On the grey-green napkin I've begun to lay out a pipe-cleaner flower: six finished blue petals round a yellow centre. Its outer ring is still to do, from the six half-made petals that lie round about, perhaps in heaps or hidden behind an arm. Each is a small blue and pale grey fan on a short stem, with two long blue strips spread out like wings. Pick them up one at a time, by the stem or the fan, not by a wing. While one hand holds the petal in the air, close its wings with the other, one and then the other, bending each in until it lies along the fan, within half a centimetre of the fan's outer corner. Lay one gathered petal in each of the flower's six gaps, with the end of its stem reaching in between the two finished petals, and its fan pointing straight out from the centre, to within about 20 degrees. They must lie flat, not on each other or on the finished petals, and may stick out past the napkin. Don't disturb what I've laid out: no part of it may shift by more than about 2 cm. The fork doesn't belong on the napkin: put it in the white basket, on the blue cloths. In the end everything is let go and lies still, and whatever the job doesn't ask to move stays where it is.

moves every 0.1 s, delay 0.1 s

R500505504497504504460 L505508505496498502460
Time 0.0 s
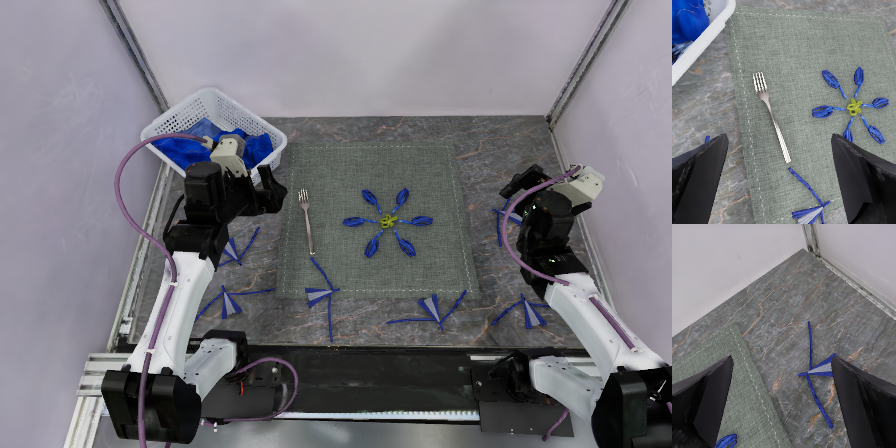C559 R600687379539519590583535456081 L455682377528540587593467485081

R500511508494508508460 L511516511493497504460
R501514511492511511460 L516527517488494506460
R501508513493513512478 L516530522487491508477
R501501511496513512483 L511523524489488508481
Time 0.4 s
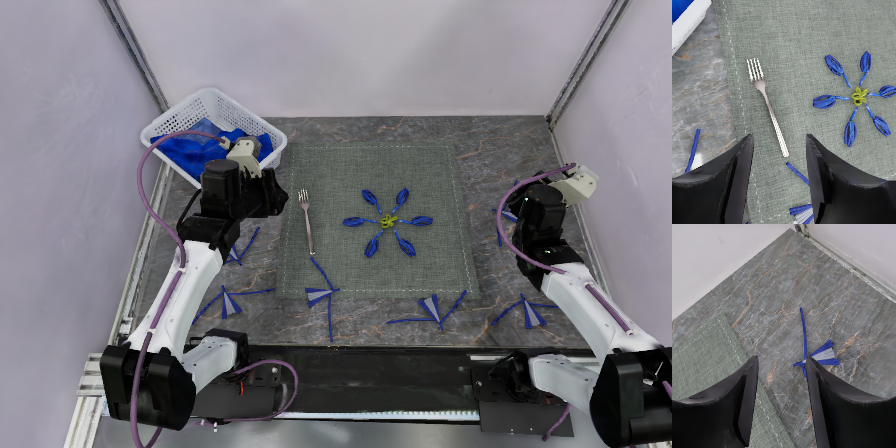C559 R600694380543530585578535449033 L460691379528551581594470487034

R501501510496514512493 L509516526491487508492
R501504509495514512500 L507516527491486508500
R501505509495514512500 L506517525491487508500
R501506508495514512500 L506523523490487508500
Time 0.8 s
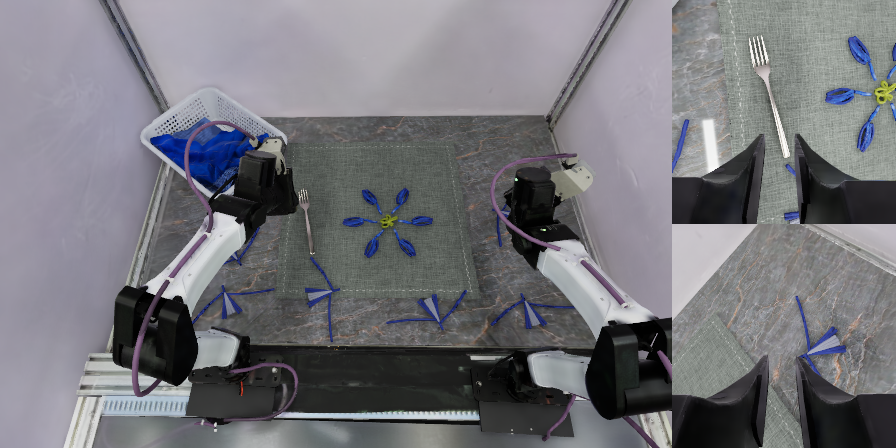C559 R598697383547541578568540438021 L465702384517565574597477497020

R501507507494515512500 L506526520489487509500
R502506507494514511500 L506525519490488508500
R502507507494515511500 L504528517489488509500
R503508506493515510500 L502530515489488509500
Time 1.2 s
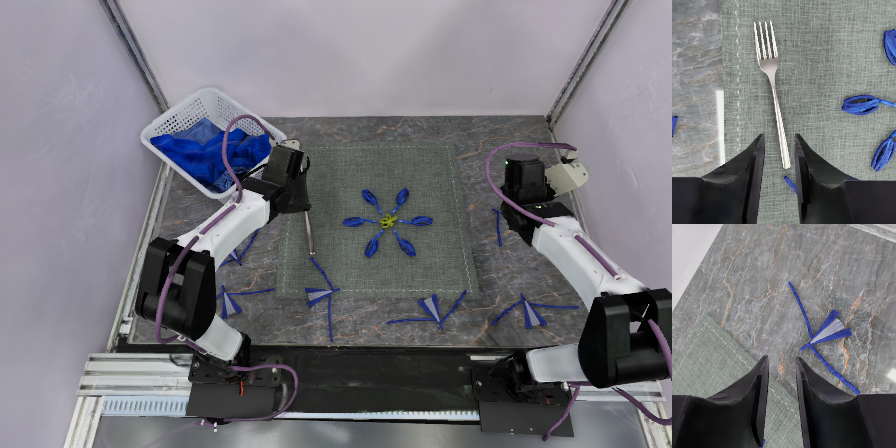C559 R596702386549554568554542427021 L469715389505578562599487508020

R504508505493515510500 L501528513490488509500
R505510506492516511500 L499527511490489508500
R504513506491517513500 L497526508491489508500
R503516507490518515500 L497513507495492506500
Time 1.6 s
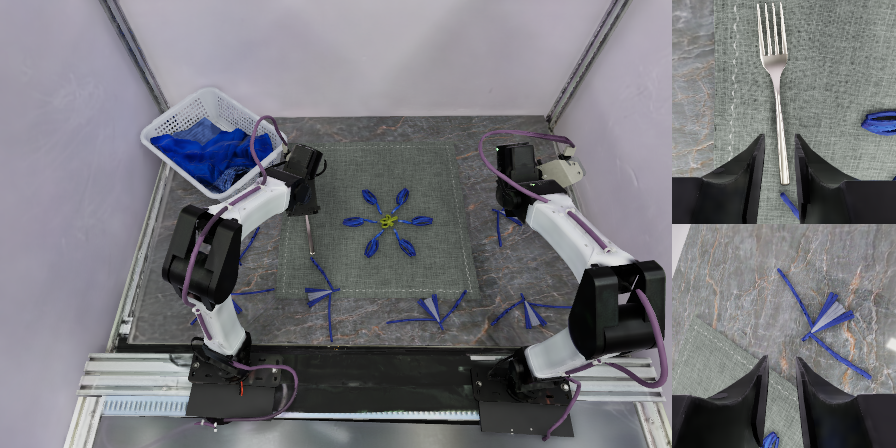C559 R595706388551564558542541419021 L470726391495585552599496516020

R502520506489518516500 L496503506498494504500
R500522503488518517500 L496494505501495503500
R499522502487518518500 L497489508503496502500
R498521501487518518500 L498489508503497502500
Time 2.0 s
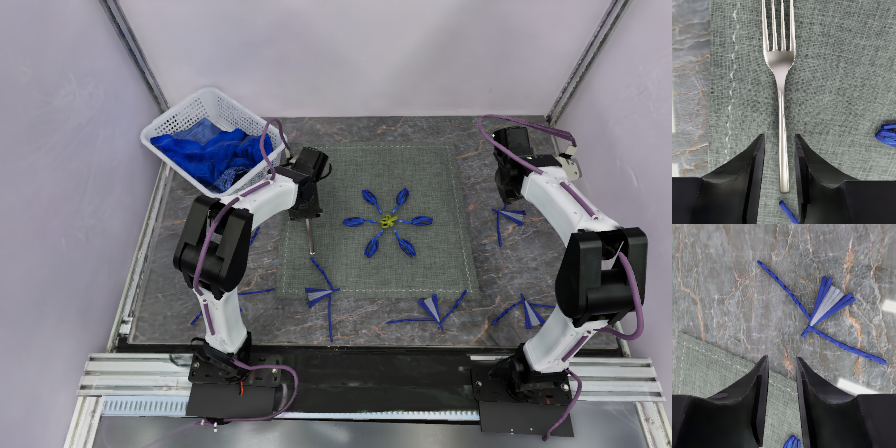C559 R594712392549577542522536409021 L470731390490588547598500520020

R498521500487518518500 L498489508503497502500
R498522498486518518500 L498491507503498501500
R497522496486518518500 L498496504
R497522495486518518500
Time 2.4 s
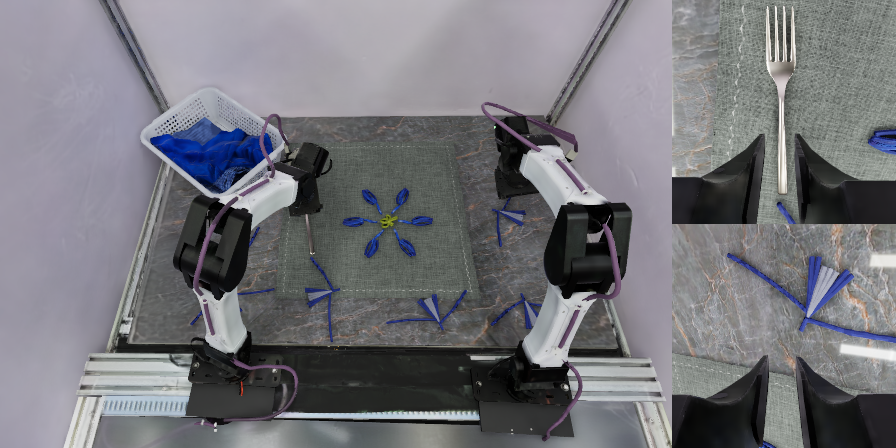C559 R592719395540588525501527404021 L470728392489586549597500522020

R496521494486517517500
R496514492489513513500
R496511492490511511500
R496507491491510510500
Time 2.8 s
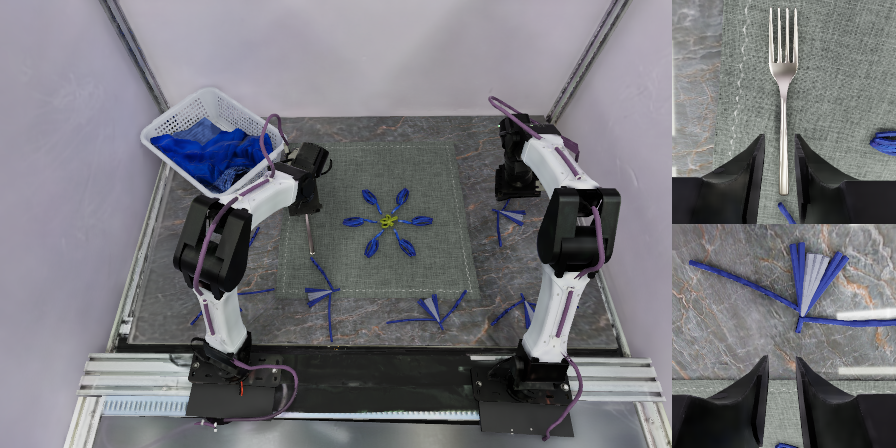C559 R591725396529595510483516403021 L469728392488586549597501523020

R497505494492509509500
R498506495492508508500
R498505493492507506500
R498504493493506506500
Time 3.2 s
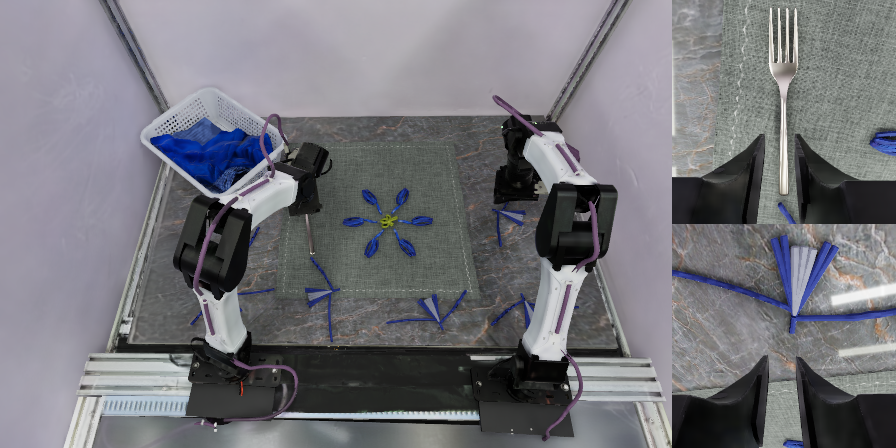C559 R590728397521598503474509404021 L469728392488586549597501523020

R498503493493506506500
R499504493493506506500
R500502494494505505500
R499500493494504503500
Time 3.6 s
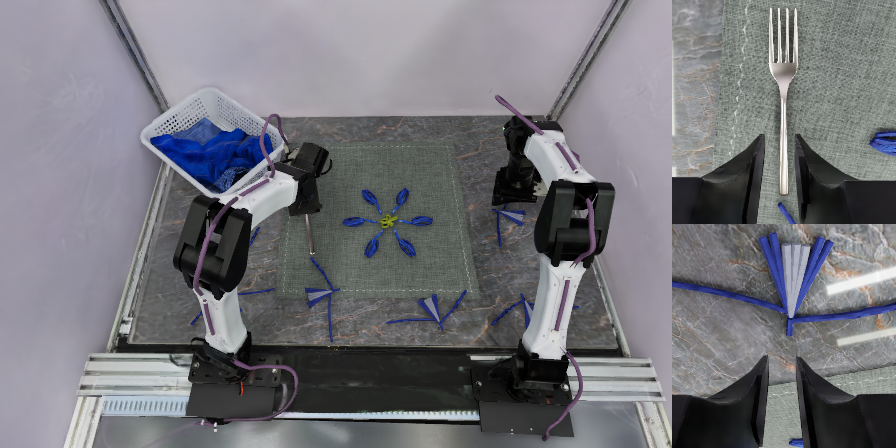C559 R589730397516599499469504405021 L469728392488586549597501523020

R499497492495502502500
R499495494496501501500
R500495494497501500500
R500495494497501500500
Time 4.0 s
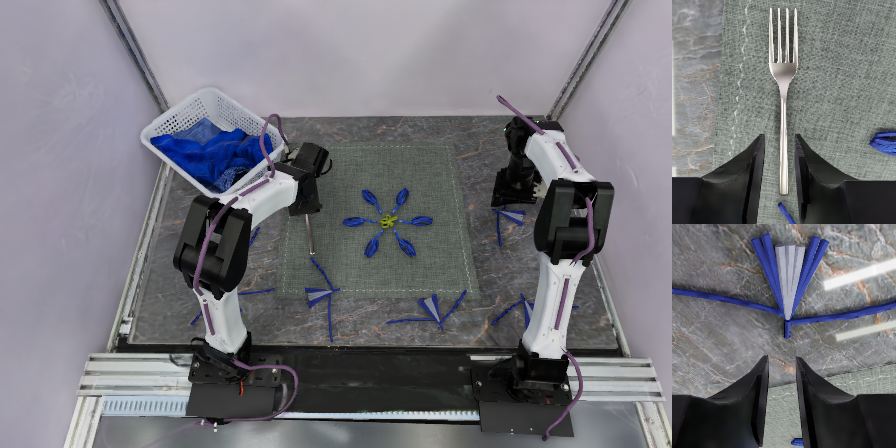C559 R589730397514599496467501405021 L469728392488586549597501523020

R500496495
R501498496
R500500497
R500501498
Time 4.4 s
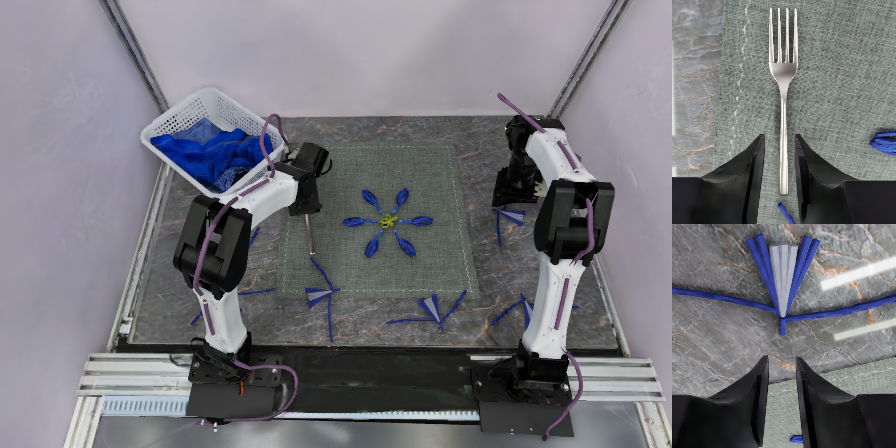C559 R589729396514599495467499406021 L469728392488586549597501523020

hold
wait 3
R501508501 L501506500
R501513501 L501511501
R501517501 L501515502
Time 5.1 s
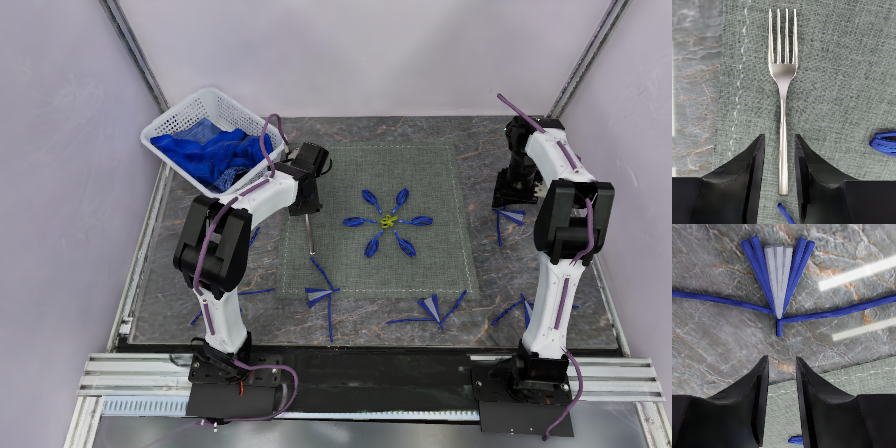C559 R589729395514599494467499406021 L469728393488586550597501523020

R501520500500501500500 L501518501
R501520499 L501518501
R501517499 L501516500
R501516498 L500515500
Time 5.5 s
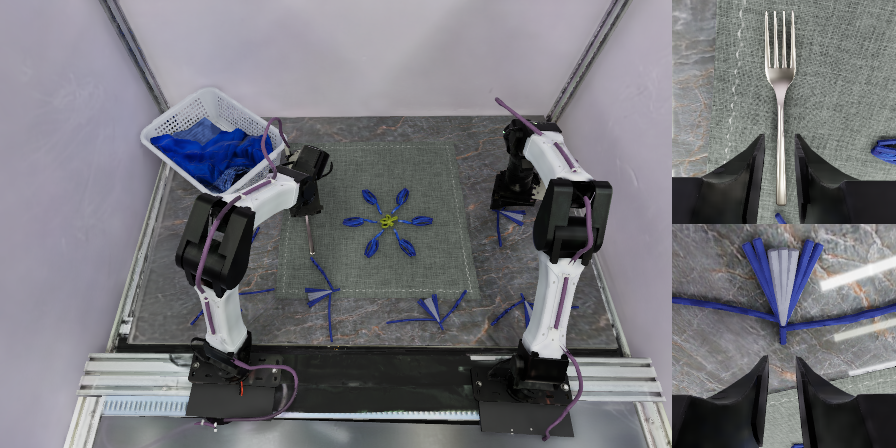C559 R589732396513599494466499406021 L470731393488586550597500523020

R501515498 L500515499
R501516497 L500516498
R501514498 L500515498
R501512497 L500512498
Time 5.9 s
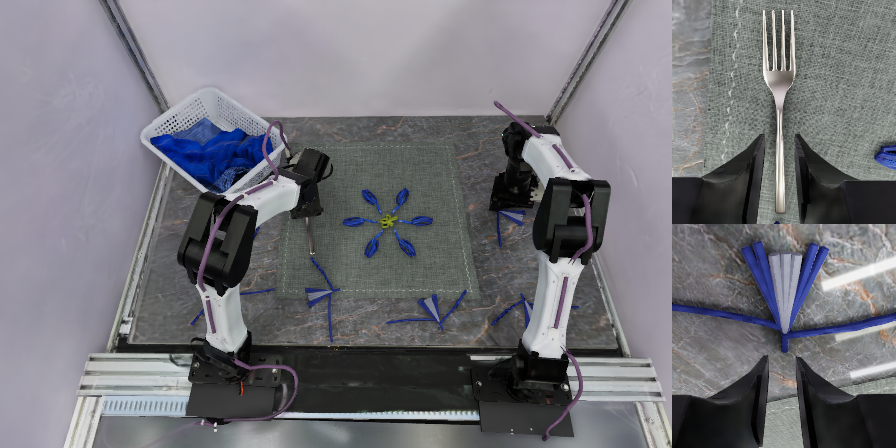C559 R589735396513599495466499406021 L470733393488586550597500523020

R501510497 L500509499
R501508496 L500508498
R500508496 L499508498
R500508495 L499508497
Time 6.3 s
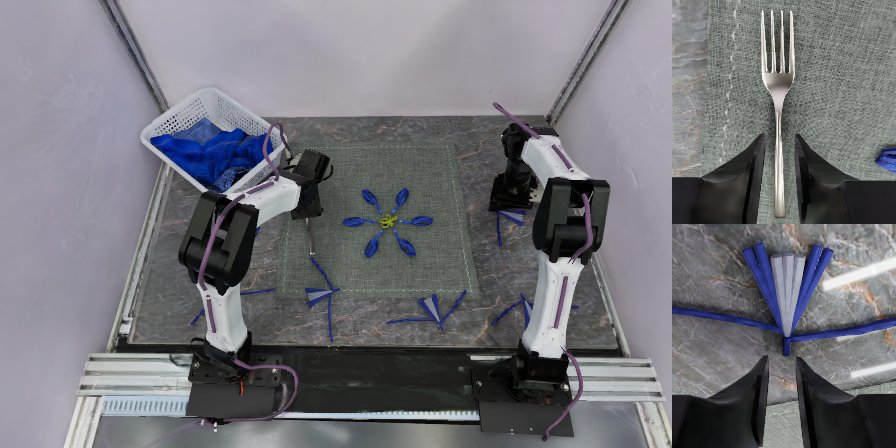C559 R589736397513599495466500406021 L470734394488585551597500523020

R500506496 L499507497
R501503498 L500505497
hold
hold
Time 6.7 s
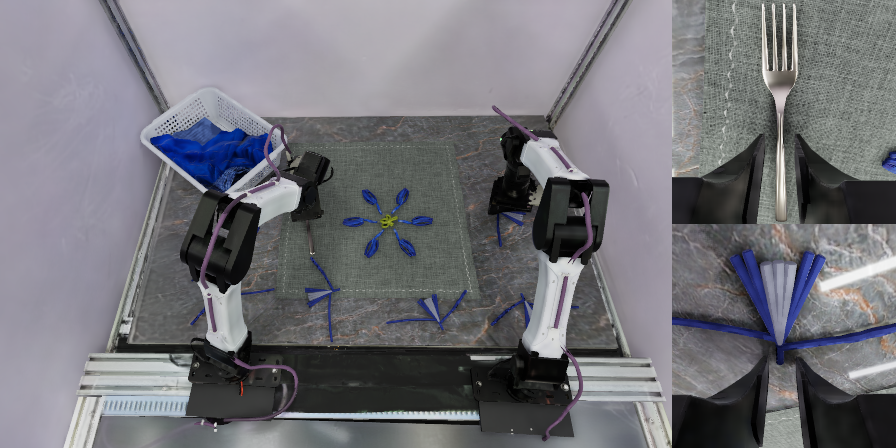C559 R589738395513599493466498406021 L470736393488586549597501523020

hold
R501500501500500499478 L500500500499500500480
R501500501500500499478 L500500500499500500480
R500500500500500499487 L500500500499500500488
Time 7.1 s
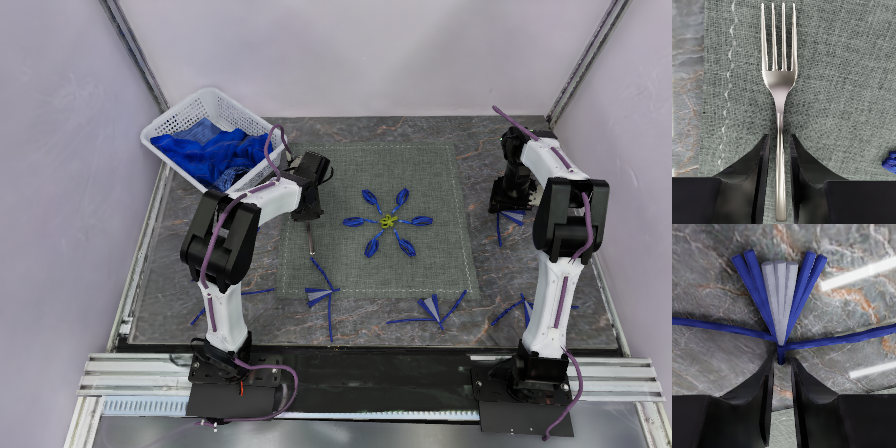C559 R589738396513599494466499406008 L470736393488586549597501523009

L500499500499500500495
L500499500500500500495
L500499500500500500495
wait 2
R501497499 L500496500
R502494499 L500493500
R502481499 L500481500
R501468499 L500468500
R499458499502497500497 L498451503
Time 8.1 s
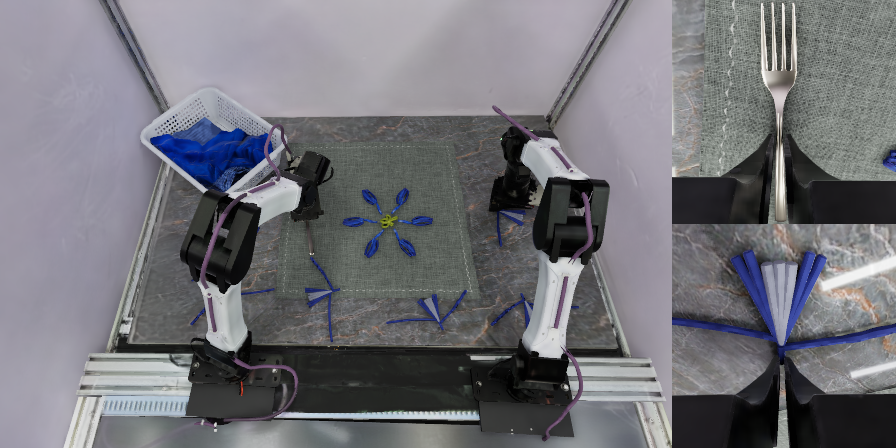C559 R589737395513599493465498406003 L469736392488587548597502522006

R497451500506494500497 L495436509
R494453498510490501497 L488431515504500499495
R491451498513487502497 L479433517505499499495
R488453497515485502497 L471441517503499500495
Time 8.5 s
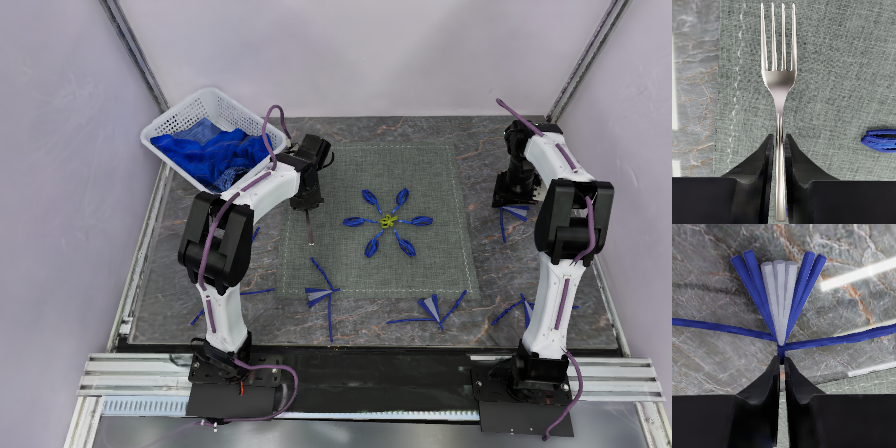C559 R589730394514599495468500405003 L470723395488588547598501522006

R485460500517483503497 L464451517
R481467501517483504497 L463455519
R478470502517482504497 L463460521
R475470505518482504497 L462468522502501501495
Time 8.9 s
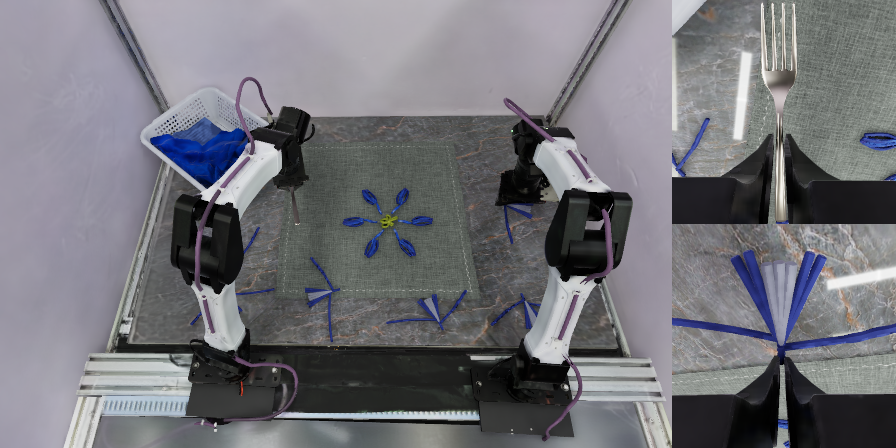C559 R588723390513599507478509403003 L461710401488587548597500524006

R474469505519481504497 L461476523
R474469505519482504497 L462481523
R474469505519482504497 L461483525
R473470505520481504497 L460482527501501501495
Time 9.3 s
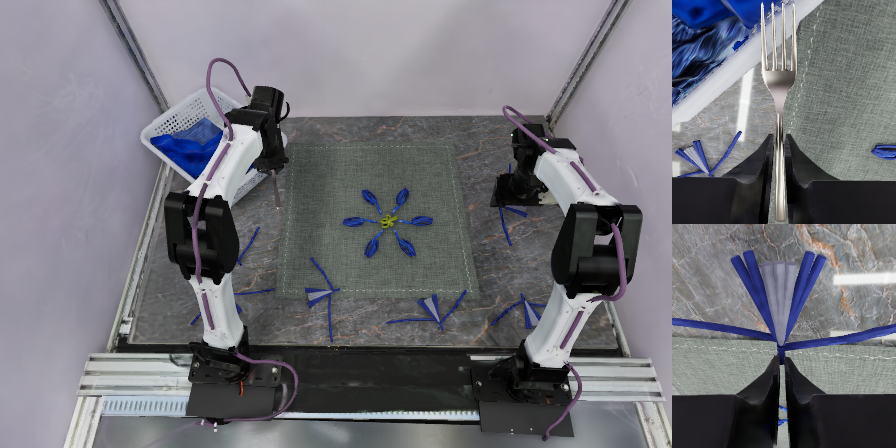C559 R584720387509598518490519402003 L450704408487587547597500525006

R474472505519482504497 L463483525
R472472504519481504497 L462486526
R471471505520481505497 L461489526
R472473505519482504497 L464490523
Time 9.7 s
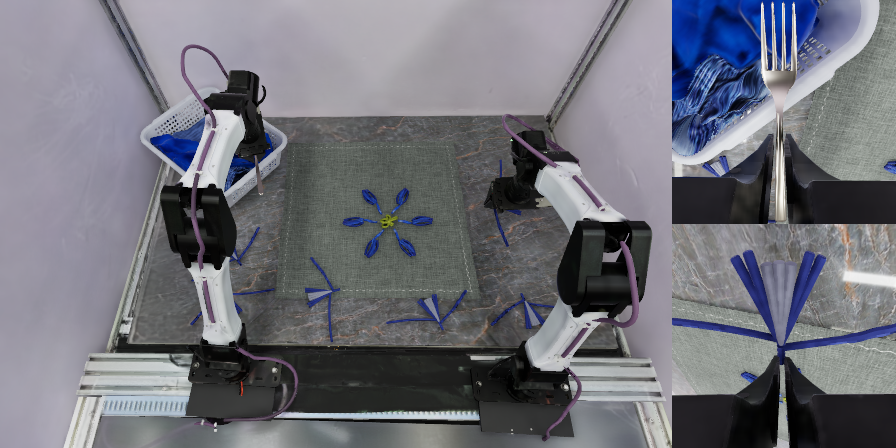C559 R580718385504595530502530405003 L439702415487587547597500526006

R471472504520481504497 L462493524
R470471504522480504497 L461495524
R472473504520482504497 L468494521503501500495
R470472504521480504497 L466498522503501500495
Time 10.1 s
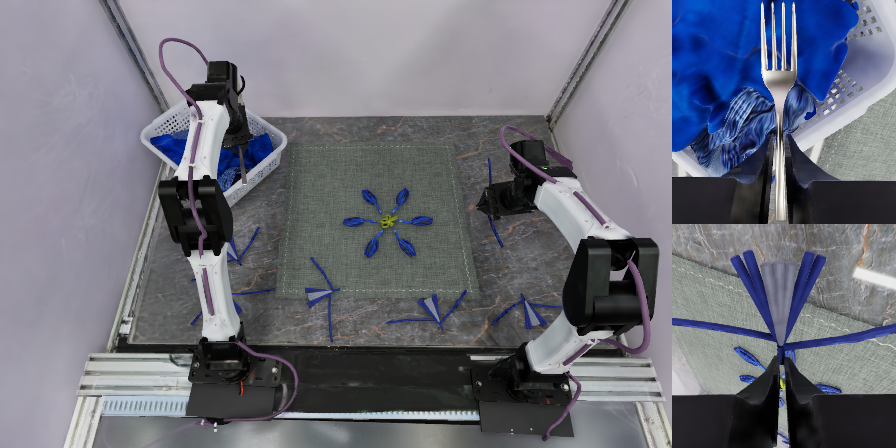C559 R575717382497591540513540409003 L428702423487588547596501526006

R468470505523479504497 L465502521
R472474505520482504497 L472499519503502501495
R469472503521480504497 L471506519503501501495
R467470503523479504497 L471511516
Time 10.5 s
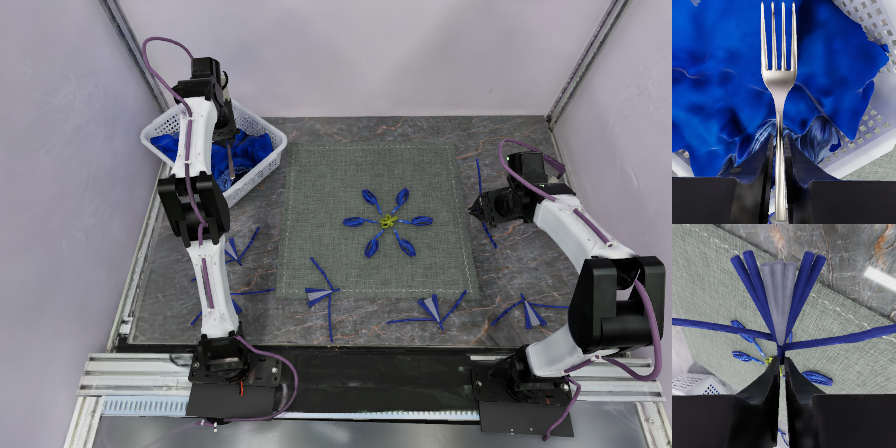C559 R570716380489586549523551417003 L419706429487588546596500527006

R463471499525476504497 L476511516503501501495
R460469498527475505497 L479511514504501501495
R460467500528475505497 L484507510504500501495
R459467500529474505497 L488503511506501501495
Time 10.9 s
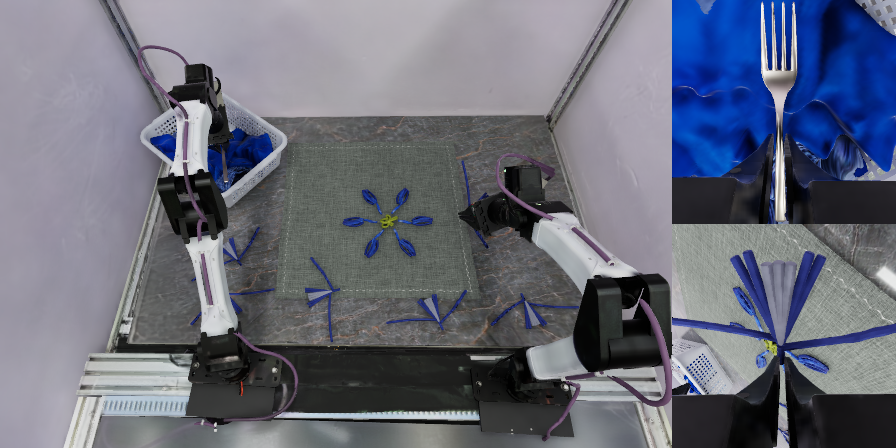C559 R564716376478579557534562429003 L414712431487589544596501527006

R459467499529474505497 L491500509505501501495
R459466498530474505497 L491499507504501501495
R459465498530474505497 L491497505504500501495
R458464497531474506497 L491497504504500501495
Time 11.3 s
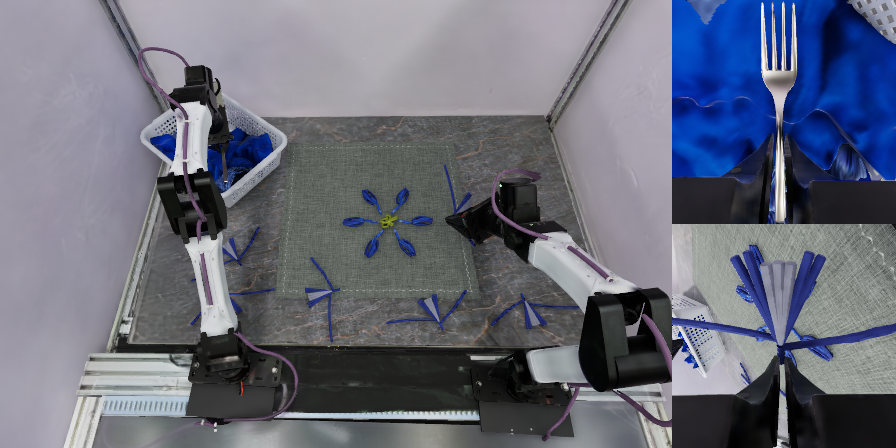C559 R556716373464568564543573446003 L414714432487588546597500526006

R458464496531473506497 L491498504504500501495
R458464495531473506497 L491497503503500501495
R458463494532473505497 L491497503
R458463493532473506497 L491497503
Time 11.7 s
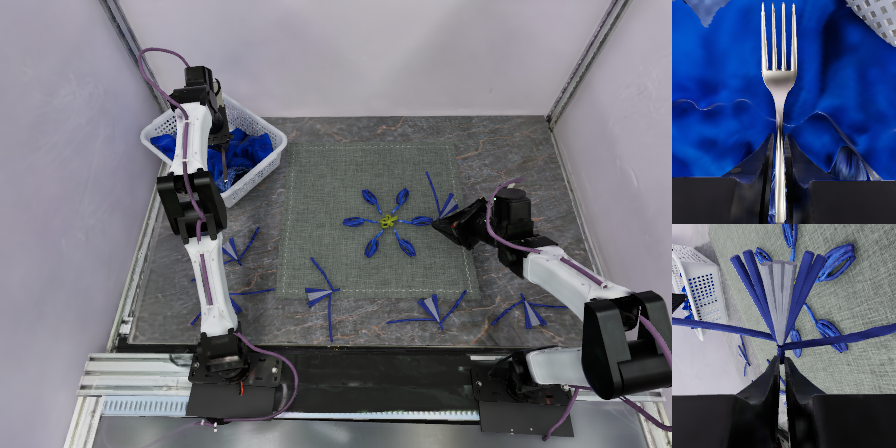C559 R548715371449556565547582467003 L413714433487588547597500526006

R459464491532473506497 L492497502
R460466490532474506497 L493497502
R460470489531474505497 L496497500
R459472487530474505497 L499496498
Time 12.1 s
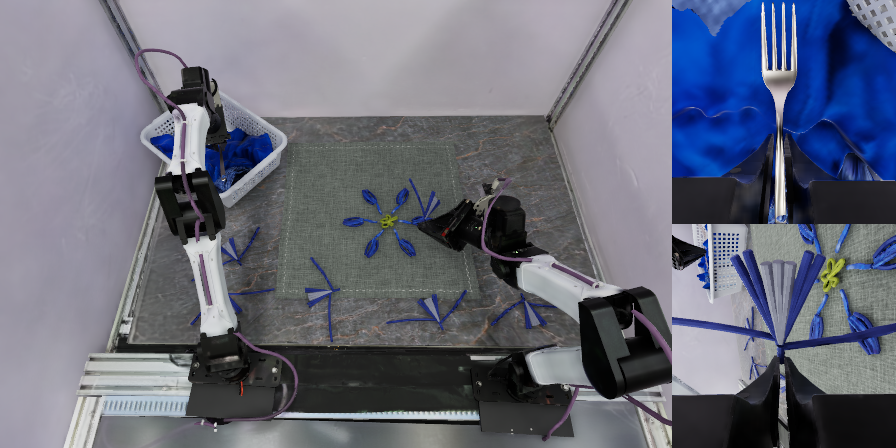C559 R540713369434541563547588492003 L411714434487587548597500526006

R460472486531474505497 L501496498
R461471485531474506497 L501496498
R462472484532474506497 L501496498
R464472484531475506497 L501496498
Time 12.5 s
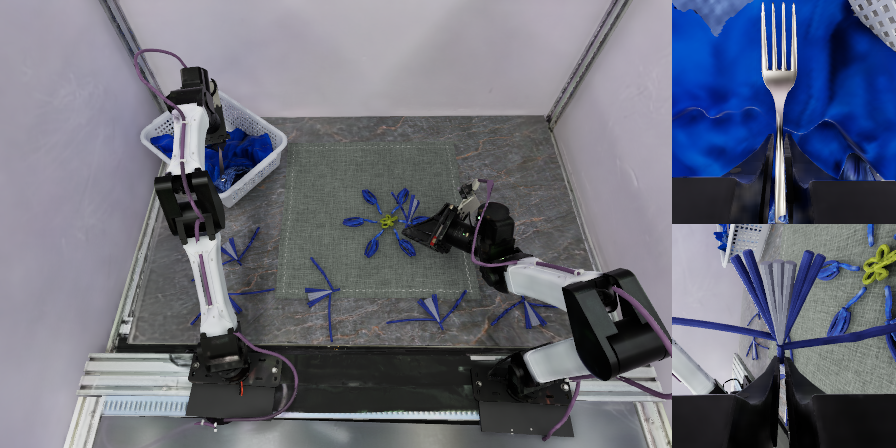C559 R530713367422529555543589515003 L411714434487587548597500526006

R471472486527479505497 L501496498
R475473486525481505497 L501496498
R478474487524483505497 L501496498
R479477488522484504497 L501496499
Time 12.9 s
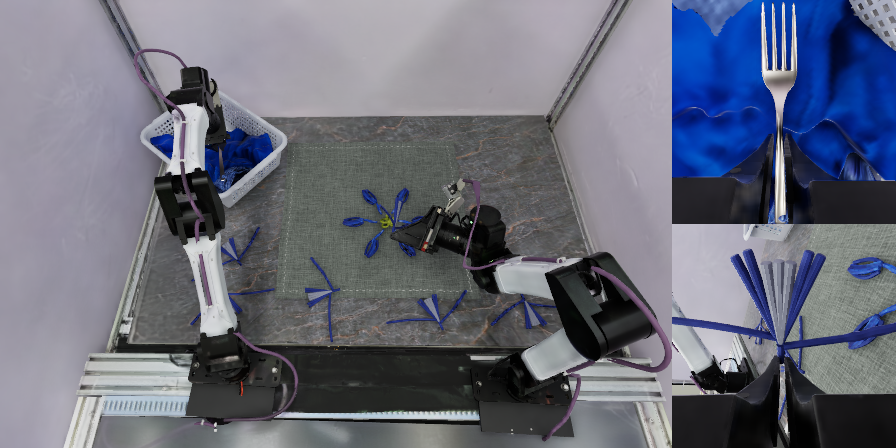C559 R523712365413519546537587534003 L411714434487587548597500526006

R480479488520485504497 L501496499
R484478490519487504497 L501496499
R484477491518487504497 L501496499
R484477492518488504497 L501496500
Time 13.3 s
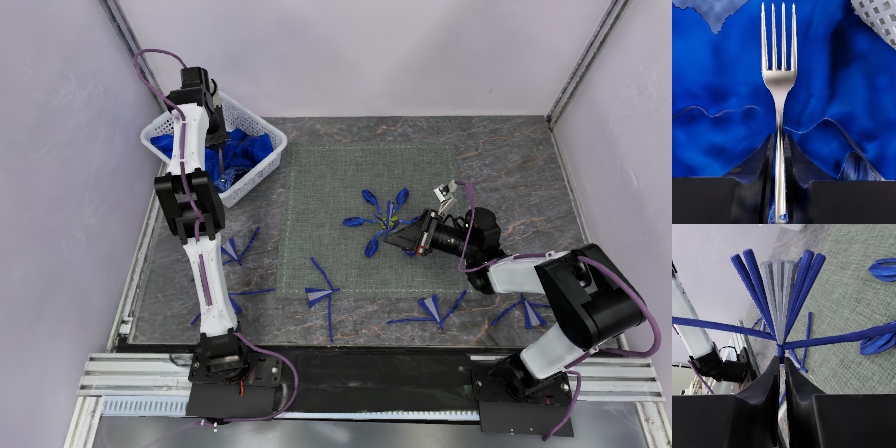C559 R520712364409514540532584543003 L411714433487587548597500526006

R483478491518487504497 L501497501
R484477493518488504497 L501497502
R487476495517490504497 L500497502
R490475498516492504497 L500497502
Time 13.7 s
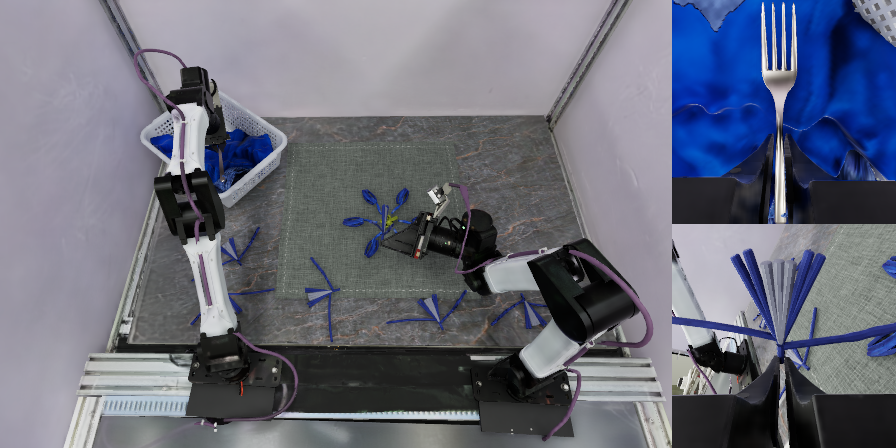C559 R518712362407513535529583548003 L411714433487587547597500526006

R491474499515493504497 L500498502
R491475499514493504497 L500498503
R491476499513493504497 L500498502
R492478499512494503497 L500498502
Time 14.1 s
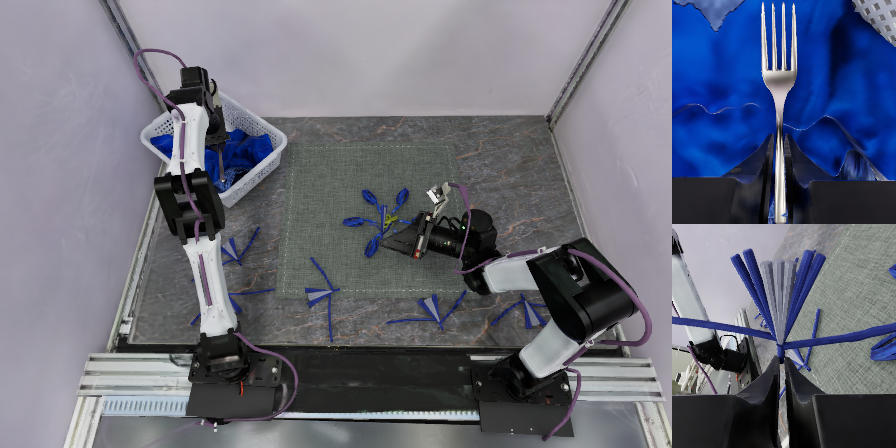C559 R517711362406510533527581552003 L411714433487587547597500526006

R495485499509496502497 L500498502
R498493499505498501497 L500499502
R500497500 L500499502
L500499502
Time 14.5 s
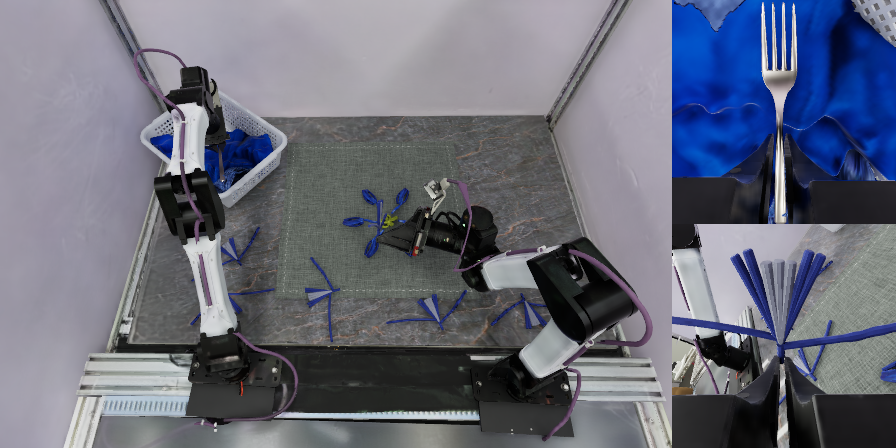C559 R515706363405504529522576561003 L411714433487587547597500526006

L500499502
L500499502
L500499502
L500499502
L500499502
L500499502
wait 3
L500506501
L500512501
L500513500500500500520
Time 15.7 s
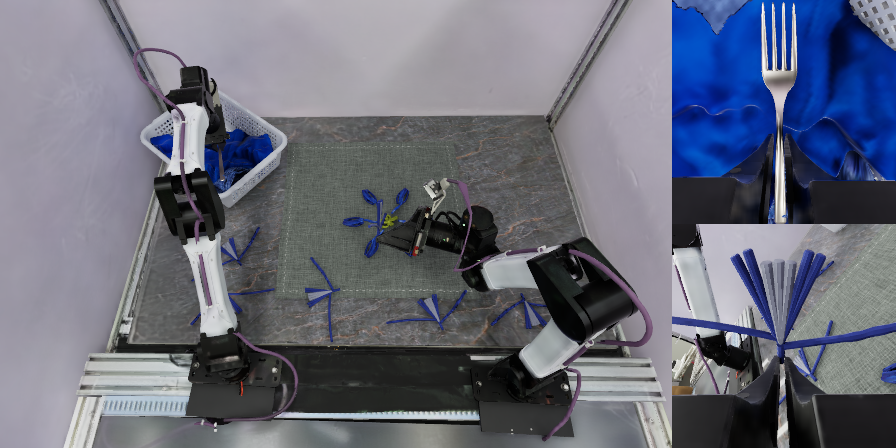C559 R515706363404504529522576561003 L411713433487586549597500526006

L501513498499500499520
L501511497498500499517
L501511496
L501512494497500499500
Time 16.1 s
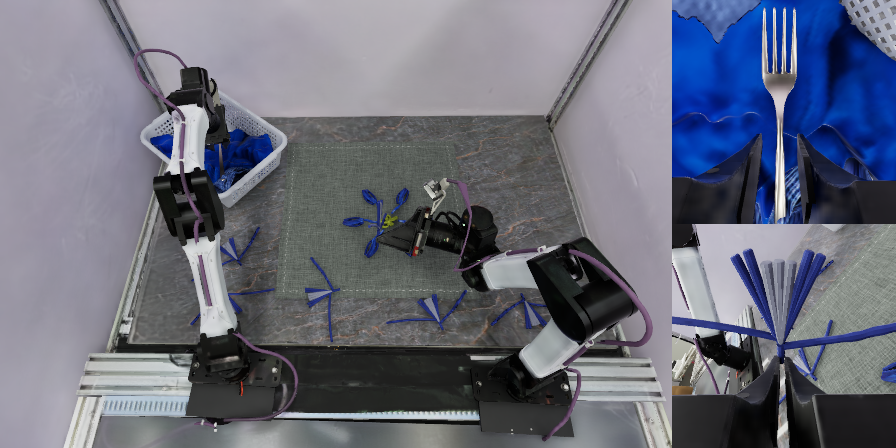C559 R515706362404505529522576561003 L411714435486585551597500526025

L501512494497500499500
L501511495497500499500
L501508495497500499500
L501507495497500499500
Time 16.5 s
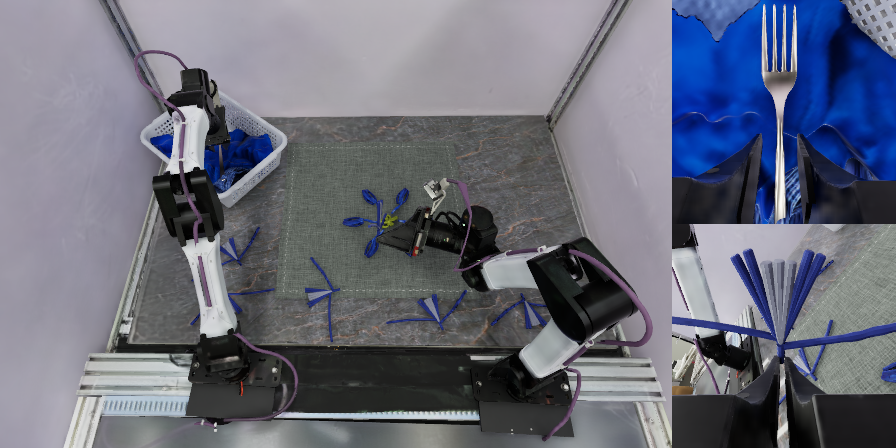C559 R515706362404505529522577560003 L411714434486585551597500526025

L501493492497500500500
L502480488497500499500
L509470481499503495490
L516461476502506492490
L525463471505508488493
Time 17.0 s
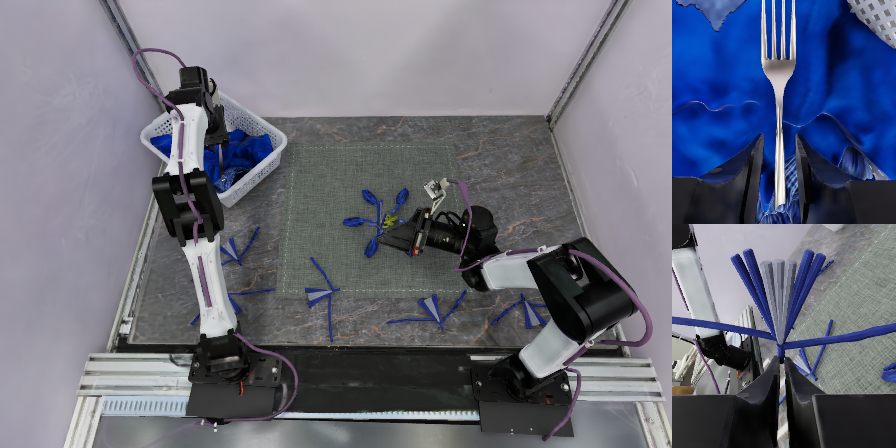C559 R515706362404505529522577560003 L412711432488586549597499525019

L530469467506510486500
L526481476506509488500
L527488482507510487500
L530493484507510487500
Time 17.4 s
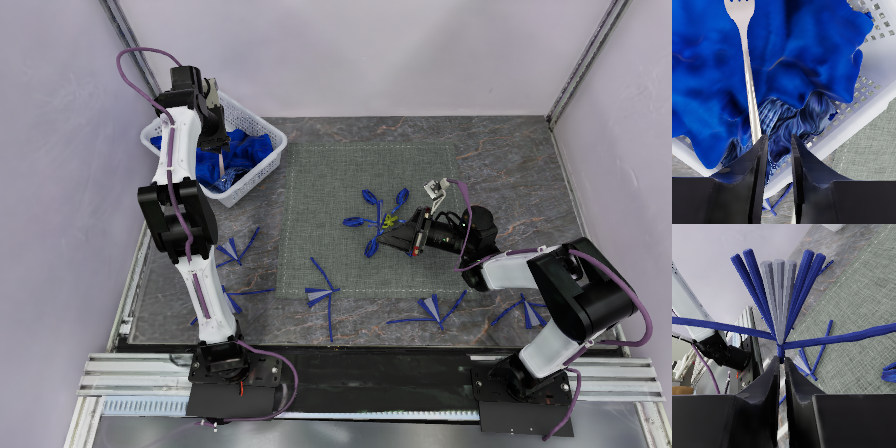C559 R515706362404505529522577560003 L421700421501584554597487518015

L529496483506510487500
L532492481507511486500
L536487482509512486500
L537488480509513485500
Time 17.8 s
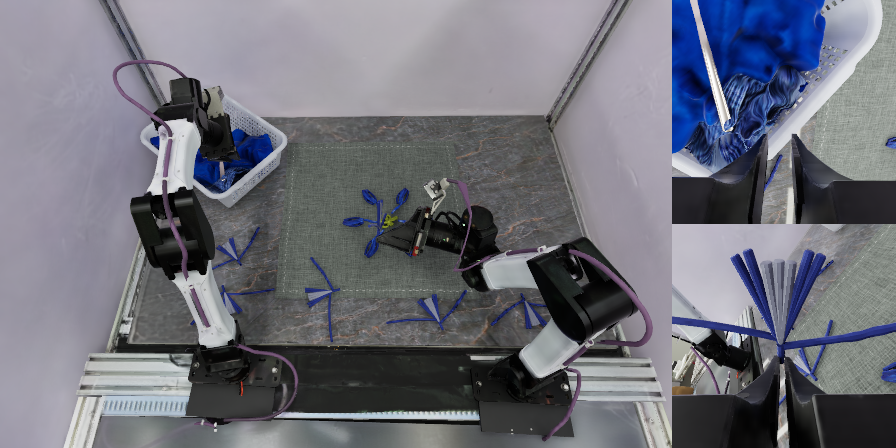C559 R515706362404505529522577560003 L428700413515581556596475510015

L541490478508514485500
L543491478508514484500
L544493478507514484500
L545493477507515483500
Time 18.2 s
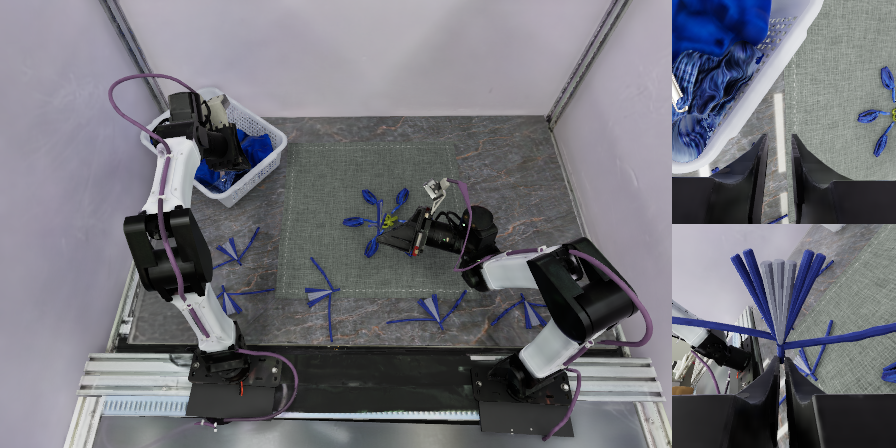C559 R515706362404504529522577560003 L437697404530575559593463500015

L546493477507515483500
L544493477506515483500
L545493475505515483500
L545492475505516483500
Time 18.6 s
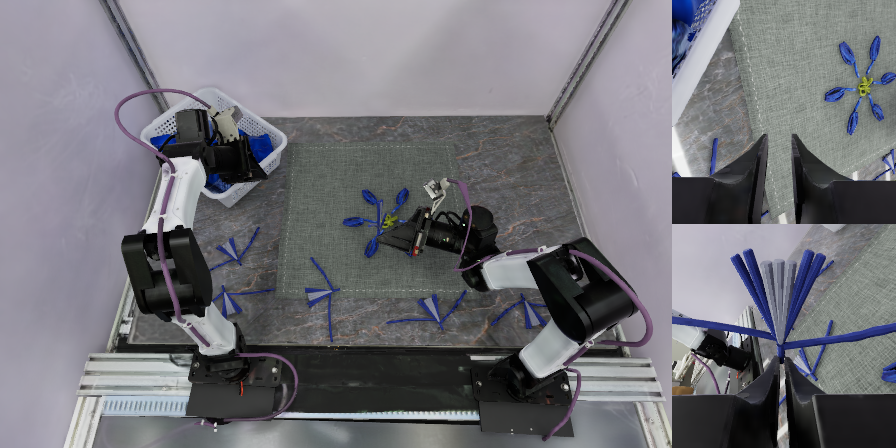C559 R515706363404504529522577560003 L449695396547566559586451487015

L544494475505515483500
L544494473504516483500
L545495472504516482500
L543494473503516483500
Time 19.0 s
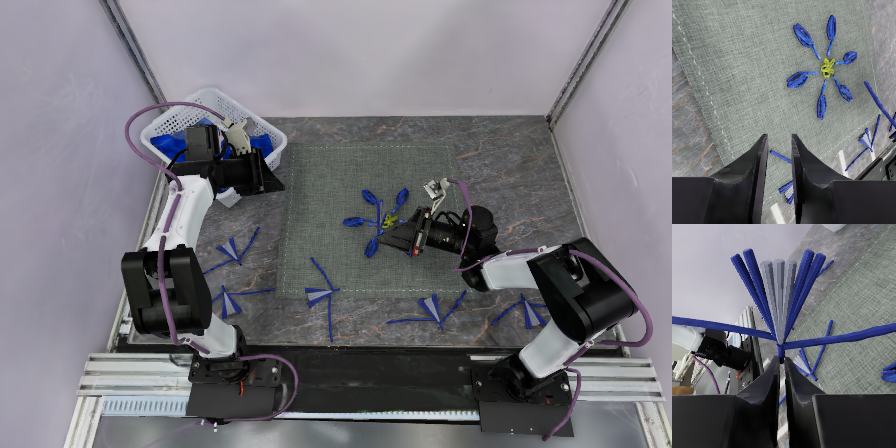C559 R515706363404504529522577560003 L460694387562556555577442474015

L543494472503516483500
L543493472503516483500
L542494472503516484500
L542494471502517484500
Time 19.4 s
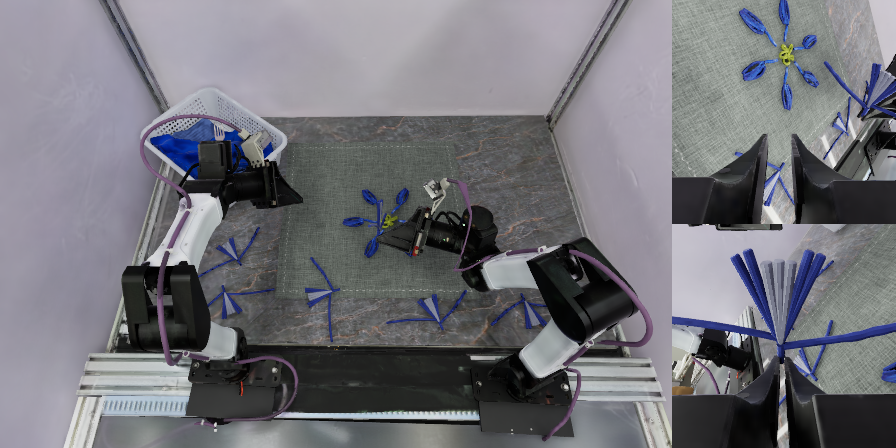C559 R515706363404504529522577560003 L471693378575546548564433463015

L542493471502517484500
L539494472502516484500
L539495470502516485500
L538494471502516485500
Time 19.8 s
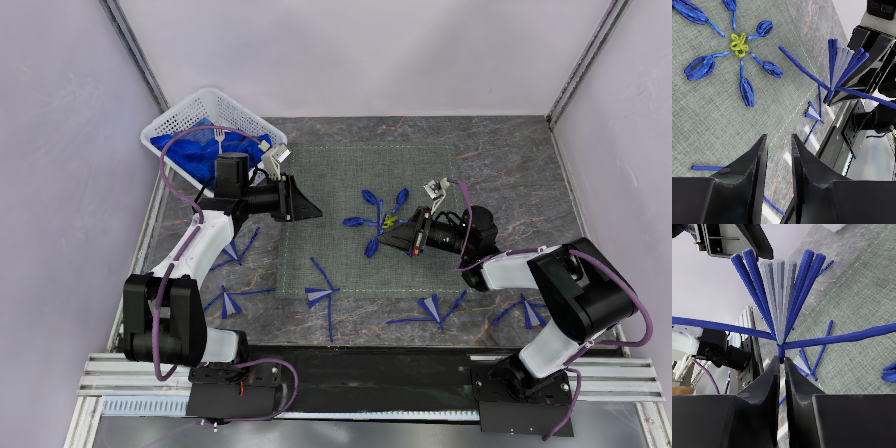C559 R515706363404504529522577560003 L483693369586535538550427453015

L534493475502515487500
L530493478502514488500
L526494482501512490500
L522496484501511491500
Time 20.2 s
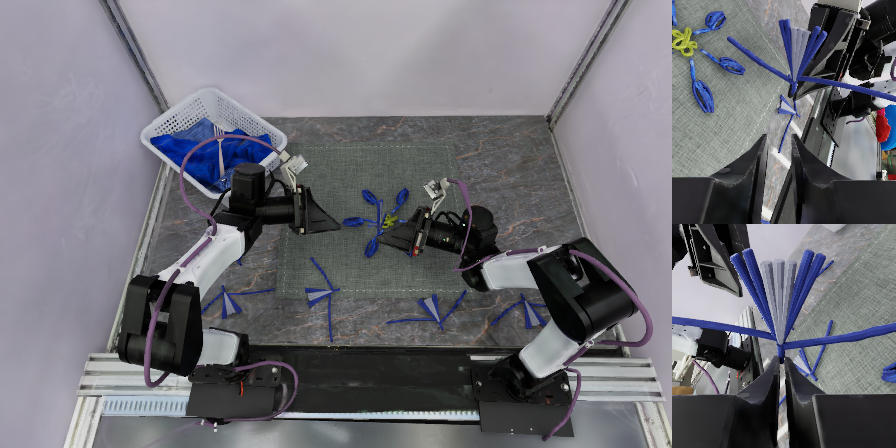C559 R515706363404504529522577560003 L493692361593524527535424446015

L519497485500509492500
L516499488500508494500
L514501490499507495500
L512501491499507496500
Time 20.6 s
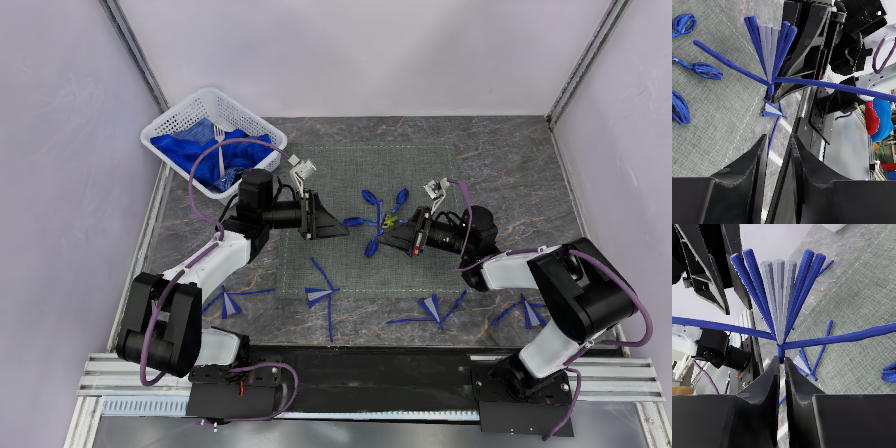C559 R515706363404504529522577560003 L497691358596518521527423442015

L511503492498506496500
L510506491498506497500
L511507492497506497500
L509508493497506498500
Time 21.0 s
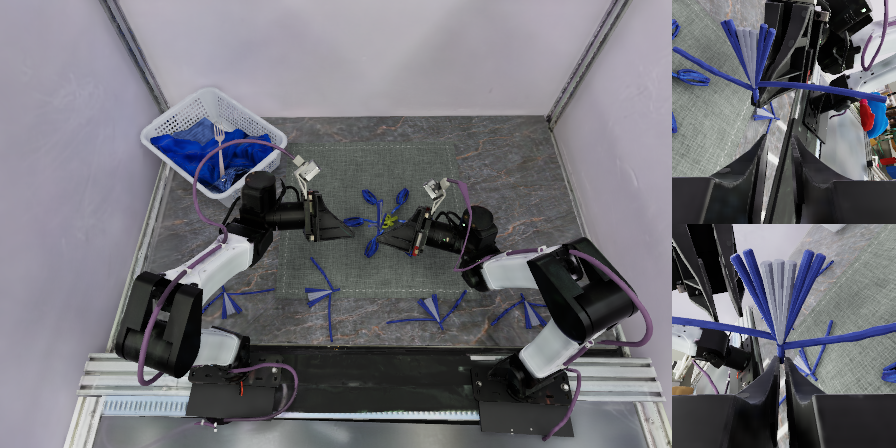C559 R515706363404504529522577560003 L500689356597514518522424439015

L507508496497505499500
L505509497497503500500
L504509497496503500500
L503510498496503501500
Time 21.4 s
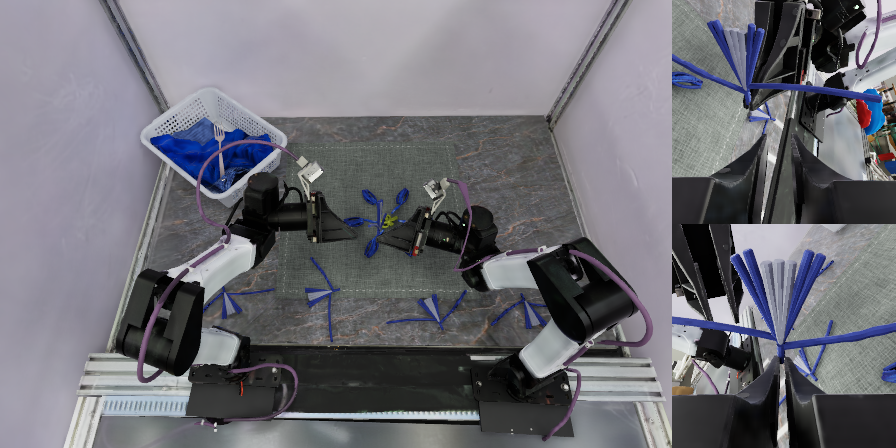C559 R515706363404504529522577560003 L501689355598512516519424438015

L503510498496503501500
L503509498496502501500
L502505498
hold
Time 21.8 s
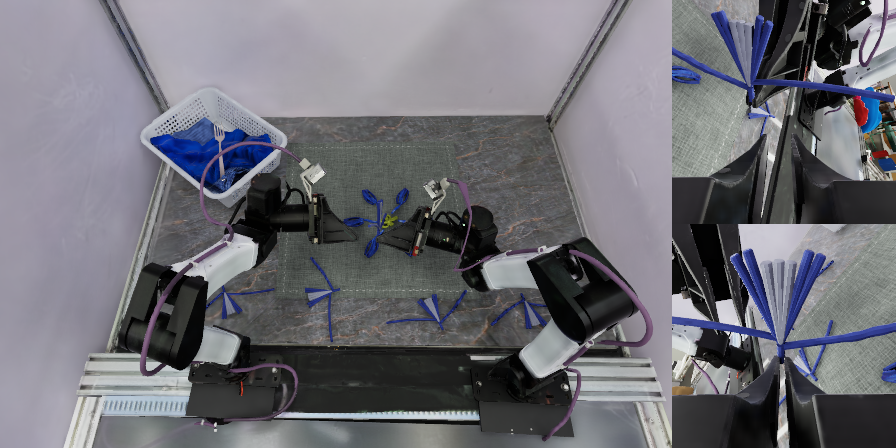C559 R515706363404504529522577560003 L502691354598513514519422441015

hold
hold
hold
L507497487
L513494474
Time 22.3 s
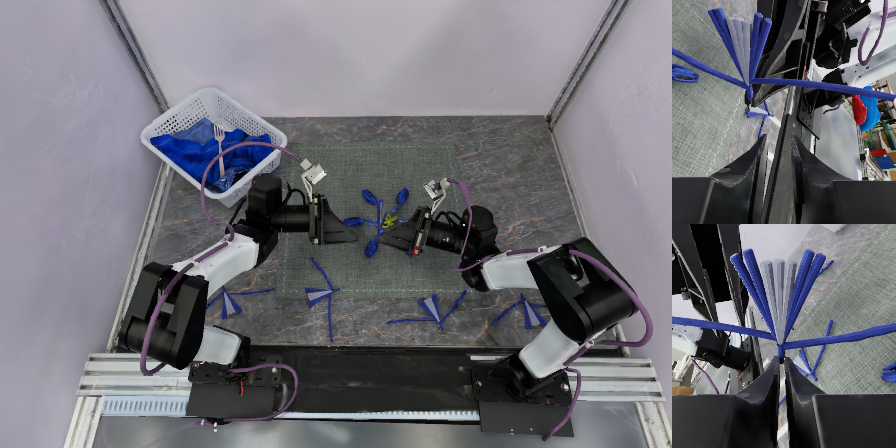C559 R515706363404504529522577560003 L502691354598513513518421441015

L518491465
L527484478503497499500
L534483496502495500500
L530489509501493500500
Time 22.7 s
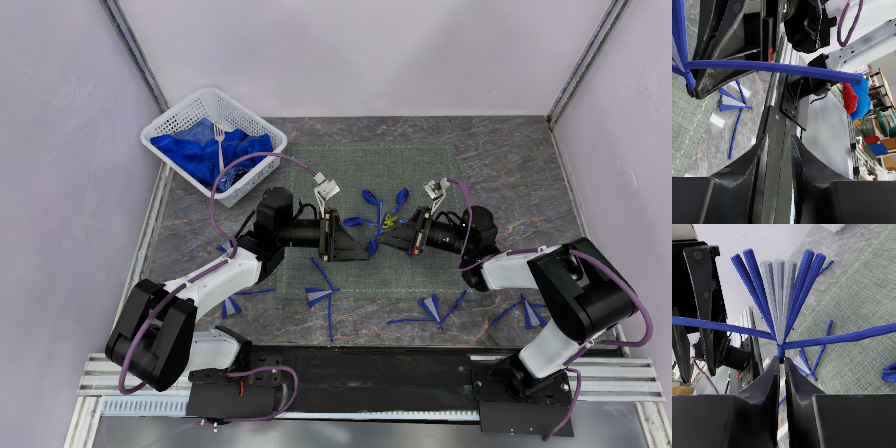C559 R515706363404504529522577560003 L509689342599513507514421440015

L521483530501492500500
L512471545504492498500
L508468547505492497500
L506475550505493498500
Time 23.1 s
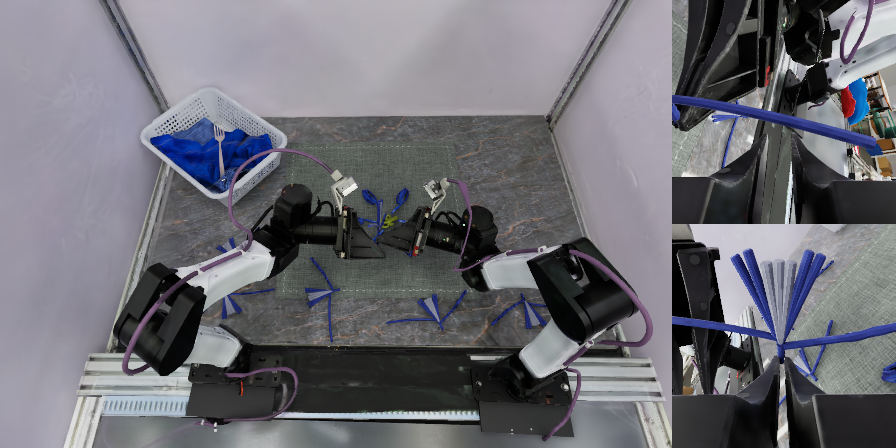C559 R515706363404504529522577560003 L515687346599514508516420442015

L506486547503495500500
L506491542502497500500
L504493536502497500500
L503494528504498499500
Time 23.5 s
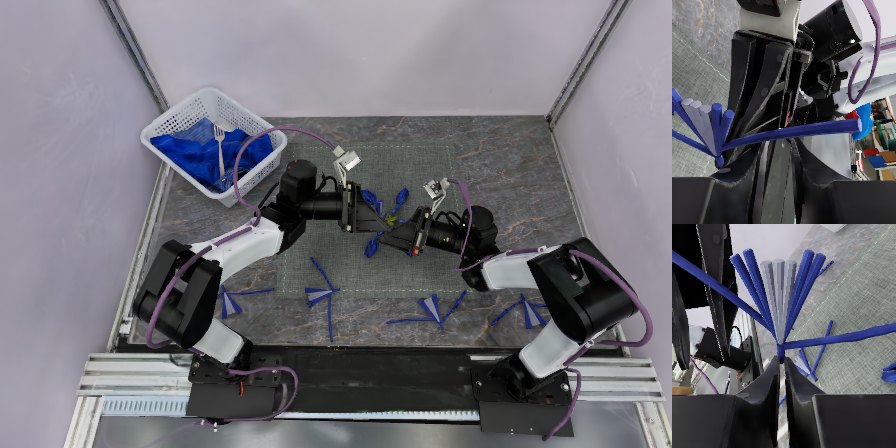C559 R515706363404504529522577560003 L518685358598514511518420444015

L501492520505499499500
L500490516505499498500
L499488512506499498500
L498486511506498498500
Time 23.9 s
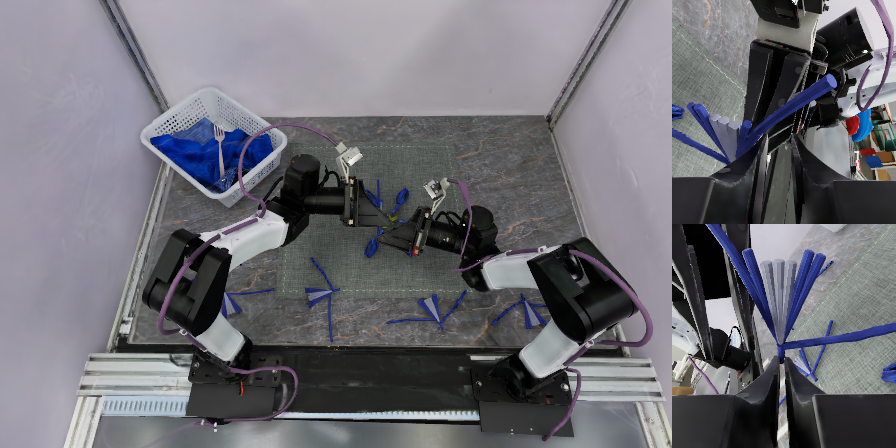C559 R515706363404504529522577560003 L519687361598515511519419445015

L499487512506498498500
L499487512506498498500
L499488511506498498500
L499492508505499499500
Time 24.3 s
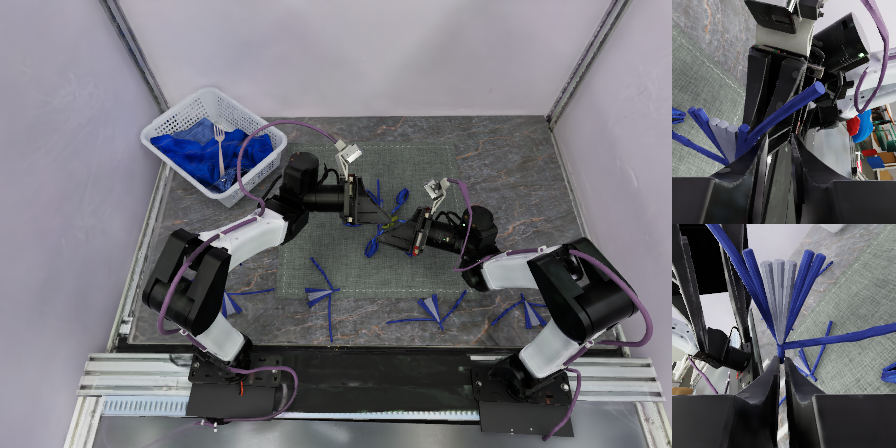C559 R515706363405504530522577560003 L518685362598514512518419444015

L485498505503499500500
L470501504
L457503503
L465504498
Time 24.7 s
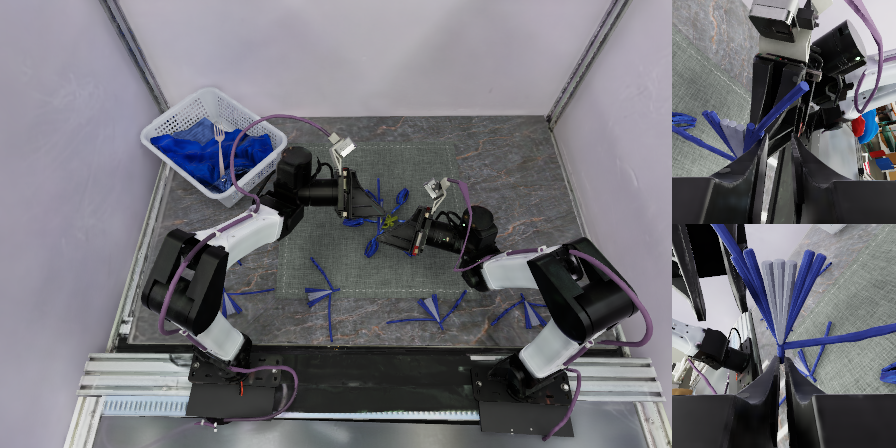C559 R515706363405504530523577560003 L514683366598512513518422440015

L481521493
L498539488496504501500
L503547488495504501500
L505553494495503501500
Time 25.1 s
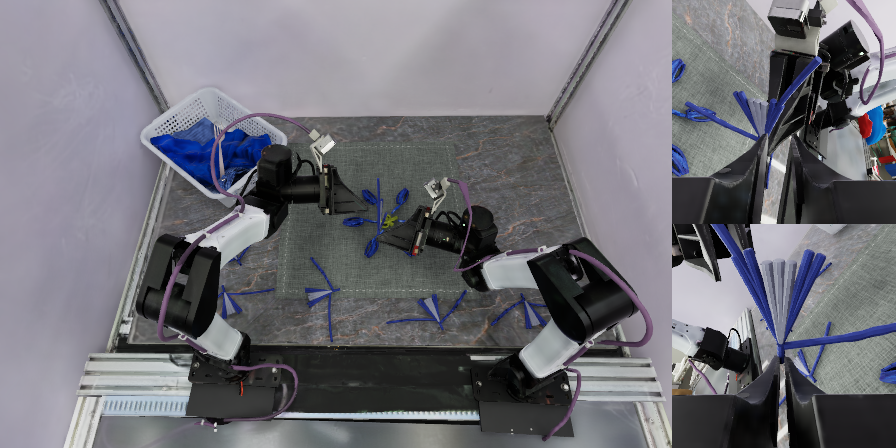C559 R515706363405504530523577560003 L507686368598512516519423439015

L506551495497503501500
L506542496
L506544495
L507545494
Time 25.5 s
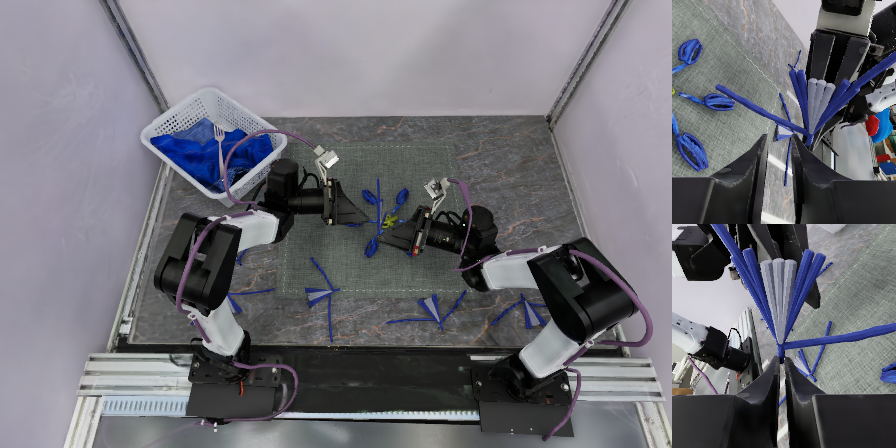C559 R515706363405504530522577560003 L508700370598513515520422441015

L507542493
L506545493
L506544493
L506540493
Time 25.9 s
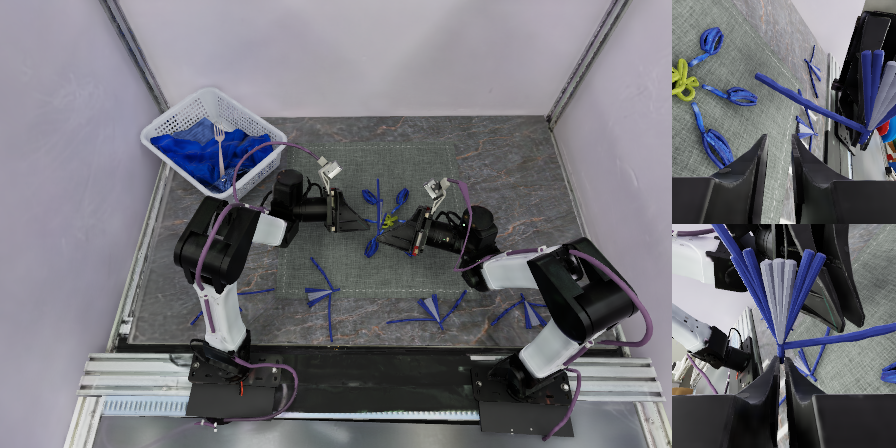C559 R515706363405504530522577560003 L509712373598513515520422441015

L516530485
L525517479
L535500479
L538493484
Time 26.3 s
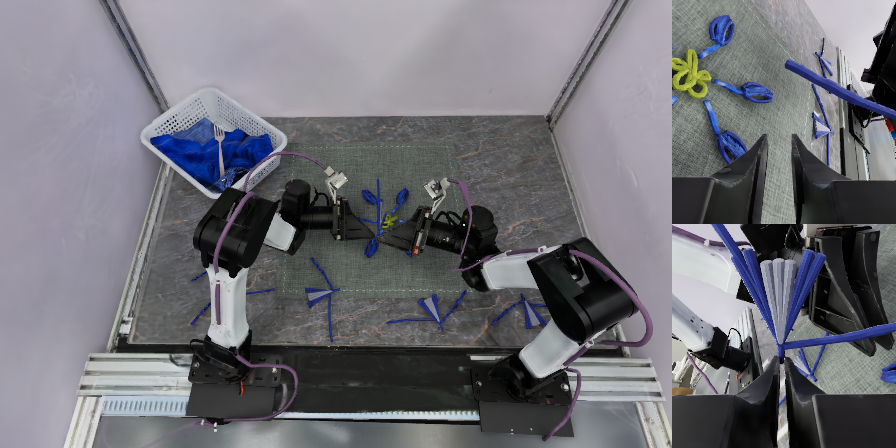C559 R515706363405504530522577560003 L513720372598512513518423439015

L526483504496497501500
L516470523496496501500
L504457529496495501500
L497449522495496501500
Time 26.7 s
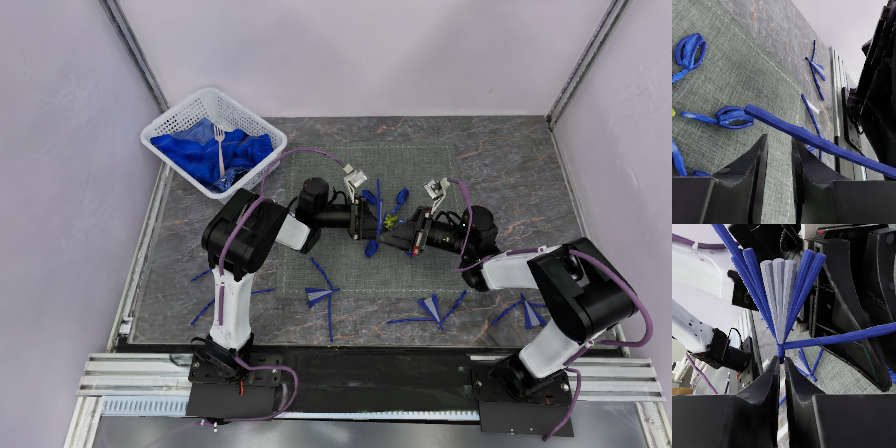C559 R515706363405504530522577560003 L522716372599511510515424436015

L493452507494497502500
L493457497493498502500
L495475492493499502500
L496489491492500502500
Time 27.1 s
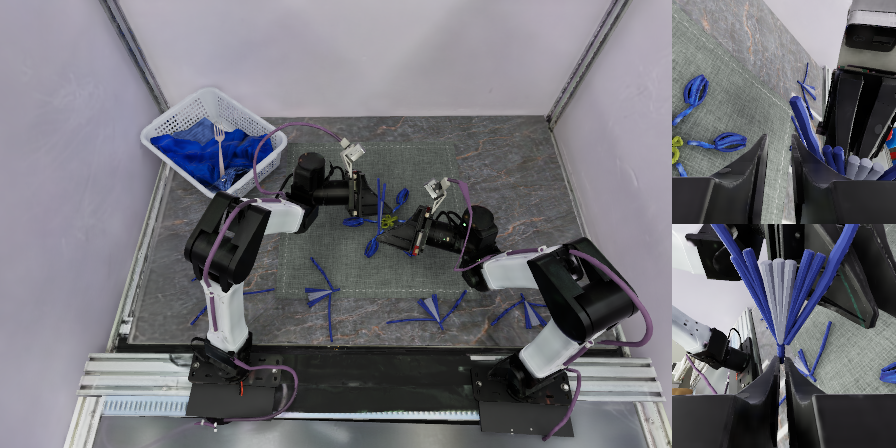C559 R515706363405504530522577560003 L521701378599511513517425436015

L498498493493500502500
L499498494494500501500
L499496495495500501500
L499495495496500500500
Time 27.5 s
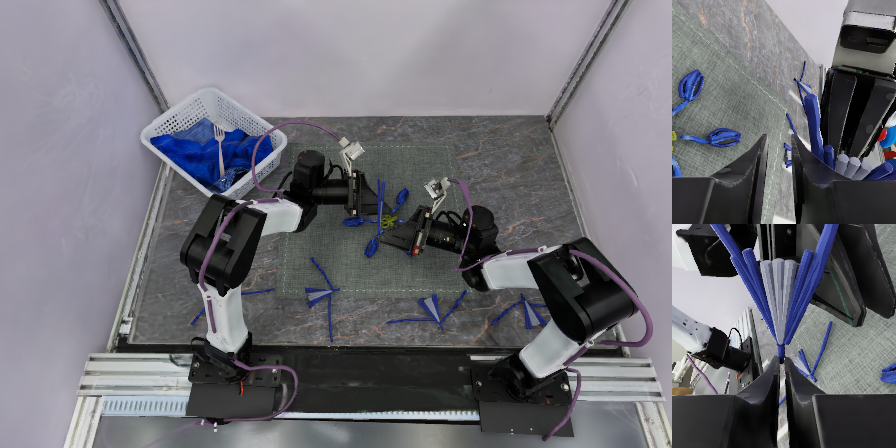C559 R515706363405504530522576561003 L520701377598513513518423438015

L499495496497500500500
L499494497
L500496497
L500499498
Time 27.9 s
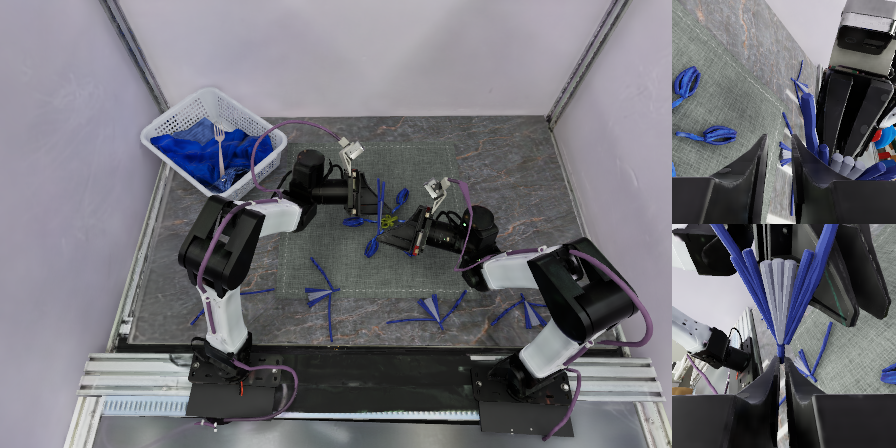C559 R515705363405504530522576561003 L520700376598513513518422441015

R500502500
hold
hold
R500502500
hold
R500502500
R500502499
hold
hold
R500502499
R500502499
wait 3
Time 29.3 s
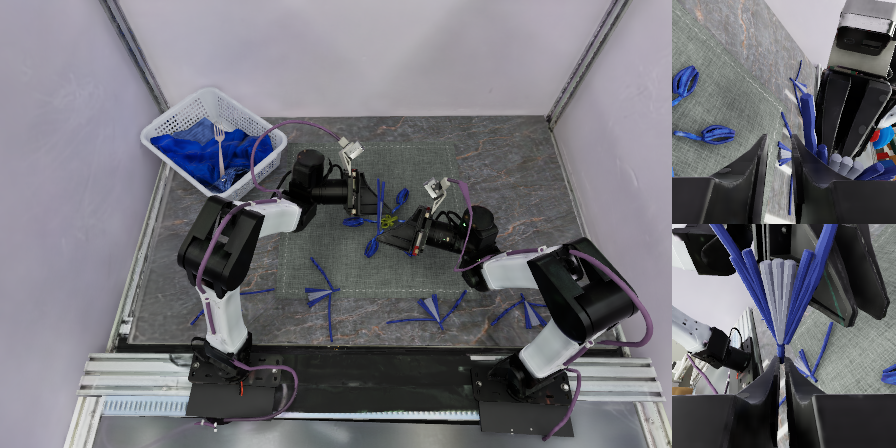C559 R515705363405504529522576561003 L520699376598513513518421441015

hold
L486504504
L473509508
L460513512
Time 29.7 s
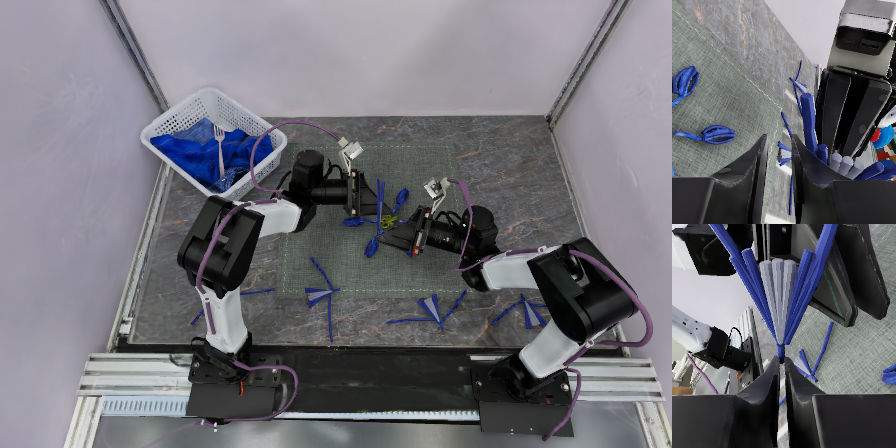C559 R515706363404504529522576561003 L519699376598513513518421441015

L467512511
L470510504497496504506
L473508496494492508506
R501501507498503498497 L465508492490487512505
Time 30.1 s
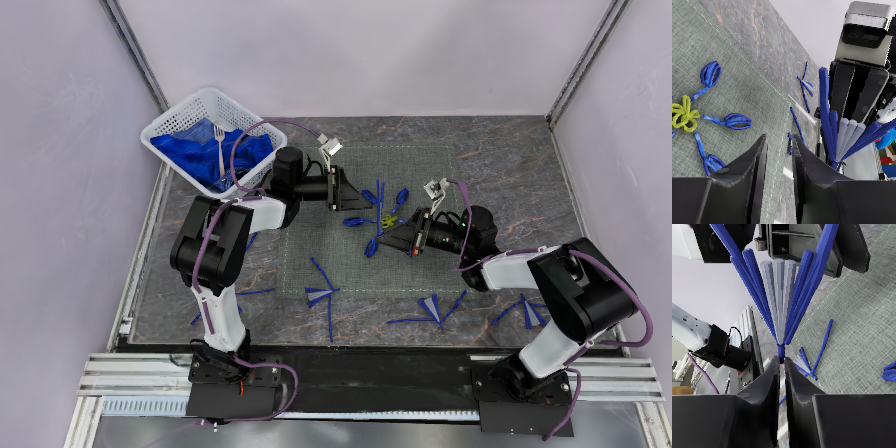C559 R515706362404505529522577560003 L509700379598512516519421441018

R503503512496505496497 L457509496488482514500
R505506523492509492497 L453515499486478517500
R506504532491512490497 L452524498482477519500
R506501540491514487497 L452530496480476520500
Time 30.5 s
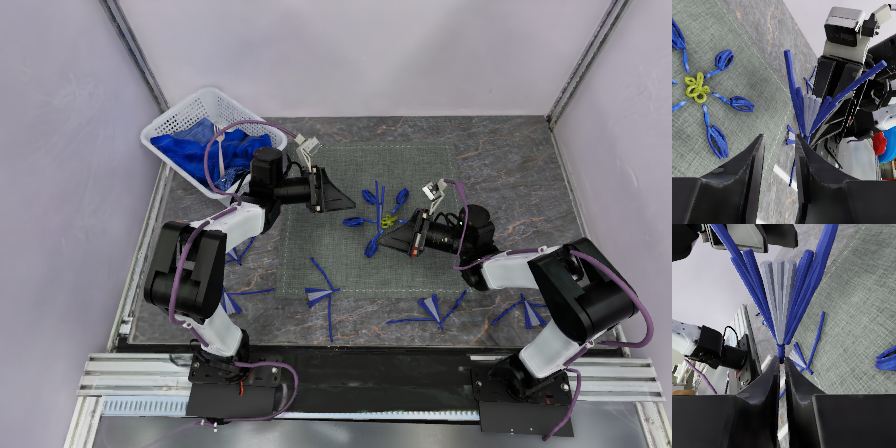C559 R515710363406512532528580553003 L498695377593520529533421448021

R508503542490515485497 L451532494479476520500
R510509541489515483497 L450534491479476521500
R512513540488515481497 L450534490479477521500
R513516539487514479497 L449534489479477521500
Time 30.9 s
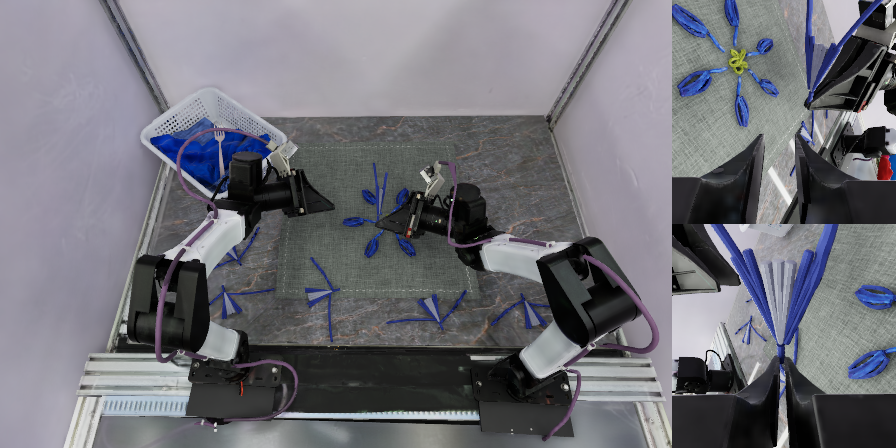C559 R517710374413527542544579542003 L486696376581536545553422467021

R513520539486513477497 L448534487479478521500
R514527538484512475497 L447534486479478521500
R516533535483512474497 L448532485479479521500
R517534532483510473497 L448531485480479522500
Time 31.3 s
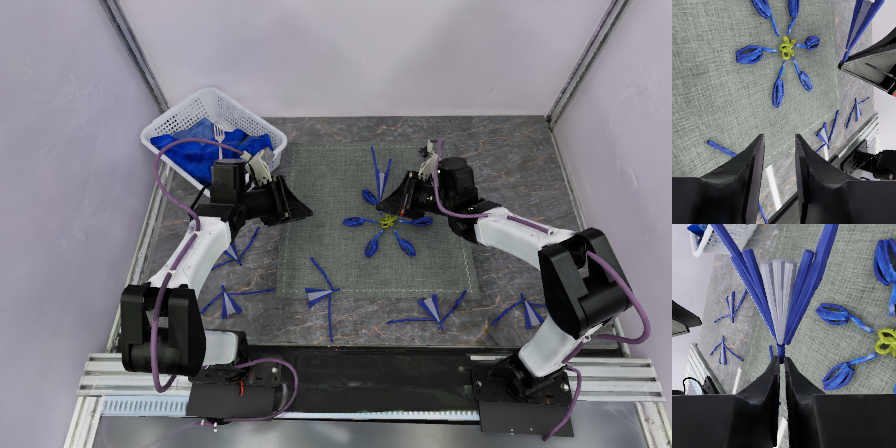C559 R519711385425546548563573528003 L473700373564554555569428490021

R517532529484509473497 L448528485480479522500
R517530528485508473497 L447525486481479522500
R517530525486507473497 L446522487482480522500
R516530521486505474497 L446521488483480522500
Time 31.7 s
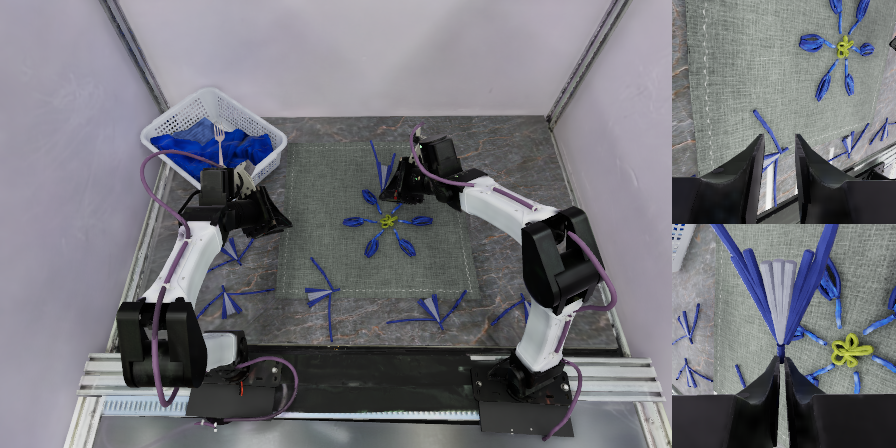C559 R522716395443568546580559513003 L461706369543571555579440515021

R515530518486504474497 L446522487483481523500
R513530513486502475497 L447524485483481523500
R512529510487502475497 L448524485482481523500
R512529506487501476497 L449527485482481523500
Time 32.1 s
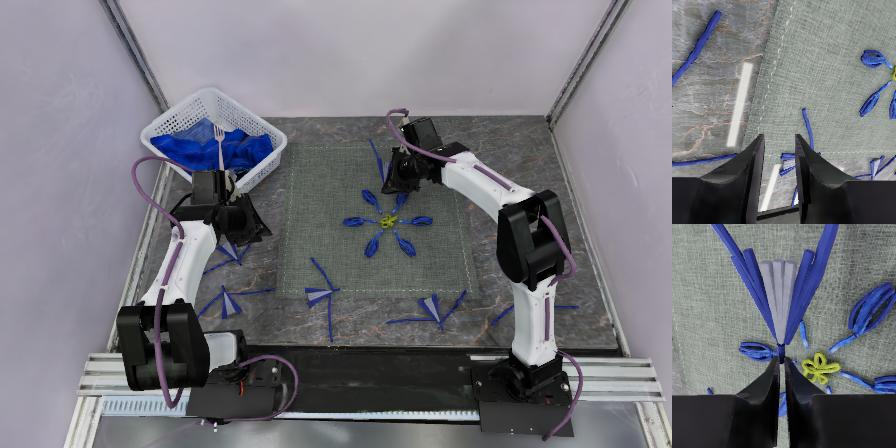C559 R525721403461583541591541504003 L448712366521583552583457535021

R512527502488500478497 L452529485482481522500
R512522498490500483497 L462525488484484517500
R512518495492500486497 L468526488484486515500
R510514495493500488497 L473527487485487514500
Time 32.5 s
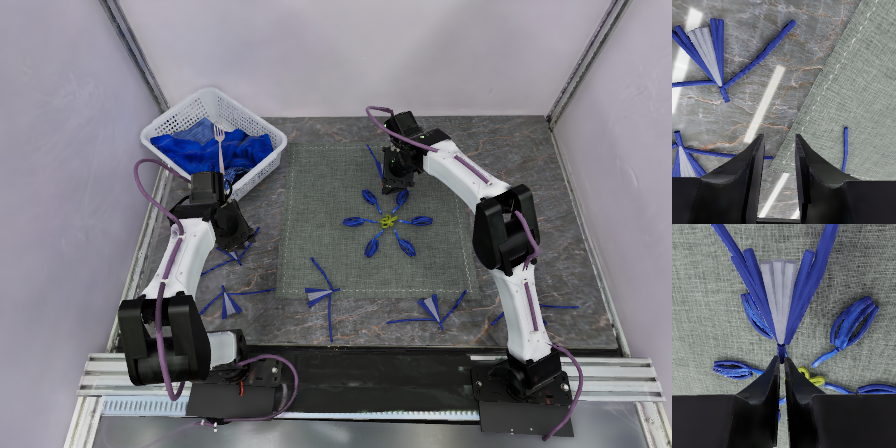C559 R527727406476591533597525500003 L438717365501589545583474549021

R507510498495500490497 L475528486485488513500
R504509499496499491497 L478527486486489512500
R504510497496499492497 L482525486487491510500
R504509497497499493497 L486524487488492510500
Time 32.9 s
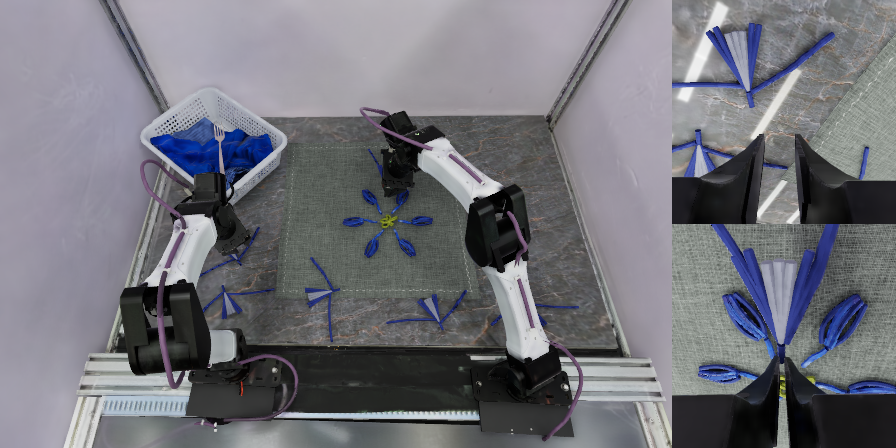C559 R528729406483594530598518499003 L434721364490592539580484558021

R504508498497499494497 L488522488489493509500
R504507498497499495497 L490522489489494509500
R503506500498499495497 L491522489489494509500
R502507499498499495497 L491522489489494509500
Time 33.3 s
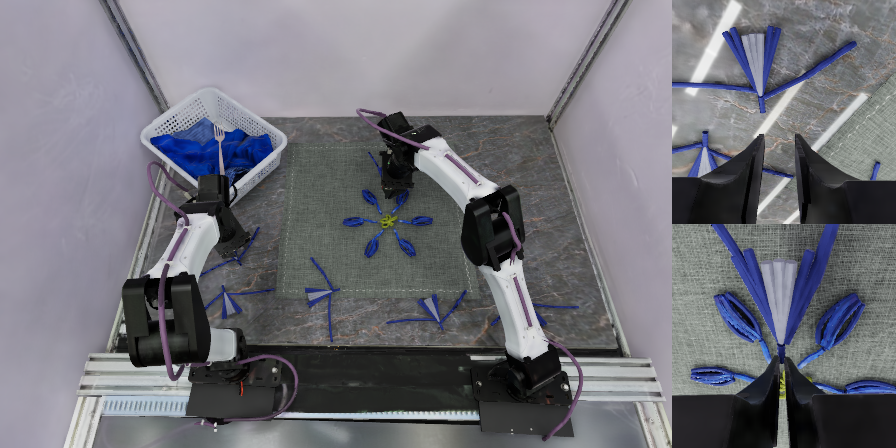C559 R528730405486595528599515499003 L432725364484592535577490562021

R502506499498500495497 L491520488489495508500
R502506499498500496497 L491517488490495507500
R502505499499500496497 L491514488491496506500
R502504499499500497497 L492512488492497505500
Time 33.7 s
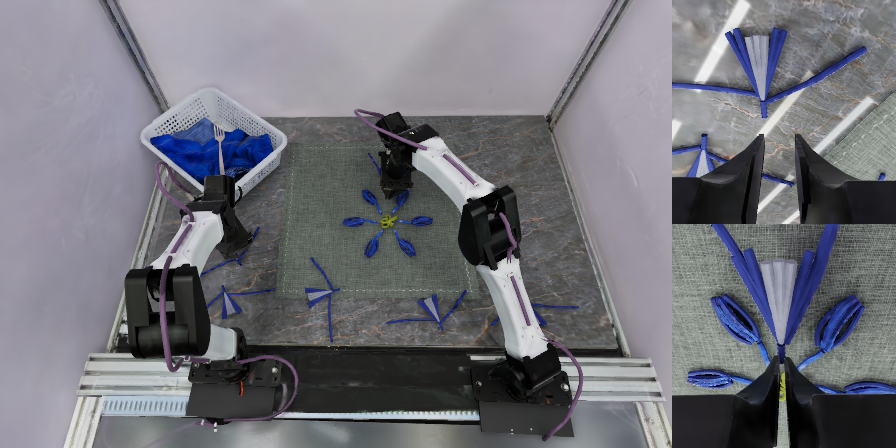C559 R528730405488596527599513500003 L432727364481593532576493565021

R502503499499500497497 L492512488491498505500
R502503499 L493512487491498505500
R501503499 L494511488492499504500
R501503499 L495507489494499503500
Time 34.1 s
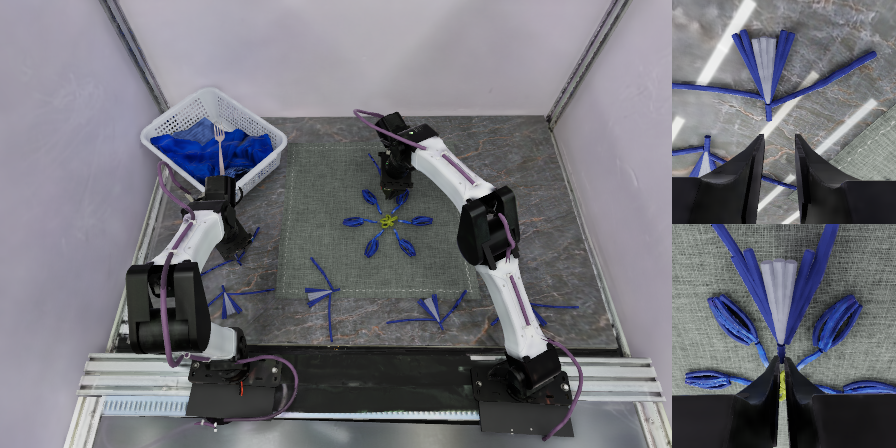C559 R529731405489596527599511499003 L430729363478593529575497566021

R501502499 L497503492496499502500
L499501495
L500501497
hold
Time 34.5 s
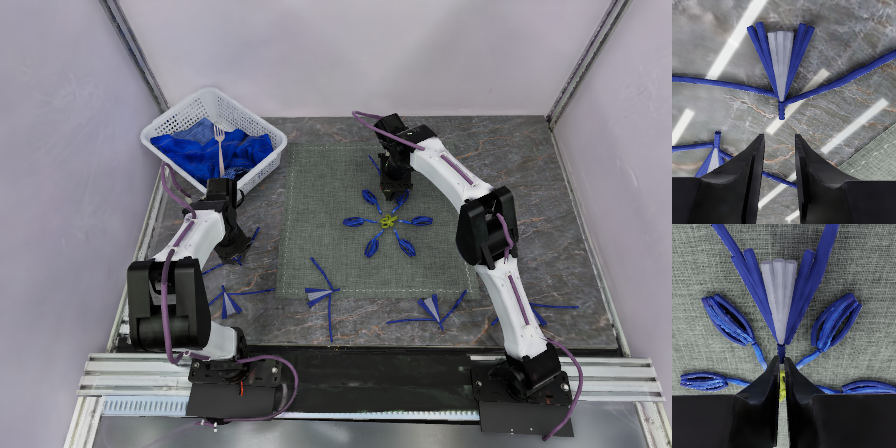C559 R529731405491596526600510499003 L429730361475594525574502567021

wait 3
R499500502 L501506502
R498501502501499500497 L501512502
R498502502 L501515503
R498504502501498500497 L500514505
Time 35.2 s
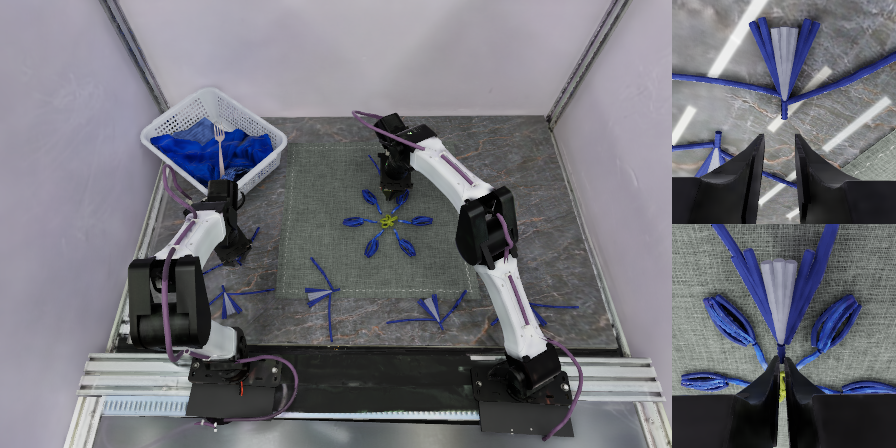C559 R529731405491596526600510500003 L429732359475594523574503567021

R498505502 L500510508503500500500
R498505502 L500506510504500500500
R498508502 L501506509504500499500
R498511501 L500507508503500499500
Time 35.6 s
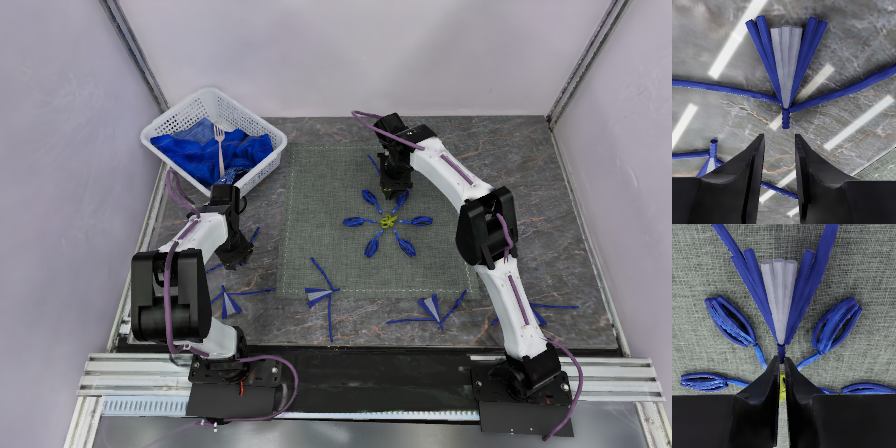C559 R529731406490596527600510501003 L429736359476594522574503567021

R499514500 L500508506503500499500
R499515499 L501507506
R500515497 L502504506503501500500
R500511498 L501501507503501500500
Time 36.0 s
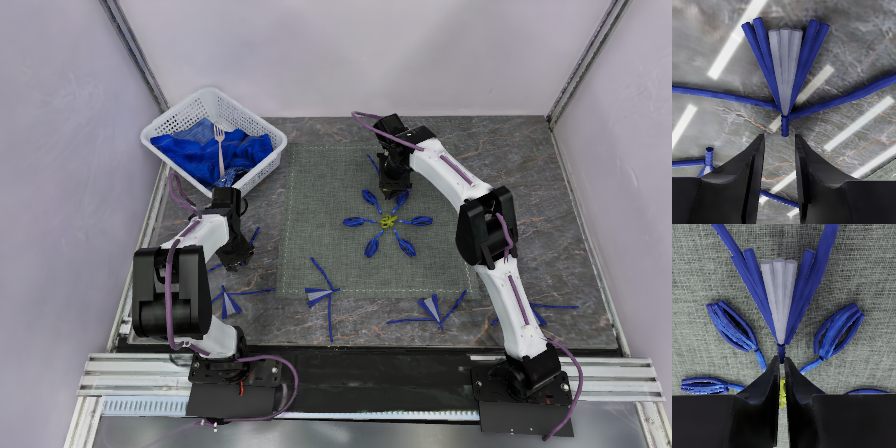C559 R528732406490596528599510501003 L429738359476594522574503567021

R500511498 L501500507503501499500
R500511497 L500500506
R500511497 L501500505
R501509497 L501500504
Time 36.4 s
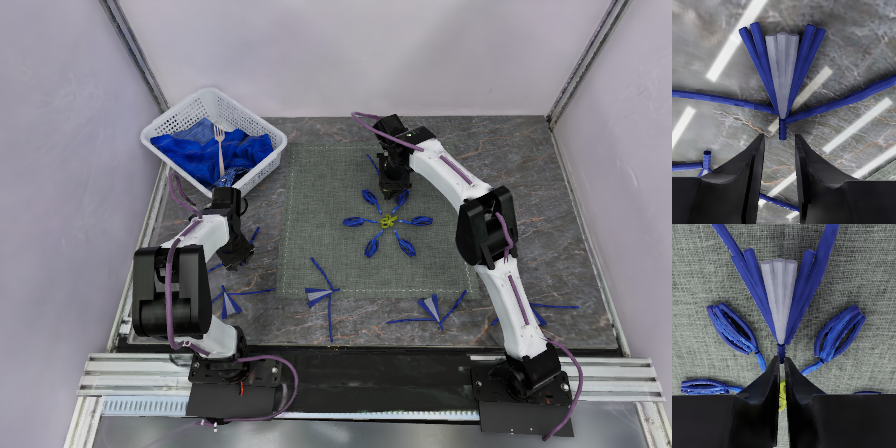C559 R528733407490595528599510501003 L429738360475594524574503567021

R500507498 L501500502
R500503499
hold
hold
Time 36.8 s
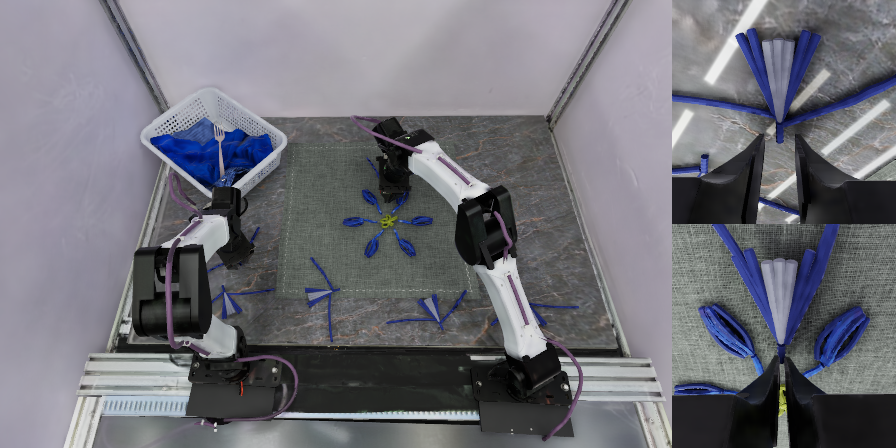C559 R528735406490596527600510502003 L429738361475594525574502567021

hold
hold
hold
hold
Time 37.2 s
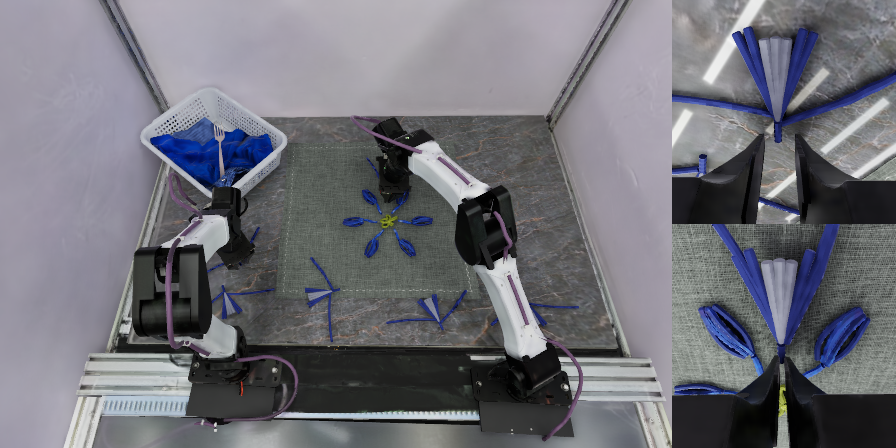C559 R528735406490596527600510502003 L430738361476594525575501567021

hold
R500499499500500500514
R500499499500500500512
R500499499500500500511
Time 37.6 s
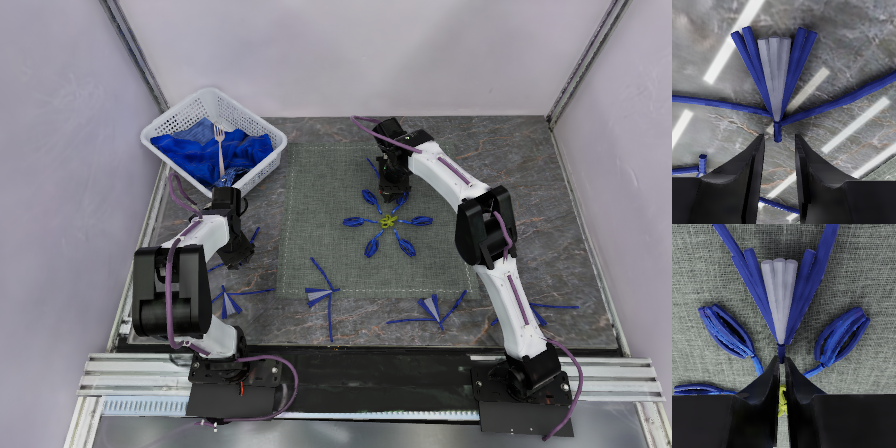C559 R528735406490596527600510502009 L430738361477594525575501566021

R500498501
R500498501
R500497501
R500496501 L500500500500499501479
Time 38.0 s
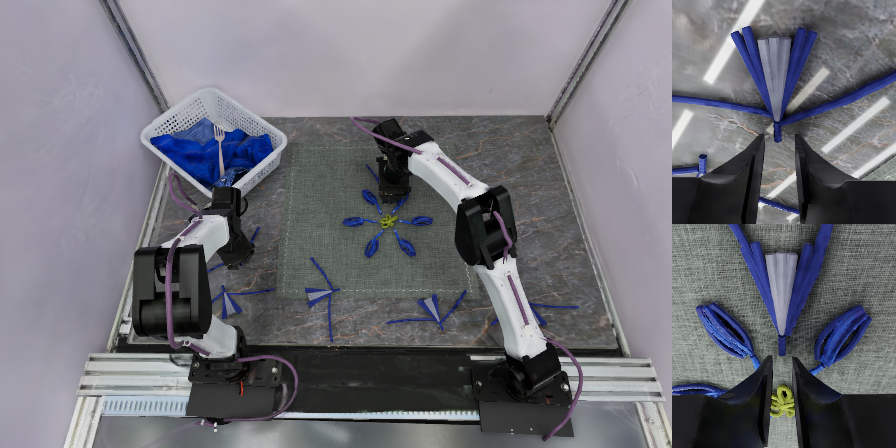C559 R528735406490596526600509502015 L430738361477594525575501566021

R500495501 L500500500500499501479
R500481501 L500500500500499501487
R500468501
R500461499502499505500 L501497501
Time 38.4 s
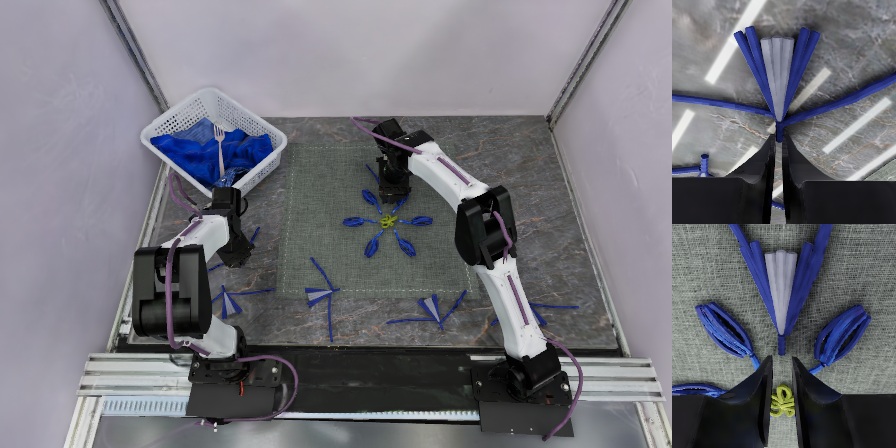C559 R529734405491596526600509502015 L430738361476594525575502566003

R499462498503498509500 L501494501
R502470487502496513500 L501481501
R501463485505495518500 L501468501
R497453486509494523500 L504455502504501498498
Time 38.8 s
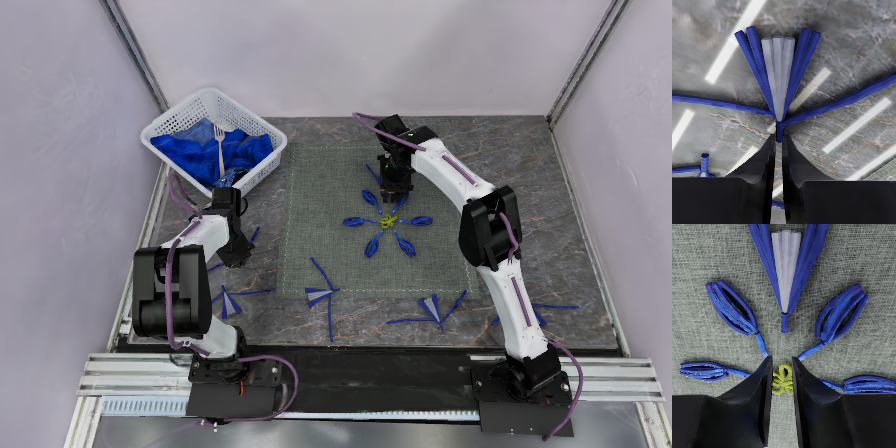C559 R529731401487596524599512503015 L430738360476594524575502566003

R495446492513495526500 L507447506509502495498
R492447491515493528500 L516448505515505491498
R490453487514492528500 L525452502517508488498
R490457482514490529500 L533458502519510486498
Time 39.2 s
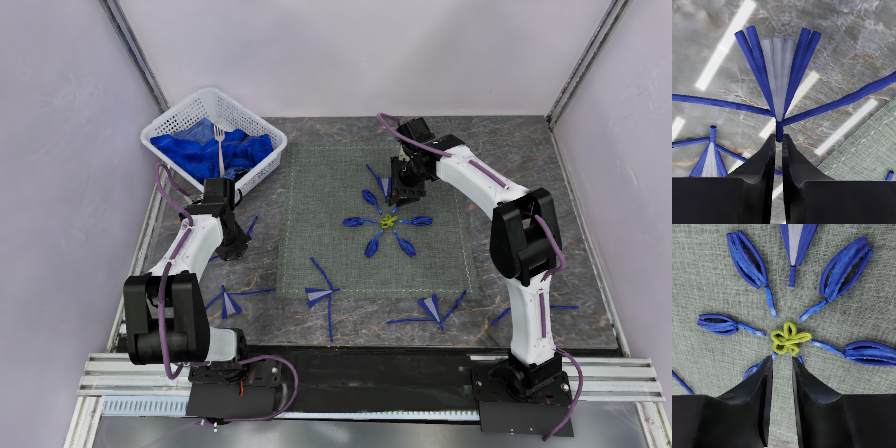C559 R531723394469591527595530508015 L432725361480592533576493565003

R490456481514490529500 L539464501519512485498
R490456480514489529500 L544473499518514484498
R490454481515488529500 L547480499517515483498
R490455481515488528500 L548481502518515482498
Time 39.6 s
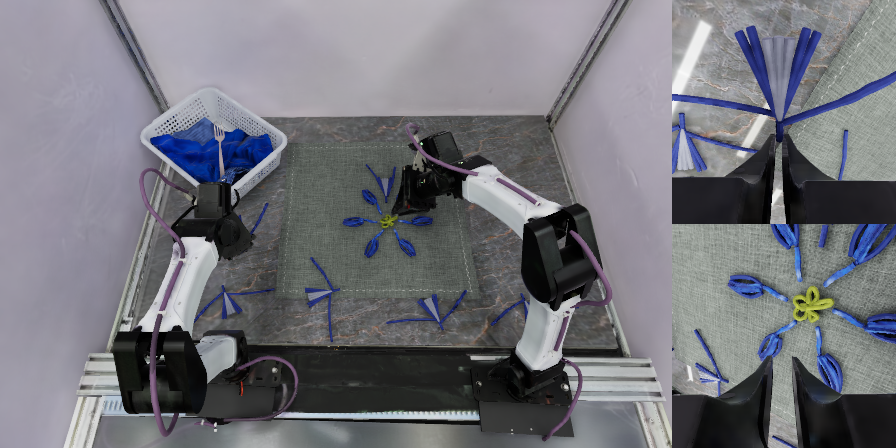C559 R531718385448580530586549515015 L441714360494585552580472554003

R491458479515487527500 L550480506519514481498
R492459478515487526500 L551479507520515481498
R492460477515487525500 L552478508520515480498
R493460478514487524500 L552477508520515480498
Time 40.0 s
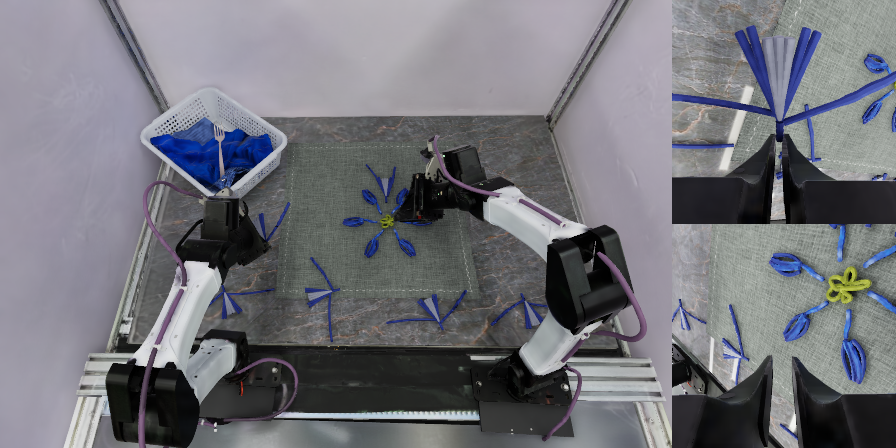C559 R531714378431565531572564526015 L453711359514576564581454537003

R493460477514487523500 L552476509520516480498
R494462478513487522500 L553476509520517480498
R495464476512487521500 L552475508521517480498
R496465477511487520500 L552474508521517480498
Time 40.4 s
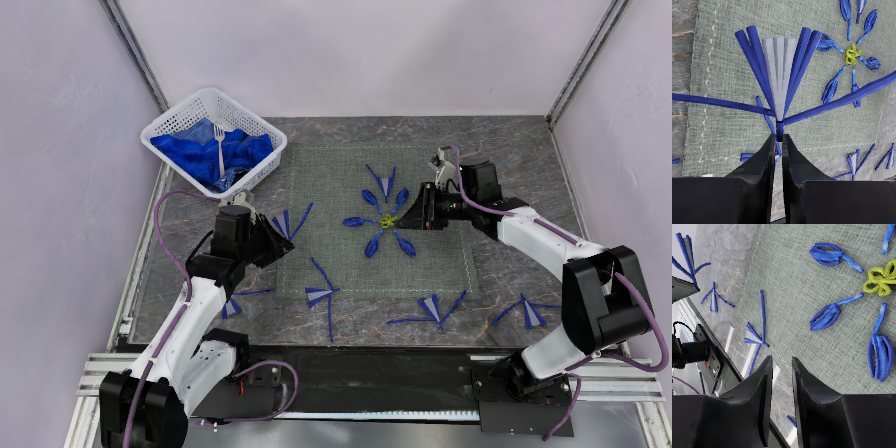C559 R530709371418550529558572538015 L467709359535562570576438517003

R497467477511488519500 L552472507521518479498
R498468477511488518500 L550470507521518480498
R499469477510488517500 L549471507520518480498
R499470478510489516500 L547472505519518481498
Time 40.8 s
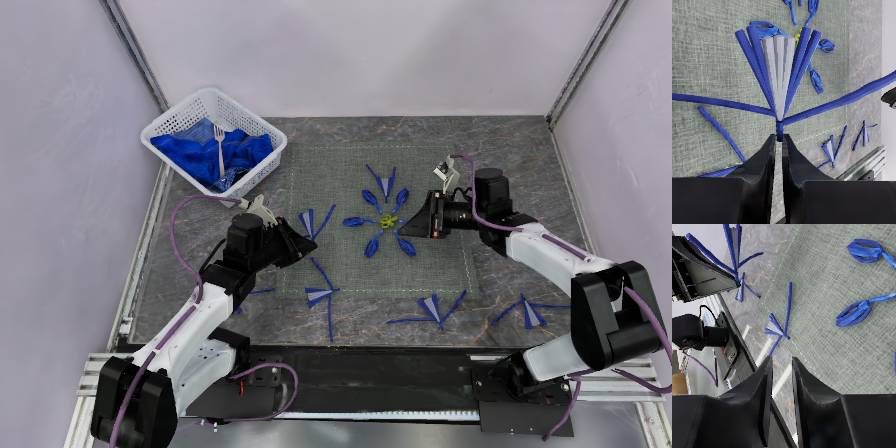C559 R529706365410536525544577547015 L480708359554546570568426497003

R499471479509489515500 L545472504519517482498
R499475482508490512500 L543469503520517482498
R500477485507491510500 L542468502520517482498
R501480488506493509500 L540469501519517483498
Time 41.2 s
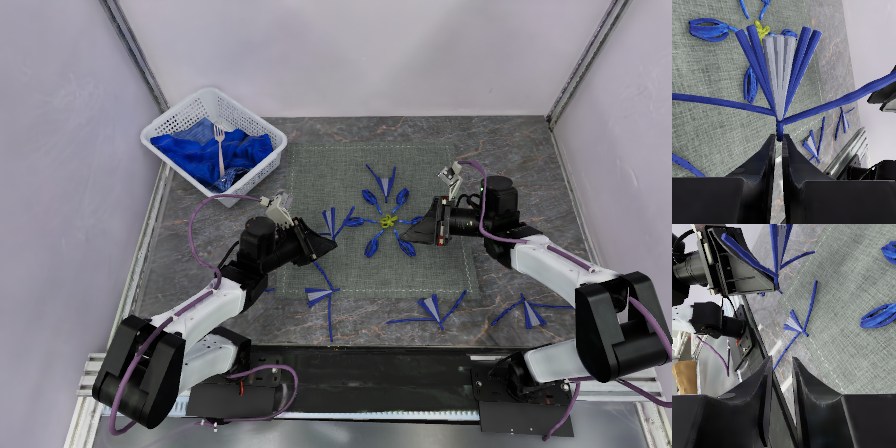C559 R528702361406526520533578553015 L491708360568533565557420481003

R501483488505494508500 L540469499519518483498
R501484489505494507500 L539470498519518483498
R501484491505495506500 L539470496519518483498
R502485493504495505500 L529470496517514486498
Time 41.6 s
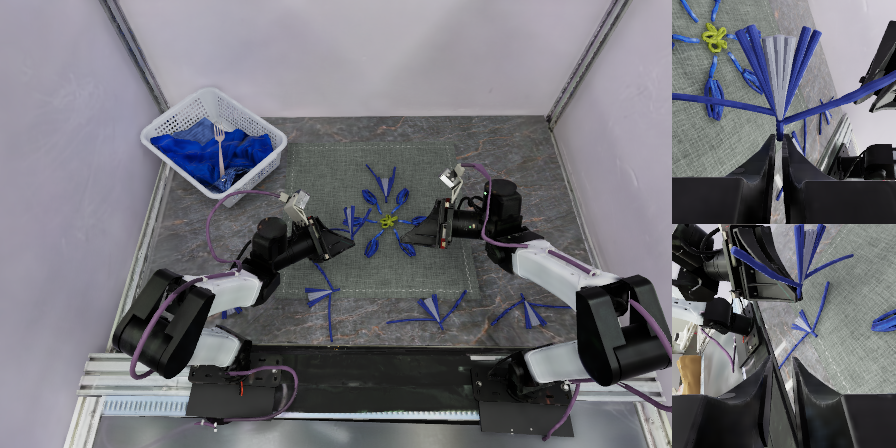C559 R528700359404521518528578556015 L501708360580520557545417467003

R502487493503496505500 L527467497517513486498
R502489493503496504500 L525464499517512486498
R502489493502496504500 L525469500516512487498
R502489494502496503500 L524471500514511488498
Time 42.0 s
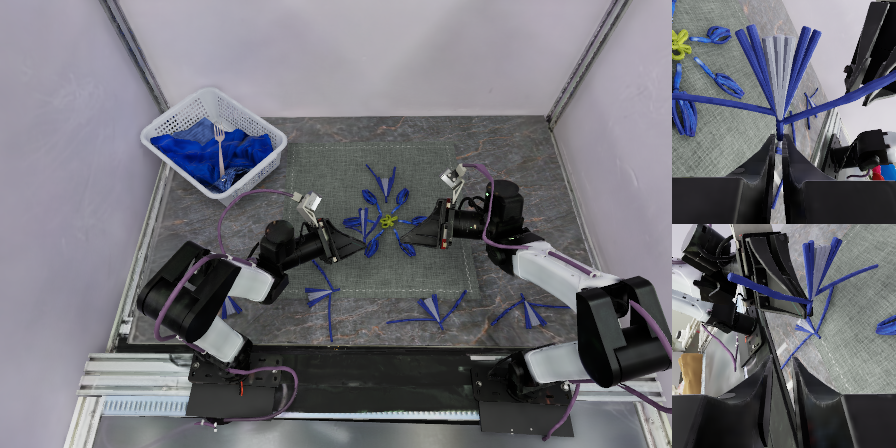C559 R527699358403519517525577558015 L507707359586510550535417457003

R502489494502497503500 L520469500514509489498
R502490495502497503500 L518469500513508490498
R502490495502497503500 L517472501512508491498
R502492496502497503500 L517475501511508492498
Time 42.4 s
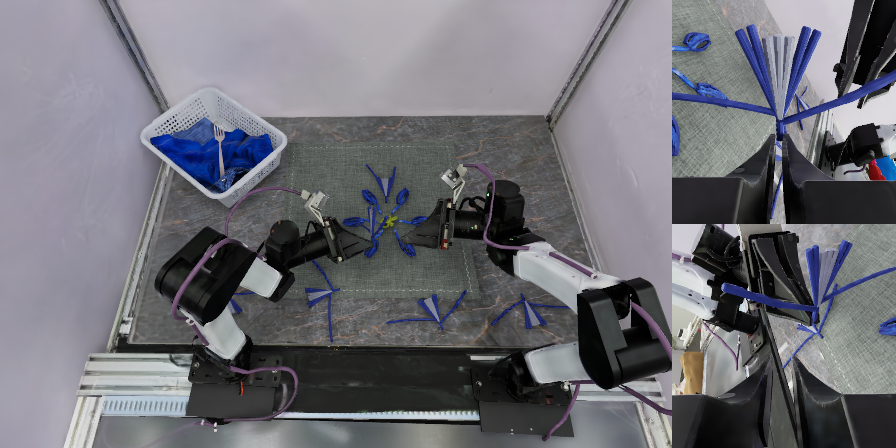C559 R527698358403518516524577559015 L511706359589503545528418450003

R501495496501498502500 L517478500510508492498
R500498497 L515479499509508492498
L513479500509506493498
L510479500508505494498
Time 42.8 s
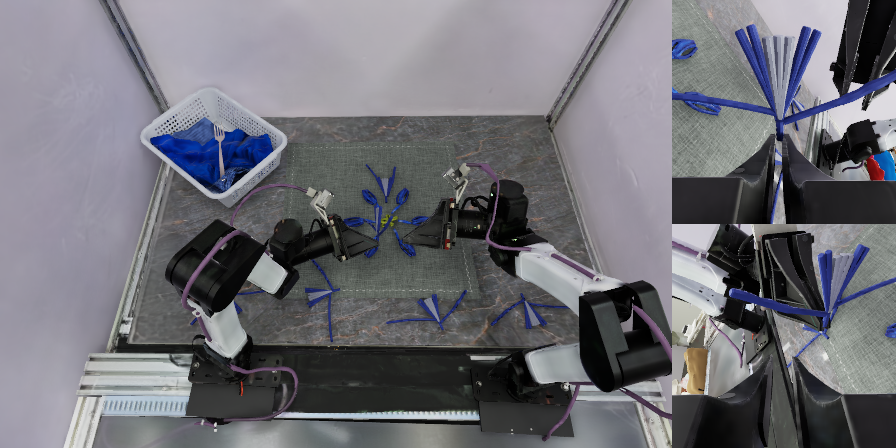C559 R528697357402515514521577560015 L514705359592499540522419446003

L508479500508504494498
L508480500507504495498
L508481501507503495498
L507482501506503495498
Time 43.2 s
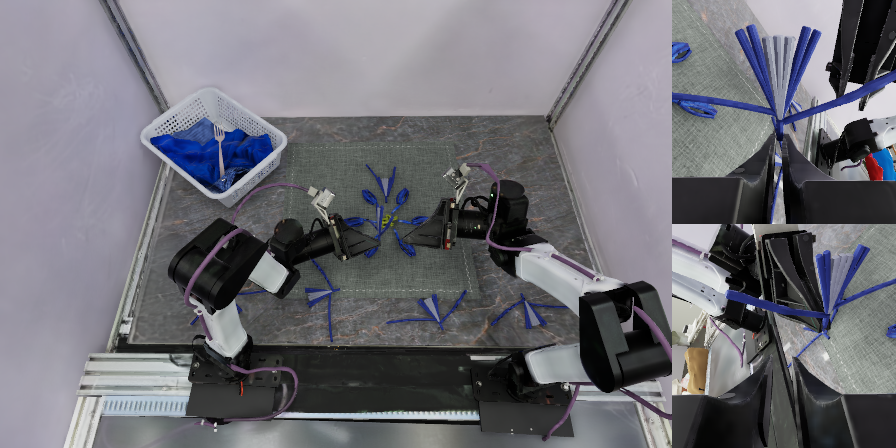C559 R528696357402515514521577560015 L514704359592497539521419445003

L506485501505502496498
L503491500503502498498
L501497500
hold
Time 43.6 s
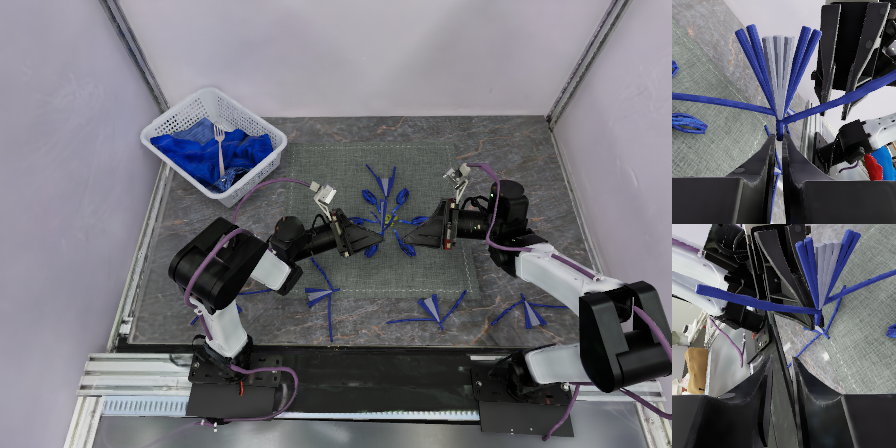C559 R528697357402515514521577560015 L516700359593492536517422440003

hold
hold
hold
hold
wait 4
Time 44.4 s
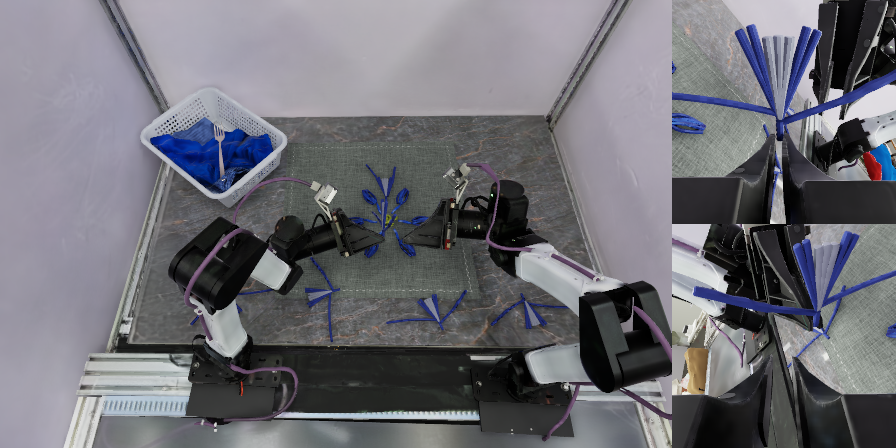C559 R528697357402515515521577560015 L516700359593492536516422440003

hold
hold
hold
hold
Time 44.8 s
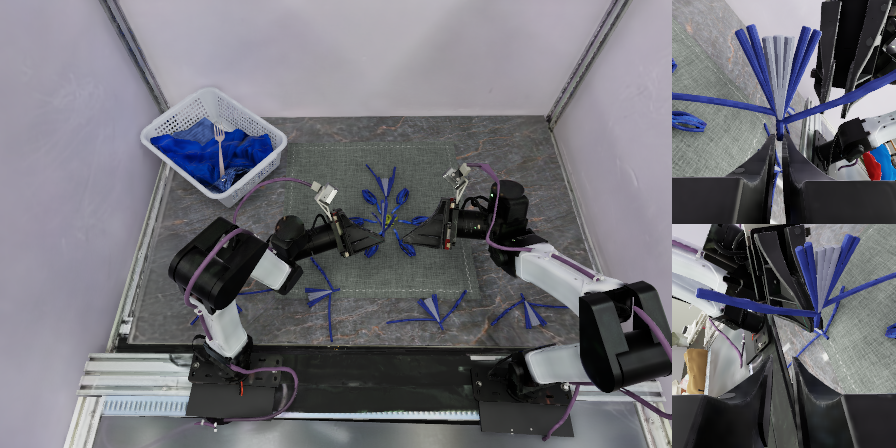C559 R528697357402515515521577560015 L516700359593493536517421440003

hold
R494493489
R487485477
R485482474
R474482482
R466489498
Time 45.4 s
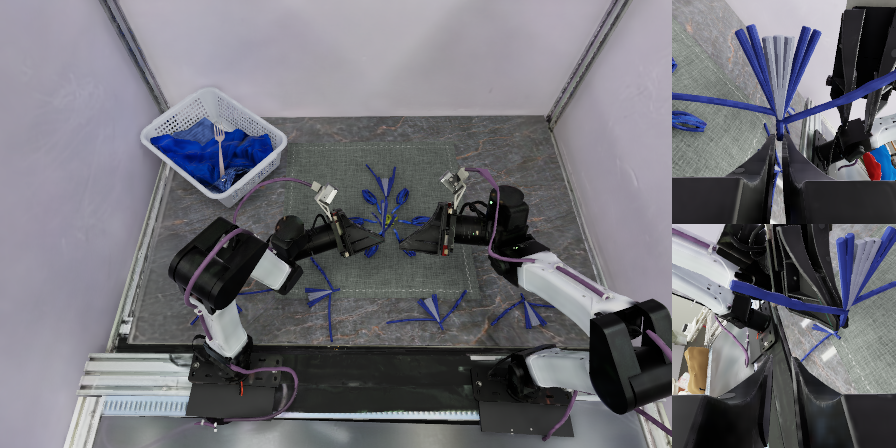C559 R525692351402514514520575563015 L516700359593493536517421441003

R469498506496502499500
R478490524498502500500
R489478541502503501500
R492477552503502502500
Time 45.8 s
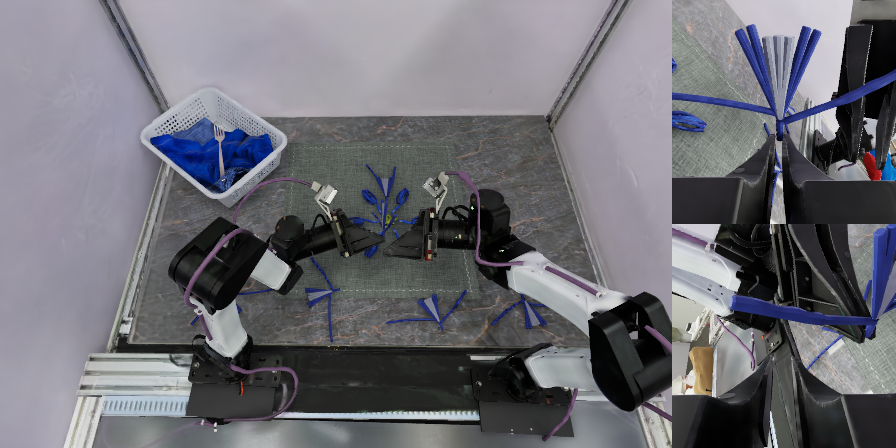C559 R517694350402517513522578559015 L516700359593493536517421441003

R494485554502501502500
R495497540
R494500528
R495495514503497502500
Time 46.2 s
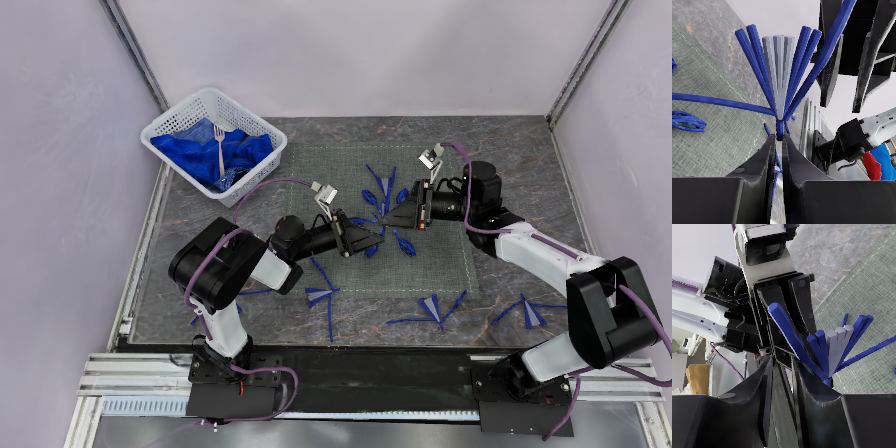C559 R516692365403518517524579557015 L516700359593493536517421441003

R496488508505497502500
R496487507506498502500 L501498499
R496487506506498502500 L501498498
R496487506506498502500 L500498499
R497487507506498502500 L500499499
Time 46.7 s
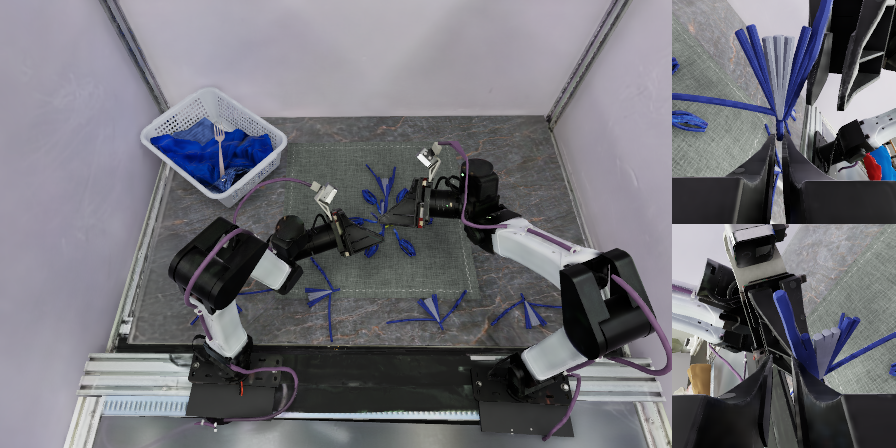C559 R515693367403518516524579556015 L516700359593493537517421441003

R497488507505498502500
R498491506505499501500 L500502497
R513495503503500501500 L500504497
R529498502 L501505496
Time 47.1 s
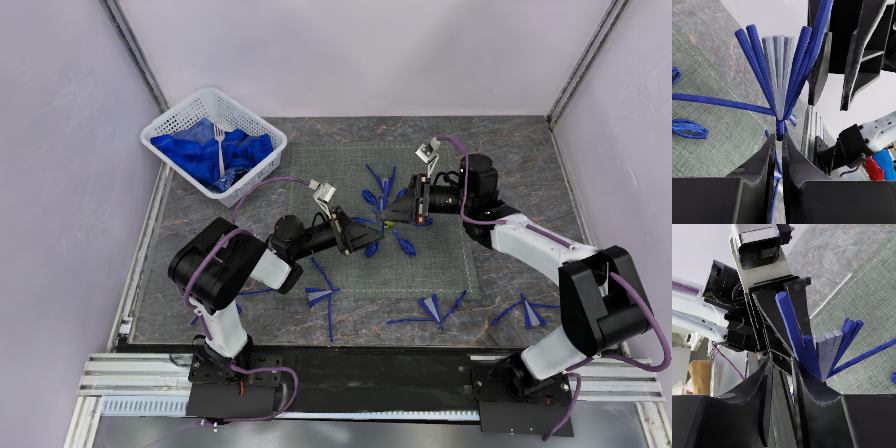C559 R514691367402516513521578559015 L516699360592491538517422440003

R543499500 L501505496
R537500498 L500505497
R521517495 L500504499
R502536489496496499500 L499503502
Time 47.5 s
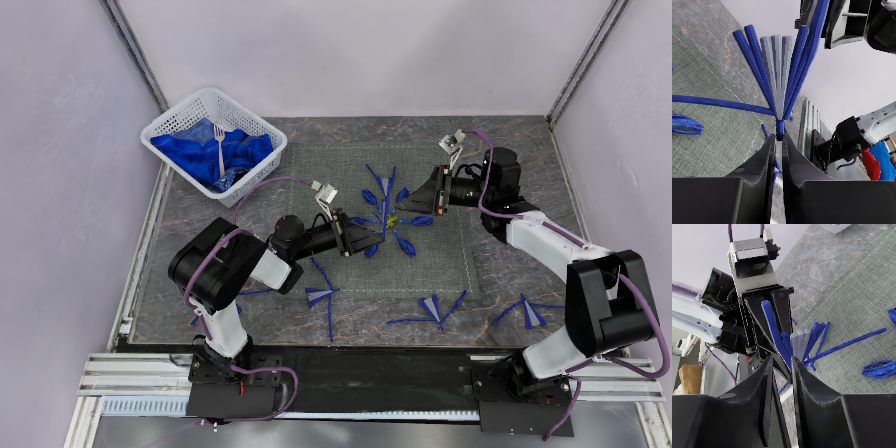C559 R525689374403514519523575562015 L516699358594492534515422439003

R494553488494495499500 L499503504499497500498
R494552490493496499500 L499503504499497500498
R495552492494497499500 L499503503
R495547494496497500500 L499502503
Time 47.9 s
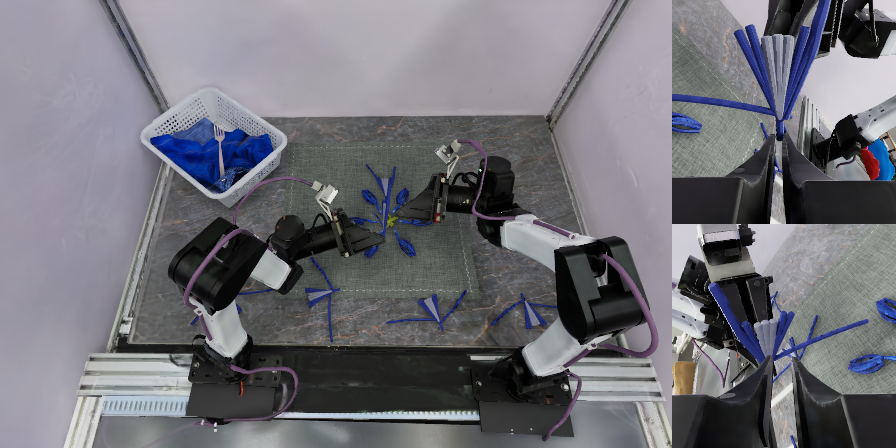C559 R525699374403515518523576561015 L516699358594492534515422439003

R494551496498497500500 L499503503
R495546492496498500500 L499503503
R495546491496498500500 L499502502
R495544492497498500500
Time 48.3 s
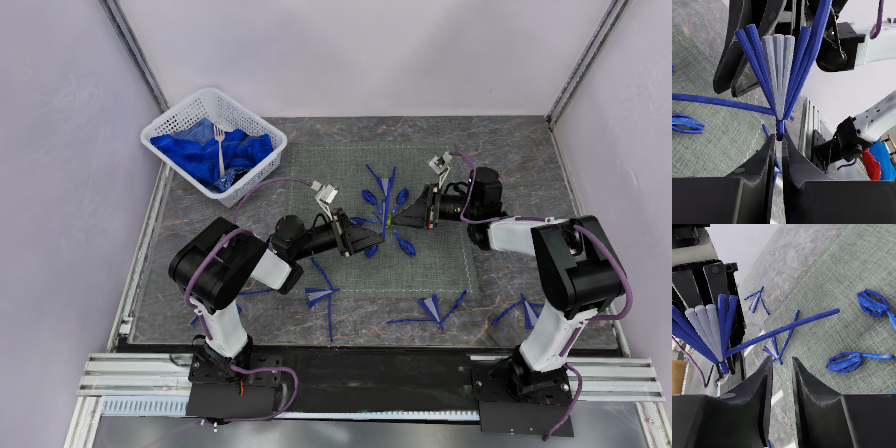C559 R524711377403515517522576562015 L516700359593492535516422440003

R494549496497498500500
R496544493495498499500
R486529486496498499500
R476512482
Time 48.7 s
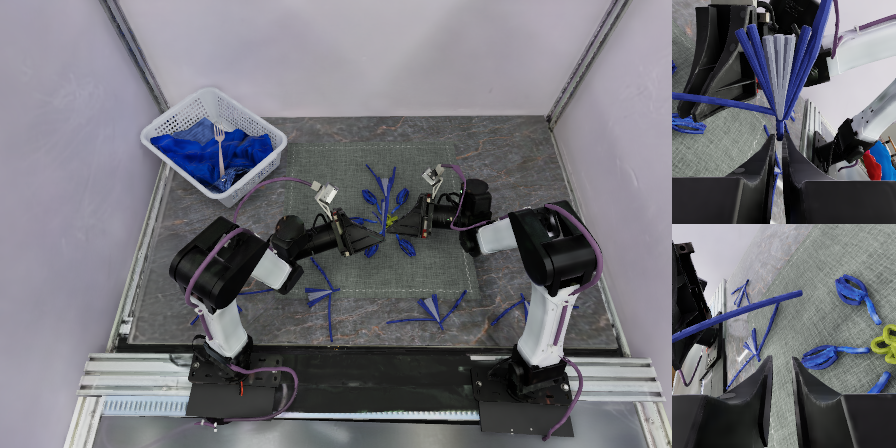C559 R522724378403515516522576561015 L516700359593492536516422440003

R466500485
R464497490496500500500
R478488505493502499500
R491478519493503499500
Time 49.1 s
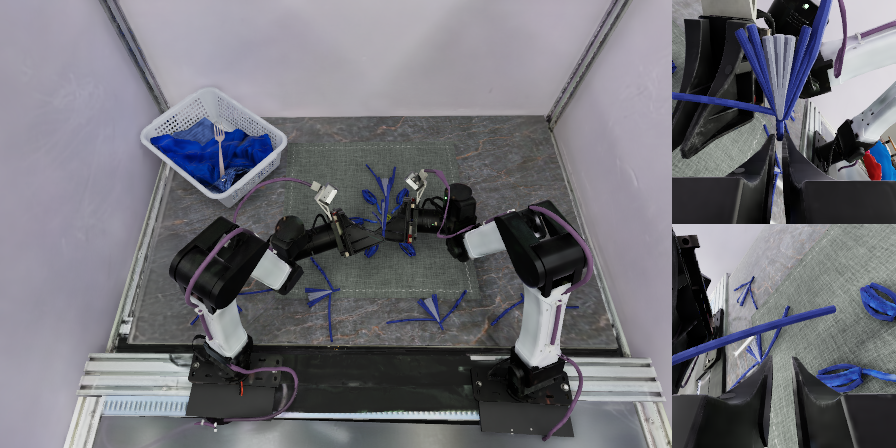C559 R512722375402514513519573565015 L516700359593492536516422440003

R502469520493504499500
R507465512491503498500
R509465500491502498500 L500500498
R509464495492501499500 L500500497
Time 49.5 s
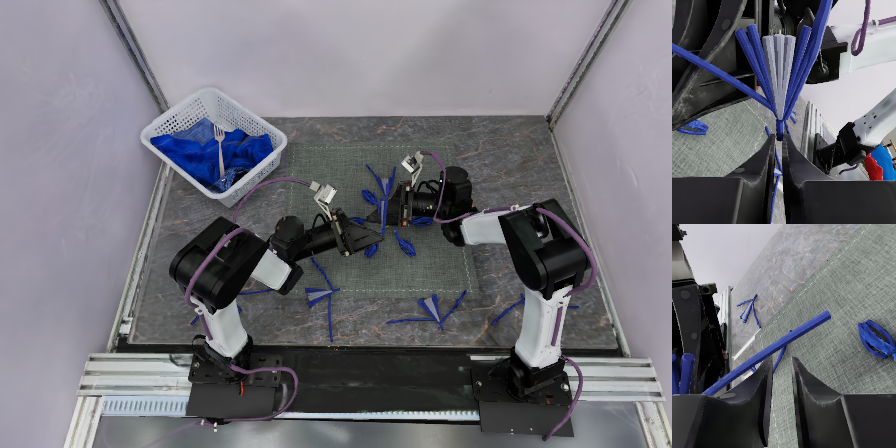C559 R510714382402513515520573565015 L516700360592492537517422440003

R507477492492500499500 L500500497
R505490490492500499500 L501500497
R503499490491499499500
R503500490492499499500
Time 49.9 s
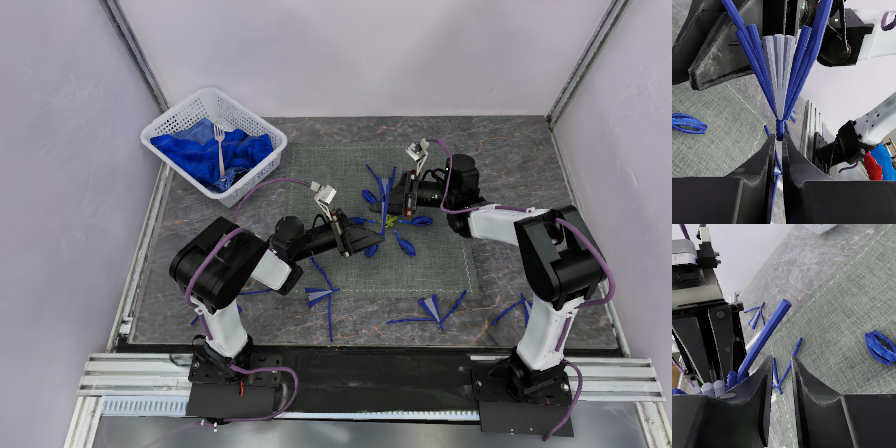C559 R512706383402513516521573565015 L516700359593492537517422440003

R503499491493499499500
R503498491493499500500
R502497492495500500500
R502496493497500500500
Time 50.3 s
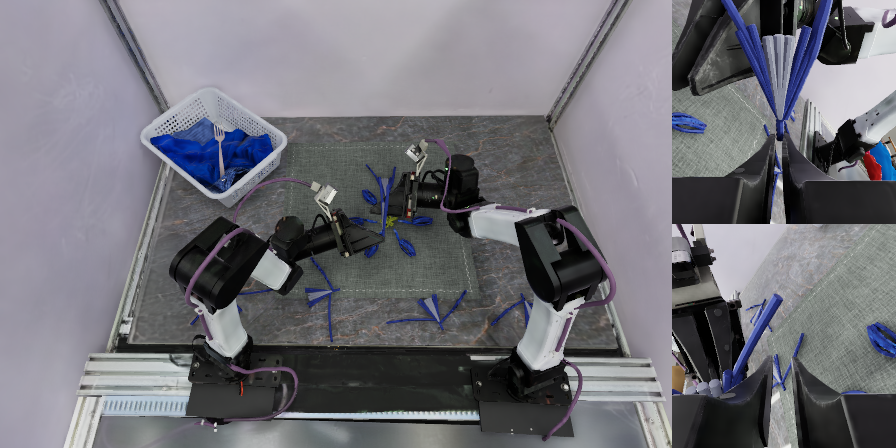C559 R512707382402515515521576562015 L516700359593492536517422440003

R501499494
R501503495
R501505496 L499502501
R500505497 L499502502
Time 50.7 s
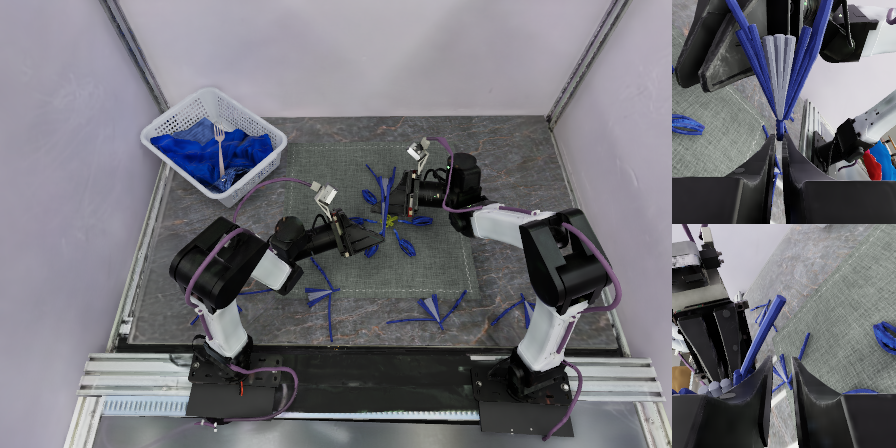C559 R512705381402515515521577561015 L516699358593491535516422439003

R500504498 L500502501
R500502500
hold
hold
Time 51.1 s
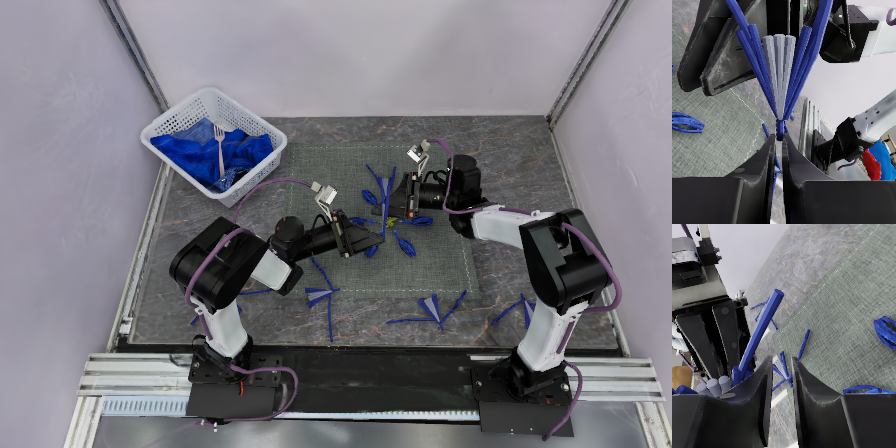C559 R513706380402516515522577560015 L516700358593492535516422440003

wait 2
R514506502
R528511504
R540515505
R531511505
R521507499500498498506 L500498502
R514505493498498495506 L500498501
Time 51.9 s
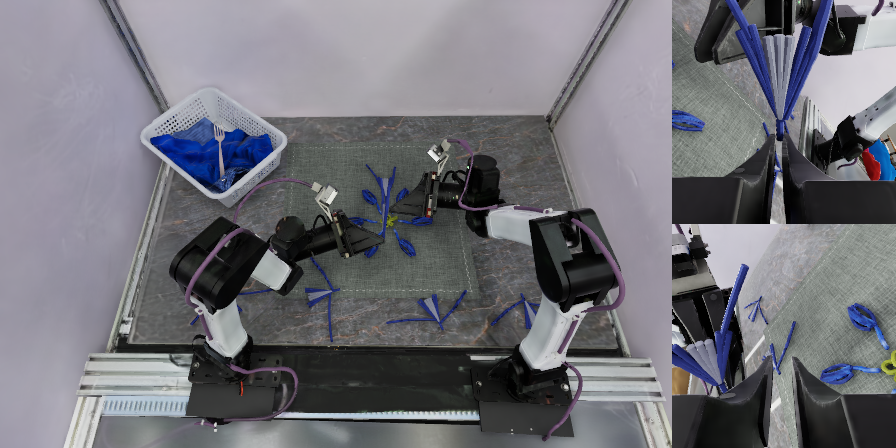C559 R524709383403515518523577559015 L516700358593492535516421440003

R515504487495498492505 L499500505498497501498
R520500487495500491500 L499501508496494503498
R523499485494501489500 L499502515491489506498
R523500483493502488500 L499502520488486509498
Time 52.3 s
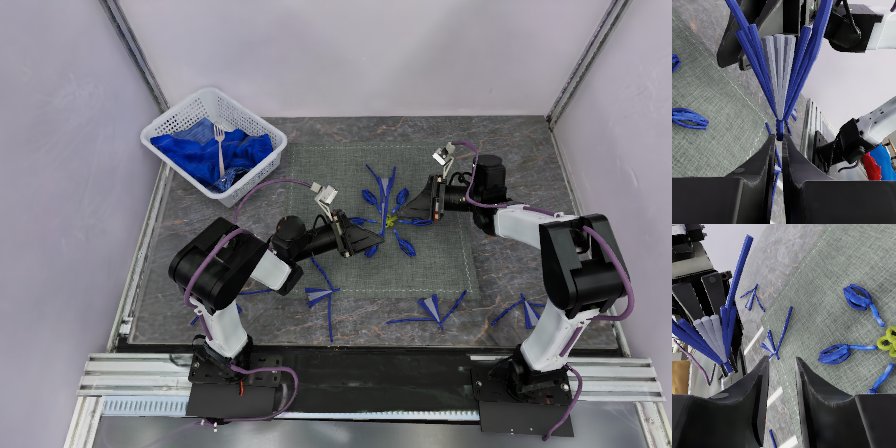C559 R529709380404522517528578556020 L516701359592495538519420443003

R522503479492502486500 L498504524486483511498
R522504478492503484500 L499507528485482512498
R523505475492503482500 L499510531484481513498
R523506472491504480500 L498512531483481514498
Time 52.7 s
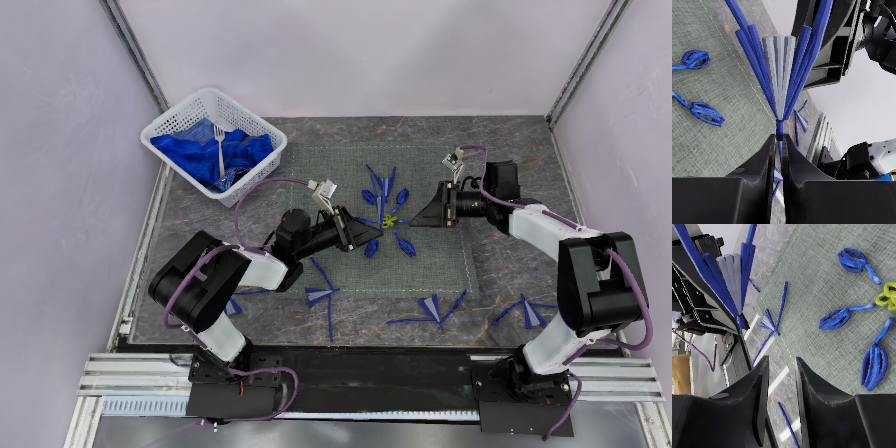C559 R536709373407533517537578550020 L515702364585509551534416458003

R523508466491504477500 L497512530482480514498
R523509462490504474500 L496509529482480513498
R522512458490503472500 L496508528482480513498
R522516455489503471500 L496508527482480513498
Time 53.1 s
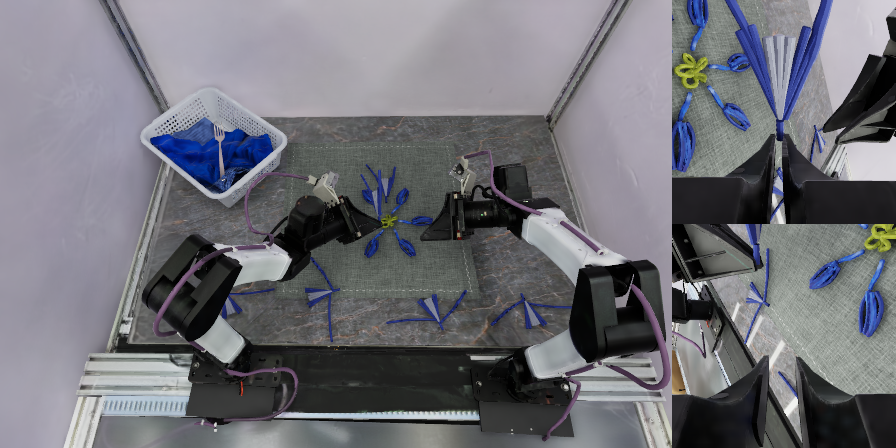C559 R543709363416551518553573544020 L515706372573529562550416480003

R519519453488502471500 L495509526483480513498
R518521453488502471500 L495511525482479513498
R518524453488502471500 L494516525481479514498
R518528453488502470500 L493520524480479514498
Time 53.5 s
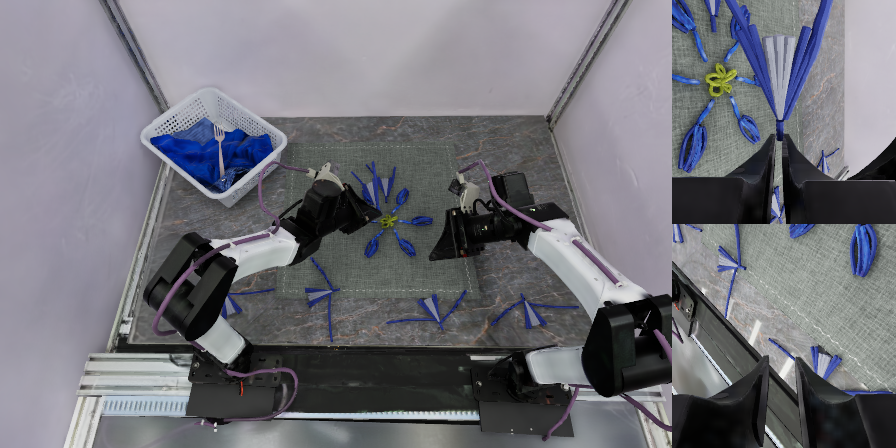C559 R548709351430570516569560540020 L515706380557546568561421503003

R518529455488503471500 L492521523480479514498
R518528458489504471500 L491520521481480514498
R518528461490504472500 L492520520481480514498
R517527464491504473500 L492520519481480514498
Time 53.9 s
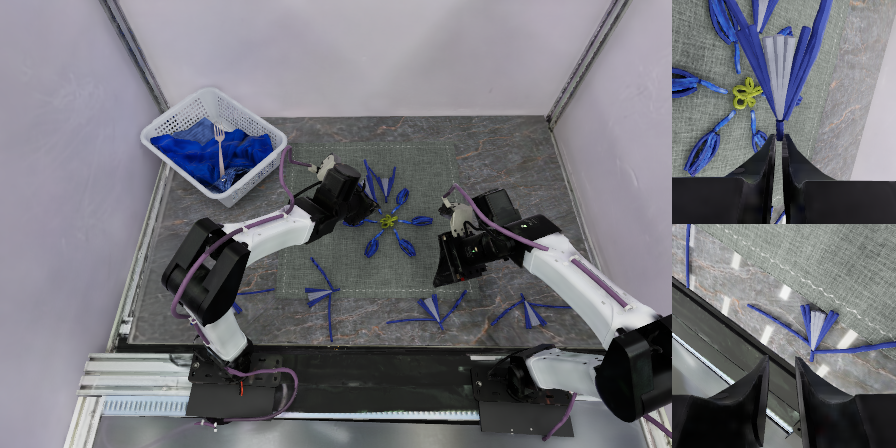C559 R551714338448585510581545538020 L514711387538564567567431528003

R517527467492504473500 L491520518481479515498
R517527470493504474500 L490521516480479515498
R516528475494504475500 L489522513480479515498
R516528479495504475500 L488524511480479515498
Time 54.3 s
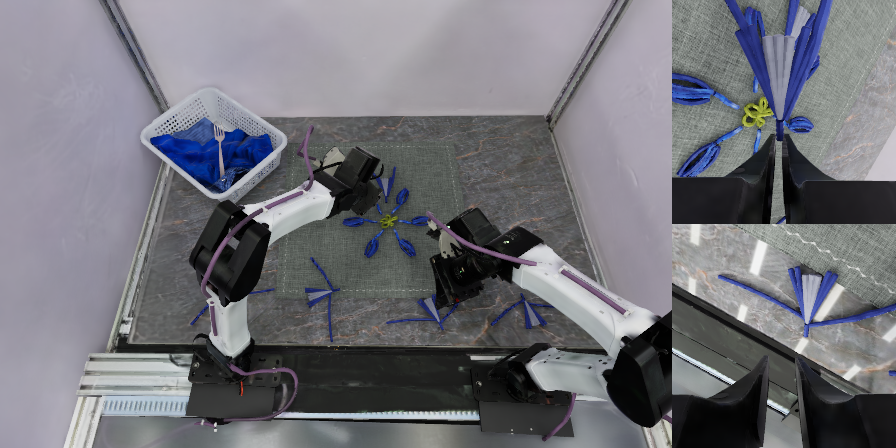C559 R553719329466594506588529538020 L514715394519578560566445551003

R515529482495504476500 L486525508480480516498
R515529484495503477500 L486525506481480516498
R515523489496503481500 L485520501485485513498
R514518494497503484500 L485519498486486512498
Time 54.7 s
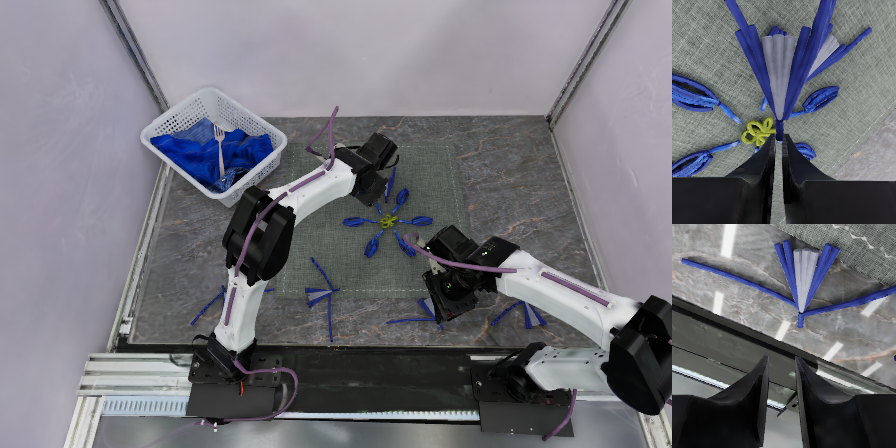C559 R554724323482598503591516538020 L515720400501588548561461569003

R512514497498503487500 L484517496486487512498
R511512497498502488500 L489513499489488511498
R510512497499501489500 L489514498489489510498
R509511497499501489500 L486515494489490511498
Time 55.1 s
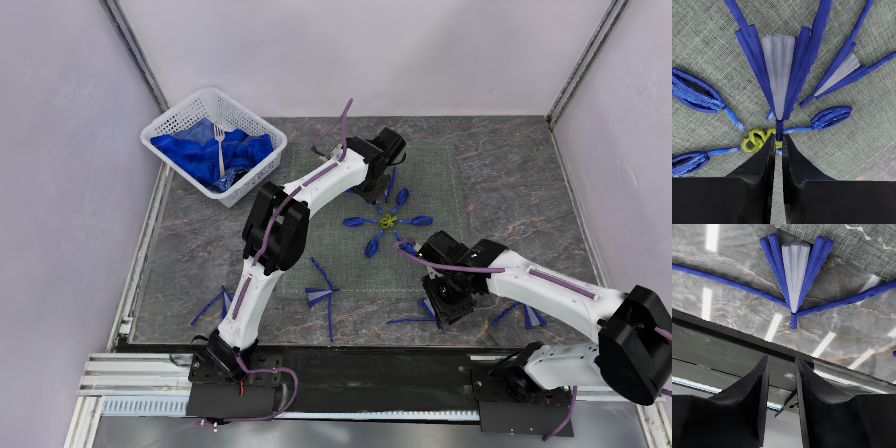C559 R555727322489599502593510536020 L514724401490592538555473579003

R509511498499501490500 L487514495490490510498
R509510498498501490500 L488512496491492509498
R510510498499501490500 L487512494491492509498
R510510498499500490500 L487512494491492509498
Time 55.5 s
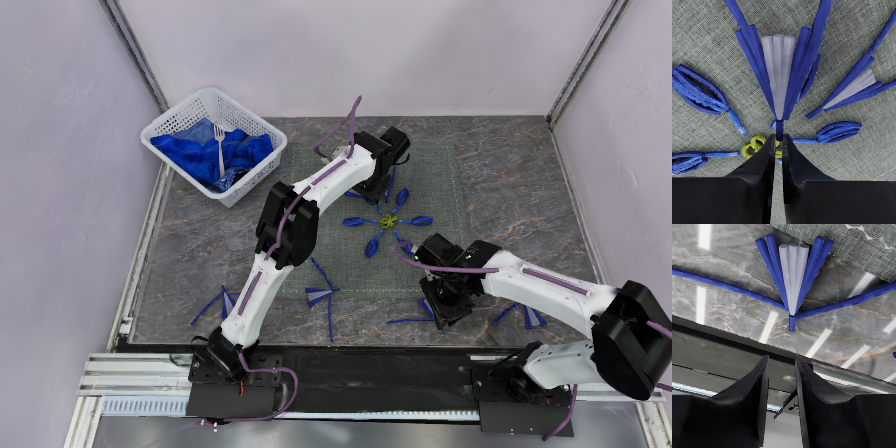C559 R555728322492600501593507536020 L514727402483594530550481585003

R509509498499500491500 L487509495493494508498
R509508498499501492500 L487507494494496507498
R509507498499501492500 L487506493496497507498
R509506498499501493500 L489503496497498506498
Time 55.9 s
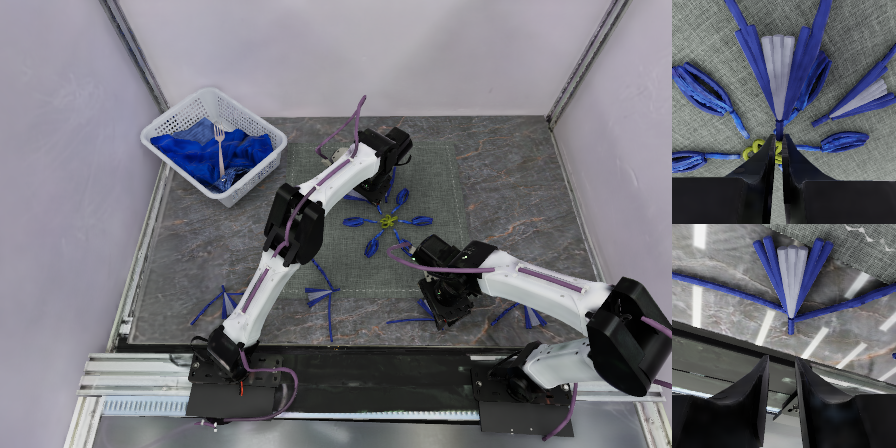C559 R555729322494600502593505537020 L513729401479595525547487587003

R510506497499501492500 L491502498498498505498
R510506497499501493500 L492502499498499504498
R509505497498500493500 L492504498498499504498
R507503497499500495500 L493504498498499503498
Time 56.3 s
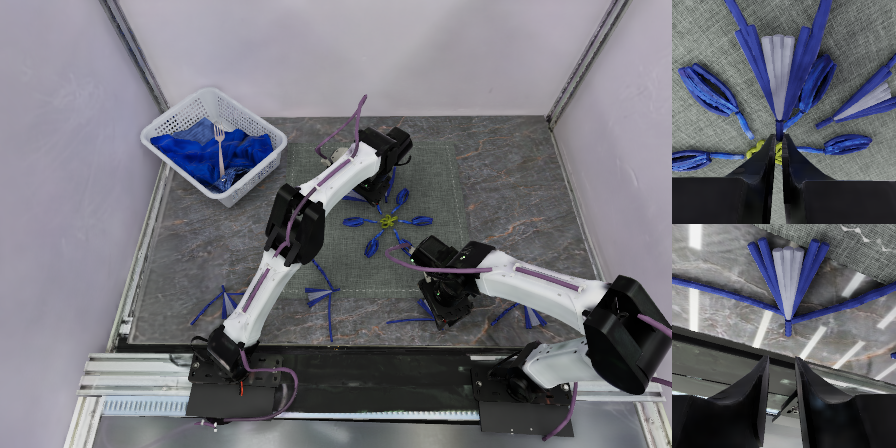C559 R556730322496600502593503536020 L512729401477594524546489588003

R505501498499500497500 L495502500
R502499499 L498500501
R501498499 L499499502
L500499502
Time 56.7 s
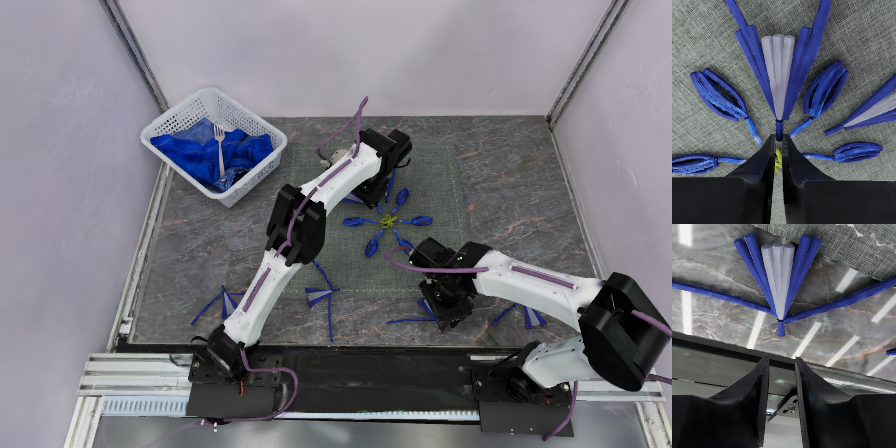C559 R557730322500600501593499536020 L511730400474594522546492588003

L499499502
hold
R499499501
R498499501
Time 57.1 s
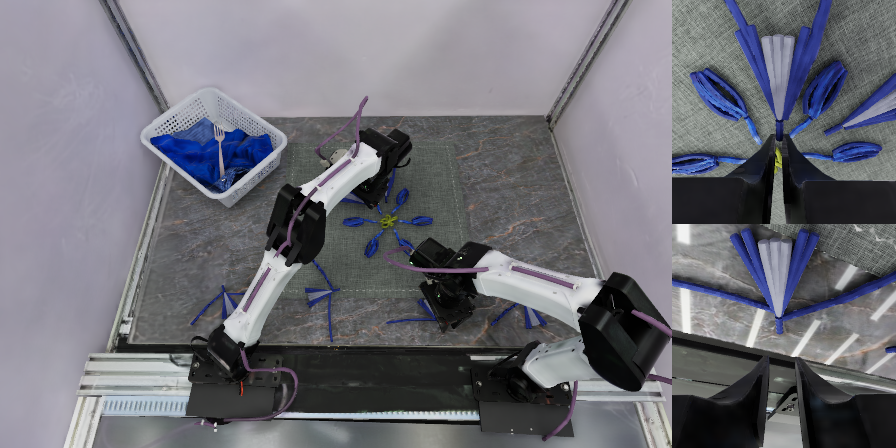C559 R558730321501600501593499536020 L511730400474594522546492588003

R498499501
R498499501
R498499501
R498499501
R498499501
R499499501
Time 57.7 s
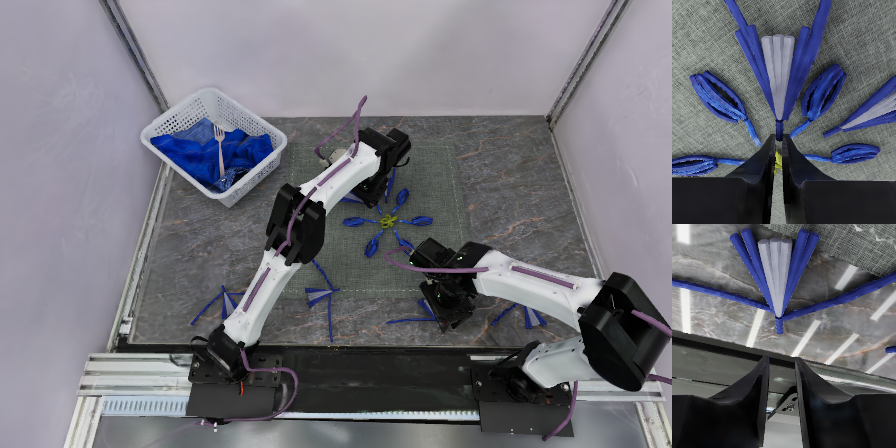C559 R558730321501600501593499536020 L510730400474594522546492589003

R499499501
R498499501
R499499501
R498507503 L498501498499500501498
R497513504500499501500 L496503498498499501498
R497518504 L494503498497499502498
R499519501 L494504498497499502498
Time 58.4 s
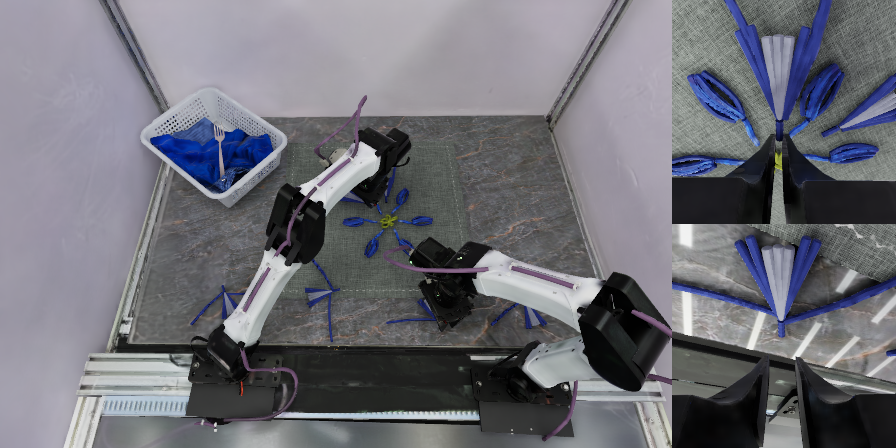C559 R557731322499600502593500536020 L511730400475594522546491589003

R502520498498498498500 L494506498497499502498
R503518498499498498500 L497508498497500501498
R503518498 L498510497
R504515497 L499510497
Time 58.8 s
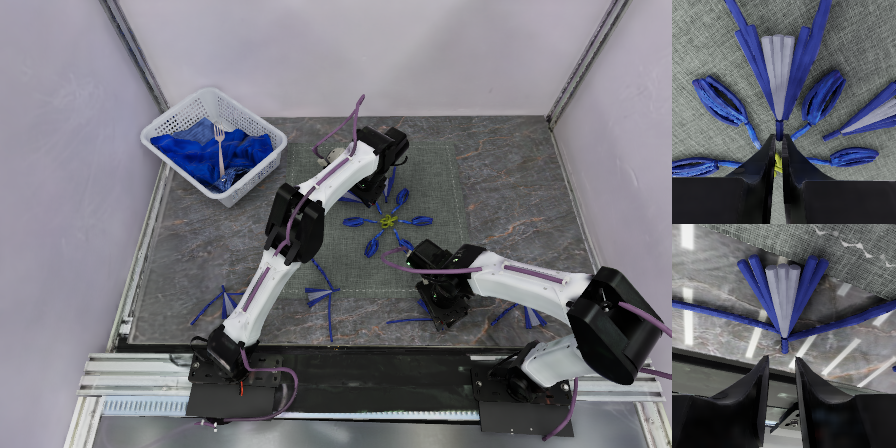C559 R556734323499600502593500536020 L509730401474594522545492589003

R504512497498498498500 L499513497
R504509497 L499516496497500501498
R505509497498498498500 L498518496497500501498
R505508496498498498500 L498516496497500501498
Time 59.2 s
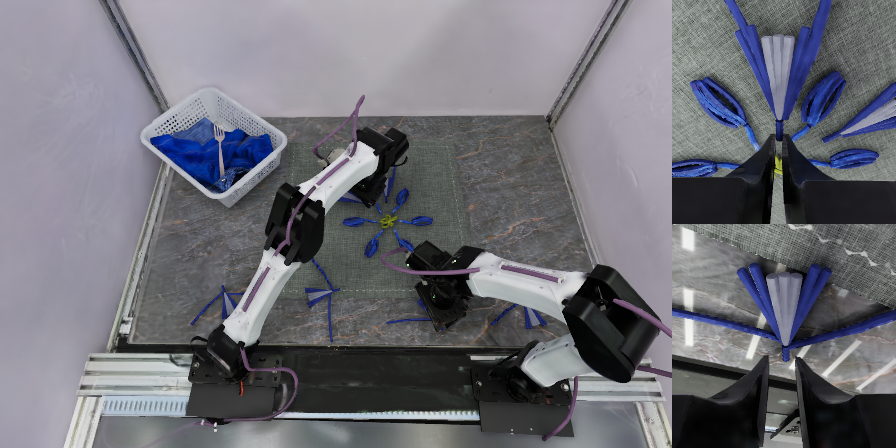C559 R556736323498600503593501536020 L509731401474594521545492589003

R506508496498498498500 L499512497
R505507495498498498500 L500508498
R503504497 L500508498
R501502499 L499508497
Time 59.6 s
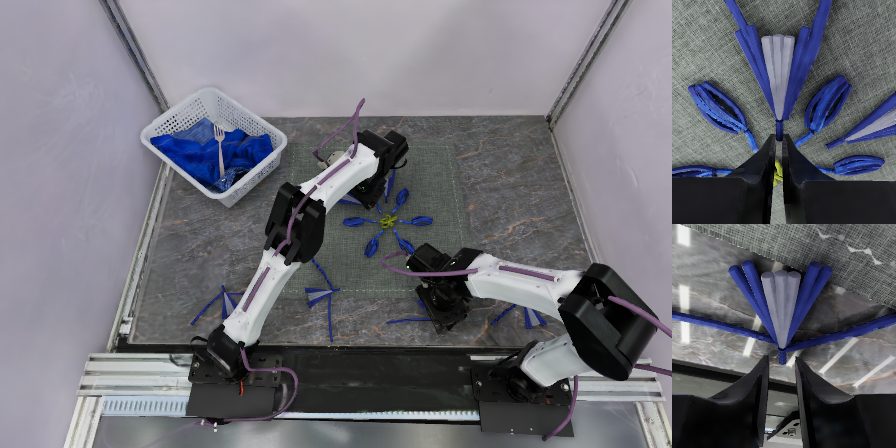C559 R557737322500600501593500537020 L509733401474594521545492589003

L499508497
L499508497
L499507497
L499507497
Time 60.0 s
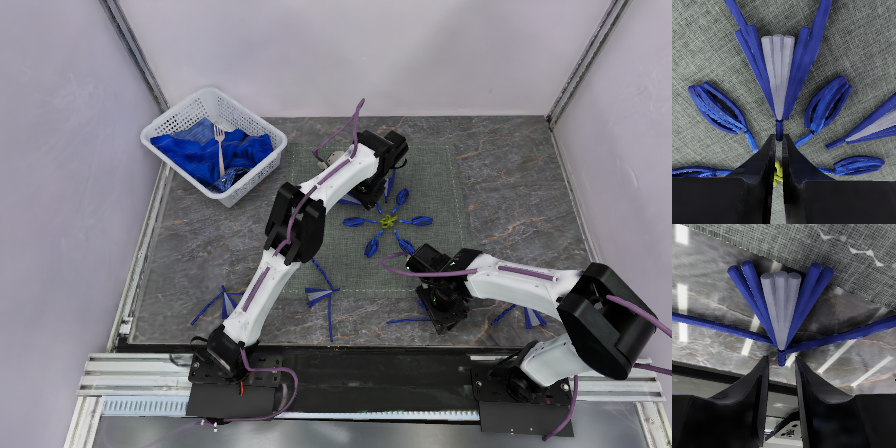C559 R557738322500600501592500538020 L509733401474594521545493589003

L500505497
L500503497
hold
hold
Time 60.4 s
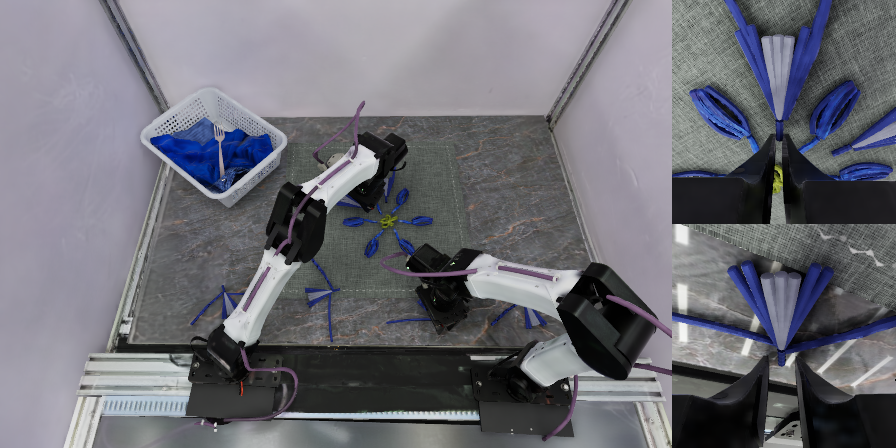C559 R557738322500600501592500538020 L509735400473594519545495589003

L502498500
L502497501
L501497501
L501497501
L501497501
L501497501
L501497501
L501497501
L501497501
L501497501
L501497501
L501497501
L501497501
L501498501501500500514
L501498501501500500513
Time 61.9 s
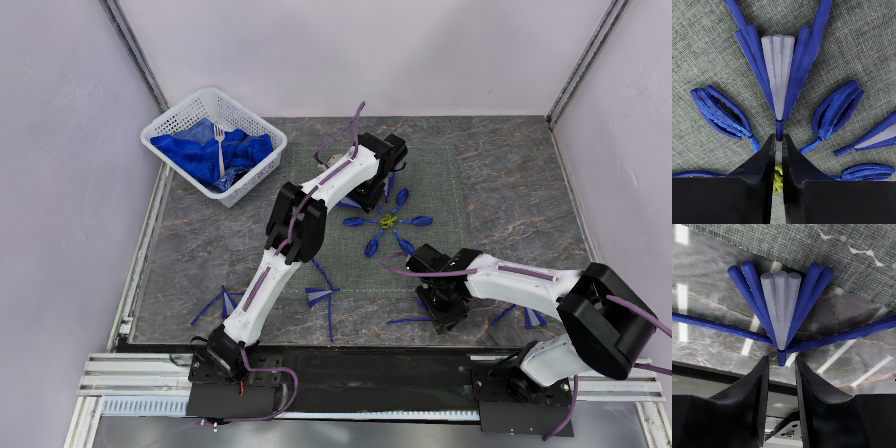C559 R557738322500600501592500538020 L509735400473594519545495589003

L500499500500500500511
hold
hold
hold
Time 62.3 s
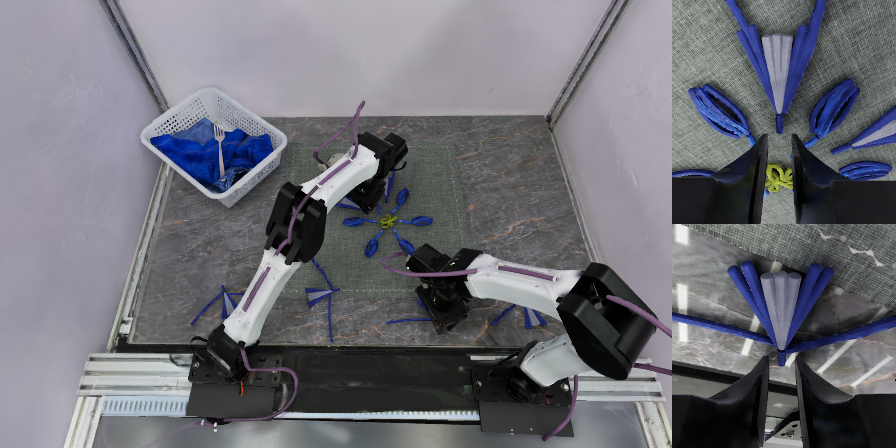C559 R557738322500600501592500538020 L509735400474594519545494589015

R500500500500500500479 L499499499
R500500500500500500479 L499497499
R500500500500500500487 L499484499
L500471500
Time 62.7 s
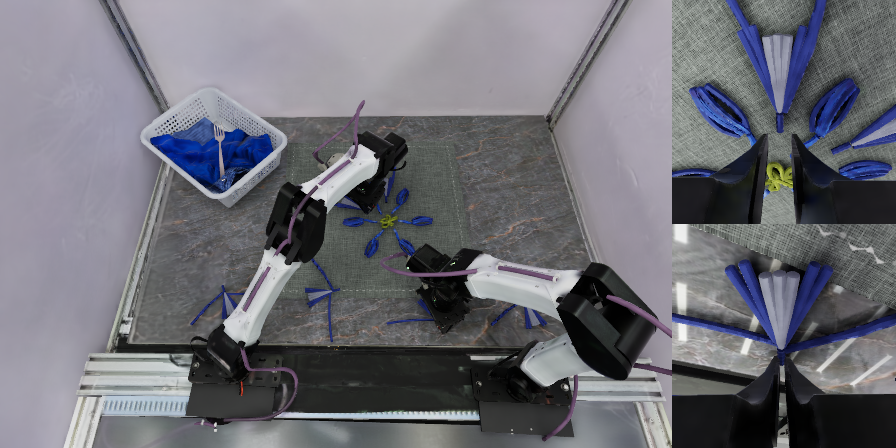C559 R557738322500600501592499538003 L509734400473594519545494589015

R499497501 L500471499502503499500
R499494501 L497482495502506499500
R499481501 L492495488501510499500
R498468502 L496488490506514495500
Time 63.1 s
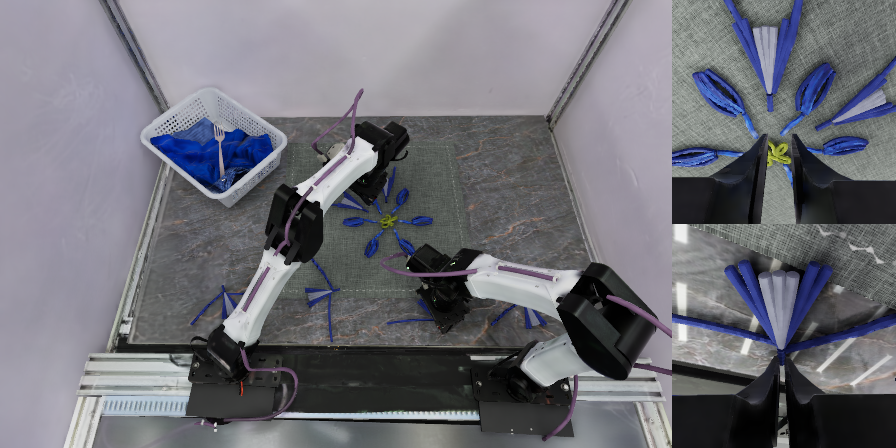C559 R557738322501600500592499538003 L509727400475594521546492588015

R496457504502501506497 L503475496512517489500
R491451508504502512497 L507468499515519485500
R490452509505503519497 L509468499516520484500
R489455509505503522497 L509473498516522484500
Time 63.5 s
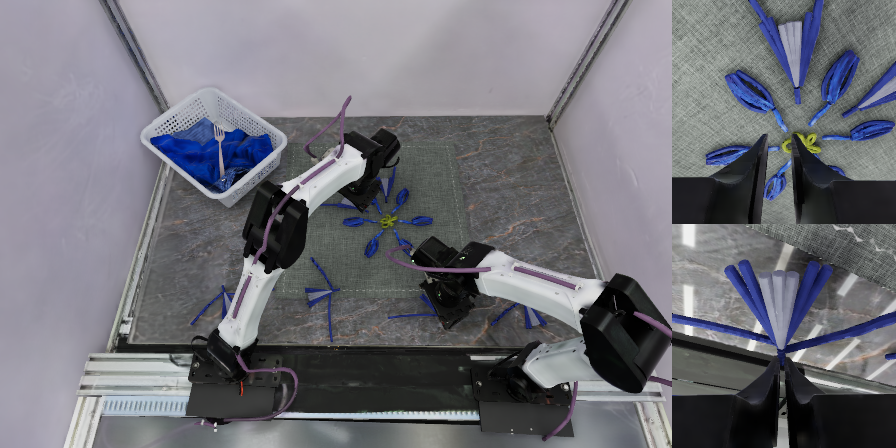C559 R557729323496600502593503536003 L506723394483594528557486581015

R485458512505501525497 L508478496516523484500
R480459515506499527497 L507479494517524483500
R475460519507498528497 L507477494518525483500
R470460523508497529497 L508474494519525482500
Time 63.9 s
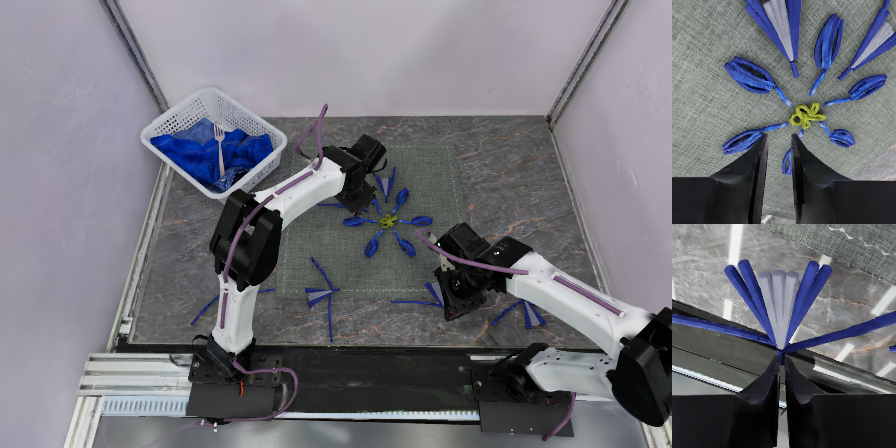C559 R556722324477597505593521530003 L505718389501592540568471567015

R466460528510496531497 L509473494520526482500
R464460531512496532497 L509474492520526482500
R462461533514495532497 L509476490520526482500
R461461534515495532497 L509475488520526482500
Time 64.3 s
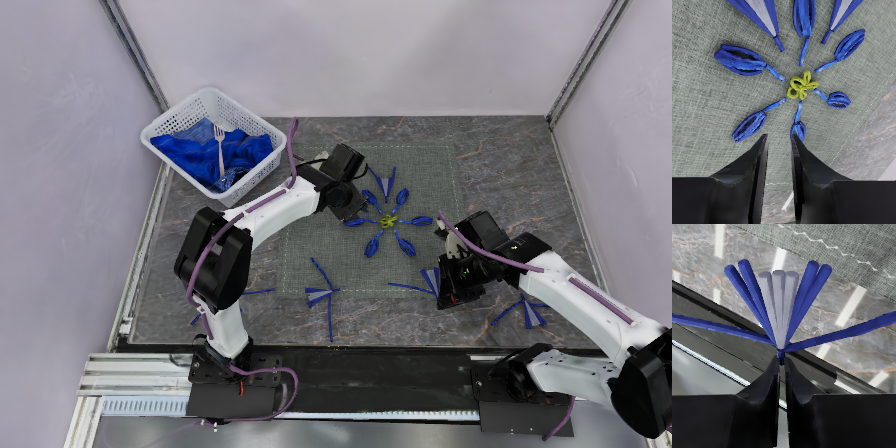C559 R549717330452587509585544529003 L505712383525583549575451544015

R461464535515494532497 L509475487520527482500
R463467535515494532497 L508474486520527482500
R464472533514494531497 L508474486520527482500
R464476531513493530497 L508474484520527482500
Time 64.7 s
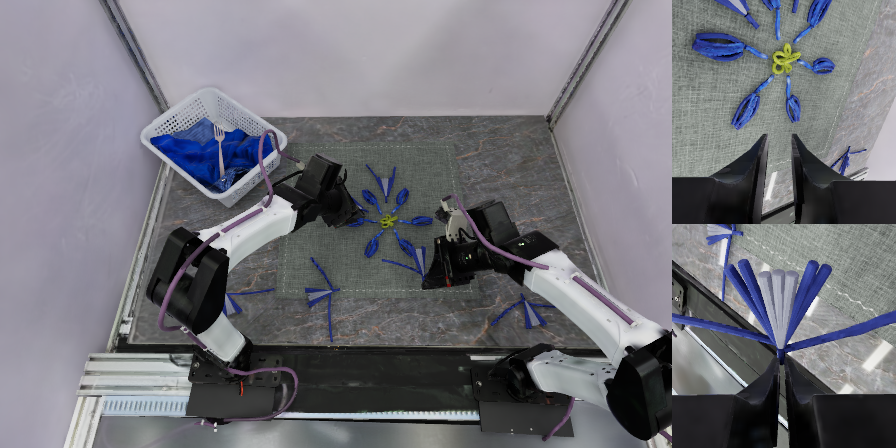C559 R541712338434573516573559535003 L504708378544574552575438525015

R465476531513493529497 L508475481521528482500
R466474531514493528497 L507475479521528481500
R469473530514494526497 L506475478521528481500
R470473528514494525497 L505474477522528481500
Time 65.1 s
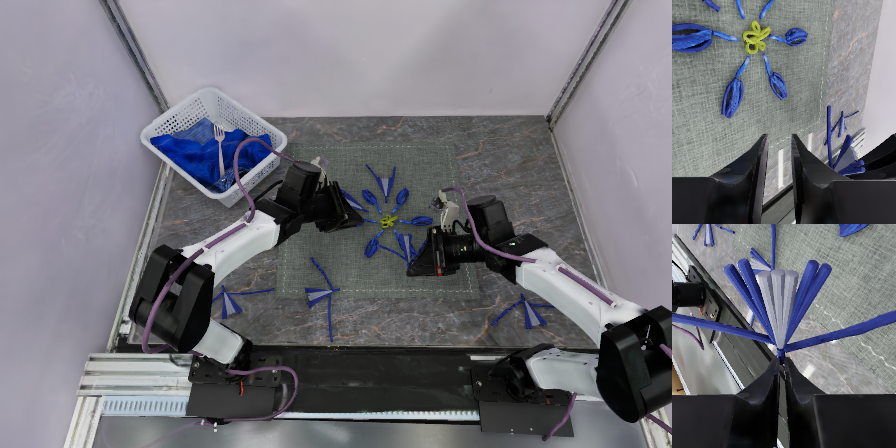C559 R533712345419556517558571540003 L503704372563560549568427502015

R473473527514494524497 L505473476522529481500
R474474526514494523497 L504473474522529482500
R476475524514494521497 L504474473522529482500
R478475522515494520497 L503476472522528482500
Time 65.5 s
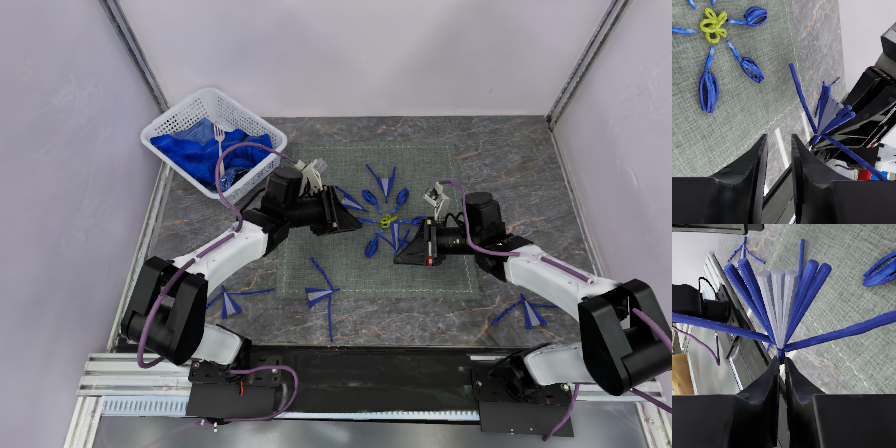C559 R525712352410540518543578546003 L503700366580544540555419479015

R483476516513494516497 L502481476519523485500
R485477514513495514497 L501482477517520487500
R487478511511495512497 L501483480516518488500
R488480510511495511497 L500485480515517489500
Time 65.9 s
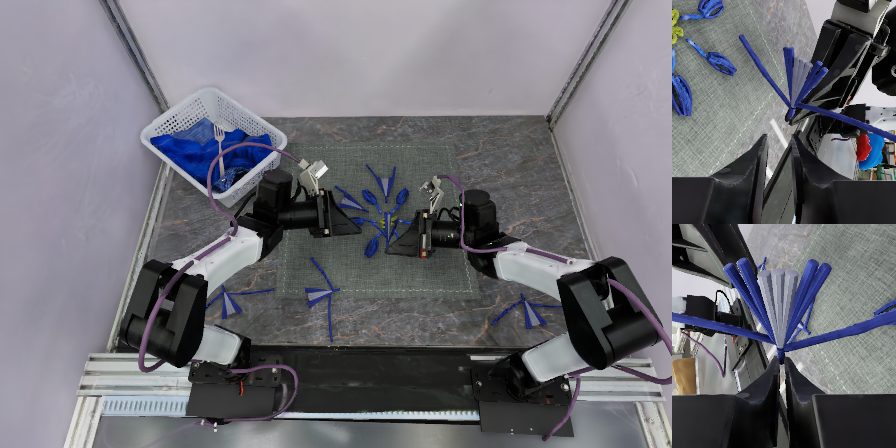C559 R520710357406528518533579551003 L503696361591530530540417462015

R490483509509496510497 L499488481514516490500
R492483508509496509497 L498491484512513492500
R492483507509496508497 L498493484512512492500
R492484507509496508497 L498493484512512492500
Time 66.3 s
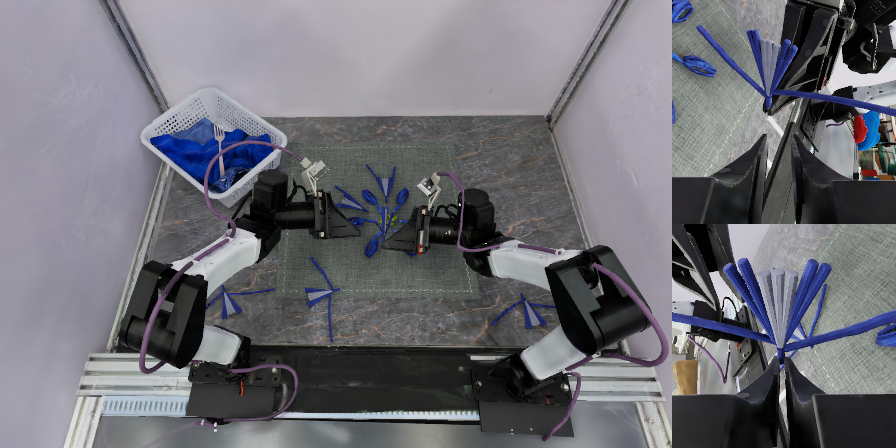C559 R518709360404521517527579554003 L503693358595522522530417452015

R491485507508496508497 L497494484512512492500
R492485506508497507497 L497495487510510493500
R494485505507497506497 L498497489509508495500
R495483503507497505497 L498499491507506496500
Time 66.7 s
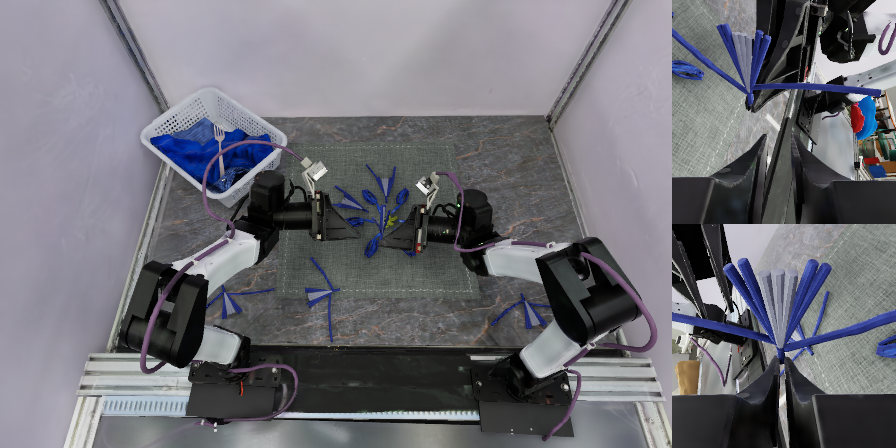C559 R516710362403517517524579556003 L502691356597516517523419446015

R496485502507497504497 L498501492506505497500
R496487502506498503497 L498502492505504498500
R496487503506498503497 L498503493505504498500
R496489502505498503497 L498502494504503498500
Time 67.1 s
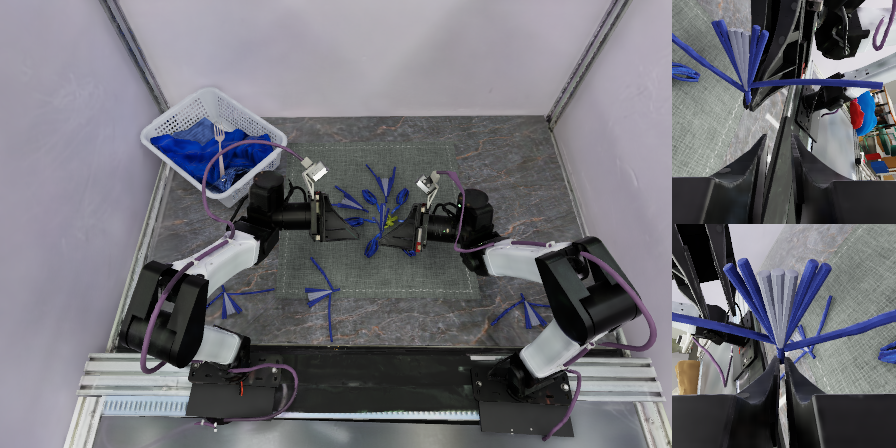C559 R516708362403515517522579558003 L502691355598515515520420444015

R497490502504498502497 L499499497504502498500
R497492502503499501497 L500498499503501499500
R497494503 L500498500
R498496502
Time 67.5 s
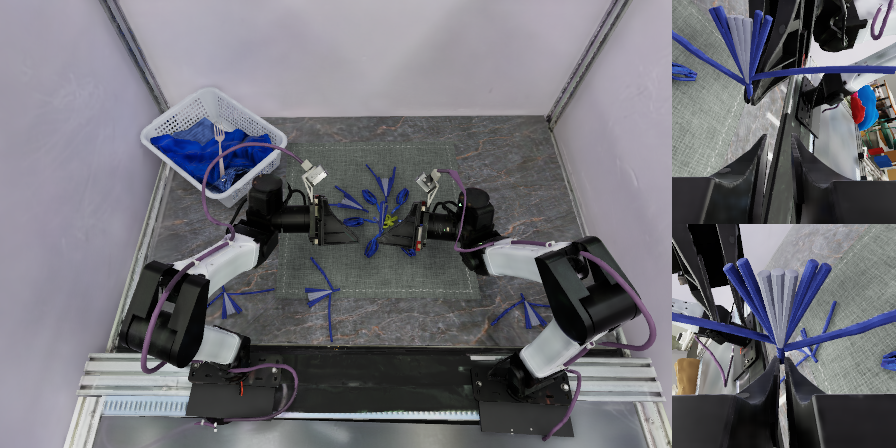C559 R515706362402513516520577560003 L502691354598513513518421441015

hold
hold
hold
hold
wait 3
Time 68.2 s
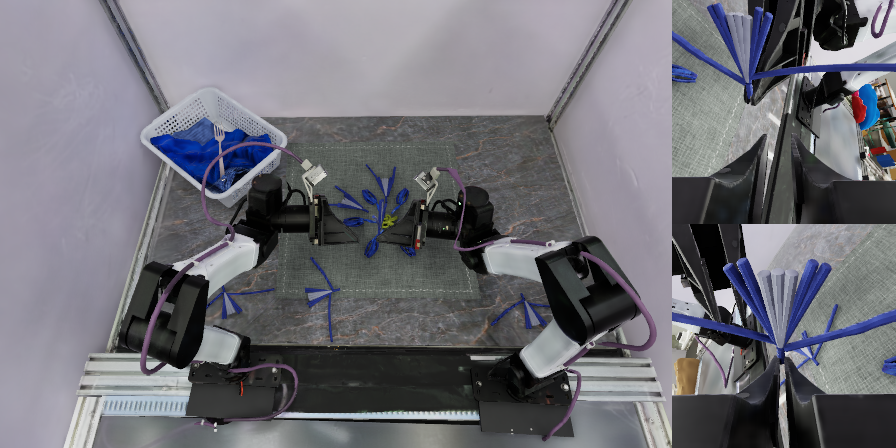C559 R515706363402512515519577561003 L502691354598512513518422440015

hold
hold
hold
hold
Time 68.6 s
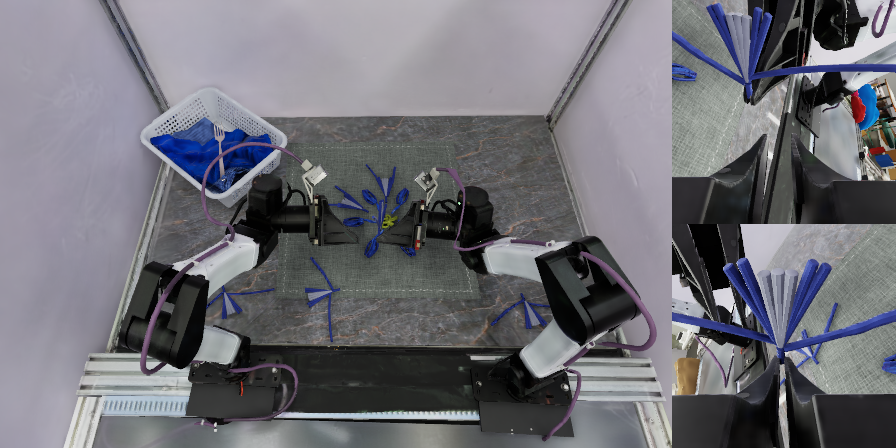C559 R515706362402513515519577561003 L502691353598513513518421441015

hold
hold
L512488489
L524478477
L537476478
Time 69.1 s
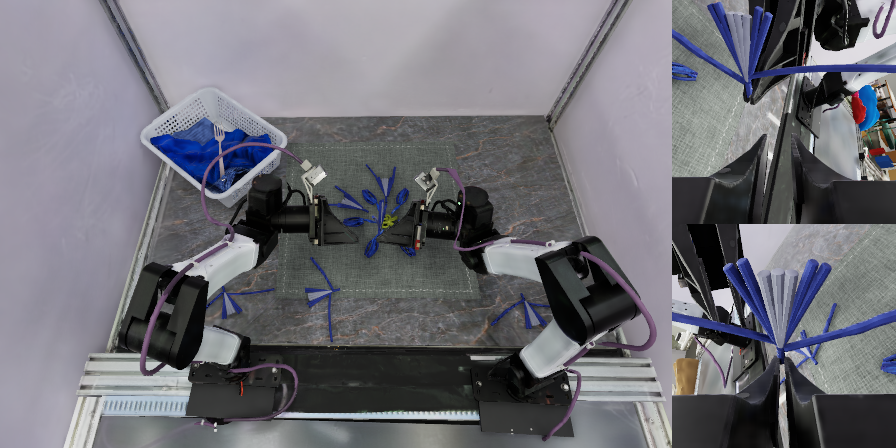C559 R515706363402513516520577561003 L503690353598513513518422441015

L545480487
L535491503497497500500
L524492527497494500500
L516489541499495500500
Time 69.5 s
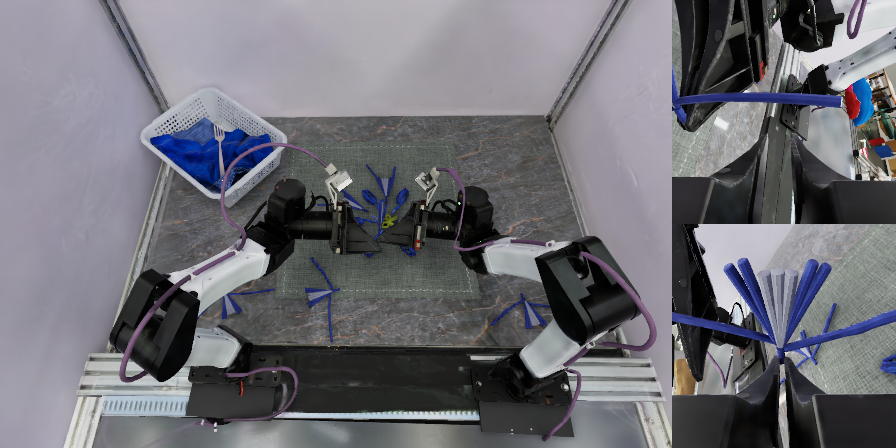C559 R515706363402513516520577561003 L514686346599514509516422439015

L514483550500496499500
L510485542501497498500
L507495532
L507503524
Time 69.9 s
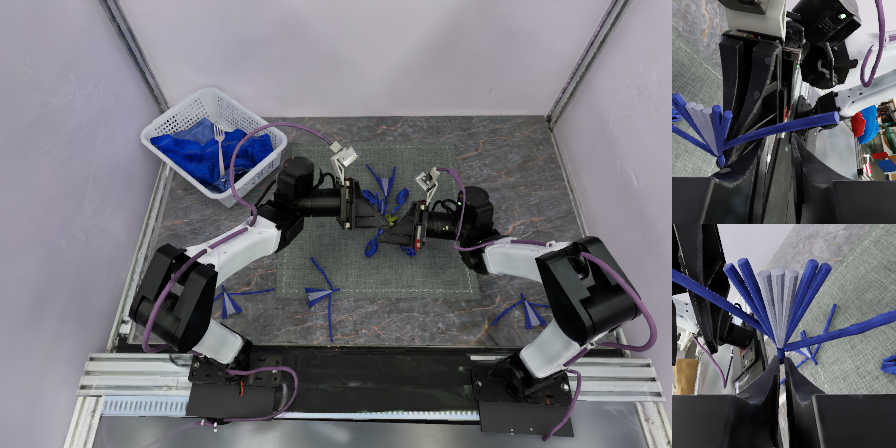C559 R515706363402513516520577561003 L517683359598514514520422440015

L506502518
L505498513
L503493506502502498500
L503492504503502498500
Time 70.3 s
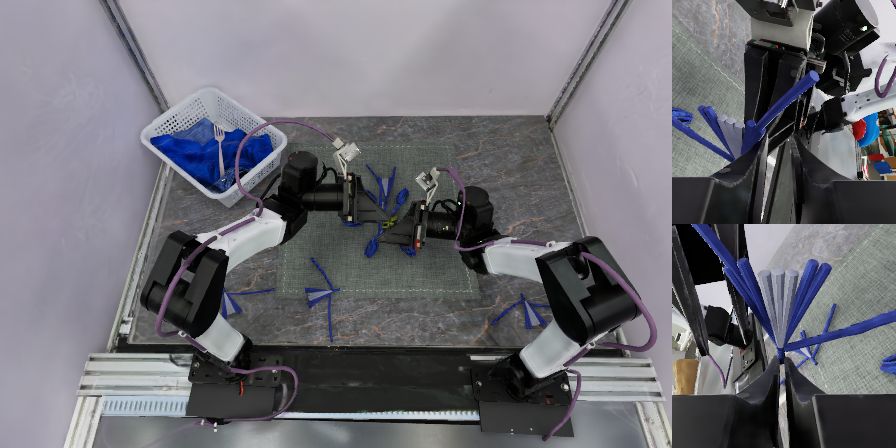C559 R515706363402513516520577561003 L518686363598515514521421443015

L503492504503502498500
L503493505502502498500
L502495504502502498500
L501498502
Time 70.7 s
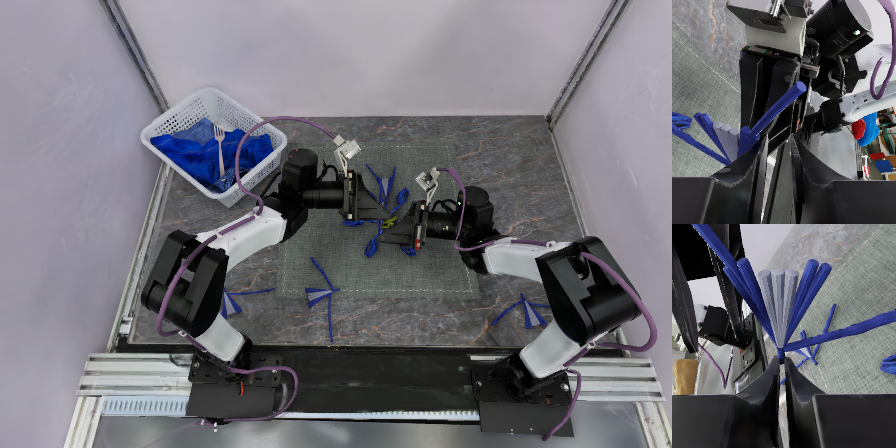C559 R515706363402513516520577561003 L518684364598514513519421442015

L486499502
L471500502
L457501502
L464502498
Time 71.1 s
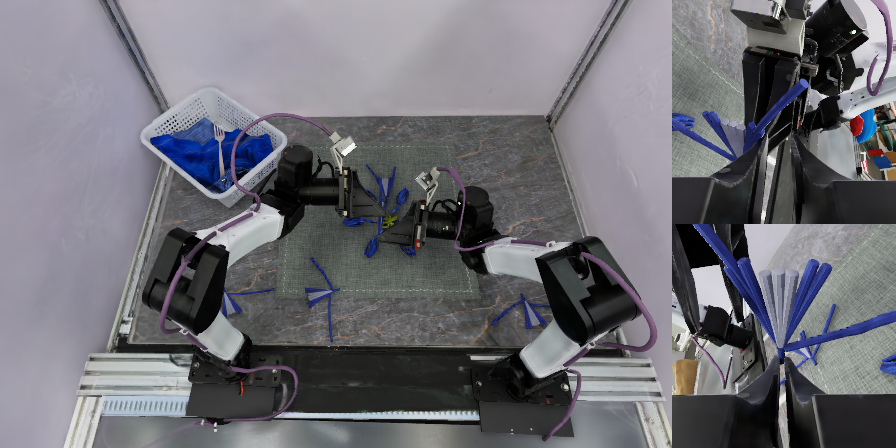C559 R515706363402513516520577561003 L514683366598512513517422440015

L480519495
L497537493497503502500
L503553497496503502500
L503549499495502502500
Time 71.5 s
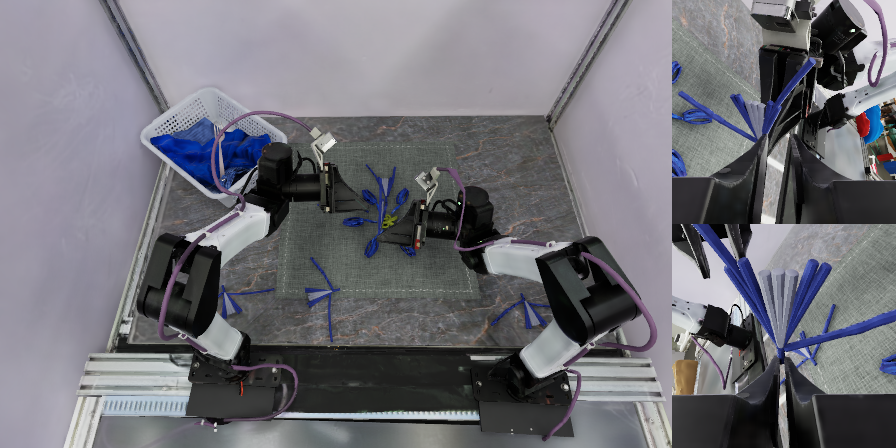C559 R515706363402513516520577561003 L507685368598511515518423438015

L503547500497501501500
L503541502
L504545504
L503540501
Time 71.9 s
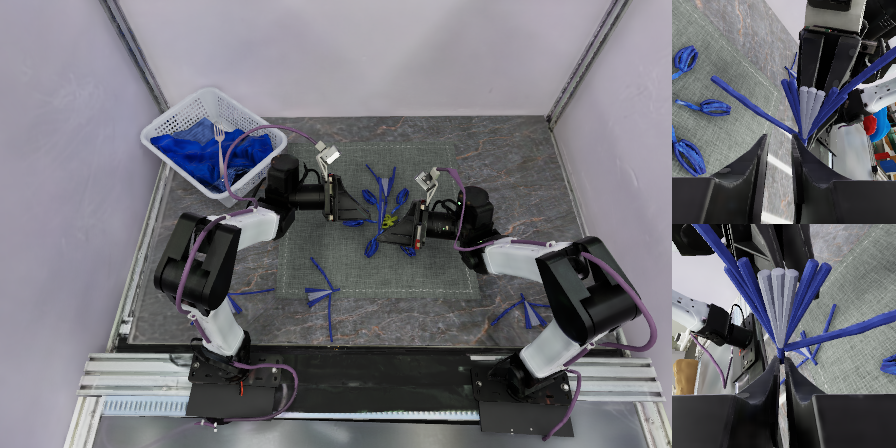C559 R515706363402513516520577561003 L509698371598512514518422440015

L502541501
L502539502
L503545504
L502538502
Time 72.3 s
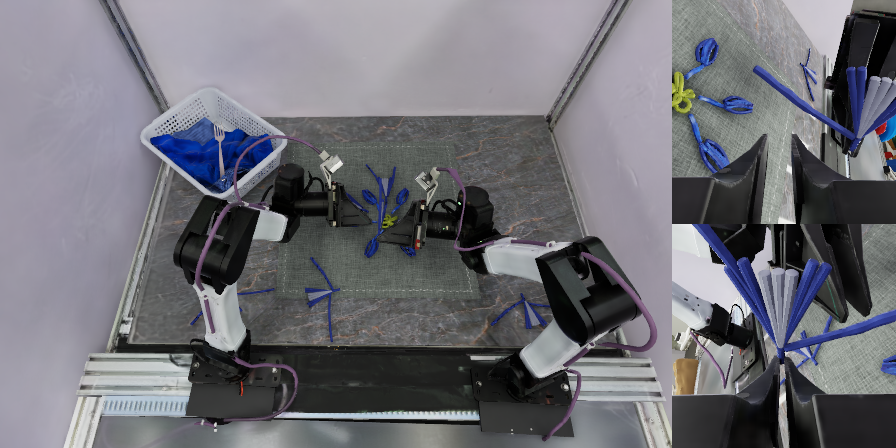C559 R515706363402513516520577561003 L510710374598512514518422441015

L511524495
L521509490
L532496489
L539492489
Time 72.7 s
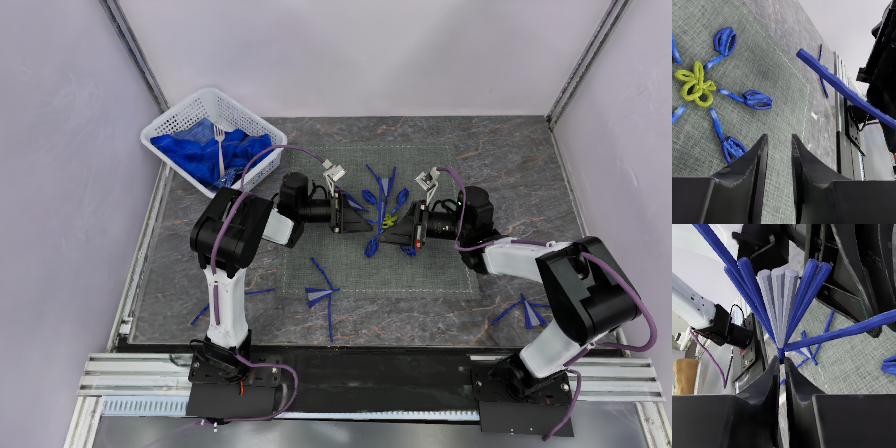C559 R515706363402513516520577561003 L512718375598512513518422440015

L529472503497499501500
L515452519498497501500
L502445518496496502500
L495444507496496502500
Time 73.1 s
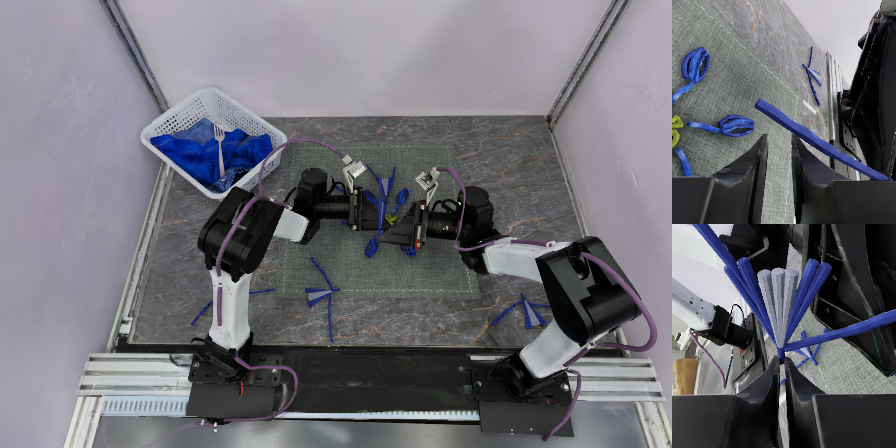C559 R515706363402513516520577561003 L521711376599511510515424437015

L494464497495497502500
L496485494493497503500
L498501496493497503500
R501503501 L498502497494498503500
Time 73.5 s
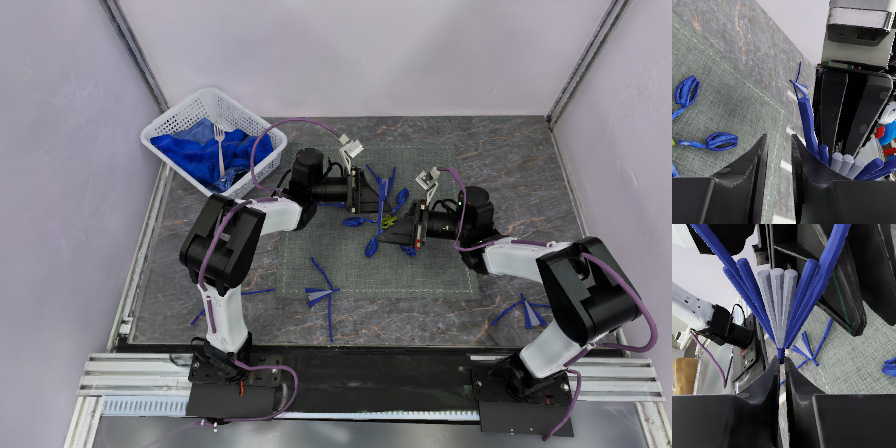C559 R515705363402512515519576562003 L520699377599510511515424437015

R500503501 L499500498495498502500
R501503501 L499499498496498502500
R501502501 L499497499497498501500
R500502501 L500496499
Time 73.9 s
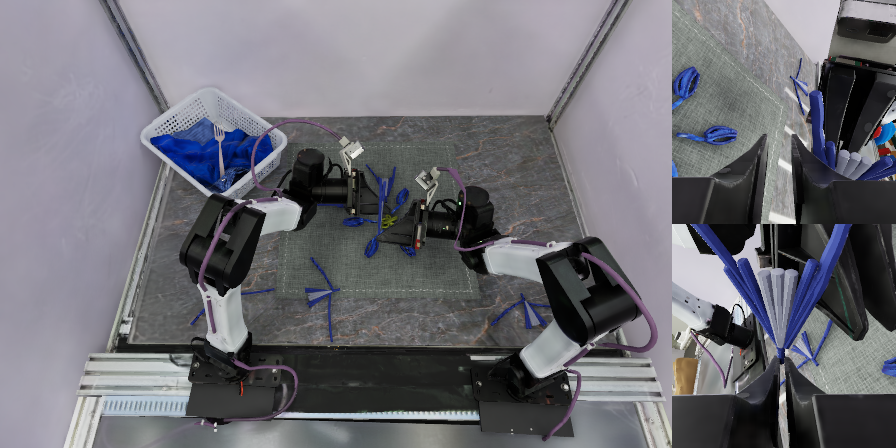C559 R515705363402512515519576562003 L520700376598513512517422440015

R500502501 L500495499
R501502501 L500498499
R500502501
R500502501 L500502499
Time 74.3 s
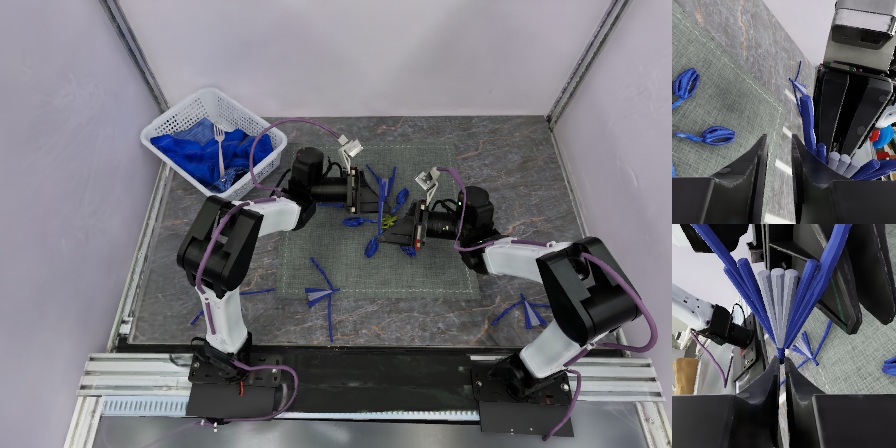C559 R515705362402512515519576562003 L520698377598513513518422441015

L500502499
L500502499
L500502499
L500502499
L500502499
L500502499
L500502499
hold
L500502499
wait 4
L486505503
L473509507
L460512511
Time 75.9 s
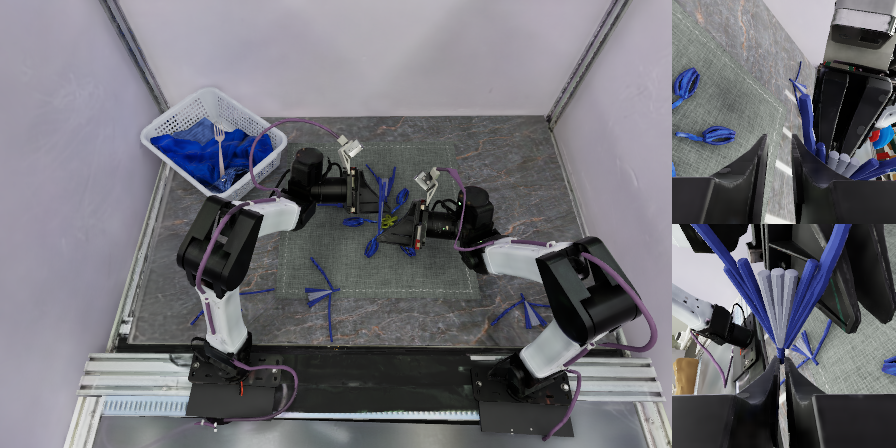C559 R515706363402513516520577561003 L519699377598513513518421441015

L467509509
R500497500 L474506502501501503506
R500497500 L482504494500502506506
R502499504498502499497 L480503489500501509505
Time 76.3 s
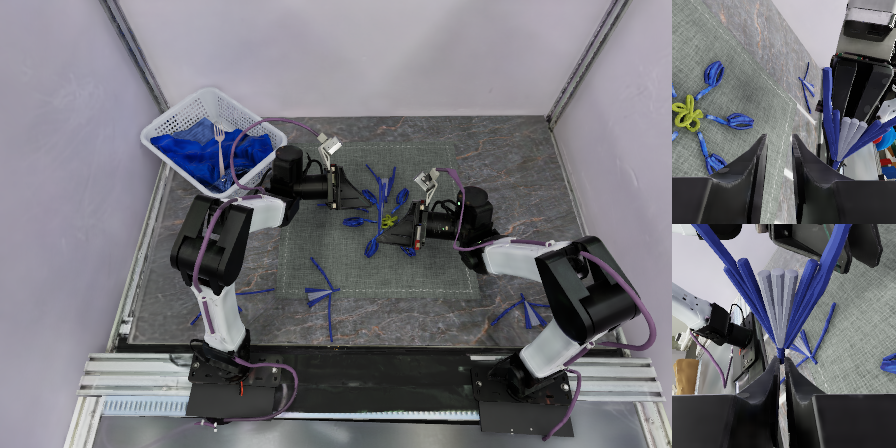C559 R515706363402513516520577560003 L509701381598513516520421442018

R504500508495505497497 L474499489501499511500
R508502515490510494497 L472498488501499513500
R511503520486514491497 L472502486501499515500
R514504523484517489497 L474507483500499518500
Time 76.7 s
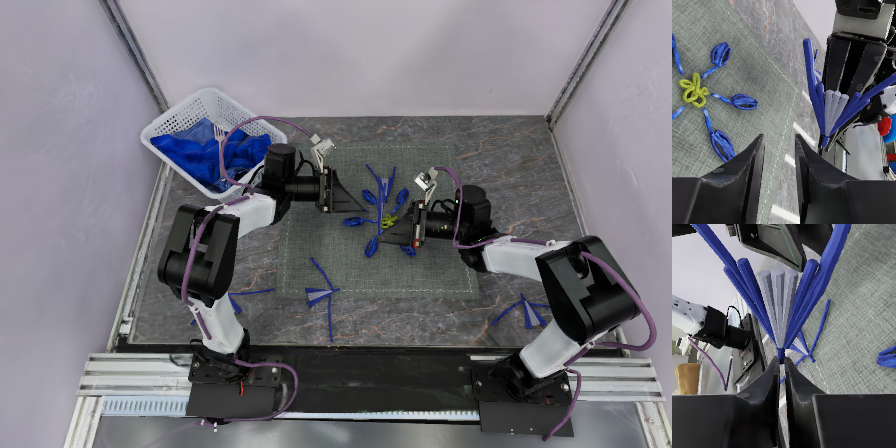C559 R515708364403518519525580554003 L503700377596521516527424441021

R516503524482518488497 L475507482501499520500
R516504523481519487497 L476506479503500522500
R517507522480519487497 L477506476504501524500
R517508521480519487497 L479509472505503527500
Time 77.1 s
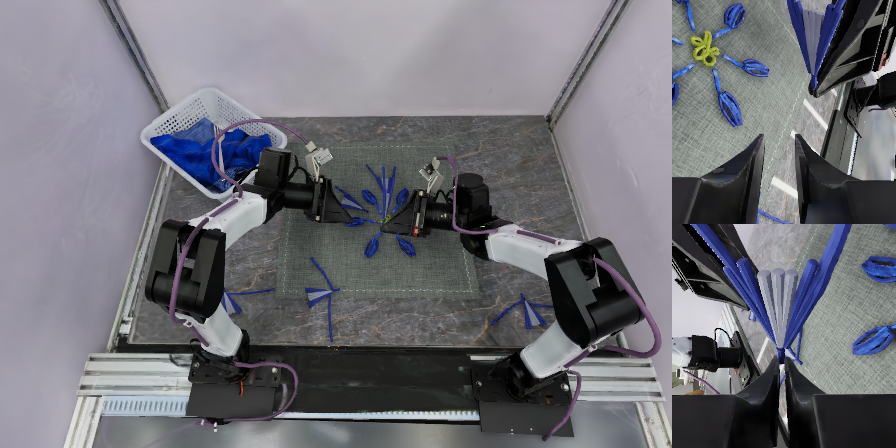C559 R519710370410533529542583536003 L497703371591537517540429442021

R518509521480520487497 L483512468505505529500
R518510521480520487497 L488514466505508530500
R519514520479520487497 L489515467505510530500
R519518520477520486497 L489516471506510530500
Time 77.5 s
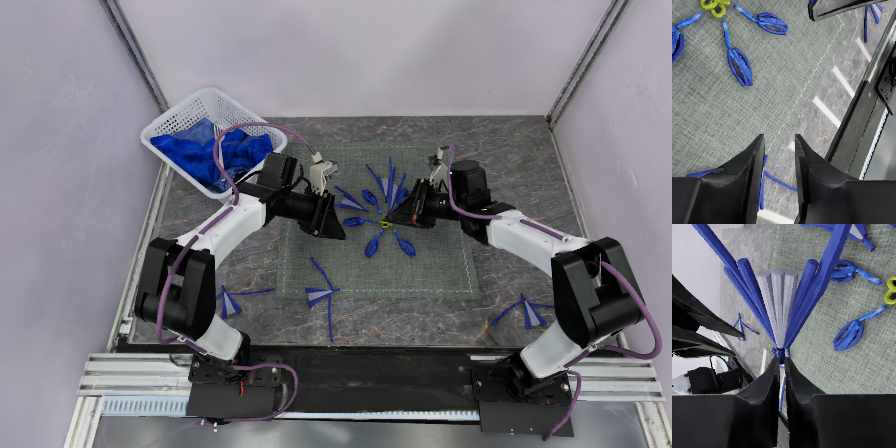C559 R523710376421549538557581515003 L494707362580558515553442438021

R520522519476520486497 L489516474506511529500
R520522518476520486497 L490515477507511528500
R520521516477520486497 L490514480507512527500
R520521515477520486497 L491513483507512526500
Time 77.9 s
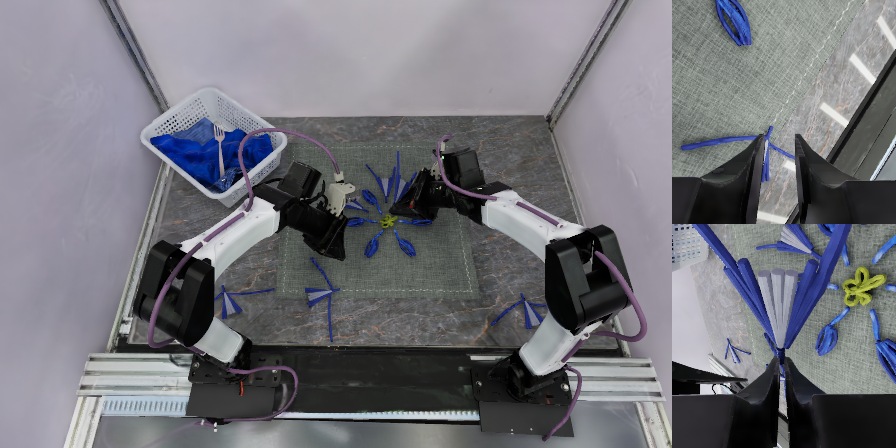C559 R527713381435565539567573489003 L493713353564576509558459430021

R520520515477520486497 L491514485506513526500
R520521514477521486497 L492516488506513525500
R521522513477521486497 L491519490505514525500
R521523510477521486497 L491519491504514524500
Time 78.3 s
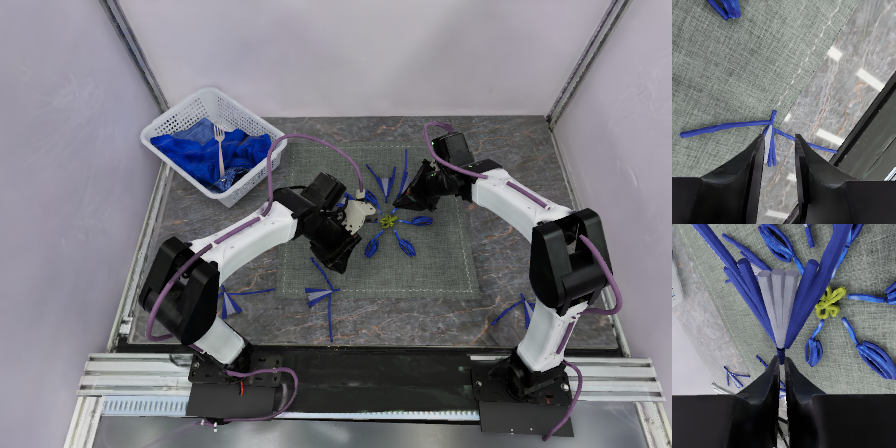C559 R530716387451580536572560465003 L493718347548588506555475420021

R521523509477521486497 L491517493504514524500
R521524508476521485497 L492515495504515522500
R521524506476521485497 L492515496504515522500
R521525504476521485497 L491514498504515521500
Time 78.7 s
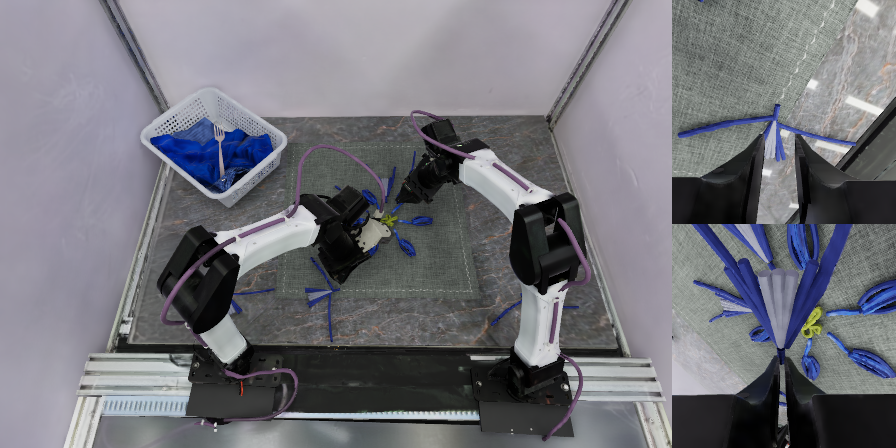C559 R532720392467590528570543443003 L492724344530595503548487413021

R521525499477520486497 L492512499503514519500
R519520494481516488497 L492507501503511515500
R518518490483514489497 L492503501502509512500
R516514489484512490497 L493500502502507510500
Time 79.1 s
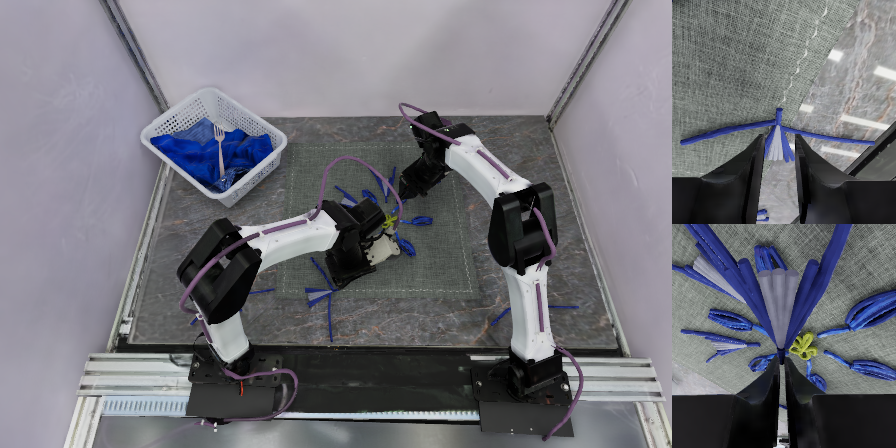C559 R534725395480597516563525427003 L492729343517598502538495408021

R513512492486511491497 L494499502501506509500
R512513493487510491497 L494499501500506509500
R512512490488508492497 L494499500500506508500
R512511489489508493497 L495499499500506508500
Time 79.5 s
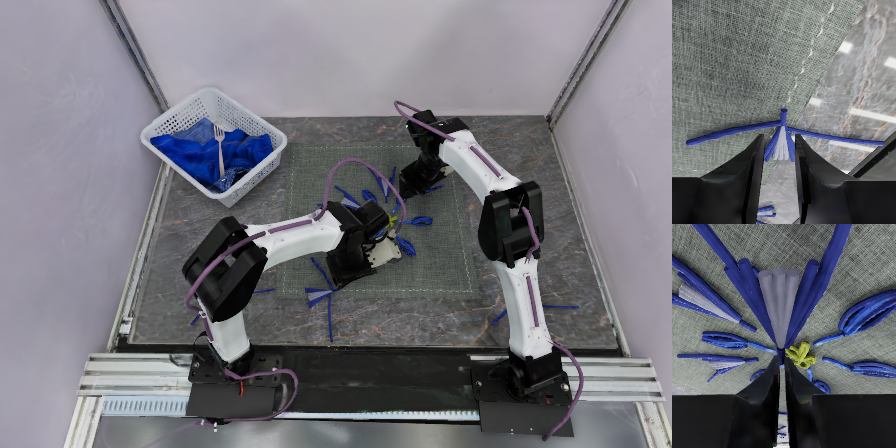C559 R534727396487599509558515420003 L491730344513599503536498407021

R511511489489508493497 L495499499500506508500
R510510490490508493497 L495500499499506508500
R509508491491507494497 L495499500499505507500
R510507489492505494497 L495497500499504506500
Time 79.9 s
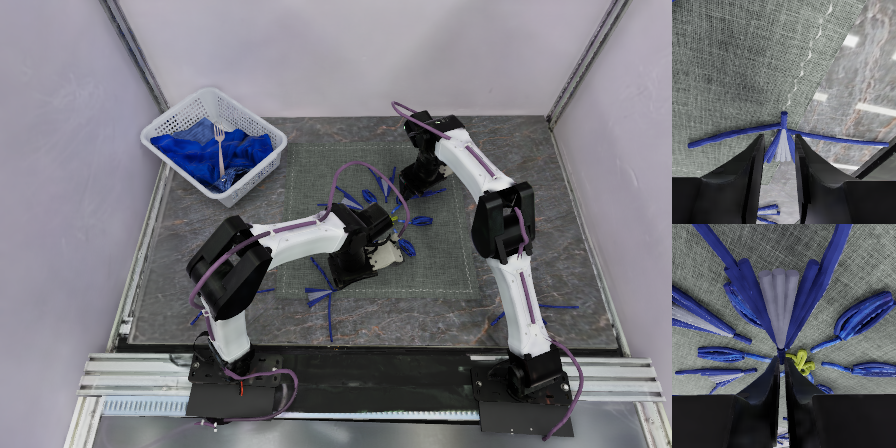C559 R535729396491599504554509416003 L491731344511599503533500406021

R509503489494504495497 L495496500500504505500
R508502491495502496497 L495495500500503505500
R508502492496502496497 L495495500499503505500
R508502492496502497497 L496496499499503505500
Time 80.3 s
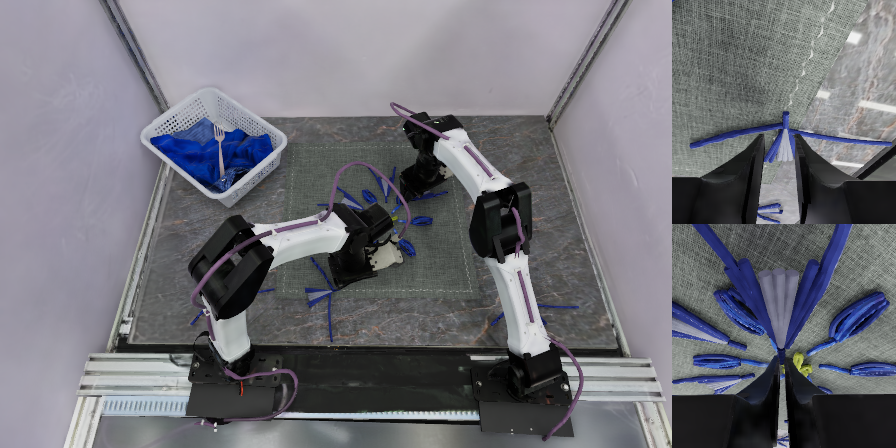C559 R535730396493600502552505415003 L491731344509599504532500405021

R507502493496502497497 L496498498499502504500
R505502495497501498497 L495500497499501503500
R503502496 L496501498
hold
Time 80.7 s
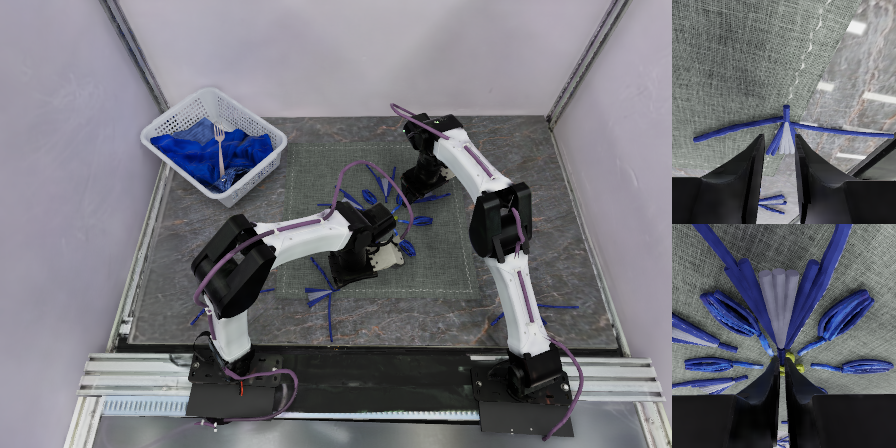C559 R536730394495600499551501414003 L490730344506600503529501404021

hold
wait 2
R500503500 L502507499500499499496
R501505500501500500497 L503511498
R501506500 L503515497
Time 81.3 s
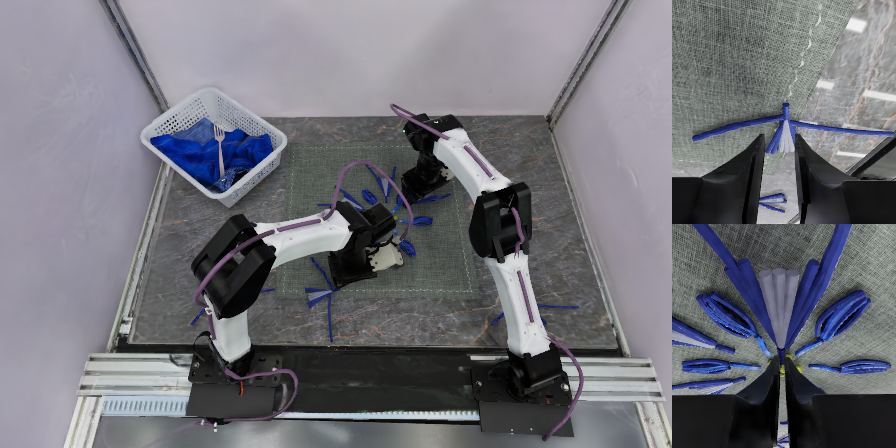C559 R537730394496600498551501414003 L490730344505600503529501404019

R501507499 L502517496
R501503501502500499497 L501517495
R500502502 L500516495
R500503502 L499515496
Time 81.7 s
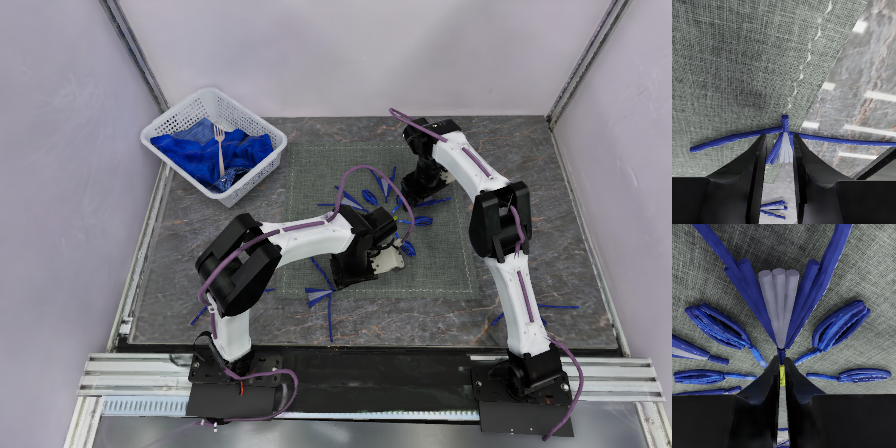C559 R537733393497600497551499414003 L491733344506600503528501404017

R500502501 L498512497
R501502501 L498512497
R500501502 L499511497
R500500502 L498510496
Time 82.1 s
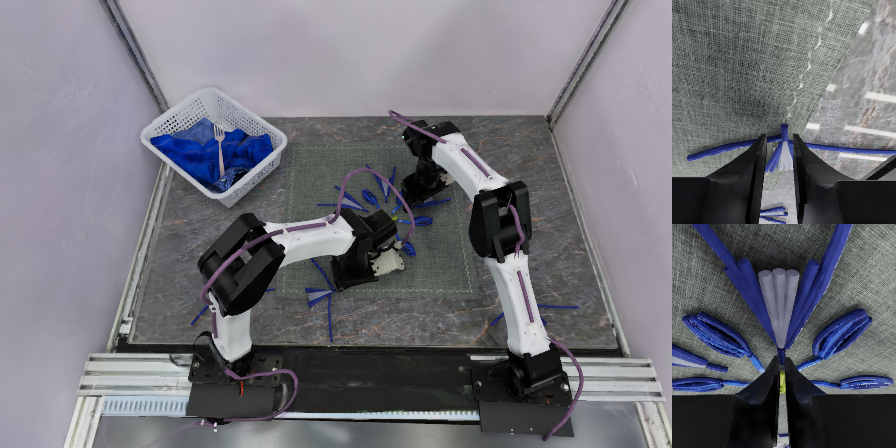C559 R537735393498600498551499414003 L491735344506600503528501404017

L497509496
R499496502 L497507496
R500496501 L497507496
R500496501 L497507496
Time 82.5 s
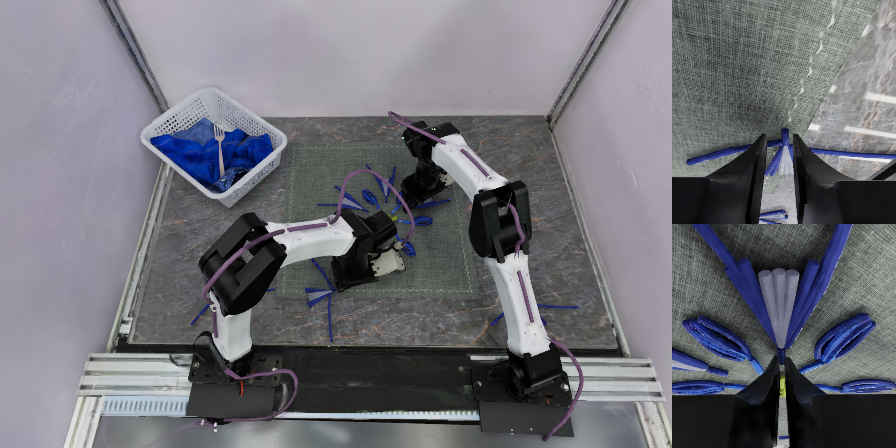C559 R537735393497600498551499414003 L491736344506600503528501404017

R500496500 L497507496
R499494501 L497505496
R499492502 L499503498
R499491502
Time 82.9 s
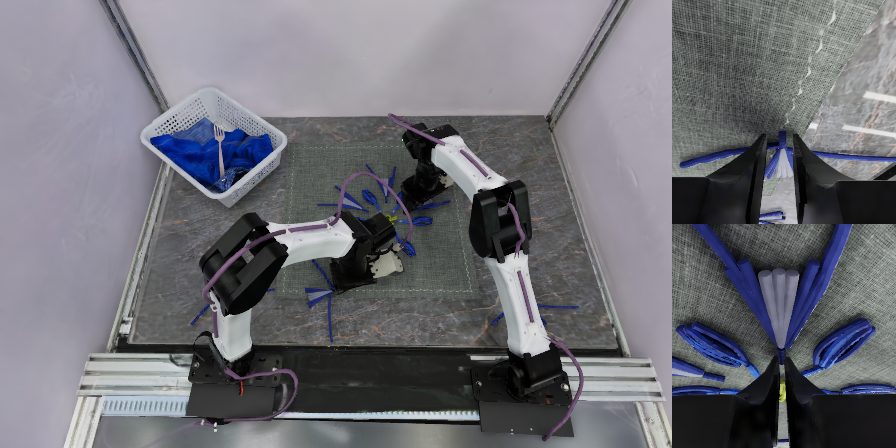C559 R538737393498600497551499414003 L490738343505600502529501404017

R500492502
R500494501
R500497500
hold
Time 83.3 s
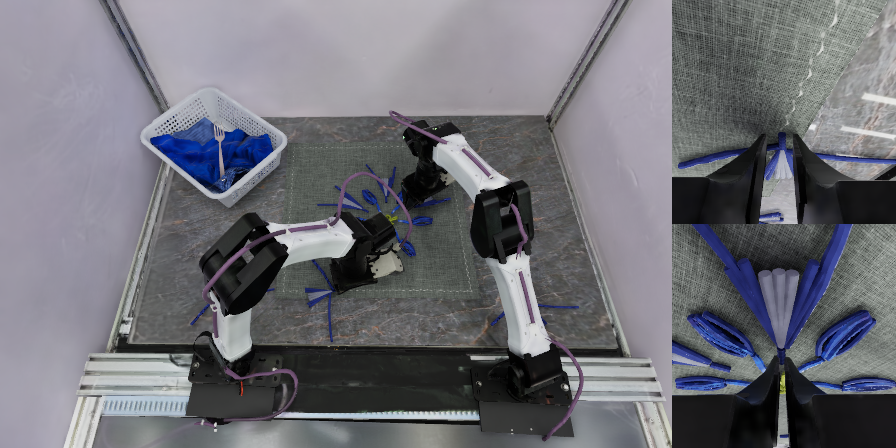C559 R537734394497600500551501414003 L490738343506600503530501405017

R500502499
R501502499
R501502499
R501502499
R500502499
R500502499
R500502499
R501502499
R500502499
R500502499
R500502499
R500502499
R500502499499500500514
R500502499499500500512 L500501500
R500500499499500500511 L500501500500500500482
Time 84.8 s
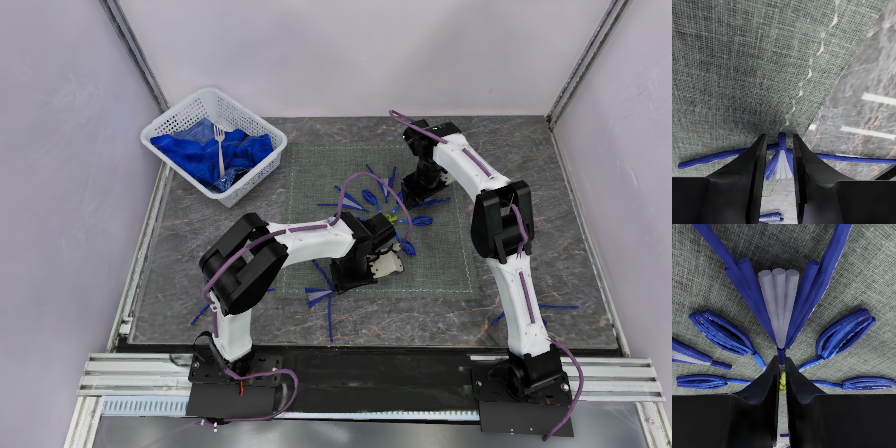C559 R537734394497600500551501414009 L490738343506600503530501405017

R500499500 L500501500500500500482
R500486500 L499500499500500500490
R499476502 L500500499
R499473503
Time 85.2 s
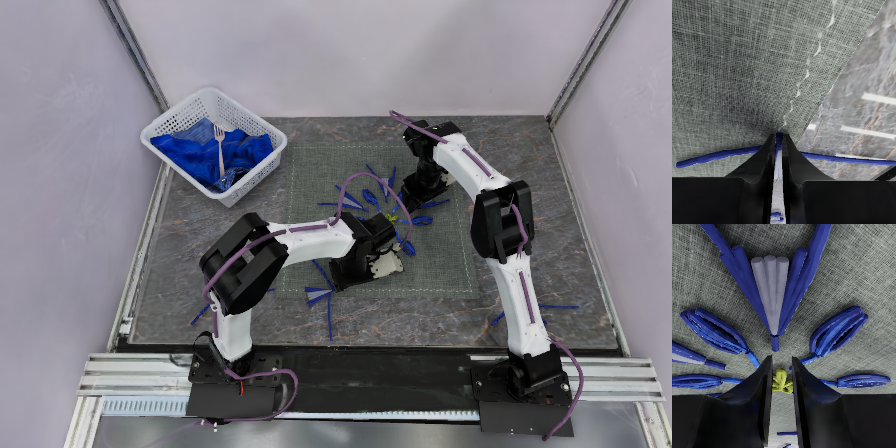C559 R538733393497600499551500414015 L490738343506600503530501405003

R498476502504497503500 L500497500
R499486496505493505500 L500493500
R498484492509488507500 L500481500
R494471496517484512500 L501468500
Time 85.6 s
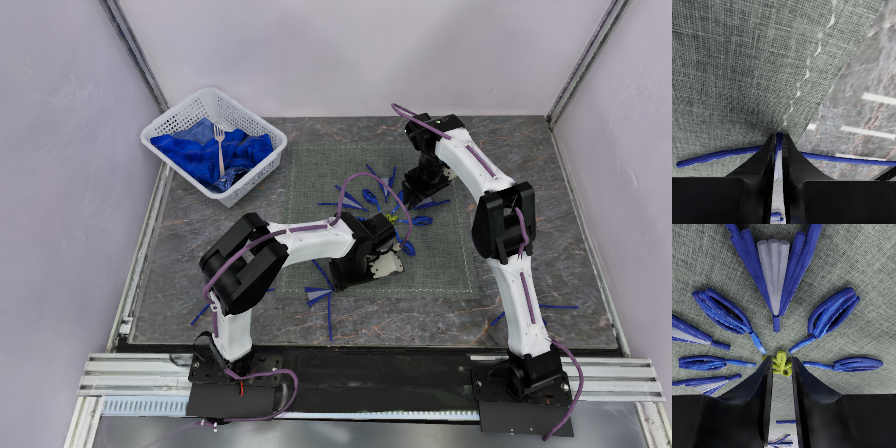C559 R538729391497600499552500415015 L490738343505600503530501405003

R491467506518487512500 L502468501
R489471513516491511500 L506471504502500497498
R489483516511494508500 L506477505503500497498
R492496510506495505500 L505483504502500497498
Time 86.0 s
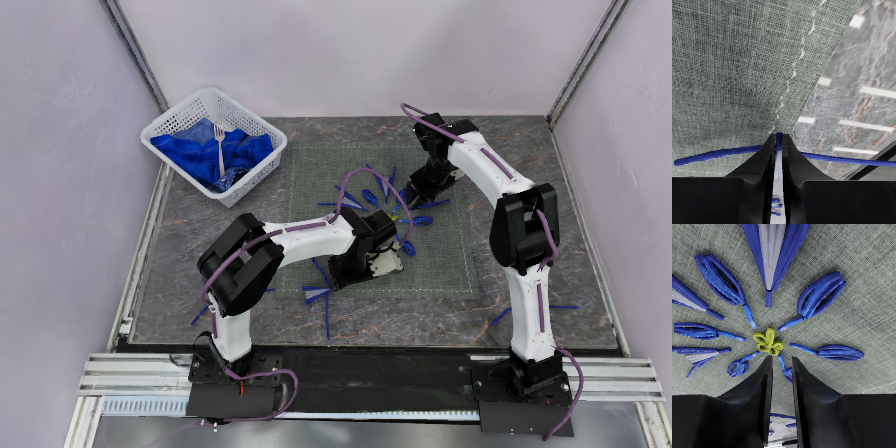C559 R539722390490599509559513420015 L489734342503600501530500405003

R494498506504496504500 L506484505503500497498
R495498504503497503500 L508484506503500496498
R495497504502498503500 L508486506503500496498
R496496503502499502500 L506490504502500497498
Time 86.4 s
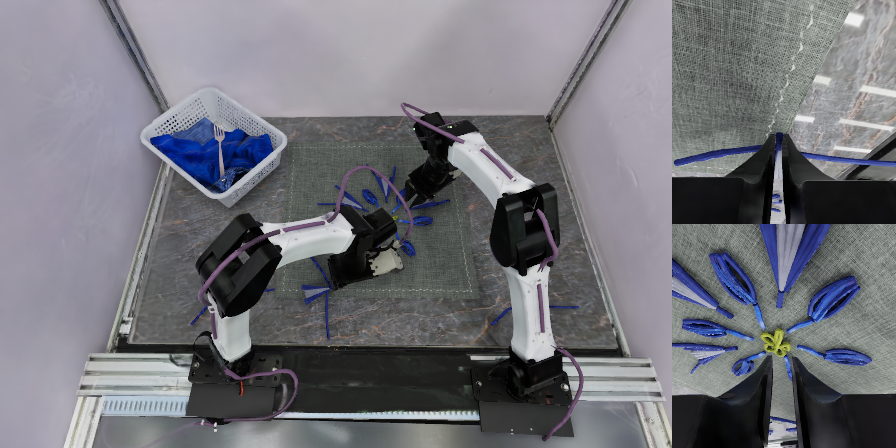C559 R538723391488599511561516422015 L490732342504600501530500405003

R498496502 L502496501
R499496502
R500496501 L499502499
R500497500 L499502499
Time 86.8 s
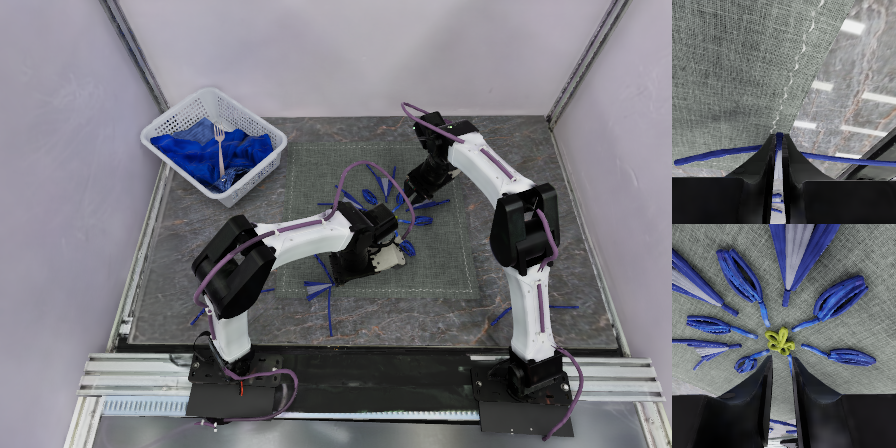C559 R538723391486598512561518423015 L491729343506600503530501405003

R500497500 L499502500
R500497500
R500497500
R500497500
R500497500
R500498500
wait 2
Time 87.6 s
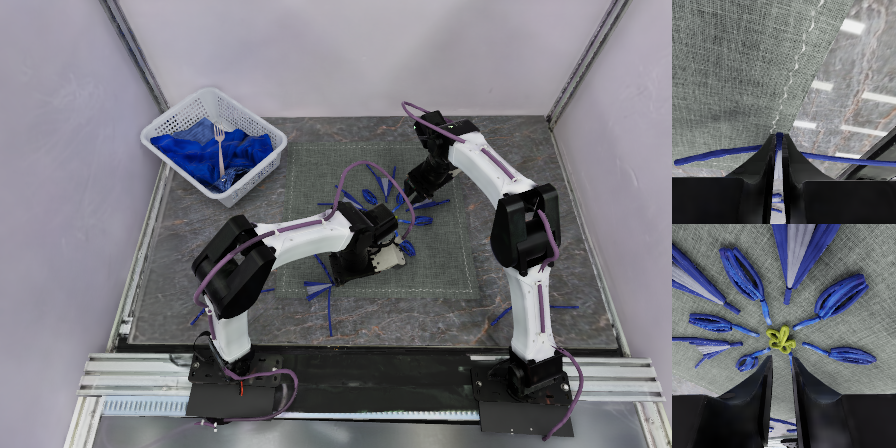C559 R538722392486598512561518423015 L491729343506600503530501405003

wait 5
R499494496505495504500 L500494499500496497498
R498487491510490507500 L500486499500493493498
R496481487515485510500 L502479500499488487498
R493476490519482512500 L503473501499485482498
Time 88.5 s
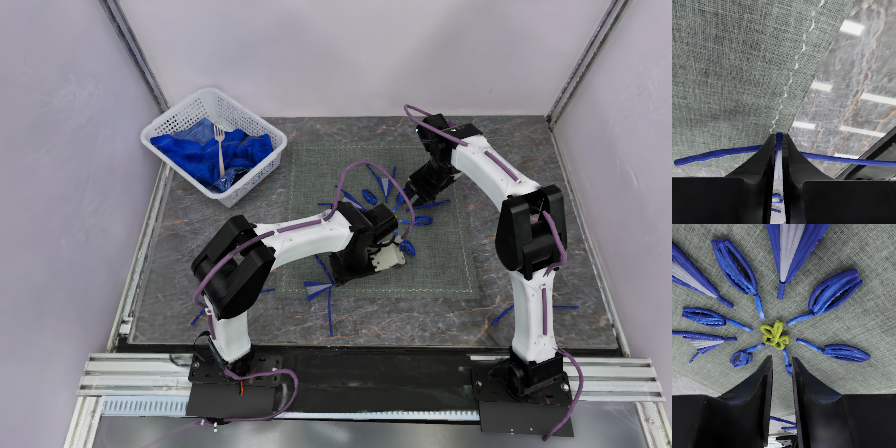C559 R538721388483598514563521426015 L491729343507600503532501405003

R490477495522480514500 L503473502497482479498
R489482495522479514500 L505476503497482478498
R489486493522479514500 L508479503496482477498
R488485493522479514500 L510479503496483477498
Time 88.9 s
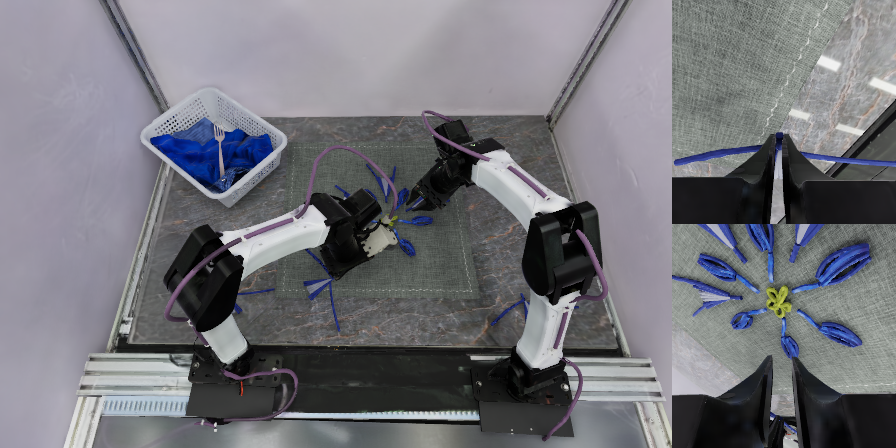C559 R539715383469591526570541441015 L491721344523597506545495411003

R487482493523479514500 L513477506496484476498
R487480494523478514500 L515476508496485475498
R487481493524478514500 L516476509496486474498
R487482491523478514500 L516476510495486473498
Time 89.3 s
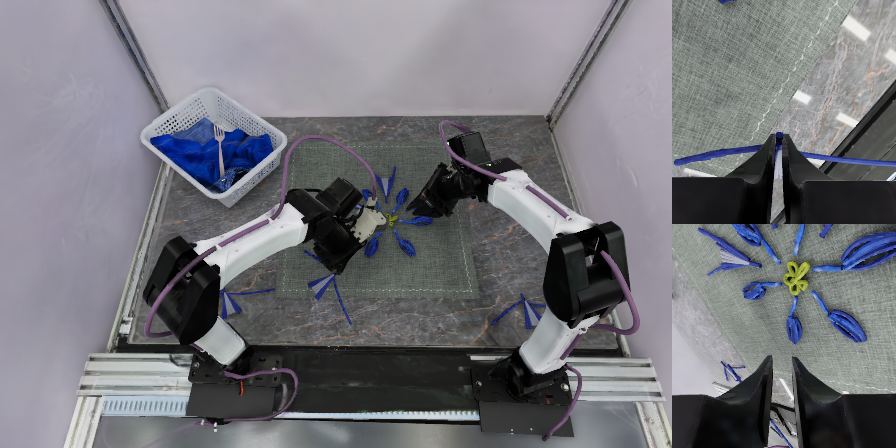C559 R538711379452581534572558462015 L493715346539591510557484419003

R487483489523478514500 L517475511495487473498
R486481488523478514500 L519473513496488472498
R487481488523478514500 L520473514496489471498
R487481488523479514500 L521472515497490471498
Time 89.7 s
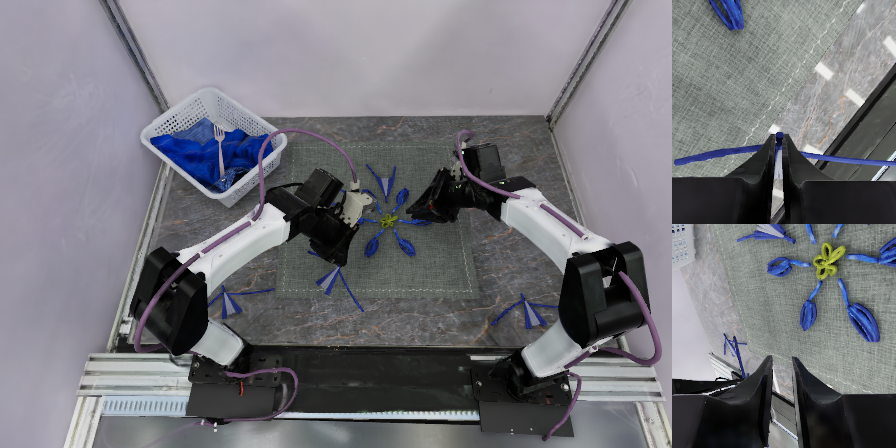C559 R536707375437568537568571485015 L495710349556582513563469429003

R488482487523479514500 L521470517497491470498
R488482486523479513500 L522469519498492470498
R488482485522479513500 L523468521498494469498
R488481485522479513500 L523467522498495468498
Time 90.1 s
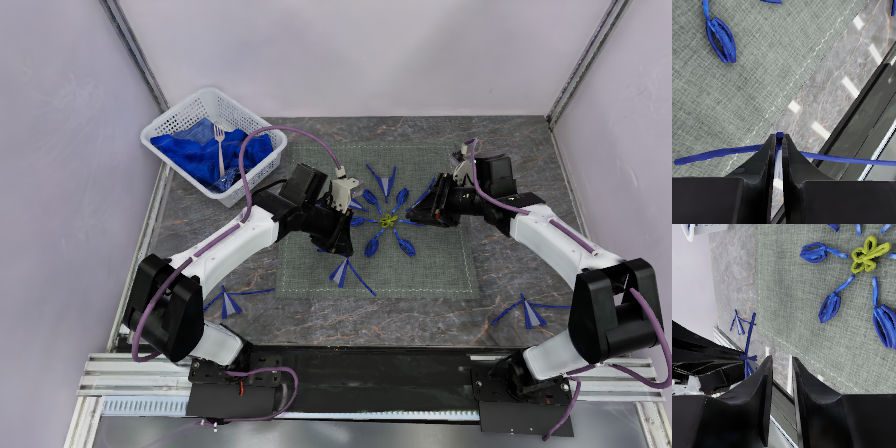C559 R534704371424554536560580507015 L499705353570569518562453437003

R489483485522480513500 L524466523499496468498
R490484484522480513500 L523466523499498468498
R491485483521481512500 L523467524500500470498
R492484483521481512500 L522470525500501471498
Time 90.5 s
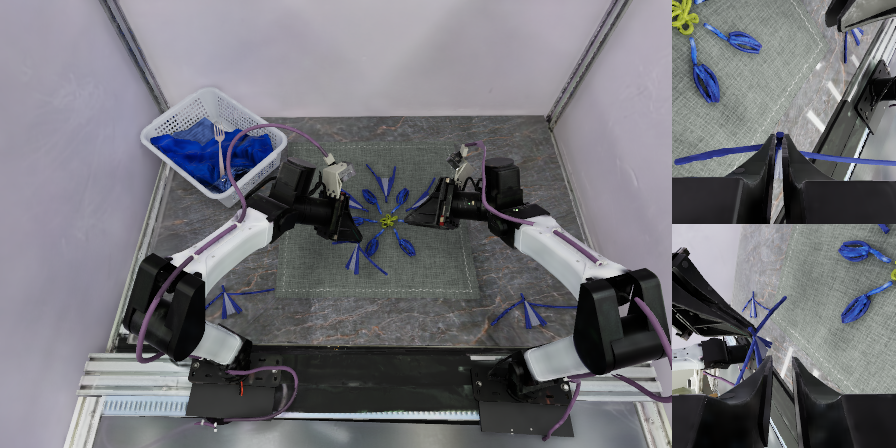C559 R532700368413539531548583528015 L505699360584550522553437443003

R492484483520482512500 L521472525501503473498
R493486484519483511500 L519474522501504475498
R494490488516486508500 L514476516503504480498
R496493491513489507500 L511477514503504483498
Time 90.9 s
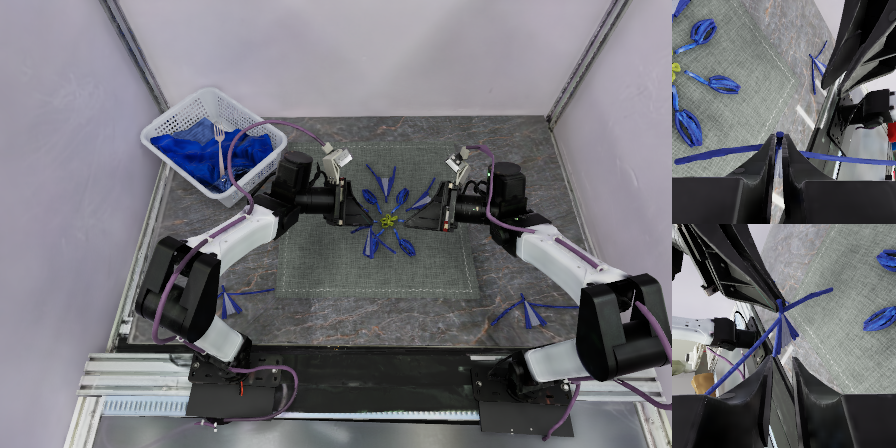C559 R530696365406526524534582545015 L510695367592532522539426445003

R497495493511491505500 L508479512504504485498
R498498493509493504500 L507482512504504486498
R498499494508494503500 L505485512503504488498
R499501495507495503500 L503485509504503490498
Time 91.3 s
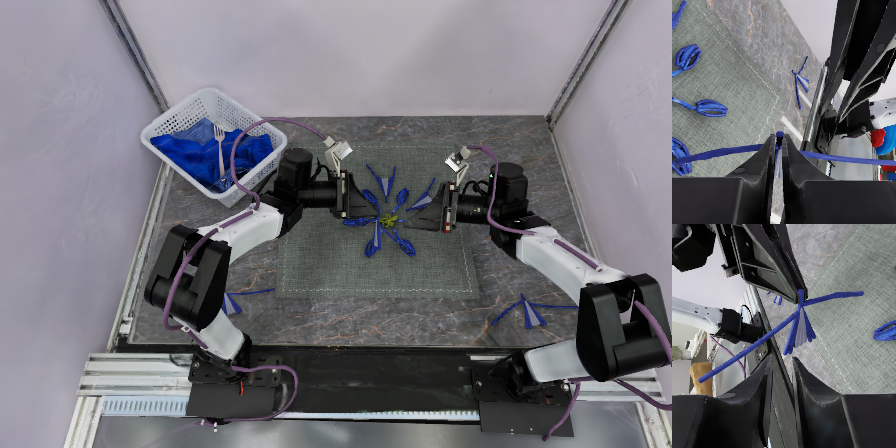C559 R529693364404520519528580553015 L513692370595522521530422444003

R499502495506495503500 L503485509504503491498
R499503495506494503500 L503484510505503491498
R499503495505494503500 L503485511505503491498
R499502495505495502500 L502485511505503492498
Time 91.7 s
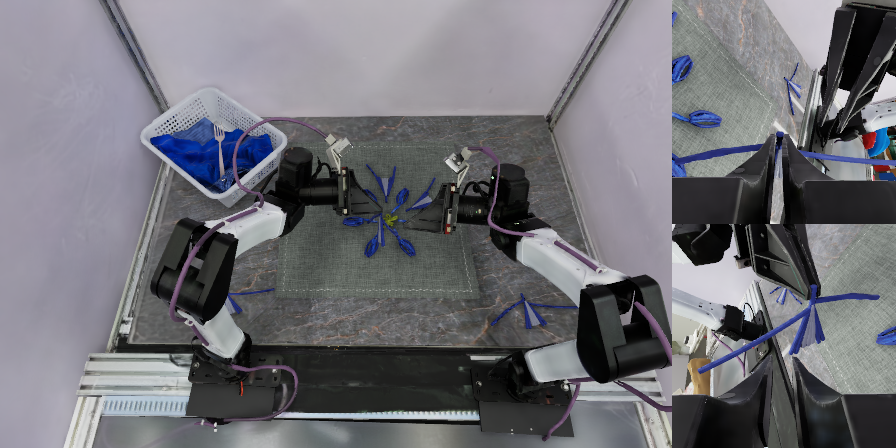C559 R528692363403518518525579556015 L515691372597517519525420445003

R499504496504496502500 L501484509506503493498
R499506497503497501500 L500483508506502494498
R499506497503497501500 L499482507507502495498
R499505498502497501500 L499483507506502496498
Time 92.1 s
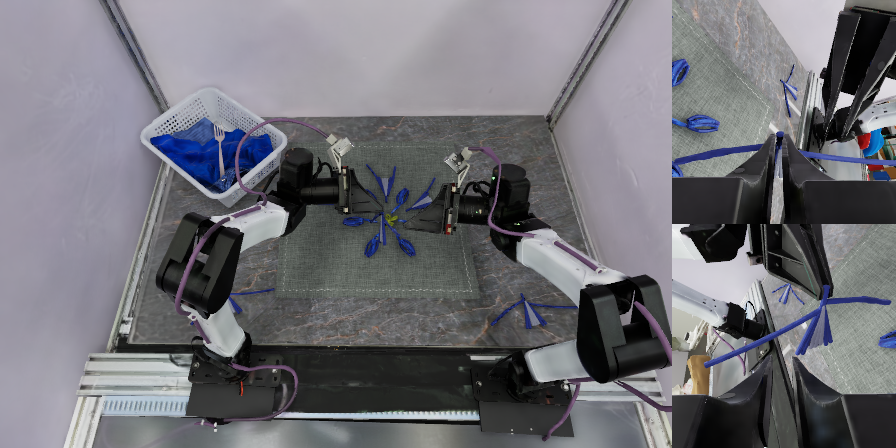C559 R528692363403516517523578558015 L516691372597514518522419445003

R500506498502497501500 L499484507506501496498
R500506499 L499485507506501496498
R500506500 L498488506505501497498
R500505501 L499492504503501498498
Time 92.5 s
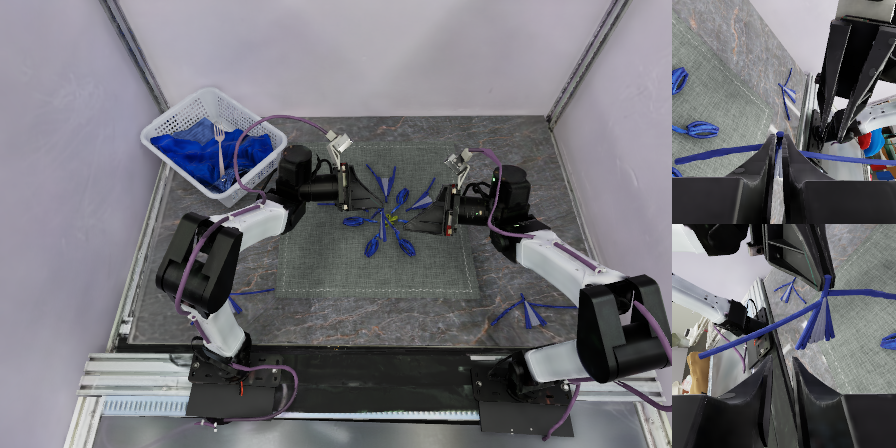C559 R528692362402515515521577560015 L515689374598511518520421442003

R500505502 L500496501
R500504501
R500503501
L500502499
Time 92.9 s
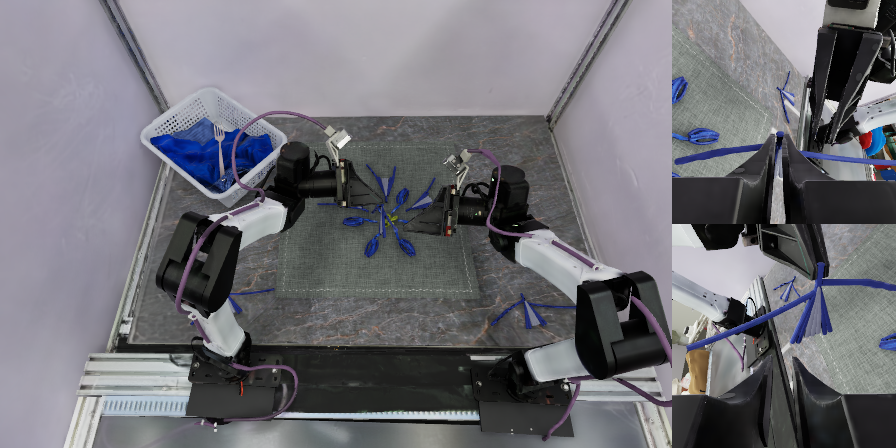C559 R528693362402515514520577561015 L515687374598509517518422440003

L500502500
L500502500
L500502500
L500502500
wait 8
R494488505
R487475509
R481463514
R476451519
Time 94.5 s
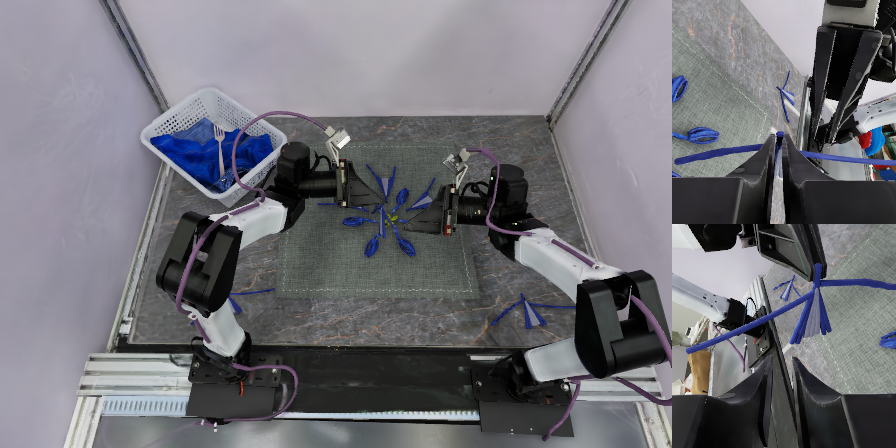C559 R527692363402516514521578559015 L515687374598510517518422440003

R467463510
R460481501
R466494496497502500500
R478508492498503500500
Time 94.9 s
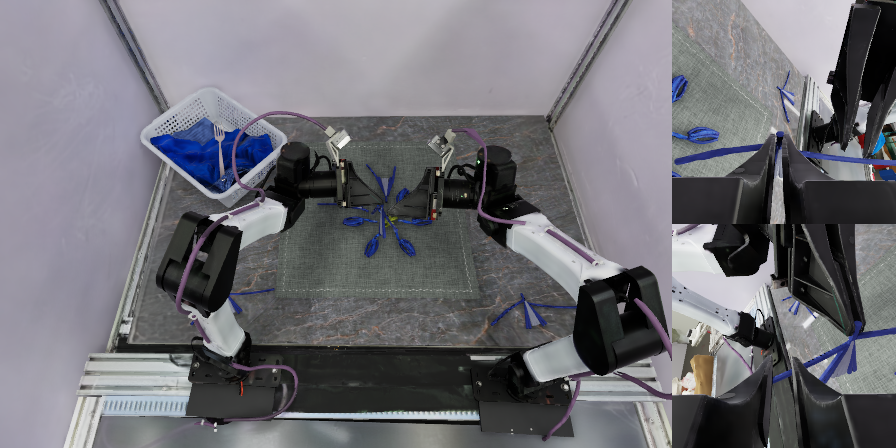C559 R518683364402516512520577561015 L515687374598510517518422441003

R491516490501504501500
R495529490502504501500
R494533490503502502500
R493520498506502503500
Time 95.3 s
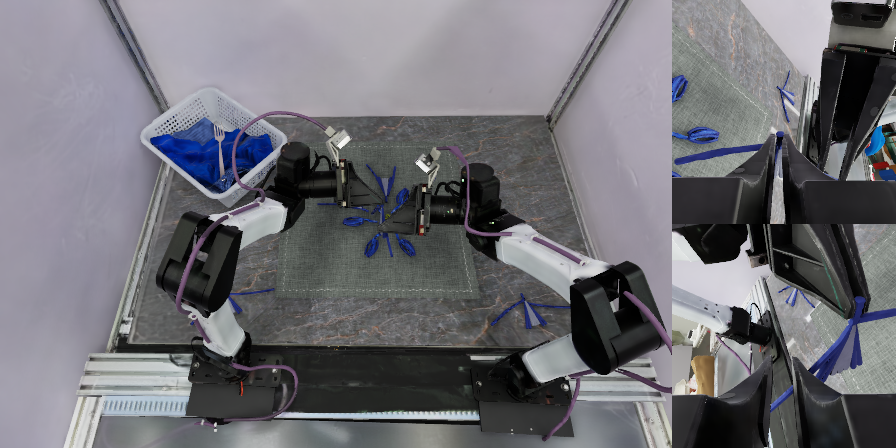C559 R515693360403519513523580556015 L515687374598510517518422441003

R492512505507501504500
R493502506506501504500
R494499504505501503500 L501498498
R495497502503501502500 L502496496
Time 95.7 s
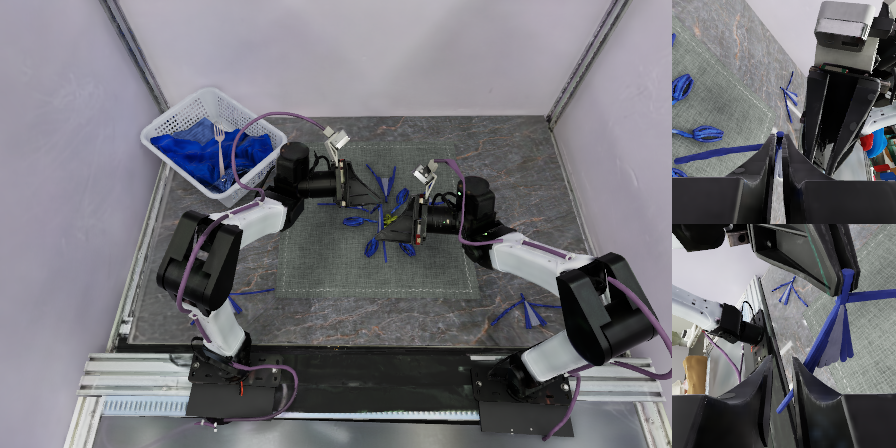C559 R514699360402517514522578559015 L515688376598511519520421441003

R495497501 L501496496
R496497501 L501496497
R496497501 L501497497
R496498501 L501496497
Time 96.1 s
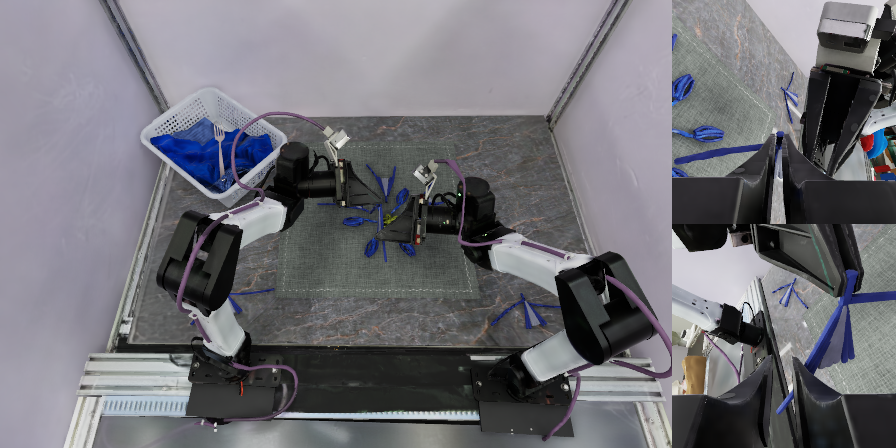C559 R514698360402516514521578560015 L515688376598511519520421441003

R497499501 L501497497
R514499502 L501497497
R530498503 L501497497
R544497503 L500498497
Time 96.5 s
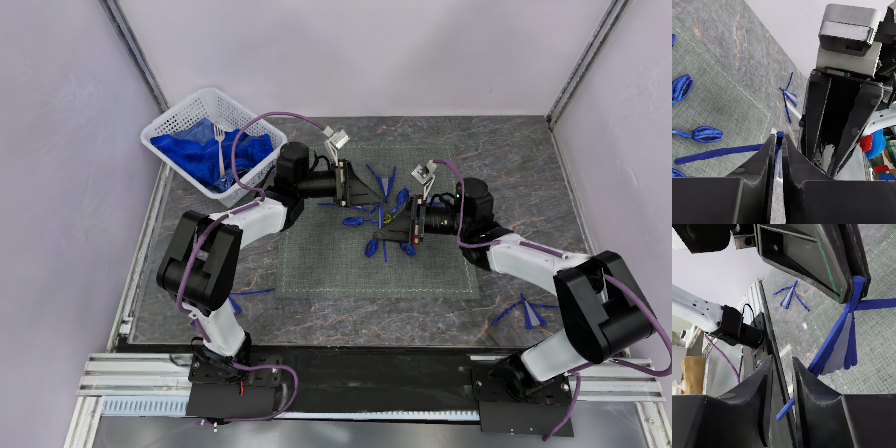C559 R513698360402515513520577560015 L515688375598510519519421441003

R540497502 L498498499
R527503516 L496500498
R512511526 L496500497
R504514529 L496501498
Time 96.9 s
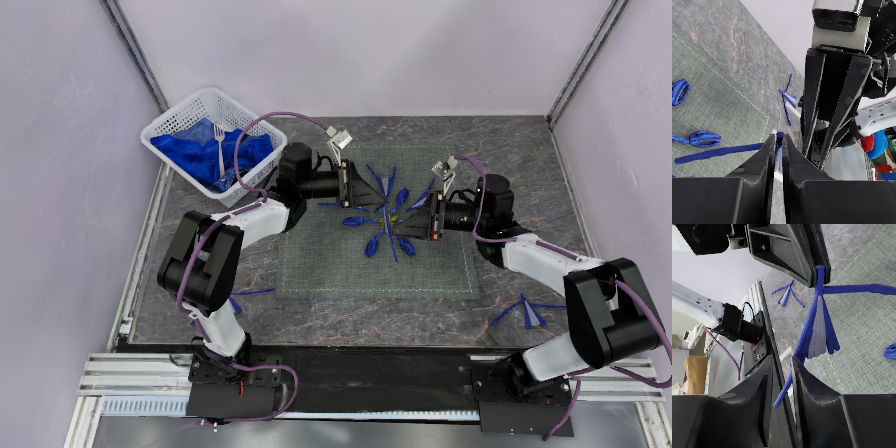C559 R522698363402514516521578559015 L516687374598509518518422440003

R500510536502498499500 L496502502
R499502539506497501500 L497504505
R499496536507497502500 L497504505499497501498
R500499537506496502500 L499504504
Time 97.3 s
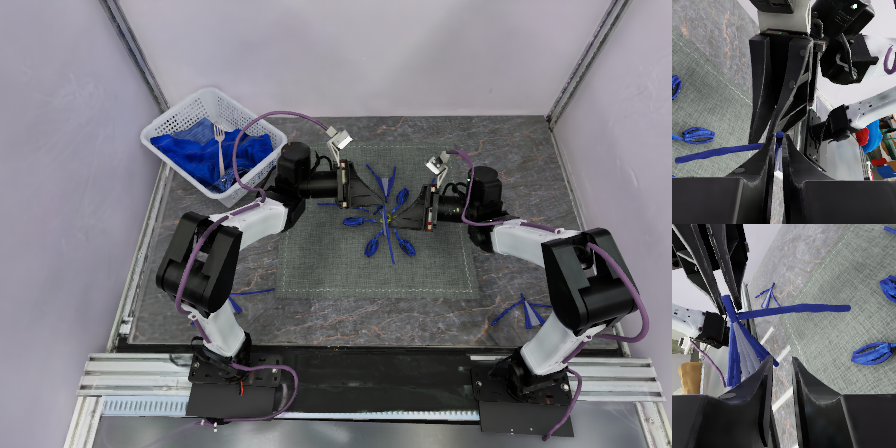C559 R522707373403518517524580555015 L516686373598509515516421440003

R500501537506496502500 L500503503
R500497535507496502500 L500503503
R500499537507496502500 L500503503
R500500537506496502500 L500503502
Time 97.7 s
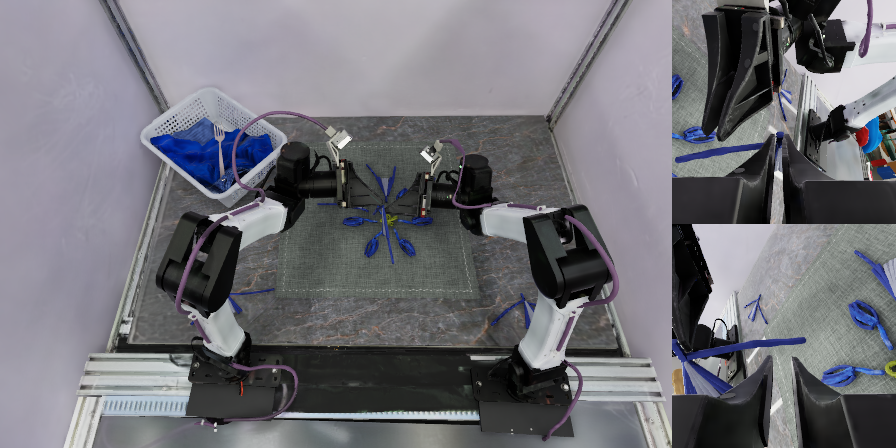C559 R521711384403518517524580555015 L515687374598509516517421441003

R500498535506496502500 L500503502
R491493525505496502500 L500502501
R482486514504496501500
R472482501504496501500
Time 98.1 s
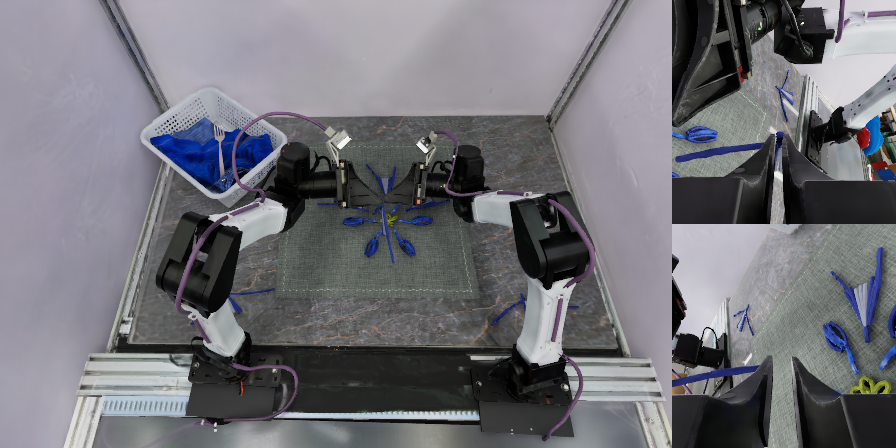C559 R519715394403517517524579556015 L515687374598510517518421441003

R464484493504497501500
R474496478502498501500
R488504471
R502507473
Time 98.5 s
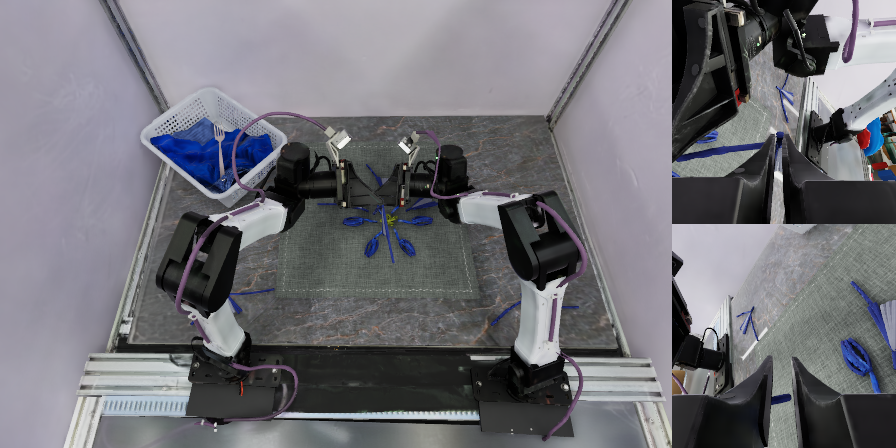C559 R509715390402517514522578559015 L515687374598510517518421441003

R507495469503501502500
R505477468507500503500
R503469469509499504500
R501466474509498504500
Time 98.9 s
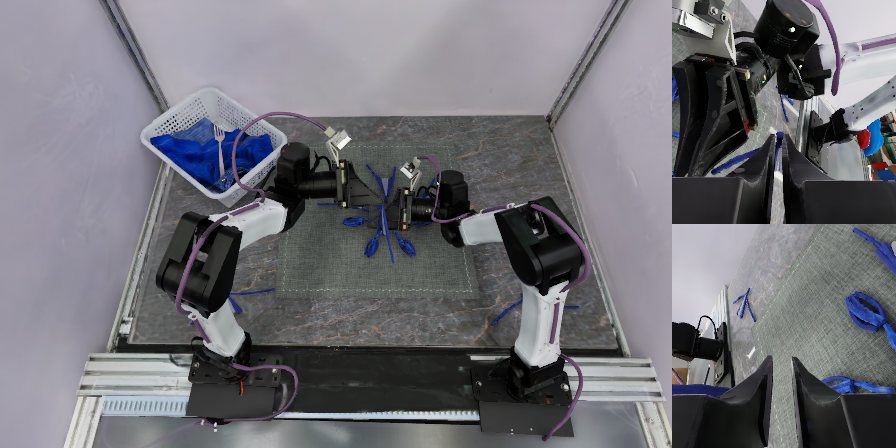C559 R512722379403520515525580554015 L515687374598510517518421441003

R502468481508499503500
R502476487505499502500
R501479492504499502500
R500482497504499502500
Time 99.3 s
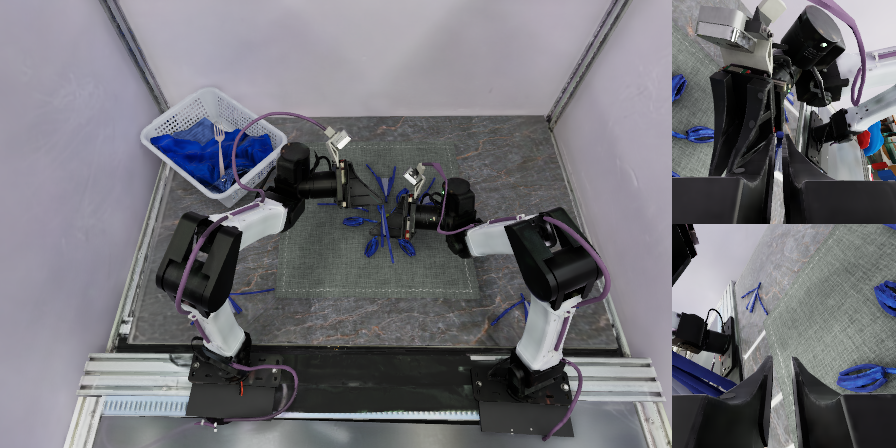C559 R512718373403518515523578557015 L515687374598510517518421441003

R501485498503499502500
R501485498503499502500
R501485498503499502500
R500486498503499502500
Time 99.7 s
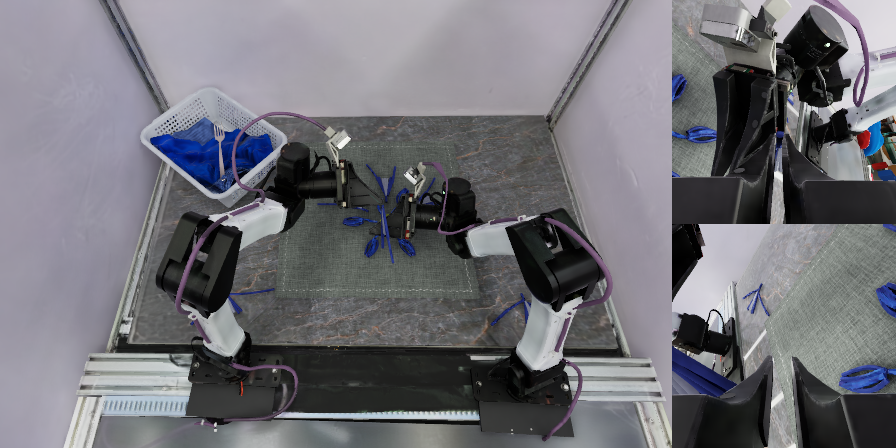C559 R512717373403517516523578558015 L515687374598510517518421441003

R500489499503499501500
R514498502
R529503506
R541507508
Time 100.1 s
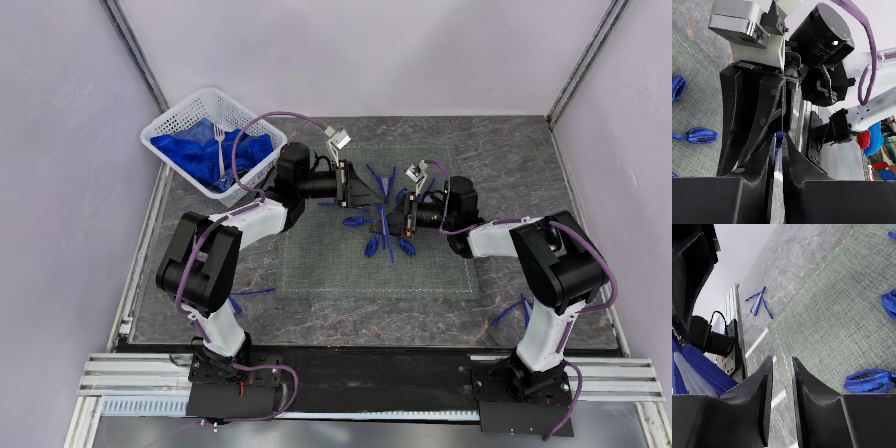C559 R513714373403516516522577560015 L515687374598509517518422441003

R535508506
R529491487499497500500
R524472469498495499500
R523462461498495500500
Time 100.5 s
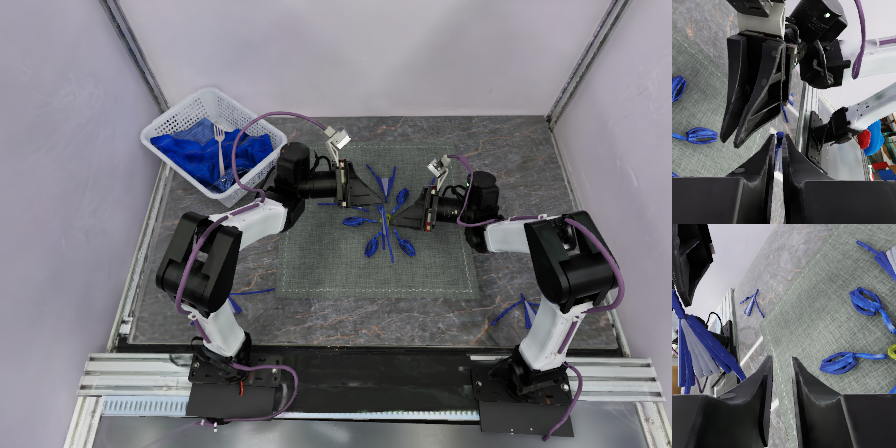C559 R524713376403515519523577560015 L515687374598509517518422441003

R523459466500496500500
R517483479497497499500
R509508487491497498500
R504520493489498497500
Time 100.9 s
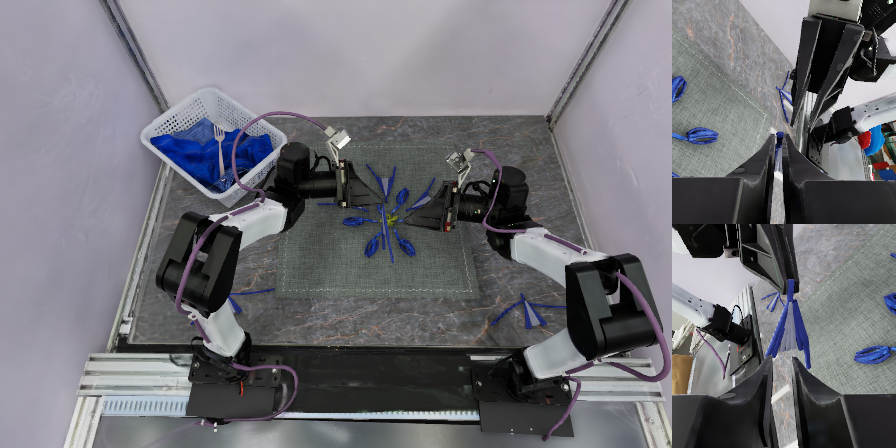C559 R529696368402511518520572566015 L515687374598509517518422440003

R503520496491498498500
R503518498493499498500
R502516499494499498500
R502515499495499499500
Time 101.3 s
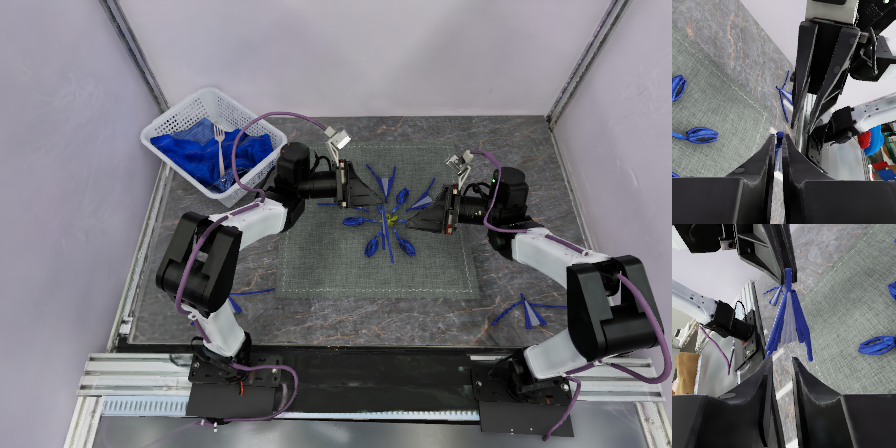C559 R530698367402513516521575563015 L515687374598509517518422441003

R501512499496499499500
R501506499
hold
R500498501
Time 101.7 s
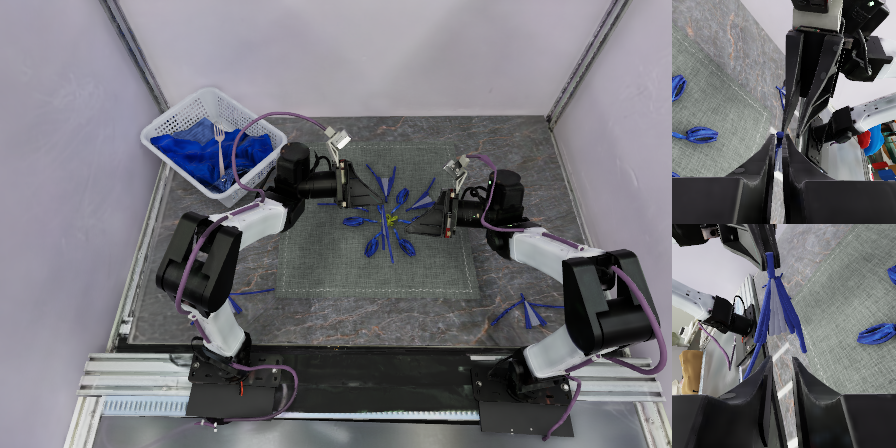C559 R530702366402515514521578560015 L515687374598509517518421441003

R500497501
R500497501
R500497501
R500498501
R500498501
R500498501
R500498501
R500498501
R500498501
R500498501
R500498501
R500498501
R500498501
R500498501
R509498499500504498506 L500505502500498503498
R519497497499508495506 L499510504500496506498
R529498494498513491505 L498518506499494512498
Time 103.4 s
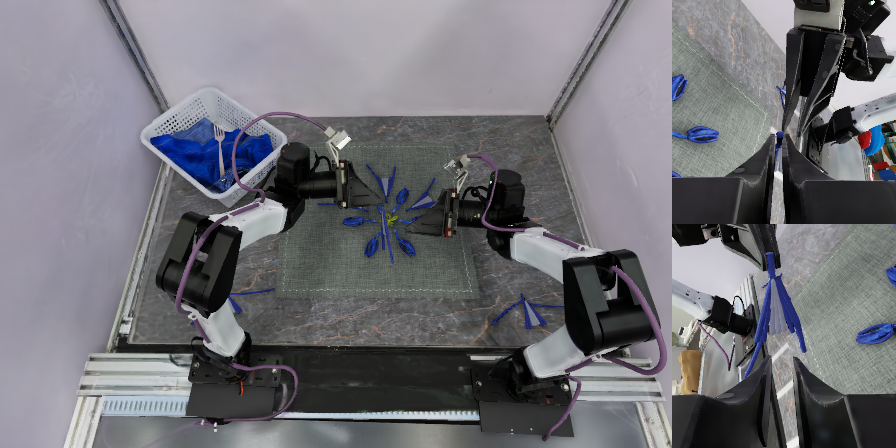C559 R531701366402516515522577560018 L515688374598510518519421441003

R535501490497516488500 L498522508499493516498
R537510487494517485500 L499523509500493521498
R539520486490518483500 L500519511502494523498
R541527485488518481500 L500518510503496525498
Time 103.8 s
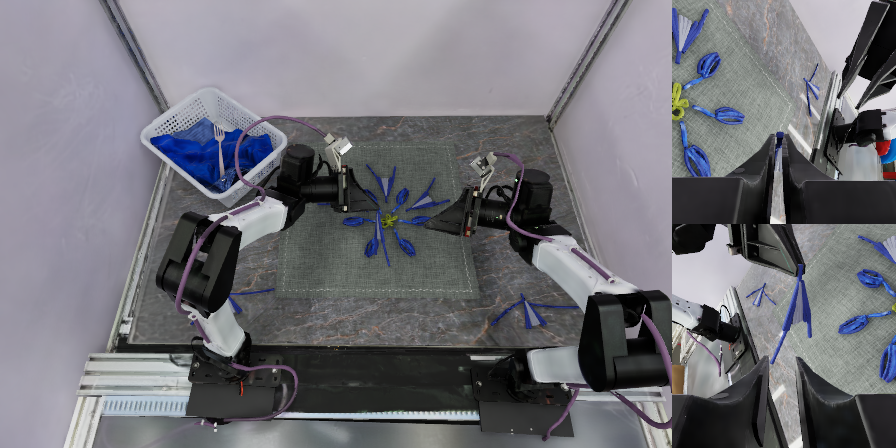C559 R542696366407522530536572559020 L513697377593527524536423447003

R542529483487517480500 L498522509503497526498
R544528481487516478500 L496527507501499528498
R545526481487515477500 L495529506501500529498
R546523481487514475500 L496526505501503529498
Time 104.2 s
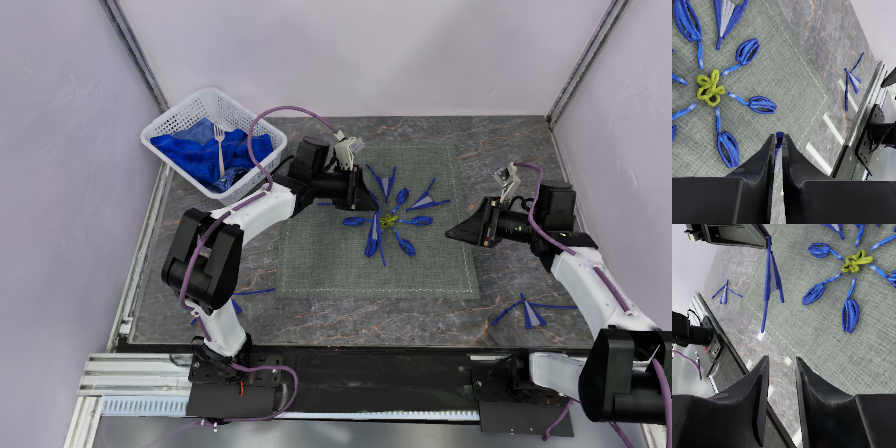C559 R556700361418539542556569546020 L513703380583548527555435447003

R547521481488512474500 L495523504502504528498
R534517483490508480500 L496515501502504521498
R535519481489506479500 L494514500501505520498
R537520480487506478500 L495514501501506521498
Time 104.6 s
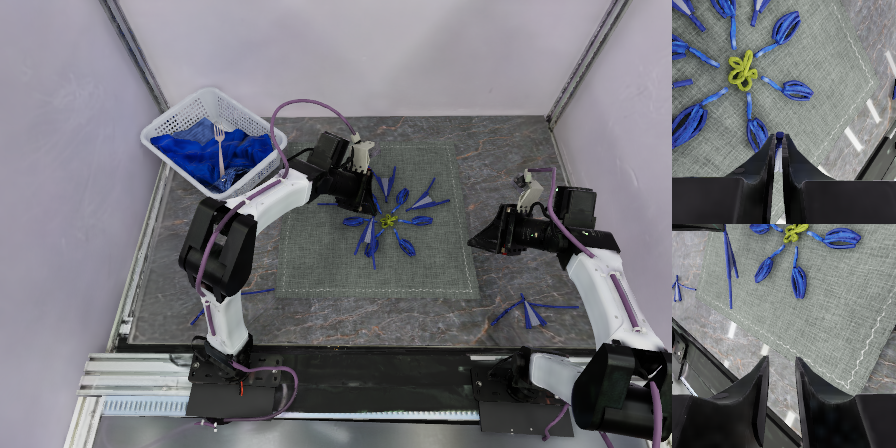C559 R570705357435559548575558532020 L512712381568569524568452445003

R530514484490504481500 L498507503502505516498
R535516484489504480500 L499508502502507518498
R537521481487503478500 L497510499501508520498
R542525479484503475500 L498511502501510522498
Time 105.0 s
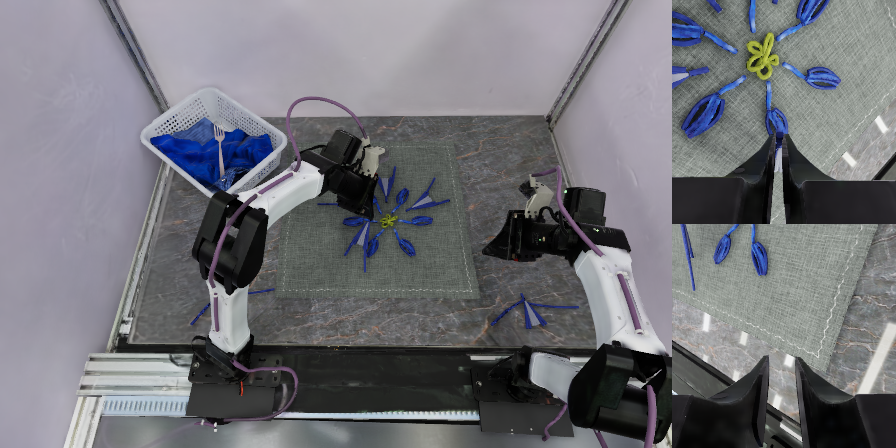C559 R578707354446570546584548525020 L511717382558579521572462442003

R546528478482502474500 L498514502501512524498
R545531478480500473500 L494515498500513525498
R545532477479499473500 L493515497499513525498
R542534478478497474500 L492513496499514525498
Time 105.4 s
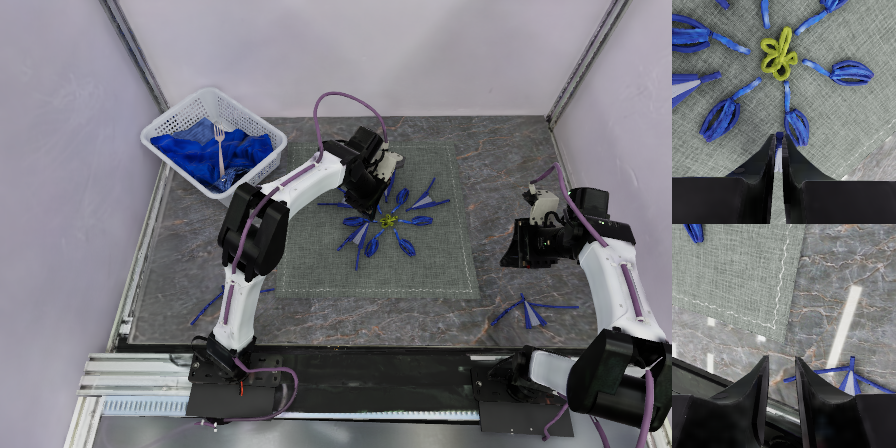C559 R590713349464586537593531518020 L511723384541590515572478434003

R539532479479497476500 L492511496499514524498
R530524483483497481500 L492506495499511518498
R524521485485496483500 L492504494498510516498
R519519487486496485500 L492501494498508514498
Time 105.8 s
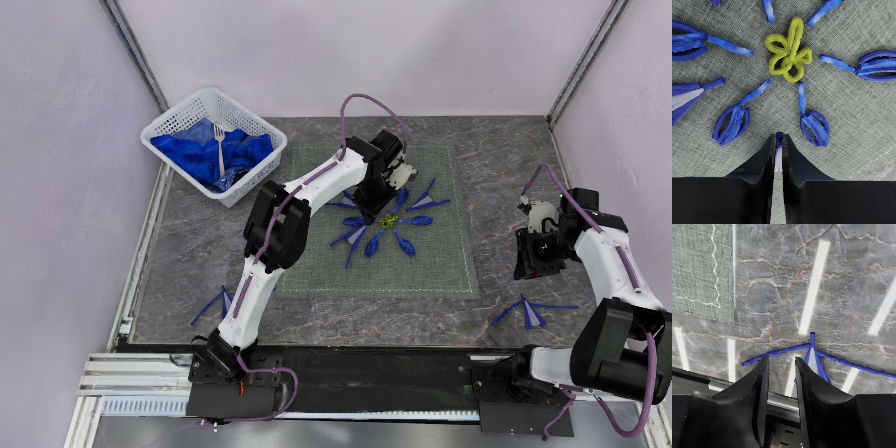C559 R600721346481596522597516517020 L510728384524597510566491425003

R515520488486496487500 L495499497499508512498
R513519489487496488500 L496500496499507511498
R511515490490497490500 L495499495498506509498
R509513491491497491500 L498498495498505508498
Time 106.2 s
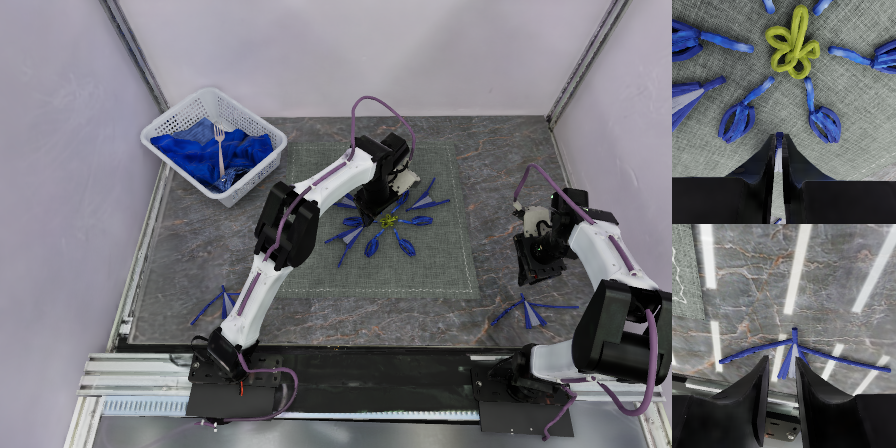C559 R603725345489599512598508518020 L509730384514599507562497421003

R507513490491497492500 L499497495499505507498
R505514489490497493500 L499496496499505506498
R504514488490497493500 L498497495499505506498
R504514488490497493500 L499496495499504506498
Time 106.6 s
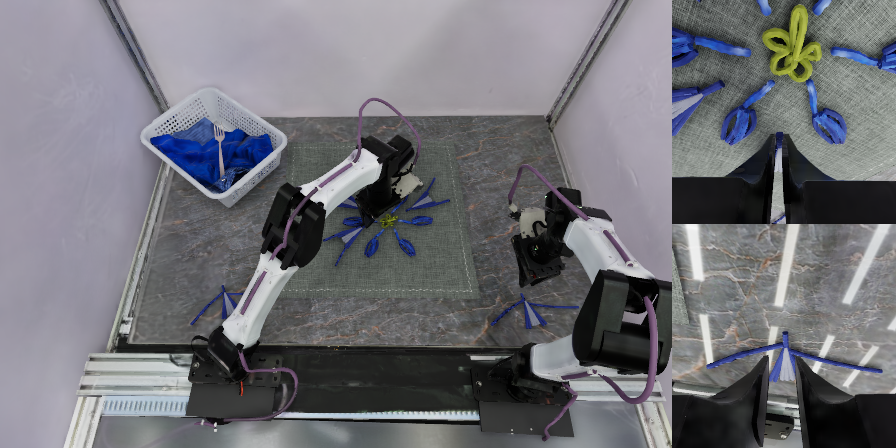C559 R605727345494599509598504520020 L508731384509599506558499419003

R503511488491498494500 L499496496499503505498
R503509487492499495500 L500495496499502503498
R503507487493499496500 L500494496
R502505487494500497500 L500493496
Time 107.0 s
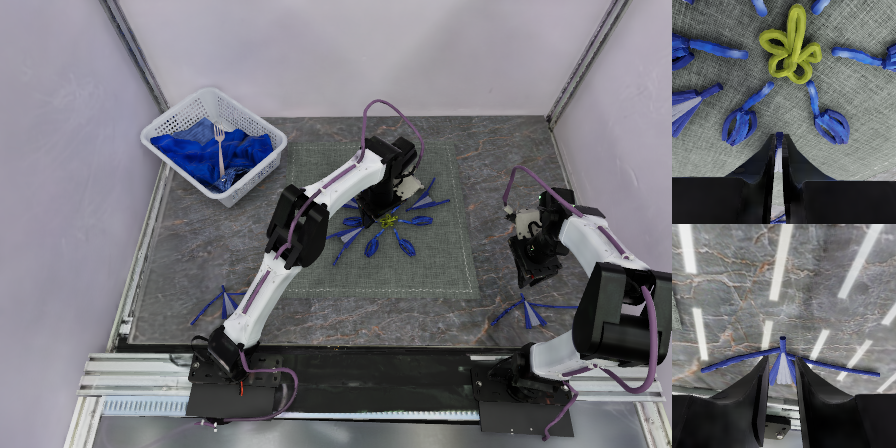C559 R605729346496600506598502522020 L508732384506600505556500417003

R502505487493499497500 L501493496
R501506486493499497500 L501493497
R501505487493499498500 L501495497
R500504488495500498500 L501497498
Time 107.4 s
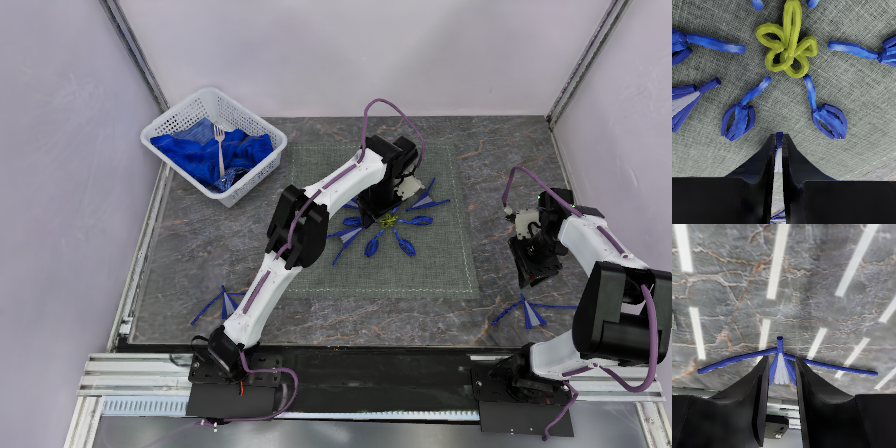C559 R605729345498600505598501522021 L508731383505600504556500417003

R500501492497500499500
R500500495
R500499498
hold
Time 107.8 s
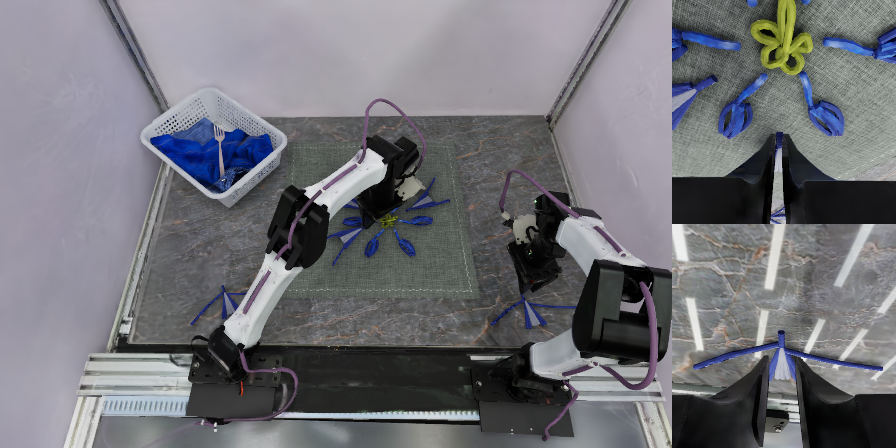C559 R606730343500600501597500523021 L508730383505600504555500417003

hold
hold
hold
hold
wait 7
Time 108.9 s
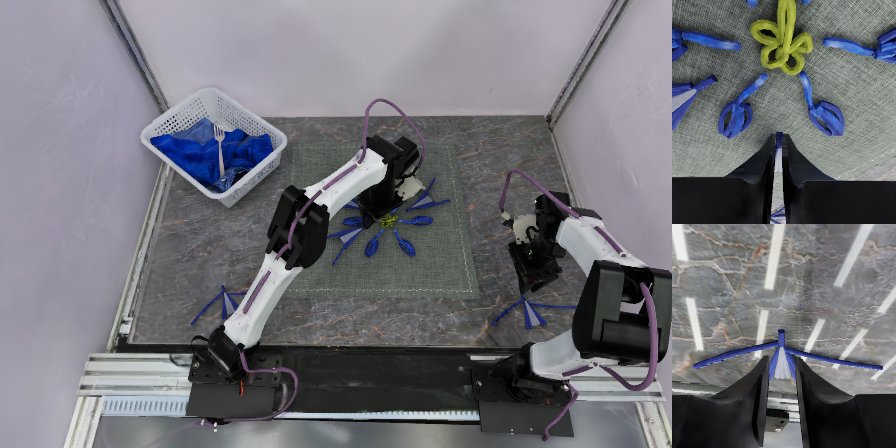C559 R606730343500600501597500523021 L508730383505600504555500417003

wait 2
R500508500 L502501501
R500514500500499500500 L504502501500501500498
R500519499 L506504501
R501516502 L504507500
R501515504 L501512497498501502498
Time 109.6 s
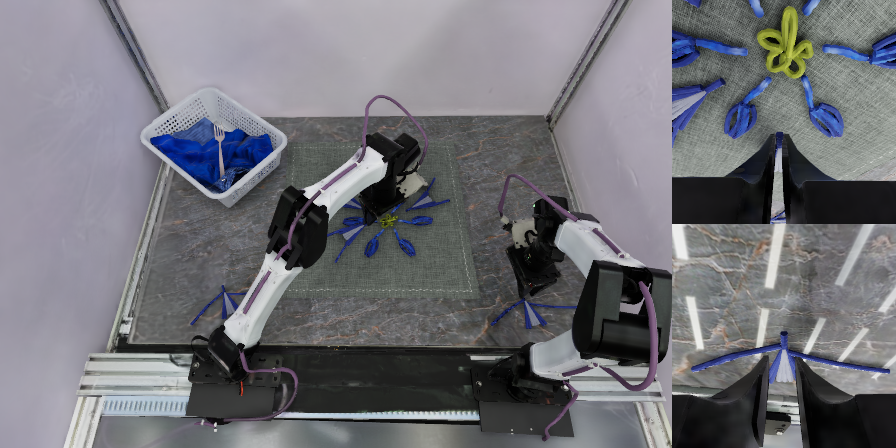C559 R605732341500600500597500523021 L510729384507600506555501417003

R501514505 L498514496497501503498
R501516503 L497514496498500503498
R501513502 L497514496498500503498
R501510502 L497517496497500503498
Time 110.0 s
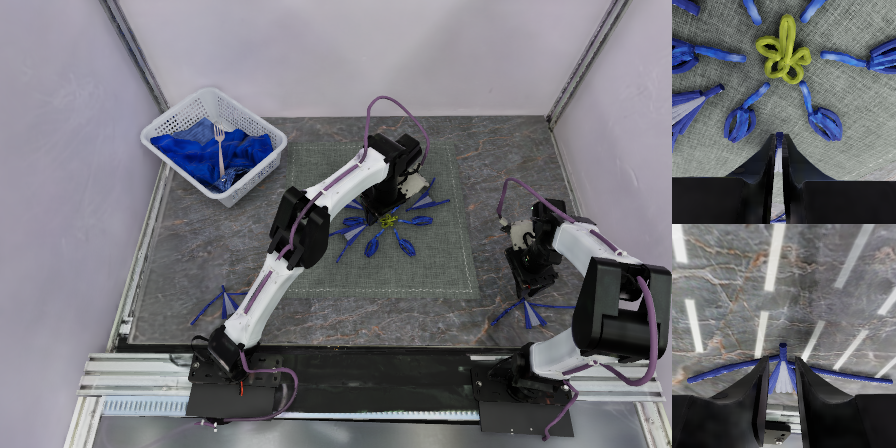C559 R605735342500600501597500523021 L510729384507600506555502416003

R500507503 L497520495497501503498
R500506502 L497522495497501503498
R500506501 L497522495497500503498
R501506501 L496519495497500503498
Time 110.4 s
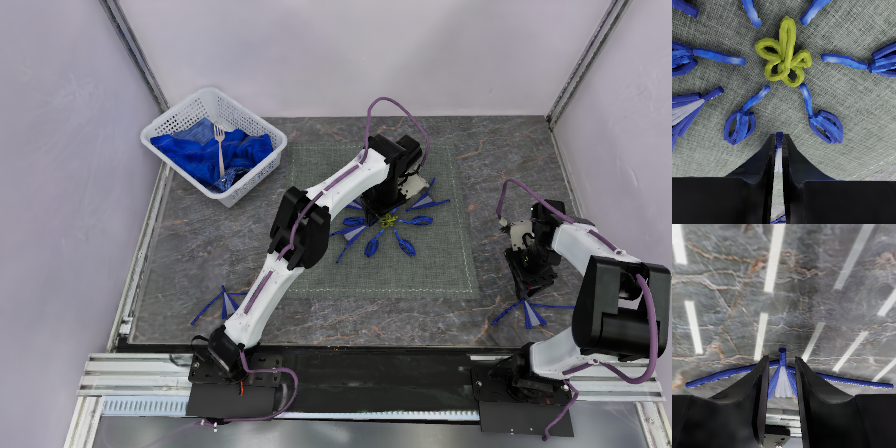C559 R605736342500600502597500523021 L510730384507600506555502416003

R500505500 L497517496497500502498
R500503500 L496516495497500502498
L496516495497500503498
L496516494497500503498
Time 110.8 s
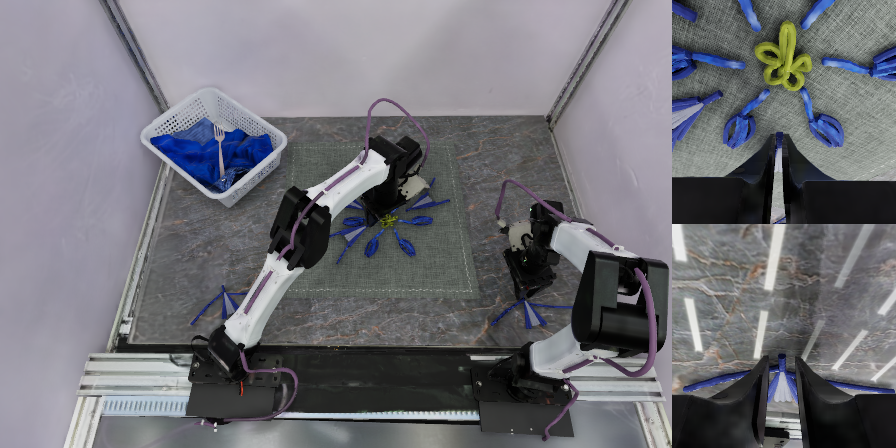C559 R606737342500600501597500523021 L511732384507600506555502416003

L497512496498500502498
L498509497
L499505499
hold
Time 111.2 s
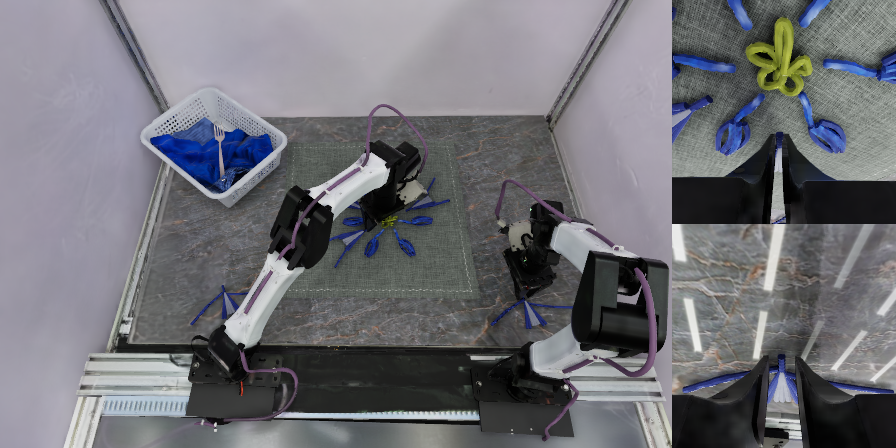C559 R606737342500600501597500523021 L509735383505600504555501416003

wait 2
L501500500500500500514
R500501500 L501500500500500500513
R500501500499500500479 L500499500500500500511
R500501500500500500479 L500496500
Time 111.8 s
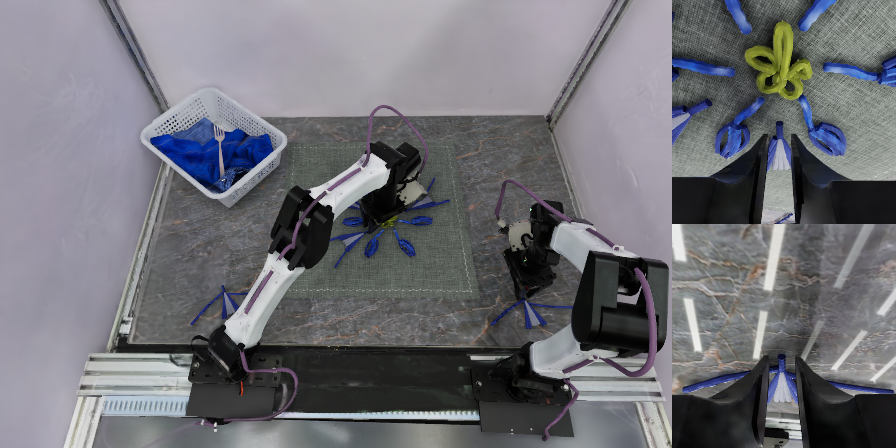C559 R606737342500600501597500523017 L510735383505600504555501416015

R500501500500500500487 L499481500
L499467500
R500497500 L500463500500497495500
R500493500 L499464498500493490500
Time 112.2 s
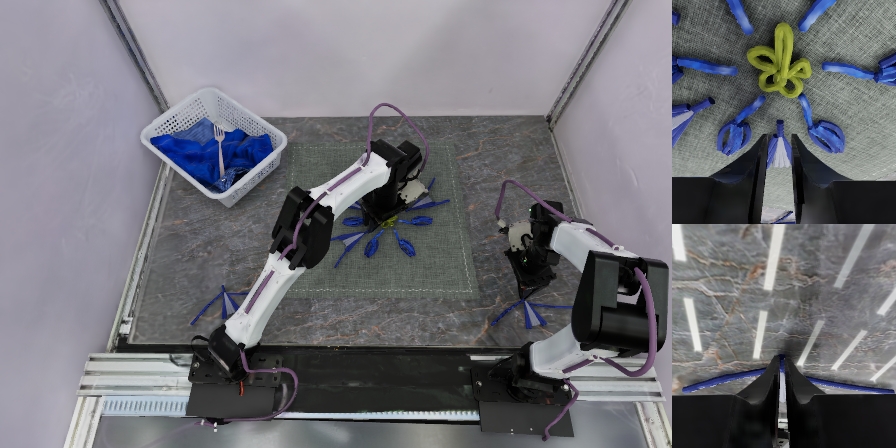C559 R606737342500600501597500523003 L511733384505600505555501416015

R500480500 L495469492499489485500
R500468501 L497463492500486478500
R497454503504501502497 L501453499503483472500
R495444510510503504497 L507449505505482468500
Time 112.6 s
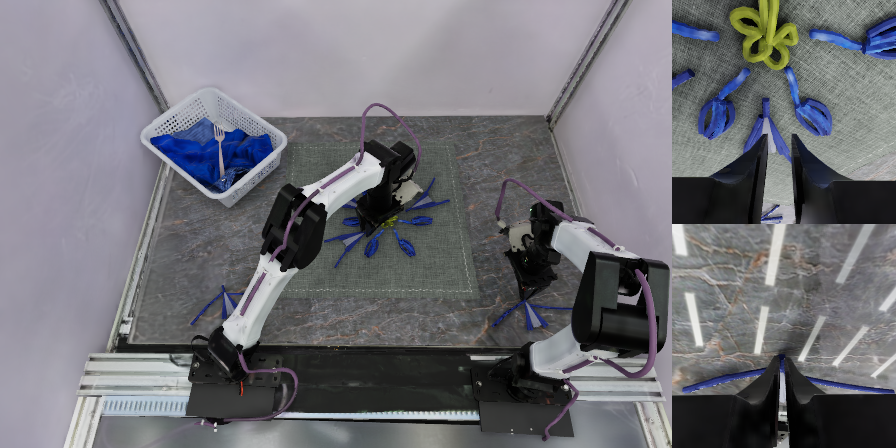C559 R605735341500600499597501523003 L508731379510599501560495421015

R486443513516505508497 L509453505505483467500
R476446513518506512497 L509459501503485468500
R476460510514506512497 L510466501502489474500
R470463513515506515497 L510465501502490474500
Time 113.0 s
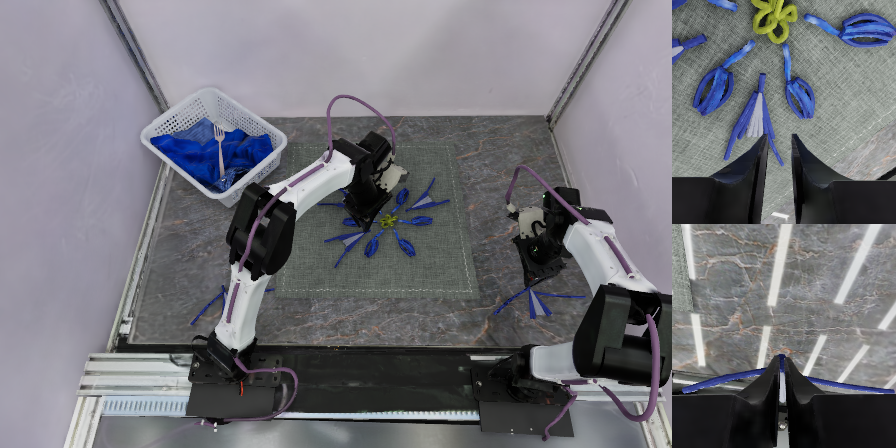C559 R603722343495599512598502522003 L507723377531595508570482431015

R466464517516506517497 L510463501503490472500
R469468517515505515497 L507466499502492476500
R464464521518504516497 L506461500503492475500
R460463525519504518497 L508458502504492473500
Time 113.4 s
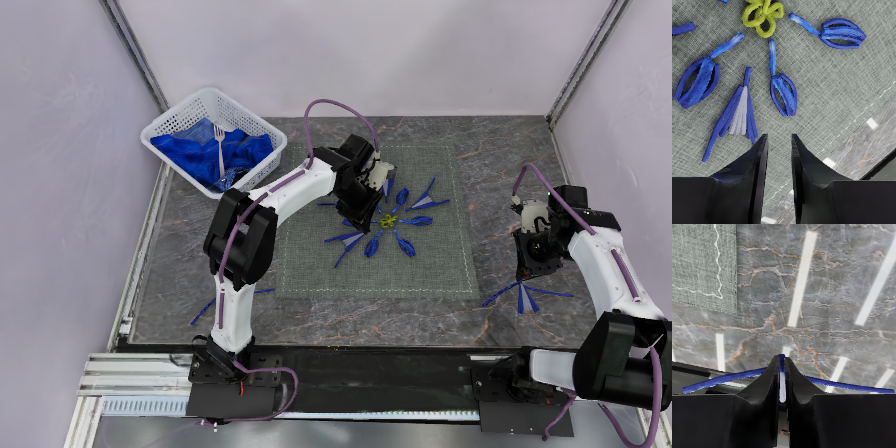C559 R596717344485597521598511517003 L507720375546588511572470438015

R465467524517503516497 L506464499503494476500
R461466527518502518497 L504463498502495475500
R459466528519502520497 L506460499503495473500
R463468526517501518497 L505464499503496476500
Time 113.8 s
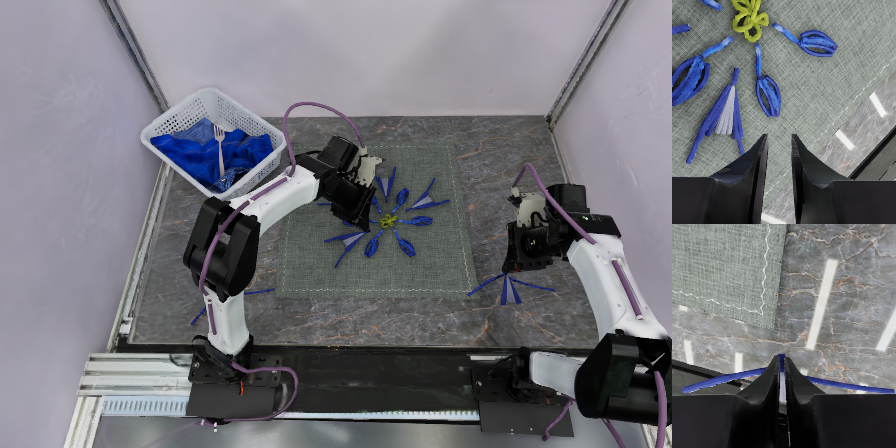C559 R587712348474591531596522517003 L507715373558580515571459443015

R459467526518500520497 L503461497503497475500
R456469525517499522497 L505458498504498474500
R460473522515499520497 L504462497504499477500
R457473522514497522497 L502461495503499476500
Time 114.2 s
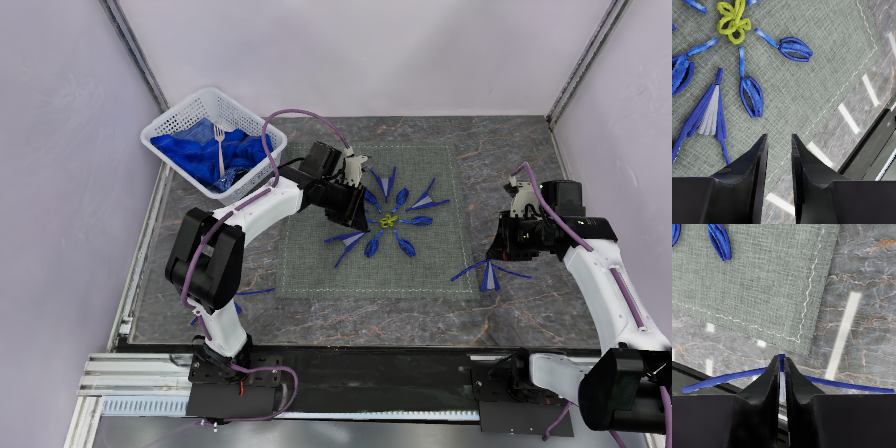C559 R577708353461582542592534520003 L506712371570569519566447447015

R455472523514496523497 L502459495504500475500
R460473521513496521497 L502463495504501477500
R456473521513494522497 L500461494504502477500
R455471522513493523497 L501458494505503476500
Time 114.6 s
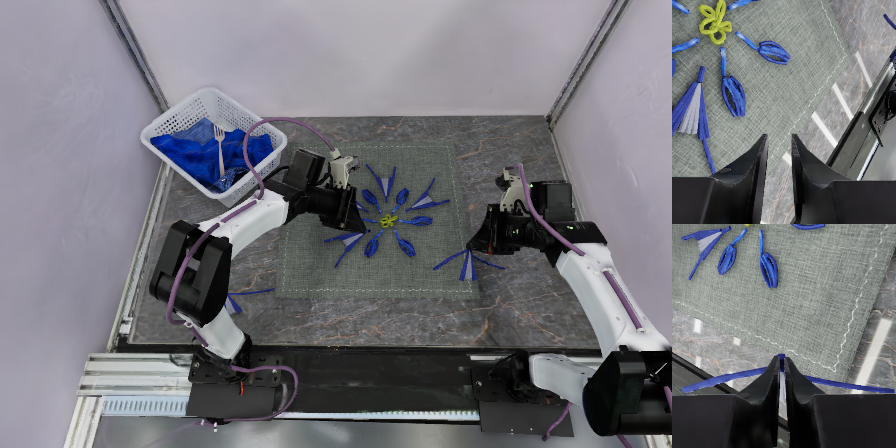C559 R567706358448571547585546524003 L505708368579558521559437449015

R459474520512493521497 L500462494505503479500
R456474521511491522497 L499461492505503478500
R454472522511490523497 L499459491505504478500
R459474518510490520497 L498463491505505480500
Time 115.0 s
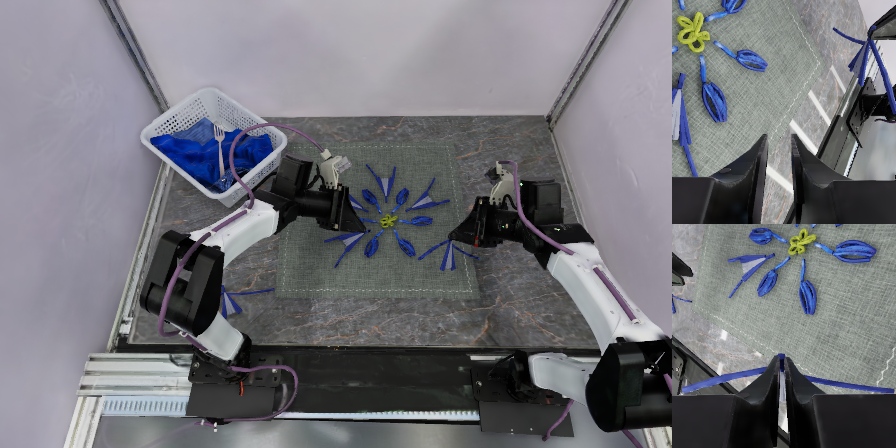C559 R556704363435559548575558531003 L505703366587545521549429449015

R456472518510488521497 L497462491506506481500
R455470518511487521497 L496461490507507480500
R461472515510488519497 L496465490506507483500
R458472515510487519497 L495466489506507484500
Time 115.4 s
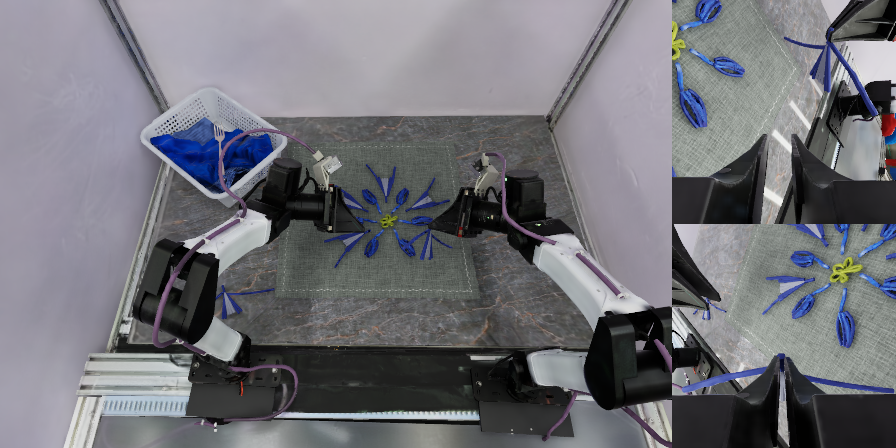C559 R544702368423546544563567539003 L504699364592533520538423448015

R457469515510486520497 L496466490507507485500
R461471513509486518497 L495470490507506487500
R462470512509485517497 L495473491506506489500
R467464513511486516497 L495475493506505491500
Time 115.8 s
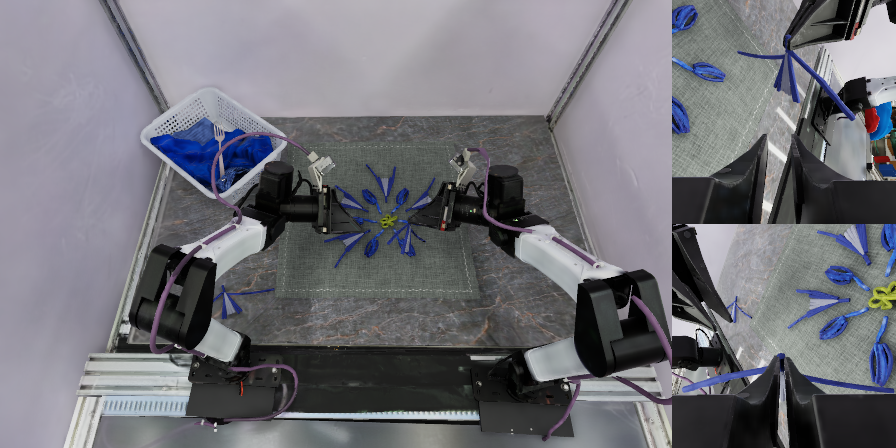C559 R533703372414535537549575544003 L504695361596523517529421447015

R467460514512487515497 L496477494506505492500
R470460512512487514497 L495479494505504493500
R475463509511489512497 L495481495505504494500
R479466507510490510497 L495481495505503494500
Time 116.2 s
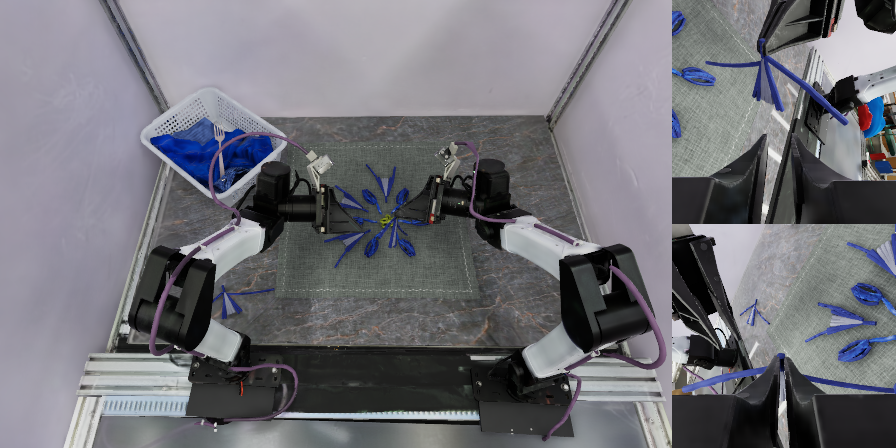C559 R525701376408526530538579549003 L504693361597519516525420445015

R482468505509491509497 L495482495505503495500
R483470505509492508497 L495483495505503495500
R483472504509492508497 L495483495505503495500
R483473504508492508497 L495483496505503495500
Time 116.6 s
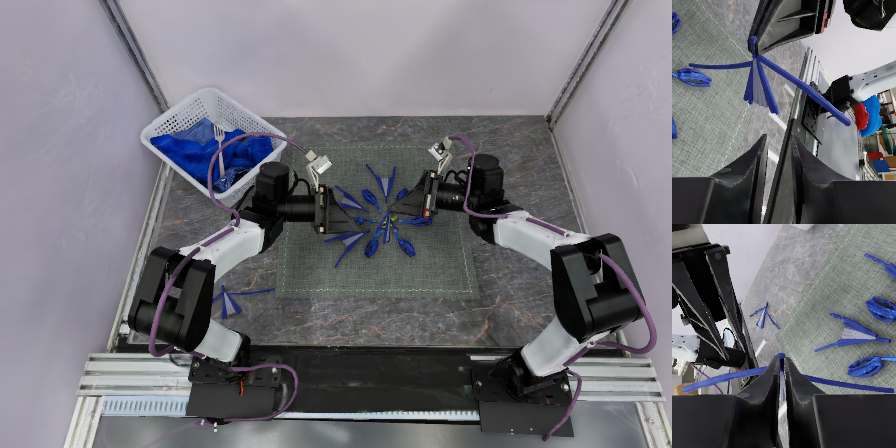C559 R521700377406521526531579552003 L503692360597518515523420445015

R483473504508492508497 L495484495505503495500
R486473503508493507497 L495484496505503496500
R490474502508494506497 L495485496505503496500
R492474501508495505497 L495485497505502496500
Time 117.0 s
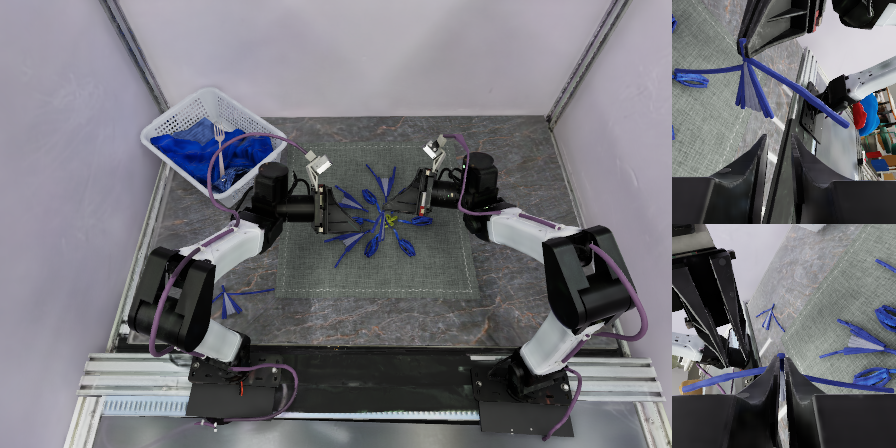C559 R518699378404517522527580553003 L503691360598517514522420445015

R493475501508495504497 L495485497505502496500
R493476501507496504497 L496487497505502497500
R493477501507496504497 L498491498503502498500
R494481500506496503497 L499497499
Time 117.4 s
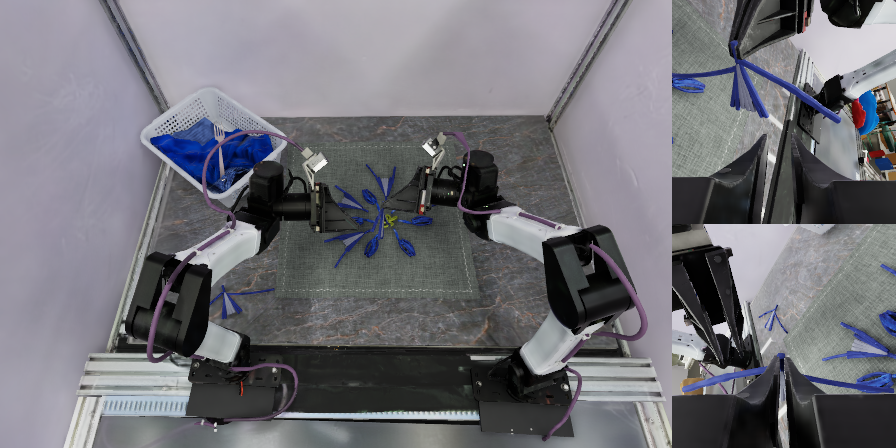C559 R518697379404515521525579556003 L502688359598513514519421441015

R496487500504497502497
R498494499
L500501502
L501501502
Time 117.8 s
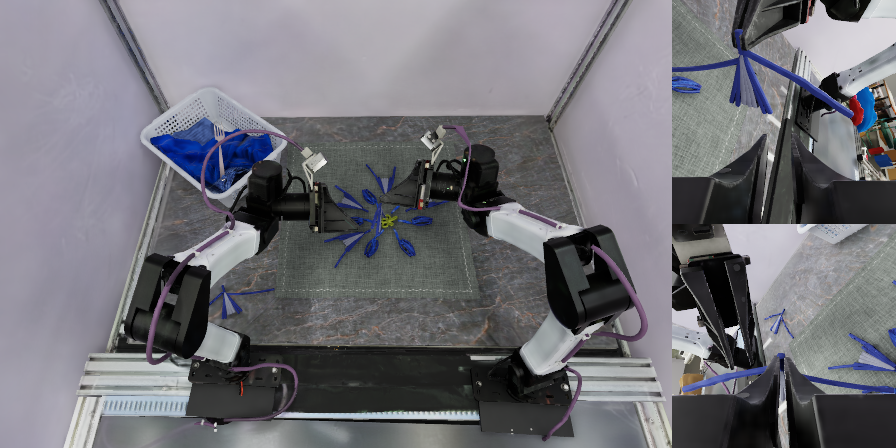C559 R516693379402512519521577560003 L502687358598512512517421441015

L501501502
L501501502
hold
L500501502
hold
hold
R501502500
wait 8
L508483505
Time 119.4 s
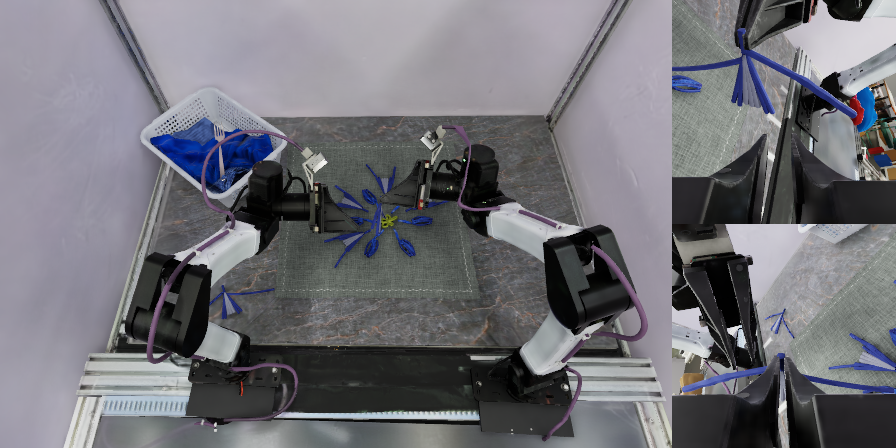C559 R516693379402512519521577560003 L502688358598513512517421441015

L515466509
L522452513
L526448511
L534472498495500501500
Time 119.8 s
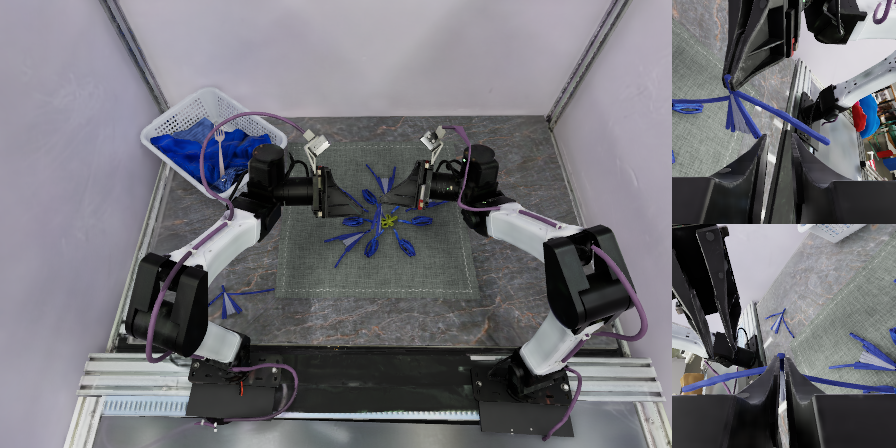C559 R516693379402512518521577560003 L505676363598511514517425436015

L540495490492499502500
L534511486491499502500
L521524483492499502500
L508532482495497501500
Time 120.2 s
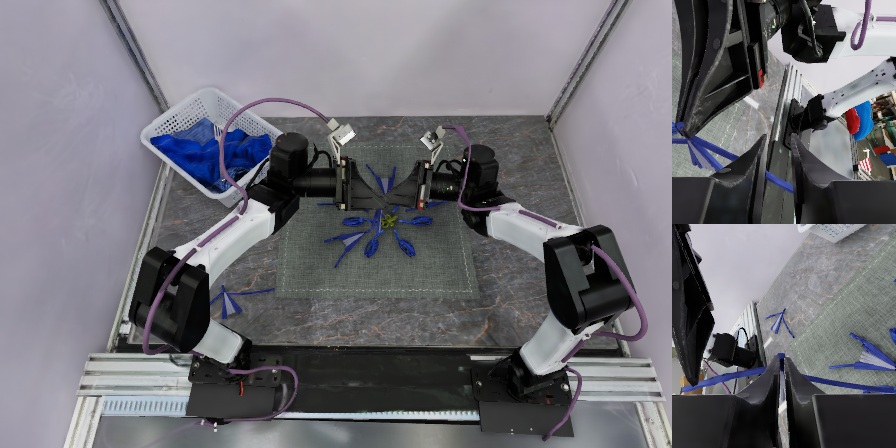C559 R516693379402512519521577560003 L516672361599512511516424437015

L501530484497497500500
L502535483
L504530487
L504523490503500497500
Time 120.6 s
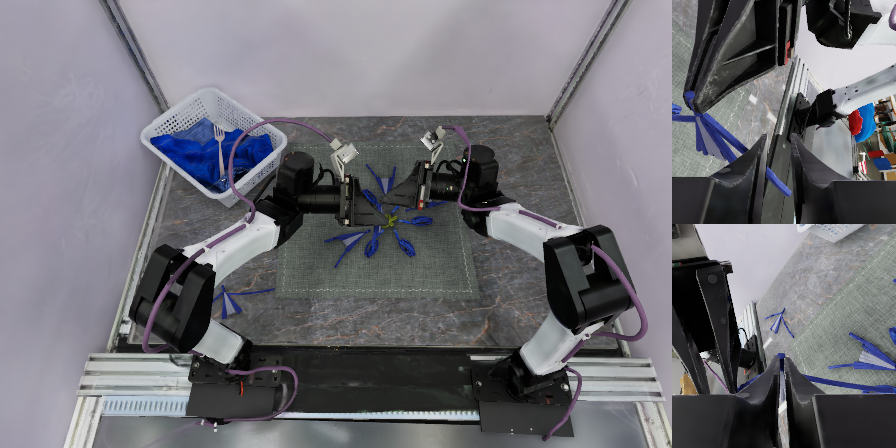C559 R516693379403512519521577560003 L516683358598516513521421442015

L505523493
L506520496
L505515496
L504511494
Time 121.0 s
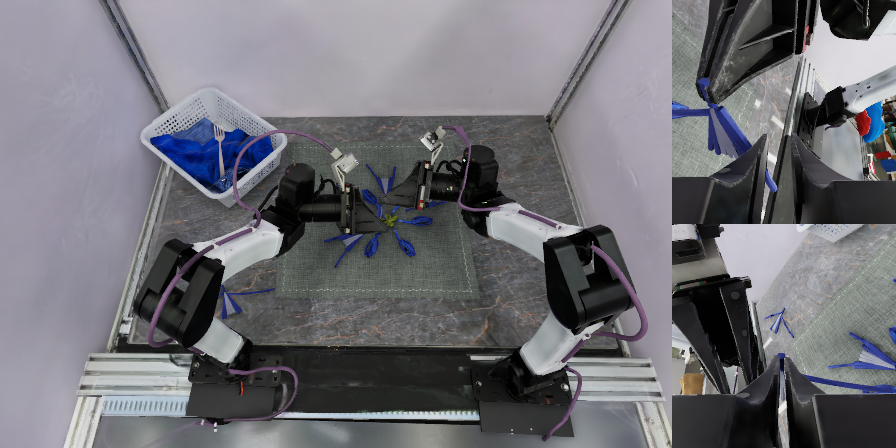C559 R516693379403512519521577560003 L517688358598514514520423440015

L503507493
R499498499 L502507492
R499498499 L502508491
R499498499 L502508491497501500500
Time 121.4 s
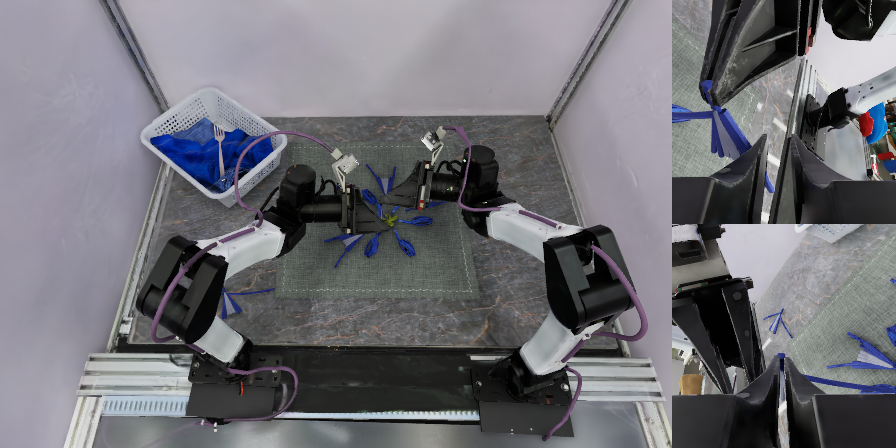C559 R516693379403513519522577559003 L517689359598513515519423439015

R499498499 L501507492497501500500
R499497500 L501506493497501500500
R499497500 L485504497
R499497500 L470502501
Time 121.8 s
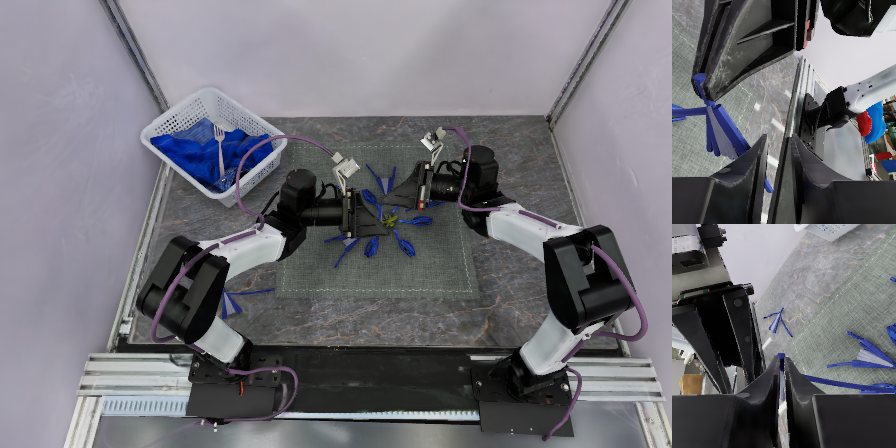C559 R516694379403513519522578559003 L518690357598512514518423439015

R499497500 L457501502
R500497501 L461501502
R500497500 L477506514
R500497500 L494512522501503501500
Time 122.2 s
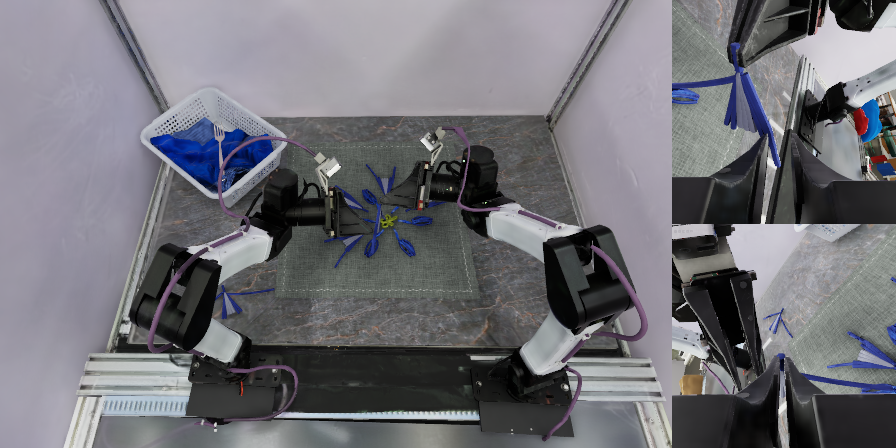C559 R516694379403513519522578559003 L509691359598513516520421442015

R500498500 L503516532502504500500
L503507531504503499500
L503497536508502497500
L503492539511502496500
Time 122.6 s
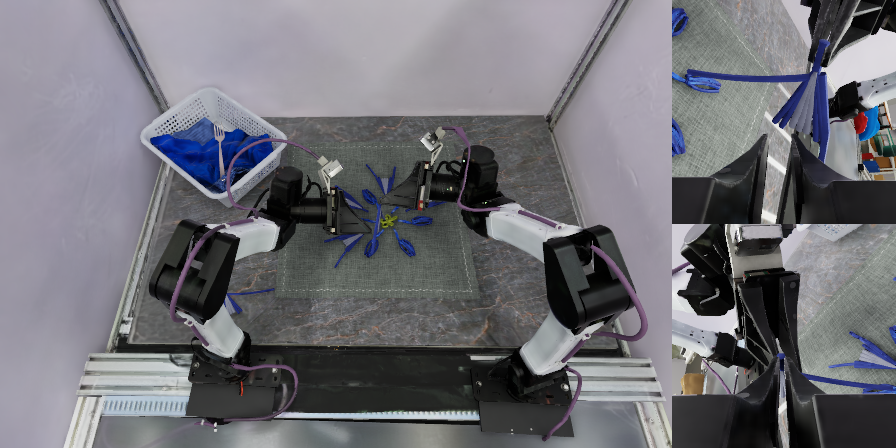C559 R516693379403512519521578559003 L509701364597518514522417449015

L505496547511502496500
L502497538510502497500
L502499537509502497500
L503498538510503496500
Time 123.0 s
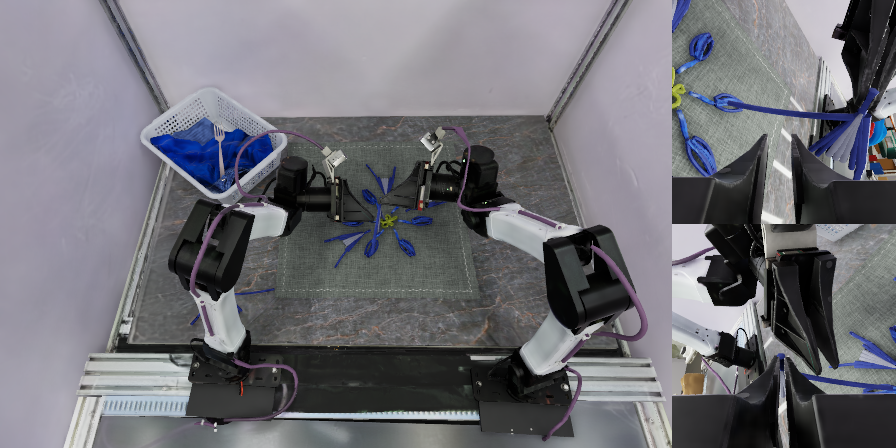C559 R516693379403512519521578559003 L511705375598517514522417448015

L505500547510503496500
L502498538509502497500
L509490525508502497500
L519479514509502497500
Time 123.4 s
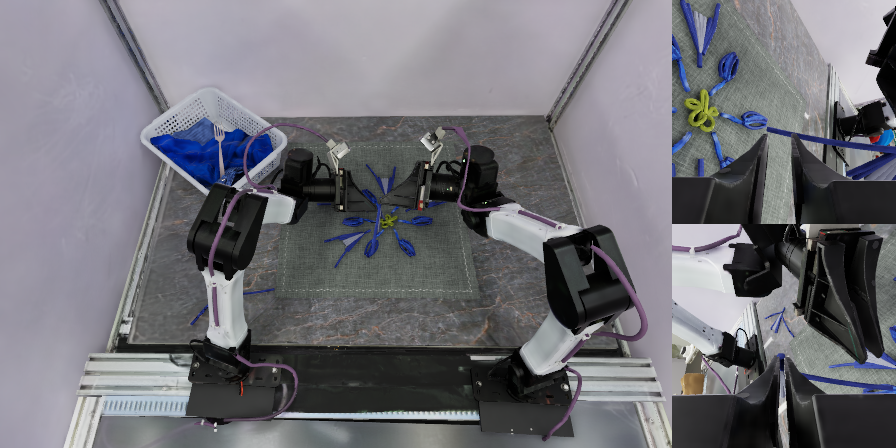C559 R516693379403512519521578559003 L513710384598516514521418447015

L529477504509502497500
L536482496507502497500
L524490481505501498500
L508495474504499498500
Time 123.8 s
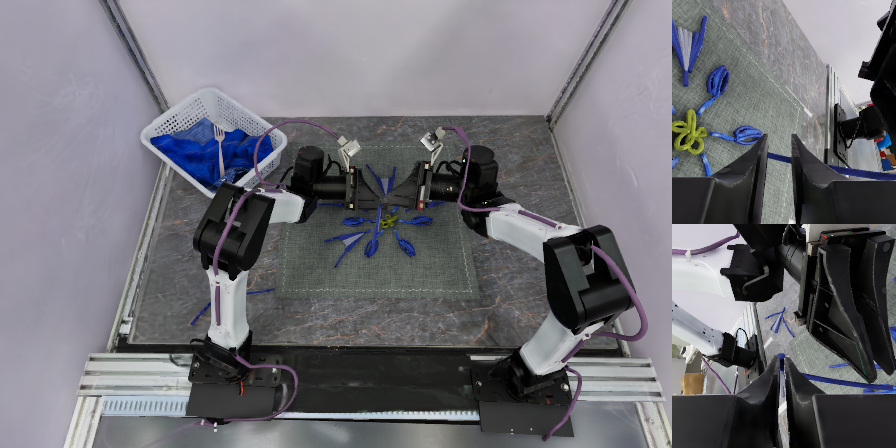C559 R516693379403512519521578559003 L520708383598515511518420443015

L494499467503497499500
L490492477504497498500
L494476483508498496500
L497468487510499495500
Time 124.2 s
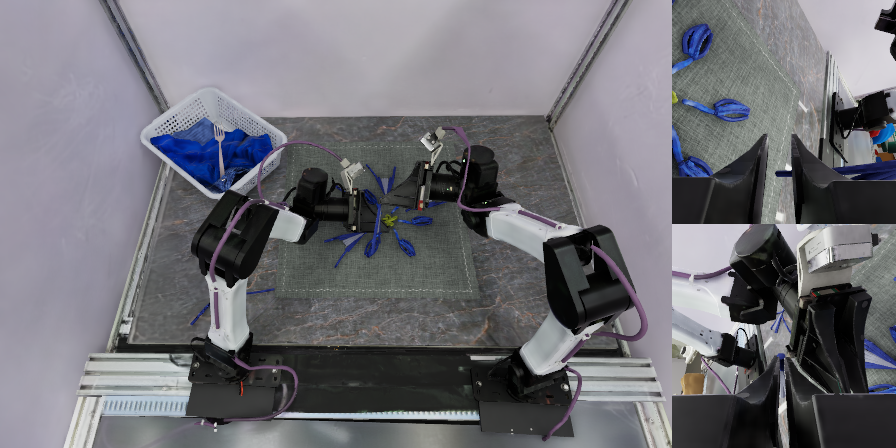C559 R516693379403512519521578559003 L520713372598518511521418447015

L497472490508499496500
L499476495507499497500
L500481502506499497500
L500485504505499497500
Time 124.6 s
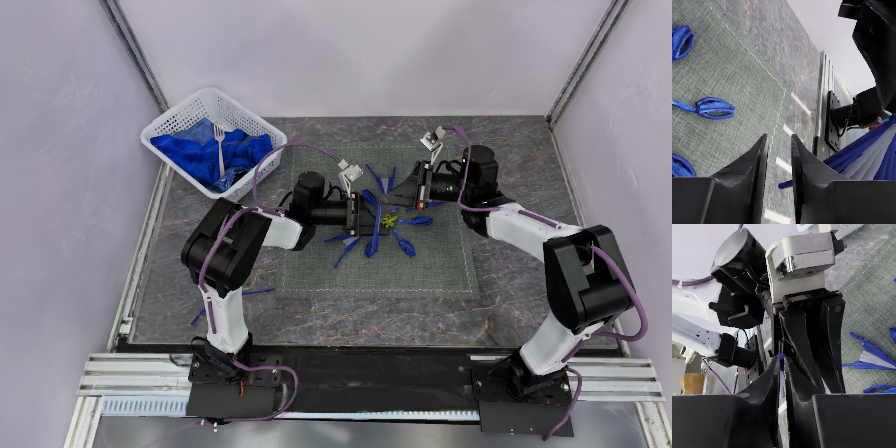C559 R516693379403512519521578559003 L519709368598516512520420444015

L500486504505499498500
L500486504505499498500
L500487503504500498500
L500488502504500498500
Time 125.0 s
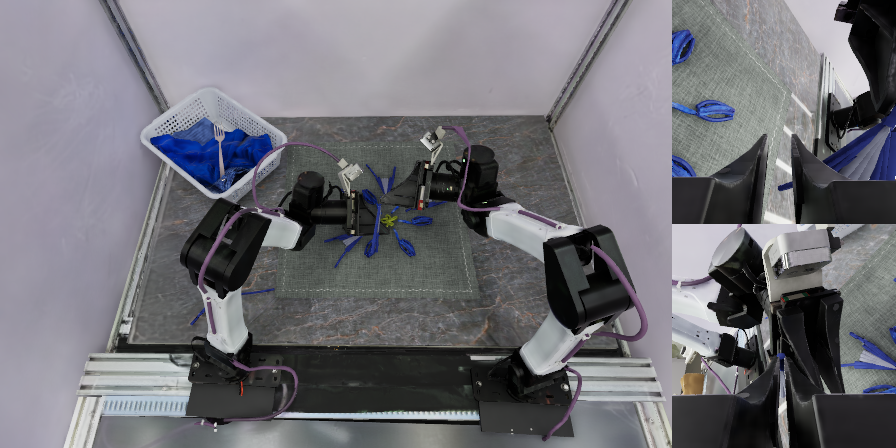C559 R516693379403512519521578559003 L519708368598515513520420443015

L487495507
L475499511
L466502514
L465503513
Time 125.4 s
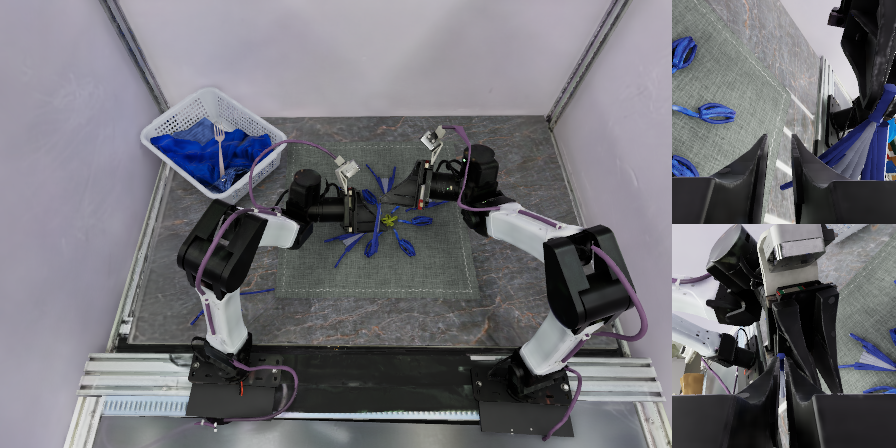C559 R516693379402512519521577560003 L517707370598514515520421442015

L464494499500503500500
L463483485499505500500
L471483482499505501500
L481490486499505501500
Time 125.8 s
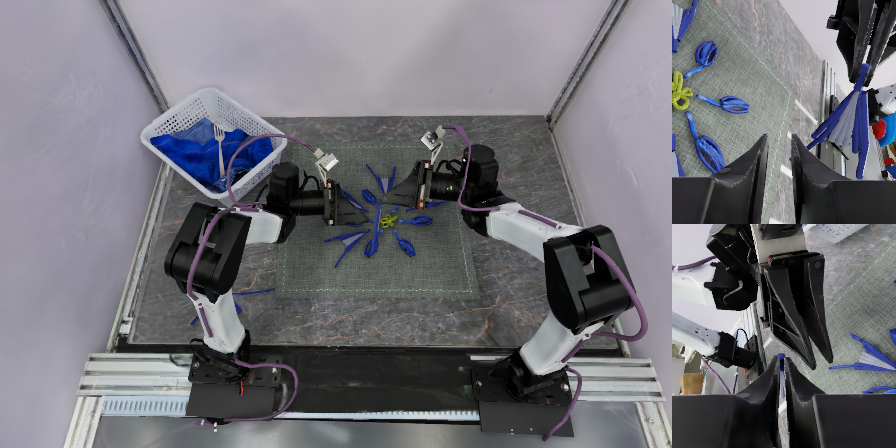C559 R516693379402512519521577560003 L506702373598512517520423440015

L492506490496504501500
L496517492493504502500
L496516494494503502500
L496516495494503502500
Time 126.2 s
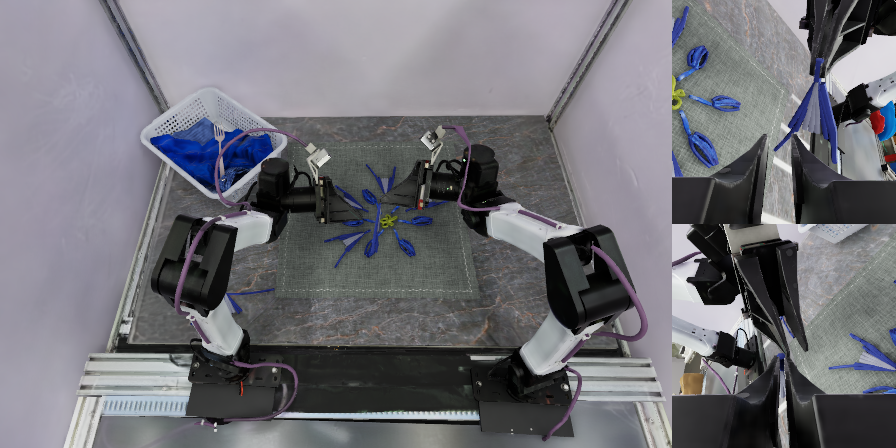C559 R516693379402512519521577560003 L504698371598511516518424437015

L497515496494502502500
L497512498495501501500
L498506499
hold
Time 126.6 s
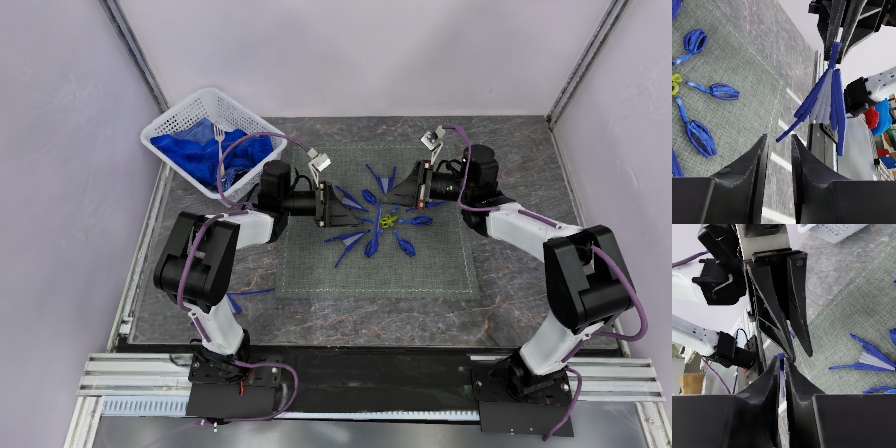C559 R516693379402512519521577560003 L503702370598513513518421441015

L500498501
L500498501
L500498501
L500498501
L500498501
L500498501
L500498501
L500498501
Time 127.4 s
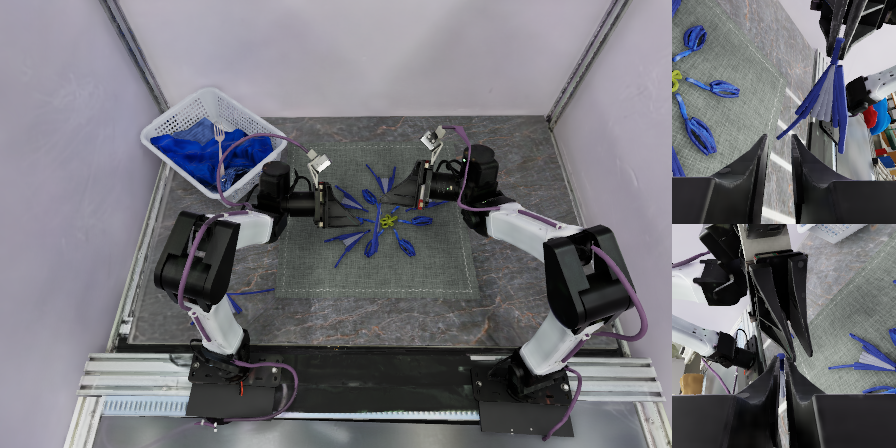C559 R516693379403512519521577560003 L503702369598513513518421441015

hold
hold
hold
R503504501500502498497 L490499499498494503506
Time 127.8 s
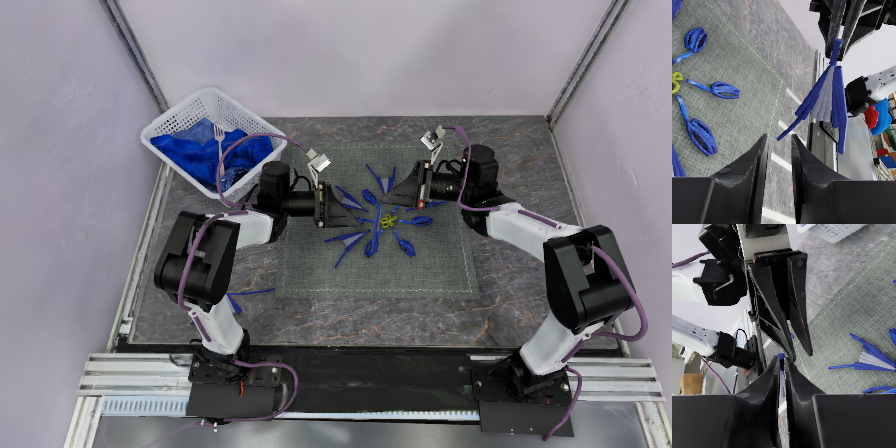C559 R516693379403512519521577560003 L503702370598513513518421441015

R505508502500504495497 L479498499497489505506
R509514504500506490497 L466498496495483508505
R512517504500507486497 L459497497495479511500
R514518504500508483497 L457501496493477514500
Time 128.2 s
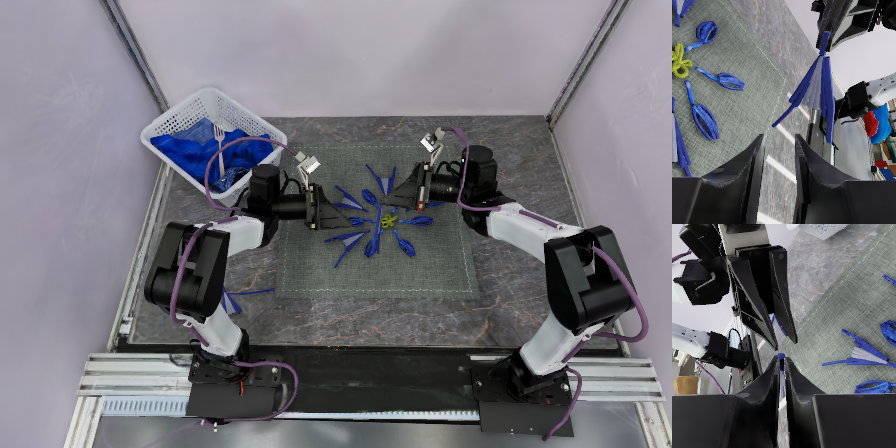C559 R517696379404517522527577558003 L497700369596516521525420445021

R515517506501507481497 L457508494491477515500
R515516508502506479497 L456515492488477517500
R515513510503505478497 L454520490486478518500
R515512510504503478497 L454521488485479519500
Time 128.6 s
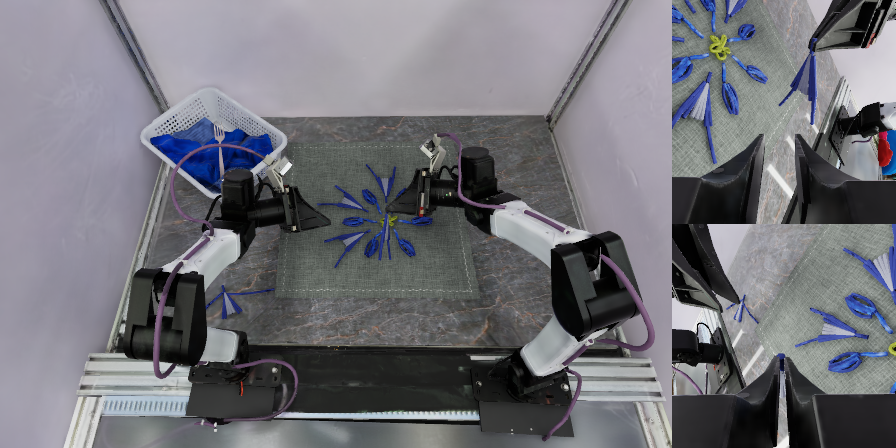C559 R522703380410535527544571555003 L484698368587527541544422456021

R515513508503502477497 L453522486485479519500
R515514508503500476497 L453522484485480520500
R513516507502499476497 L452520484485481520500
R511519505500496476497 L452519484485482521500
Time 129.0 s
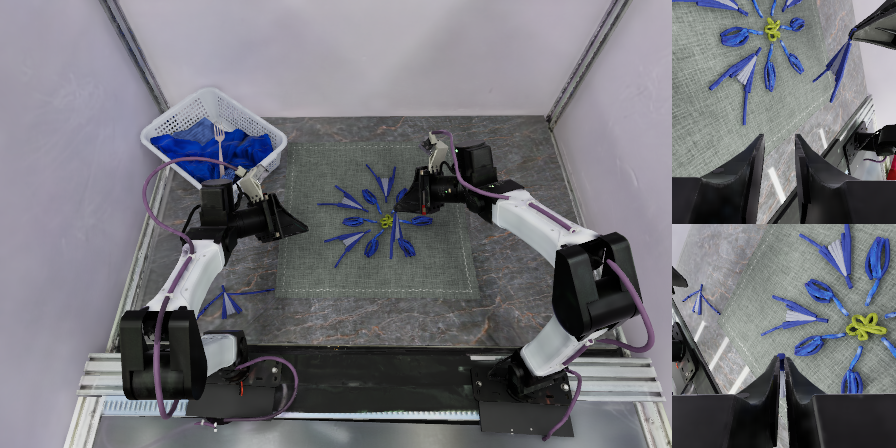C559 R529705383420552531560558555003 L471701364572544553562425477021

R509524503498495475497 L452516485485484521500
R510526502497494475497 L453512485486485522500
R510525502497493475497 L452510485486486522500
R510523502497492476497 L453511483486488522500
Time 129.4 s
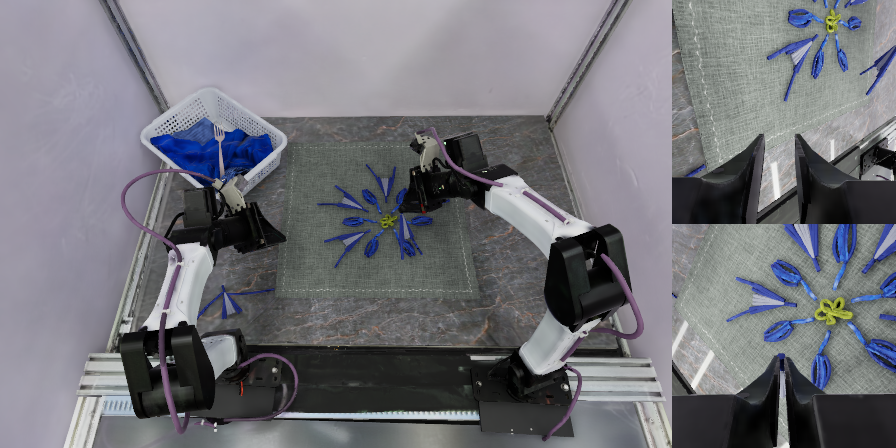C559 R533709384433568529569543558003 L458706361554562556575434500021

R510522502497491476497 L453512482485489521500
R509521501497490477497 L454513482484490521500
R509521500497490477497 L455515482484490521500
R509520500496489478497 L456516482483492520500
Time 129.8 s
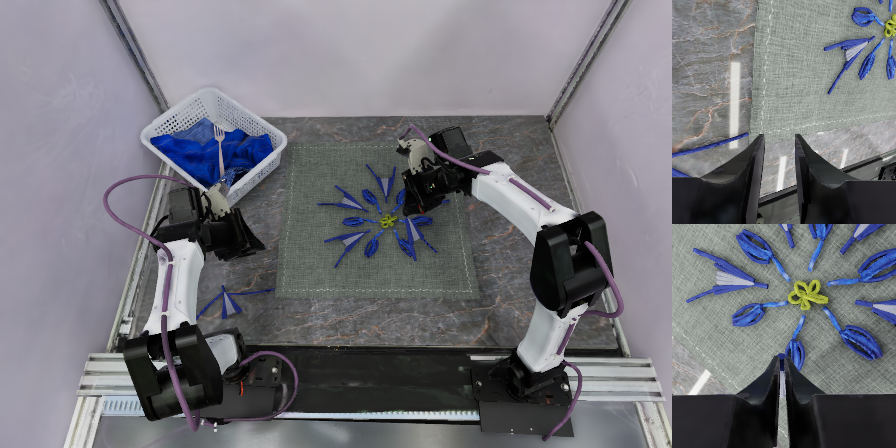C559 R536714386448582523573529562003 L446710357536577553584448519021

R509519500496488478497 L456517482483492520500
R508519500495488478497 L457517483482493519500
R508519499495487478497 L459517484482494519500
R508518497494486479497 L462518485482495518500
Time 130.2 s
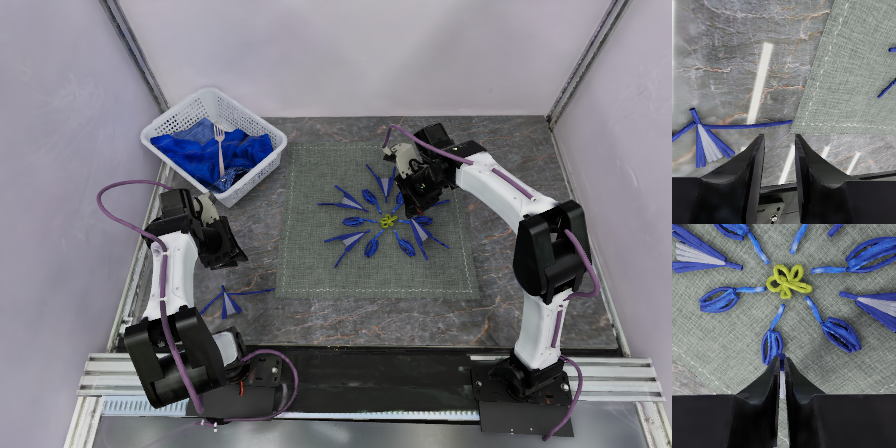C559 R538718388463591517570515569003 L435717352520589541587465534021

R508518497494486479497 L463519486483496518500
R509518496493486480497 L467519487484497517500
R508516496493487481497 L471518489485498516500
R507513495494489484497 L476514492488499513500
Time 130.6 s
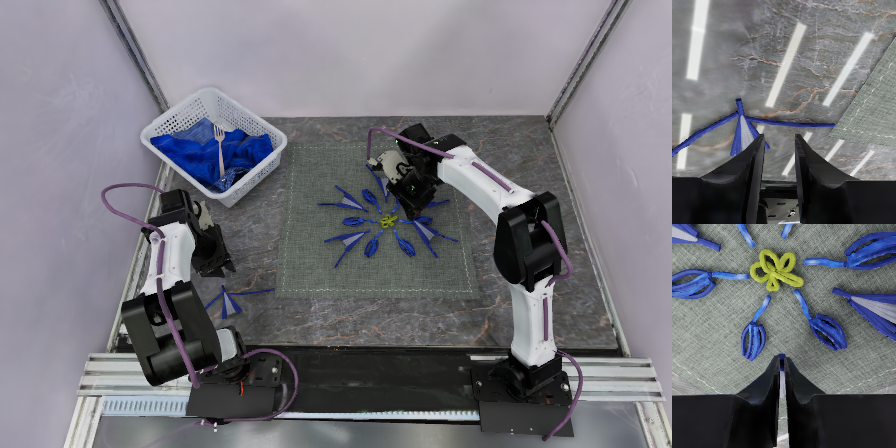C559 R539722389479597510563506578003 L427724348507596527589481543021

R506514495494488485497 L481512495490499512500
R505513495494488485497 L485509496492500510500
R504514497493488486497 L488508497493500509500
R503511496494491489497 L492505497494500507500
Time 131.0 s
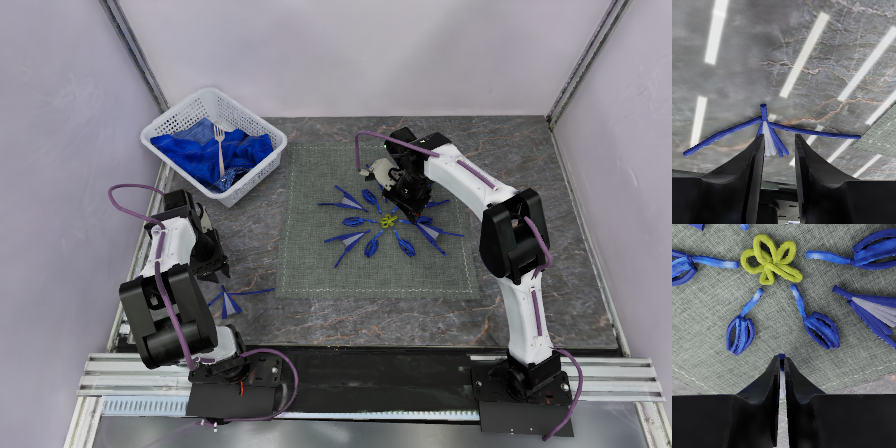C559 R540725390491600505555501584003 L423728347500598518589491545021

R503510495495494492497 L494504497495500506500
R504508494496497495497 L495503497495500506500
R501509496498499497497 L496504496495500505500
R500512497498499498497 L497505496494500505500
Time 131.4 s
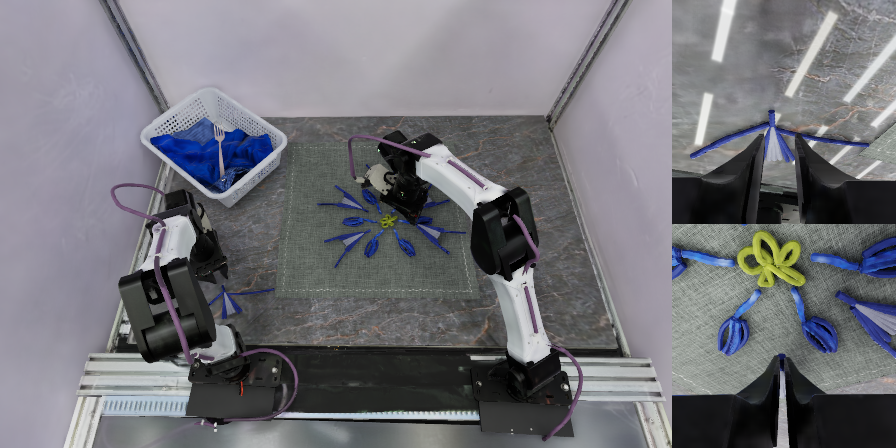C559 R541727390497600502550500587003 L422730347498599516589495546021

R500513496498499498497 L497504495494500505500
R500513495497499498497 L497503495495500505500
R500511495497499498497 L497501495496500504500
R499509496497500498497 L497500495496500504500
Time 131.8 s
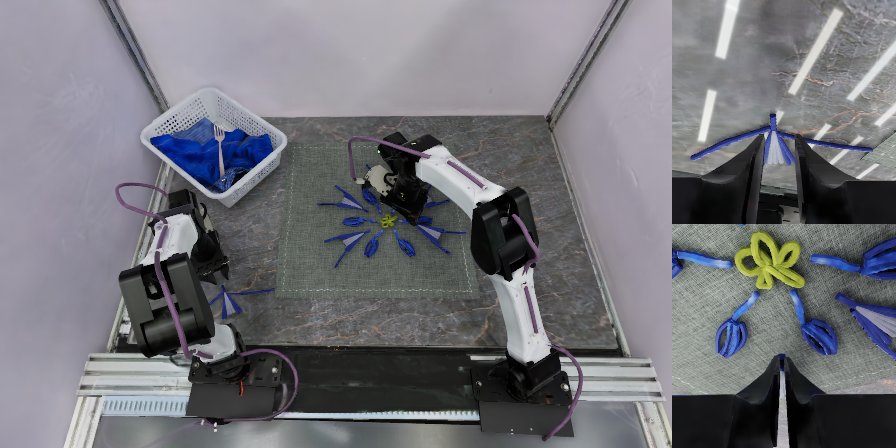C559 R541728390498600502549499587003 L422731347496599514589497546021

R500509495497500498497 L498500495496500504500
R500509495497500498497 L499500495496500503500
R499508495497500498497 L499500495496500503500
R499506496 L499499495497500502500
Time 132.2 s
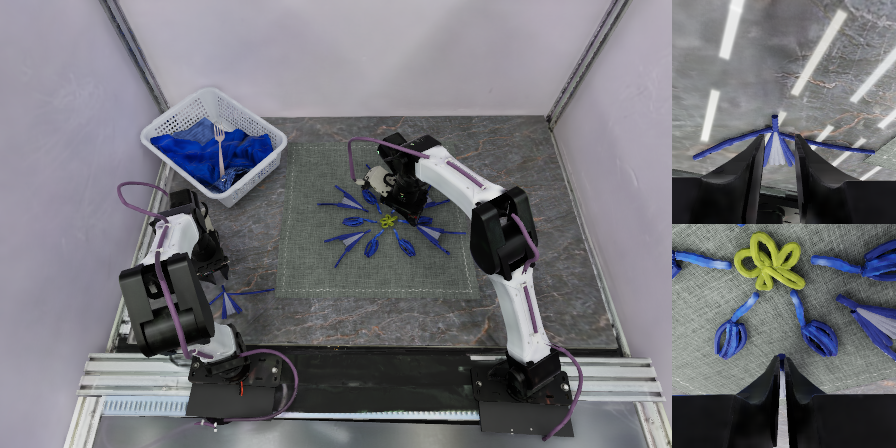C559 R541729390498600502549499587003 L421731347494599513589499546021

R499504496 L499499496
L499498498
R501497500
R501497500
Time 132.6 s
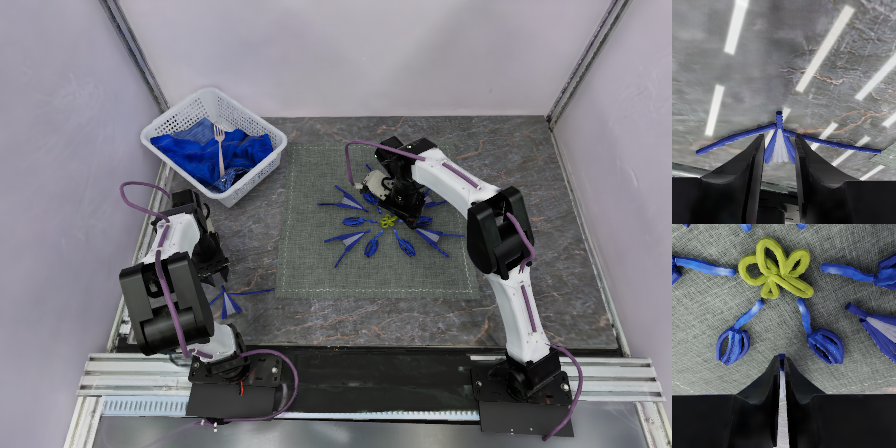C559 R540731390499600500549500587003 L421732346493599510589502546021

R501497500 L500498502
R501497500 L500498502
R501497501 L500499503
R500497501 L500499503
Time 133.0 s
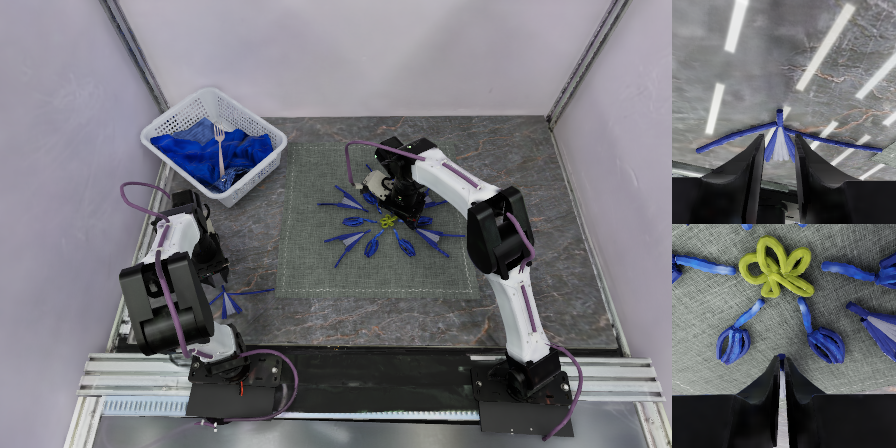C559 R541731389500600500549501587003 L421732345493599510589502546021

R500497501 L500499503
R500497502 L500499503
R500497502 L500499503
R500497502 L500499502
R500497502 L500499502
R500497502
R500497502
R499497502
R499498502
R499498501
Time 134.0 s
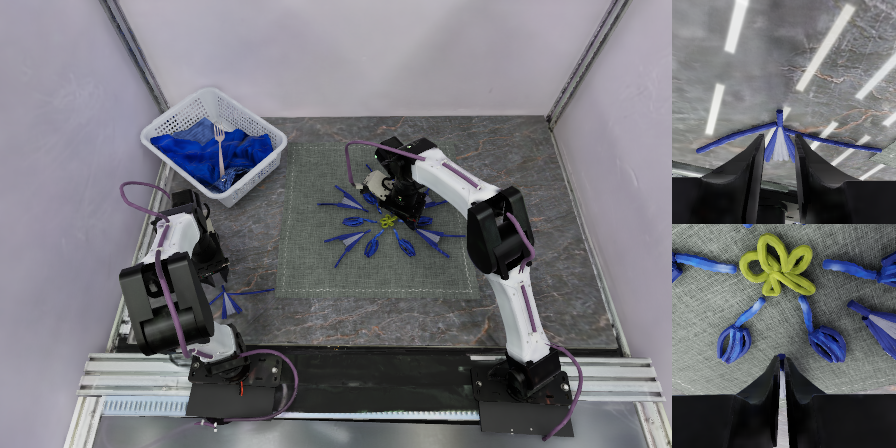C559 R541731389500600499549501587003 L421731346493599510589502546021

hold
hold
R498501501 L500505500
R497503502 L500510500
R496504502 L500514499
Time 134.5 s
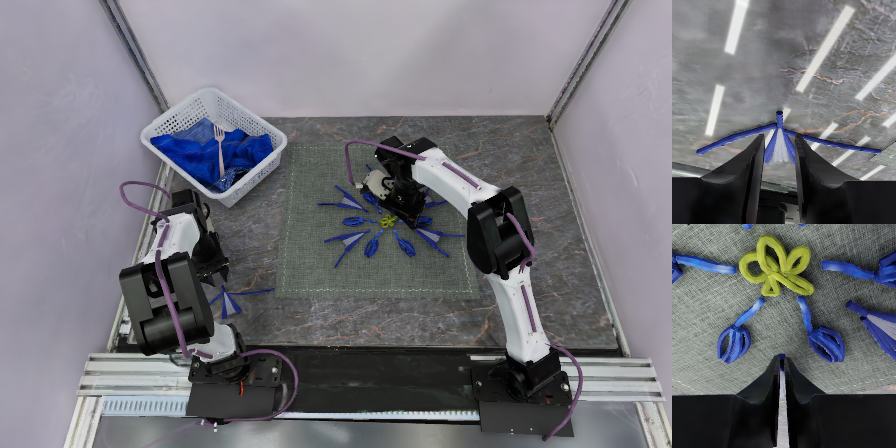C559 R541730389499600500549501587003 L421731346492599511589502546021

R496505502 L501517496
R496506502 L503518491497500499500
R496510501 L504521488495500498500
R497513501 L504521487495500498500
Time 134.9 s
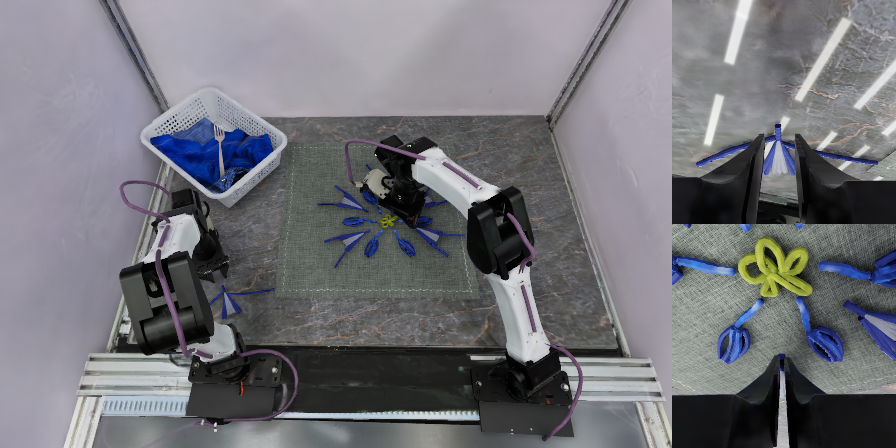C559 R540730390499600500550500587003 L420733349491598515589501546021

R497516500 L503522488495500498500
R497517499 L504520488495500498500
R498517498 L504516488495500499500
R499517496 L504513488495500499500
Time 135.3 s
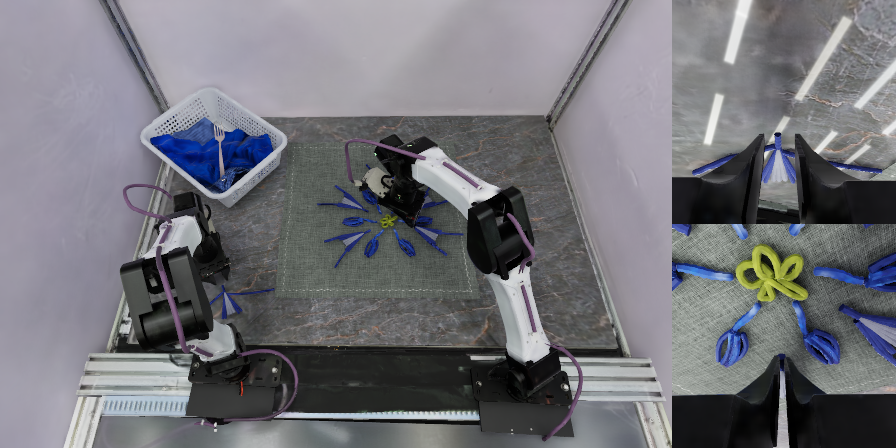C559 R540730391498600502550499587003 L420736349491599515589501546021

R500517495497499499497 L504512487495500498500
R500517495497499499497 L504512486495500498500
R500517494497499498497 L504512486495500498500
R501517494497499498497 L504510487495500498500
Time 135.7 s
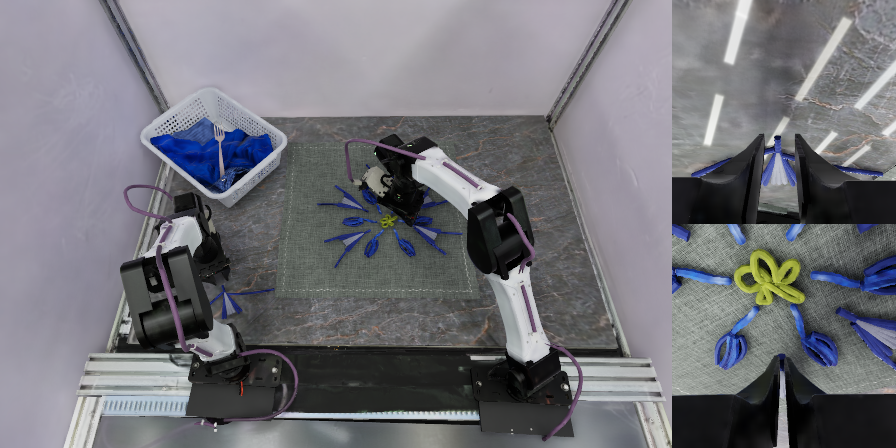C559 R539730391498600503550499587003 L420737348492599514589501546021

R501515494497499498497 L502506492497500499500
R500513495497499499497 L501502498
R499508497
R499503498
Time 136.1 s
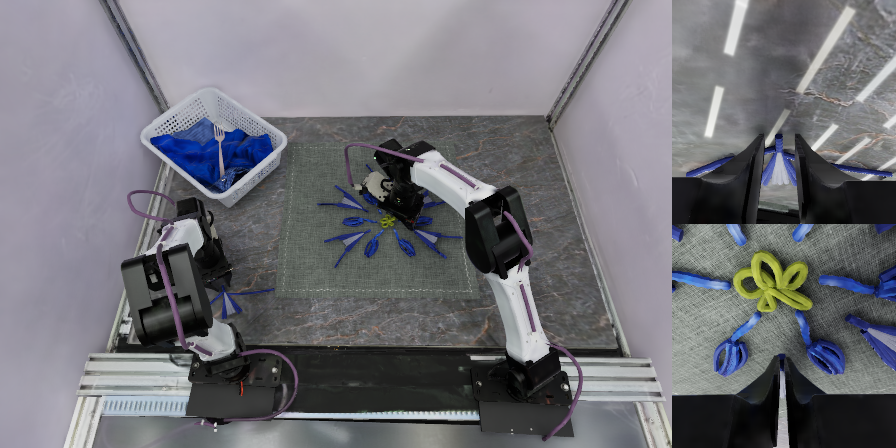C559 R540734390499600500550500587003 L421739346493599511589502546021

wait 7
R500498500
R500498500
hold
R500498501
hold
R500498501
R500498501
R500498501
R499498501501500500514 L500501499
R500498501501500500512
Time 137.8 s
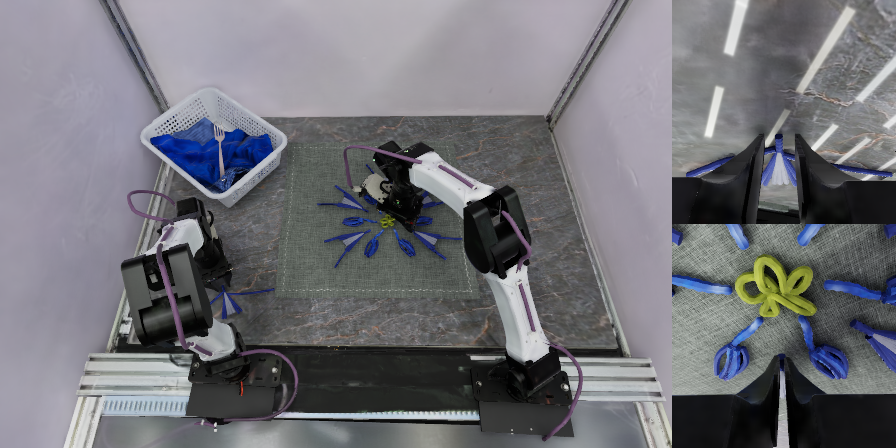C559 R540735390499600500549501587003 L421739346493599511589502546021

R500497501501500500511 L500501499500500500479
R500495501 L500500499500500500479
R500482501 L500500499500500500487
R499469501
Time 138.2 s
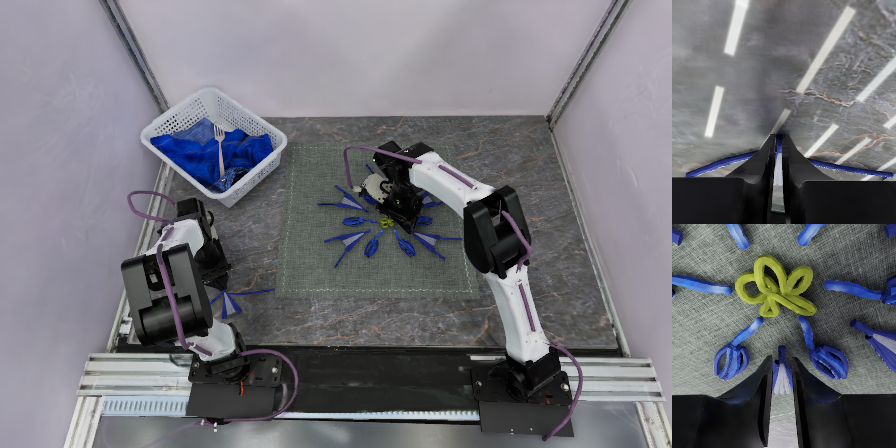C559 R540735390499600500549501587015 L421739345493599511589502546003

R498464501502504506500 L500497500
R497464502504509511500 L500493500
R498468497505513516500 L500480500
R496469495505517521500 L500467500
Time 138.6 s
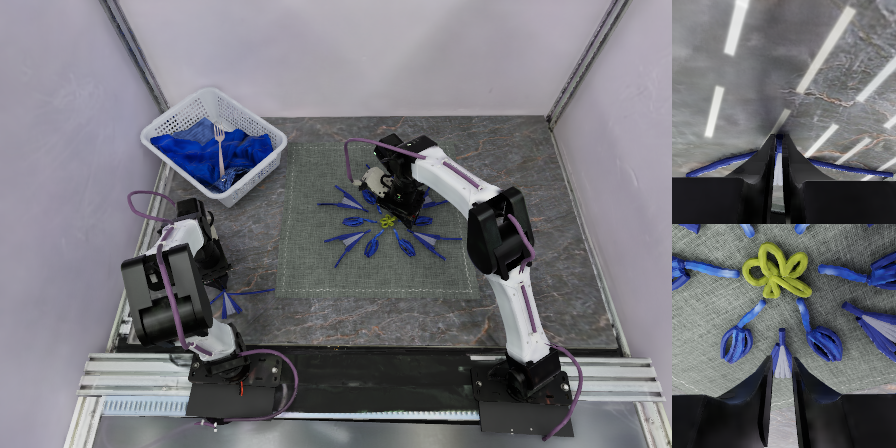C559 R539728389497600501550501586015 L421739345493599511589502546003

R495472497505519524500 L504454503504501498498
R490473500505519527500 L507445508508502496498
R487481502504515522500 L507455507507503496498
R486482501504513522500 L516459505508505492498
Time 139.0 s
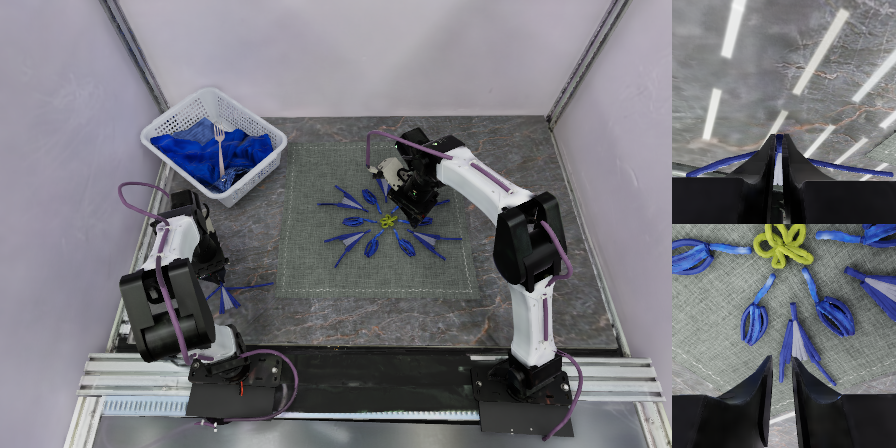C559 R542721385480598506562508578015 L422729346494599515589498546003

R485482501504512523500 L524462505510507490498
R487483499503511521500 L525465506511507489498
R486478499504511523500 L530462511515508488498
R486474502504512525500 L535462515516509487498
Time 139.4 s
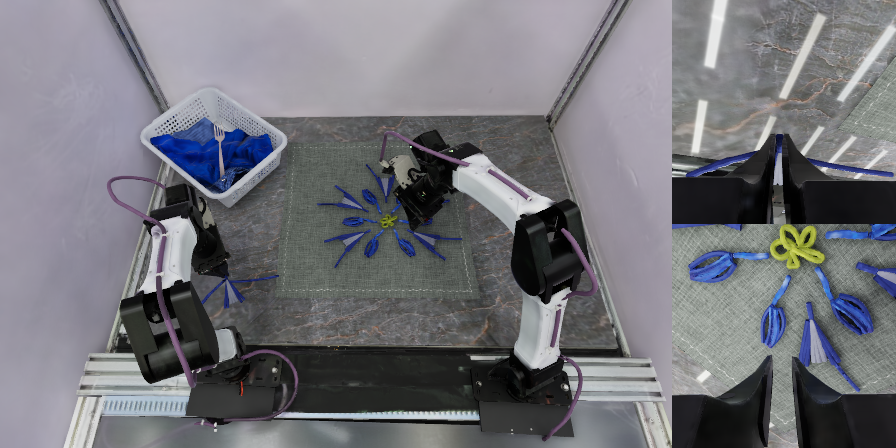C559 R541720382467594510568517571015 L428720347503597523590487542003

R488478501503510523500 L532467514514509488498
R487477500503510524500 L536467516515509487498
R486476500503509525500 L538466517516508486498
R487479499503508522500 L534470516514507487498
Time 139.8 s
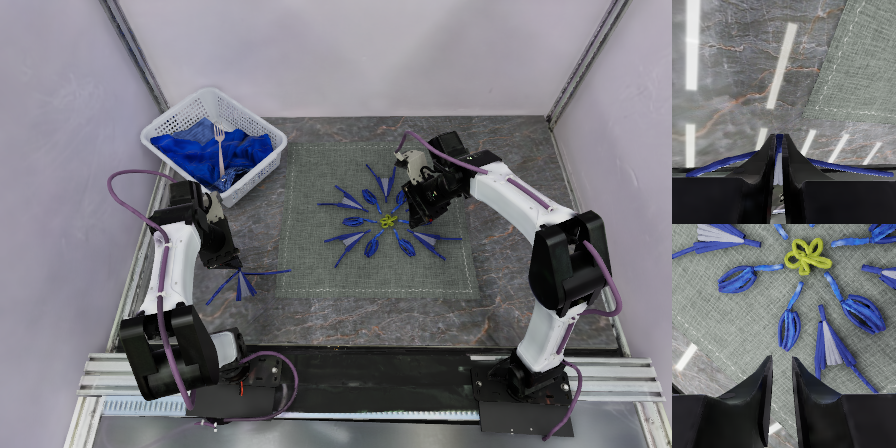C559 R540716380453587516571527565015 L437714349516593533591473532003

R487475500503507524500 L538468519516508486498
R486473500504507525500 L539468522517508484498
R487476499503505523500 L534471521516506486498
R488474498503504523500 L538470522517508485498
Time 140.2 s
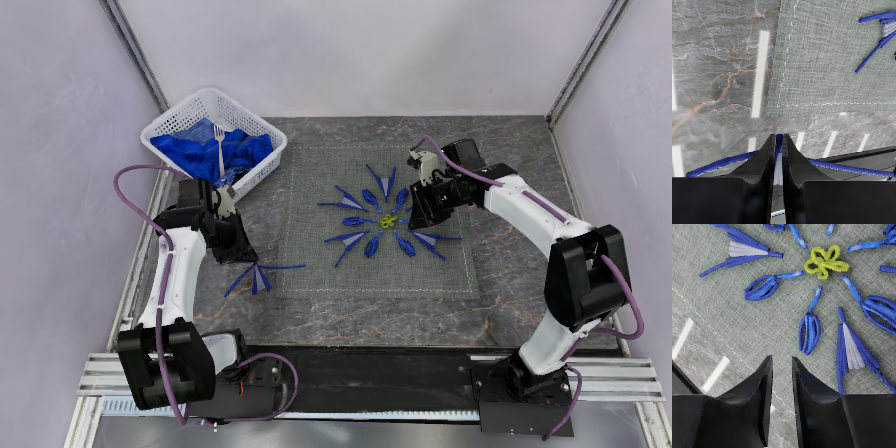C559 R539714376440578520570539560015 L447709352529587540589460521003

R487472499503503524500 L541471521517508484498
R488476499502502522500 L536475519515508485498
R489474497502502523500 L539477518515509484498
R488472496503501524500 L541477518515510483498
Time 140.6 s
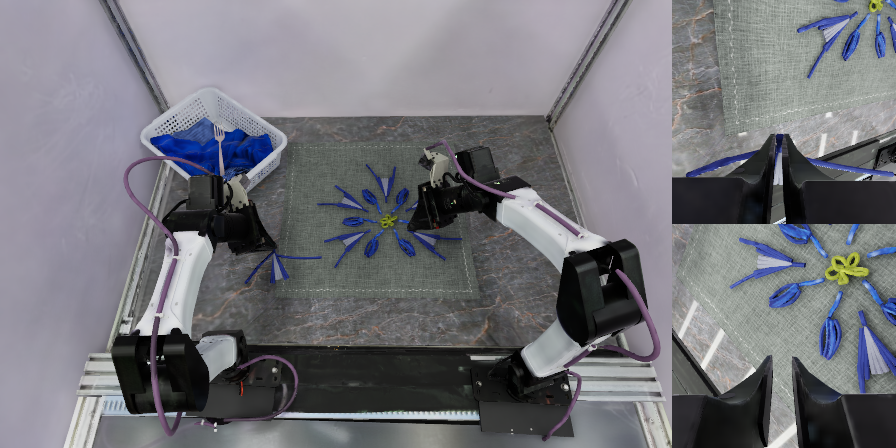C559 R537711374430567523566549557015 L458703356543577547585448509003

R490475496503500521500 L536479516513508485498
R490472495503499521500 L541477516514510484498
R489470496503498522500 L542475518515511482498
R491475495502498520500 L536478517513509485498
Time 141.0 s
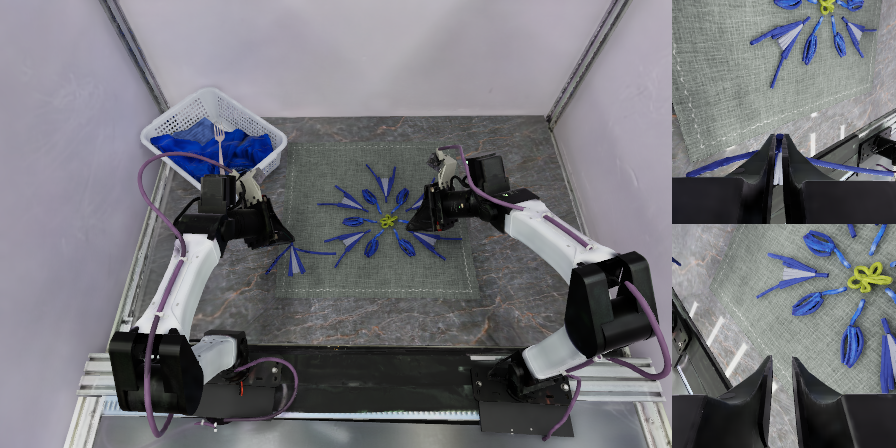C559 R535707371421555525559559555015 L468701359556566550578437497003

R492474494502497520500 L540478517514511484498
R492472493503496521500 L542477518514512483498
R493474494503496518500 L536480516513510485498
R493473492503495518500 L539478517513511484498
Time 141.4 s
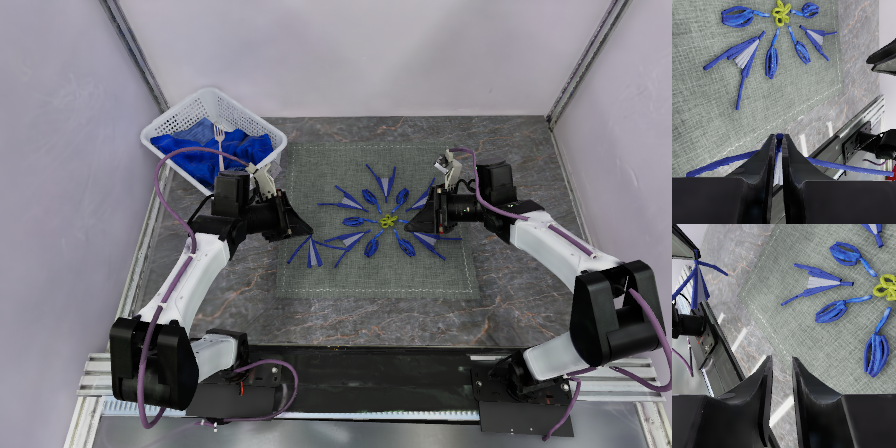C559 R533705369413544524549568555015 L478698363568554549568429484003

R493471491503494518500 L541476517515512483498
R494476492503495515500 L533477515513510486498
R495476491503494515500 L536478514513512485498
R495475491503493515500 L538475514514513484498
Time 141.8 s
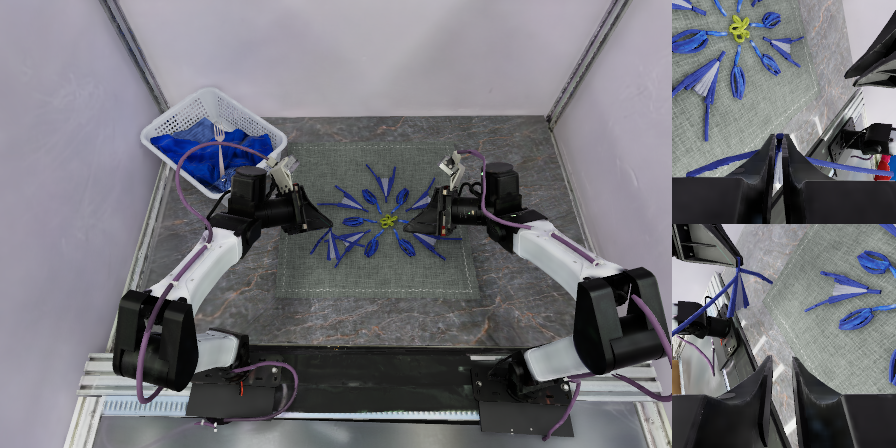C559 R531701366408533522539573556015 L489696366579542545557423472003

R496477490503493514500 L545475516516515482498
R497479491503494512500 L547475515516516482498
R498482494503495509500 L535474512515512485498
R499484495503495508500 L530471512515511486498
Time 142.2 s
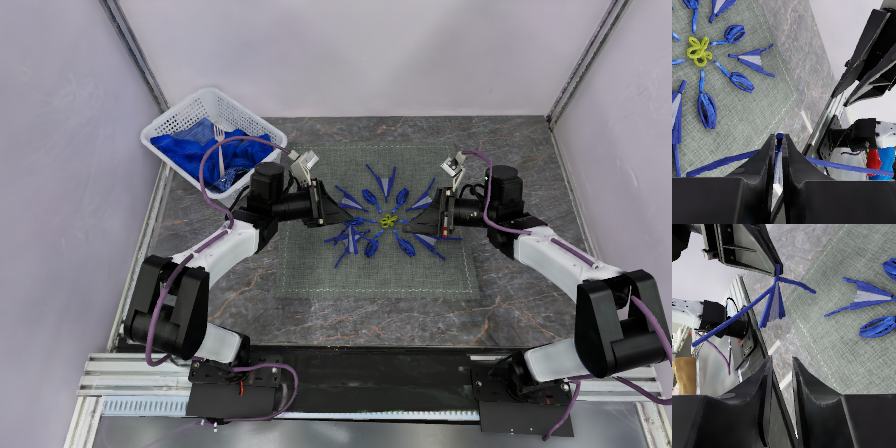C559 R529698364405524519530577557015 L500696369588530537543419462003

R500487496503496506500 L526468512515509486498
R501489496502496505500 L526469512514509487498
R501491496502496505500 L525470512513509488498
R501492496502497504500 L520468510513507490498
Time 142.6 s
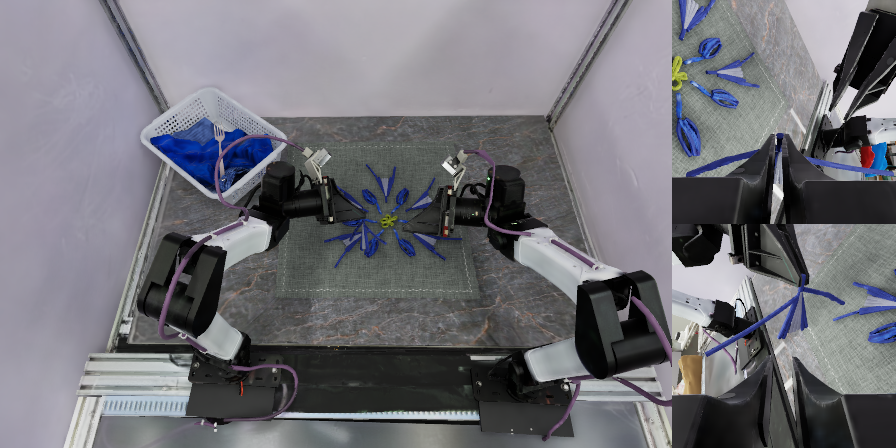C559 R528696363404520517526577558015 L507696371593520531533417455003

R501492497502497504500 L517467511513506491498
R501493497502497504500 L514470509512505492498
R501493497502497504500 L514473509511505492498
R501493497502497504500 L514476508510505493498
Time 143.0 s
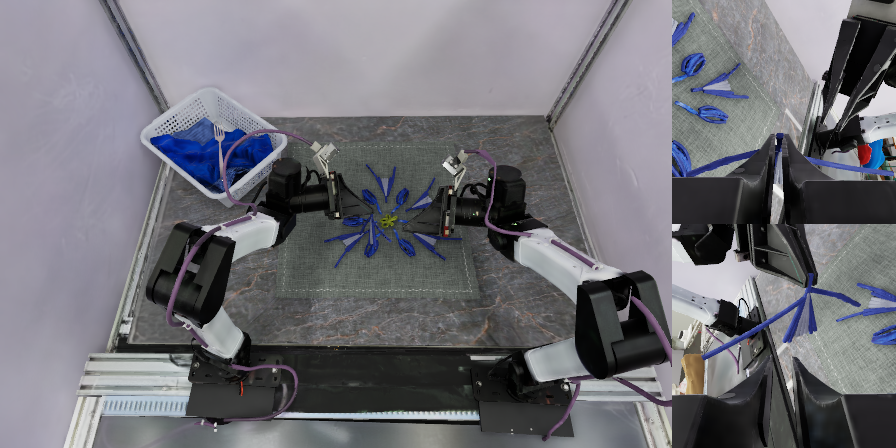C559 R528695363403518516524577559015 L511693372595514527527418450003

R501494497501498503500 L514477508510505493498
R500495498 L513477508510504493498
R500497499 L510477508510503494498
L507478507509502495498
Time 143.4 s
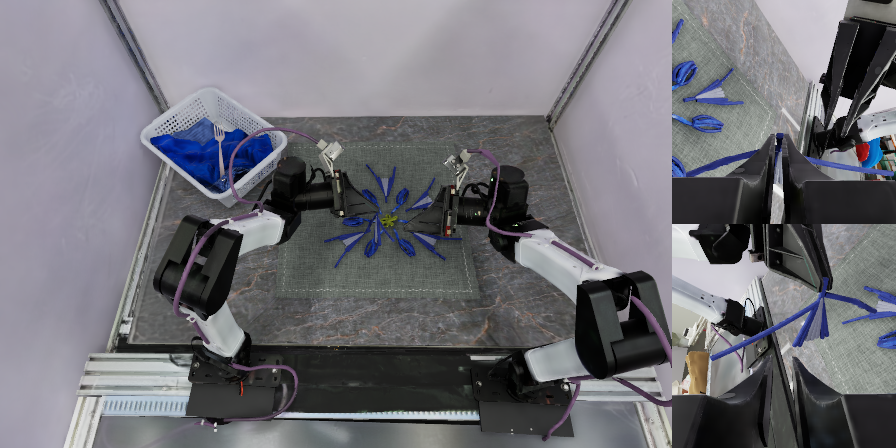C559 R528693363402515515521577560015 L513693373596511524522418447003

L505478507509502495498
L505478507508502496498
L505479507508501496498
L505480506507501496498
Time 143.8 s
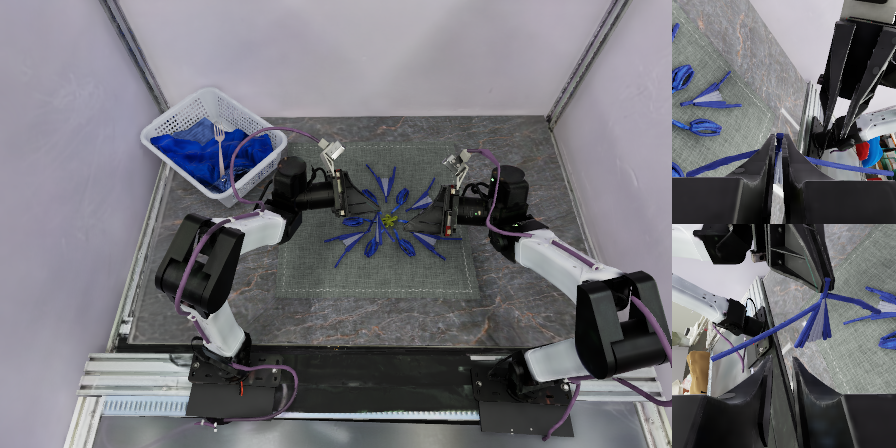C559 R528693362402515514521577560015 L514692373597509523521419446003

L503484505506501497498
L502490503504501498498
L501496501
hold
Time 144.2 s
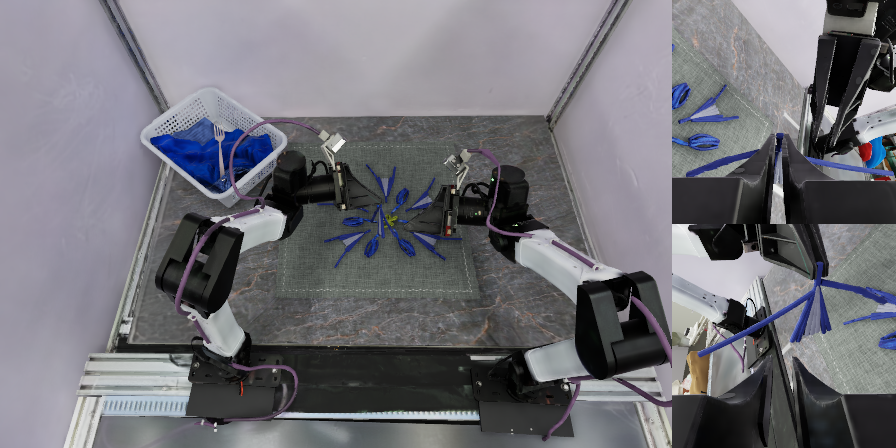C559 R528693362402515514521577560015 L515687375597505523518421441003

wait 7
R493489504
R485478507
R478467512
R473457517
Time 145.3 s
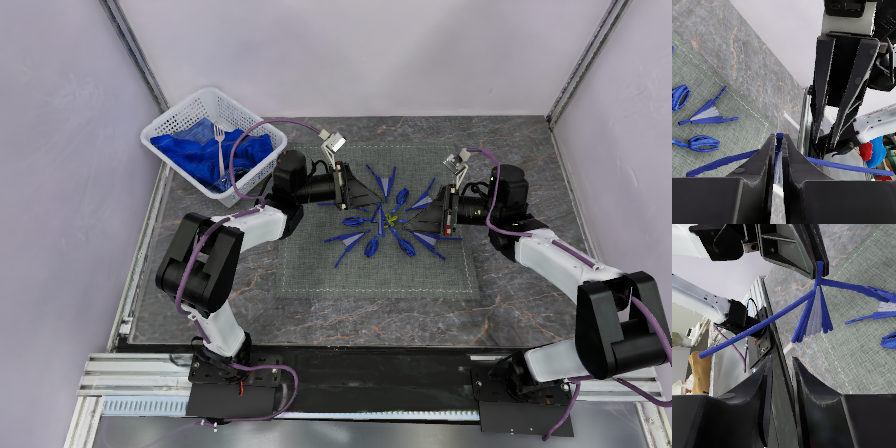C559 R527691363402515514521578559015 L515687375597504523518422440003

R465469511
R460488504499503499500
R465504501496503498500
R477520501497504499500
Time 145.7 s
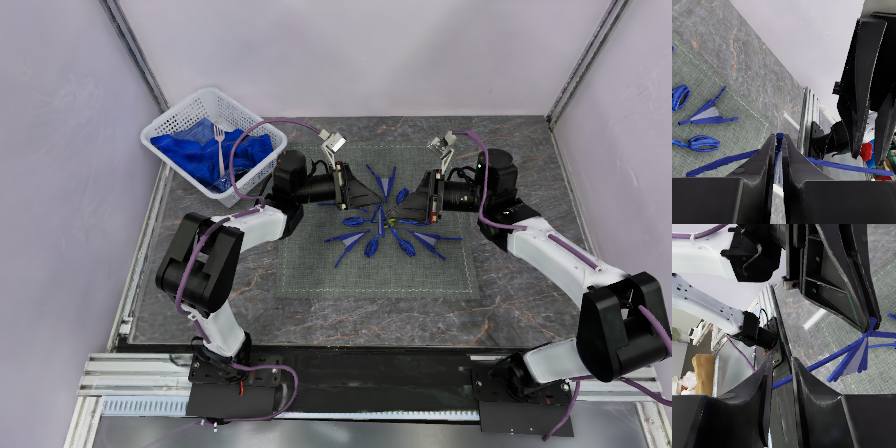C559 R515682361402514511518576562015 L515687375597504523518422440003

R489532502498505499500
R494544498499505499500
R494536498499503499500
R492529503
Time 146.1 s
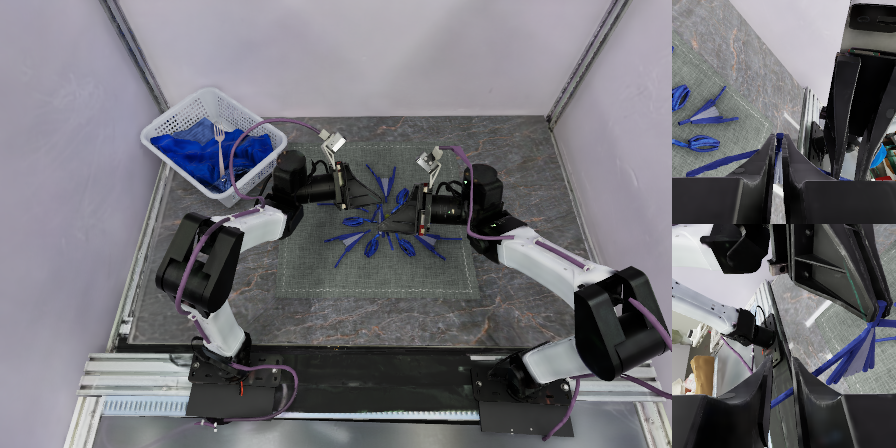C559 R514690359402516513520578559015 L515687375597504523518422440003

R492523510503502501500
R493518510503502501500
R494515507
R495506505
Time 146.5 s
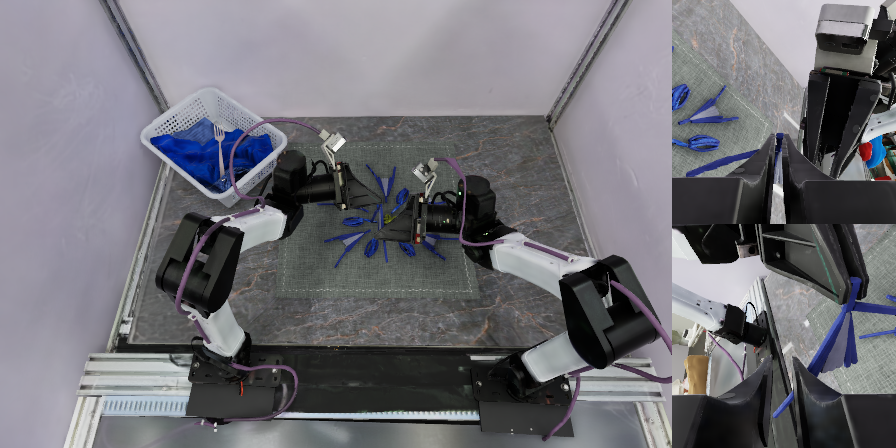C559 R513697360402516513520578559015 L515687375597505523518422441003

R495504504
R495505504
R495506504
R496506503
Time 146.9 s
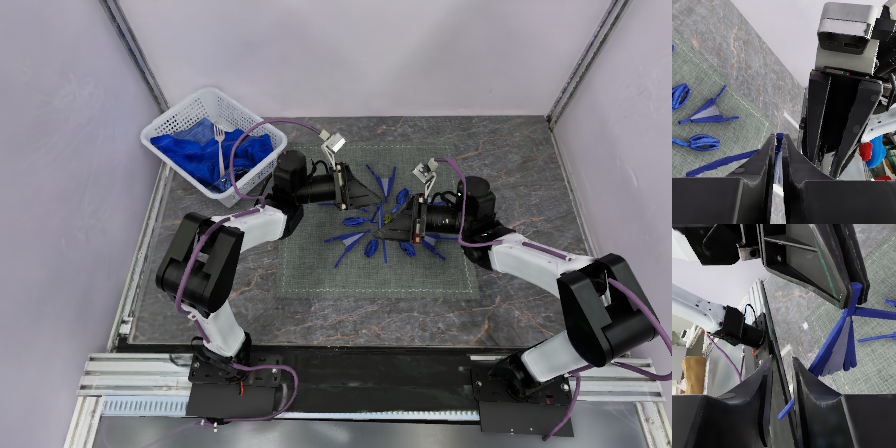C559 R513697360402514514520577561015 L515687375597505523518421441003

R498505503
R514503503
R529502504
R543501505
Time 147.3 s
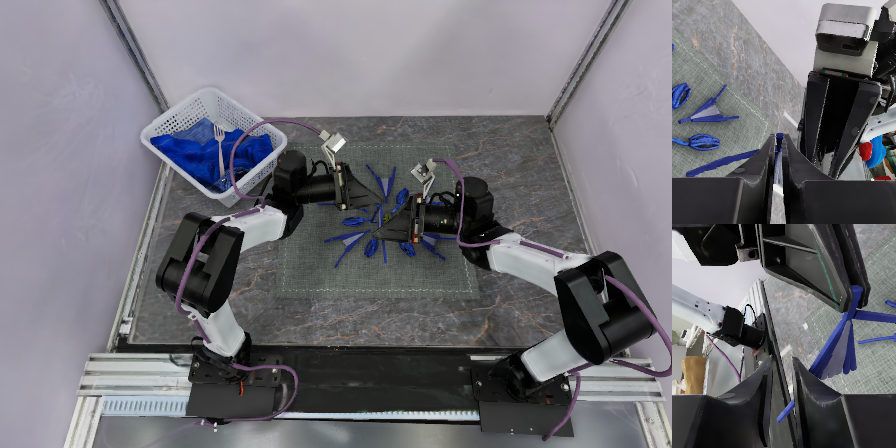C559 R513697360402514513519577561015 L515687375597505523518421441003

R539501503
R526508513 L498498498
R509515521 L498498497
R499518528500496499500 L498498499
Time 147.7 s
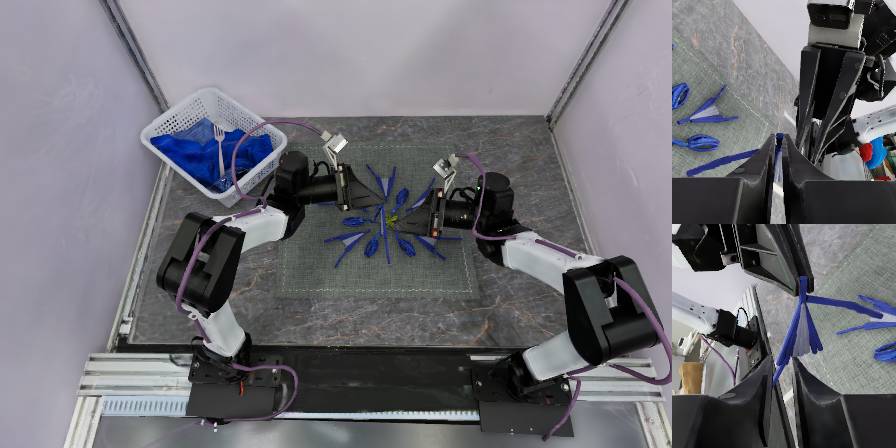C559 R523700365403516518523578558015 L516688374597505522518421441003

R498509527502496500500 L498499501
R498500532507496502500 L498499502
R499495535509496503500 L498499502
R498500543509496503500 L499499502
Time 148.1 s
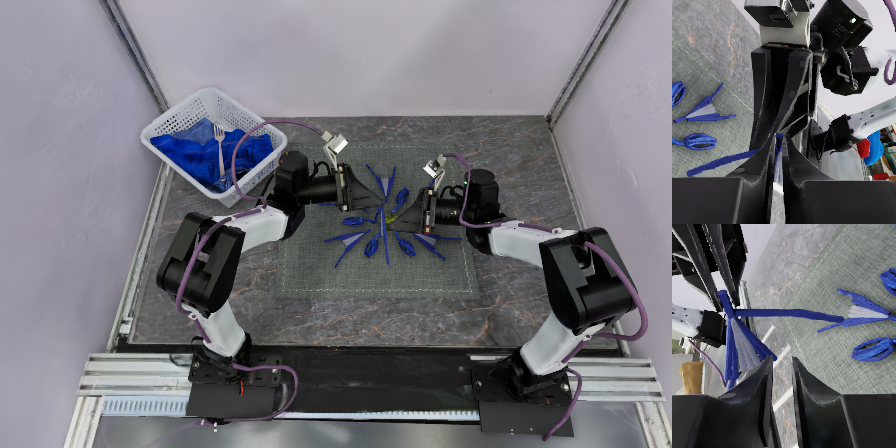C559 R521708372403519516525581554015 L516687374598505521517421441003

R500499534507497502500 L499499502
R500500533507497502500
R499499534508496503500
R498501542508496503500
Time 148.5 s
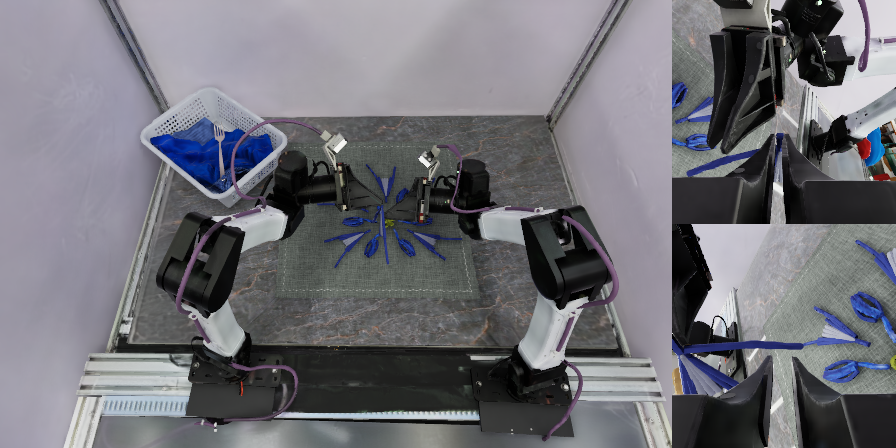C559 R520713382403519516525580554015 L515687374598505522517421441003

R500501534507497502500
R491492521506497502500
R481482512506496502500
R471478504507497502500
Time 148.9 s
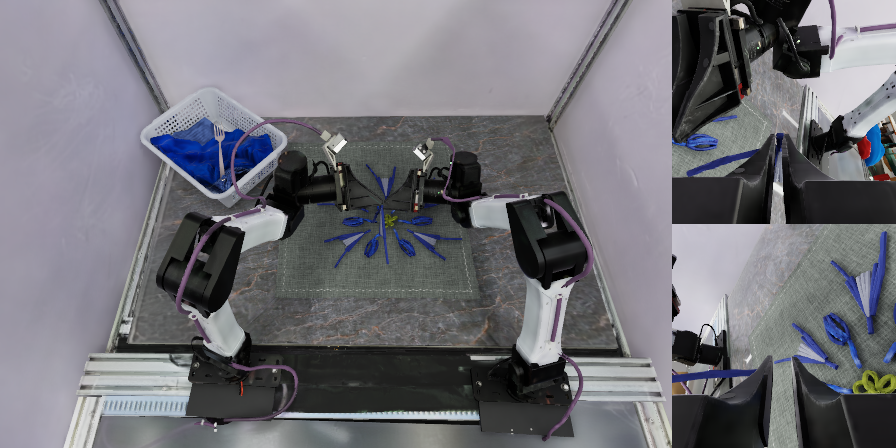C559 R518718391403518517524580555015 L515687374597505522517421441003

R464482495505497502500
R475493479503498501500
R490499471
R503501476
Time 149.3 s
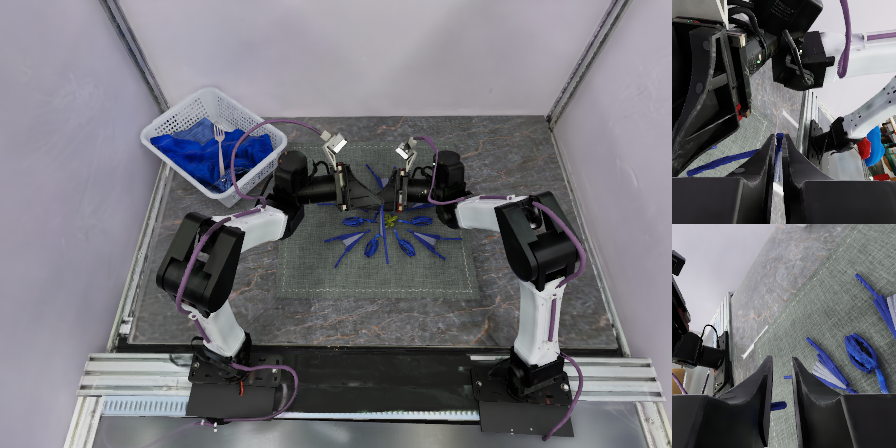C559 R508717388402517513522578559015 L515687374597505522517421441003

R508488473503502502500
R506472471507501504500
R504467475508500504500
R502466481508499504500
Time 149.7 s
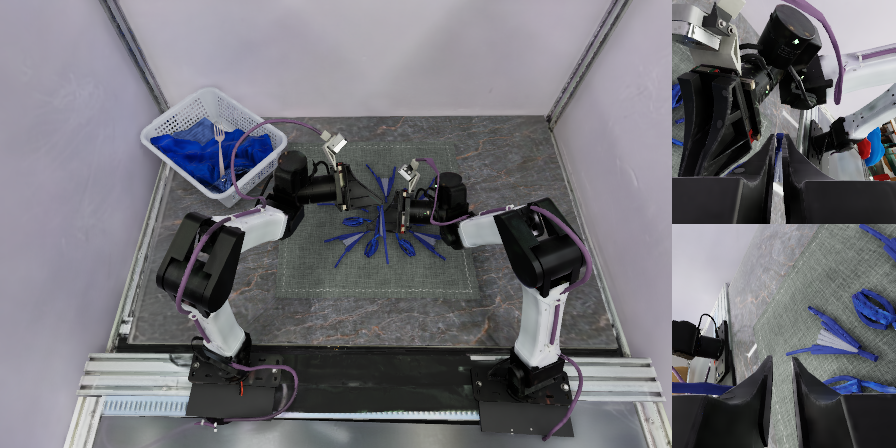C559 R511722377403520514524580554015 L515687374597505522517421441003

R501470488508499503500
R502478491505500502500
R502481493504500502500
R501482498504499502500
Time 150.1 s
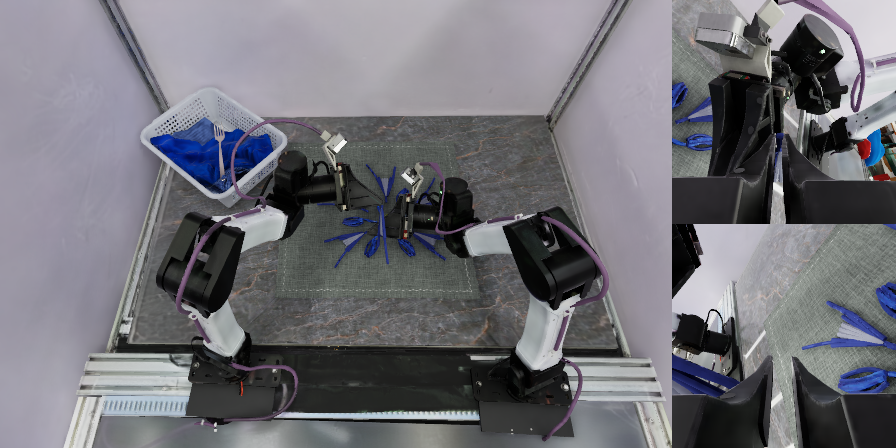C559 R511718373403518515523579557015 L515687374597505522517421441003

R501483499504499502500
R501483499504499502500
R501483499504499502500
R501485499504499502500
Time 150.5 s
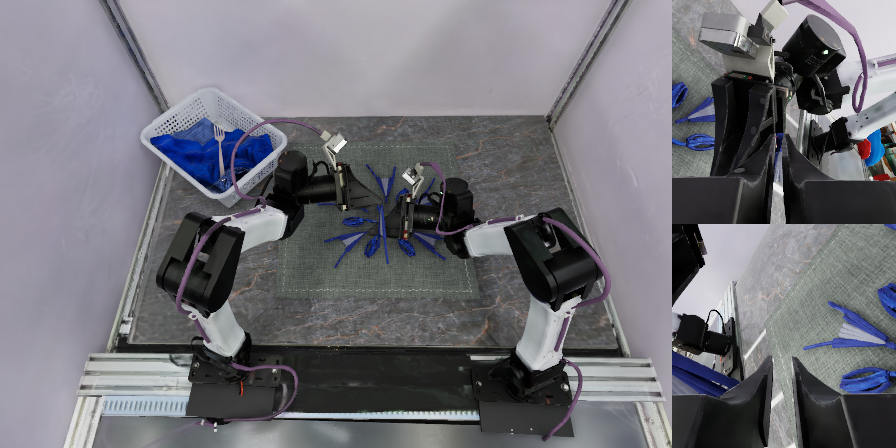C559 R511717373403517515523578558015 L515687374597505522517421441003

R501489499502499502500
R515499503
R529506507
R541510509
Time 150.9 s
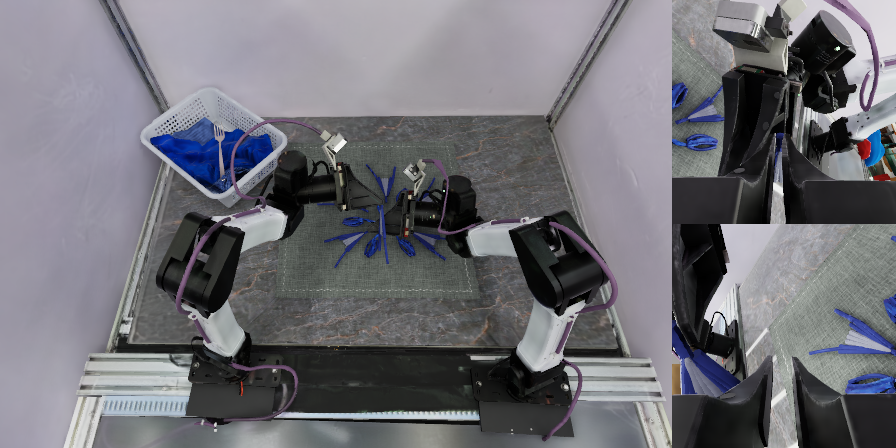C559 R512713374402515516522577560015 L515687374597505522517421441003

R534511507
R528493487500497499500
R523475469499496499500
R522464461498495499500
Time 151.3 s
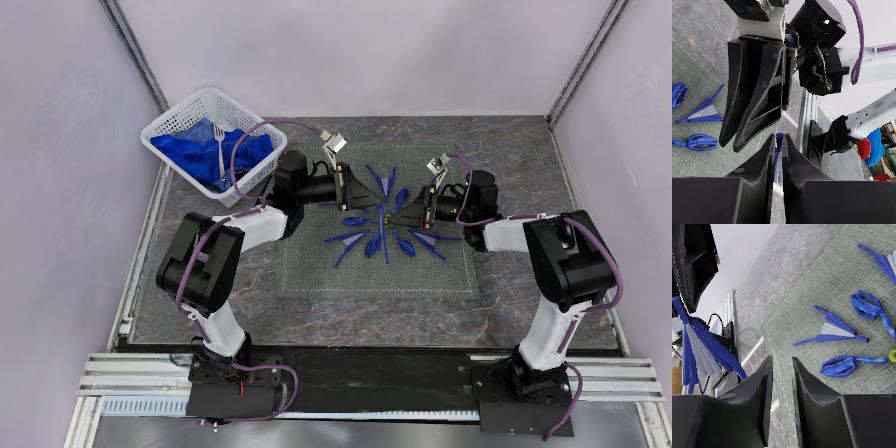C559 R523712377403514519523577559015 L515687374597505522517421441003

R523459466500496500500
R517481480498497499500
R509506487493497498500
R503519492490498497500
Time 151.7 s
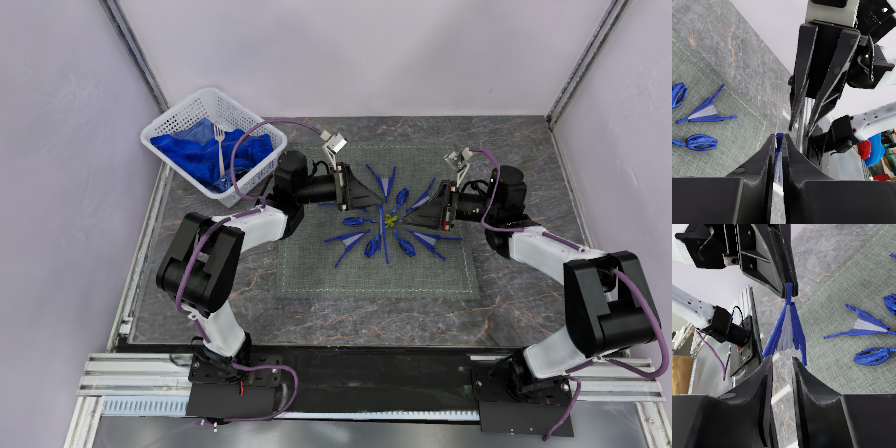C559 R529696369402511518520573566015 L515687374597505522517421441003

R502520495491498498500
R501517497493499498500
R501515498495499498500
R501514498495499499500
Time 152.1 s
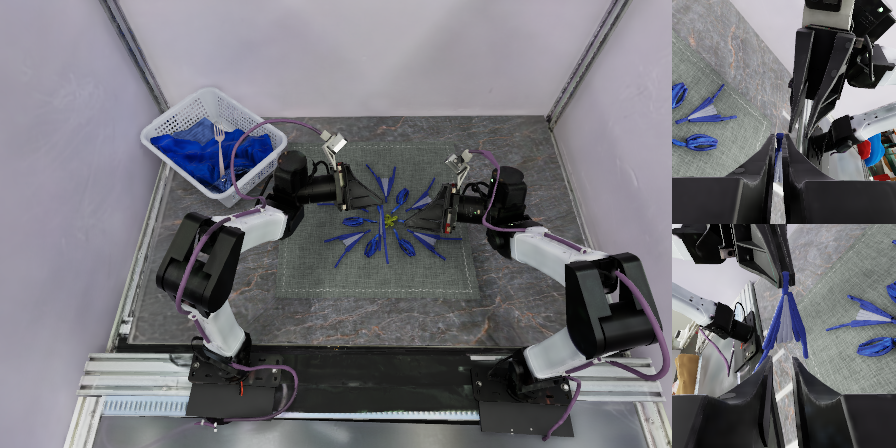C559 R529698368402513516521575563015 L515687374597505522517421441003

R501511499496499499500
R501507499
hold
R500498500
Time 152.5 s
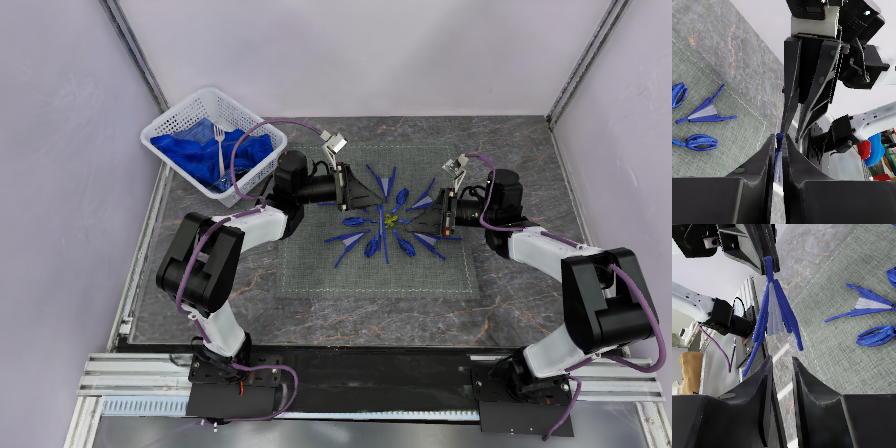C559 R529702367402515515521578559015 L515687374597505522517421441003

R499497501
R499497501
R500497501
R500497502
R500497502
R500497501
R500498501
R500497501
R500498501
R500497501
R500498501
R499498501
R499498501
R500498501
R515496500501503500500 L501503500498499502498
R530494498501507499500 L502506500496497504498
R537494496501508499500 L503507501495497505498
R541495492500508499500 L505509501493495508498
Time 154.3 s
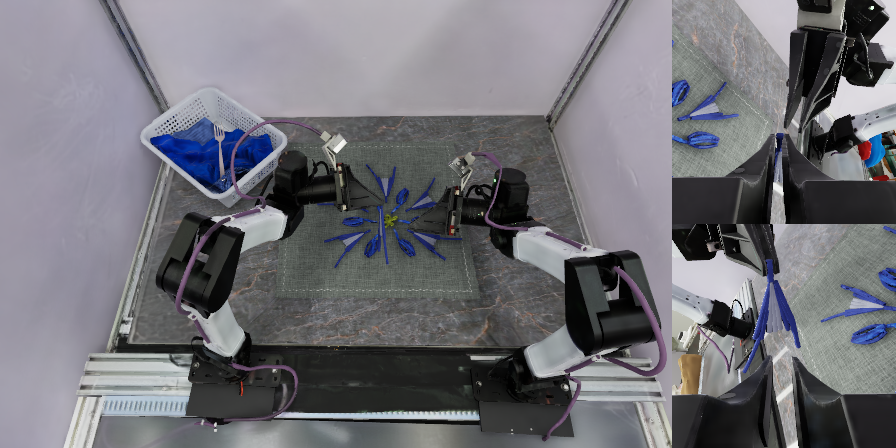C559 R534700368403515519524577559015 L515688375597507523519421442003

R540501488498507499500 L507512501492495511498
R536507488495506499500 L508511501492494511498
R538507488495506499500 L509509502492494513498
R540506488495507500500 L509509504491493514498
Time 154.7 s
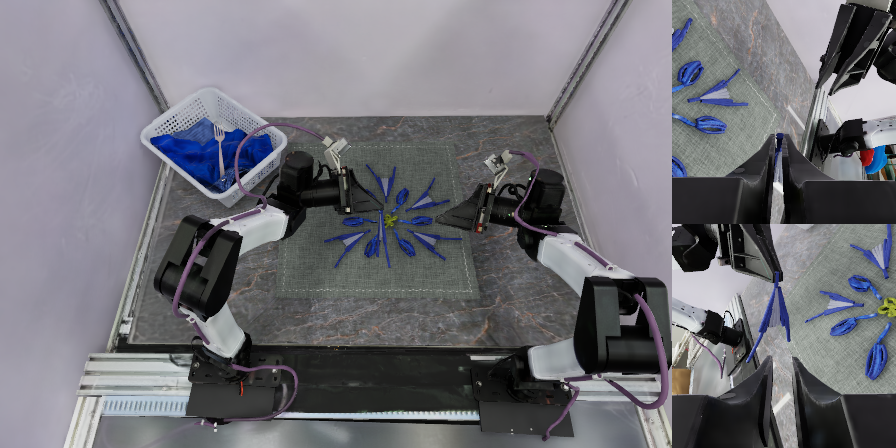C559 R548697369406515530531575559015 L516693375594518527530418451003

R536505488496506501500 L508508504492493513498
R533502490497505502500 L508512504490493516498
R528501490498504502500 L508517503489492518498
R516501491498501502500 L508519504488491521498
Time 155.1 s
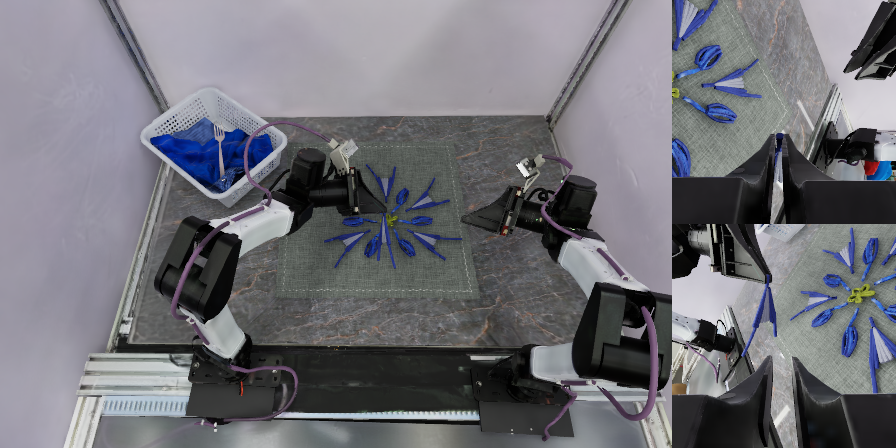C559 R561697369410515540537576554015 L518697375589534531544419461003

R507499492 L508523503487491523498
R499497493 L507530503485490525498
R497496494 L505536502484490527498
R497496495 L503538501485490528498
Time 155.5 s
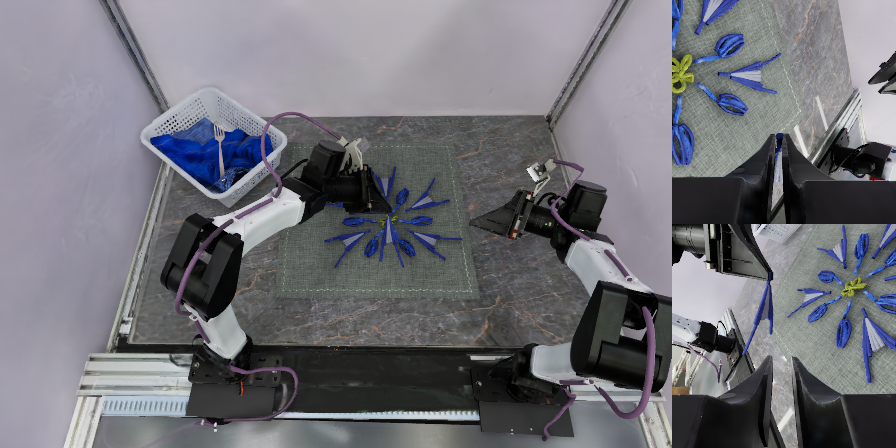C559 R565698368410515541537577552015 L521700376578552533561426473003

R498495496 L502536500485491528498
R498495497 L501534499486491528498
R498496498 L500533499486491528498
R499498499 L499533497487491529498
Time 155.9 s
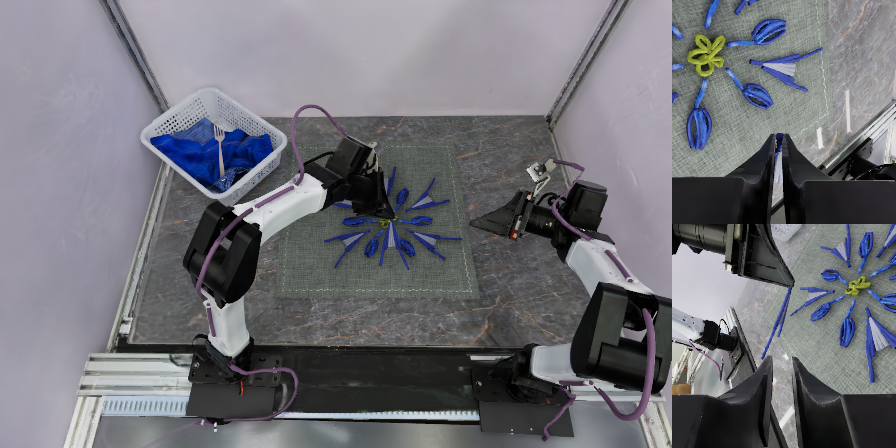C559 R565697367410515540536577553015 L523708378561573531579441485003

L498533496487491529498
L497533495487491530498
L495532495487491530498
L493532494488491530498
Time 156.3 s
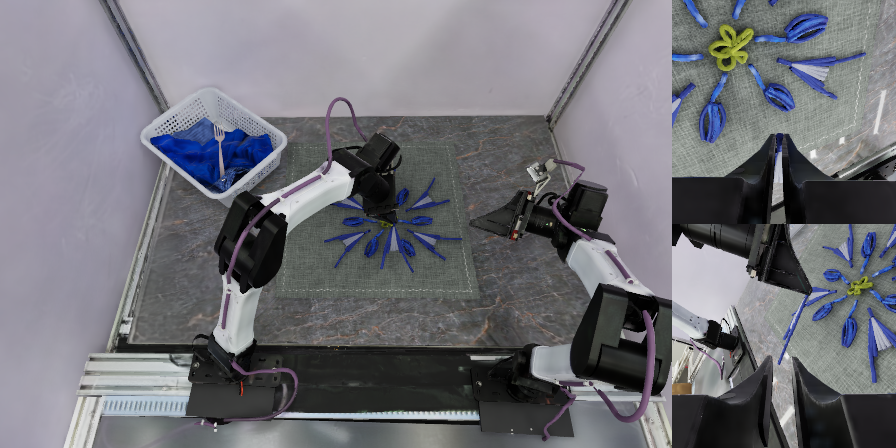C559 R564697367409514540536577553015 L525715378539588526592461494003

L491531492488492530498
L489530490489492530498
L489527490490493528498
L487524489492494525498
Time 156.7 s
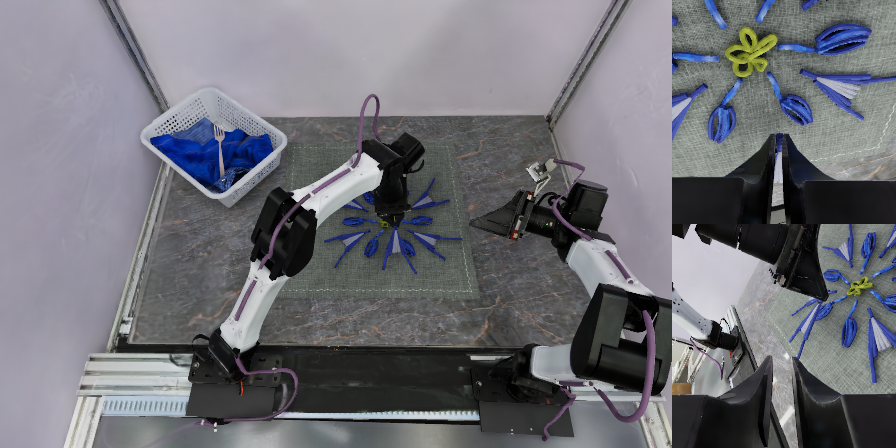C559 R564697367409514540536577553015 L526722380517597520599483500003

L486517488493495520498
L485514488495496514498
L488513490496496510498
L492514491497496507498
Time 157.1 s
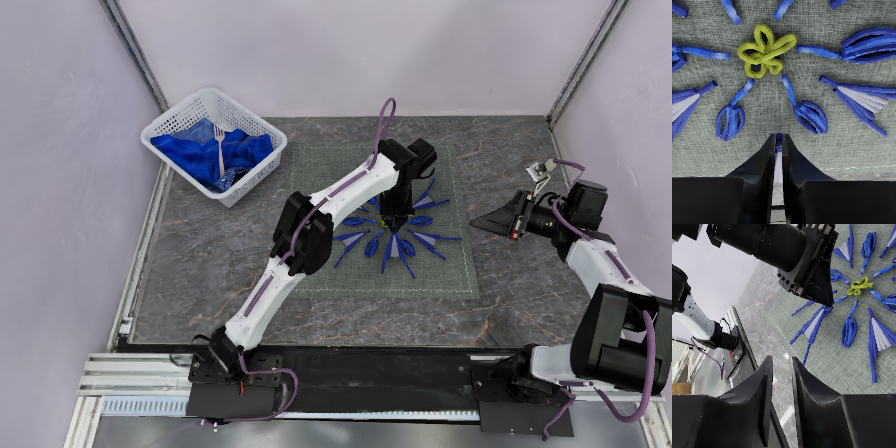C559 R564697367409514540536577553015 L525726379503599515600497502003

L494517492497497506498
L494518492497497506498
L495516493498497505498
L497513494498497505498
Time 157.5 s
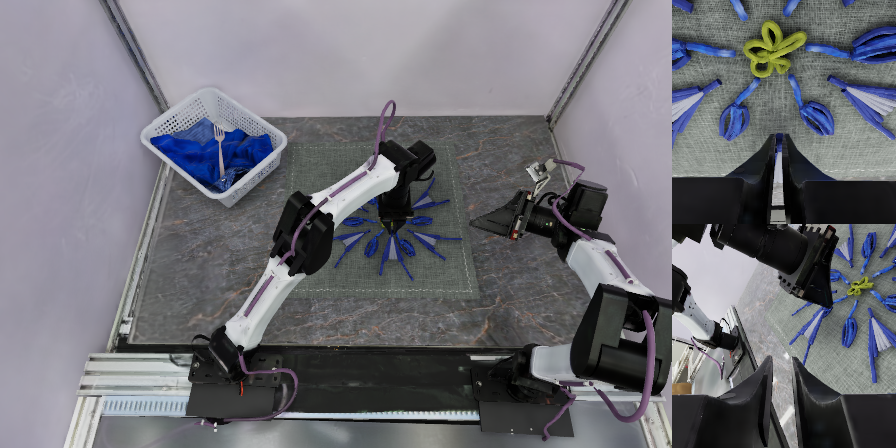C559 R564697367409514540536577553015 L524728378501599514600499503003

L497511495499497504498
L498509496499497504498
L498509496499497504498
L497509496499498504498
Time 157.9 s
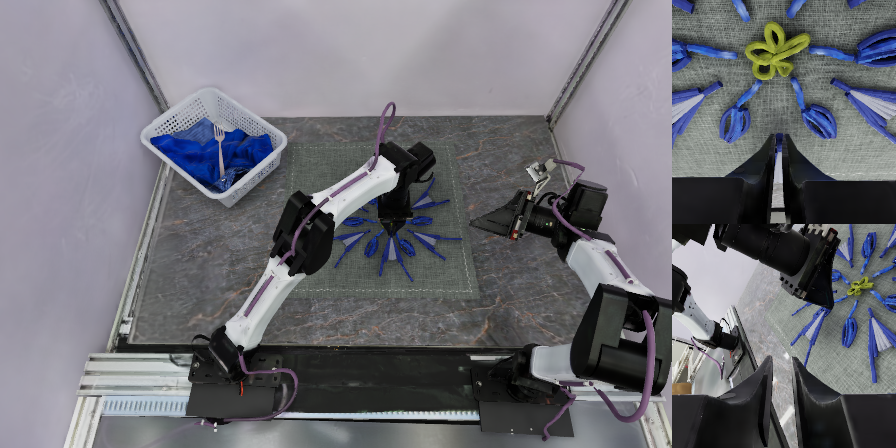C559 R564697367409514540536577553015 L524729378500599514600500504003

L497508495498499503498
L497507496498499503498
L497505496
L497503498
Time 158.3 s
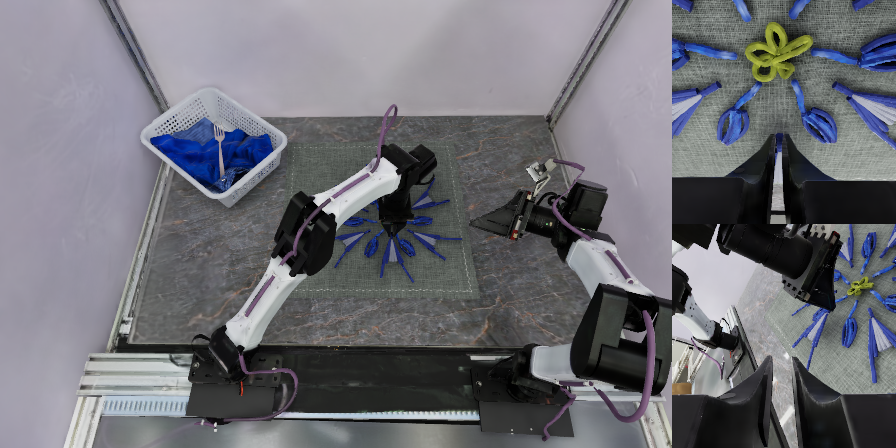C559 R564697367409514540536577553015 L524730377498599514600502506003

L499500499
L500498500
L501498500
L501498501
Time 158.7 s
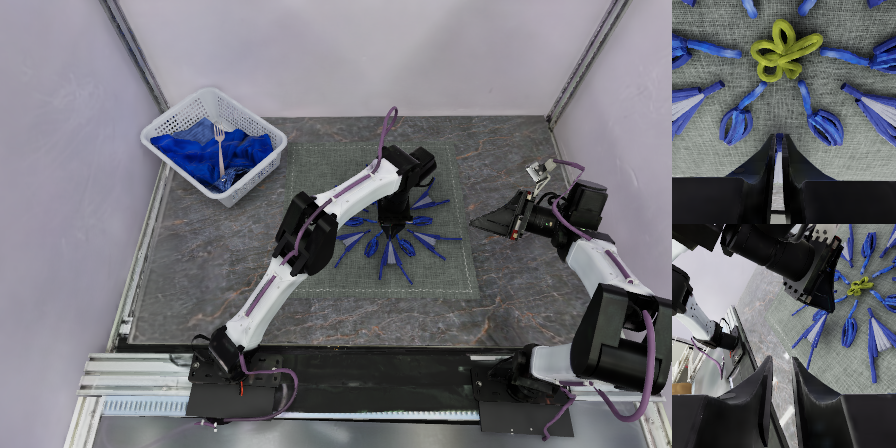C559 R564697367409514540536577553015 L523731377496599513600503506003

L501498501
L501498501
L502498501
L502498501
L501498501
L502498501
L501498501
L501498501
L501498501
L501498500
L501498501
L501501501
L501504501
L501504500
L500507500
L500510499
L499513498
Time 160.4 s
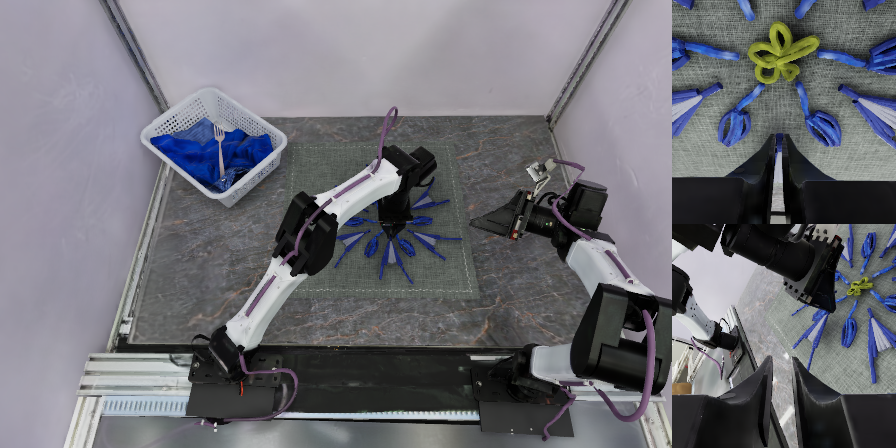C559 R564697367409514540536577553015 L523732377496599513600503506003

L498512498
L498510498
L499506499
L499505499
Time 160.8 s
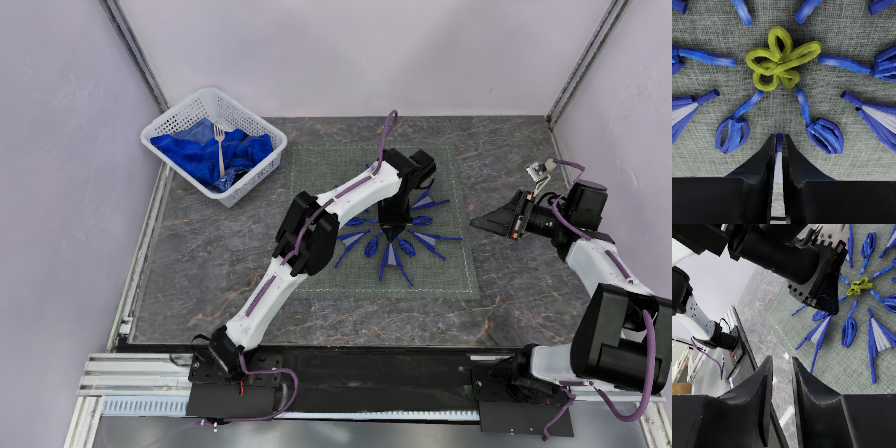C559 R564697367409514540536577553015 L523734377496599513600503506003

L498504498
L498504498
L498504498
L498501499
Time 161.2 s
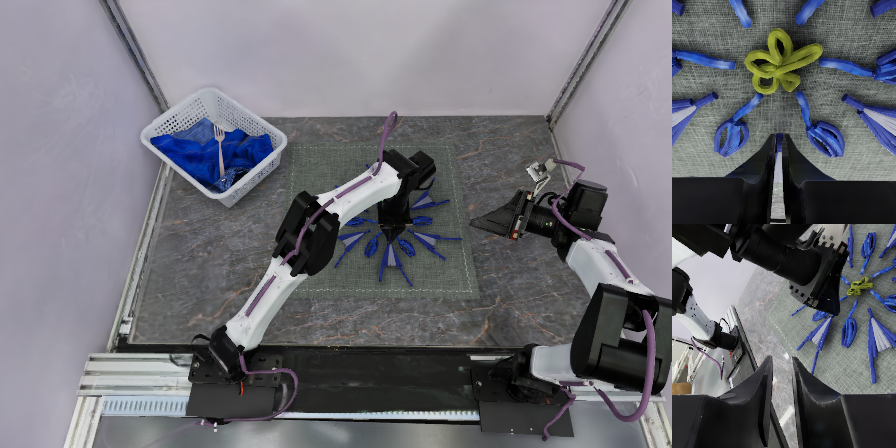C559 R564697367409514540536577553015 L523735377496599513600503506003

hold
L500498500
L500498500
L500497500
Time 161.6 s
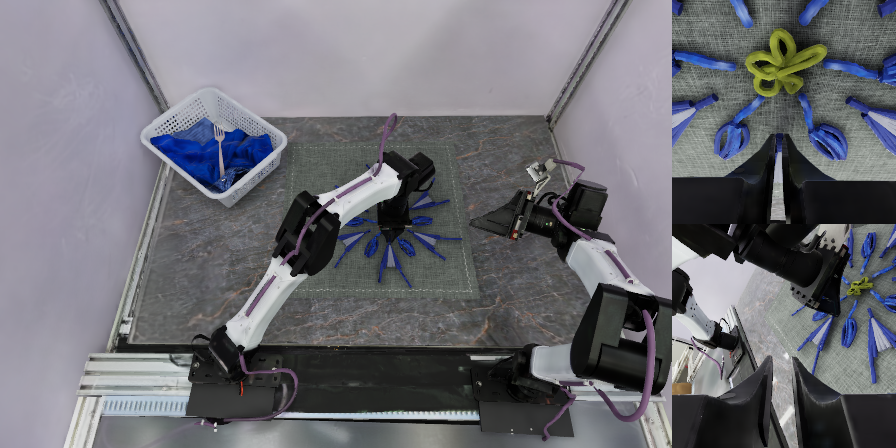C559 R564697367409514540536577553015 L523736377496599513600504506003

L500497500
L500497500
L500497500
L501496500
L501496501
L501496501
L501496501
L501496501
L501496500
L501497501
L501497501
L501498501
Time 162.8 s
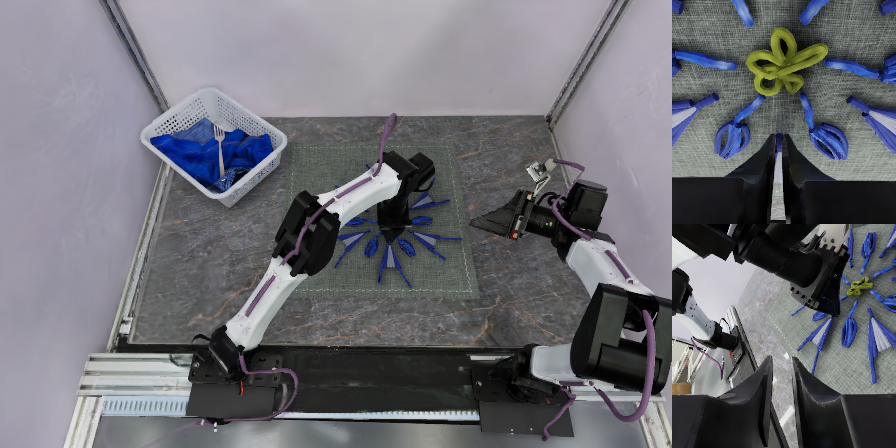C559 R564697367409514540536577553015 L523735377496599513600503506003

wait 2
L501499501500501499514
L501499501500501499513
L501499501500501499511
hold
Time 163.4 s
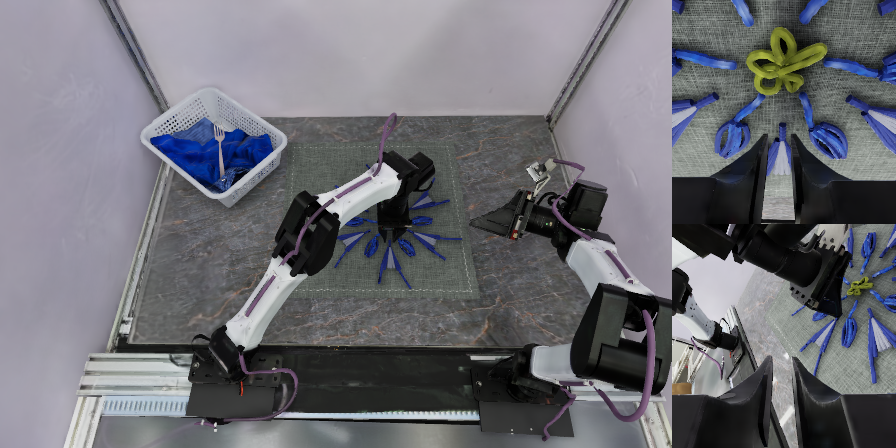C559 R564697367409514540536577553015 L523735377496599513600503506015

hold
hold
L501498499
L501496499
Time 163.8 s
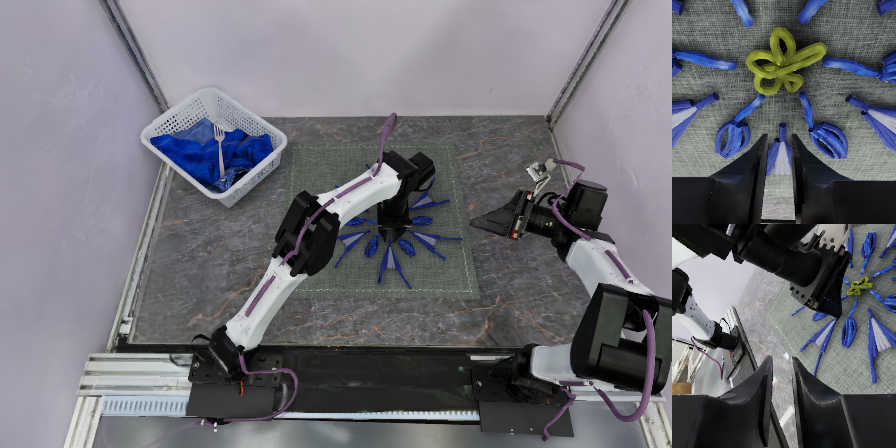C559 R564697367409514540536577553015 L523735377496599513600503505015

L501483499
L500470500
L495465495500501498500
L488470488500502497500
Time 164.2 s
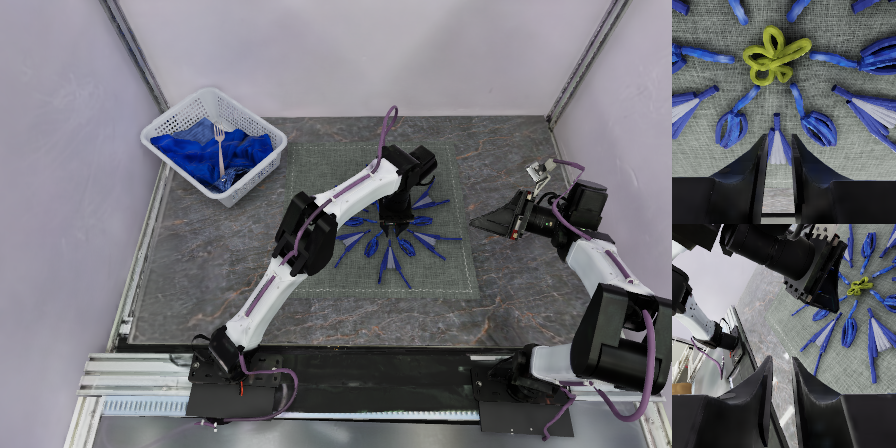C559 R564697367409514540536577553015 L525729378499599516600500505015

R500501500500500500540 L477480477498503497540
R500500500500500500540 L474485474499504496540
R500500500500500500540 L474488476501504492540
R500500500500500500528 L475491479502504490527
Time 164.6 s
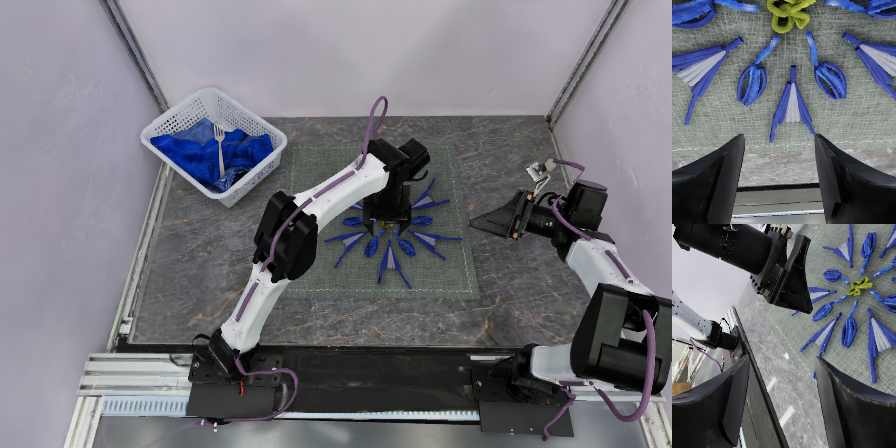C559 R564697367409514540536577553055 L518718371503599516600496502055

R500500500500500500523 L474493479503504489523
R500500500500500500511 L473493481503504488512
L479498487503503490500
L481500488502503491500
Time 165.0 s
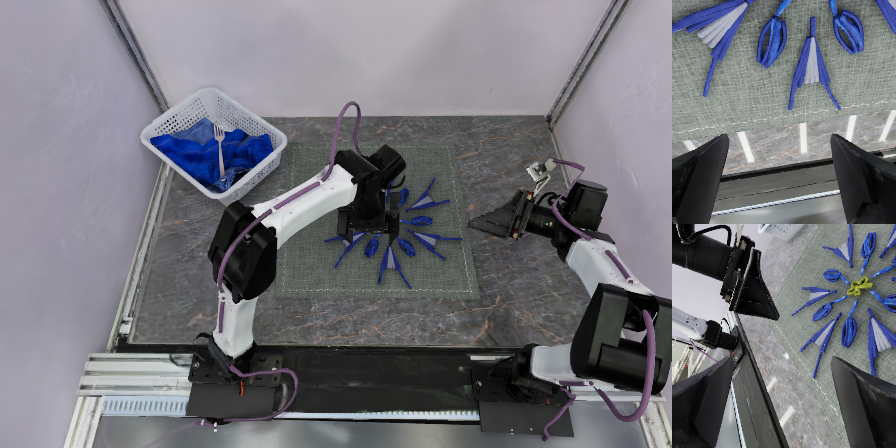C559 R564697367409514540536577553080 L509711361514597519599486497080

L483503489502503492500
L481507486500503493500
L482507487500502494500
L488507493500502495500
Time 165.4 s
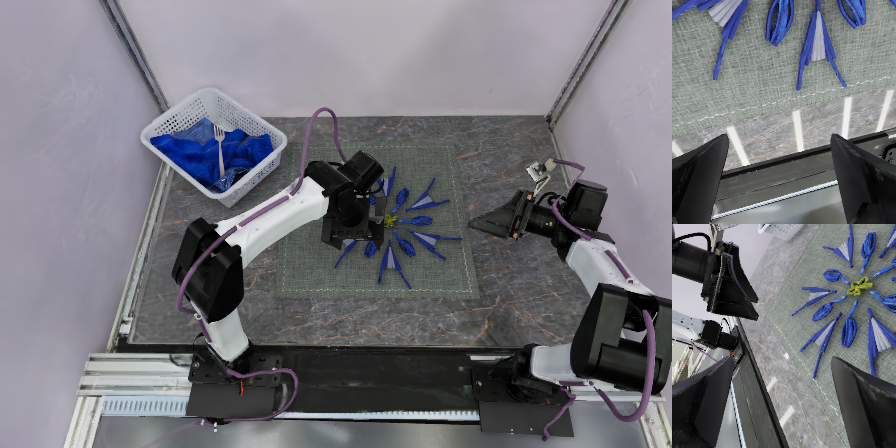C559 R564697367409514540536577553080 L503707356523595523597478493080

L491509495499502497500
L492512496498501498500
L491514495497501499500
L490514495498500499500
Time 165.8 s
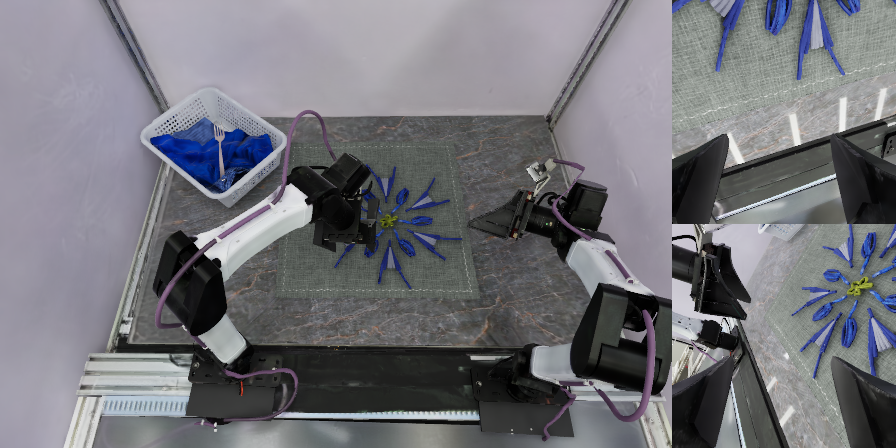C559 R564697367409514540536577553080 L500704353528593524596474490080

L491512496498500498500
L492513496
L492513497498500498500
L495514498
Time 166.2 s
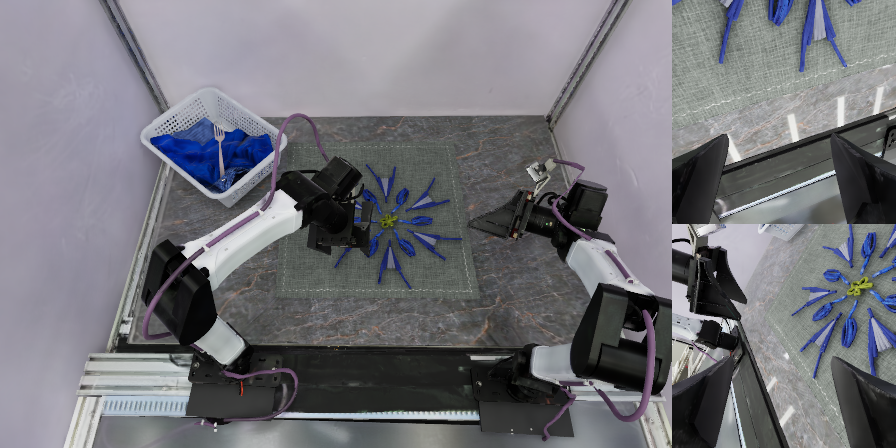C559 R564697367409514540536577553080 L498703351531592525595471489080

L496515500
L499515502497500501500
L499517502497500501500
L499517502497499501500
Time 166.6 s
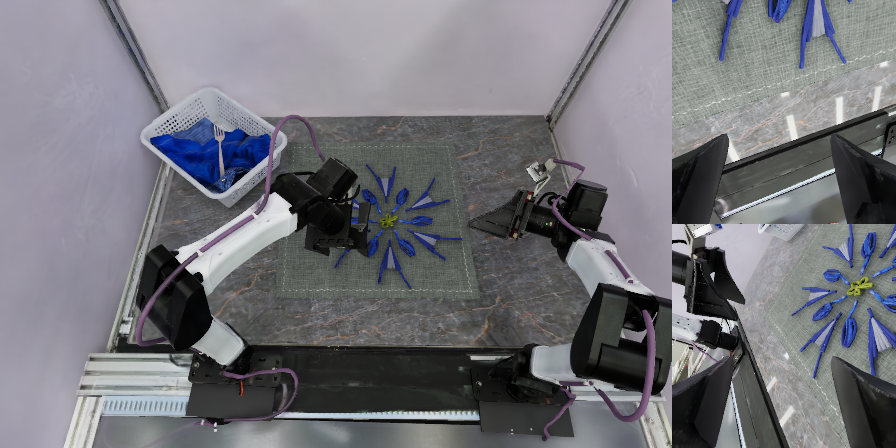C559 R564697367409514540536577553080 L497702351532591525595470488080

L499517502496499501500
L499516502497499502500
L500512502497499501500
L501509501
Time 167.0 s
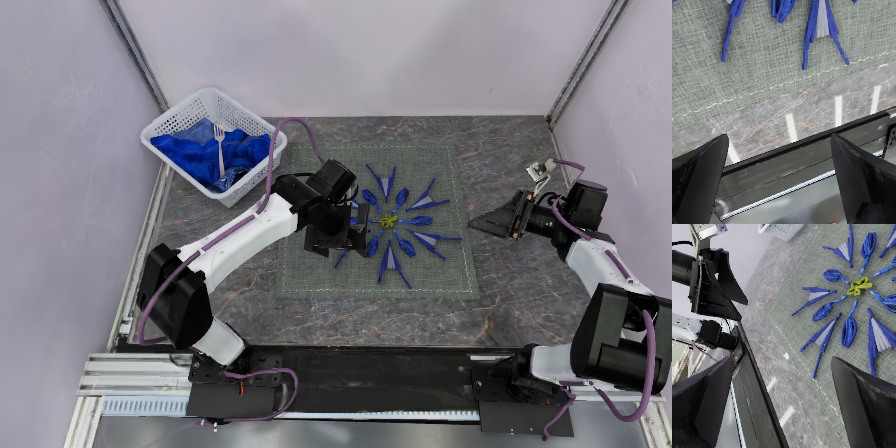C559 R564697367409514540536577553080 L497705351532592524595470489080

L500505500
hold
hold
hold
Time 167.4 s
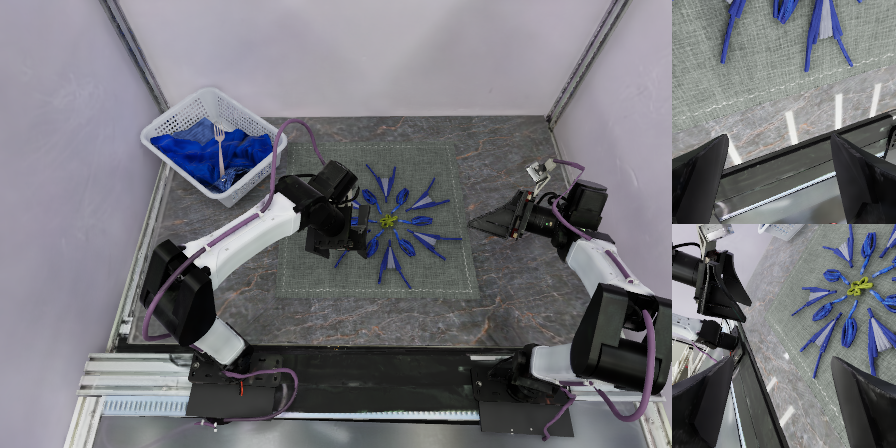C559 R564697367409514540536577553080 L497706351532592523595470489080

hold
hold
hold
hold
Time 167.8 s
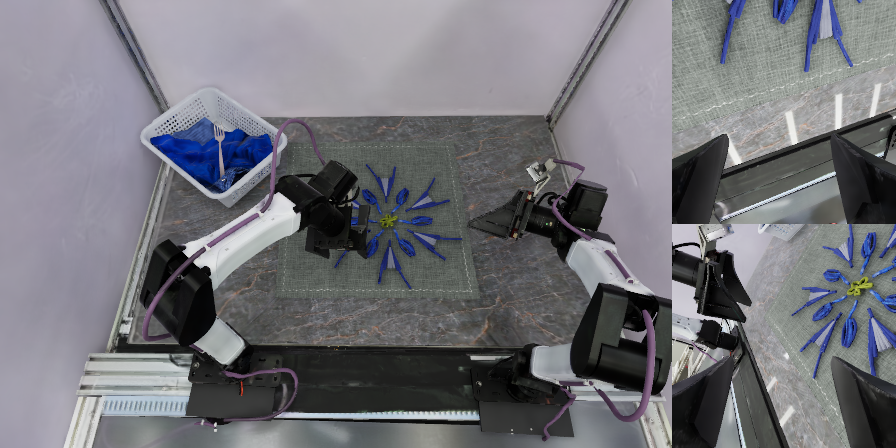C559 R564697367409514540536577553080 L497706351532592523595470489080

hold
hold
hold
hold
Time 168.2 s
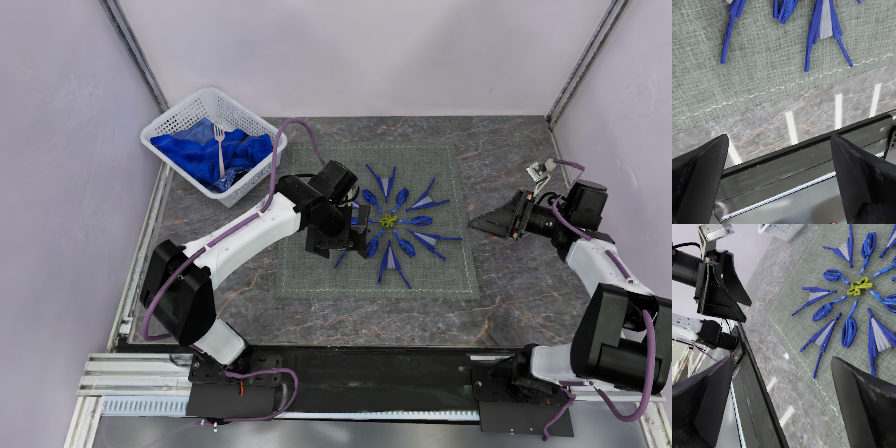C559 R564697367409514540536577553080 L497706351532592523595470489080

hold
hold
hold
hold
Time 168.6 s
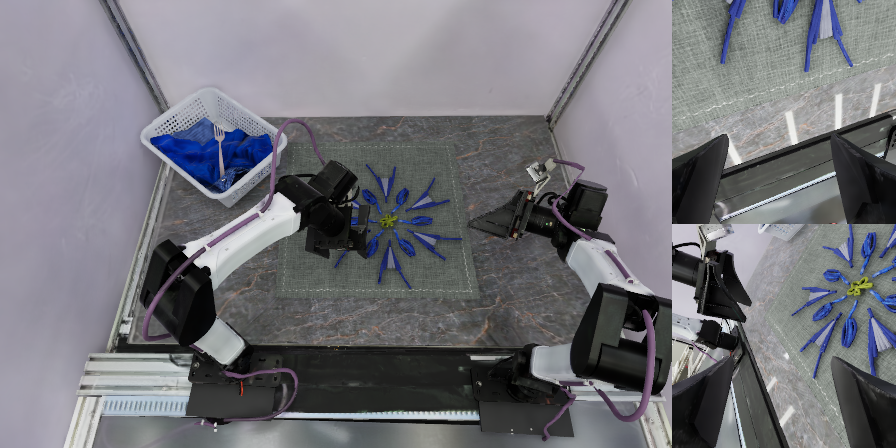C559 R564697367409514540536577553080 L497706351532592523595470489080

done
